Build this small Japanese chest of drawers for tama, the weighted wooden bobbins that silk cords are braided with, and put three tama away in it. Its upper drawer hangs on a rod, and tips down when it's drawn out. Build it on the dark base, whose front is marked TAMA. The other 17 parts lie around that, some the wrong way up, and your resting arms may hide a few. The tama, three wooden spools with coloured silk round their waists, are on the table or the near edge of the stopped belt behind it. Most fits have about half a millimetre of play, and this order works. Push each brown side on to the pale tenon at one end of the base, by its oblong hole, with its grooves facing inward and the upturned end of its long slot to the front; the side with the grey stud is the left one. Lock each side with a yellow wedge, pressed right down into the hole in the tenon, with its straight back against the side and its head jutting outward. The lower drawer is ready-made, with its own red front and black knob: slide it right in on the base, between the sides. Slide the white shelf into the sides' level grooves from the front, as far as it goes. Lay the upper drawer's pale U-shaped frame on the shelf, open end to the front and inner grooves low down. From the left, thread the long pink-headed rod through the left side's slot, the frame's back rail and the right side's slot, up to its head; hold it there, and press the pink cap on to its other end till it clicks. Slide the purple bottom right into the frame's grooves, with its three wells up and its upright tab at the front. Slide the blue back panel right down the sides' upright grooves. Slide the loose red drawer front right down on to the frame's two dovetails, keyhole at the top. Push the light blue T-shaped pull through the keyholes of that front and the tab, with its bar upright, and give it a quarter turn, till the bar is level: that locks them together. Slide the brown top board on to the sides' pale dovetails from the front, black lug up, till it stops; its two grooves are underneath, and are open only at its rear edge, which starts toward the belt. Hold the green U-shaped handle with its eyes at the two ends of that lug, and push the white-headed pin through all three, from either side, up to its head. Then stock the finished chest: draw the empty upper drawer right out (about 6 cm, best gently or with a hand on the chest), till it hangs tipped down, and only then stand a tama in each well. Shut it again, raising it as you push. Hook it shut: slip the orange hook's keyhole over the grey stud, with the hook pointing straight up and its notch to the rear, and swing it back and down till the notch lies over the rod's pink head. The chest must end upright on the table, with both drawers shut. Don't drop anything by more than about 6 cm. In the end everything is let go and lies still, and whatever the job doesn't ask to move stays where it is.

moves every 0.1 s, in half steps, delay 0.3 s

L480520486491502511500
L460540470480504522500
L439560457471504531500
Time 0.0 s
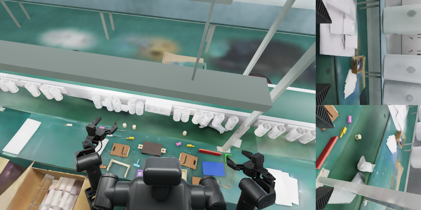C555 R617754341470559575594503535108e598766244 L421754400527528592596502471108e420780275

L432570450468504538500
L425576446466506540500
L429576444464506540500
L432568448463510543500
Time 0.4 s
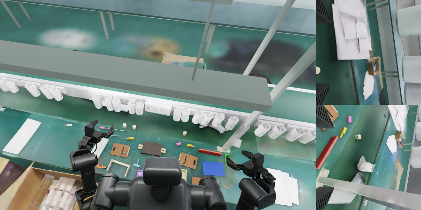C555 R617754341470559575594503535108e598766244 L411763393522547586593516467108e409774271

L438562449461514543500
L440550453459516547500
L448542454457520549500
L467538460457526549500
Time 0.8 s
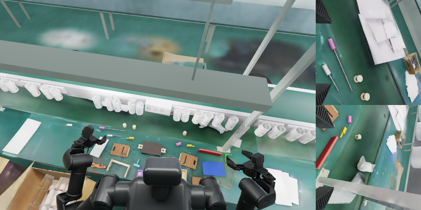C555 R617754341470559575594503535108e598766244 L398776383510572569582533454108e390758265

L480540464457528547500
L507542475457534543500
L526544483456538541500
L545546487460540537500
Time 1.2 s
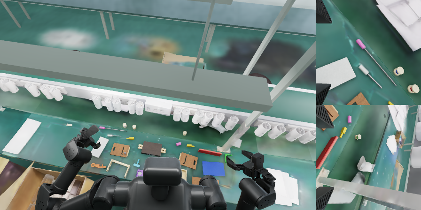C555 R617754341470559575594503535108e598766244 L390783376491589545559541431108e376734272

L559550485461540533500
L569550484467538528500
L578552481470538522500
L594560473474536515500
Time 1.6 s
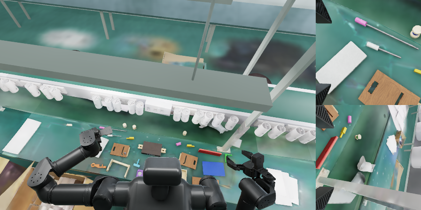C555 R617754341470559575594503535108e598766244 L400792373477595523526529408108e374712294

L599560472475534511500
L596558473477532509500
L586552478479530508500
L560538483485520506500
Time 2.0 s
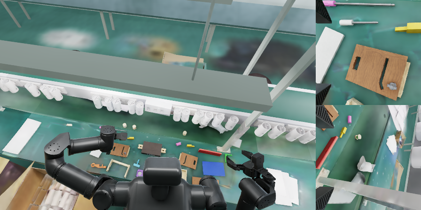C555 R617754341470559575594503535108e598766244 L418803368469594512499512401108e385700319

L541526487490512503500
L517514494494506503500
L506504497
hold
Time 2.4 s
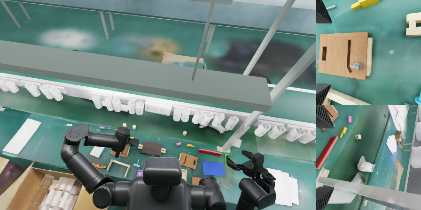C555 R617754341470559575594503535108e598766244 L431811365467594507483501401108e396701333

hold
hold
L494512501
L488522503
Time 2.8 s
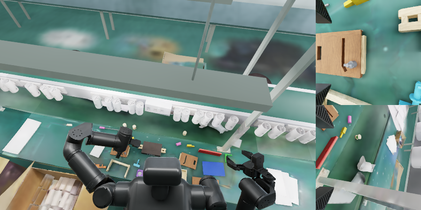C555 R617754341470559575594503535108e598766244 L432811365466594506482499402108e398702334

L486528502
L486528500
L490522499
L494516499
L498508500
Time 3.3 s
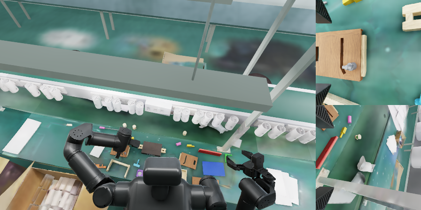C555 R617754341470559575594503535108e598766244 L430816366466594506482500402108e398704334

hold
L500502500500502500471
L500502500500502500471
L500500498500500500475
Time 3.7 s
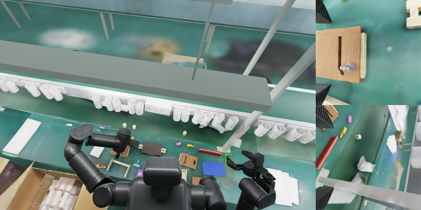C555 R617754341470559575594503535108e598766244 L429817365466594506482499402108e397705334

L500500500500500500488
L500500500500500500488
L500500500500500500488
hold
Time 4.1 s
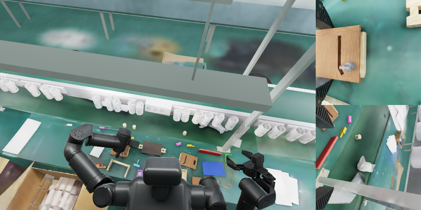C555 R617754341470559575594503535108e598766244 L429818365466594506481499402092e397704333

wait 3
L502484500500500498490
L502468500
L512446503498500484490
L521434504497500472490
L530428513495498458490
L542430515492498447490
L542446519491496439490
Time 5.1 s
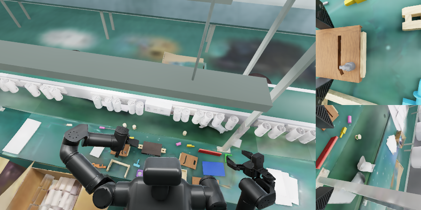C555 R617754341470559575594503535108e598766244 L431809365476597503481499402092e391701327

L545458521493496436490
L544476517490496435490
L546490515488496433490
L542504515488496433490
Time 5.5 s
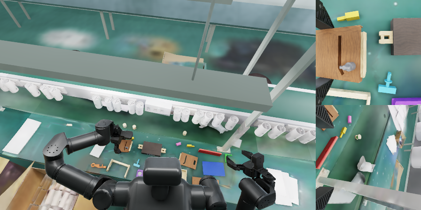C555 R617754341470559575594503535108e598766244 L442798367519598496481500402092e380703312

L540510515488496435490
L538520514486496435490
L538528514487496437490
L537542506488498447490
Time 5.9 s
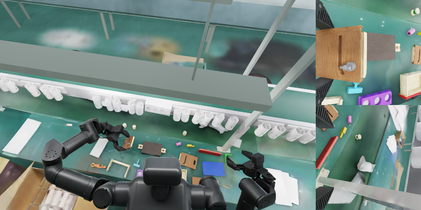C555 R617754341470559575594503535108e598766244 L453795369565576489482501402092e380712311

L538546500489500455490
L536540496493500471490
L530534495496500484490
L520514498497500492490
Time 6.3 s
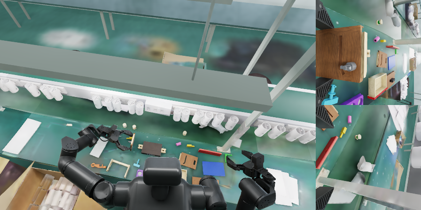C555 R617754341470559575594503535108e598766244 L463799372590541485483501401092e388725321

L514506498
L506500501
L504500502
hold
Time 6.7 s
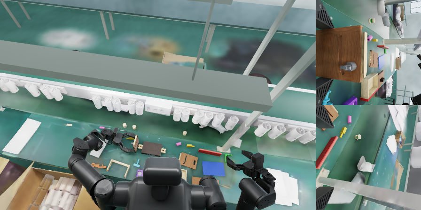C555 R617754341470559575594503535108e598766244 L467803371593534484483499401092e394734325

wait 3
L504500500
L508502497
L512502497
L514502496
L514502496
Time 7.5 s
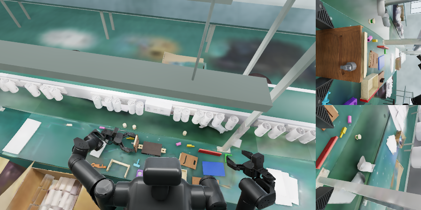C555 R617754341470559575594503535108e598766244 L468803371593534485484500401092e394734325

L514500496
L514500496
L514500496
L510500497
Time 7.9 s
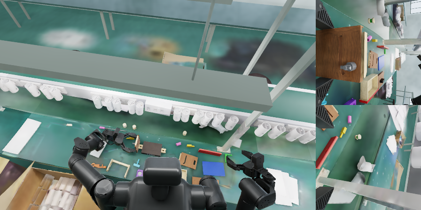C555 R617754341470559575594503535108e598766244 L470804371593534485484500401092e394734325

L510500497
L508500497
L508500497
L506500497
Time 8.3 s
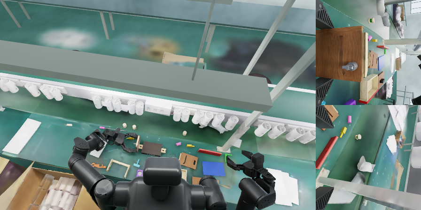C555 R617754341470559575594503535108e598766244 L471804370593534485484500401092e394734325

L506500497
L506500497
L506500497
L498500500499500492490
L490498501496500482490
L494500501499500488490
L502502502
L504500500
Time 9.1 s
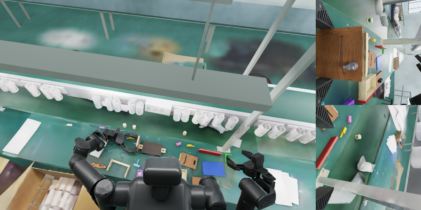C555 R617754341470559575594503535108e598766244 L470803370595528484483499401092e395736326

hold
L502502500
hold
L502500502
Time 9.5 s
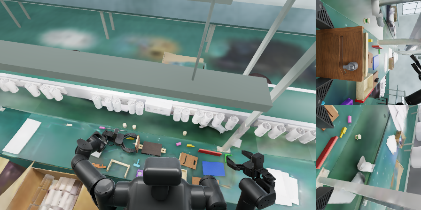C555 R617754341470559575594503535108e598766244 L470803370595527484484500401092e396739325

hold
L502498502
L502496500
L500498498
hold
L500500500
L502500500
L506500499
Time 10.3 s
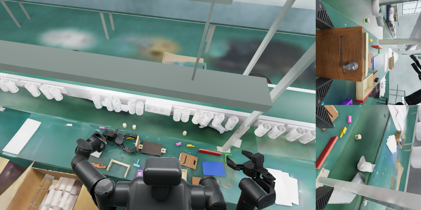C555 R617754341470559575594503535108e598766244 L471803370595527484483500401092e396738325

L510500499
L508500499
hold
hold
hold
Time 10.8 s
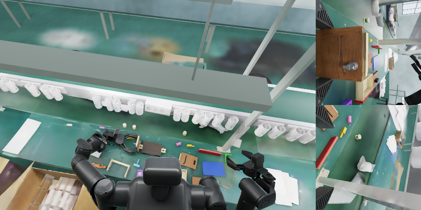C555 R617754341470559575594503535108e598766244 L472803370595527484484500401092e396738326

L510500499
L520500498
L526500495
L528500495
L522500495
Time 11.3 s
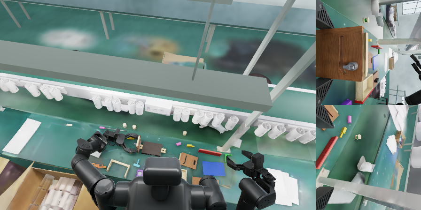C555 R617754341470559575594503535108e598766244 L473803370595527484484500401092e397738326

L514500498
L506500499
hold
hold
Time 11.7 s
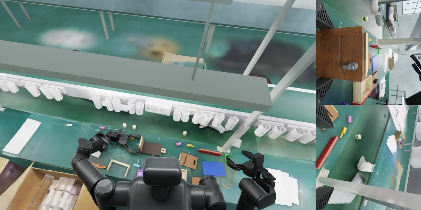C555 R617754341470559575594503535108e598766244 L478803369595527484484500401092e397738326

hold
L502500500500500498514
L502500500500500498508
L500500500500500500506
hold
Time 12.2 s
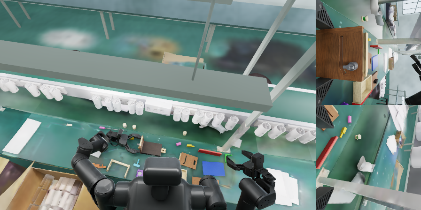C555 R617754341470559575594503535108e598766244 L478803369595527484484500401093e397738327

hold
hold
hold
hold
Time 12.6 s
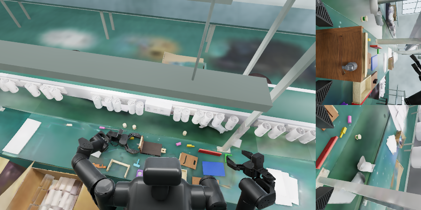C555 R617754341470559575594503535108e598766244 L478803369595527484483500401099e396737326

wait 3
L486496502
L470492505
L455486515496488502500
L452480522493478505500
L448476522485464510474
L455472525481456512474
L455466525480448514478
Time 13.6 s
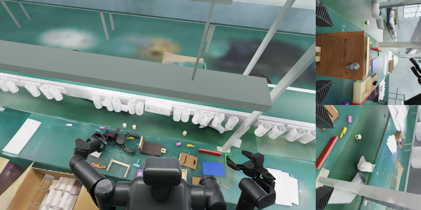C555 R617754341470559575594503535108e598766244 L470801372595529491492496400099e391733321

L461464527480446514491
L465464526478446515500
L469464528476446517500
L477468527470450518500
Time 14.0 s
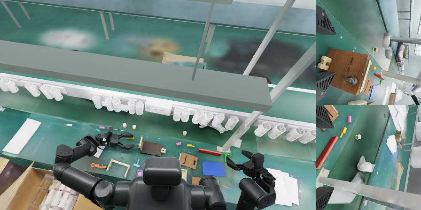C555 R617754341470559575594503535108e598766244 L458798378589541522531482407074e379722307

L483470530466456518500
L494484531464462522500
L500496532465462526500
L509512529467464532500
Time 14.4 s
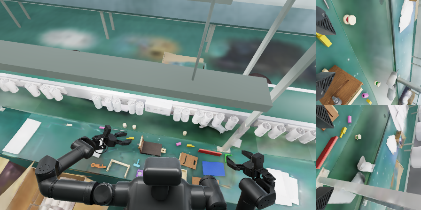C555 R617754341470559575594503535108e598766244 L451795385566564540570468436074e373715295

L511524529470466538500
L510532517468466540500
L505536507469466542500
L498532496470468538500
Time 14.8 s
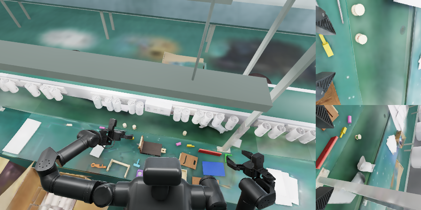C555 R617754341470559575594503535108e598766244 L451799390540584537589473464074e376711304

L493530489473470531500
L489524489480478522500
L493516493485486514500
L496508496493494507500
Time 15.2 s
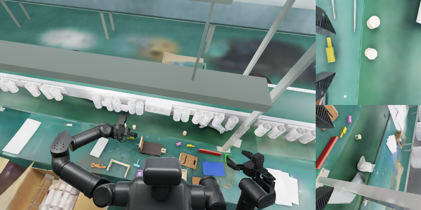C555 R617754341470559575594503535108e598766244 L450805389508597523599494492074e385707321

hold
hold
hold
hold
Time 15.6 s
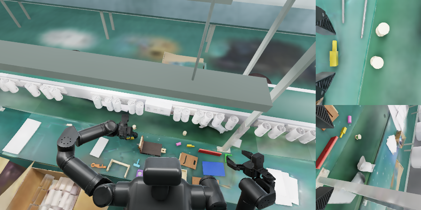C555 R617754341470559575594503535108e598766244 L450807388501599517600500497074e389707326

L498518502500498500500
L498536504500496502500
L500540502
L502536502
L500524504
L500516502
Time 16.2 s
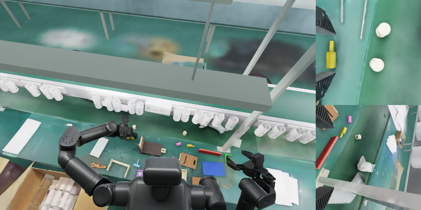C555 R617754341470559575594503535108e598766244 L450812389499599517600501499074e390708327

L500506502
hold
L502500500502500498472
L502500500502500498472
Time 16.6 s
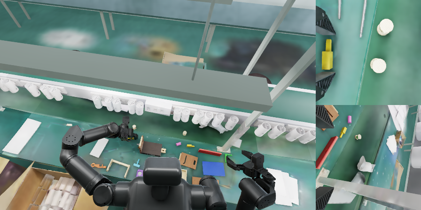C555 R617754341470559575594503535108e598766244 L449816389499599517600501499074e391710329

L502502498500500500479
L502500500500500500488
L502500500500500500488
L500502500500500500488
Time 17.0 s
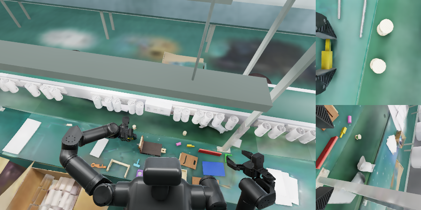C555 R617754341470559575594503535108e598766244 L449815389500598517600501499058e391710328

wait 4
L500486496
L497470494500504500490
L492456483500518500490
L487450473502528500490
L478456452502544498490
L474464435500556498490
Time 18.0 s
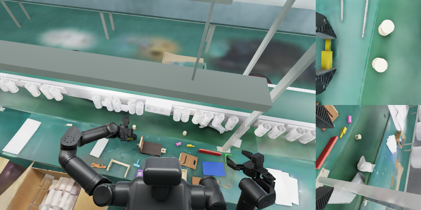C555 R617754341470559575594503535108e598766244 L449811387500599516600501494058e389708325

L470472431500562500490
L473474437502566500490
L474478449502566500490
L477482456502568500490
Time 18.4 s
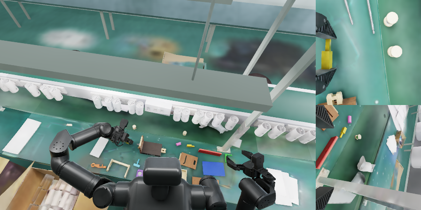C555 R617754341470559575594503535108e598766244 L444805374507599515590500456058e382705317

L478486464502570500490
L480490470500566498490
L487494477500544500490
L487496477500550500490
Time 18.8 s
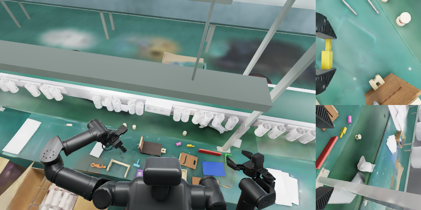C555 R617754341470559575594503535108e598766244 L438803365514599510558500419058e378705309

L486496482500560498490
L488500481498542500490
L486504485500544500490
L483502496502564500490
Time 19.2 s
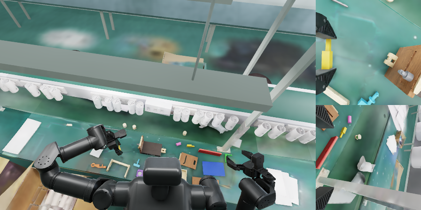C555 R617754341470559575594503535108e598766244 L435802361517598504522500403058e375707302

L478512503498568500490
L478514517500568500490
L477522531500568500490
L478528537500566500490
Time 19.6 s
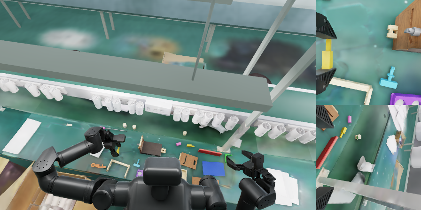C555 R617754341470559575594503535108e598766244 L433803359517598496481499402058e375708301

L480532537500552502490
L485534528500538502490
L492528519500520502490
L495522511500508502490
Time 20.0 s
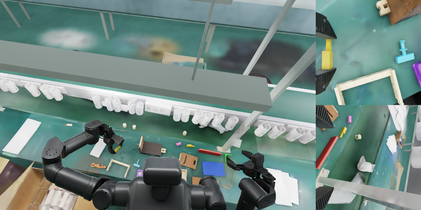C555 R617754341470559575594503535108e598766244 L429808364514598488438500421058e379705312

L499512506
L498502504
L501498506
L501498506
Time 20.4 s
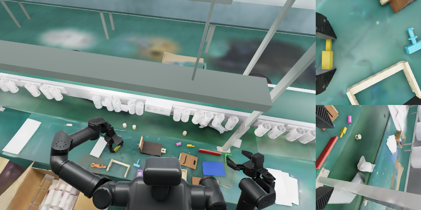C555 R617754341470559575594503535108e598766244 L428813366512598487431499428058e383704319

L501498506
L501498506
L500498504
hold
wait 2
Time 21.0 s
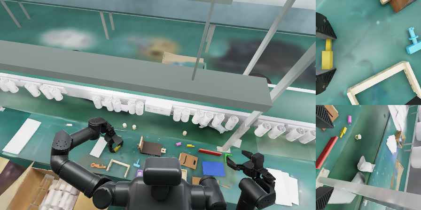C555 R617754341470559575594503535108e598766244 L428813366512598487431499428058e384705319

L498506502
L498514502
L498516498
L498514496
L498508498
L500504498
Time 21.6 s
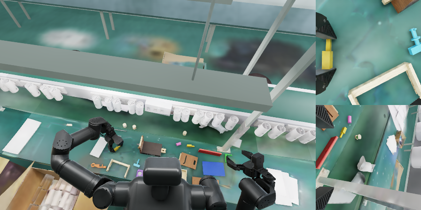C555 R617754341470559575594503535108e598766244 L428814367512598488431500428058e384705320

hold
hold
hold
hold
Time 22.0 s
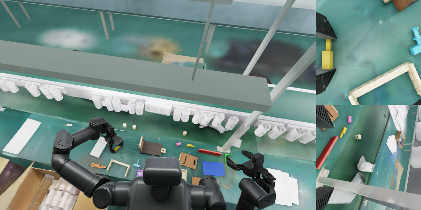C555 R617754341470559575594503535108e598766244 L428815367512598487431499428058e384705320

L500502498500500500514
L500502498500500500508
L500502498500500500506
hold
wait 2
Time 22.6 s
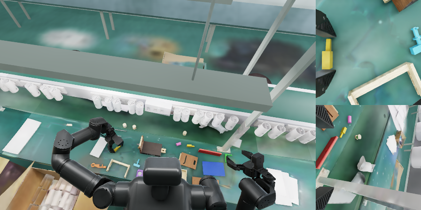C555 R617754341470559575594503535108e598766244 L428815367512598488431499428066e384705320

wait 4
L496482502
L494464505
L495448507512504499500
L495440507522508499500
L496444502538516502500
L498448500553522502500
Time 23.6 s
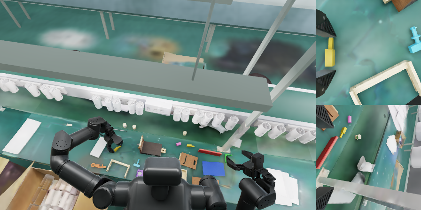C555 R617754341470559575594503535108e598766244 L427810367512599490430501429066e381705314

L505460491558528499462
L505470491563532501462
L507480489561538501471
L505484489559542501488
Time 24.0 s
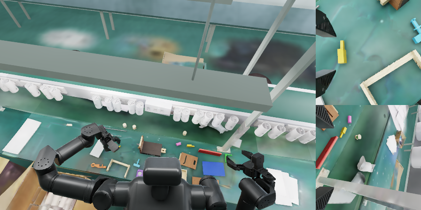C555 R617754341470559575594503535108e598766244 L423801368509597523420521444058e374714291

L497488490555546506500
L494494487550546510500
L492500487542550515500
L494506485536556518500
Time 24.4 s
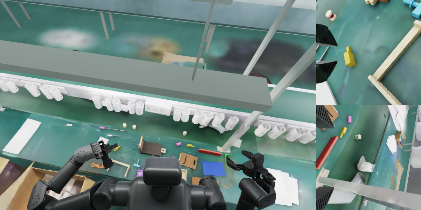C555 R617754341470559575594503535108e598766244 L424799366520579558407535485029e376732263

L492512485530558519500
L494520483523560522500
L496524484517556522500
L494530485513552523500
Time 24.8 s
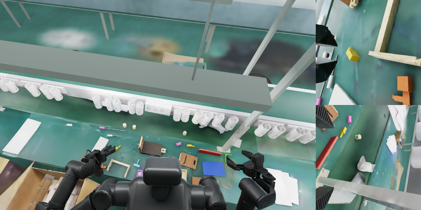C555 R617754341470559575594503535108e598766244 L422800364538564567408521532028e382737248

L495526489508538517500
L495520491503524510500
L498510496502512504500
L496504498
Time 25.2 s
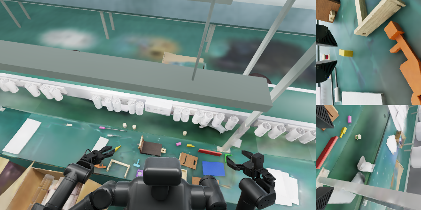C555 R617754341470559575594503535108e598766244 L422804362551564558424502565028e381732246

hold
hold
hold
hold
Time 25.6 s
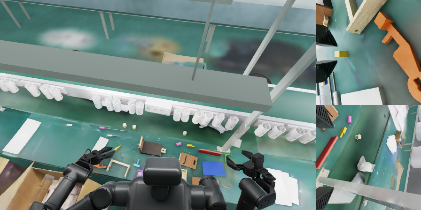C555 R617754341470559575594503535108e598766244 L422805361553564555428500569028e379730248

L505510509
L514520518
L523524522
L523524522
L518520518
L514514515
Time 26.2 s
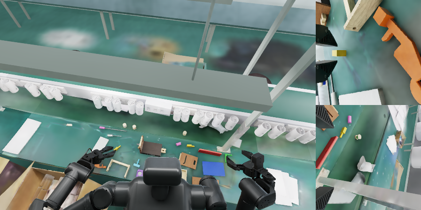C555 R617754341470559575594503535108e598766244 L423808364553564556428500569028e378730251

L509510511
L507506509
L503502506
hold
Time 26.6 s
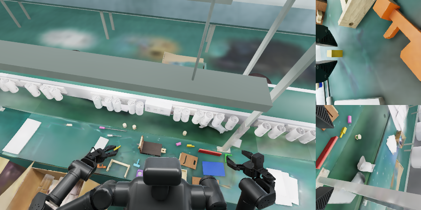C555 R617754341470559575594503535108e598766244 L426812367553564555428500569028e377731256

L500500502500498500477
L502500502500498500477
L502500500500500500484
L502498500500500500492
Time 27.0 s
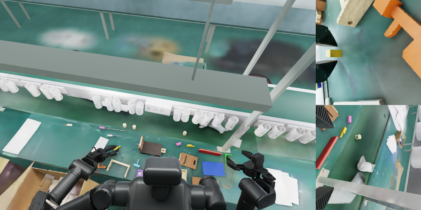C555 R617754341470559575594503535108e598766244 L426812367553564556427500569022e376731257

L500498500500500500492
L500500502500500502492
hold
hold
hold
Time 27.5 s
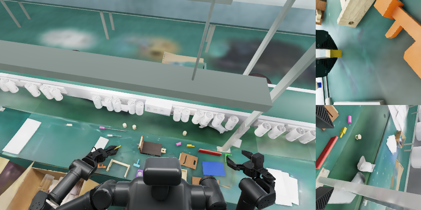C555 R617754341470559575594503535108e598766244 L427812367552564556427500569014e376731257

hold
L502484502498498498490
L502468504
L512448517496490486490
L523444524491482477490
L533442542488474467490
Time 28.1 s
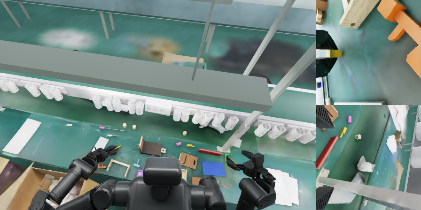C555 R617754341470559575594503535108e598766244 L427809368552565555427501568014e376731258

L542444553485468457490
L537458558479462456490
L531468557473460459490
L520478552467458461490
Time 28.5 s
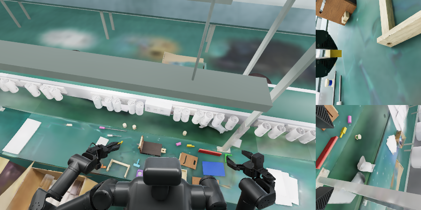C555 R617754341470559575594503535108e598766244 L435798374557557559419527552014e376733262

L512486551462454464490
L509498545456454469490
L509504539454456471490
L511512523451460475490
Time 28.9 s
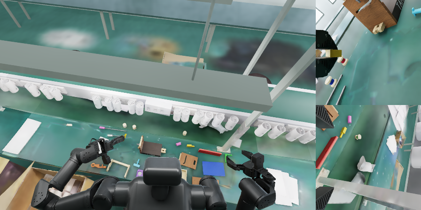C555 R617754341470559575594503535108e598766244 L441793384554555563422560514014e374731274

L507518511449462480490
L500514504469478492490e508528519
L516512500464478486490e521584510
L526514495447470478490
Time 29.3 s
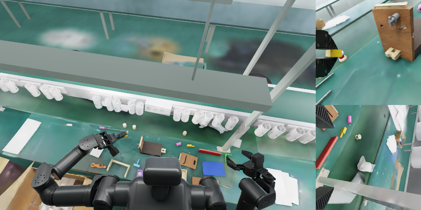C555 R617754341470559575594503535108e598766244 L443794389547567557437571469014e373726286

L535508492443468478490
L539502487441470481490
L551492472441476479490
L556484463441480479490
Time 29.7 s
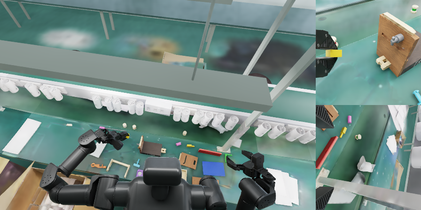C555 R617754341470559575594503535108e598766244 L448798386546579540454560434014e378738291

L559482457441482481490
L563480456441484481490
L556490461450488482490
L545502469458488485490
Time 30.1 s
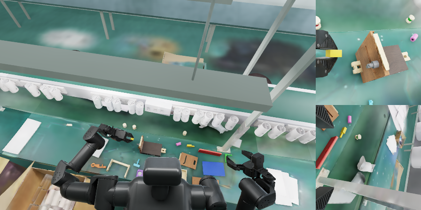C555 R617754341470559575594503535108e598766244 L458796378554583511474529408014e385748297

L526520481473492491490
L515528490485496496490
L504526496494498499490
L500518498
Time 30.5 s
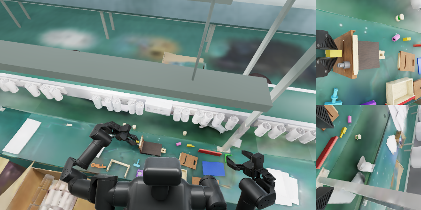C555 R617754341470559575594503535108e598766244 L468796371563577491483502402014e390753302

L498510500
L500506500
L500504500
L500504500
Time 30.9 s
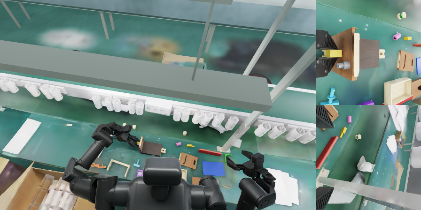C555 R617754341470559575594503535108e598766244 L468799371563577489483500401014e391754303

hold
hold
hold
hold
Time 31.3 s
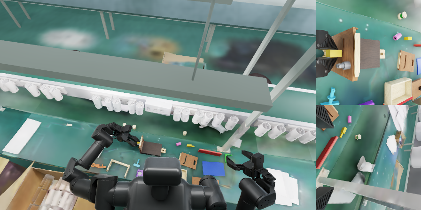C555 R617754341470559575594503535108e598766244 L469800371564576489484500401014e392755303

L502504500
L504506500498500498490
L504508498
L502508498
L502510498
L502512500
L500508500
hold
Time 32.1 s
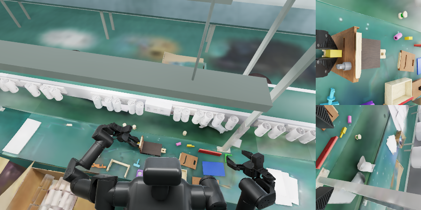C555 R617754341470559575594503535108e598766244 L469802371564576488483499401014e392755302

hold
hold
L500506500
L502514500500502498490
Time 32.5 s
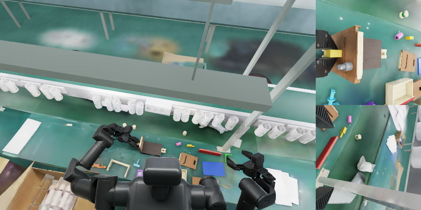C555 R617754341470559575594503535108e598766244 L469803371564576488483499401014e393756302

L502516500
L502516500
L502510500
L502510500
L502508500
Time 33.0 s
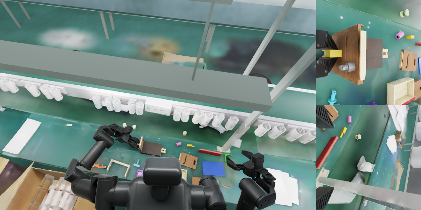C555 R617754341470559575594503535108e598766244 L469805371565575488482499402014e393757302

L502510500
L502510500
L502508500
L502508500
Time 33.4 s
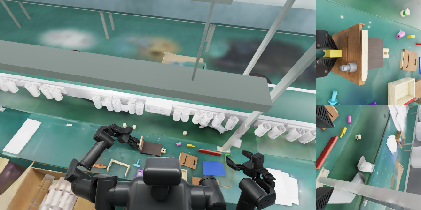C555 R617754341470559575594503535108e598766244 L469806371565575488482499402014e393757302

L502510500
L502510500
L502508500
L502508500
L502510500
L502508500500498496490
L504506500499498492490
L504508500499498494490
L504510500
L502510500
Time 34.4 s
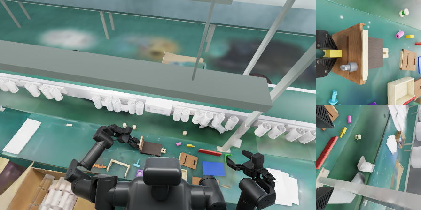C555 R617754341470559575594503535108e598766244 L469806371567573488482500402014e393757302

L502510500
L502510500
L502510500
L502510500
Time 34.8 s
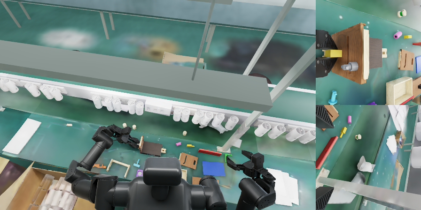C555 R617754341470559575594503535108e598766244 L470806371568573488482500402014e394758301

L502510500
L502510500
L502510500
L504508500497498494490
L506506499497498488490
L504508500497498492490
L504510500
L504510500
L504510500
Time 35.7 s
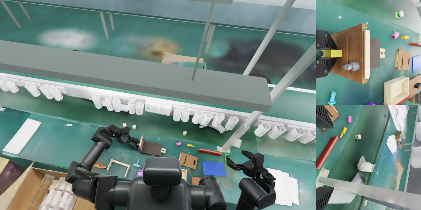C555 R617754341470559575594503535108e598766244 L470806371571569487482500402014e394758301

L504510500
L504510500
L504510500
L504510500
L504510500
L504510500
L502506500500498502490
L500504500500498504490
L502506500
L500508500
L500508500
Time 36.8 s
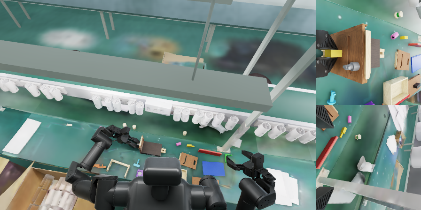C555 R617754341470559575594503535108e598766244 L470806370571570488483500402014e394758301

L500506500
L500506500
L500506500
L500506500
L500506500
L500506500
L500506500
L500504500
L500500500
L500500500500500500514
L500500500500500500508
L498500500500500500507
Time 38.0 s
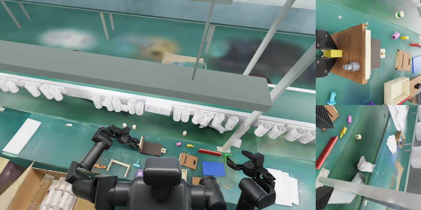C555 R617754341470559575594503535108e598766244 L470806370570570488483500401014e394758301

hold
hold
hold
hold
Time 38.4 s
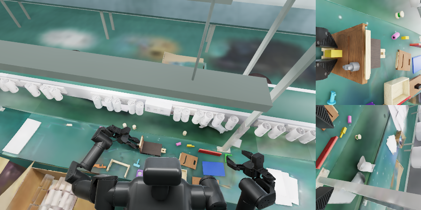C555 R617754341470559575594503535108e597766243 L470806371570570488483500402022e393758301

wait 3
R480522500498486496500 L488488501
R460546503497472492500 L476476505
R442572501493462493500 L457462511502498502500
R434582502491458491500e496470444 L446450516504496502500
R430588500486456487500e521450441 L432446524504484502500
R431594494482456482500 L429448526504472502500
R427592496481458478500 L434458524500460502500
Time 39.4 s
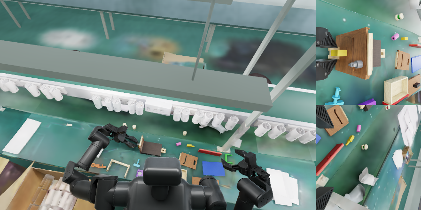C555 R607765343457563565582497557108e596764239 L462800372570571489484501401022e389754299

R425590499479460476500 L446468520498454500500
R423588499477462472500e581444519 L465482510498464500500
R421586499476464469500e594442544 L478490503498476500500
R423588493474468467500 L492494499498488500500
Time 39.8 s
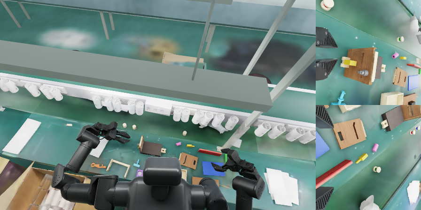C555 R594783343453577543562494578108e604755235 L449791378570570509512501401022e383747292

R421586495474470467500
R427576496476474467500
R437566497478476466500
R456544499485482476500
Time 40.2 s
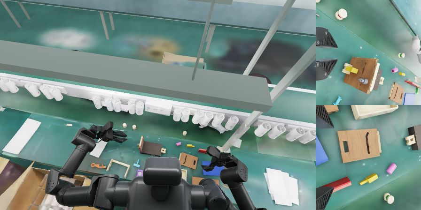C555 R580801343467592520544496590108e621746250 L446789378569571516522500402022e380744287

R472530503490488483500
R487514506497494490500
R497502506
hold
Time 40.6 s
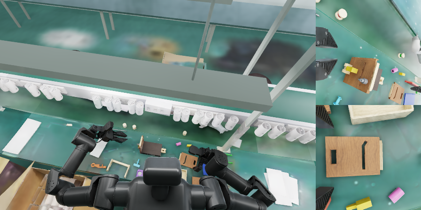C555 R571811342482598505533501594108e630741275 L446789378569571516522500402022e380744287

hold
hold
R498512500
R496524498
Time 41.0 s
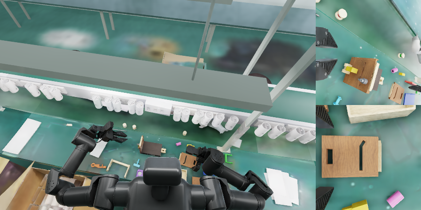C555 R570812343484599505532500595108e630741279 L446789378569571516522500402022e380744287

R494530497
R496530496
R496524496
R498516496
R498508498
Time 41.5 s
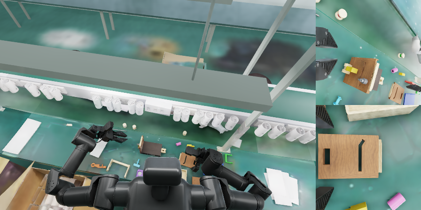C555 R569816343484599506532499595108e629743279 L446789378569571516522500402022e380744287

R500504500
R498504500498500502471
R498502500498500502471
R500502500498500500475
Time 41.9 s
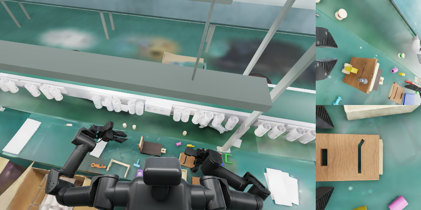C555 R569818343484599506532500595108e628744279 L446789378569571516522500402022e380744287

R500500500500500500488
R502500500500500500488
R502500500500500500488
R500500500
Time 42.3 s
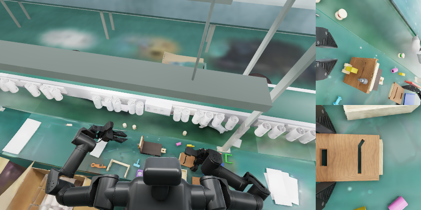C555 R569818343483598505532501595092e628744279 L446789378569571516522500402022e380744287

hold
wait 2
R498486498 L525476487500506496540
R498470498502498502490 L549452472497512490540
R490452497511492509490 L572430459499518488540
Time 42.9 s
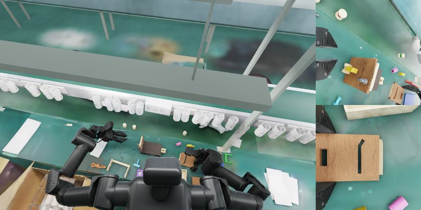C555 R569818343483598505532500595092e629743278 L446789378569571516522500402022e380744288

R485444494516486516490 L584422456498518486540
R478442482523478526490 L597432449498522486540
R475442475532474533490 L602450444498526484535
R476446465534472536490e435496304 L609472437498528482521
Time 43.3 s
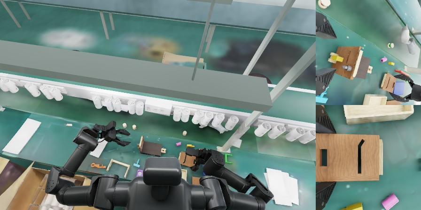C555 R567810343477597510526497597092e628741269 L459777371576565507512496401071e381745289

R480448462537472538490e422496332 L613488435498530484510
R483450472537470540490e432498385 L615496432500532484500
R479446478537468542490e454502437 L615500434500532484500e556558534
R478452505531466539490 L615508432500534484500e564560535
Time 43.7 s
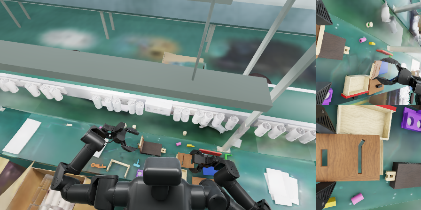C555 R558798338450583523507477597092e623740244 L481771359582556491493494400106e386751295

R479460529522464536490 L615512432502536486500
R474472551512466535490 L602520438503534488500
R473484562504470534490 L594524443503530488500
R463498545496486539490 L568520460501522492500
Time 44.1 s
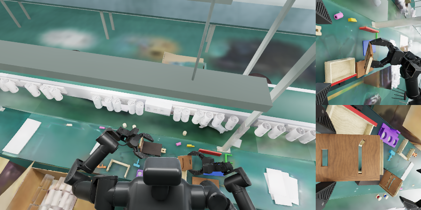C555 R552787338423559522492457590092e619742240 L504772346584547472470497405106e397761301

R455506529491500543490 L545514473500516496500
R445516498481518541490 L519508490502506498500
R443516480474532535490e444534430 L506502495
R438516455465538524490e447502389
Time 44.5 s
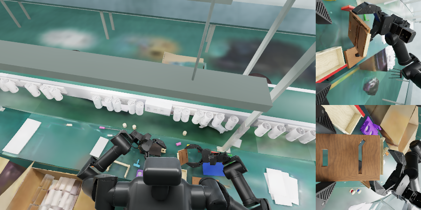C555 R545786346407535512495456590092e621749254 L518776337581543459455500411106e406767306

R439514447460542517490
R445506446463538510490
R450506449465536508490
R464502464475526507490
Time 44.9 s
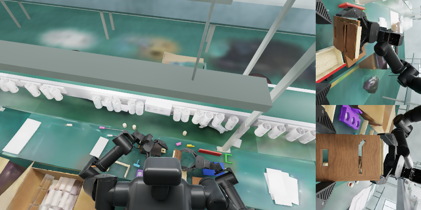C555 R534789341408523531527479594092e612752241 L519776336581542459454501411106e408767306

R472500471483516506490
R486500487492506503490
R493496495
hold
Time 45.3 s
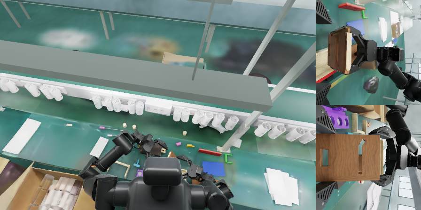C555 R527791334414526544545498589092e606746227 L519776336581542459454501411106e408767306

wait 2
L513506494
L527514489
L538518478
L541522475
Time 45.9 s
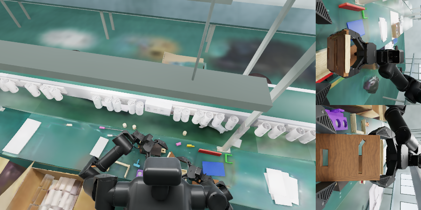C555 R526791333414526544546499589092e605745225 L519776337581543460455502411106e408768306

L539520475498502502500
L536518478
L526514485
L521510490
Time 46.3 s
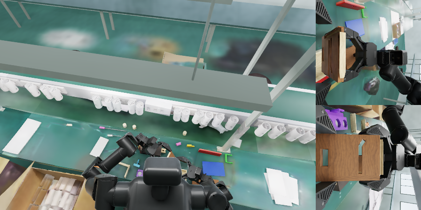C555 R526790333414526544545499589092e605745225 L527780333581543459454501411106e412770306

L513508494
L509506495
L506504497
L504502498
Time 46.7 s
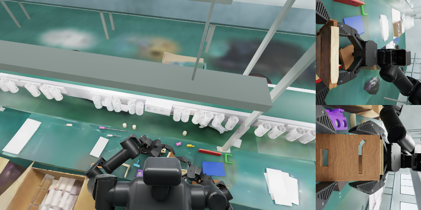C555 R526790333414526544545499589092e605745225 L531782330580543459454501411106e415771306

L502502500498500500473
L502502500498500500473
L502502498498500500477
L500500498500500500488
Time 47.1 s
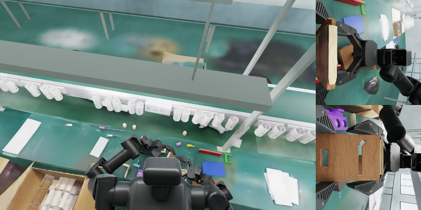C555 R526790333414526544545499589092e605745225 L532783330580543459454501411103e415771306

L500500498500500500488
L500500500500500500488
L500500500
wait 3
R500500498500500500514
R500500498500500500508
R500500500500500500506
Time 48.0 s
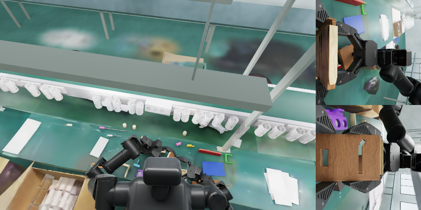C555 R526790334414526544546499589092e605745225 L532783330580543459454501411092e415772306

hold
hold
hold
hold
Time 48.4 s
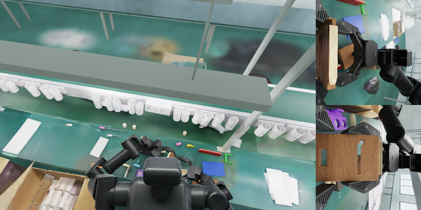C555 R526790333414526544545499589100e605745225 L532783330580543459454501411092e415772306

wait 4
R513498492
R528494485
R542490479
R546490479
R538492481
R529494487
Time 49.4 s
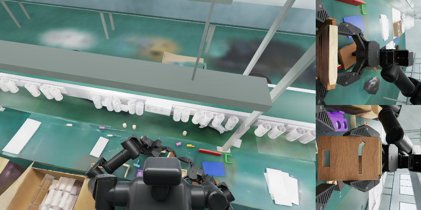C555 R530789331414525544545499589099e606742223 L532783330580543459454501411092e415772306

R515496494 L503500522517492504490
R508500499 L503500544533486510490
L503508562538480518490
L503520576535474522490
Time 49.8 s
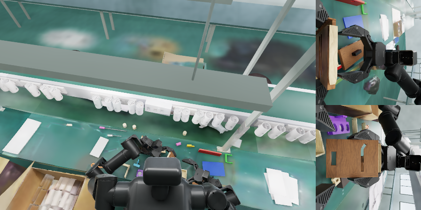C555 R536787328414526544545499589099e606737221 L532783332581546463456504410092e415771307

L503544580517472528490
L505562578500472532490
L500570568485476530490
L493570559479482525490
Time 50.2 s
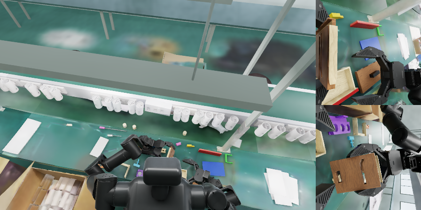C555 R536787328414526544545499589099e606737221 L532788347576564489471518406092e415768312

L483556542482488518490
L479540527489492511490
L483520512494498505490
L486510504
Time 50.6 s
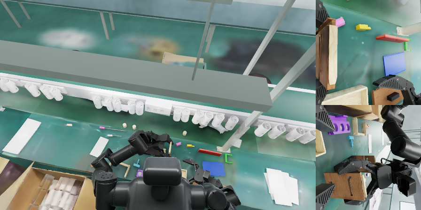C555 R536787328414526544545499589099e606737221 L530802359565576490482502402092e421767319

L494502503
hold
hold
hold
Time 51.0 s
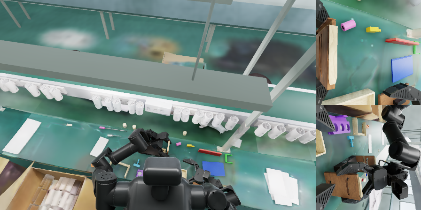C555 R536787328414526544545499589099e606737221 L528804361563577489483499401092e421766320

L496500500
L492498501
L486498502
L486498502
L488500499
L488500501
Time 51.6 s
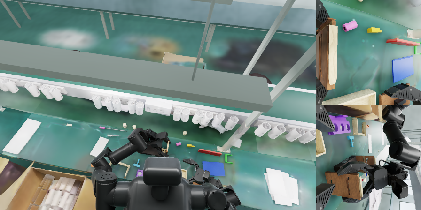C555 R536787328414526544545499589099e606737221 L526804361563577489483499401092e420766320

L488500501
L488500501
L494500501
hold
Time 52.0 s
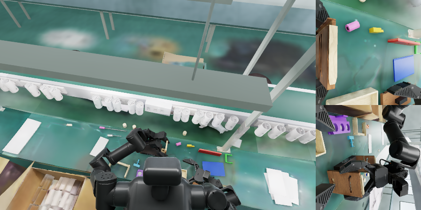C555 R536787328414526544545499589099e606737221 L524804361563577488483499402092e419765319

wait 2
L490500501
L480502504
L476502505
L474500505
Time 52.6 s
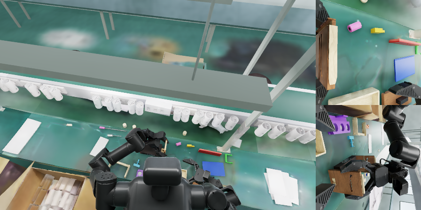C555 R536787328414526544545499589099e606737221 L522804362563577489483499401092e417765319

L478500505
L486500504
L494500501
hold
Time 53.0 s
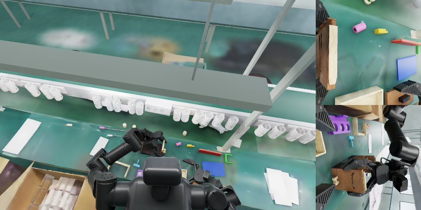C555 R536787328414526544545499589099e606737221 L518804362563577488483499401092e415765318

hold
hold
L498502500500498500514
L498502500500498500508
L500502500500498500506
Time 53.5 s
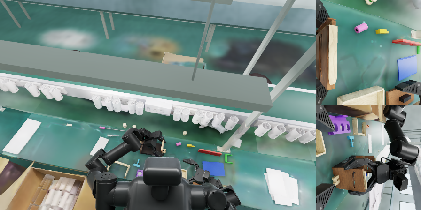C555 R536787328414526544545499589099e606737221 L517804362563577489483499401092e414764317

hold
hold
hold
hold
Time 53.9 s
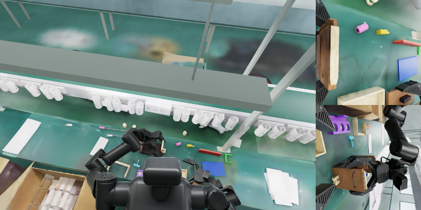C555 R536787328414526544545499589099e607737221 L517804362563577489484499401100e414764317

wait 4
R509496509481500494473 L488486503
R520492516463498490473 L476472505
R521480526452494485478 L461452509
R526484535446496482491 L453438511
R523488556457504479500 L446424516
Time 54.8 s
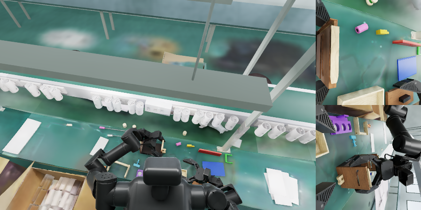C555 R538787330415534540546511588081e611735225 L515802363563577489484499401099e412763317

R521496576467512474500 L441416515502496500500
R516512587476522471500 L424418521504490498500
R521522596486530465500e530534635 L412426524504486496500
R519532580486534467500e518526625 L391450529502480496500
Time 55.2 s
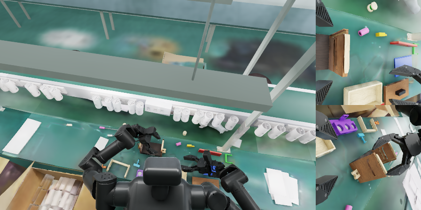C555 R543788339423557528554537576073e625734243 L505788364563577489485499401099e404758316

R512516551494520481500 L431478516500486498500
R515522545490522479500 L423486517500486498500
R514522531490518483500 L451490508500492498500
R521528542489524475500 L418498524502484498500
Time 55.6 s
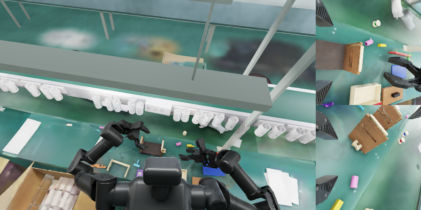C555 R547793355443574536576530558073e631738267 L487778369566575498496500400099e395753310

R532542555484538466500 L398504522499482494500
R543542559482544464500 L369518531500476496500
R541532562484546470500 L374528529500476496500e476498428
R544522547488544479500 L392546523498478496500e489510441
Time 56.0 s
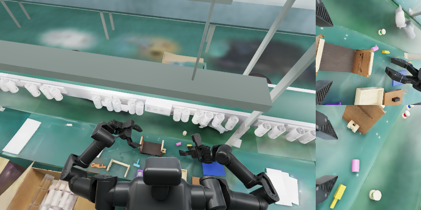C555 R554800363467587538591519536073e630739281 L472776372568573504505501400099e388751301

R550516532492540485500 L412558518498482496500
R546510517495530489500 L445554510500490498500
R531508506497520494500 L468542506
R515502504500510496500e507486505 L488522501
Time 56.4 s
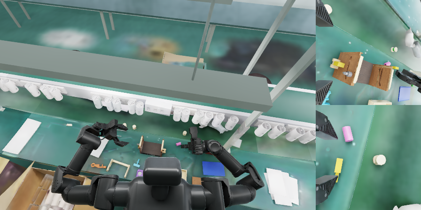C555 R565806372496593535600503503073e624746293 L450784377569571514519501402099e384750290

R506502501e509486505 L496508500
hold
hold
hold
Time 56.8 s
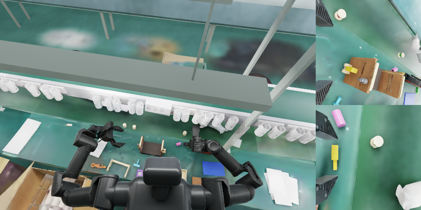C555 R569807373502594534600500494073e624746294 L446789378569571515521501402099e384751287

R500514504
R501530510
R501538510
R501536508
R500526504
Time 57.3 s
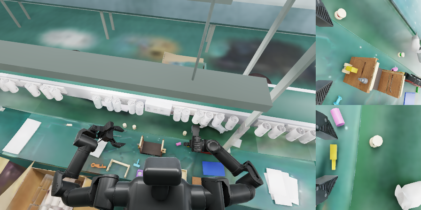C555 R569809375502594535600500494073e624746295 L446789378569571515521500402099e384751287

R500518502e501494506
R500510500e503492506
R504502502
R502500502500502500473
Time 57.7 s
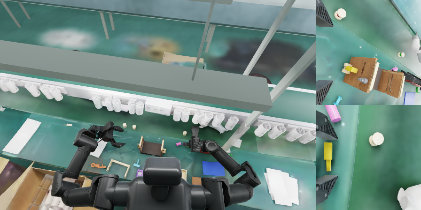C555 R568814376501594534600501494073e622748295 L446789378569571515521500402099e384751287

R502502500500502500473
R502502500500502500479
R502502498500500500488
R502502498498500500488
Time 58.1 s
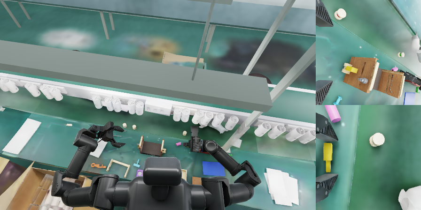C555 R568814376502594534600500494058e623747296 L446789378569571515521501402099e384751287

R502502498498500500488
hold
hold
hold
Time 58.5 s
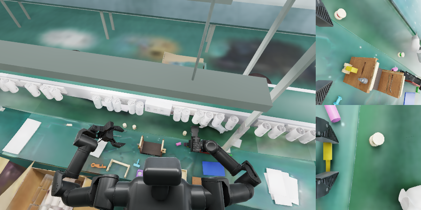C555 R569814376502594534600501494058e623747296 L446789378569571515521501402099e384751287

hold
R500484498
R500468498500500498490
R495440494508490497490
R490424487512484497490
R486426465517472494490
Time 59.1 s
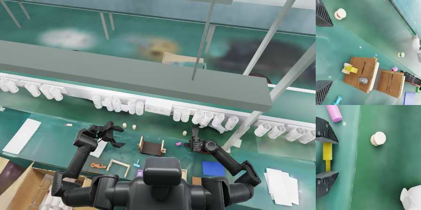C555 R569813375503594533600500493058e624745295 L446789378569571515521501402099e384751287

R480434448523460491490e551418458
R476454434525450489490e553400452
R476468430525444487490
R476480432516440484490
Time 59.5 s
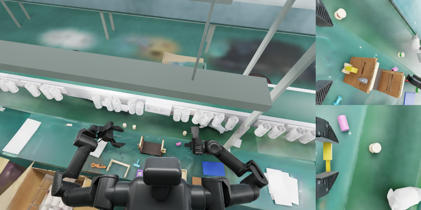C555 R566799369499590544599496512058e630734292 L446789378569571515521501402099e384751287

R477486438510436481490
R481492456504434479490
R482496464498434480490
R484496484494434483490
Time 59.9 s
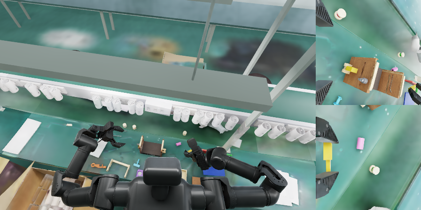C555 R561794358486584553584482551058e637714286 L446789378569571515521501402099e384751287

R485500494492434485490
R485504514485438492490e496564502
R486512520477440495490
R490528533474444499490e480606520
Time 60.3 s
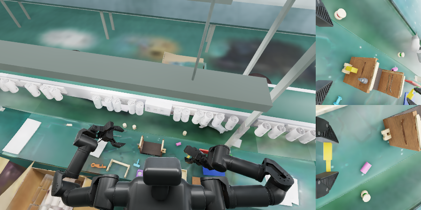C555 R558796352474589538547477585058e637709286 L446789378569571515521501402099e384751287

R494548535468442500490e470608538
R497566529471452497490e466596540
R501576522477460497490e466582540
R495558511488480499490
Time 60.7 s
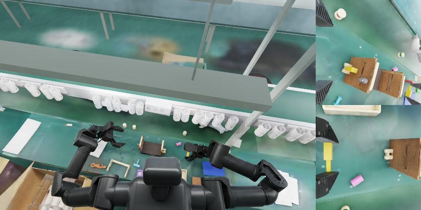C555 R556799355466593515516490598058e635721288 L446789378569571515521501402099e384751287

R495534507496494500490
R496512502
R496502500
R496496502
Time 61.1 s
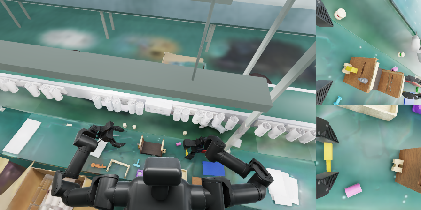C555 R556811358466594499498500600058e631733293 L446789378569571515521501402099e384751287

R496496502
R496496502
R496496502
R498498500
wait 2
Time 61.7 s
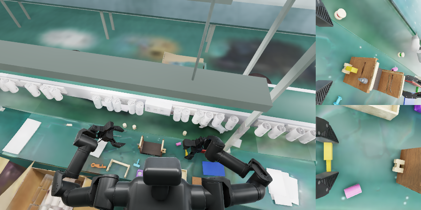C555 R556812358466594499498500600058e631733293 L446789378569571515521501402099e384751287

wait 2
R500506500
R502514498
R502518498498500498490
R502516496
R500508500
hold
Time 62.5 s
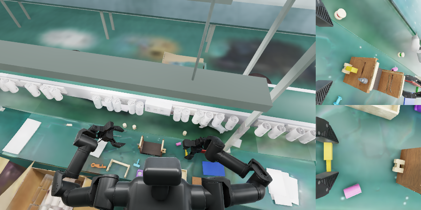C555 R556813358466594499497501600058e631734293 L446789378569571515521501402099e384751287

hold
hold
hold
R500500500500500500514
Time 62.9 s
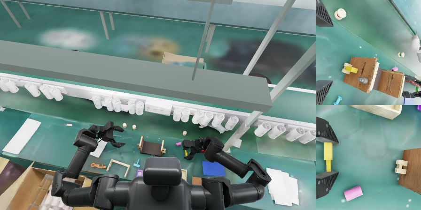C555 R556814358467594498497501600058e630735293 L446789378569571515521501402099e384751287

R500500500500500500508
R500500500500500500506
hold
hold
hold
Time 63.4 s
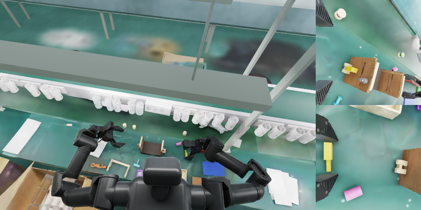C555 R556814358467594498497501600066e630734293 L446789378569571515521501402099e384751287

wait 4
R506484499
R510468501
R514456502508492497500
R516452502513482494500
R512464499523464491462
R508478497531452490462
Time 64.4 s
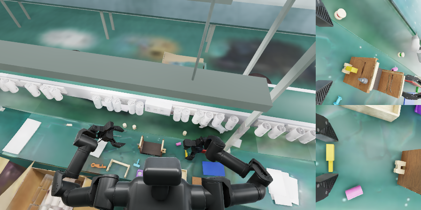C555 R557810358467594499495500600066e632731292 L446789378569571515521501402099e384751287

R502494486533444486470
R502502484532440482488
R498504482530438480500
R500502484528438479500
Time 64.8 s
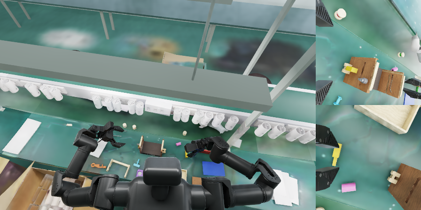C555 R559804359473596510463480591031e635723289 L446789378569571515521501402099e384751287

R498502484525438475500
R499500488525438473500
R493498491523438471500
R493498491520438467500
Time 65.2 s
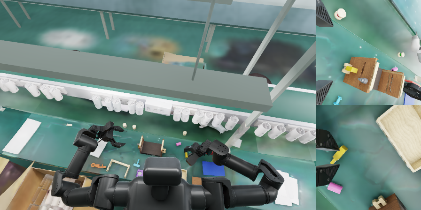C555 R559805356482596520424474559028e636720288 L446789378569571515521500402099e384751287

R491496491519444470500
R491494493515450470500
R491496495509464477500e485542514
R488496499509476487500e487536508
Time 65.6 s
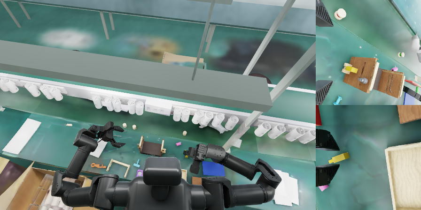C555 R559805354494595530402489517028e635724290 L446789378569571515521500402099e384751287

R494498501504490496500
R496498498
hold
hold
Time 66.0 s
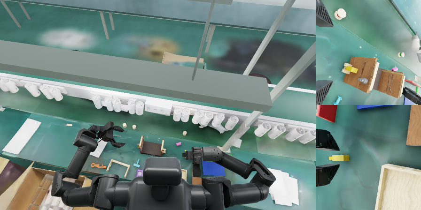C555 R558805353500594534400500498028e633729292 L446789378569571515521500402099e384751287

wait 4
R500512504
R501526508
R501534508
R499536506
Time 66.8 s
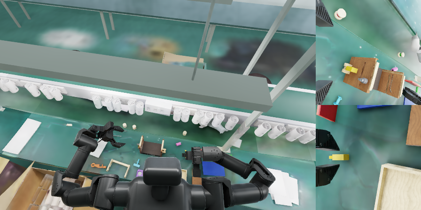C555 R558805354499594534400500498028e632730293 L446789378569571515521500402099e384751287

R499530506
R500524504500498500500
R500516502
R500512500
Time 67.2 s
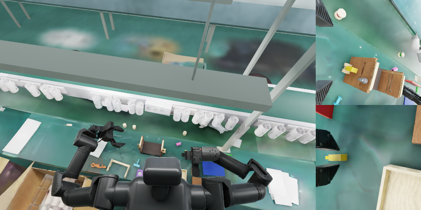C555 R558811356499594534400500498028e631733293 L446789378569571515521500402099e384751287

R500506498
hold
R500502498500500500477
R500502500500500500477
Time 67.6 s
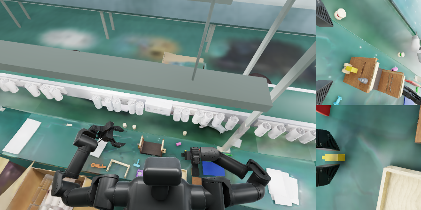C555 R558813357499594535400500498028e630735293 L446789378569571515521500402099e384751287

R500502500500500500483
R500500500500500500492
R500500500500500500492
R500500500500500500492
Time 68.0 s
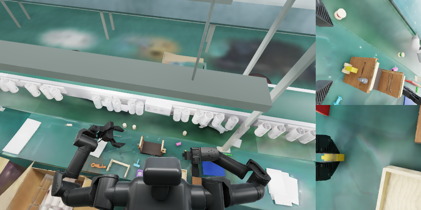C555 R558813357499594535400500498014e630734293 L446789378569571515521500402099e384751287

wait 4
R500486500
R498472500498502502490
R489460505495508513490
R481456510492514521490
R471462511488524532490
R463470514483532540490
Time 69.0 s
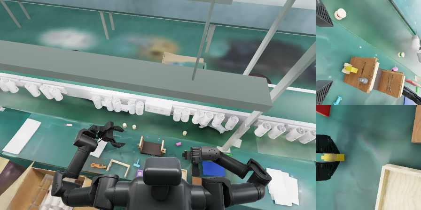C555 R557810356496595531400496500014e631733293 L446789378569571515521500402099e384751287

R465480514477536545490
R463484512475538547490
R465486512471538544490
R463486508469538542490
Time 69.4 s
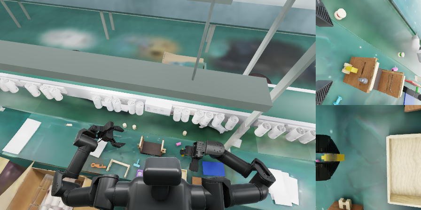C555 R548803357473594522408469522014e633729292 L446789378569571515521500402099e384751287

R459484513469538544490
R459486509467538542490e492528487
R461488511462538541490e490536487
R457486509463538543490
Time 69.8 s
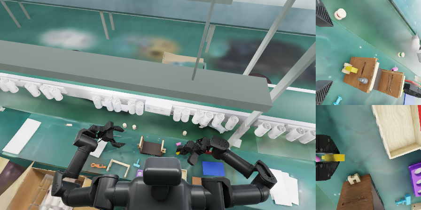C555 R539800358448585512432450554014e633730290 L446789378569571515521500402099e384751287

R461488511460538541490
R460488507458536539490
R459486509458536539490
R459486509458534539490
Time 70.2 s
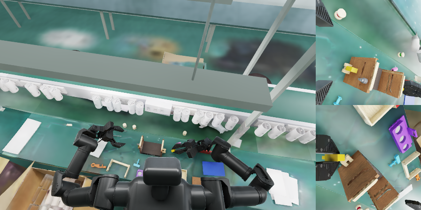C555 R531796360427568508466454582014e631736288 L446789378569571515521500402099e384751287

R460488507458532537490
R463490508458532535490
R468500506465526528490e475548475
R474512505474520523490e471548475
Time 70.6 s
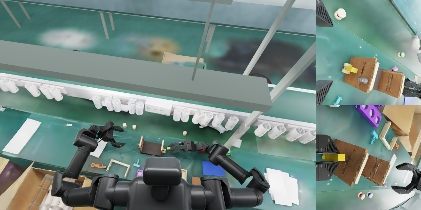C555 R522794362413548510499478598014e628742285 L446789378569571515521500402099e384751287

R484520504484512516490
R494526503493506507490
R498518500
R498512500
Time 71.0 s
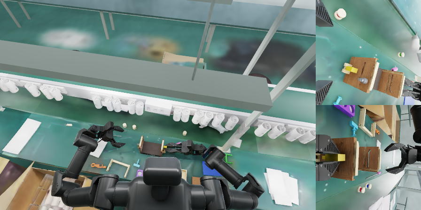C555 R517796363408536515515499599014e624750282 L446789378569571515521500402099e384751287

R498504502
hold
R500496502
R500496500
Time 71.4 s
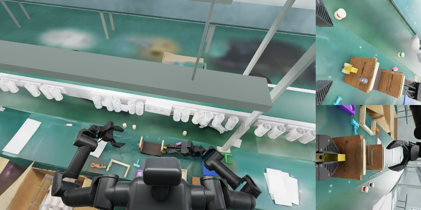C555 R517799363408535515517500599014e623752281 L446789378569571515521500402099e384751287

R500496500
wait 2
R500502502
R500506500
R500508502
R498508500
R498510500
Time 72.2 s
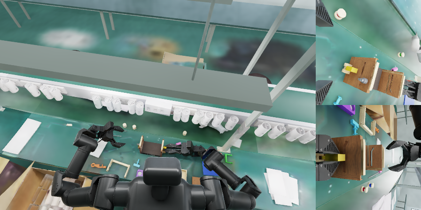C555 R517799363408535515516500599014e622752281 L446789378569571515521500402099e384751287

R498510500
R498512500
R496514498
R498510500
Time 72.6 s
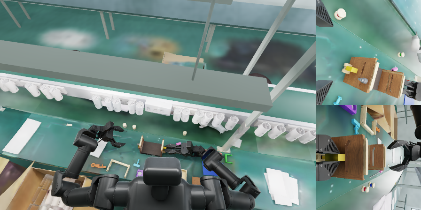C555 R517801363408535515516500599014e621753281 L446789378569571515521500402099e384751287

R500504500
hold
hold
hold
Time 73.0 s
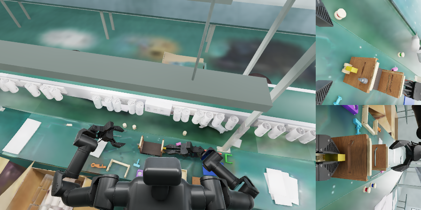C555 R516802363408535515516500599014e621754281 L446789378569571515521500402099e384751287

R500508500
R498514500
R496516500
R496512500
R498510500
R498508500
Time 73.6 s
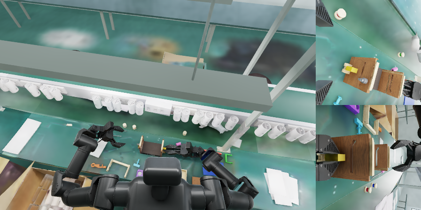C555 R516804363408535515516500599014e620755281 L446789378569571515521500402099e384751287

R498508500
R498506500
R498506500
R498504500
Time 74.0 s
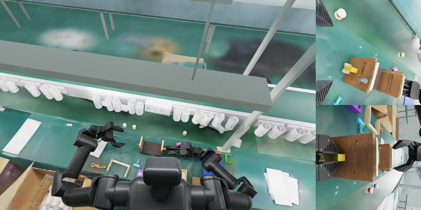C555 R516806363407535515516500599014e619756281 L446789378569571515521500402099e384751287

R498504500
R498504500
R498504500
R498504500
R498504500
R498504500
R500502500
R500500500
R500500500500500500514
R500500500500500500508
R500500500500500500506
hold
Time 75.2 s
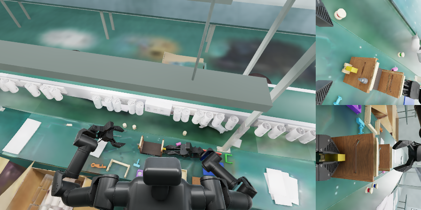C555 R516806363407535515516500599015e619756281 L446789378569571515521500402099e384751287

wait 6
R512496499 L501478476492498501508
R526490497 L504456451484496502508
R544480495 L509450420478496505507
R553470492500498498500 L510458398472496505500
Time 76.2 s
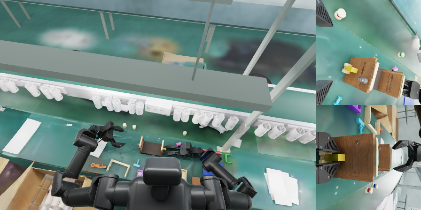C555 R517806363407535515516500599021e620755281 L446788376569571514522498402100e383750286

R568458494499496494500 L515470386471496507500
R574448495501496492500 L519478385469498510500
R570444500501496490500e540430493 L539486401472508517500
R560448497499494490500e534432496 L551490422478518523500
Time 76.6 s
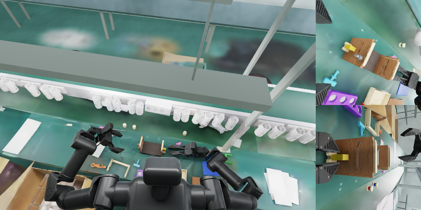C555 R527800361408536514515501599021e626747279 L448779358566575503526480406108e380744283

R542460499499496494500 L572492445485532530500
R530474501499498494500 L586494464488540536500
R512488497 L601496470487550546500e571420731
R504494500 L617494466486558554500e614350769
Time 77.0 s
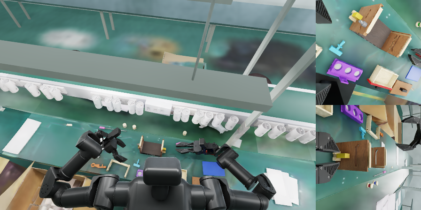C555 R539790362410541511512500599021e632735279 L458777341555582483521467408108e378738291

L618496462489564562500e657296776
L614500457494568573500e706274768
L606506443506564572500e724276732
L598512438520554566500e730298681
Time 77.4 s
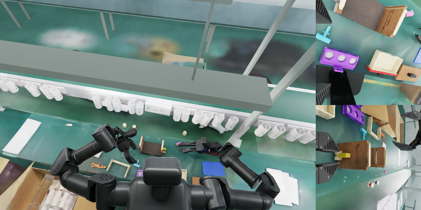C555 R541789362410543511512501599021e634731279 L477776337546583467504461408108e389730317

L590520441533536542500e694342614
L598522444538520516500e648384559
L616532456538508494500e606424532
L623542470538498480500e581460519
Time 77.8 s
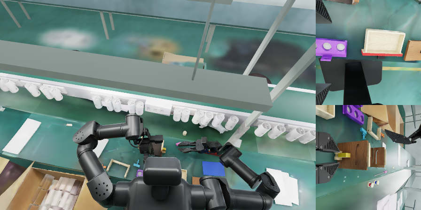C555 R541789362410543511512501599021e634731279 L498777326515591462486464408108e414712344

L597564485530494478500
L572578492522494481500
L547590491513496486500
L530596484505500491500
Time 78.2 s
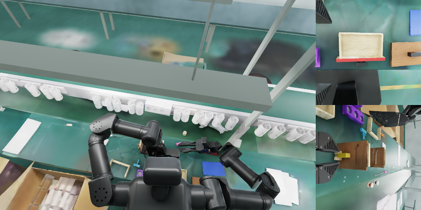C555 R541789362410543511512501599021e634731279 L521784321526596487483491402108e431704350

L515578488502500496500
L507554489e504560496
L504526496e500538496
L501508494
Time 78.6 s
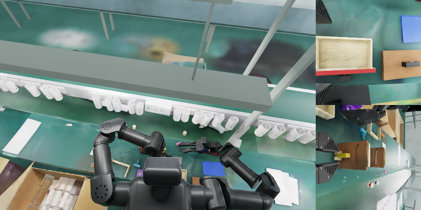C555 R541789362410543511512501599021e634731279 L529801320533594494484500401108e435714351

hold
hold
hold
L506518499
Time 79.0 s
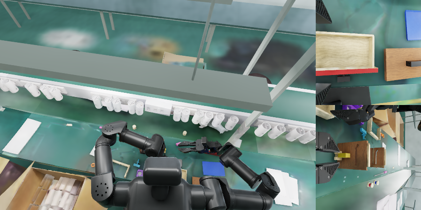C555 R541789362410543511512501599021e634731279 L529805319533594494484499401108e436721351

L512534499
L511538493
L509534493500498500500
L507526495
L506518495e504524496
L504508498e502518496
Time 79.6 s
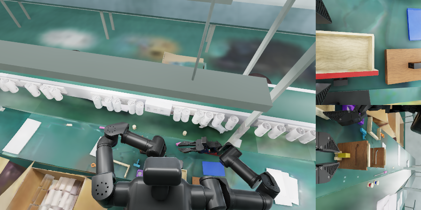C555 R541789362410543511512501599021e634731279 L531811319534594495485500401108e437724350

hold
L500500502500500500472
L500500502500500500472
L500500500500500500476
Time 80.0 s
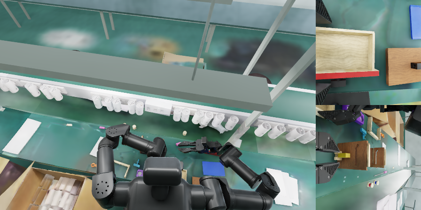C555 R541789362410543511512501599021e634731279 L532813319534594495485500401108e438727350

L500500500500500500489
L500500500500500500488
L500500500500500500488
hold
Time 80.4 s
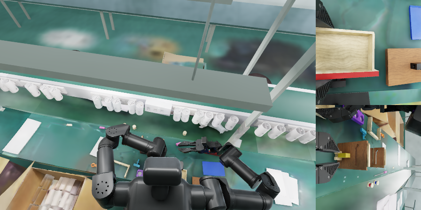C555 R541789362410543511512501599021e634731279 L532813319534594495485500401093e438727350

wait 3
L498484500
L496468502502500500490
L480448514512500497490
L462438520522502495490
L435442528528502495490
L415448534530502495490e405478479
L396468540520502496490e377492460
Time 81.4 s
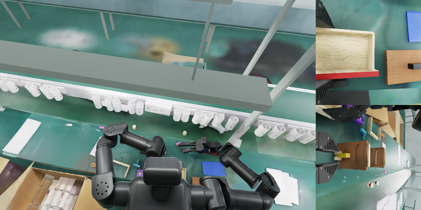C555 R541789362410543511512501599021e634731279 L527805321534594502486507401093e432723349

L394480540510502497490
L386500539494502501490
L390512539482502502490
L402524540474500505490
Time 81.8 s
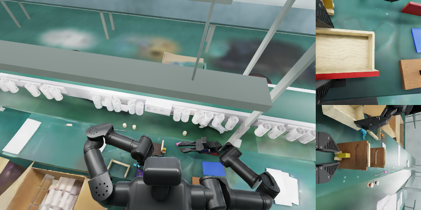C555 R541789362410543511512501599021e634731279 L508798330537592515485521403093e411718342

L414532536473500507490
L446530536481498506490
L472524533486498504490
L493512523494500501490e500508500
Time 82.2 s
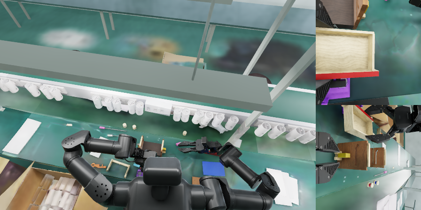C555 R541789362410543510512501599021e634731279 L489802337535594499482506402093e392716329

L498504518e502510500
L502500504
hold
hold
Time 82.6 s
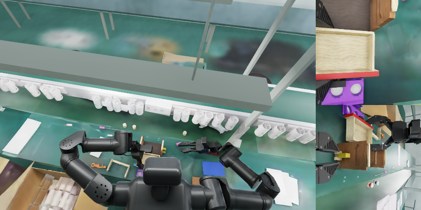C555 R541789362410543511512501599021e634731279 L485805342533594494483500401093e390716327

hold
L502498500500504500490
L502498500500508500490
L500498504500508500490
L499500506500510500490
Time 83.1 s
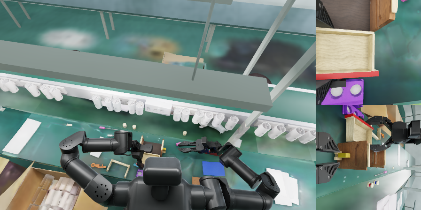C555 R541789362410543510512501599021e634731279 L485805343533594494482500402093e390716327

L499500508500506500490
L499500510
L497500508
L495500507
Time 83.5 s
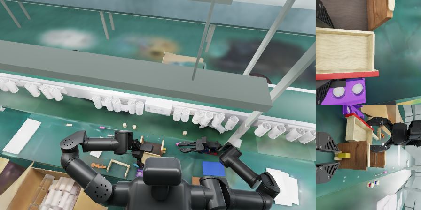C555 R541789362410543511512501599021e634731279 L485805344533594492477500403093e390716327

L496500504
L499498506500496500490
L503498508500492500490
L503500512502490500490
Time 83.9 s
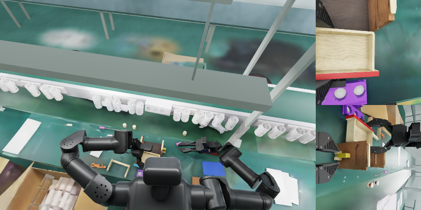C555 R541789362410543510512501599021e634731279 L485805345533594492477500403093e390715327

L505500511502492502490
L505500511
L503500508
hold
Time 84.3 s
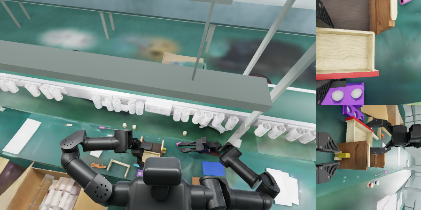C555 R541789362410543510512501599021e634731279 L486805346533594494483500402093e391716328

hold
hold
L501502508
L502502518
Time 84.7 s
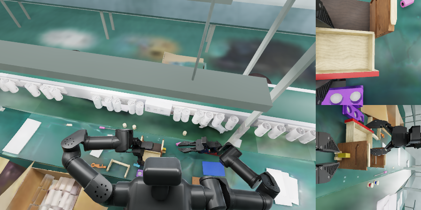C555 R541789362410543510512501599021e634731279 L486805347533594495483500401093e392716329

L505502526
L505502530
L506500534
L506500536
L506498536
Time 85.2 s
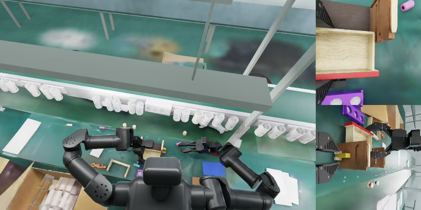C555 R541789362410543510512501599021e634731279 L487805351533594494483500401093e393716330

L506498534
L507500540
L504500534
L503498528
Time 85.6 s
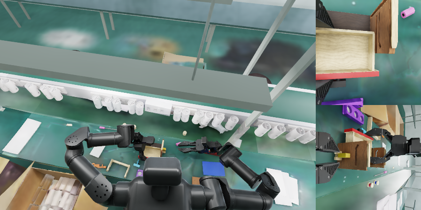C555 R541789362410543510512501599021e634731279 L488805358533594494483500401093e395716332

L503498526e507508505
L504498518e504510504
L502500514
L501500506
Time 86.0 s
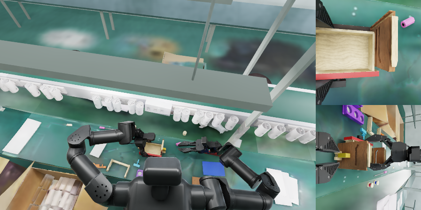C555 R541789362410543510512501599021e634731279 L489805363533594494483500401093e397716334

hold
hold
hold
hold
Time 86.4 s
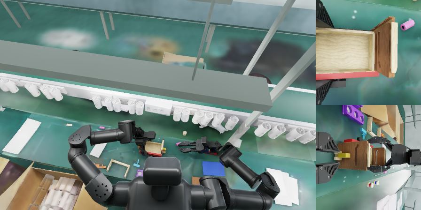C555 R541789362410543510512501599021e634731279 L489805364533594494483499401093e398717334

hold
L500500502500498500514
L500500502500498500508
L500500502500500500506
hold
L500502496
L500500496
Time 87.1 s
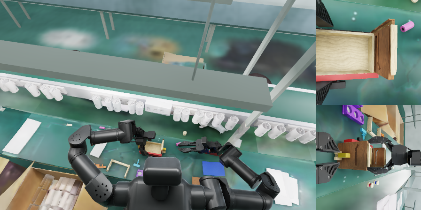C555 R541789362410543510512501599021e634731279 L489805365533594495484500401100e398717334

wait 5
L494486501
L490470501
L483444506504500500500
L481424506506502499500
L475406509512506501500
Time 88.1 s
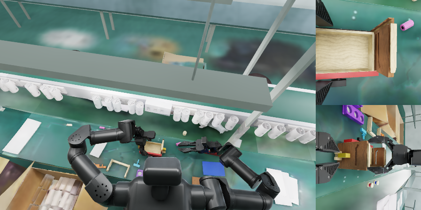C555 R541789362410543510512501599021e634731279 L488803365532594493483499401100e397715333

L471398509518510502500
L461404511531516504490
L453414509537522508490e453476443
L444432502543528509491e443494424
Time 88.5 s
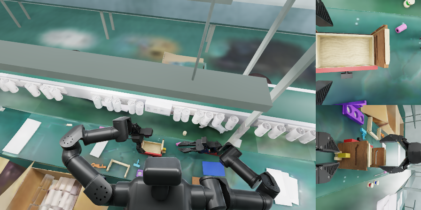C555 R541789362410543510512501599021e634731279 L482786365531595498479505402100e391708328

L438444503549532508500
L429458496548534513500
L427464496546534515500
L421472499540534517500
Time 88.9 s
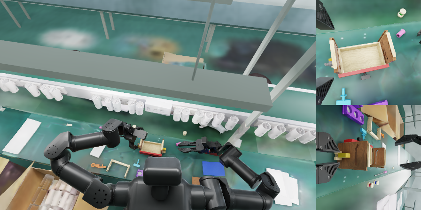C555 R541789362410543510512501599021e634731279 L471771368527593523460533415090e381705313

L415480500537534522500
L410486502535532526500
L404488505533532528500
L402492507530534529500
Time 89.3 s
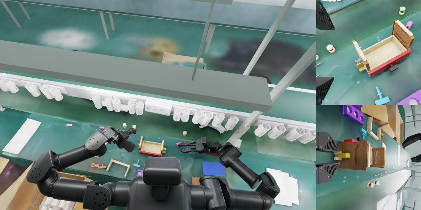C555 R541789362410543510512501599021e634731279 L454765368524586545435549442090e372711290

L400496510528534529500
L396502510526534531500e505498437
L394508510522534532500e506490449
L396524504512534533500
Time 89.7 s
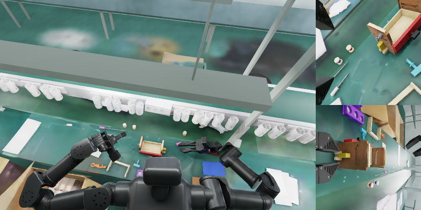C555 R541789362410543510512501599021e634731279 L435764368520579558413542473090e371716271

L400534504507534529500
L406548503499534526500
L410556502491534527500
L422570503489532523500
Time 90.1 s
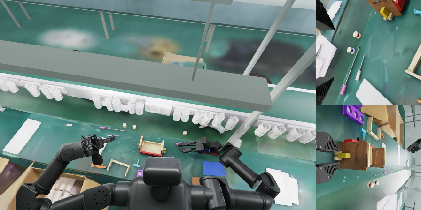C555 R541789362410543510512501599021e634731279 L416768370519576562403522503090e372716265

L432580502488528519500
L449598496490522515500e498484514
L465610494491516511500e498482514
L479614488491510507500
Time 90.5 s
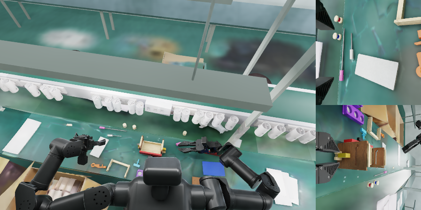C555 R541789362410543510512501599021e634731279 L398782371519583553403505526090e371715268

L485608490493506505500
L491580491494504503500
L493556489
L496526496
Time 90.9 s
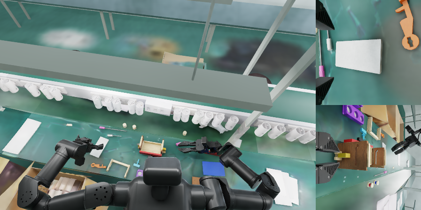C555 R541789362410543510512501599021e634731279 L393802372517586549406500534090e371714271

L497512494
hold
hold
hold
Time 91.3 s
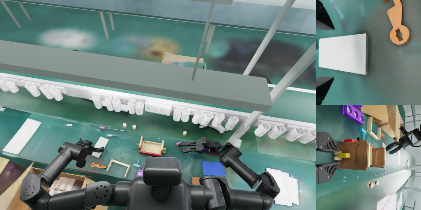C555 R541789362410543510512501599021e634731279 L392809370517587547406500534090e371714273

L502514504500502500500
L505524509
L505528509
L501528510
L501520508
L500514504
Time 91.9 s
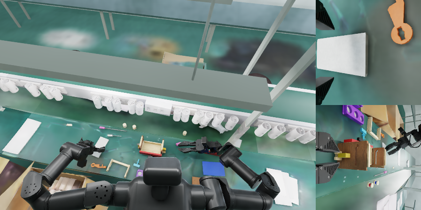C555 R541789362410543510512501599021e634731279 L393813372518586547407500535090e371715276

L500506502
hold
L498502500498500500473
L498502500498500500473
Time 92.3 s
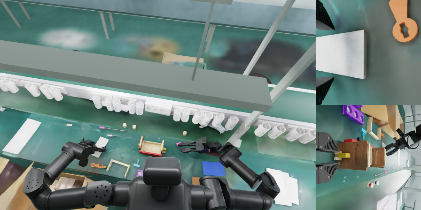C555 R541789362410543510512501599021e634731279 L394815373518587547407500535090e371715278

L500500498500500500478
L500500498500500500488
L500500500500500500488
L500500500500500500488
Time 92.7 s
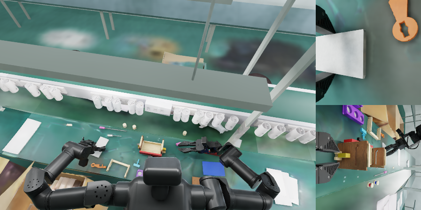C555 R541789362410543510512501599021e634731279 L393815373518587546406500535076e371715278

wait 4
L500482500
L500464500
L507426505502502500490
L511402505502504500490
L519380508504508500490
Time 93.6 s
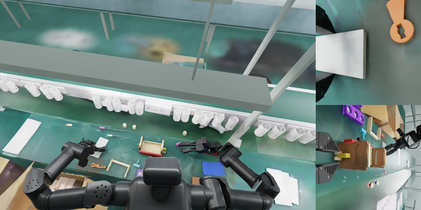C555 R541789362410543510512501599021e634731279 L393813372517587545406500535076e371714277

L527370505506510499490
L544376499506518499490
L557386491506524499490
L576402481506530497490e500478500
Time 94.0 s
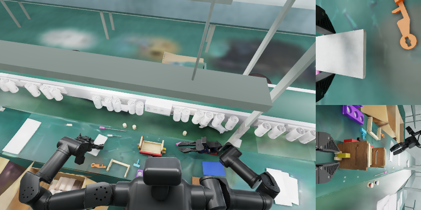C555 R541789362410543510512501599021e634731279 L397792371520588544408501539076e371713274

L590414478506536497490e500476502
L599438466504540498490
L605448468504542498490
L607464465504544500490
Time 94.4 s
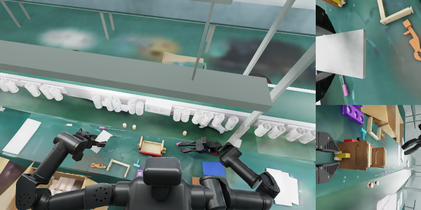C555 R541789362410543510512501599021e634731279 L411773367531586541418502557076e371711274

L611472465504546502490
L614486463504546500490
L614492463504546500490
L614502461502546502490
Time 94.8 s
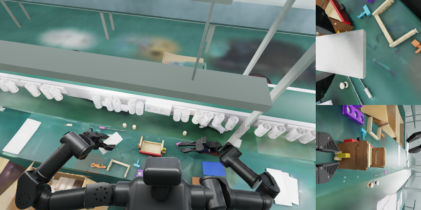C555 R541789362410543510512501599021e634731279 L433765359543585530440502580076e371709279

L616508460502548502490
L612520461502546502490
L610532457500544502490
L606544458498542502490
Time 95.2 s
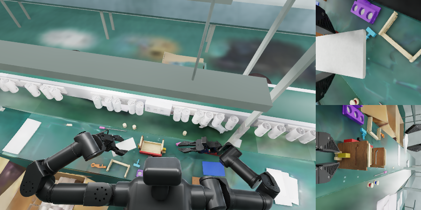C555 R541789362410543510512501599021e634731279 L457765352550585516469500595076e373708293

L602554460498542504490e553538613
L588572464498536504490e556556598
L580584465498532500490
L554594476498522500490
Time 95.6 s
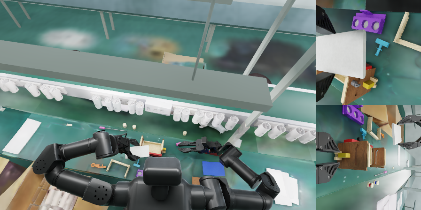C555 R541789362410543510512501599021e634731279 L480775344550586500502499600076e381711313

L536598484496514502490
L520576500494508503490
L513552507494504501490
L506526513
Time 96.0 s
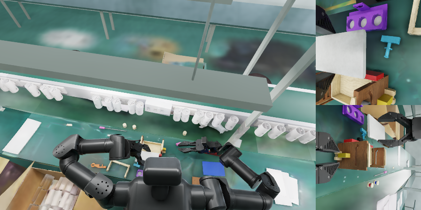C555 R541789362410543510512501599021e634731279 L490791342549587494515498599076e388719324

L503510508
L503502506
hold
hold
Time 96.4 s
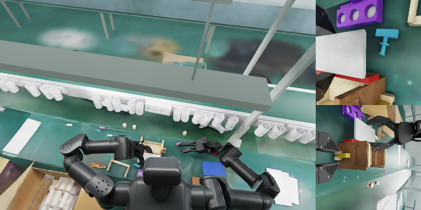C555 R541789362410543510512501599021e634731279 L492798343549587491517501599076e391723326

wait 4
L503500506
L503500510
L501500512
L501502512
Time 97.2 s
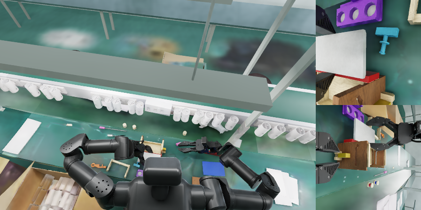C555 R541789362410543510512501599021e634731279 L492798344549587491517501599076e391724326

L501502512
L501500512
L501500510
L501500508
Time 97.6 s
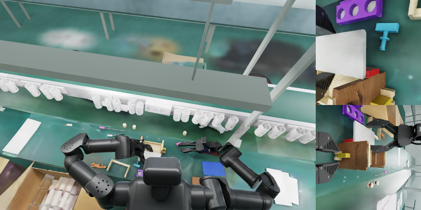C555 R541789362410543510512501599021e634731279 L493799346549587491517501599076e391723327

L500500504
hold
hold
hold
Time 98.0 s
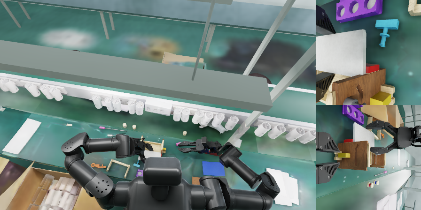C555 R541789362410543510512501599021e634731279 L493799347549587491517501599076e392723327

L501500512
L503500524
L504500536
L506500534
L506500536
L506500536
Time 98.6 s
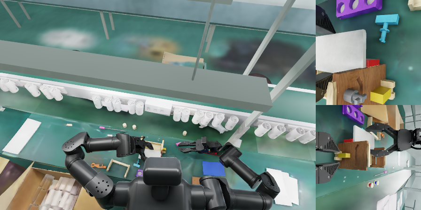C555 R541789362410543510512501599021e634731279 L493798351549587491517501599076e393723329

L506500536
L506500536
L506500532
L505500528
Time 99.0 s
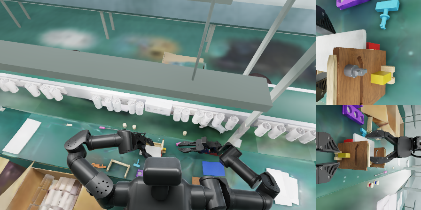C555 R541789362410543510512501599021e634731279 L495799358549587491517501599076e395723331

L502500520
L502500514
L501500506
hold
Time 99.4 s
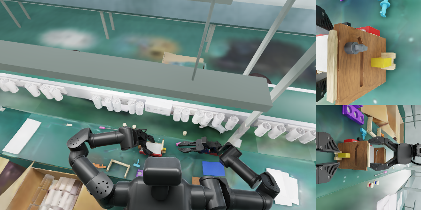C555 R541789362410543510512501599021e634731279 L496799364549587491517500599076e397722333

hold
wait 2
L500498502502500500514
L500498502502500500508
L500500502502500500506
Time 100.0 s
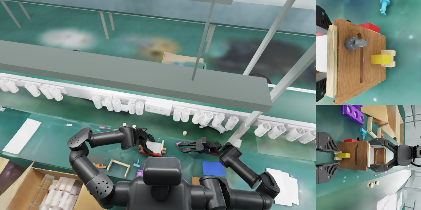C555 R541789362410543510512501599021e634731279 L496799364549587491517501599076e398722333

hold
hold
hold
hold
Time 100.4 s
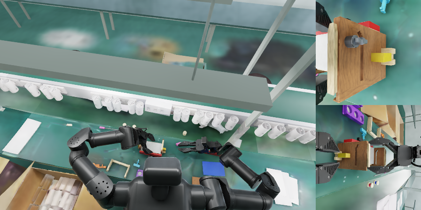C555 R541789362410543510512501599021e634731279 L496798365549587492517500599083e397722333

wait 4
L492486501
L484470502
L480444504496494498500
L478428503492490499500
L482418498485478496460
L485418492477466495460
L487430491471456491460
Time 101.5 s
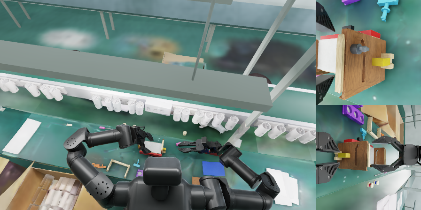C555 R541789362410543510512501599021e634731279 L492790364550586489513505599083e395719331

L489442489467450490471
L484456486463448490482
L482462486461446492491
L475472489459444497500
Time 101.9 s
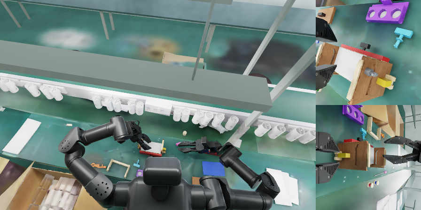C555 R541789362410543510512501599021e634731279 L489776358558580486485527595037e392716329

L469482492458446501500e470478467
L463490496458446505500
L459496497459446509500
L457498495457446509500
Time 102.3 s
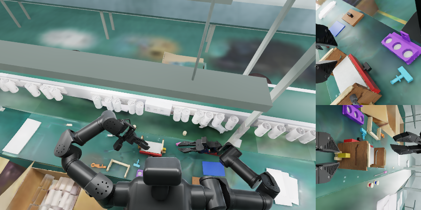C555 R541789362410543510512501599021e634731279 L486769354566574487454554570029e388716324

L457500493457446507500
L454502489457448509500
L452504483455452509500
L450506482453456509500
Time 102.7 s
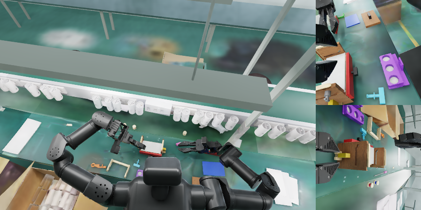C555 R541789362410543510512501599021e634731279 L478768352567573490431567527029e382713316

L446508482451456510500
L446508482449458508500
L444510482449458508500
L442518483449458508500
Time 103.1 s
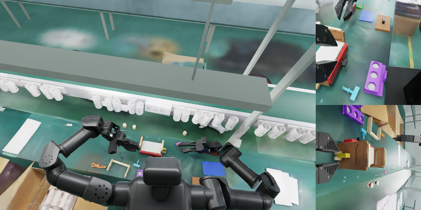C555 R541789362410543510512501599021e634731279 L468768348566574486425563479029e376713305

L439524481450460504500
L438538483450464500500
L434548486449464498500
L432558486451466496500
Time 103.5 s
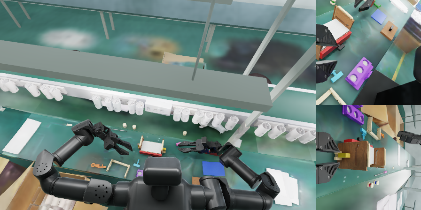C555 R541789362410543510512501599021e634731279 L456770345568570479435544438029e373714296

L430562488451466494500
L440578489457470495500
L448592490463476496500
L465596490473484497500
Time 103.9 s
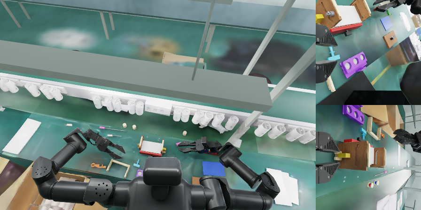C555 R541789362410543510512501599021e634731279 L443780342577558474455519413029e373717292

L471598491482488500500
L483574494488492499500e515542524
L487554495492494501500e512536515
L494524503
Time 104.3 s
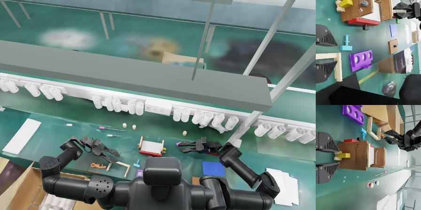C555 R541789362410543510512501599021e634731279 L436798341582551473468503405029e374722297

L498506502
hold
hold
hold
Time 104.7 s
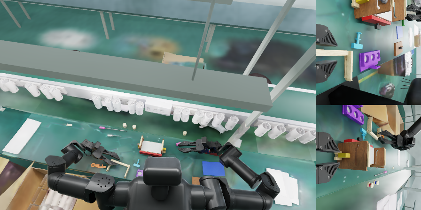C555 R541789362410543510512501599021e634731279 L434804340582550474470499405029e376727300

hold
L514510498
L529518493
L541524485
L541526485
L535520486
L527516487
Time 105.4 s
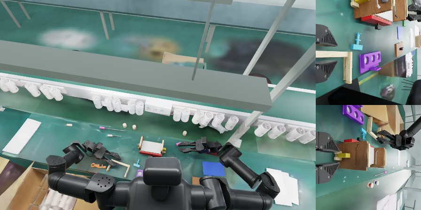C555 R541789362410543510512501599021e634731279 L439807339582551474470500404029e377727300

L517510492
L511508495
L506504497
L504504496
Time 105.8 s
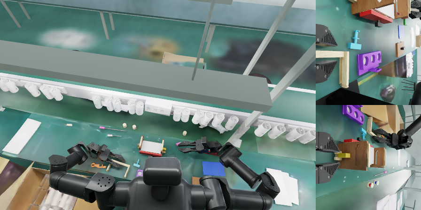C555 R541789362410543510512501599021e634731279 L444810337582550474470500405029e377728301

L502502498500500500477
L500502498500500500477
L500502498500502500483
L500502498500502500492
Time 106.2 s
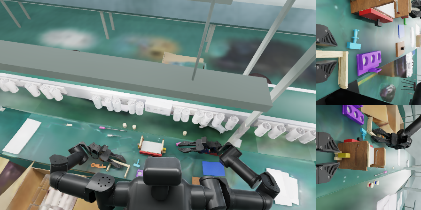C555 R541789362410543510512501599021e634731279 L445811337582550474470500405023e377729301

L500502498500500500492
L500500500500500500492
hold
hold
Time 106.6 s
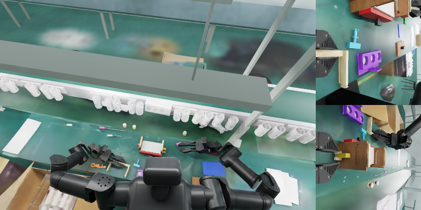C555 R541789362410543510512501599021e634731279 L445811337582550474470500405014e377728300

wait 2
L502484498
L504468498
L524442495
L543428491502498498490
L575420485504496498490
L592420479504494498490
L610434477504494496490
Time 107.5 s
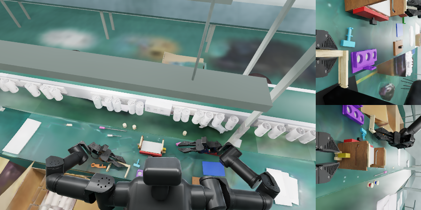C555 R541789362410543510512501599021e634731279 L448803335582550474470498405014e375724296

L616452478502494498490
L621472482502496498490
L620482490502494498490
L607490516502494498490
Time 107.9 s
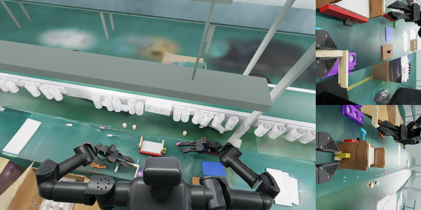C555 R541789362410543510512501599021e634731279 L469792331584551479476498403014e373719291

L591490542502494498490
L567496573
L551500591502496500490e534540565
L530504585e529536545
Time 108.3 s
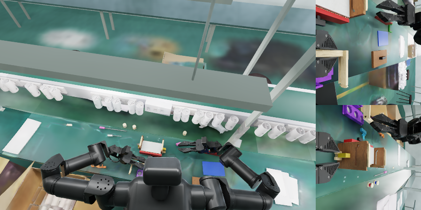C555 R541789362410543510512501599021e634731279 L490791333585550483481499402014e376723299

L521504560
L508504537
L505500522
L501498510
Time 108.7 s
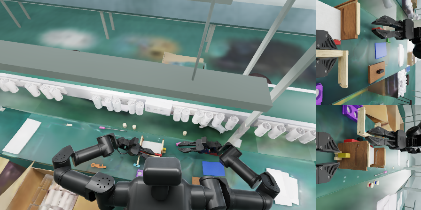C555 R541789362410543510512501599021e634731279 L498792348585551485483500402014e381728310

L503496506
L502494504
L500494504
L500494504
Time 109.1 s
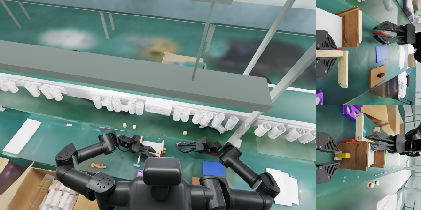C555 R541789362410543510512501599021e634731279 L498792350585551485483500401014e382730312

L500494504
L500496502
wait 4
L502498498500504498490
L506496495500508498490
L504500500500508500490
L500500502500510500490
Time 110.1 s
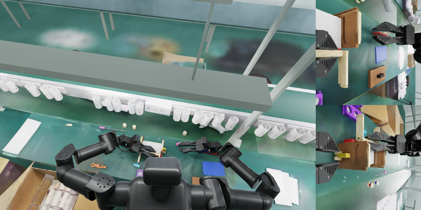C555 R541789362410543510512501599021e634731279 L498791350585550484482500402014e383730312

L499502506500506500490
L501502512
L499500508
L494500505
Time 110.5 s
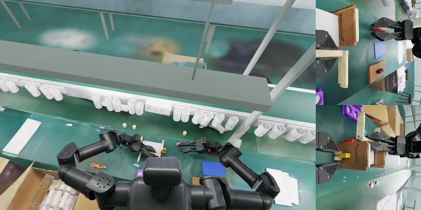C555 R541789362410543510512501599021e634731279 L499791351584550480477500403014e384730314

L494500505
L497500508500496500490
L501500510500492500490
L503502510500492500490
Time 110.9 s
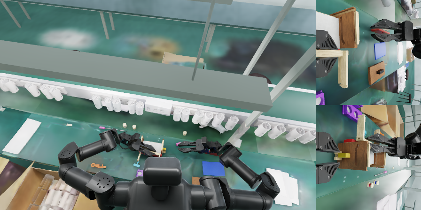C555 R541789362410543510512501599021e634731279 L498792352584550480477500403014e384730315

L503502510500494500490
L503502508500494500490
L502502504
hold
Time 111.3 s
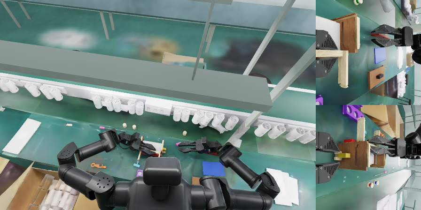C555 R541789362410543510512501599021e634731279 L499791355585550485482500402014e384730314

hold
L500504498
L500504498
L500502498
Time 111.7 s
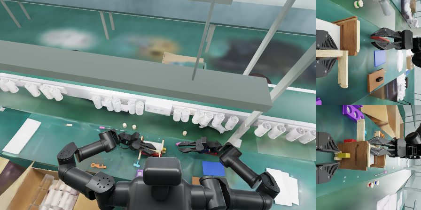C555 R541789362410543510512501599021e634731279 L499791355586550486484500401014e384730315

hold
L503502508
L504504518
L505502530
L506500536
L507500540
L507500540
L507500540
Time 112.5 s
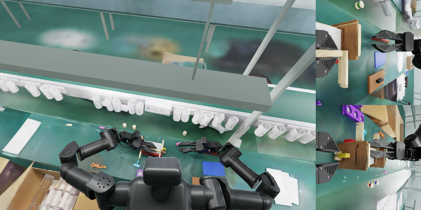C555 R541789362410543510512501599021e634731279 L500792359586549485483500401014e386731317

L507498540
L504498534
L503500530
L503500522
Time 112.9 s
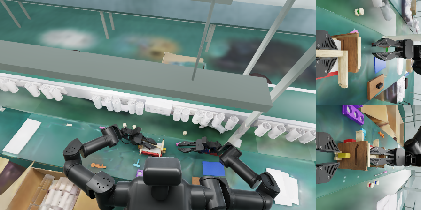C555 R541789362410543510512501599021e634731279 L501792366586549485483500401014e390733321

L502498516
L501498510
L501498506
hold
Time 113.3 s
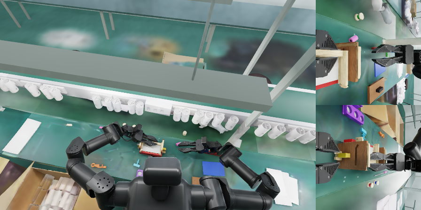C555 R541789362410543510512501599021e634731279 L502792370586549485483500401014e392733323

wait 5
L500500500500500500514
L500500500500500500508
L500500500500500500507
hold
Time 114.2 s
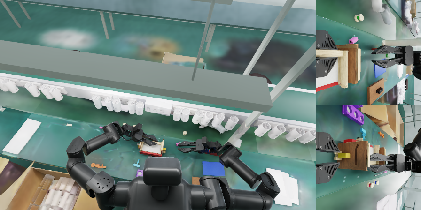C555 R541789362410543510512501599021e634731279 L502792371586550486483500401015e392733324

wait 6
L486492502
L472484505
L453472509
L445464508
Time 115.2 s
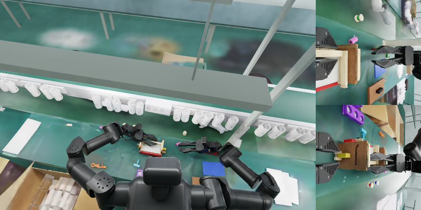C555 R541789362410543510512501599021e634731279 L501792371586550486483500401022e391733323

L451470510
L466476506
L484488502
L494494501
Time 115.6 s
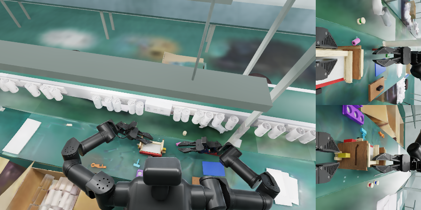C555 R541789362410543510512501599021e634731279 L491786373586550486484500401022e388730320

hold
hold
Le502472514
Le505446528
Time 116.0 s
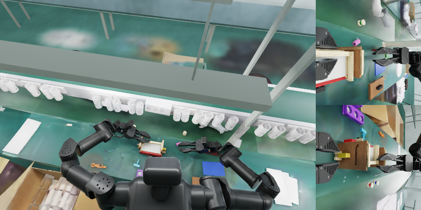C555 R541789362410543510512501599021e634731279 L489785373586550486484500401022e387727320

L494504501e512434535
L494504501e516432536
L497494508e522430538
L498484516e529424541
L495482523e540416546
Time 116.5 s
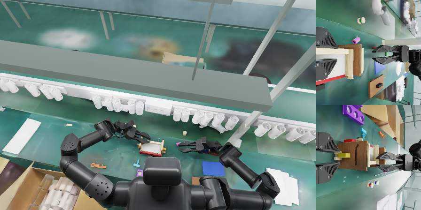C555 R541789362410543510512501599021e634731279 L489786371585550483482498402022e388720324

L492484521e550406553
L489484523504496500500e563396559
L483484526504494502500e576388564
L477484531506492501500e590382568
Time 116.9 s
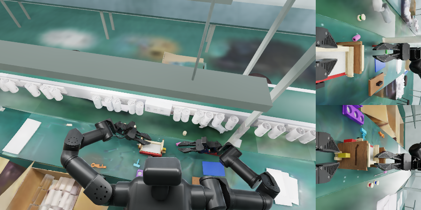C555 R541789362410543510512501599021e634731279 L491787370585549482480498402022e392714329

L472484537506490503500e603378571
L465484542509488505500e617376573
L459482549509488507500e633376573
L452482556511486507500e637380571
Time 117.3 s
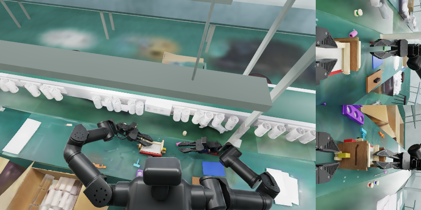C555 R541789362410543510512501599021e634731279 L494787367586547478478496403022e397709334

L447480565513484509500e622388558
L442480571515482510500e608396548
L439478578518482512500e593404538
L437476582519482512500e578412529
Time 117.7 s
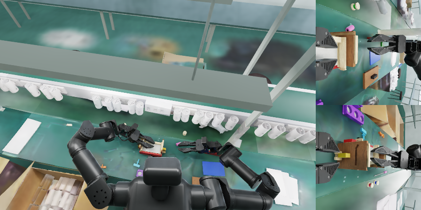C555 R541789362410543510512501599021e634731279 L497787364586544475475493403022e403705339

L437474582519482512500
L439474582519482512500
L450472572517484508500e541442509
L457474559515486504500e542448511
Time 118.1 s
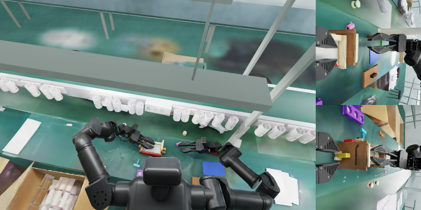C555 R541789362410543510512501599021e634731279 L496788364586545475476493403022e411701343

L453476560515486506500
L451476566515484508500
L455470568517486506500
L468474550513490505500
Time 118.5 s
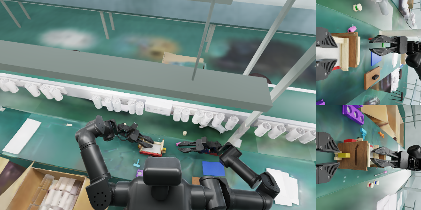C555 R541789362410543510512501599021e634731279 L495788365586546476477493403022e414698344

L475488529507494505500
L482496516504496504500
L489496509
L493498507
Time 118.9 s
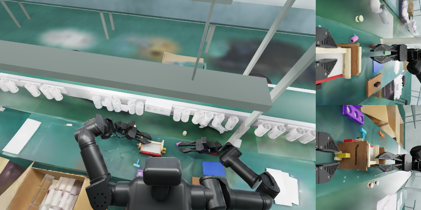C555 R541789362410543510512501599021e634731279 L491785372586549484482499402022e415695344

L496498504
hold
hold
hold
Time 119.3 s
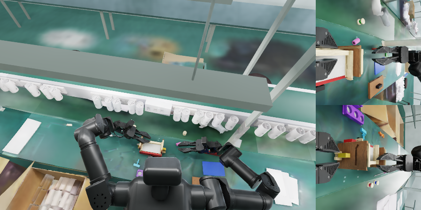C555 R541789362410543510512501599021e634731279 L489785373586550485483500401022e413692342

hold
L491476489512488499508
L481454478524476499508
L474426469532464496506e352450368
L474412463538460496500e307508293
L467422461532466498500
L464434464528472501500
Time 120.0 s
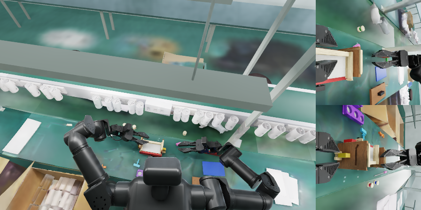C555 R541789362410543510512501599021e634731279 L484779370585552507499515401029e398692327

L442474472519478512500e470816226
L420502471511476523500e517734283
L367538479500472534500e527622332
L337572483489478544500e517536387
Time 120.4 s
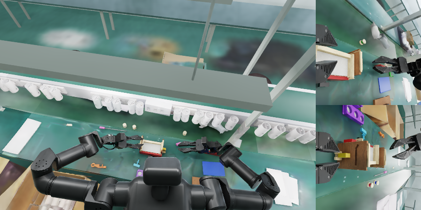C555 R541789362410543510512501599021e634731279 L479772362583552522507529405029e374712288

L369576479484490538500
L395572478484500534500
L395572480484498534500
L395570482484498536500
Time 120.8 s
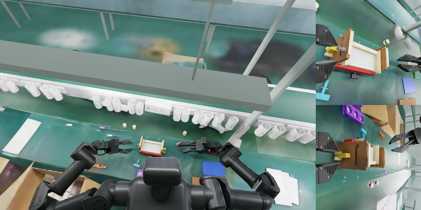C555 R541789362410543510512501599021e634731279 L455783358565571527510528404029e375732266

L401548493490498539500
L404528505499496542500
L412496524510496549500
L419476533514496553500
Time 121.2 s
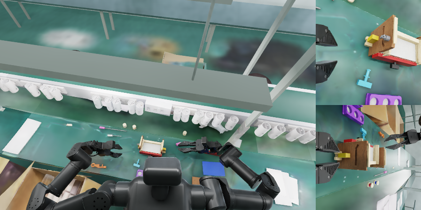C555 R541789362410543510512501599021e634731279 L433796355543588520505520402029e374729265

L424460543518498554500
L424460543519498556500
L426460543519498556500
L428462541518498554500
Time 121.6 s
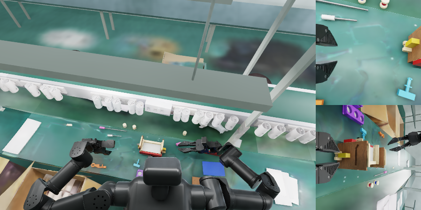C555 R541789362410543510512501599021e634731279 L414793362506595530499531405029e372724269

L426466541518496552500
L426468541518496552500
L441490545507496545500
L456510551496494539500
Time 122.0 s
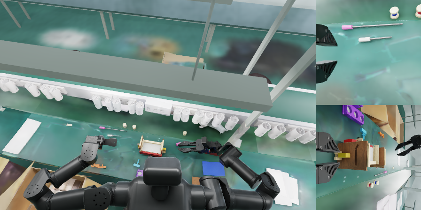C555 R541789362410543510512501599021e634731279 L398783373467583545485542411029e371718279

L480536571483492528500
L499558579472488517500
L513564591469488514500
L515568595467488510500
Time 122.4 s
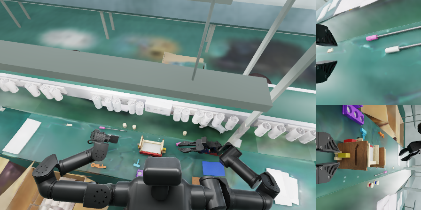C555 R541789362410543510512501599021e634731279 L389784384444572542478536409029e376715300

L517566591469488508500
L514558585473488507500
L509544559481492506500
L503528540487494506500
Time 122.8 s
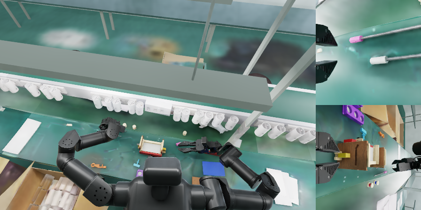C555 R541789362410543510512501599021e634731279 L393798402437575519483511402029e392713328

L498516514492496503500
L498506504
L498504496
hold
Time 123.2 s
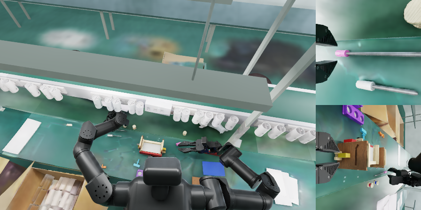C555 R541789362410543510512501599021e634731279 L395805412434574509487500401029e405717340

hold
L490514497
L480524498
L473528497
L473528497
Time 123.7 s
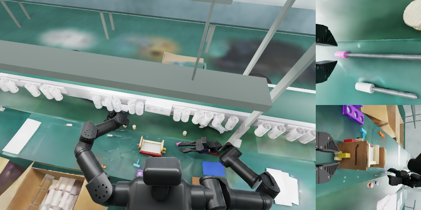C555 R541789362410543510512501599021e634731279 L394806411434575509487500401029e406718340

L478524499
L482520500
L490514501
L494510501
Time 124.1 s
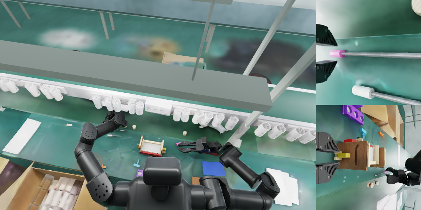C555 R541789362410543510512501599021e634731279 L389811411434574508487499401029e406721339

L500504500
hold
L502500500500498498477
L500500500500498498477
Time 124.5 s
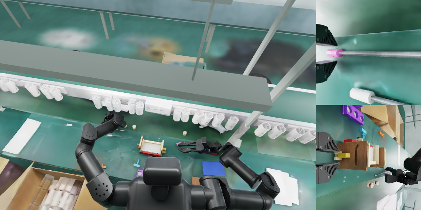C555 R541789362410543510512501599021e634731279 L387813411434574508487499401029e406722339

L500500502500500500483
L502500500500500500491
L500500500500500500491
L500500500500500500491
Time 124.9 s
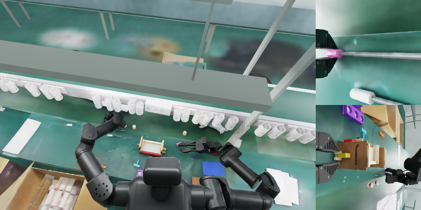C555 R541789362410543510512501599021e634731279 L387813411434575508488499401016e405721339

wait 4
L498486498
L497470494
L488452479502498502490
L482444464504498504490
L468450435502496504490
L462458416502494504490
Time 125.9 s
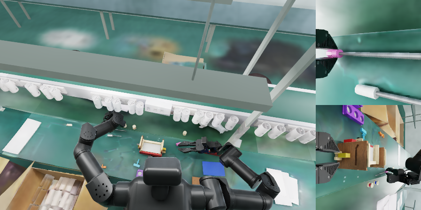C555 R541789362410543510512501599021e634731279 L387808409434574507488499401016e401719336

L454478401502490502490
L454494395500490500490
L454514397498490496490e450486437
L456528402497488494490e459492440
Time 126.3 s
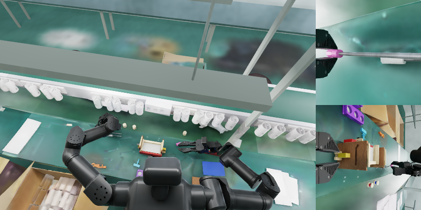C555 R541789362410543510512501599021e634731279 L378800393431572506493501400016e390713327

L465534426500490496490
L475540444500494496490
L488534469
L494526485
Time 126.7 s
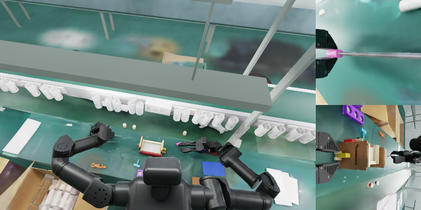C555 R541789362410543510512501599021e634731279 L369805374433574499502500400016e382712316

L500512496
hold
hold
hold
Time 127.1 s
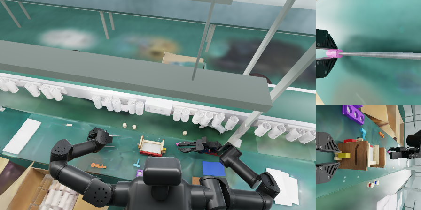C555 R541789362410543510512501599021e634731279 L368810370434575498502500400016e380714313

L500506504500498500490
L500512504
L498512504
L498510502500498500490
L500506502
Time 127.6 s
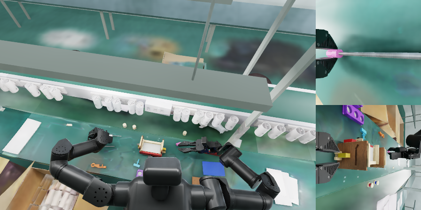C555 R541789362410543510512501599021e634731279 L368811370434575498503500400016e381714314

hold
hold
hold
hold
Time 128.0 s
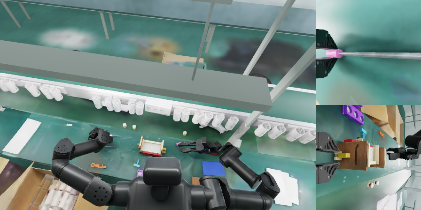C555 R541789362410543510512501599021e634731279 L368812370434575497504499400016e381715315

L500500500500500500514
L500500500500500500508
L500500500500500500506
hold
hold
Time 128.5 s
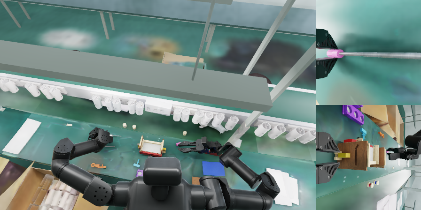C555 R541789362410543510512501599021e634731279 L368812370434575497504500400023e381715315

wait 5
L510488501
L522474499
L530464503501500492500
L530462503500500484500
L514470502500500468500
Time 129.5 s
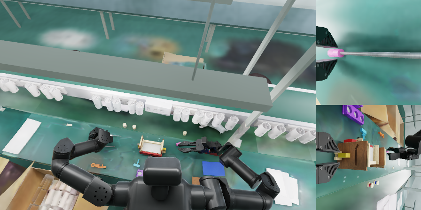C555 R541789362410543510512501599021e634731279 L370810370434575497504499400023e380714314

L505478506503500453500
L483484506505498441507
L473488509507498435507
L462492506506496433505
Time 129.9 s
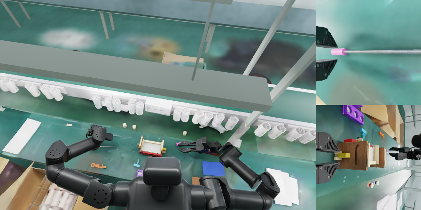C555 R541789362410543510512501599021e634731279 L374806370457590496503497400024e376712303

L462494506506496433500
L460500505505496439500
L458508501502496447500
L463514494498498466500
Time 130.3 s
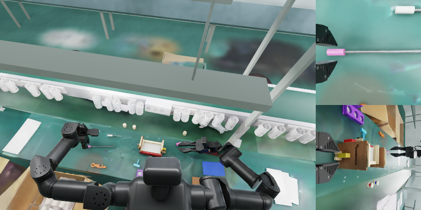C555 R541789362410543510512501599021e634731279 L371805370501600499502499400029e373713296

L462518488498498480500
L480514486497500490500
L482514486
L497502494
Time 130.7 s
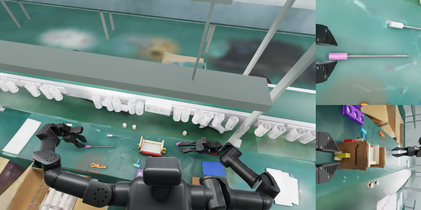C555 R541789362410543510512501599021e634731279 L367805372533595502502501400029e376715305

hold
hold
hold
hold
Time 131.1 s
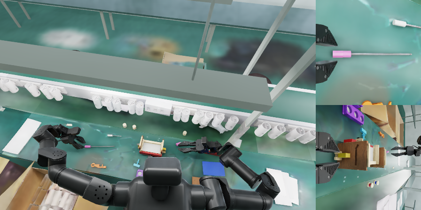C555 R541789362410543510512501599021e634731279 L365806371532595500503499400029e378717309

hold
L506514499
L514528500500498500500
L516534498
L514530496
L508524497
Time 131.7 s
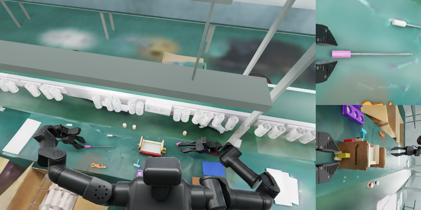C555 R541789362410543510512501599021e634731279 L366808371532595501503500400029e378718309

L506516497
L502510498
L502504498
L500502500500500500477
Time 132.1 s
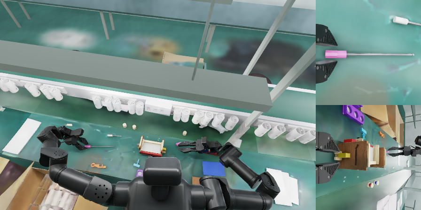C555 R541789362410543510512501599021e634731279 L368813371532595501504499400029e379719309

L500502500500500502477
L500502500500500502483
L500502500500500500491
L500502498500500500491
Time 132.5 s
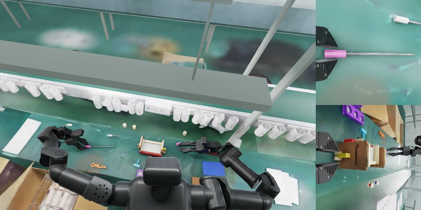C555 R541789362410543510512501599021e634731279 L368813371532595500503499400016e379719309

L500502498498500500491
hold
hold
hold
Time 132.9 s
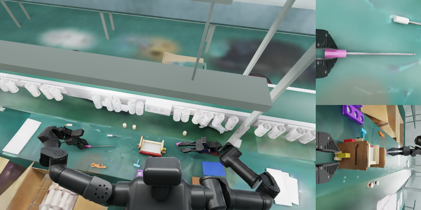C555 R541789362410543510512501599021e634731279 L368813371532595501504499400016e379719309

hold
L502488500
L504472500
L525456511506504497490
L545450521512506497490
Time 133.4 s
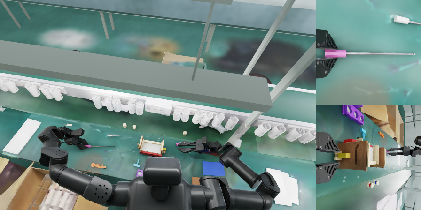C555 R541789362410543510512501599021e634731279 L368813370531595499503498400016e378718308

L578448533515510494490
L599450539517514494490
L614454543519516494490
L616456543521516493490
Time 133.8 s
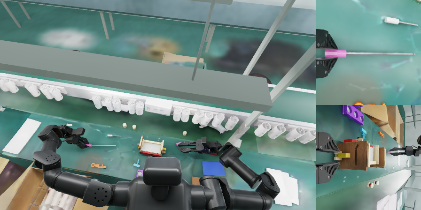C555 R541789362410543510512501599021e634731279 L375805372532595502500502400016e375714302

L615458541520514496490
L615460539518512496490
L606468532516512496490
L594478525514510496490
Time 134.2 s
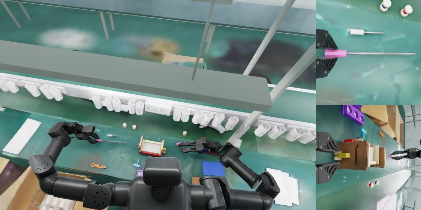C555 R541789362410543510512501599021e634731279 L397798380535593511490515402016e373713297

L570488514508506499490
L551494506504504500490
L531496504
L518498502
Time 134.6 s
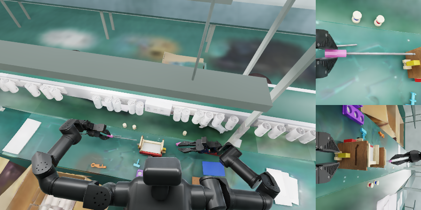C555 R541789362410543510512501599021e634731279 L415794384537591517485524404016e373712297

L508498501
L504498502
L502498502
L502498502
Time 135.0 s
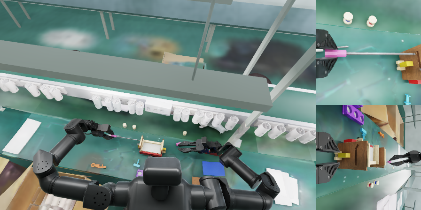C555 R541789362410543510512501599021e634731279 L420794385538591517484524404016e374711298

L502498502
L500498502
hold
hold
L500498502
L500498502500502498490
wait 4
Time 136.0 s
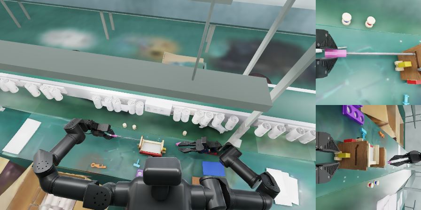C555 R541789362410543510512501599021e634731279 L420794385539591517484525404016e374711298

hold
hold
hold
hold
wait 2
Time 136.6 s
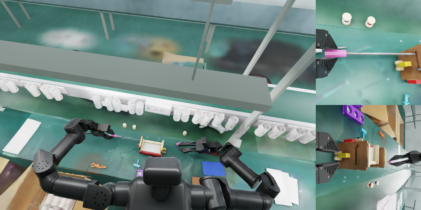C555 R541789362410543510512501599021e634731279 L420794385539591517484525405016e374711298

L504500502
L510500501
L514502500
L516500498
L514500498
L514498498
L508498501
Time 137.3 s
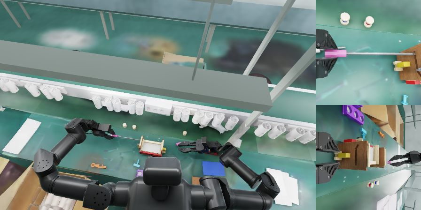C555 R541789362410543510512501599021e634731279 L422794385538591516484524404016e374711299

hold
hold
hold
L504498502502500500490
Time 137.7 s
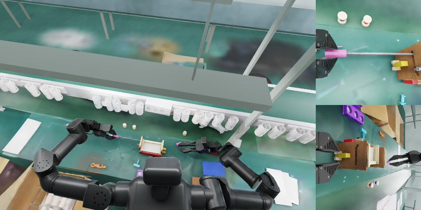C555 R541789362410543510512501599021e634731279 L423794384539591516483524404016e374711299

L506498501
L508498499
L510498499
L508498499
L506498501
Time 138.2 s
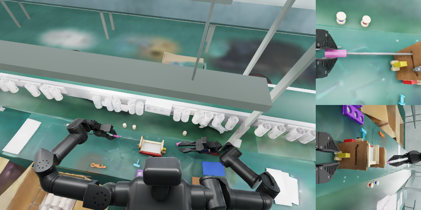C555 R541789362410543510512501599021e634731279 L424794384539591517483525405016e374711299

hold
hold
hold
hold
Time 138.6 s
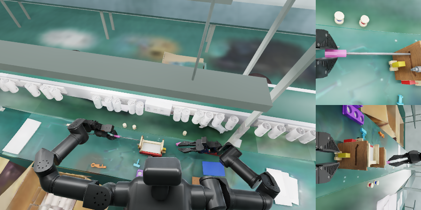C555 R541789362410543510512501599021e634731279 L426794384539591517483525405016e374711299

L510498499
L518498496
L527498493
L531500492
L536500494
L534500494
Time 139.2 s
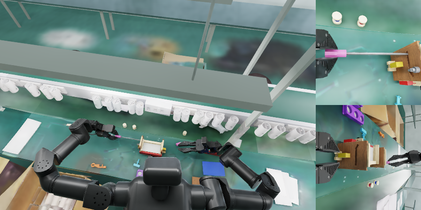C555 R541789362410543510512501599021e634731279 L428794384539591517484525405016e374711299

L533500492
L533500492
L535500492
L535500492
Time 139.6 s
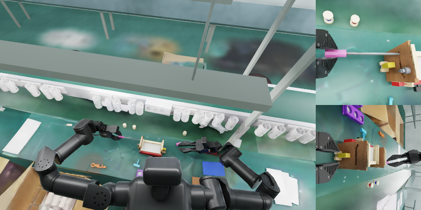C555 R541789362410543510512501599021e634731279 L435794383539591517484525405016e374710300

L535500492
L533500492
L533502492
L535502492
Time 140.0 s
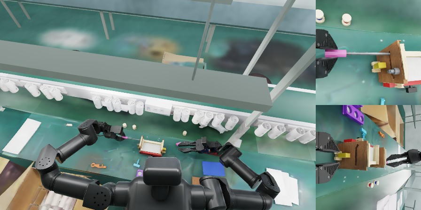C555 R541789362410543510512501599021e634731279 L442794381539591517484525405016e375710302

L535502492
L533502492
L533502490
L535502490
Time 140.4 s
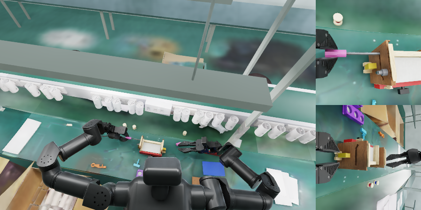C555 R541789362410543510512501599021e634731279 L449794381539591517484525405016e376709305

L535502490
L533502492
L527502493
L523502493
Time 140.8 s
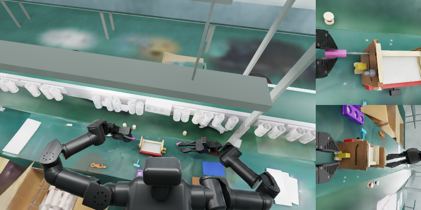C555 R541789362410543510512501599021e634731279 L455794379539591517484525405016e378708308

L521502493
L523502493
L519502494
L519500494
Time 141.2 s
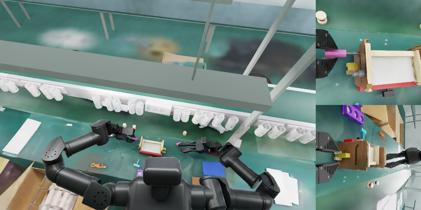C555 R541789362410543510512501599021e634731279 L460794379539591517484525405016e379707311

L519500494
L519502494
L517502494
L514502496
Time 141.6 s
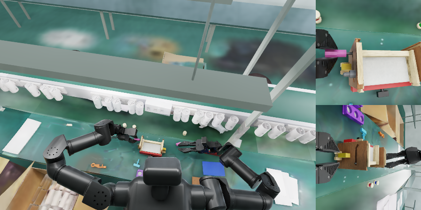C555 R541789362410543510512501599021e634731279 L464794378538591517484525405016e380706314

L506500497
hold
hold
hold
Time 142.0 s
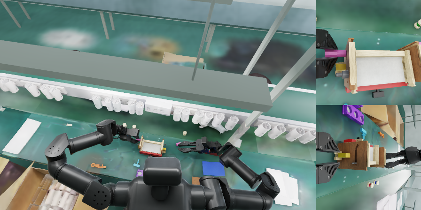C555 R541789362410543510512501599021e634731280 L466794377539591517483525405016e381706315

R500510518503484490512
R500518536506468481512
R506524568509462473510
R513538575510458465500
R523542576508464463500
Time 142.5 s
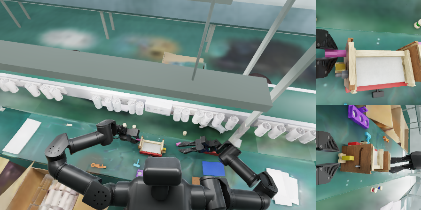C555 R542792363413550499499500600030e630737285 L466794377539591517483525405016e381706315

R528544569506468463500
R524532552505478473500
R514520535504488483500
R510510515503496492500
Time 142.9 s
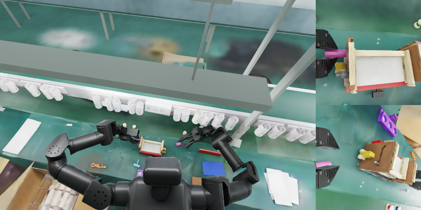C555 R548803375433572480471500596033e620747302 L466794377539591517483525405016e381706315

R501502506
hold
hold
hold
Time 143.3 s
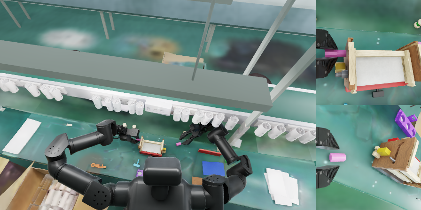C555 R550805379440577478467501594033e616747309 L466794377539591517483525405016e381706315

hold
R492512497
R483522494
R479528488
R479528488
R483524490
R485518492
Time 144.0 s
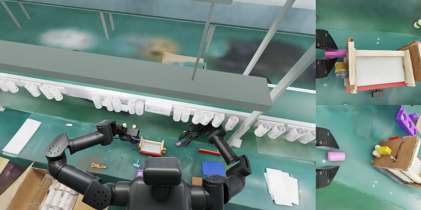C555 R547809379440577479467500594033e615749309 L466794377539591517483525405016e381706315

R491512493e503494506
R493510495e503490506
R502504498
hold
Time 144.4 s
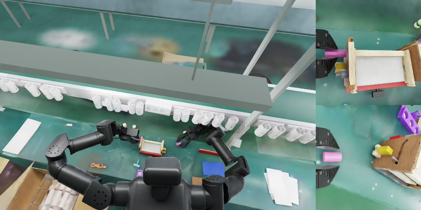C555 R544812377439576478467500594033e614750309 L466794377539591517483525405016e381706315

R502500502500500500475
R502500500500500500475
R500500500498500500481
R500500500498500500489
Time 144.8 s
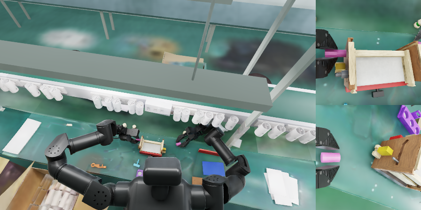C555 R544812377440577478466500594028e614749310 L466794377539591517483525405016e381706315

R498500500500500500489
R498500500500500500489
hold
hold
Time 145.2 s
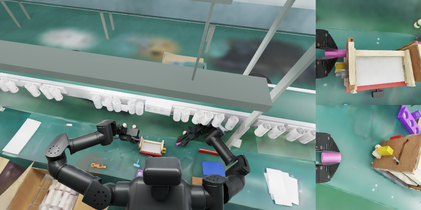C555 R544812377440577478466501594020e614748310 L466794377539591517483525405016e381706315

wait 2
R500484498
R498468498502502502490
R487450493511516507490
R478444486515528508490
R466444464519538508490
R454444453523548507490
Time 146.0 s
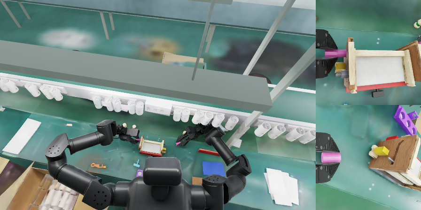C555 R542807378437576484472497596020e618746305 L466794377539591517483525405016e381706315

R447456442520542500490
R443466444515536492490
R445476462511524495490e492524485
R451484474507510495490e476544501
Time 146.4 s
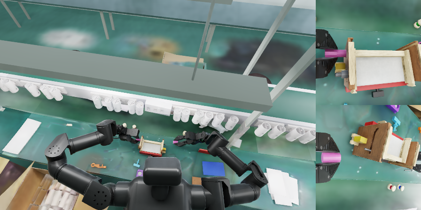C555 R534796372434573517505481598020e628740293 L466794377539591517483525405016e381706315

R467494492
R473494497
R490498503
R496496500
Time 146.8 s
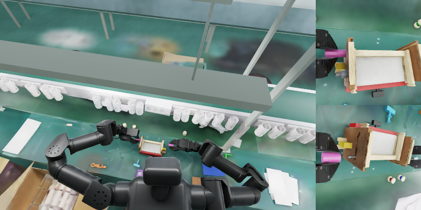C555 R525794367440575529516476596020e627742290 L466794377539591517483525405016e381706315

hold
hold
hold
R496498500
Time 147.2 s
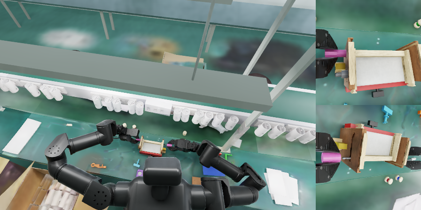C555 R524794367440575529516476596020e626744291 L466794377539591517483525405016e381706315

R492498503502502502490
R486498502
R484500500
R486498500
R488498501
R494498501
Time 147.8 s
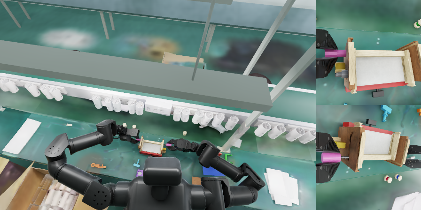C555 R523794368440574530517475595020e625745291 L466794377539591517483525405016e381706315

R496498500
hold
hold
R494500501
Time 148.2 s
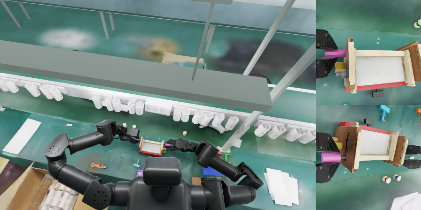C555 R522793368440574530517475595020e624747292 L466794377539591517483525405016e381706315

R488500501
R484500502
R482498502
R484498502
R488498501
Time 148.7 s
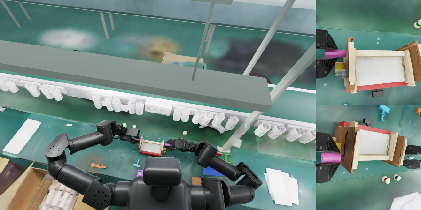C555 R520793368440574530517475595020e623748293 L466794377539591517483525405016e381706315

R492498499
R496498498
R496498498
R496498498
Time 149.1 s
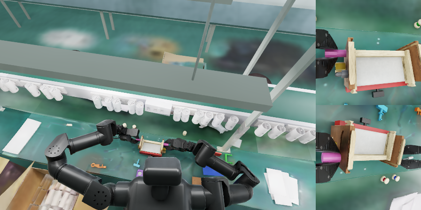C555 R518793368440574530517475595020e622749295 L466794377539591517483525405016e381706315

R496498498
hold
hold
hold
R500498498
R502498498
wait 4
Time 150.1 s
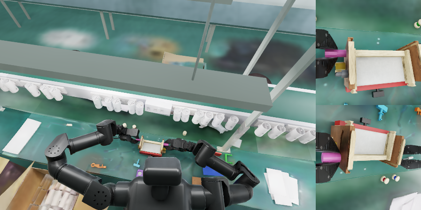C555 R518793368440574530517475595020e622749295 L466794377539591517483525405016e381706315

hold
R498500500 L502500500
R494500501
R492500503 L504500500
R490500501 L506500499
R492500499 L506500497
R492498499 L506500497
R492498497 L506500497
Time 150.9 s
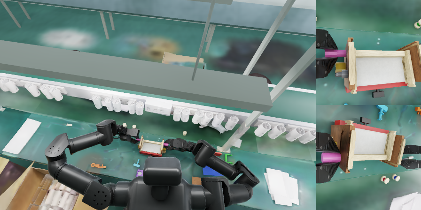C555 R518794369440574531517474595020e621749295 L466794377538591517484525405016e381706315

R492498497 L506500497
R492500497 L506500497
R492500497 L506500497
R492498497 L506500497
R492498497 L506498497
R494500499 L504498498
R496500498
R498500500 L502500500
R500500500 L500500500
R500500500500500500514 L500500500500500500514
R500500500500500500508 L500500498500500500508
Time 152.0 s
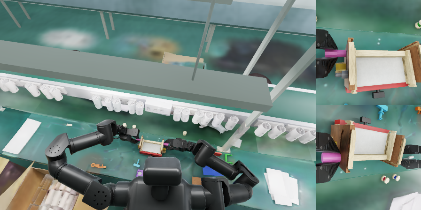C555 R518793369440574531517474595020e621749295 L466794378538591517484525405016e381706315

R500502500500500498506 L500500500500500500506
R502504502
R502504502
R502502502
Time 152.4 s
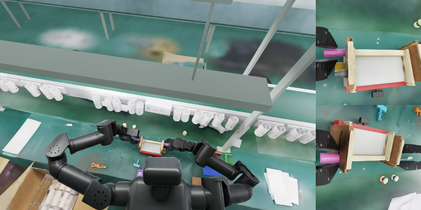C555 R518793369440574530516474595027e621749295 L467794377539591517483525405023e381706315

R502502502
hold
hold
hold
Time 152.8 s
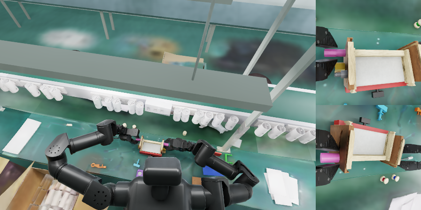C555 R518793369440574530517474595027e621749295 L467794377539591517483525405023e381706315

R511488495 L494486497
R521476490 L487472493
R537468486499498508500 L475468479498502496500
R546468483496496517500 L468470467495504491500
R565486484489494529500 L459490442488506483500
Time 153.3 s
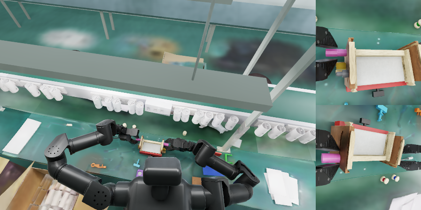C555 R519791368440574530516475595027e624746292 L465792377538591517483525404023e380707312

R573500486485490542500 L455506425485508478500
R585522488479492543500 L461522408481508474500
R583530490477492541500e491528453 L474530396479508472500
R562524495481496528500e482542470 L495532390479506472500
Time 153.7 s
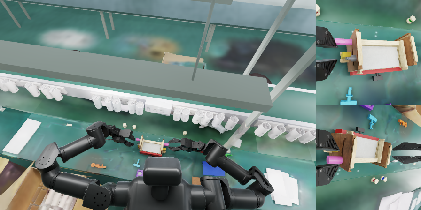C555 R527784363422559521513483598027e630739282 L458788366549587509481520404023e374710299

R542514501486502520500 L509532386481504472500
R520500502495502509500 L527528384481502472500
R509502505 L537528383481502472500
L552524389483500474500
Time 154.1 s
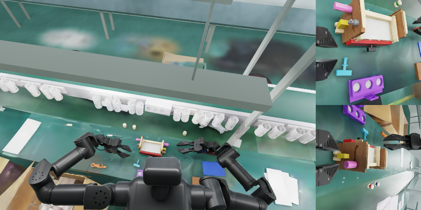C555 R540788361410543509510500599027e631740275 L456793345566575495479512403023e371717284

L558526395483498474500
L564520406485500478500
L561520416486500482500
L547512438488500485500
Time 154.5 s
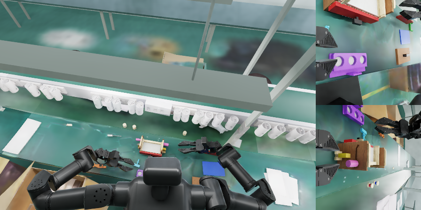C555 R541789361410542510512501599027e630740274 L465798324579560488482505402023e371720277

L529510454491500491500
L512506479
L505502489
hold
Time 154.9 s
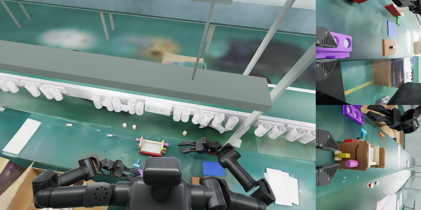C555 R541789362410542510512500599027e630740274 L475801313585551485483500402023e371720279

hold
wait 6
L512508497
L526516495
L531522490
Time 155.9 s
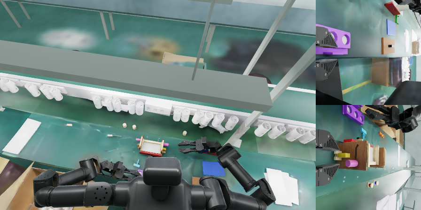C555 R541789362410542510512500599027e630740274 L476802311585551485483500402023e372720283

L531524490
L525520491
L519514494
L512510497
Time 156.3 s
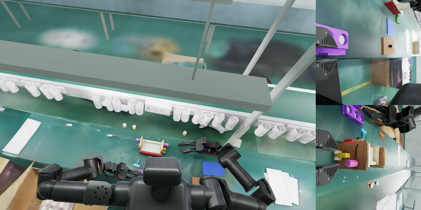C555 R541789362410542510512500599027e630740274 L481805310585551485483500402023e372720289

L508508499
L502504502
hold
L498500502500500500477
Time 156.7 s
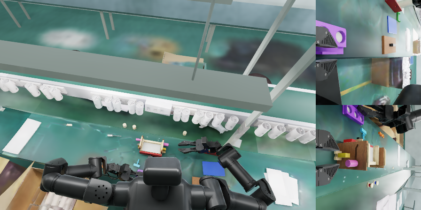C555 R541789362410542510512500599027e630740274 L485807309585550484482500402023e374720296

L498500502500500500477
L498500502500500500484
hold
L500500502500500500496
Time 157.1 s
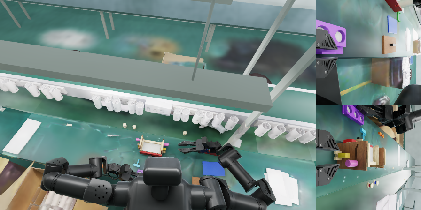C555 R541789362410542510512500599027e630740274 L485807309585550484482500402005e374720297

L500500502500500500495
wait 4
L500486502
L500472504
L507450523
L513438539502498500495
L520430564
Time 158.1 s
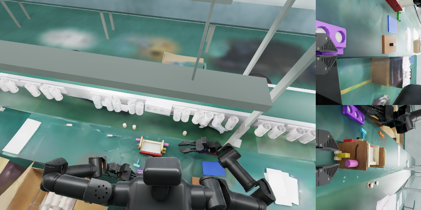C555 R541789362410542510512500599027e630740274 L484805309585551484482499402005e373720295

L521428578
L520442582
L519458578
L511480563
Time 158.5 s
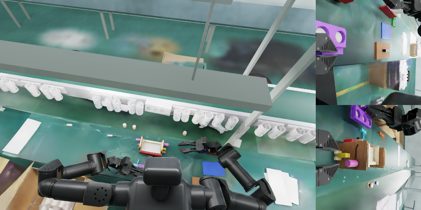C555 R541789362410542510512500599027e630740274 L487793320585551484483498401005e373718293

L508492547
L505498526
L504500514
L501500506
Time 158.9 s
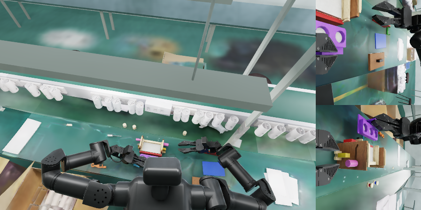C555 R541789362410542510512500599027e630740274 L490787333585551485483499401005e375715301

hold
hold
hold
L502498504502498498495
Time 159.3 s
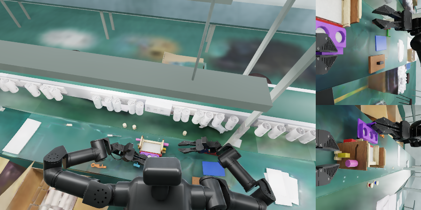C555 R541789362410542510512500599027e630740274 L490788335585551485483499402005e376714304

L505498507
L503500510
L503500512
L504500514
L504500514
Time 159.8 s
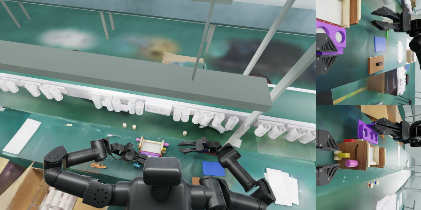C555 R541789362410542510512500599027e630740274 L491787336585550486483500401005e376714305

L502500514
L501502512
L501502510
L503500506
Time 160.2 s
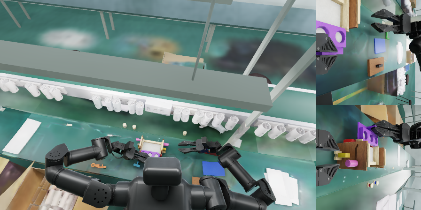C555 R541789362410542510512500599027e630740274 L491787339585550486484500401005e377714307

hold
hold
hold
hold
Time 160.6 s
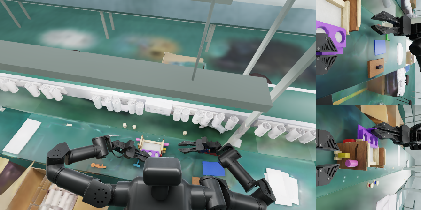C555 R541789362410542510512500599027e630740274 L491787340585550486483500401005e378714309

L501500512
L503500522
L503500530
L506500532
L506500536
L506502536
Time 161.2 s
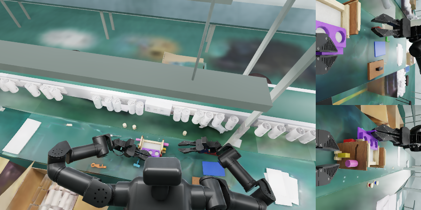C555 R541789362410542510512500599027e630740274 L492787344585550486484500401005e379713312

L504502534
L504500532
L503500528
L505500524
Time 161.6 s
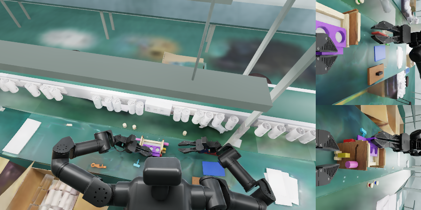C555 R541789362410542510512500599027e630740274 L493788351585550486484500401005e382713317

L502500516
L501500512
L501500506
L500500504
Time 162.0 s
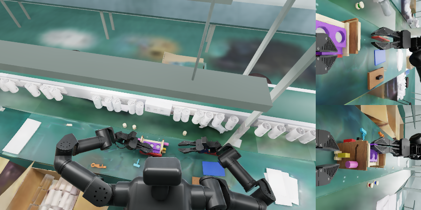C555 R541789362410542510512500599027e630740274 L494788356585550486484500401005e384713320

L498500504
L498500504
L498500504
L498500504
L498500504
L498500504
L498500504502500500514
L498500504502500500508
L500500504500500500506
hold
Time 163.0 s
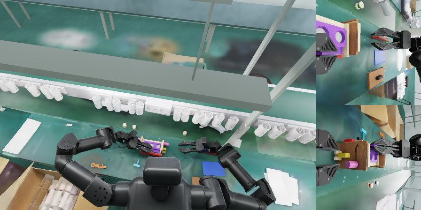C555 R541789362410542510512500599027e630740274 L494788356585550485483500401006e385713321

hold
hold
hold
hold
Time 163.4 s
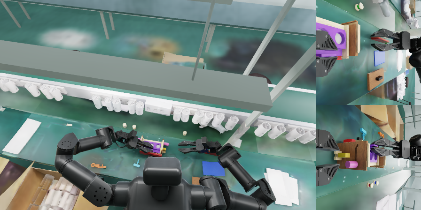C555 R541789362410542510512500599027e630740275 L494788356585550486483500401013e385713321

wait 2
R501520488489490489540 L486492502
R501540476478480480540 L472484503
R503550471472476469540 L457466511
R506556467472474463540 L449454510502498498500
R512542466483474456540 L439438513501496490500
R517532470494478450531 L433430510500498484500
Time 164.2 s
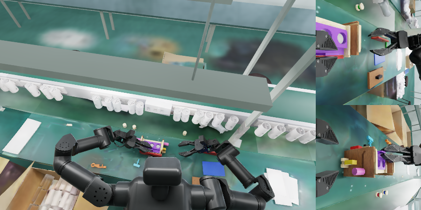C555 R542796357416554493501514599065e630740281 L489784357585550485483500402013e382713317

R529518469510480445517 L419438513501492478500
R537512468517482440506 L407448515499484476500
R542508465521482439500 L395480512498476484500
R538506463521482441500 L392504510499472492500
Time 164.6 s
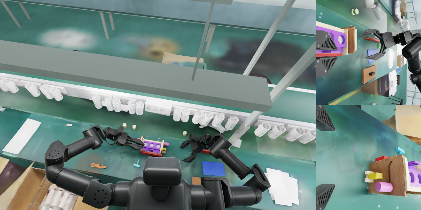C555 R547805350444580479493521597107e629738291 L475771358591540486484501401013e376713305

R550506462520482445500 L400536506498472504500
R556508459519482452500 L410560504497474512500
R582510460513482458500 L436574505497480512500
R596512457510482465500 L454584503497486512500
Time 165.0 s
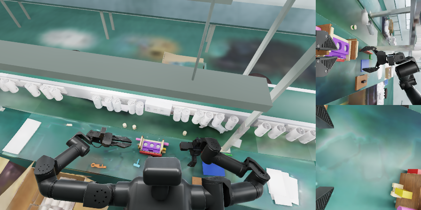C555 R560807344490599491489508599108e630733295 L452773360593536505504501400013e372716290

R610510463509488471500 L478568499497494508500
R612512457505492477500 L488550497
R609514465505506491500 L496526498
R599516468500518504500 L498512498
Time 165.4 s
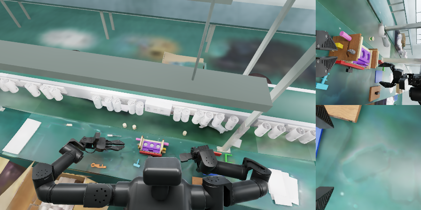C555 R576808338512599500480503598108e633724292 L444785361590542512513501401013e372718287

R587508486502530514500
R576508495501538522500
R559504505500530516500
R545504505501522510500
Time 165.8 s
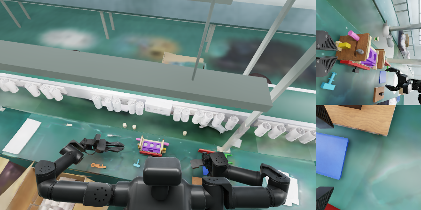C555 R594812332509600500490501600108e638706280 L444788361590542512513500401013e372718290

R516504500501510506500
R512502499
hold
hold
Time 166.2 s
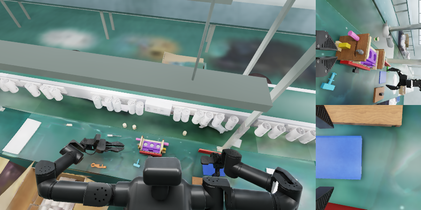C555 R603813332500600500506500600108e638696273 L444788361590542512513500401013e372718290

R502514498
R502526498
R500532496
R500530496
R502522496
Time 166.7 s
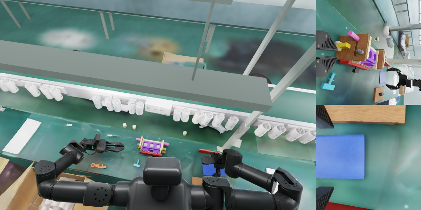C555 R603815333500600500506500600108e638696273 L444788361590542512513500401013e372718290

R500516496
R500510498
R500506498
R502502498500500500474
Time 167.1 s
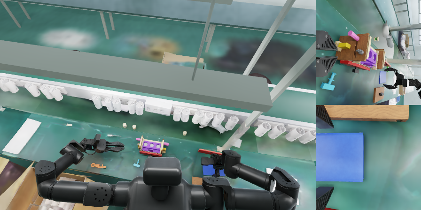C555 R603819332500600500506500600108e638699275 L444788361590542512513500401013e372718290

R500502498500500500474
R500502498498500500478
R500502498498500500488
R500502500500500500488
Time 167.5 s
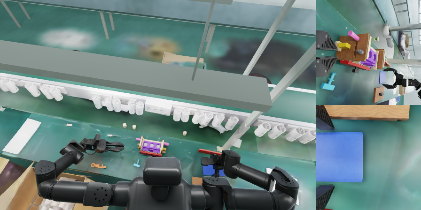C555 R603819332500600500506500600095e638699275 L444788361590542512513500401013e372718290

R500502500500500500488
hold
hold
hold
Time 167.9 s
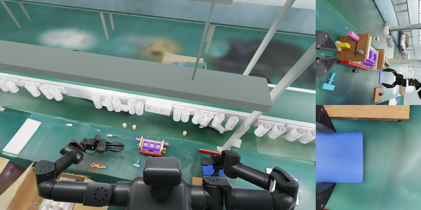C555 R603819332500600500506500600095e638699275 L444788361590542512513500401013e372718288

hold
R498486500 L515492488501488490507
R496470500500500502490 L531484476504474479507
R481448510502502514490 L549482456503466471506
R466436518503504524490 L563480450504464467500
R451430532506506536490 L579480449502468466500
R438432535507508545490 L587484450500472466500
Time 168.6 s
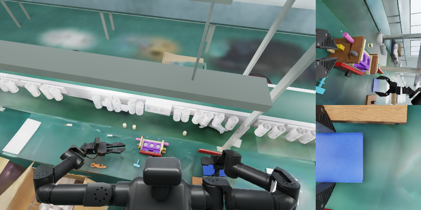C555 R600815331495600498507502600095e638696273 L449785358591531529530501405019e372719284

R434434538506510550490 L601486450498480468500
R432436536504510550490 L607490447497484470500
R428440537502514550490 L602484446495482474500
R426444535500518550490 L599474448493478479500
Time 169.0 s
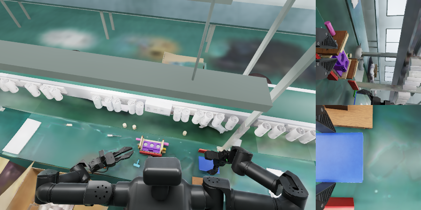C555 R586801336464593502511503599095e637691268 L466780352586507551551495414020e373723288

R421452533496522551490 L587462468488472481500
R421456533494526551490 L573456488484468484500
R421458531490530550490 L555456502478466486500
R421458529487530548490 L544458513474468487500
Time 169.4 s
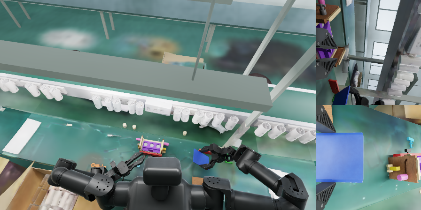C555 R570790343433574508522510597095e637693268 L485776344576498565564484425020e379731303

R419458528485530546490 L530468515481478490500
R416458526481532544490 L521476510487486493500
R414458522475532541490 L507490505494492499500
R416458522470532540490 L506492499
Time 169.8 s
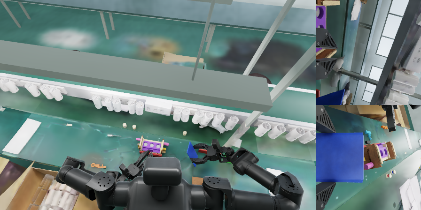C555 R555781351415548521538528588095e638698271 L494769346559504580577469444020e383738307

R416458522466532536490
R416456522466534536490
R414456520464532534490
R414458520460530533490
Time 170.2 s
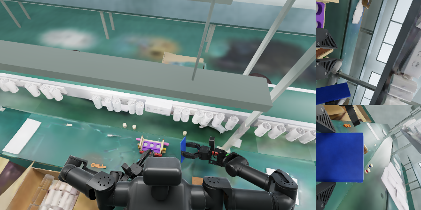C555 R539773357412530536547557567095e638704276 L495767347557506582579467448020e385739309

R414462520457526529490
R414462522455522527490
R414462524451520526490
R412460526450520524490
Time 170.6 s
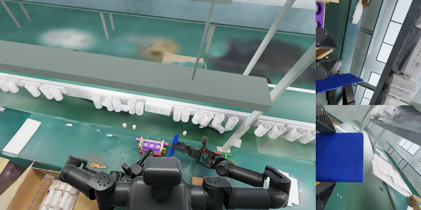C555 R524767363417525550545583534095e638711282 L495767347557506582579467448020e385739309

R418462524456518523490
R426464521460516521490
R448472516472510515490
R461470511485506512490e475540529
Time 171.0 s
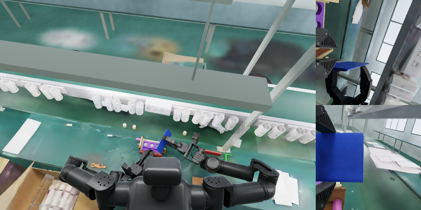C555 R508763368421531553533594493095e634723294 L495767347557506582579467448020e385739309

R485484508493504505490e487524510
R492488499
R498494500
R498494500
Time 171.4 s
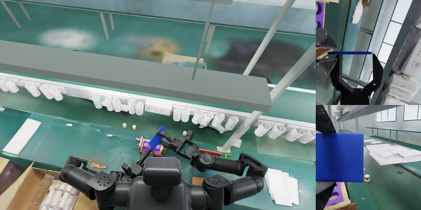C555 R501761370422534552525594476095e629731301 L495767347557506582579467448020e385739309

R498494500
R498494500
R498494500
R498496500
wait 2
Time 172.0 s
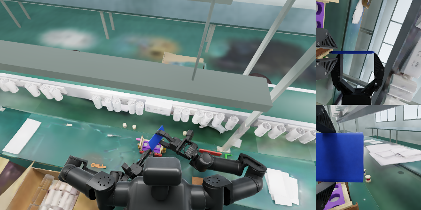C555 R501760370422534552525594476095e629732302 L495767347557506582579467448020e385739309

hold
L508502513
L517504526
L525504539
L527502543500502500500
L525500541
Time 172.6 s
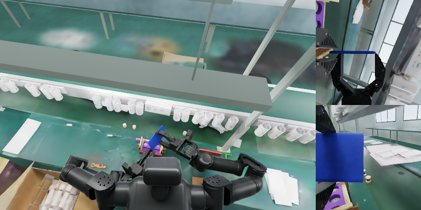C555 R501760370422534552525594476095e629732302 L497768350556507582579466449020e387740311

L522500538
L520500530
L515500524
L508500517
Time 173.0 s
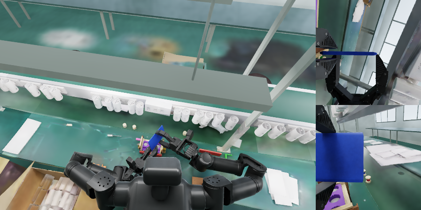C555 R501760370422534552525594476095e629732302 L501769357557507582578466448020e390741316

L505500511
L503500506
hold
L500500502500500500480
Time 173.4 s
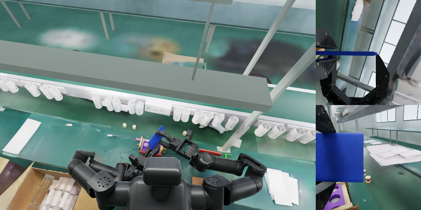C555 R501760370422534552525594476095e629732302 L503769360557507582578466448020e392741318

L500500504500500500480
L500500502500500500487
L500498500500500500495
L500498500500500500495
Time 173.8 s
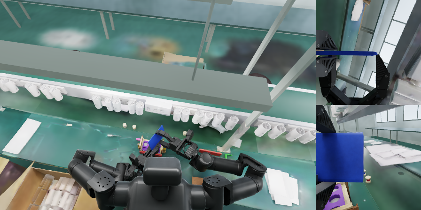C555 R501760370422534552525594476095e629732302 L504769361557507582578466448006e392741318

L500500500500500500495
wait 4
R500500498500500500514
R500500498500500500508
R500500498500500500507
hold
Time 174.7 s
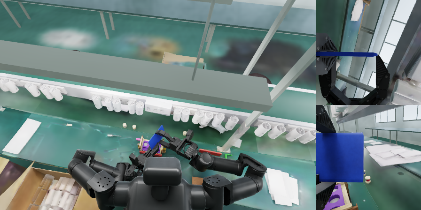C555 R501760370422534552524594476095e629732302 L504769361557507582578466448006e392741318

hold
hold
hold
hold
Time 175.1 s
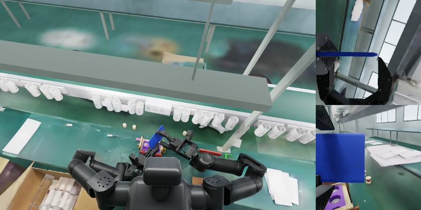C555 R500760370422533552524594476103e629730301 L504769361557507582578466448006e392741318

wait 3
R513496492
R526490485
R535482476
R537480474
R532484478
R524488485
R511492493 L489490507517496510495
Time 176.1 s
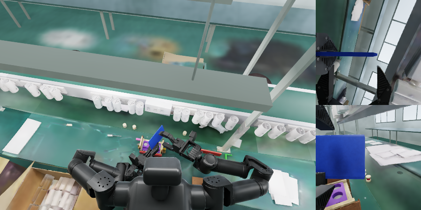C555 R507757366422533552524594476103e633725296 L504769361557507582578466448006e392741318

R504496496 L478480517533492522495
R498496498 L467472528546486531495
L463464530553484536495
L459464531555484538495
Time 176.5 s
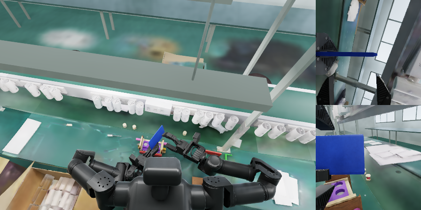C555 R510756364422534553524594476103e635719291 L502767362555502584582478447006e391740318

R498498498 L459462531557484538495
L458464533557484538495
L458464533557484540495
L451466532553492542495
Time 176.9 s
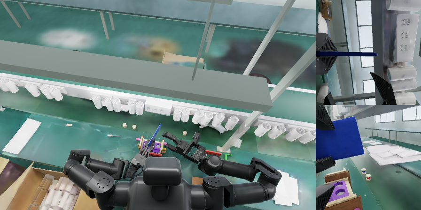C555 R510756364422534553525594476103e636719291 L495760367548482586587521456006e387735316

L449468528549498545495
L439478529546504549495
L439480527542510553495
L435480530542510553495
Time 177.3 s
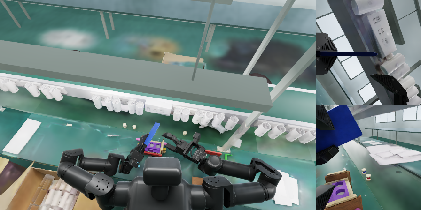C555 R510756364422534552525594476103e636719291 L486754372552464577576560476006e381728310

L441476527544512551495
L455480525546516547495
L467484524549520543495
L482490520553524540495
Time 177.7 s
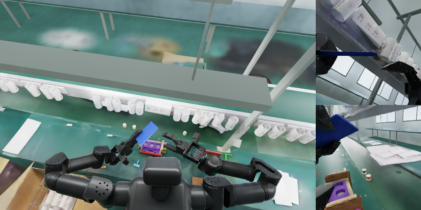C555 R510756364422534552524594476103e636719291 L475751375573468560545589493006e375720299

L494492519555528538495
L500494516553530538495
L500494516553530536495
L506492515556526532495
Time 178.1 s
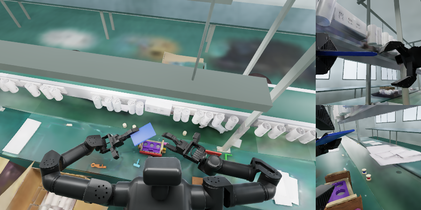C555 R510756364422534552524594476103e636719291 L472751377591475533518596522006e375716301

L514492513560524527495
L525492505562518517495
L536494502565516509495
L547500491567516502495
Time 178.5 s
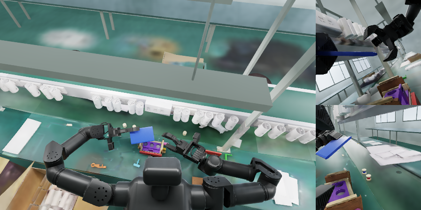C555 R510756364422534552524594476103e636719291 L473752379599492506503583556006e378713310

L553500488568514498495
L553502486566512496495
L551504488566512496495
L543514489554512496495
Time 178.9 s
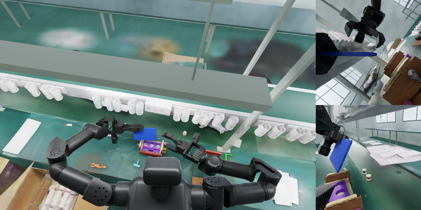C555 R510756364422534552524594476103e636719291 L482751379600496493508545589006e381713314

L534524494542508497495
L518532500526504499495
L508534501512502499495
L500528500
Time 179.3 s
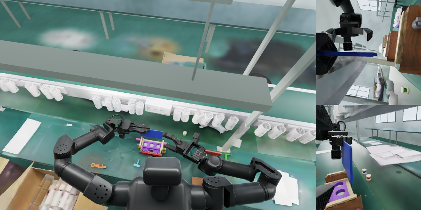C555 R510756364422534552524594476103e636719291 L491754377599499484516506599006e384717319

L500520500
L498508502
hold
hold
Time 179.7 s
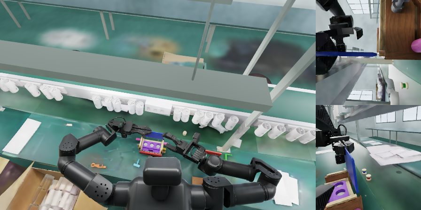C555 R510756364422534552524594476103e636719291 L492759377598499483517500598006e386719321

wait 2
L500504500
L500508500
L500512500
L500512500
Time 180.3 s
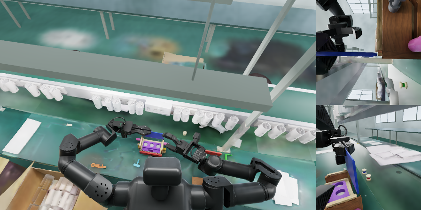C555 R510756364422534552524594476103e636719291 L492759377599499483517500599006e386720322

L500512500
L500512500
L500510498
L500508498
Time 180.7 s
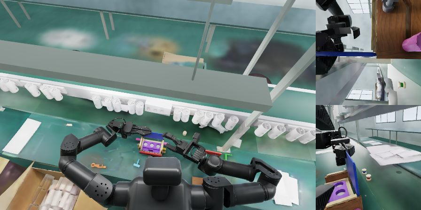C555 R510756364422534552524594476103e636719291 L492761377599499483517500599006e387721322

L500504500
hold
hold
hold
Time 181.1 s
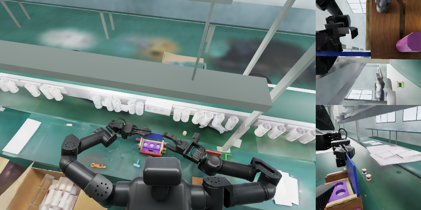C555 R510756364422534552524594476103e636719291 L492763377599499483517500599006e387721322

L502506498500498502495
L502512498
L500518500
L500526500
L500530500
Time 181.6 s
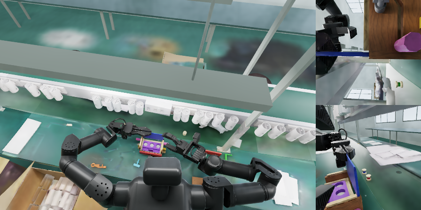C555 R510756364422534552524594476103e636719291 L492764377599500484516500599006e388722323

L500530500
L500528500498500500509
L498526500
L500520500501500506500
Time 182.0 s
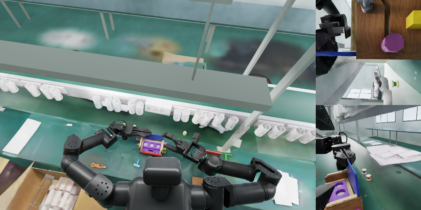C555 R510756364422534552524594476103e636719291 L492769377599500484516500599006e389724324

L500520500502500514500
L500516500502500516500
L498516500504500516500
L500516500504500518500
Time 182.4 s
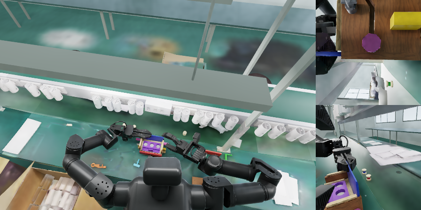C555 R510756364422534552524594476103e636719291 L492774377599505484516501599006e390724324

L500516502502500518500
L500514500502500516500
L500514500504500516500
L500514500504500516500
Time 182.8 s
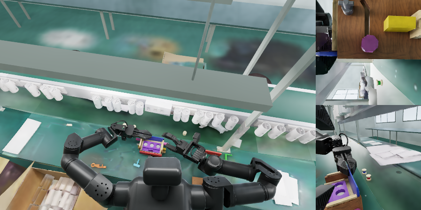C555 R510756364422534552524594476103e636719291 L493777377597517484516501599006e389721324

L500514500502500516500
L498516500502500516500
L500516500504500516500
L500512500501500508500
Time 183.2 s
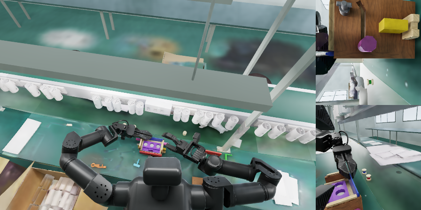C555 R510756364422534552524594476103e636719291 L493781377595528484516501599006e388718325

L500508500
L500508500
L500508498
L498508496
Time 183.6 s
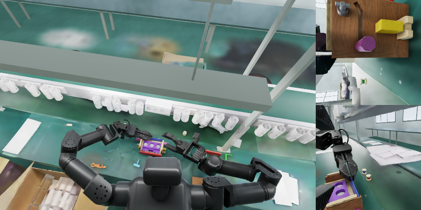C555 R510756364422534552524594476103e636719291 L493782377593533484517500599006e388716325

L498508496
L498508498
L498508498
L500508498
L500508496
L500504498
L500500500
L500500500500500500514
L500500500500500500508
L500500500500500500505
hold
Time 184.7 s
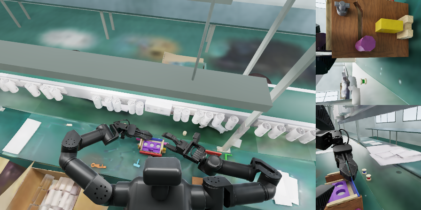C555 R510756364422534552524594476103e636719291 L493783377593533484517501599008e389716325

hold
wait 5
R521498488515494492460 L484494504
R539494475528488485460 L466488506
R562502465537484476460 L443480513
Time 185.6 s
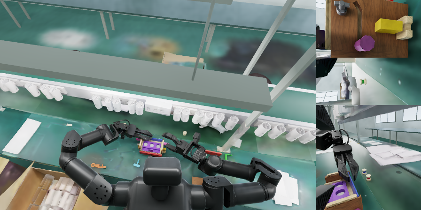C555 R510756364422534552524594476103e636716289 L493783377593533484517501599014e388716325

R572502457543482471461 L433474516500498500500
R579508455545484469475 L433472516490488499500
R579506455547482468485 L439472513478480499500
R582514458543482469495 L454476503464468498500
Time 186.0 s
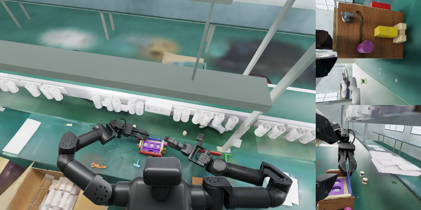C555 R519753358420530552539592507057e638703279 L483779378593533484517501599014e385714321

R587520466540484467500 L468476502454460499500
R598532477539484467500e472430463 L477478497447456498500
R601540482538484465500e477450476 L480476498447454498500
R605548484536484464500 L479482494445456498500
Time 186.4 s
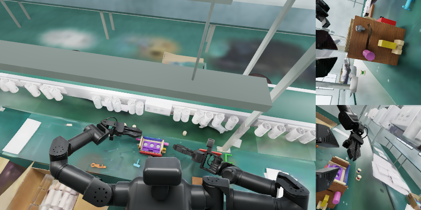C555 R534753349418529550553573544042e635684265 L473775380595530497494527596014e380712312

R603544486534484466500 L479482496447456498500
R608544492534484466500 L478486501447454498500
R608542494535484468500 L478488501447454498500
R609542500532484466500 L476492499448454500500
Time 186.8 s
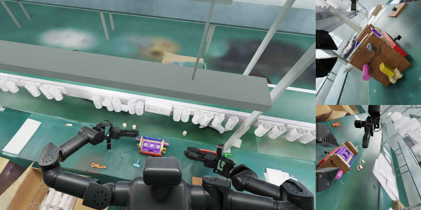C555 R552761344419535547558543569042e631677260 L468772380593532518465563570014e375710303

R607542502532482466500 L476492499447454498500
R607544506531480468500 L476494499447456498500
R608548508527480469500 L476498499445456498500
R605556518521480471500 L476500499445454498500
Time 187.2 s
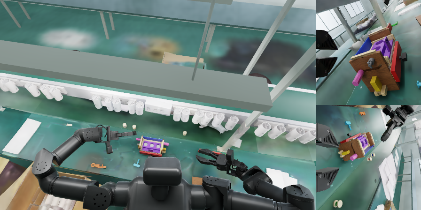C555 R573769343421543544553510584042e632680259 L464771380584542534449583524014e373711296

R601562524517482474500 L476502499445452498500
R600568531515480476500 L477502497445454498500
R598572533511480477500e517574562 L477502497445454498500
R590568534510482479500 L478506499448454500500
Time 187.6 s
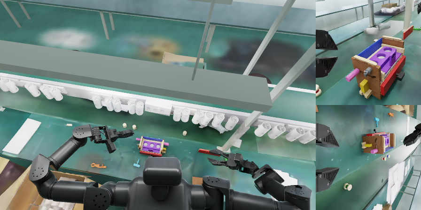C555 R595781346424553539537485592042e636692265 L458771380570559540452580464014e372713290

R580562529508484481500 L479512496448454500500
R559544523507490487500 L481524496447454498500
R540528517505494491500 L479534496447454498500
R521514508502496496500 L477544497448456500500
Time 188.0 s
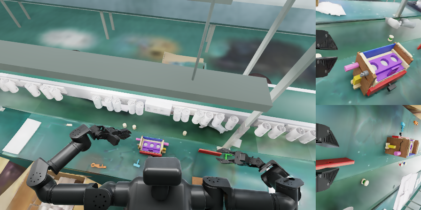C555 R610793350427560533523476594042e638703273 L453774379558573536470560426014e372714289

R508504503 L478548499448456500500
L478550499450458500500
L476548499454460501500
L480536500466472502500
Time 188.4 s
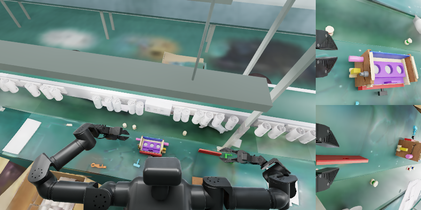C555 R615797352428562532519474595042e638709278 L450782378550584522500526403014e373711294

L486524502478482503500
L492512501490490501500
L496504502
hold
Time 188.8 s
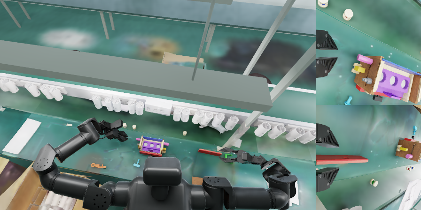C555 R615797353428562532519473595042e638709278 L446789378546588510520501402014e375708302

hold
R489510505
R477520511
R465528512
R463528514
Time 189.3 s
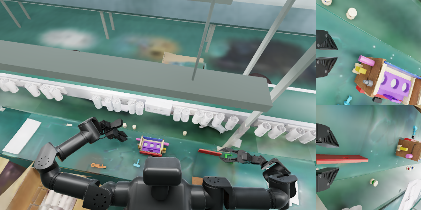C555 R615797353429562532519473594042e638710278 L446789378546588510521500402014e375708303

R469522514
R473516511
R483510508
R487506506
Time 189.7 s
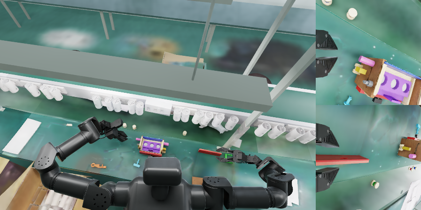C555 R609803355429562532519473595042e638712280 L446789378546588510522500402014e375708303

R493502505
R494500503
R496500502500500500460
R496500502500500500460
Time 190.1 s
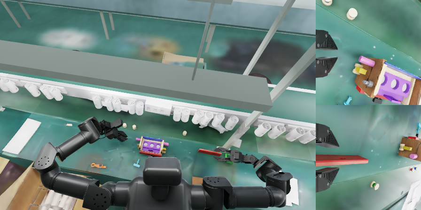C555 R607804356428562532519473595042e638712280 L446789378546588510522500402014e375708303

R496498502502500500467
R498498502502500500487
R498498500500500500489
R500498500500500500489
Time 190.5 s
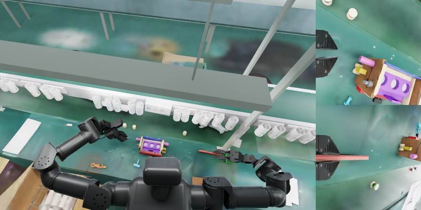C555 R607805356429562532519473594011e638712280 L446789378546588510522500402014e375708303

R500500502500500500489
hold
hold
hold
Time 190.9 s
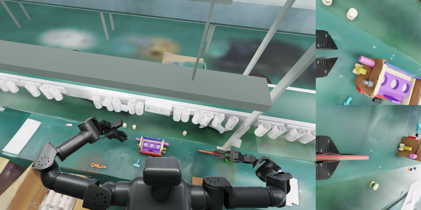C555 R607804356429562532519473594011e638711280 L446789378546588510522500402014e375708303

hold
R498484500
R494466501500502502490
R476444499501504508490
R455434497502506514490
R427426496505510522490
R409424494505512528490
R394430488501510530490
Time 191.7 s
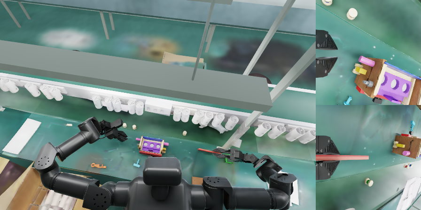C555 R602795357426558534523474594011e638706276 L446789378546588510522500402014e375708303

R392436486497510530490
R384444487495508529490
R380454486493506525490
R374462486488500521490e499486510
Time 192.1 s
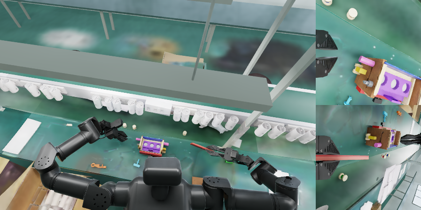C555 R583780357420541543537477590011e638700271 L446789378546588510522500402014e375708303

R372464487488496519490e500494520
R370468487485492512490
R367468485485490506490
R366462489488486499490
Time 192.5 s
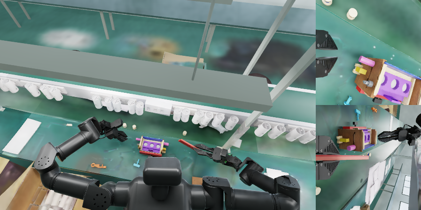C555 R559771356416531543542488590011e638698271 L446789378546588510522500402014e375708303

R366462489487484493490
R368470491488482485490
R368480489492480481490
R370492491495478476490
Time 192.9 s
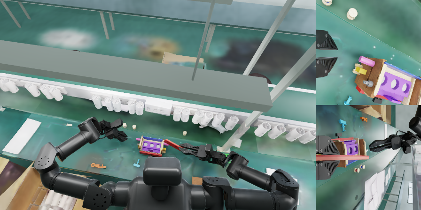C555 R534768354413538533536500593011e638702277 L446789378546588510522500402014e375708303

R374500492497478470490
R393508494499482474490
R407512495502482480490e420596622
R445526498501490488490e442570569
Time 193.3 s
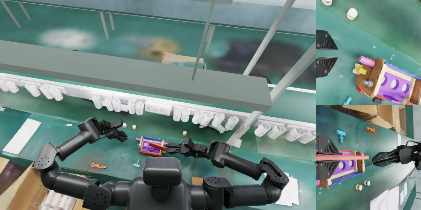C555 R510770353420557519524503597011e634717294 L446789378546588510522500402014e375708303

R468526500500496498490
R492528499
R497522494
R500512496
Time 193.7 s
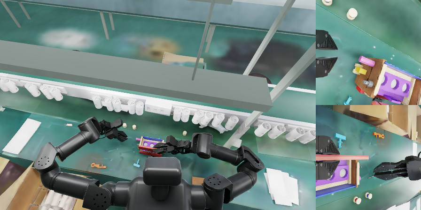C555 R497774353424564514517499599011e624731311 L446789378546588510522500402014e375708303

R500506496
R500504496
R500502496
R500502496
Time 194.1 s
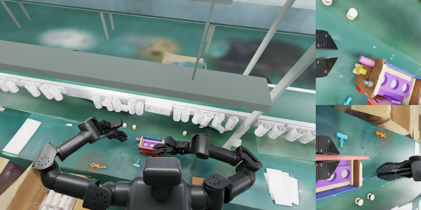C555 R497776352425564513517500599011e623733311 L446789378546588510522500402014e375708303

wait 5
R500504502
R501506506
R503512508
R503514508
R502516504
R502516504
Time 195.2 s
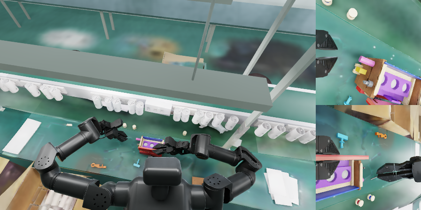C555 R497777353424564513516500599011e623734311 L446789378546588510522500402014e375708303

R502514502
R502510502
R502506502
R502504502
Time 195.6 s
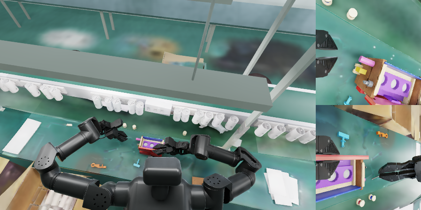C555 R497780353424564513516500599011e623734311 L446789378546588510522500402014e375708303

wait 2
R500510502
R500518502
R500522502
R500520500
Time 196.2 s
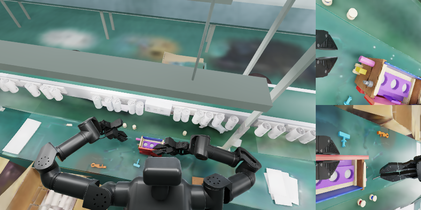C555 R497781353425564513516500599011e623735310 L446789378546588510522500402014e375708303

R500516500
R500510500
R500506502
hold
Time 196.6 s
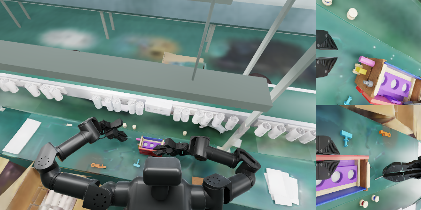C555 R497785353425564513516500599011e623736309 L446789378546588510522500402014e375708303

hold
hold
R500500502500500500514
R500500500500500500508
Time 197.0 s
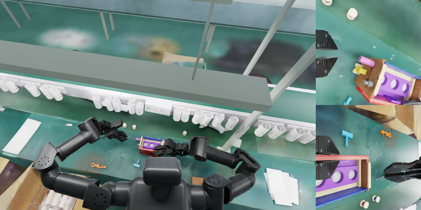C555 R497785353425564513516500599011e623736309 L446789378546588510522500402014e375708303

R500500500500500500507
hold
hold
hold
hold
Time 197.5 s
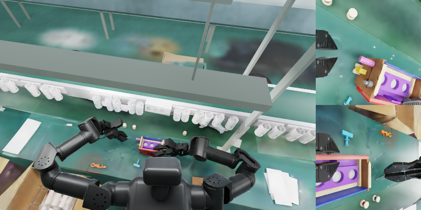C555 R497785353425564513517500599019e623736309 L446789378546588510522500402014e375708302

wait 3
R512490499 L500490484504520502540
R522480495 L502482466508538503540
R540468499 L507472453512554503537
R550460500 L508468445514562502519
R570464510505500506500 L510476445515566504509
R582468515505498511500 L512486444515566506500
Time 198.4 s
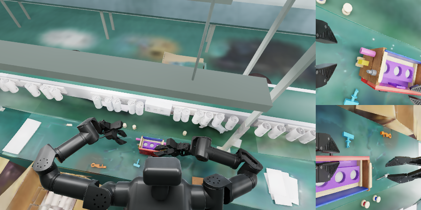C555 R501782352424564511516501599019e627731305 L446786372546589504497505400051e374708301

R603492522502500514500 L514500446515568506500
R613504533502500516500 L516510446515568506500
R613530535500500516500 L518518446513568511500
R604546532500500516500 L520520445516568512500
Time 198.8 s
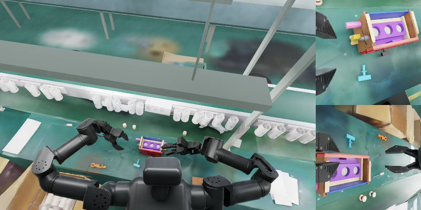C555 R515774354418557511513499599019e634720294 L448783361541591493451515414060e374708300

R585562524500500514500 L528520446518568512500
R569566520499502510500 L530522446518568512500
R542554511499500506500 L534528450519566512500
R527540509498500504500 L535534452522564514500
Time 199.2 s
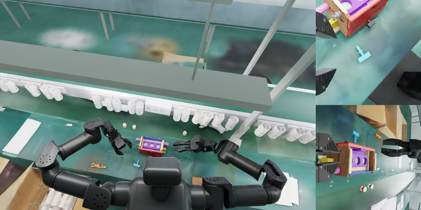C555 R536782360411545510511499599019e637716287 L452788349526596487412518455060e378706308

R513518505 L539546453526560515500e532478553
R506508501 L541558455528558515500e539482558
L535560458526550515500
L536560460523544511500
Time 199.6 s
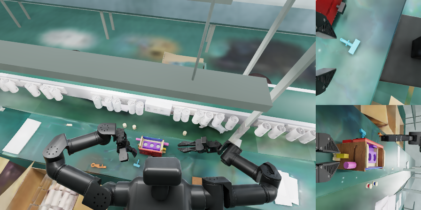C555 R541789361410542510511500599019e636720288 L458795343513599496401513495060e382704316

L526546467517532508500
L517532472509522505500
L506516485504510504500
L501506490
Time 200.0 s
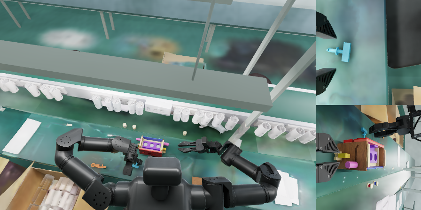C555 R541789361410542510511500599019e636720288 L465806337505599512404502527060e389703326

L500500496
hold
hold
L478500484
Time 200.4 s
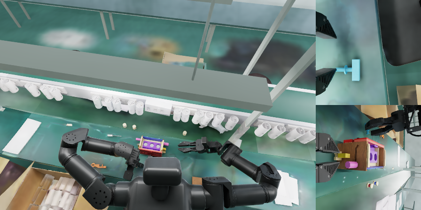C555 R541789361410542510511500599019e636720288 L466808335505599513405500531060e391705329

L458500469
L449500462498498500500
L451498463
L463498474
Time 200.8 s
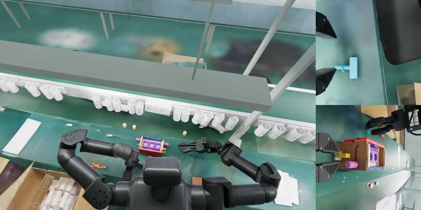C555 R541789361410542510511500599019e636720288 L462808333504599514405500531060e388705324

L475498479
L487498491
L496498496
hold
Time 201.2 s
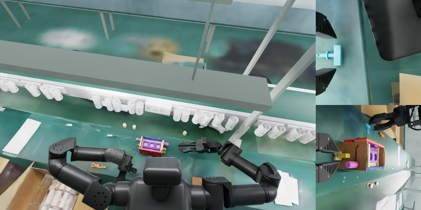C555 R541789361410542510511500599019e636720288 L454808327504599513405500530060e381707314

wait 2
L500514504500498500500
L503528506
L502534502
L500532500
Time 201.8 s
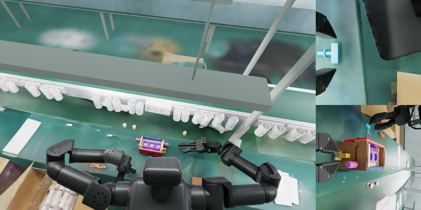C555 R541789361410542510511500599019e636720288 L454808327504599513405500530060e380708313

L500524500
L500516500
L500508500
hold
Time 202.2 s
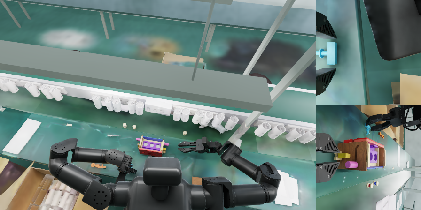C555 R541789361410542510511500599019e636720288 L454814327504599513404500530060e381709315

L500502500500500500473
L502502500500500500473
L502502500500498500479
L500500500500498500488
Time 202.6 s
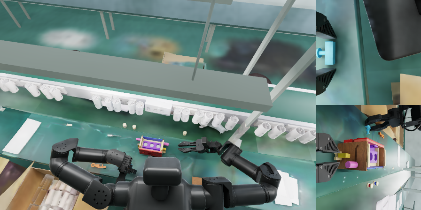C555 R541789361410542510511500599019e636720288 L454815327504599513404500530054e382710316

L500500500500500500488
L500500500500500500488
hold
hold
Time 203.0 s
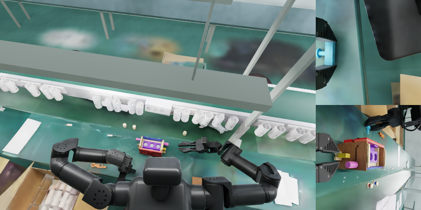C555 R541789361410542510511500599019e636720288 L454815327504599513404500529046e381709315

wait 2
L500484500498502498490
L500468500
L502450504492508487490
L504442500485516478490
L503438510478522468490
L505438507471526461490
L513440507465520462490
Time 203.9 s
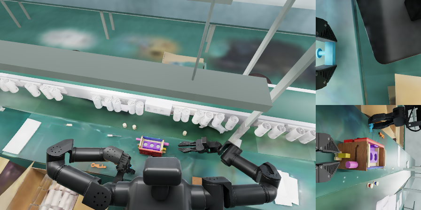C555 R541789361410542510511500599019e636720288 L454807325513599503407511535046e379707311

L526442499460514464490
L545444489454508469490
L556446479448504472490
L562452483448502470490
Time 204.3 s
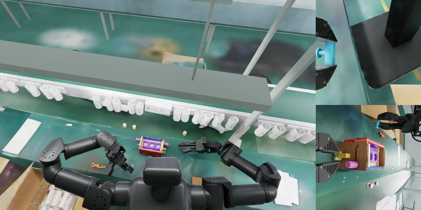C555 R541789361410542510511500599019e636720288 L459794322539588473422547542046e380703312

L565456490450500468490
L565466505459496460490
L564474517466492454490
L556490530478480450490
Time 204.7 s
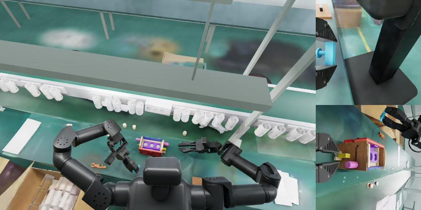C555 R541789361410542510511500599019e636720288 L472783318556560444438576519045e388705325

L551500538488470449490e485560478
L537514544499456454490e460546446
L527524543507450459490
L517530540508454465490
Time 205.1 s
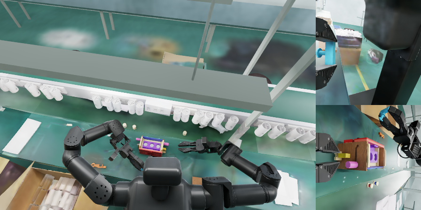C555 R541789361410542510511500599019e636720288 L485780325583523449472596499045e389718325

L519528540506460469490
L514522537504472479490
L509520529501484490490
L507510523502492496490
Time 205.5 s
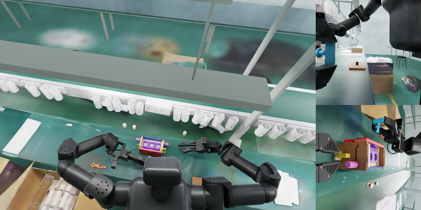C555 R541789361410542510511500599019e636720288 L489785334597505476495600500045e384725317

L504504516
L501498510
L500498504
hold
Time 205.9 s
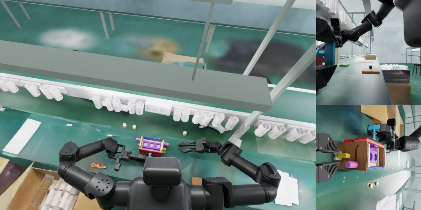C555 R541789361410542510511500599019e636720288 L490788338599501483499600500045e384728316

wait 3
L501500506
L499500508498498500490
L501500508
L501500506
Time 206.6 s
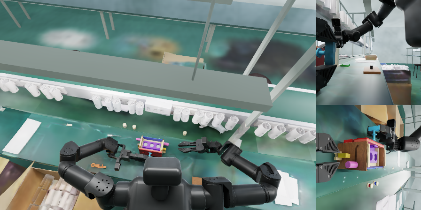C555 R541789361410542510511500599019e636720288 L490788339599500484500600500045e385728316

L501502506
L503500508
L503498506
L502496504
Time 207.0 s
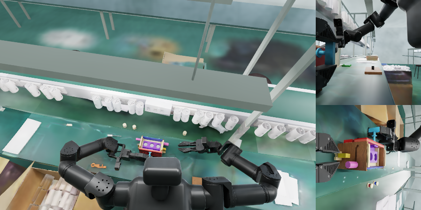C555 R541789361410542510511500599019e636720288 L490788340599500484499600499045e385728317

L502500502
hold
L500502502
L498502502
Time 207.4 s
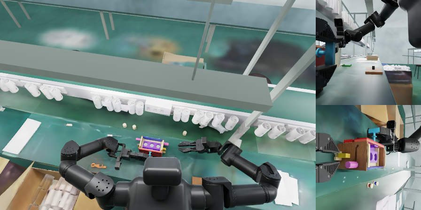C555 R541789361410542510511500599019e636720288 L490788341599500484499600499045e385728317

L498500500
L498498500
hold
L500496500
L500498502
L502500502
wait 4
L501500510
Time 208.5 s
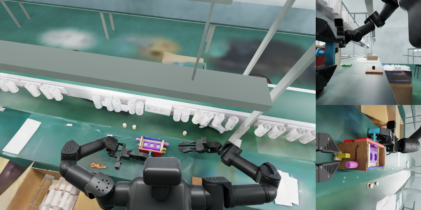C555 R541789361410542510511500599019e636720288 L490788341599500484499600499045e386728318

L504500518
L505500524
L503500522
L502500516
L501500512
L501500506
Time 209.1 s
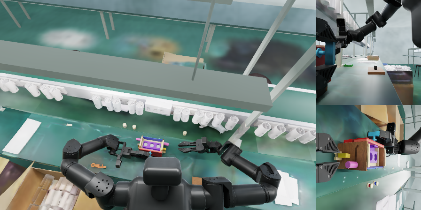C555 R541789361410542510511500599019e636720288 L491788345599500484499600499045e387729320

hold
hold
hold
L500500502504500520490
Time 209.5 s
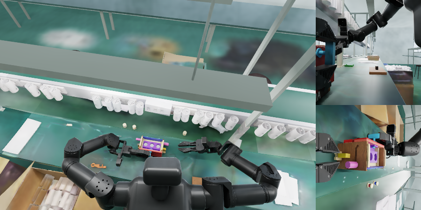C555 R541789361410542510511500599019e636720288 L491788346599500484500600499045e387727321

L500502502507500540490
L498502502510502551490
L498502502513502557490
L498502502513502559490
L498502502513502557490
L498502502513500557490
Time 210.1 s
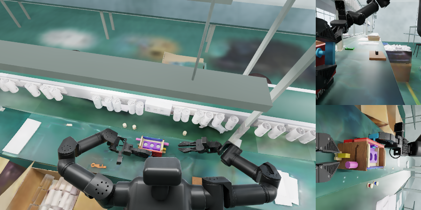C555 R541789361410542510511500599019e636720288 L491788346593534484466594503045e385721319

L498500502513500559490
L498500502513502559490
L500500502511502557490
L500500500511502557490
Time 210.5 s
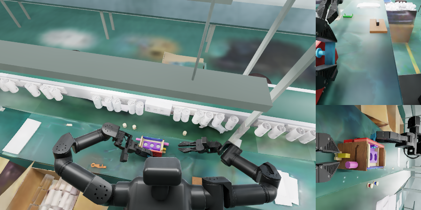C555 R541789361410542510511500599019e636720288 L491788346570571488430571509045e386712322

L498500500513502557490
L500500500513502557490
L500500500511502557490e604438566
L500500500509502543490e592450550
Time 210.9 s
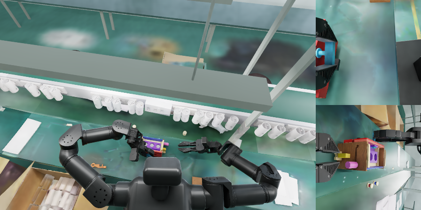C555 R541789361410542510511500599019e636720288 L490788346529596494405529514045e399702334

L498500500508502531490
L500500500504500516490
hold
hold
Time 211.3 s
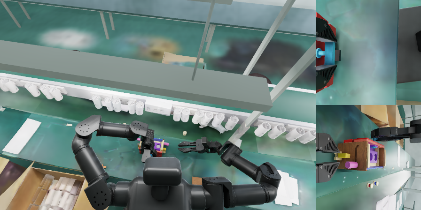C555 R541789361410542510511500599019e636720288 L490788346502600499401502515045e412695342

hold
L500502500500500500514
L500502500500500500508
L498500500500500500506
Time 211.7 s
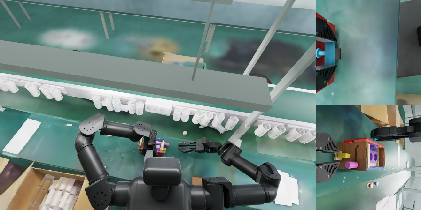C555 R541789361410542510511500599019e636720288 L490788346500600500401500515045e415694344

hold
hold
hold
hold
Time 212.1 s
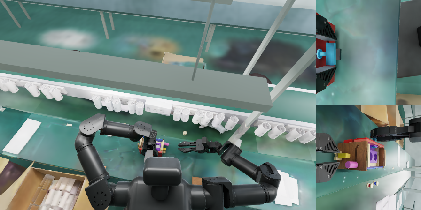C555 R541789361410542510511500599019e636719287 L490788346500600500401500515053e415693344

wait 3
R531492486502500496540 L500484498
R561486471501500494540 L498468498500498500500
R589490453501500490540 L486460498503488492500
R598496442501500490540 L473460493504478485500
R603510434501500490540 L452472485505464477500
R604526428499500490537 L440484483504454469500
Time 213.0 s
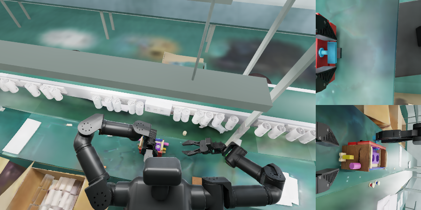C555 R552786357412545510511498599057e638712283 L488784346501600500401501512053e409693339

R599532416497500492523 L430496488496450466500
R592532411497502492512 L430500500490448467500
R583534402495502494500 L432500520480448466500
R575534397 L435500532474450465500
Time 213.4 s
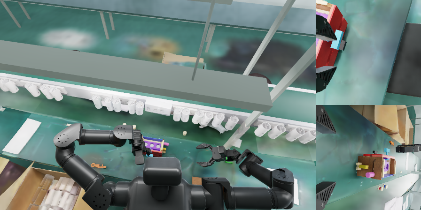C555 R571788343414550511510496599102e638701277 L477780344521598505404521482053e388698321

R562546392e501508506 L433502550470448467500
R552554391494502501500e503526510 L436504552466450470500
R536560395492500503500 L441510561463452474500
R527560404492500503500 L444518569459454477500
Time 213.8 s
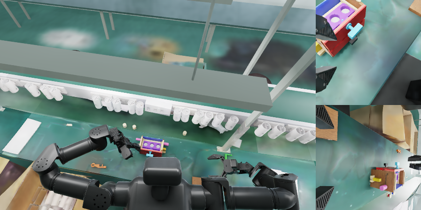C555 R586794324415552512511496599106e638699275 L464779349543590500425536445053e375708301

R518544431 L450530576456456481500
R513532454 L453540580454458487500
R506514479 L458544573457464491500
R499506490 L461542567459468493500
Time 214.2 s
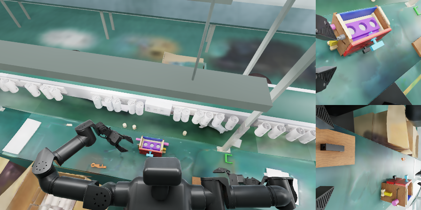C555 R592805305414551509511500599106e639706276 L454781362560579492454526415053e375711301

L471534548471476495500
L480526533481484496500
L489512513490494497500e513498523
L496508504e508494513
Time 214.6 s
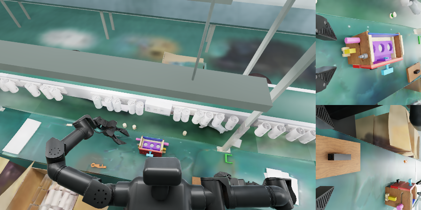C555 R593807303414551509511500599106e639708276 L448788376568572486476504403053e380711313

hold
hold
L500498504
L500498504
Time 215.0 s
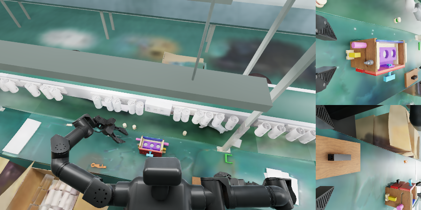C555 R593807303414551509511500599106e639709276 L446789377569570484478500402053e382711317

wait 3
R484510502
R466518504
R455524509
R453524511
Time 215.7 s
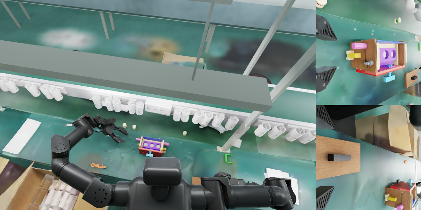C555 R592808303414551509511500599106e639709276 L446789377569570484478500402053e382711317

R459520511
R467514508
R479510508
R487506506
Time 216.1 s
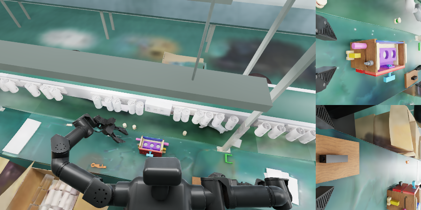C555 R583813303414551509511501599106e638711277 L446789377569570484478500402053e382711317

R494502505
R498500504
R500500504500500500472
R500500504500500500472
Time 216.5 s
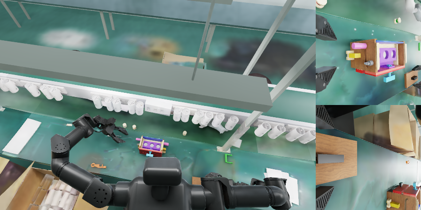C555 R580814304414550509511501599106e638712277 L446789377569570484478500402053e382711317

R501500506502500500477
R500500504502500500488
R502500504500500500487
R502500504500500500487
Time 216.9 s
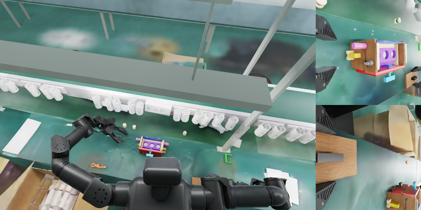C555 R580814304414550509511501599092e638712277 L446789377569570484478500402053e382711317

hold
hold
hold
hold
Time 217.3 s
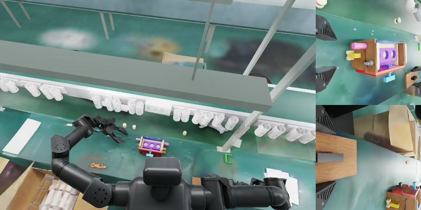C555 R580814304414550509511500599092e638710277 L446789377569570484478500402053e382711317

R498484502
R494466503500502502490
R473442509503508506490
R453428513503512510490
R428420518504518516490
R412418526506524517490
R396422526504524520490
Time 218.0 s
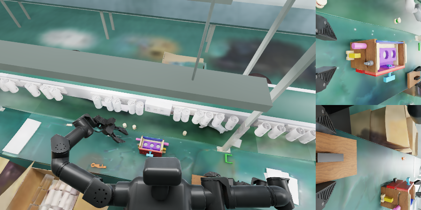C555 R576804307413548515516499599092e639705276 L446789377569570484478500402053e382711317

R393426531505522522490
R385436533500516520490
R381446534498512520490
R374448539498508518490
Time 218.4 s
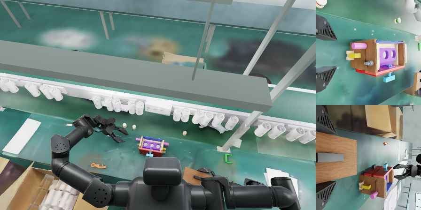C555 R558790315413536533534497594092e638699275 L446789377569570484478500402053e382711317

R370454541496504515490
R370450543495496511490
R370450541495490507490
R372456541498486498490
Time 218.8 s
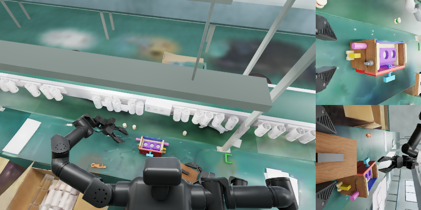C555 R534783323412529538541504591092e638704276 L446789377569570484478500402053e382711317

R370460539499482494490
R372474539503478488490
R372486539504474481490
R386494541506476479490e431636586
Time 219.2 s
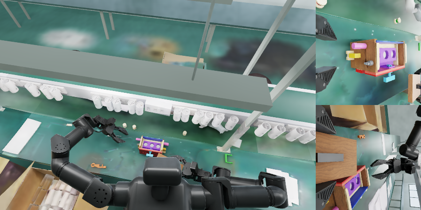C555 R510779332411534530534508594092e636717283 L446789377569570484478500402053e382711317

R400496544508478483490e414624589
R435502544505488489490
R460506539503492494490
R483502526
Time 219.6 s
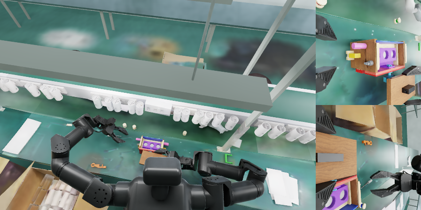C555 R488781339414548516519502598092e627737298 L446789377569570484478500402053e382711317

R496500515
hold
hold
R498498496
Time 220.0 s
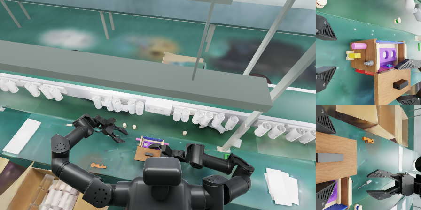C555 R484782346415550514516500599092e619745305 L446789377569570484478500402053e382711317

R498498496
R498498496
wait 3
R500502502
R501502506498500500490
R504504514
R504502518
R505502522
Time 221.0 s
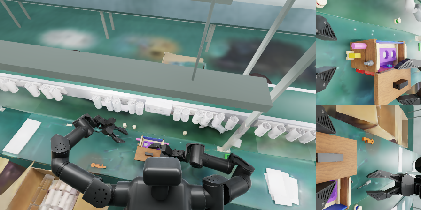C555 R484782346415550513516501599092e619745306 L446789377569570484478500402053e382711317

R505500522
R504500518
R504500516
R503500510
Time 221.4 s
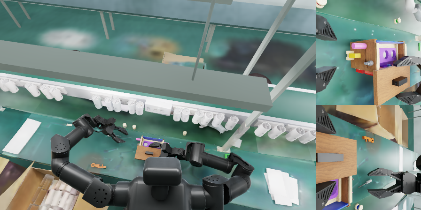C555 R484782348415550513516501599092e619745306 L446789377569570484478500402053e382711317

R503500510
R503500508
R503500508
R501500508
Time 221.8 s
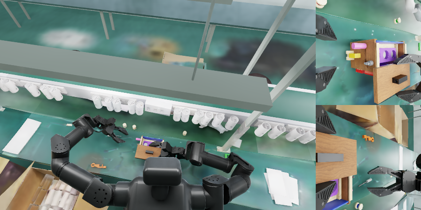C555 R484782349415550513516501599092e619745307 L446789377569570484478500402053e382711317

R501500506
hold
hold
R501500508
R504498516
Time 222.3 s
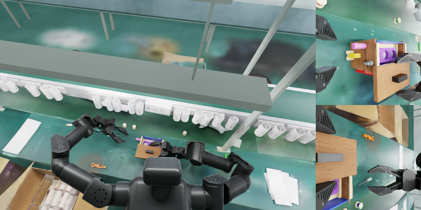C555 R485782350415550514516501599092e619745307 L446789377569570484478500402053e382711317

R504498518
R505498522500502500514
R502498520500502500505
R503500522
R503502510
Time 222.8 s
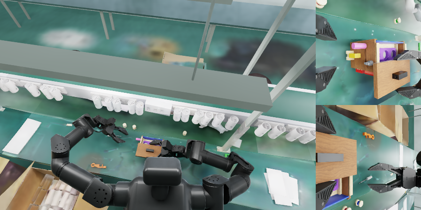C555 R485782353415551514516501599092e619745308 L446789377569570484478500402053e382711317

R503502512
R504504518
R505504524
R507504523
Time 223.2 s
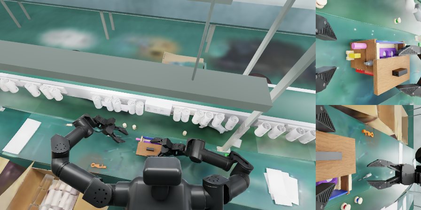C555 R485782355415550514517501599097e618745309 L446789377569570484478500402053e382711317

R507504525
R507504523
R507502523
R507502521
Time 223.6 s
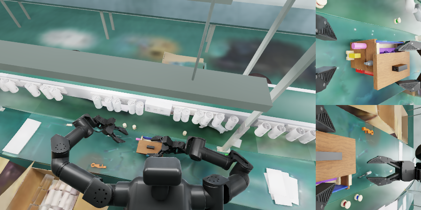C555 R486782359415550514517501599097e617745310 L446789377569570484478500402053e382711317

R505504522e494510501
R505504522e492510501
R504506520
R507506521
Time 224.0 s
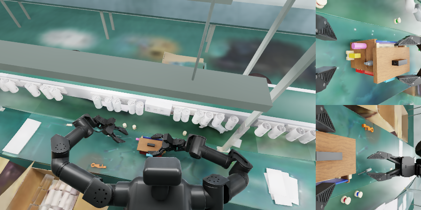C555 R487781364415550514517500599097e617745311 L446789377569570484478500402053e382711317

R507506521
R506504519
R503504512
R502504504
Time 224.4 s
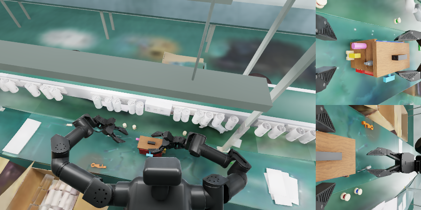C555 R487782367415550514517501599097e616746311 L446789377569570484478500402053e382711317

R502504502
R502504502
R502504502
R502504502
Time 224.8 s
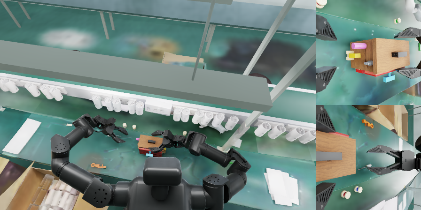C555 R487782369415550514517501599097e615746312 L446789377569570484478500402053e382711317

R502502502
R502502502
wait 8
R502502500500500500505
R502502500500500500505
hold
hold
R498498496
R496498496
R496498496
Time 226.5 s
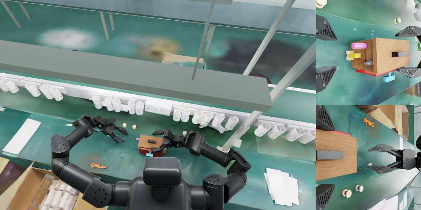C555 R488782369415551515517501598102e616745311 L446789377569570484478500402053e382711317

R498498496
R498498496
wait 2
R512490497
R527482493
R556474494500504500500
R571468490500508500500
R593470489500520498500
R607474486498528496500
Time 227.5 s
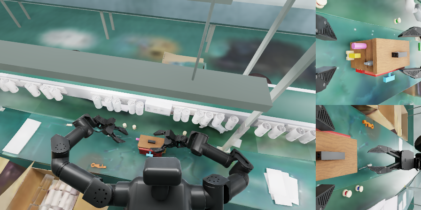C555 R493779368415550514518502598102e621741307 L446789377569570484478500402053e382711317

R618482478497534494460e569392403
R622484478497538494460e557356405
R622498472495538494460
R626508473493540493460
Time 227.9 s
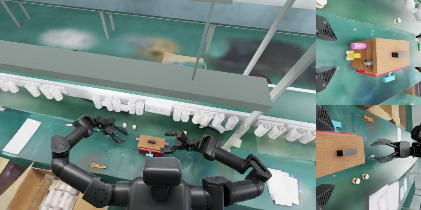C555 R514773366419551530536502593097e632723294 L446789377569570484478500402053e382711317

R625524467491540493463
R623530470493538493473e475364473
R625536469491540493485e472394483
R623542468489540493495
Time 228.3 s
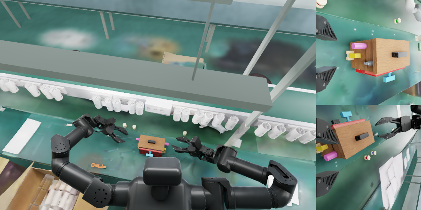C555 R538771362432553551561502579042e637694280 L446789377569570484478500402053e382711317

R621538470491540495500
R624534472494540497500
R628534473493540495500
R628534473493540495500
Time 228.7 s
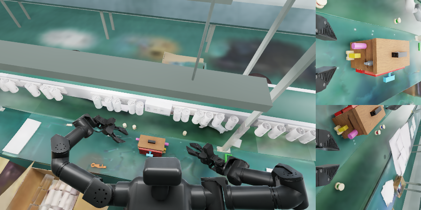C555 R562777358450557566581503559028e633677275 L446789377569570484478500402053e382711317

R624536476495540494500
R624540476495540494500
R618546476496538496500
R616552476496538496500
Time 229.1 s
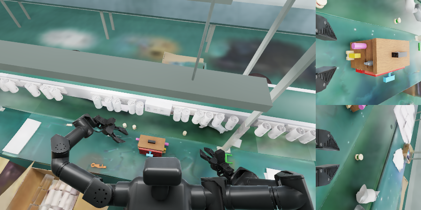C555 R587783354473560575594502533028e632674272 L446789377569570484478500402053e382711317

R612562477496538496500
R608566479496536496500
R596562481496532498500
R589554484498530498500
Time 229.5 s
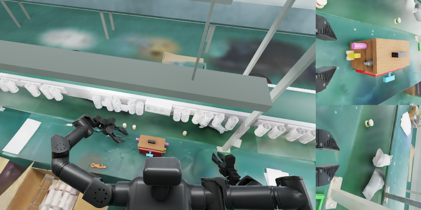C555 R611793349495562578600500506028e634680271 L446789377569570484478500402053e382711317

R565540488498522498500
R543528491498514498500
R522510497500506498500
R508504499
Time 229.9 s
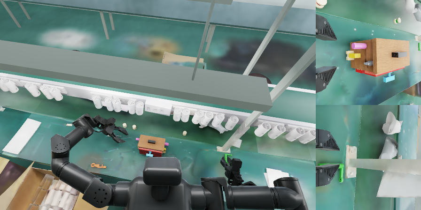C555 R628804346512564576599499485028e636688271 L446789377569570484478500402053e382711317

hold
hold
hold
hold
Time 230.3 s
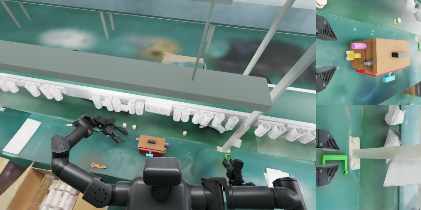C555 R631805346515564575598498483028e637691272 L446789377569570484478500402053e382711317

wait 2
R501510512
R505520522
R505522530
R504522532
R503518528
R503514522
R502510516
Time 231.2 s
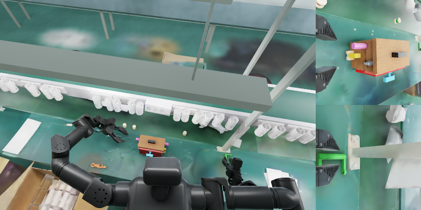C555 R632809350515564575598498483028e638694273 L446789377569570484478500402053e382711317

R499506512
R499502506
hold
R500500502500500500477
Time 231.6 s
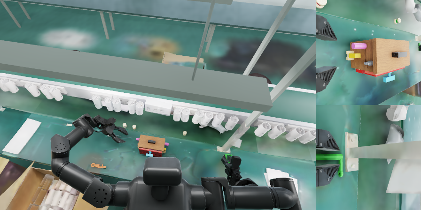C555 R633812353515564575598498483028e638697274 L446789377569570484478500402053e382711317

R500500502500500500477
R500500502500500500483
R500500500500500500493
R500500500500500500493
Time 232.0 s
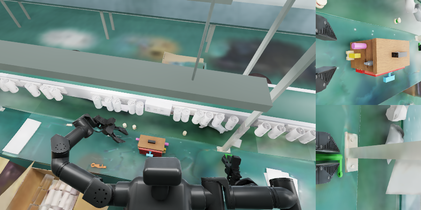C555 R633812353515564575598498483013e638697274 L446789377569570484478500402053e382711317

R500500500500500500493
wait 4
R496486500
R494470499
R471456497504492502490
R449452494508486501490
R418460485510478501490
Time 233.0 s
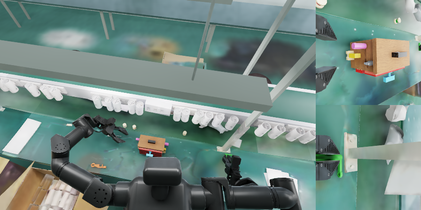C555 R632809353515564575598498483013e638695273 L446789377569570484478500402053e382711317

R397468480512472501490
R385474477514468502490
R381476478514468502490
R381476480512468503490
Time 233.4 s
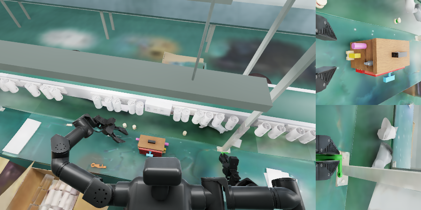C555 R617800352502557582600498499013e637692272 L446789377569570484478500402053e382711317

R379474484512468503490
R380472494508468503490
R380468504505468506490
R379458518505468506490
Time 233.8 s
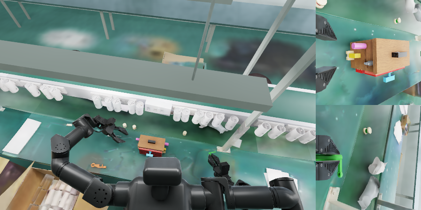C555 R592794349481548585597497523013e638695273 L446789377569570484478500402053e382711317

R380456524503470506490e500494518
R384450524503466506490e498490518
R383452516500462504490
R394450508502456500490
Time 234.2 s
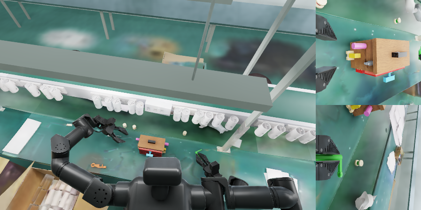C555 R568788351461546580590499544013e638696274 L446789377569570484478500402053e382711317

R394442506506450499490
R404444505506450495490
R402444501506450495490
R396446506503454494490
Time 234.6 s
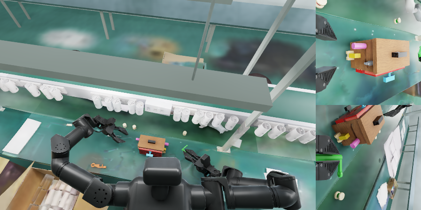C555 R545780352437546563571501570012e638694277 L446789377569570484478500402053e382711317

R390450511501458492490
R379448518501464490490
R374450523499470488490
R366446524499470490490
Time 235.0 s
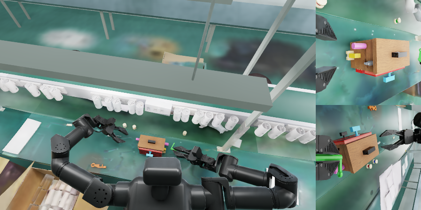C555 R526773352423551538544499590012e637703283 L446789377569570484478500402053e382711317

R364446526499470490490e375674675
R382460526499476492490e371612656
R404474521499480494490
R447506510497488494490
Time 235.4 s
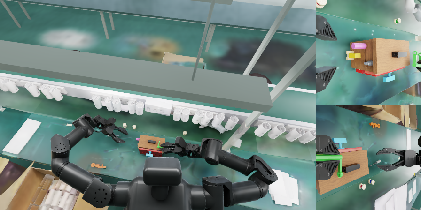C555 R503768355424562520526500597012e627730302 L446789377569570484478500402053e382711317

R472520505500494498490
R492526499
R496518496
R498510496
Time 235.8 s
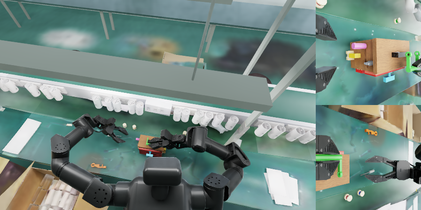C555 R490767358424564513517500599012e612741320 L446789377569570484478500402053e382711317

R500504498
hold
hold
R502506498
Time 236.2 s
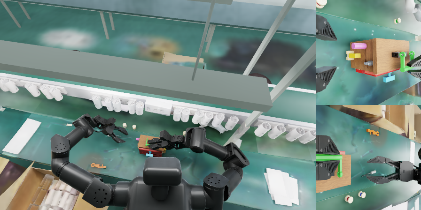C555 R489769358424564512516500599012e611742320 L446789377569570484478500402053e382711317

R502510498
R502514496500500498490
R502514496
R502512496
R500510496
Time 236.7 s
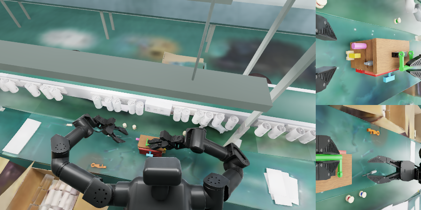C555 R489770358424564513517500599012e612742319 L446789377569570484478500402053e382711317

R500504496
R500502496
hold
hold
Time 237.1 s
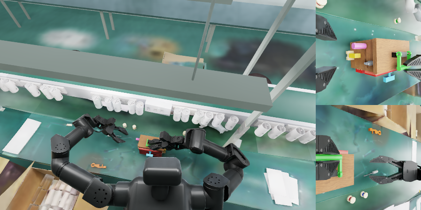C555 R490772358425564513517500599012e612743319 L446789377569570484478500402053e382711317

R500506498
R500510498
R500512498
R500514498
R500512498
R500510498
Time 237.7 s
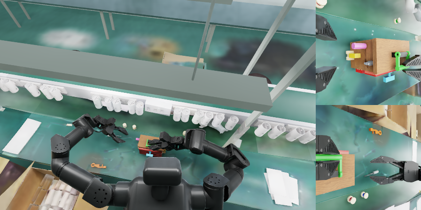C555 R490773358425564513516500599012e612743318 L446789377569570484478500402053e382711317

R500506500
hold
hold
hold
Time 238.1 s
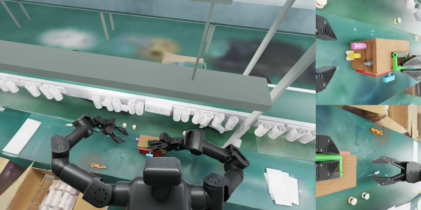C555 R489775358425564513516500599012e612743318 L446789377569570484478500402053e382711317

L473512511515494504475
L446522524529490507475
L415530534531484510481
L402538540528482515493
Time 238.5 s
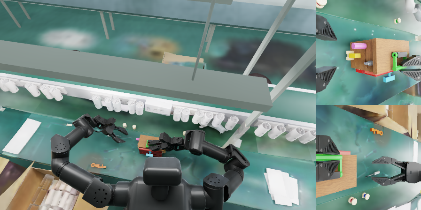C555 R489775358425564513516500599012e612743318 L445790379568572488479504402048e381711315

L390542543512480519500
L390544543497478523500
L400544538481482526500
L409540531471484526500
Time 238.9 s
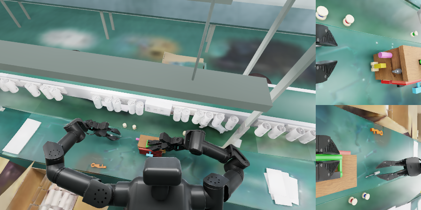C555 R489775358425564512516500599012e612743318 L426797386561579510490520403029e379712311

L437528525476488519500
L453522513482492514500
L476512505491496507500
L490506501
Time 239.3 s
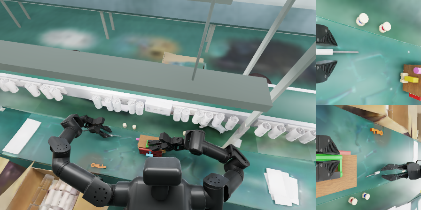C555 R489775358425564513516500599012e612743318 L409804393546589503498504400029e383713318

L496504498
L498504498
L498502498
hold
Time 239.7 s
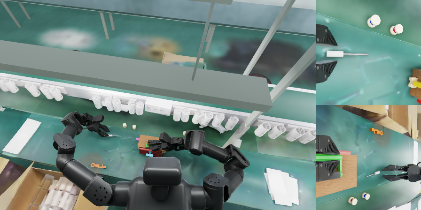C555 R489775358425564513516500599012e612743318 L406806394544590500500500400029e386714323

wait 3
L506514499498502500500
L514530500
L518534500500504498500
L514528498
L508520501
L508512501
L506504503
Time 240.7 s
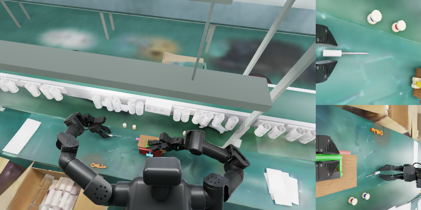C555 R489775358425564513516500599012e612743318 L408812394544590498498499400029e388717324

L504500502
L504498504500500500477
L502498502500500500477
L502498502500500500483
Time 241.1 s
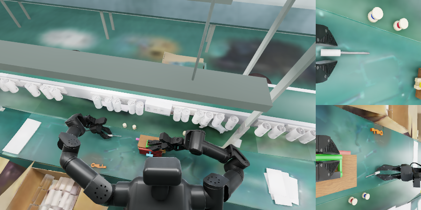C555 R489775358425564513516500599012e612743318 L409813394544590498498499400029e389718325

L502498502502500500493
L502498502502500500493
L500500500500500500493
hold
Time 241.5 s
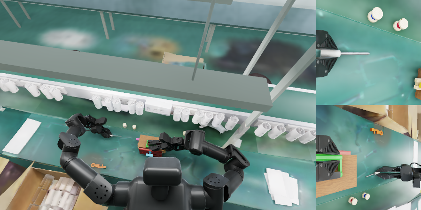C555 R489775358425564513516500599012e612743318 L410813394544590499498499400014e389718325

hold
hold
hold
L502484498
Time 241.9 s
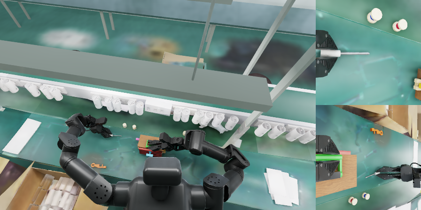C555 R489775358425564513516500599012e612743318 L410813394544590499498500400014e388717325

L504466498500500498490
L518440496501504488490
L533426490499506478490
L554418482502506468490
L567414474504506463490
L581420467512504466490
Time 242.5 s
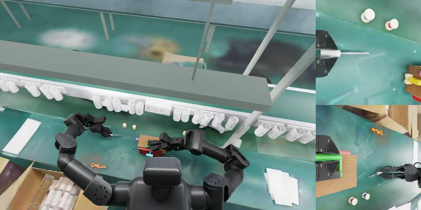C555 R489775358425564513516500599012e612743318 L413803392551586496496498400014e385714321

L591422465519502470490
L596426459526498483490
L598430460534496496490
L604434458543502509490
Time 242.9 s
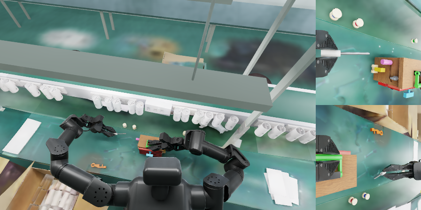C555 R489775358425564513516500599012e612743318 L428788385570572501495506400014e379713310

L602444460546504519490
L594458463543508521490
L589474466539510522490
L570490476526508515490
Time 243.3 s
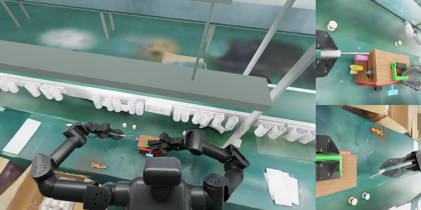C555 R489775358425564513516500599012e612743318 L446779377564573522496532405014e372713291

L556498479515506508490
L531502492507502505490
L519502492
L506502499
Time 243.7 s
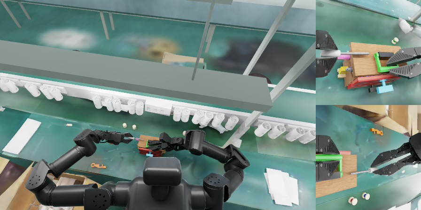C555 R489775358425564513516500599012e612743318 L460776373557575534487549414014e371715285

hold
hold
hold
hold
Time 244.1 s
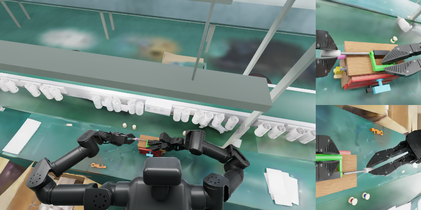C555 R489775358425564513516500599012e612743318 L462777372556575534486550414014e371715287

R500498500 L504502500
R502496500500500498490 L508502497
L514502496
R498496502 L516500496
L516500496
L516498496
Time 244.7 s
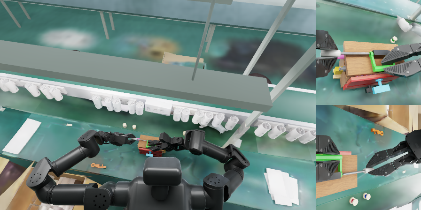C555 R490775357425565512516500599012e612743318 L463777372556575534486550414014e371714287

L514498496
L510498499
L506500499
hold
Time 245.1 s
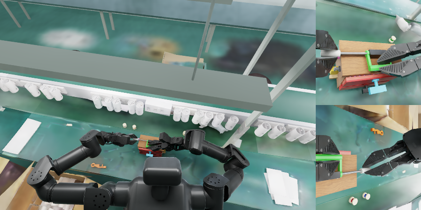C555 R490775357425565512516500599012e612743318 L466777371556575534486549414014e372714289

hold
hold
L506498497500500502506
L512498497
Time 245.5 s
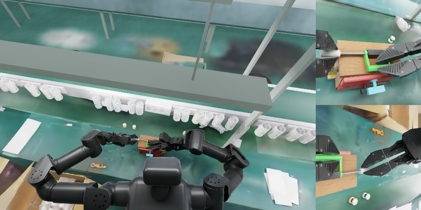C555 R490775357425565512516500599012e612743318 L467777371556575534486550414014e372713290

L518498496
L520498496
L522498495
L522498495
L520498496
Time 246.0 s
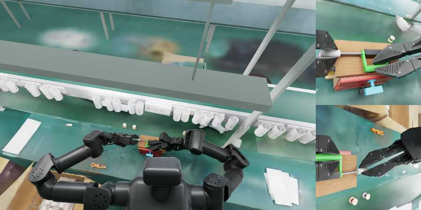C555 R490775357425565512516500599012e612743318 L469777370555576534486549414014e372712292

L520498496
L522498495
L522498495
L520498496
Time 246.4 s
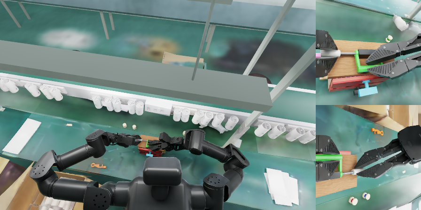C555 R490775357425565512516500599012e612743318 L473777370555576534486549414014e373711295

L520500498
L522500497
L520498496
L520498496
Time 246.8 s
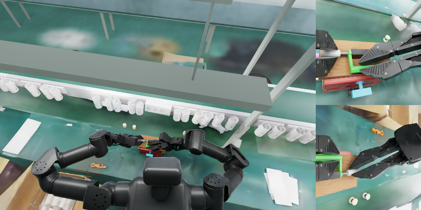C555 R490775357425565512516500599012e612743318 L477777369556576534486549414014e374709299

L516500496
L508500497
hold
hold
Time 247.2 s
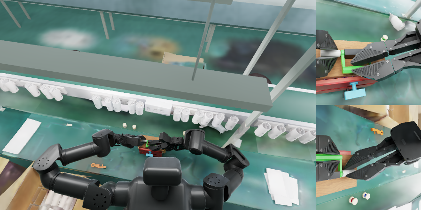C555 R490775358425565513517500599012e612743318 L481777369555576534485549414014e375708302

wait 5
R500500500500500500514 L504500498500500500514
R500500500500500500508 L504500498500500500508
R500500500500500500506 L500498500500500500506
hold
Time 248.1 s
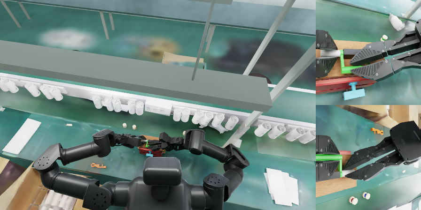C555 R490775358425565512516500599013e612743318 L481777368555576535486549414016e375708303

hold
hold
hold
hold
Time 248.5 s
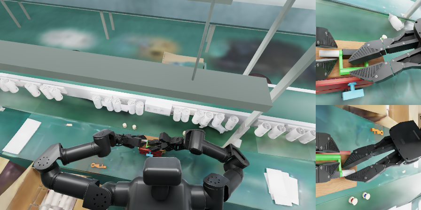C555 R490775358425565512516500599020e613743318 L481777368555576534486550414022e375708302

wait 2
R514488498 L491488493
R528478495 L481474488
R548468500500504504500 L484464482502514504500
R563462501497506510500 L487462477501524508500
R583478504494512521500 L501472476500540516538
R596494509493516529500 L511482477501554522538
R614532509493514527500e577414364 L519490476501564524529
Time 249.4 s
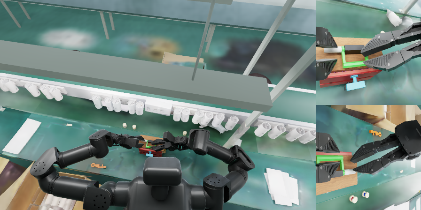C555 R497768356422562512517502598020e621737310 L478772363556579527476547415022e374707300

R620554512495512525500e551406401 L519494476501566526512
R620582508498504514500 L521496475503568528500
R620594508504494504500 L523498475505568528500
R604592508508488497500 L523506473505566528500
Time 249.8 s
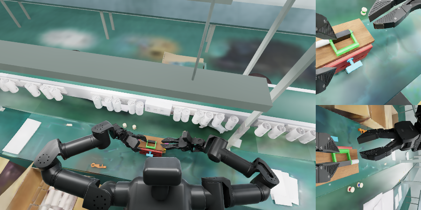C555 R516767360411542518524508597020e634725290 L481770356547588503434537435059e380701311

R590586510507486493500 L523510471507566529500
R559564509505490493500 L525526471511564527500e593458572
R539544510504494496500 L525538473513562525500e596466565
R517520504 L518546480510548521500
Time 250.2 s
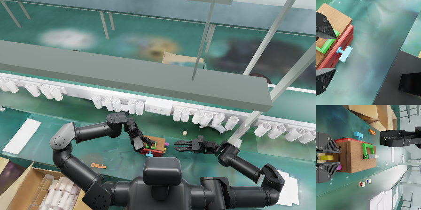C555 R536783360409541512514502599020e637720284 L485771349524596487405521476060e395691328

R507508505 L517548488508536515500
L509538495503520508500
L506526499500508502500
L504514504
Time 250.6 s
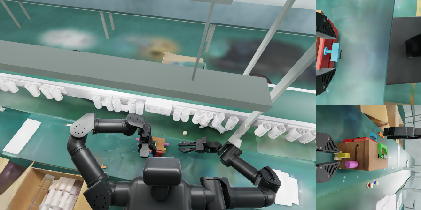C555 R541788362410542510511500599020e636725284 L489780345505599490401507512060e410687339

L504506500
hold
hold
L502516498
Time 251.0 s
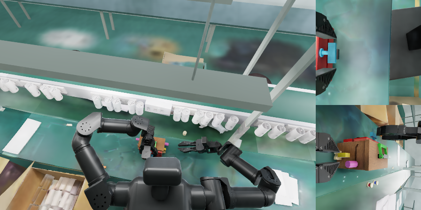C555 R541789362410542510512500599020e636725284 L489783345504599490401505515060e414689342

L502530496
L501534494
L501530494
L501522494
L502516496
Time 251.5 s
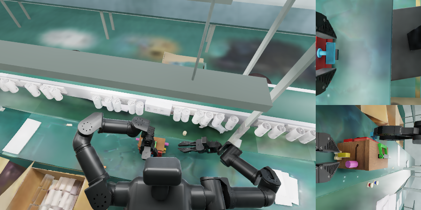C555 R541789362410542510512500599020e636725284 L490787345504599490401506516060e414690343

L502508498
hold
L500500500500502500480
L500500500500502500480
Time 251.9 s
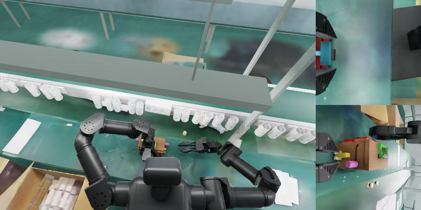C555 R541789362410542510512500599020e636725284 L490791344504599490401506516060e415692343

L500500500500500500485
L502500500500500500494
L500500500500500500495
L500500500500500500495
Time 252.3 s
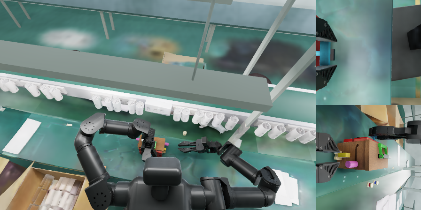C555 R541789362410542510512500599020e636725284 L490791344504599490402506516046e415692343

L500500500500500500505
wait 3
L499498492500500502500
L496496484501500506500
L495496478501502508500
L495494478501502508500
L496494484501500506500
L497496494
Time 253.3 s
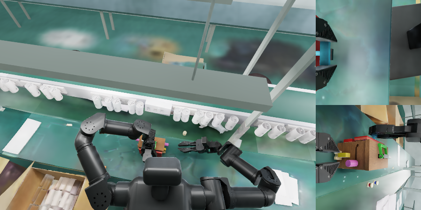C555 R541789362410542510512500599020e636725284 L489790342501600491401503516046e416691344

hold
hold
hold
L497498492
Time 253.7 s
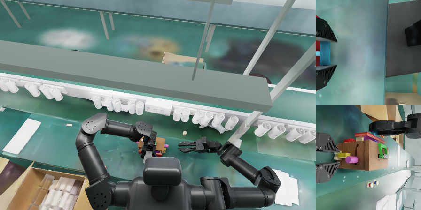C555 R541789362410542510512500599020e636725284 L489790340499600491401500516046e417690344

L496498484
L496498480
L498498480
L498498480
L498500480
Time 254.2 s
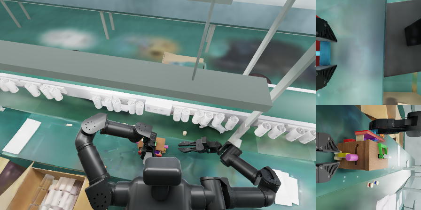C555 R541789362410542510512500599020e636725284 L488790338498600491401500516046e417690344

L498500480
L496498480
L498498486
L498502486
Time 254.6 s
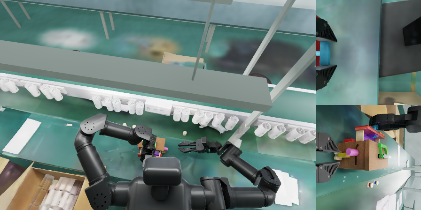C555 R541789362410542510512500599020e636725284 L488790334498600491401500516046e416689343

L498504484
L496506480
L498504484
L499510490
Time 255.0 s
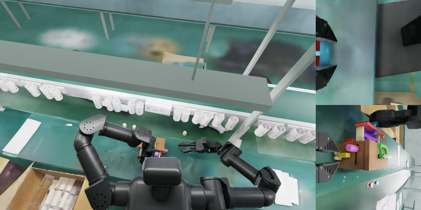C555 R541789362410542510512500599020e636725284 L487790331498600491401500516046e415689343

L499516494
L499522494
L499518494
L499518494
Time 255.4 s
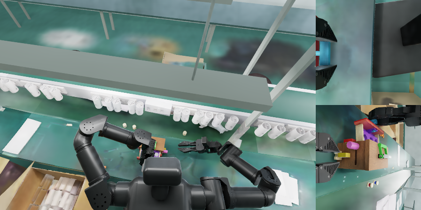C555 R541789362410542510512500599020e636725284 L487792329498600491401500516046e415690343

L500520496
L500522498
L500518498
L502518500
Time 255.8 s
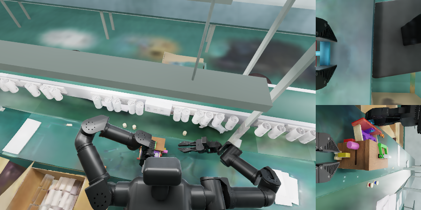C555 R541789362410542510512500599020e636725284 L487795329498600491401500516046e416691344

L502520502e513502505
L502522504e513502505
L498516504
L500508504
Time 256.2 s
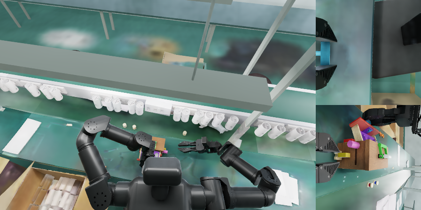C555 R541789362410542510512500599020e636725284 L487799328498600491401500516046e417693345

L500504504
L500504504
L500502504
L500502504
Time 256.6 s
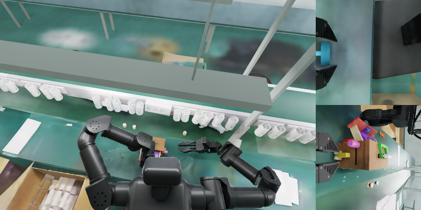C555 R541789362410542510512500599020e636725284 L487801329498600491401500517046e419693345

L500502504
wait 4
L500500502502500500514
L500500502502500500508
L499498494498502500506
L499498494
hold
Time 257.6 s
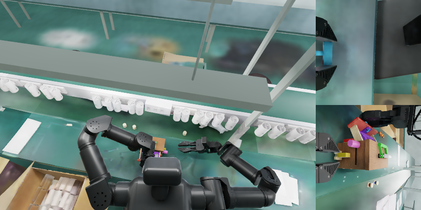C555 R541789362410542510512500599020e636725284 L487801330498600492401500516053e419693345

hold
hold
hold
hold
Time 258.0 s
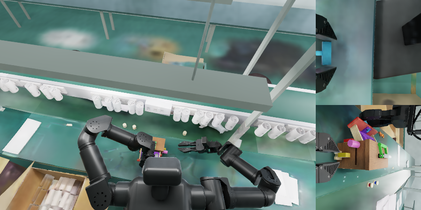C555 R541789362410542510512500599020e636725284 L487801329498600491401500517054e418693345

hold
L500484500
L500468502
L493454511500492496500
L484448516499486492500
L467448526496472484500
L453452532492462479500
L440458537489452473489
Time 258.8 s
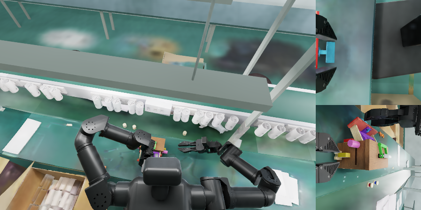C555 R541789362410542510512500599020e636725284 L485793330501599490401502512054e410691340

L434462538489448471489
L432468542489444473491
L433472544489444477500
L437482550488440485500
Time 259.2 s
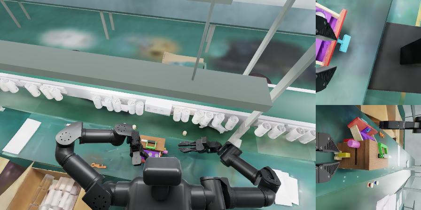C555 R541789362410542510512500599020e636725284 L474784337523596486404520480046e389695322

L440490555487438493500
L442498559486438500500
L445502561486438504500
L447508563484438504500
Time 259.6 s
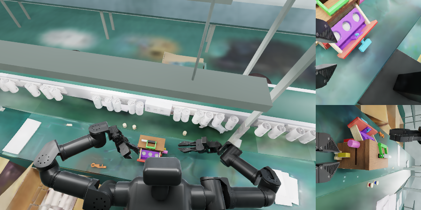C555 R541789362410542510512500599020e636725284 L462779346539592492424527441043e375704303

L449512564484440504500
L450524574488442501500
L455536578490444497500
L457552579487446495500
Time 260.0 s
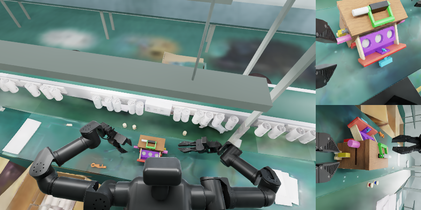C555 R541789362410542510512500599020e636725284 L451781359539592498457516411043e374707298

L459562579485448496500e518478548
L459564581487450495500
L455564582489450495500
L461558583491446495500
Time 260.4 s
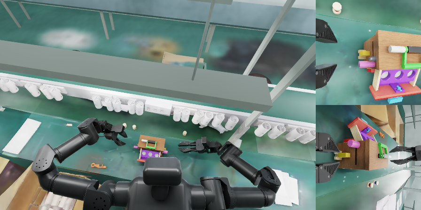C555 R541789362410542510512500599020e636725284 L445788376542590507494510401043e376706303

L465550585491444495500
L474538588495444494500
L476534589499442494500
L481528579499448494500
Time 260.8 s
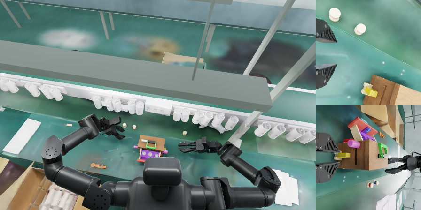C555 R541789362410542510512500599020e636725284 L438799394542589518533503406043e380704313

L480528571498452496500
L486520552498466498500
L490516531500478498500
L491510513500490500500
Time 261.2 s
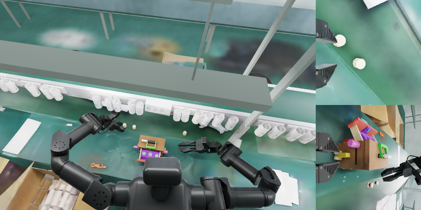C555 R541789362410542510512500599020e636725284 L435804411537587533566500425043e384706320

L494506503
hold
L496504498
L498504498
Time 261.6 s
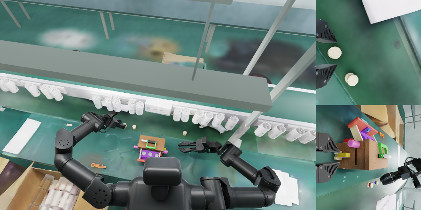C555 R541789362410542510512500599020e636725284 L434805415534587536573500431043e386708323

L498504498
L498502498
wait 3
L504512504
L509524509
L511528511
L510524513
L505518509
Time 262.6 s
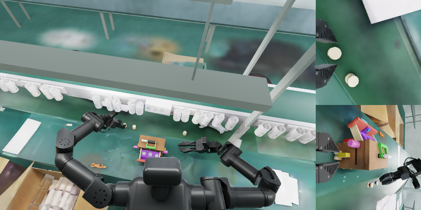C555 R541789362410542510512500599020e636725284 L434808416534587536573500431043e387708324

L505512506
L500506504
hold
L502498502502500500473
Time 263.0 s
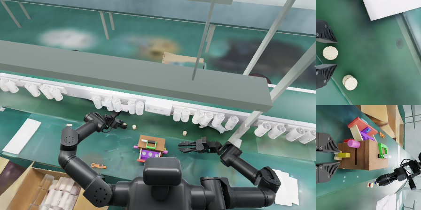C555 R541789362410542510512500599020e636725284 L436811418534587536573500431043e390710327

L502498502500500500473
L502498502500500500479
L500498502500500500488
L500498500500500500488
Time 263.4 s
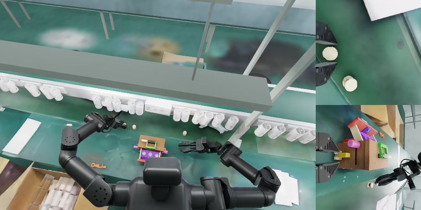C555 R541789362410542510512500599020e636725284 L436812418534587536573500431028e390710327

L500498500500500500488
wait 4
L502486498502500498490
L501472494
L507460475511504493490
L517456458519508488490
L524466425526514481490
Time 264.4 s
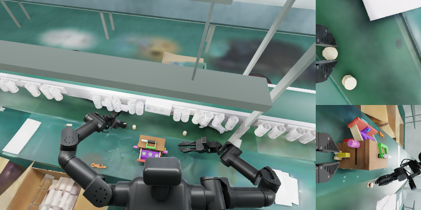C555 R541789362410542510512500599020e636725284 L436809417534587536573500432028e387710323

L534474408533518476490
L534482391533520476490
L537484387534520480490
L534474389532522494490
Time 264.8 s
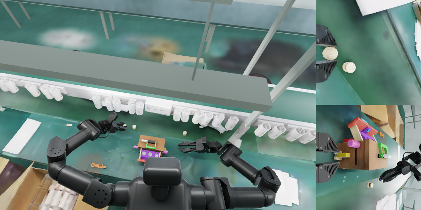C555 R541789362410542510512500599020e636725284 L439801405548573549567506426028e378712307

L530468392529522509490
L533450402531524521490
L531442406531524529490
L533438416526528533490
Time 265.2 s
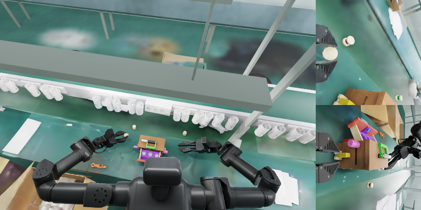C555 R541789362410542510512500599020e636725284 L445796383558559556554523419028e372718282

L529446420516532534490
L525450437506540538490
L520456445499546542490
L519456456495550545490
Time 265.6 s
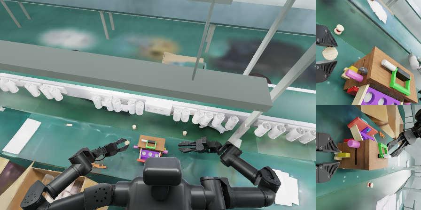C555 R541789362410542510512500599020e636725284 L450786365555563554528547416028e372719263

L519458459493552545490
L522462467495554545490
L525468471497554541490
L538482478498558534490
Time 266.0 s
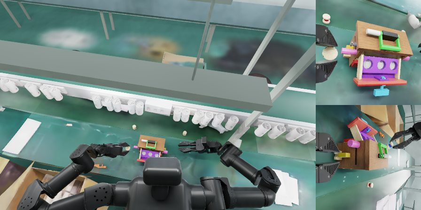C555 R541789362410542510512500599020e636725284 L454779353547582531482543412028e372716268

L547494485499562528490
L553508492501564524490
L556514496502566520490
L558518493500566518490
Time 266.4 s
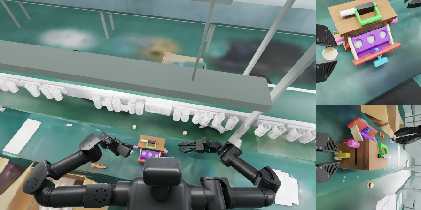C555 R541789362410542510512500599020e636725284 L461775347533594511438531428028e373712290

L556520496500566518490
L548528498500556516490
L540534501500544514490
L525536505499526510490
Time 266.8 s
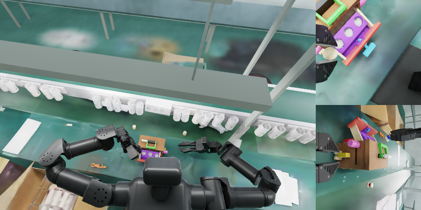C555 R541789362410542510512500599020e636725284 L473778346522597499408521467028e381708314

L513536509499514506490
L503528508
L500520504
L500510502
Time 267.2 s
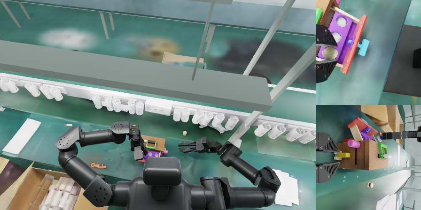C555 R541789362410542510512500599020e636725284 L479784347515599495402514488028e391707328

L502506498
hold
hold
L500506500
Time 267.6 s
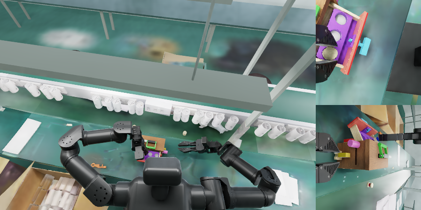C555 R541789362410542510512500599020e636725284 L479786347514599495402513488028e392708330

L500510502502500500490
L501512506
L500512504
L500510504
L500508502
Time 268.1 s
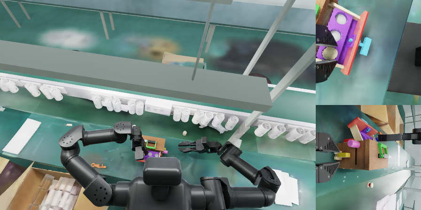C555 R541789362410542510512500599020e636725284 L479787348514599496402514489028e392708330

L500504502
hold
hold
hold
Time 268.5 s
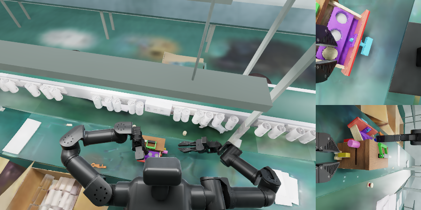C555 R541789362410542510512500599020e636725284 L479789349514599496402514488028e393709330

L500504502
L500508502
L500510502
L500508502
L500504502
hold
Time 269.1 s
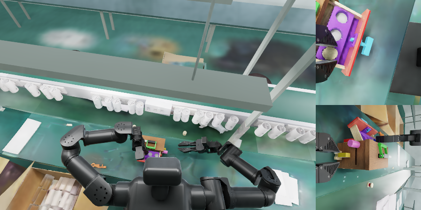C555 R541789362410542510512500599020e636725284 L479790349514599496402514488028e393709330

hold
hold
L500500498500500500514
L500500500500500500507
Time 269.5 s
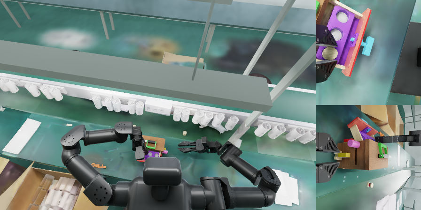C555 R541789362410542510512500599020e636725284 L479790349514599496402514488028e393709331

L500500500500500500505
hold
hold
hold
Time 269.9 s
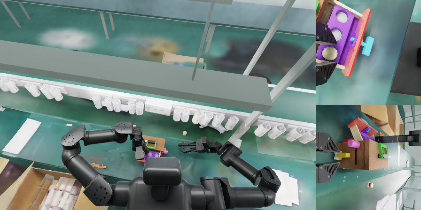C555 R541789362410542510512500599020e636724284 L479790349514599496402514489035e393709331

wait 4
R489518491505512491523 L496484500
R478538480508524483523 L494468501500498498500
R474540463499534478518 L481458496505490491500
R480534466491544477507 L469460492509482487500
R489510471481550476500 L452472485505468477500
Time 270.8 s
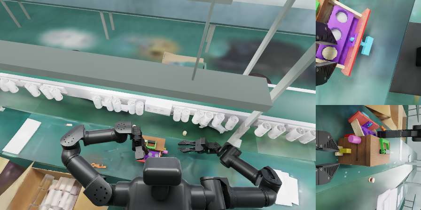C555 R539792362414547522522495597036e636720284 L478788349515599495402514488035e390709327

R498494480475556477500 L444482484504458469500
R501478492477556476500 L435492497494450468500
R502472498477556478500 L438496507486450467500
R496464504480558480500 L439500531474452467500
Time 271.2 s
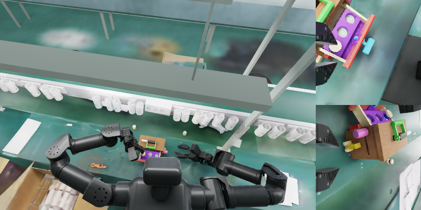C555 R539797360439565545558498581042e637714284 L469782347530595504410530468035e380710310

R493460511482558482500 L441502543466454468500
R496466517482562486500e415664568 L443508563463454474500
R502476518480568486500e408632577 L450514568459456477500
R507492525486572498500e420600556 L458524575454462483500
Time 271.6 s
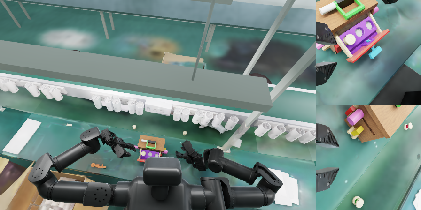C555 R543793359472581552586498550042e632730288 L458781351551586502436540435035e372713293

R508506535494574505500e465518562 L461534579450464488500
R510522537504566514500 L469536576455468491500
R530524547512564513500 L470538570459472495500
R532532549509558511500 L478528551470480497500
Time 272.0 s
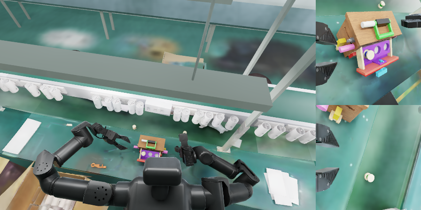C555 R544791365499586552600499503042e621746300 L451783366565576492463522410035e375714301

R535530558507552507500e476416607 L484520534480486498500
R537530578502532500500e475436579 L492510515490494499500
R539528596497514494500 L496506502
R540526602491500493500
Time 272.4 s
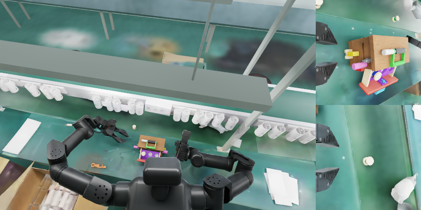C555 R550797374513583554592510462042e620737313 L447788377569571486478502402035e380715313

R533526597487486491500
R529514577491488493500
R522506554495494494500
R507504525
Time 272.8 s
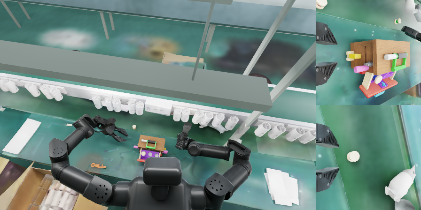C555 R556805392517586548592503462042e616729322 L446789378569571485479501402035e381716314

R503500510
hold
hold
hold
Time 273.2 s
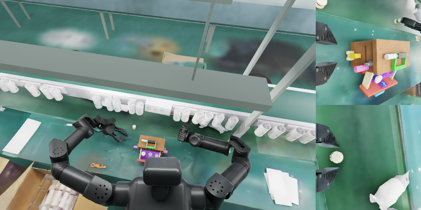C555 R558805399517587547593500464042e615727325 L446789377569571485478500402035e381716314

R503510508
R506522513
R508528513
R507530509
R505522506
R504516502
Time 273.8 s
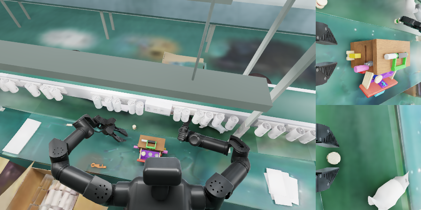C555 R559808401517587547593501464042e614728325 L446789377569571485478500402035e381716314

R502508500
R502504500
R500504498500500500473
R500504498500500500473
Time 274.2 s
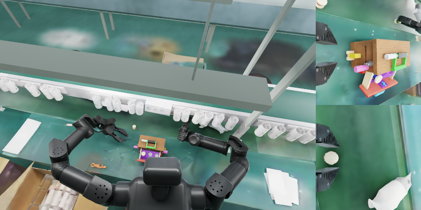C555 R560811402517587547593501464042e614728326 L446789377569571485478500402035e381716314

R500504498500500500479
R500502498500500500488
R500502498500500500488
R500502498500500500488
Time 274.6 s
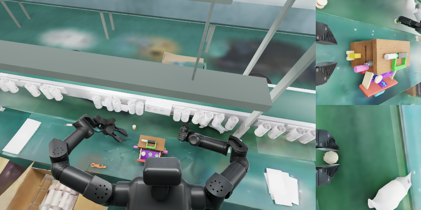C555 R560811403517587547593501464028e614728326 L446789377569571485478500402035e381716314

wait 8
R500488496
R499472494500496500490
R496454482508484499490
R493444475514474498490
R488454451520458498490
R487462437526448499490
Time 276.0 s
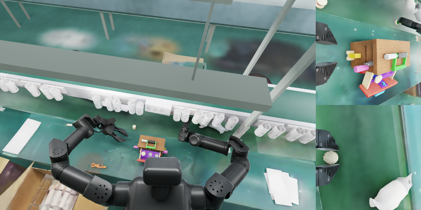C555 R559807400515586549595501469028e617727322 L446789377569571485478500402035e381716314

R489472419524444499490
R488476415524444497490
R490474417526444497490
R490476415526444497490
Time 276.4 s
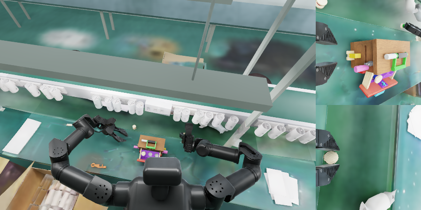C555 R555799389495576565600503505028e628721308 L446789377569571485478500402035e381716314

R493480420523444493490
R491484425521444490490
R490486435520444482490
R489488441519442476490
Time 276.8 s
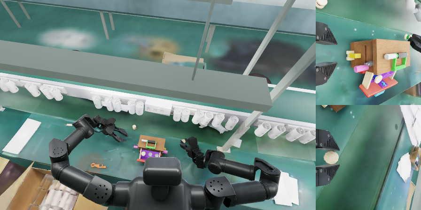C555 R550794372466562570588496547028e637714287 L446789377569571485478500402035e381716314

R486488451519442472490
R489488459521444469490e499466478
R483484460521442469490e499468488
R481488454519440470490
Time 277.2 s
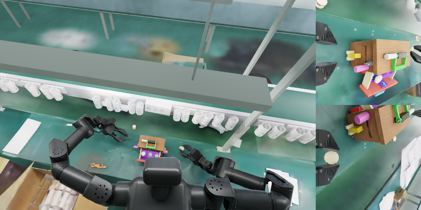C555 R547792359446561559557475578028e639707274 L446789377569571485478500402035e381716314

R471484459519442470490
R462480464516442468490
R444474468512442468490
R433470474511444471490
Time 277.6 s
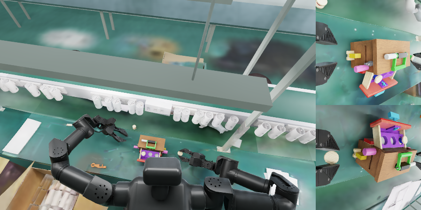C555 R542790348438567541512456589028e639704272 L446789377569571485478500402035e381716314

R425468476511444471490
R423466477511442471490
R416464486510444469490
R413466496510448467490
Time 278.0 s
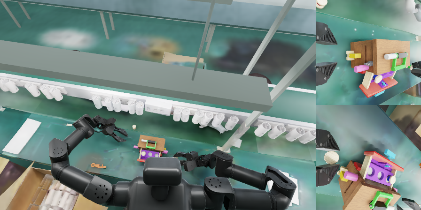C555 R531788340444581519464456582028e637710284 L446789377569571485478500402035e381716314

R403466511508452465490e387590686
R402470525506458461490e348566687
R407482531503468470490
R426494535505472473490
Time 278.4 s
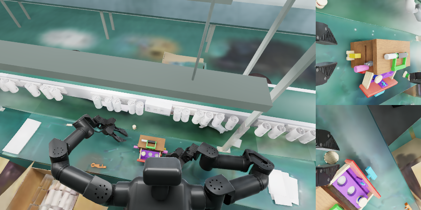C555 R517784336465594503426470560028e624722312 L446789377569571485478500402035e381716314

R459512531504484483490
R477520527503492492490
R494518519e487482514
R495510513e497478508
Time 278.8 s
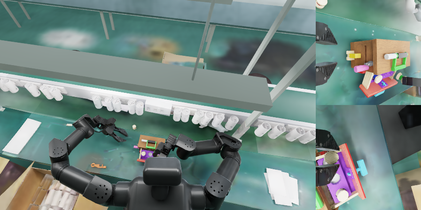C555 R502783341483599498411485543028e602727335 L446789377569571485478500402035e381716314

R501500510
R501498508
R499496508
R499496506
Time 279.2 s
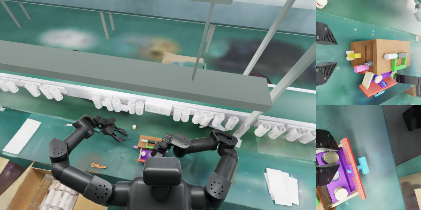C555 R501787342485599498410487542028e599725338 L446789377569571485478500402035e381716314

R499496506
R499496506
R499498506
R500498504
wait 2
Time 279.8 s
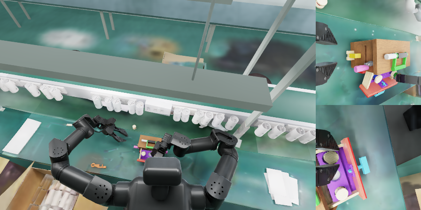C555 R501786343485599498410487543028e599725338 L446789377569571485478500402035e381716314

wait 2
R500502502
R500506502
R500510504
R502514504
R502512504
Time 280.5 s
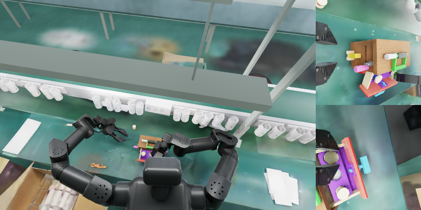C555 R501786344484599499410486542028e599725338 L446789377569571485478500402035e381716314

R502510502
R502506502e504490500
R502506500e504490502
R502504502
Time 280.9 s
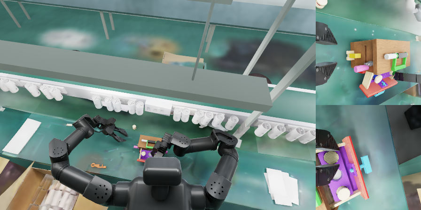C555 R501788344485599499410486542028e599725338 L446789377569571485478500402035e381716314

R502504500
hold
hold
R500506502
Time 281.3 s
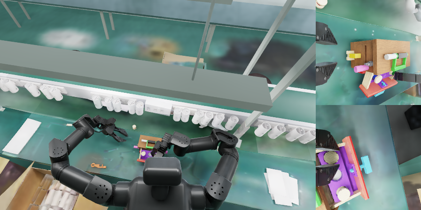C555 R501788344485599499411487543028e599724338 L446789377569571485478500402035e381716314

R500508504
R500508502
R500506502
hold
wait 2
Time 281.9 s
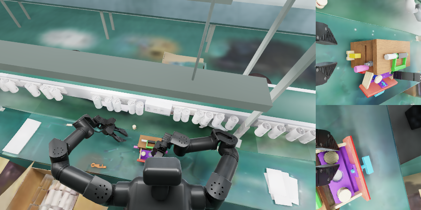C555 R502790345485599499411487543028e599724338 L446789377569571485478500402035e381716314

hold
R500500500500498502514
R500500500500500502507
R500500500500500500505
hold
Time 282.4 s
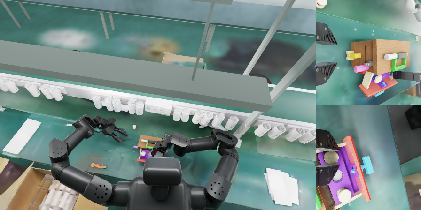C555 R502790345484599499410486542029e599724338 L446789377569571485478500402035e381716314

hold
hold
hold
hold
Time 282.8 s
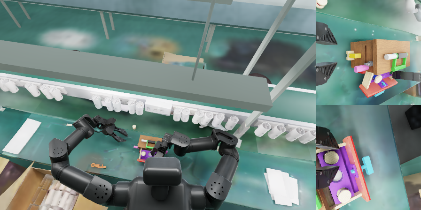C555 R502790345484599499410486542035e600724338 L446789377569571485478500402035e380716313

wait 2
R504484500 L496506517498480502508
R506468497498502502500 L492514531496460504508
R515460486495512511500 L491516541495444507506
R524460477490520517500 L495518547493436509500
R536474462481530526500 L505518544493434509500
R543486455474540535500 L515518541493432509500
R554498464470548538500 L523516540493432509500
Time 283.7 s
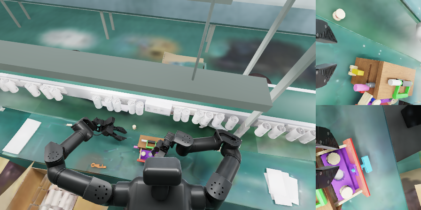C555 R504783342478597496414483549035e607724332 L444794387566574509518496402042e378715308

R560500479468550538500 L527516539493434509500
R567502502468550538500 L529518539493436511500
R573504520468550538500 L530520537493436511500
R579512539470550536500 L532522535493434509500
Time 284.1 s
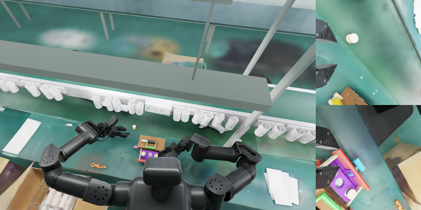C555 R512780335449585489440474576035e625723311 L446798396549579536566494425042e377714306

R580518549470548536500 L530524537493432509500
R578530561470544534500 L530522533493438509500
R575540572471542530500 L528520531493444507500
R567544573475538527500 L519516524494460505500
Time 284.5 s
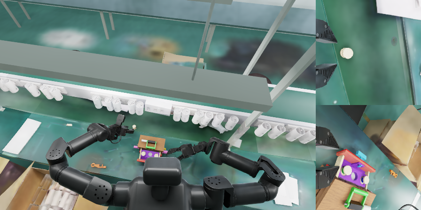C555 R525779342423564494476480595035e636715290 L451803405520584550595497468042e382715316

R559546572479532525500 L514512517496474504500e530504537
R542538551484522516500 L505504509500486502500e516498520
R528528533489514509500 L503500506
R512512515494506505500 L498498502
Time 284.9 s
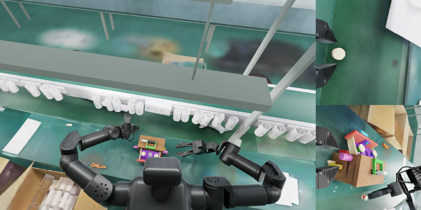C555 R538785357411546507505495600035e637715287 L455806409501587549600500499042e389718325

R504508502 L498496504
R500504498 L498496504
L498496502
L498498502
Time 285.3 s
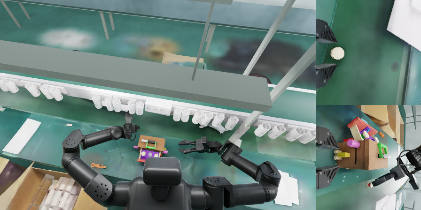C555 R541788362410543510511499599035e636719289 L456806409500587550600500500042e390718327

R502504498
hold
hold
hold
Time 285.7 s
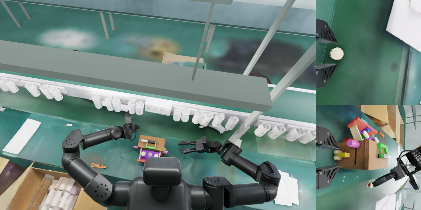C555 R541788362410542510511500599035e636719289 L456806410500587550600500500042e391718327

hold
L501512508
L502526516
L500534514
L497532510
L497522506
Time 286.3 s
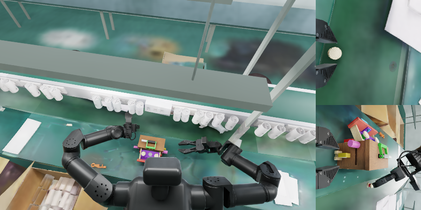C555 R541789362410543510511500599035e636719289 L456808412500586551600500500042e391718328

L498516504
L500510500
L500506498
L500504498498500500474
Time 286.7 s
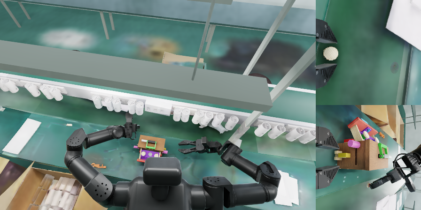C555 R541789362410543510511500599035e636719289 L456812414500586550600500500042e393720330

L500504498498500500474
L502504496498500500480
L502502496500500500488
L502502498500500500488
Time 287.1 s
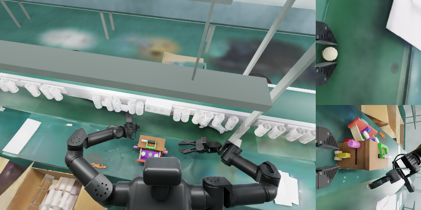C555 R541789362410543510511500599035e636719289 L456812414499587550600500500028e394720330

L500502498500500500488
hold
hold
hold
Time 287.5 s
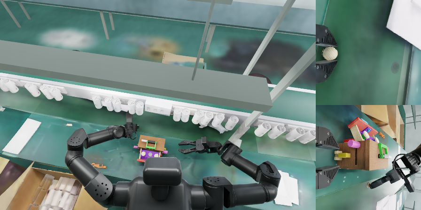C555 R541789362410543510511500599035e636719289 L456812414500587550600500500028e393720329

hold
L498486496
L497470494500502500490
L490450483508514499490
L485438472516522498490
L471446445520534498490
L469452425524544497490
L458458414526546497490
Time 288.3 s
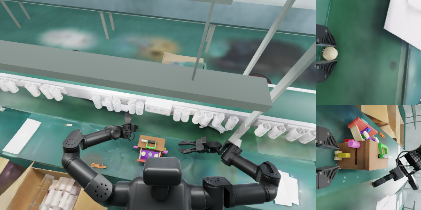C555 R541789362410543510511500599035e636719289 L453805410504584554600501492028e387718321

L464458412528548497490
L470460419524552499490
L479464424518554502490
L495466438513558509490
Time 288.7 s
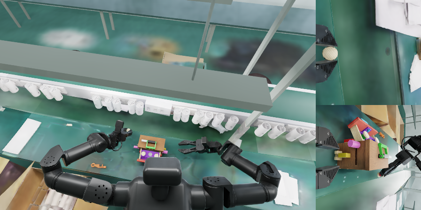C555 R541789362410543510511500599035e636719289 L445796394526572564591504459028e374716297

L508470447510560513490
L519470456508564515490
L521472455506566517490
L519474458506566519490
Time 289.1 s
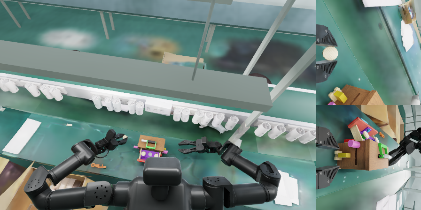C555 R541789362410543510511500599035e636719289 L444791379549569554564514424028e371715278

L521474459506566517490
L523474459506564519490
L525476459507564521490
L531472458509564525490
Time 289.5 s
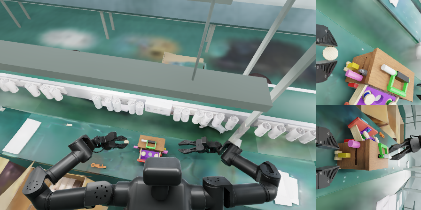C555 R541789362410543510511500599035e636719289 L449787368560575528518522404028e371715279

L533472458511560529490
L543470455514560531490
L547472454514560533490
L547472454514560533490
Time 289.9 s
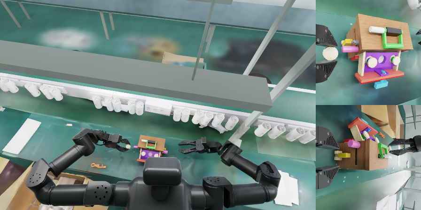C555 R541789362410543510511500599035e636719289 L454783358552585505470524408028e372713289

L545472453514560533490
L545476457514560533490
L548478460514562531490e550454601
L558488475511562525490e567448609
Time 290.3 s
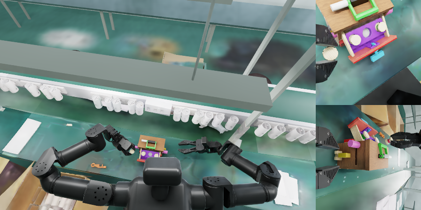C555 R541789362410543510511500599035e636719289 L462779347529595495429518432028e376710304

L559498489510564521490
L569510506506564513490
L576516515503564510490
L565526521503552508490
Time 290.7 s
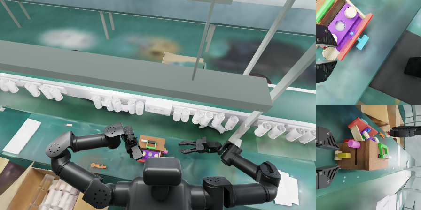C555 R541789362410543510511500599035e636719289 L474777341509599494404506471028e389704324

L555530520501542506490
L534532518500526504490
L520534516500512502490e539502520
L507524511e519500510
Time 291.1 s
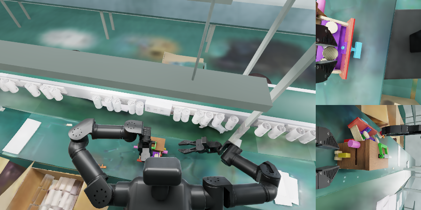C555 R541789362410543510511500599035e636719289 L487782344500600493401501511028e406702340

L499514510
L499504506
hold
hold
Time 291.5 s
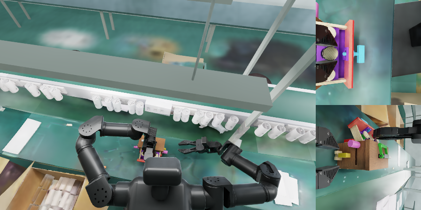C555 R541789362410543510511500599035e636719289 L490787346499600493401500516028e413703344

hold
L502502504
L502506504504502500490
L500510504
L500510502
L500508504
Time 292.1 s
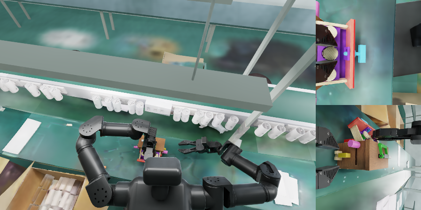C555 R541789362410543510511500599035e636719289 L490788347499600495401500516028e413703344

L500506504
L500504502
hold
hold
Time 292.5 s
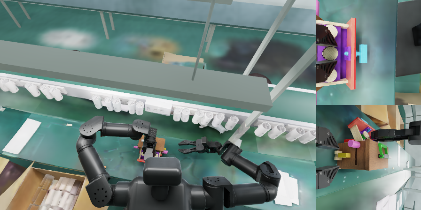C555 R541789362410543510511500599035e636719289 L490789347499600495401500517028e413704344

hold
L500504502
L500506504
L500508504
L500506504
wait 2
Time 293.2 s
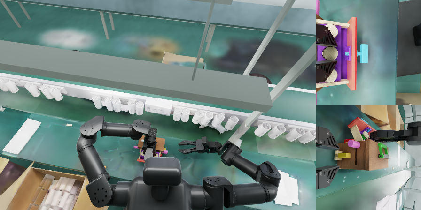C555 R541789362410543510511500599035e636719289 L490790348499600495401500517028e413704345

hold
hold
L500500500500500498514
L500500500500500498507
L500500500500500500505
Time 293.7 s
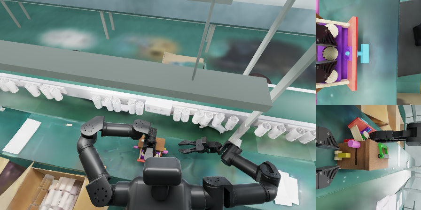C555 R541789362410543510511500599035e636719289 L490791348499600495401500517028e413704345

hold
hold
hold
hold
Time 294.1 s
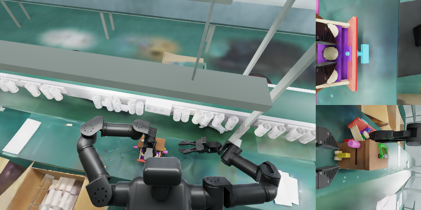C555 R541789362410543510511500599035e636719289 L490791348500600495401501517035e413704345

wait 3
L500482500
L500466498
L497456478
L493458457498500500500
L490488431496502502525
L489518419496502502525
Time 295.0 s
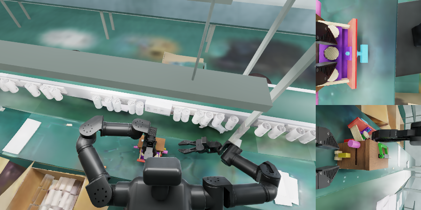C555 R541789362410543510511500599035e636719289 L490786346500600494401500516035e412703344

L488548429496502502519
L490562451496500502507e507516505
L495550474e511510507
L497532492
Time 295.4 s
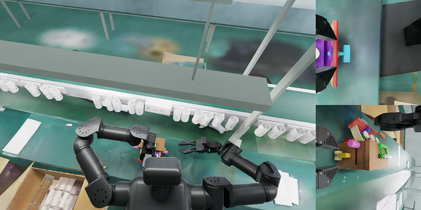C555 R541789362410543510511500599035e636719289 L488788333498600493401499517058e410702343

L500516500
L500506500
hold
hold
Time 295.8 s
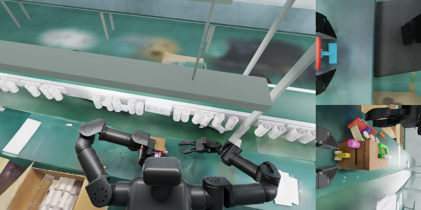C555 R541789362410543510511500599035e636719289 L487795330497600491401499516059e411705344

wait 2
L500516498
L500530496
L497534494
L498530496
L500522496
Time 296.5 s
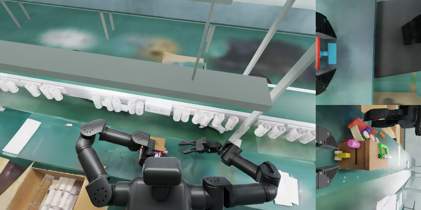C555 R541789362410543510511500599035e636719289 L487798330498600492401499517059e412706344

L500514496
L500506498
hold
L500502502500500500481
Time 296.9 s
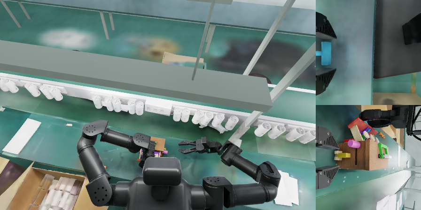C555 R541789362410543510511500599035e636719289 L487802329497600491401499517059e412708344

L500502502500500500481
L500500500500500500485
L500500498500500500494
L500500498500500500495
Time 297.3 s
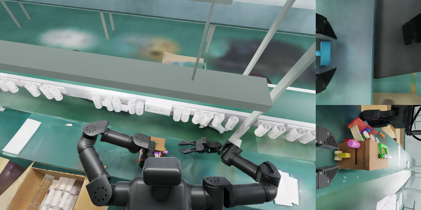C555 R541789362410543510511500599035e636719289 L487803329497600491401499516046e413708344

L500500498500500500495
L500500498500500500505
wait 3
L500492500
L500484500
L500478500
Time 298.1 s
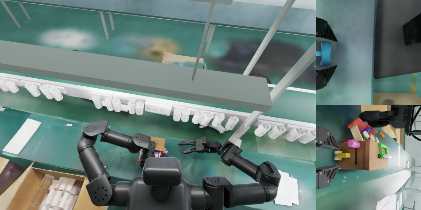C555 R541789362410543510511500599035e636719289 L487803329497600492401499516046e412708344

L500476502500502498500
L500476504
L501482506
L501482506
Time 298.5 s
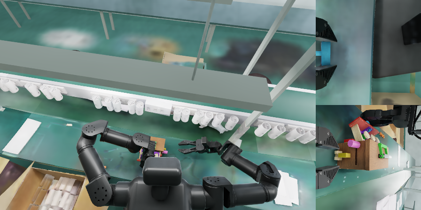C555 R541789362410543510511500599035e636719289 L487800328498600491401499517046e412707344

L501478508
L501476510
L503476510
L503482508
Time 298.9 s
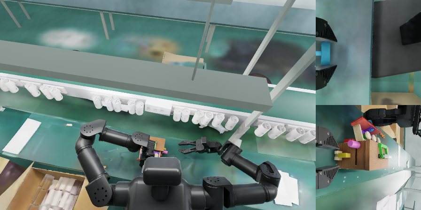C555 R541789362410543510511500599035e636719289 L487796328498599490401499517046e411706343

L503484512
L502482518
L503480522
L503482524
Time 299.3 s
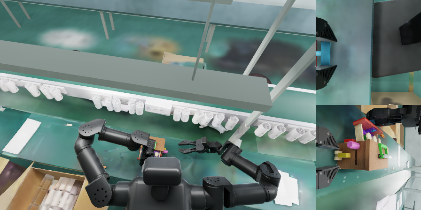C555 R541789362410543510511500599035e636719289 L487793329498599490401500517046e411704343

L504486518
L503492512
L501496508
L501496508
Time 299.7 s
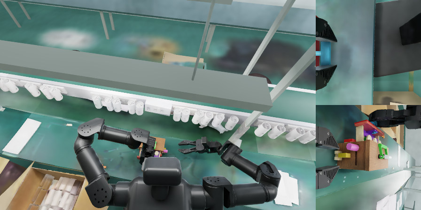C555 R541789362410543510511500599035e636719289 L487791331498599490401500517046e410703343

L501496508
L501496508
L501498506
L500498504
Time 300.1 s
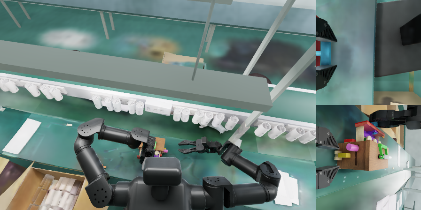C555 R541789362410543510511500599035e636719289 L487790331498599490401500517046e411703343

hold
hold
hold
L501500510
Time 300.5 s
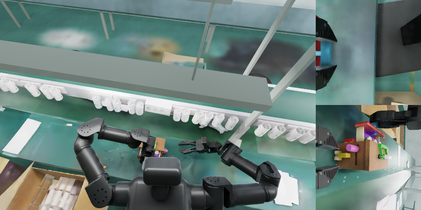C555 R541789362410543510511500599035e636719289 L487790332498600491401500517046e411702343

L504500518
L504500520
L504500518
L504500518
L506500517
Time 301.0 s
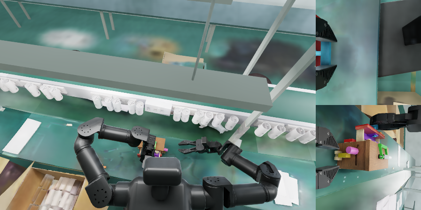C555 R541789362410543510511500599035e636719289 L488790335498600491401500517046e411702343

L506500515
L504502516
L504502516
L504502516
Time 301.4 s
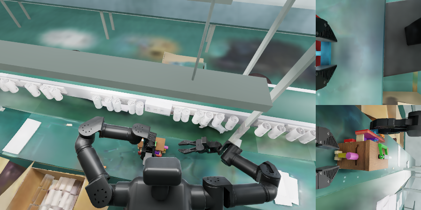C555 R541789362410543510511500599035e636719289 L488790339498600491401499517046e412702344

L503500510
L503502510
L505504511
L503504512
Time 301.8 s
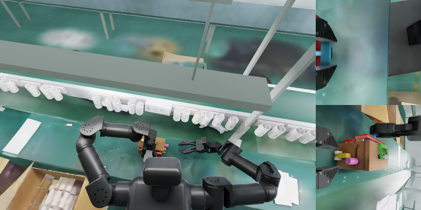C555 R541789362410543510511500599035e636719289 L489790343498600492401499517046e413702344

L502504504
hold
hold
hold
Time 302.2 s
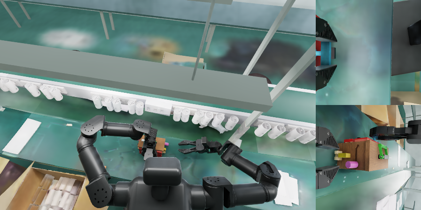C555 R541789362410543510511500599035e636719289 L489790345498600491402500517046e414702345

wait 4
L502504502500498500514
L502504502500498500508
L502502498500500498506
L502502496
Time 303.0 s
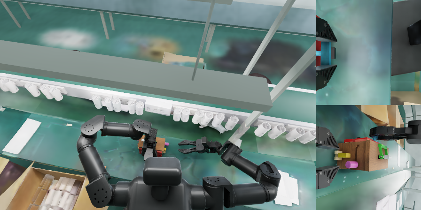C555 R541789362410543510511500599035e636719289 L489790345498600491401499517048e414702345

L500502496
hold
hold
hold
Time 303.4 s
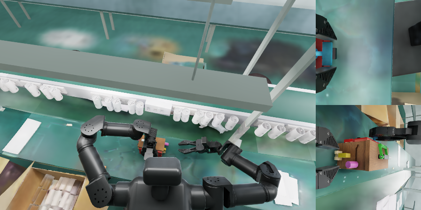C555 R541789362410543510511500599035e636719289 L490790345499600491401500517054e414702345

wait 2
L498484500
L498466502
L493458505501502492500
L484460504500502482500
L466478500498504464500
L453492495498508450500
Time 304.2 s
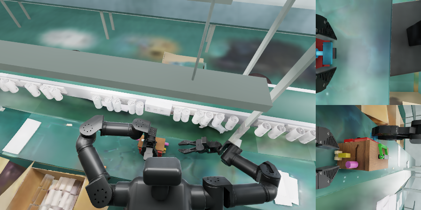C555 R541789362410543510511500599035e636719289 L489786345501600491402502518054e409702341

L436510487497506442478
L432518484497506438478
L422524483500496444483
L418524487502488449494
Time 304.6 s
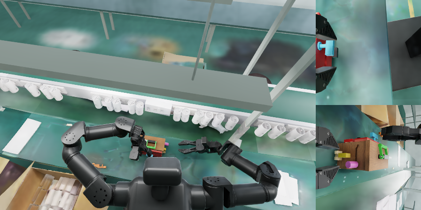C555 R541789362410543510511500599035e636719289 L480784344534594489409535523049e391706326

L412526484507476457500
L406528485510464465500
L405530479512460481500
L405532481513458492500
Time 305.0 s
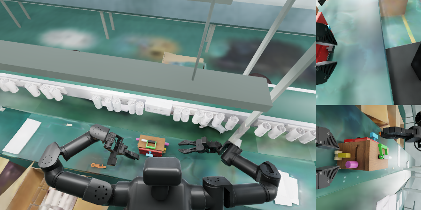C555 R541789362410543510511500599035e636719289 L464789341567574495428567520033e375713297

L407530481515462510500
L405532479513464529500
L411528482511472541500e528508394
L413526482509480547500e527508420
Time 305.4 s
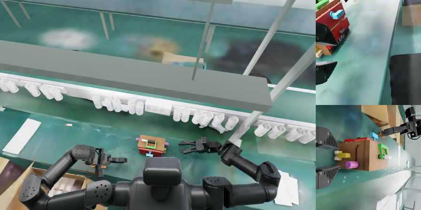C555 R541789362410543510511500599035e636719289 L443796337568570523428569506033e372714265

L422522487508496551500
L422522489503504558500
L430520490500508556500
L440516489500508550500
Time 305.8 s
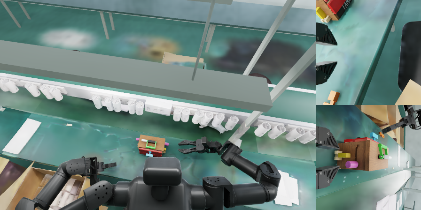C555 R541789362410543510511500599035e636719289 L424802333537586536408540498033e376713249

L459512493498506536500
L475508495499504524500
L488504497499502512500
hold
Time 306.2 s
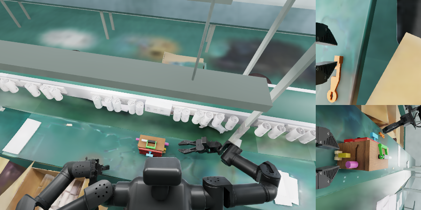C555 R541789362410543510511500599035e636719289 L411806331505594534400505503033e375712250

hold
hold
L501512506
L501524510
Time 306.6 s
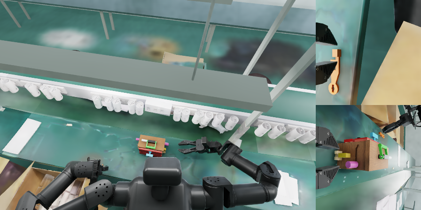C555 R541789362410543510511500599035e636719289 L409807330501594534400499504033e375712252

L501528510
L501526508
L499520506
L498514502
L500506502
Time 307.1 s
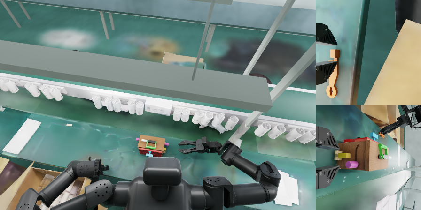C555 R541789362410543510511500599035e636719289 L409811332500594534400499504033e374712255

hold
L498502502502500500475
L498502500502500500475
L500500498500500498481
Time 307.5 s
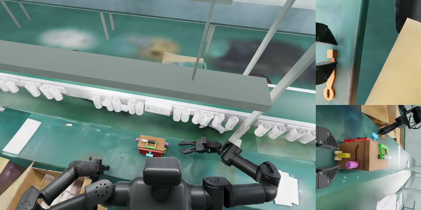C555 R541789362410543510511500599035e636719289 L409813333501594534400499504033e373713256

L502500498500500498491
L500502500500500500491
L500502500500500500491
hold
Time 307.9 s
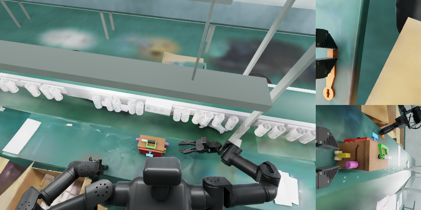C555 R541789362410543510511500599035e636719289 L409813333501594534400500504017e374713256

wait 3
L502486500
L504470502498500498490
L516448518495500489490
L526436531492500481490
L538430550491500471490
L551432557488500463490
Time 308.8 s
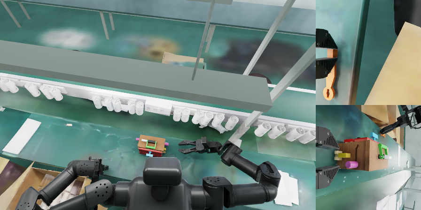C555 R541789362410543510511500599035e636719289 L412808332506595530400505504017e373712258

L557434562487500457490
L559436560488500451490
L557438558492502447490
L557440554494502446490
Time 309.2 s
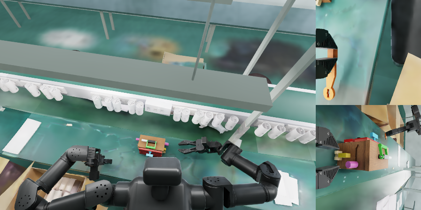C555 R541789362410543510511500599035e636719289 L424795340532593519405532502017e371712269

L554444552496500444490
L554446546497500440490
L547450543499498440490
L549452543499498440490
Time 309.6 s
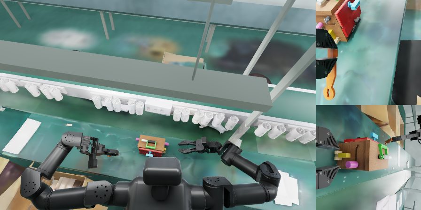C555 R541789362410543510511500599035e636719289 L438782350567573513426568501017e371713281

L547456541499496440490
L547460537501494439490
L544472529500492448490
L545484521499494454490
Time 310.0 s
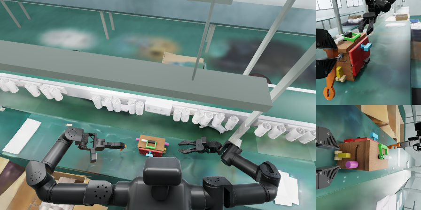C555 R541789362410543510511500599035e636719289 L450770359593535514465594501017e372714290

L540494512499498470490
L534506502498500484490
L522500501501498492490
L514502496
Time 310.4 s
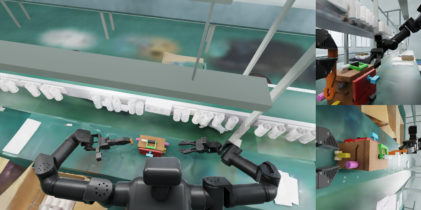C555 R541789362410543510511500599035e636719289 L459765364598503518497600500017e374716297

L506500497
hold
hold
hold
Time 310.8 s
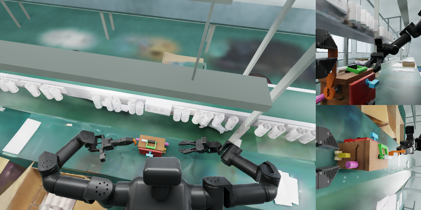C555 R541789362410543510511500599035e636719289 L462766364598500519500600501017e374718298

hold
L502502500500502500490
L506502497
L510502497
L512500497498502500490
L510500497
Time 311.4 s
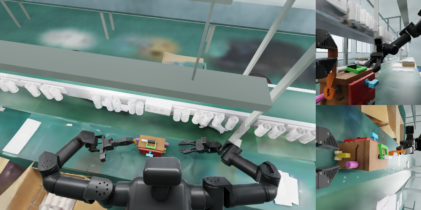C555 R541789362410543510511500599035e636719289 L463766364598500518500600501018e374718299

L508500497
L506500499
hold
hold
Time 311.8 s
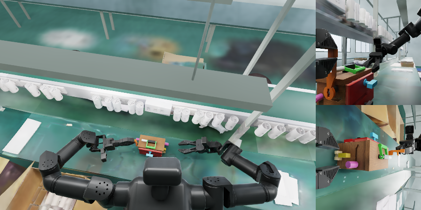C555 R541789362410543510511500599035e636719289 L464766363598500517500600500018e374718299

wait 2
L506500499
L510500497
L510498497
L506498497
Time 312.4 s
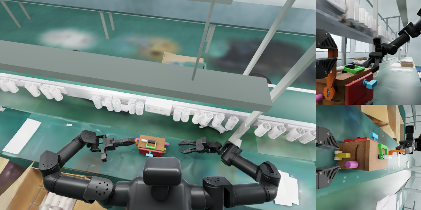C555 R541789362410543510511500599035e636719289 L465766363598500517500600500018e375718299

L504500500
hold
hold
hold
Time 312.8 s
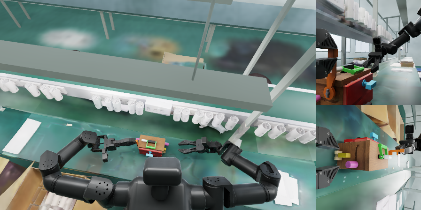C555 R541789362410543510511500599035e636719289 L466766363598500517500600500018e375718300

L502498504494502501490
L501498508488504501490
L502498516480504504490
L503500522470502505490
L504502532459500507490
L505506540449500510490
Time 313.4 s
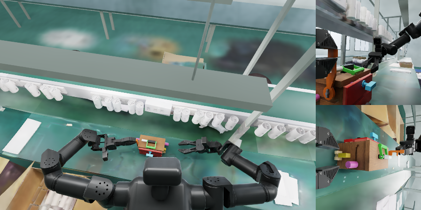C555 R541789362410543510511500599035e636719289 L467766365599503516499600491017e376718304

L503510540447502510490
L502514538447502508490
L502520536447502508490
L502522534447502510490
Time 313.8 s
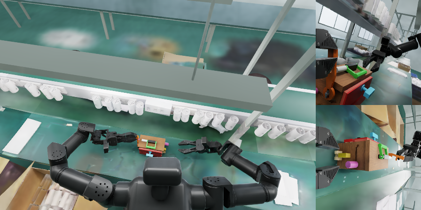C555 R541789362410543510511500599035e636719289 L468767373598514513493590457017e382718314

L502526532447502510490
L501530530447502510490
L501534526447500510490
L501536524445500510490
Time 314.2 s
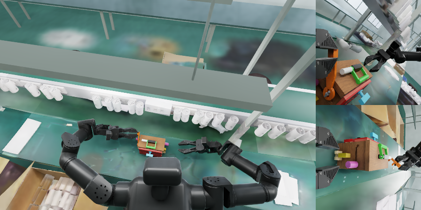C555 R541789362410543510511500599035e636719289 L469771380597524505488565425017e390718326

L502538520445500510490
L504538516447500508490
L503538512447500508490
L503540510447502508490
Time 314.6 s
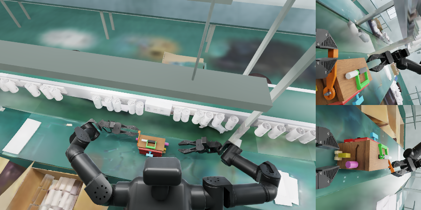C555 R541789362410543510511500599035e636719289 L470778386595530494484529406017e397719333

L503540506449502508490
L500540504449500510490
L500530502462500506490
L500518502478500505490
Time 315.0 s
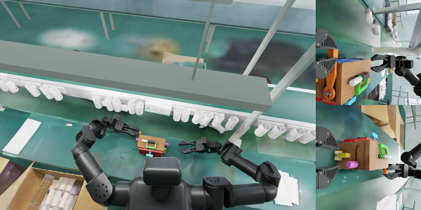C555 R541789362410543510511500599035e636719289 L470787387593531480483489402017e403723337

L498508502490498503490
hold
hold
hold
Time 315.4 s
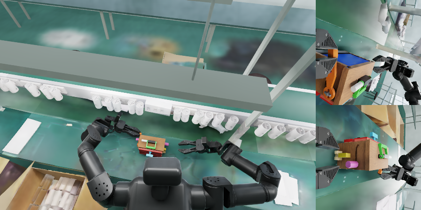C555 R541789362410543510511500599035e636719289 L470792387592530474484469406017e407726339

hold
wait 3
L500500502500500500514
L500500500500500500512
L500500500500500500510
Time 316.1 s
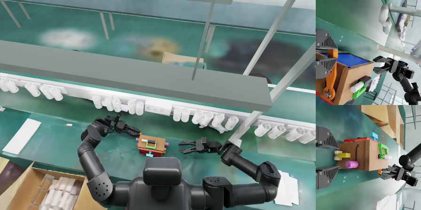C555 R541789362410543510511500599035e636719289 L470791387592530475485469406017e407726339

hold
hold
hold
hold
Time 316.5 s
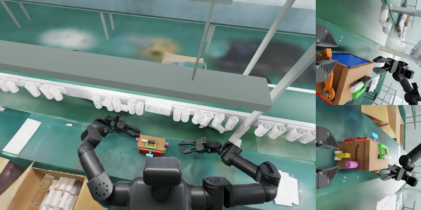C555 R541789362410543510511500599035e636719289 L470791387592530475485469406028e407726339

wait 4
L482494504
L465488510
L459488515
L465490512
L481496506
L492500503
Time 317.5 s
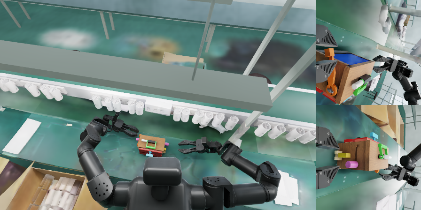C555 R541789362410543510511500599035e636719289 L465789389592530475484469406028e406726339

hold
hold
hold
hold
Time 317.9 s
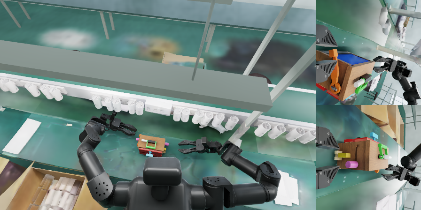C555 R541789362410543510511500599035e636719289 L462789390592531475485469406028e406727338

hold
hold
hold
hold
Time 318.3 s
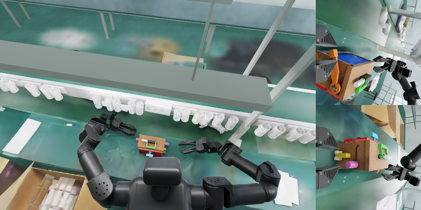C555 R541789362410543510511500599035e636719289 L462789390592530475485469406028e406727338

hold
hold
hold
hold
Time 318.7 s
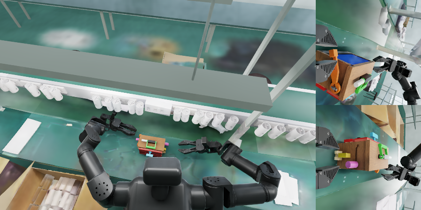C555 R541789362410543510511500599035e636719289 L462789390592530475485469406028e406727338

hold
hold
hold
hold
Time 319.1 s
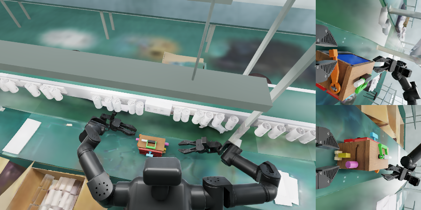C555 R541789362410543510511500599035e636719289 L462789390592530475485469406028e406727338

done
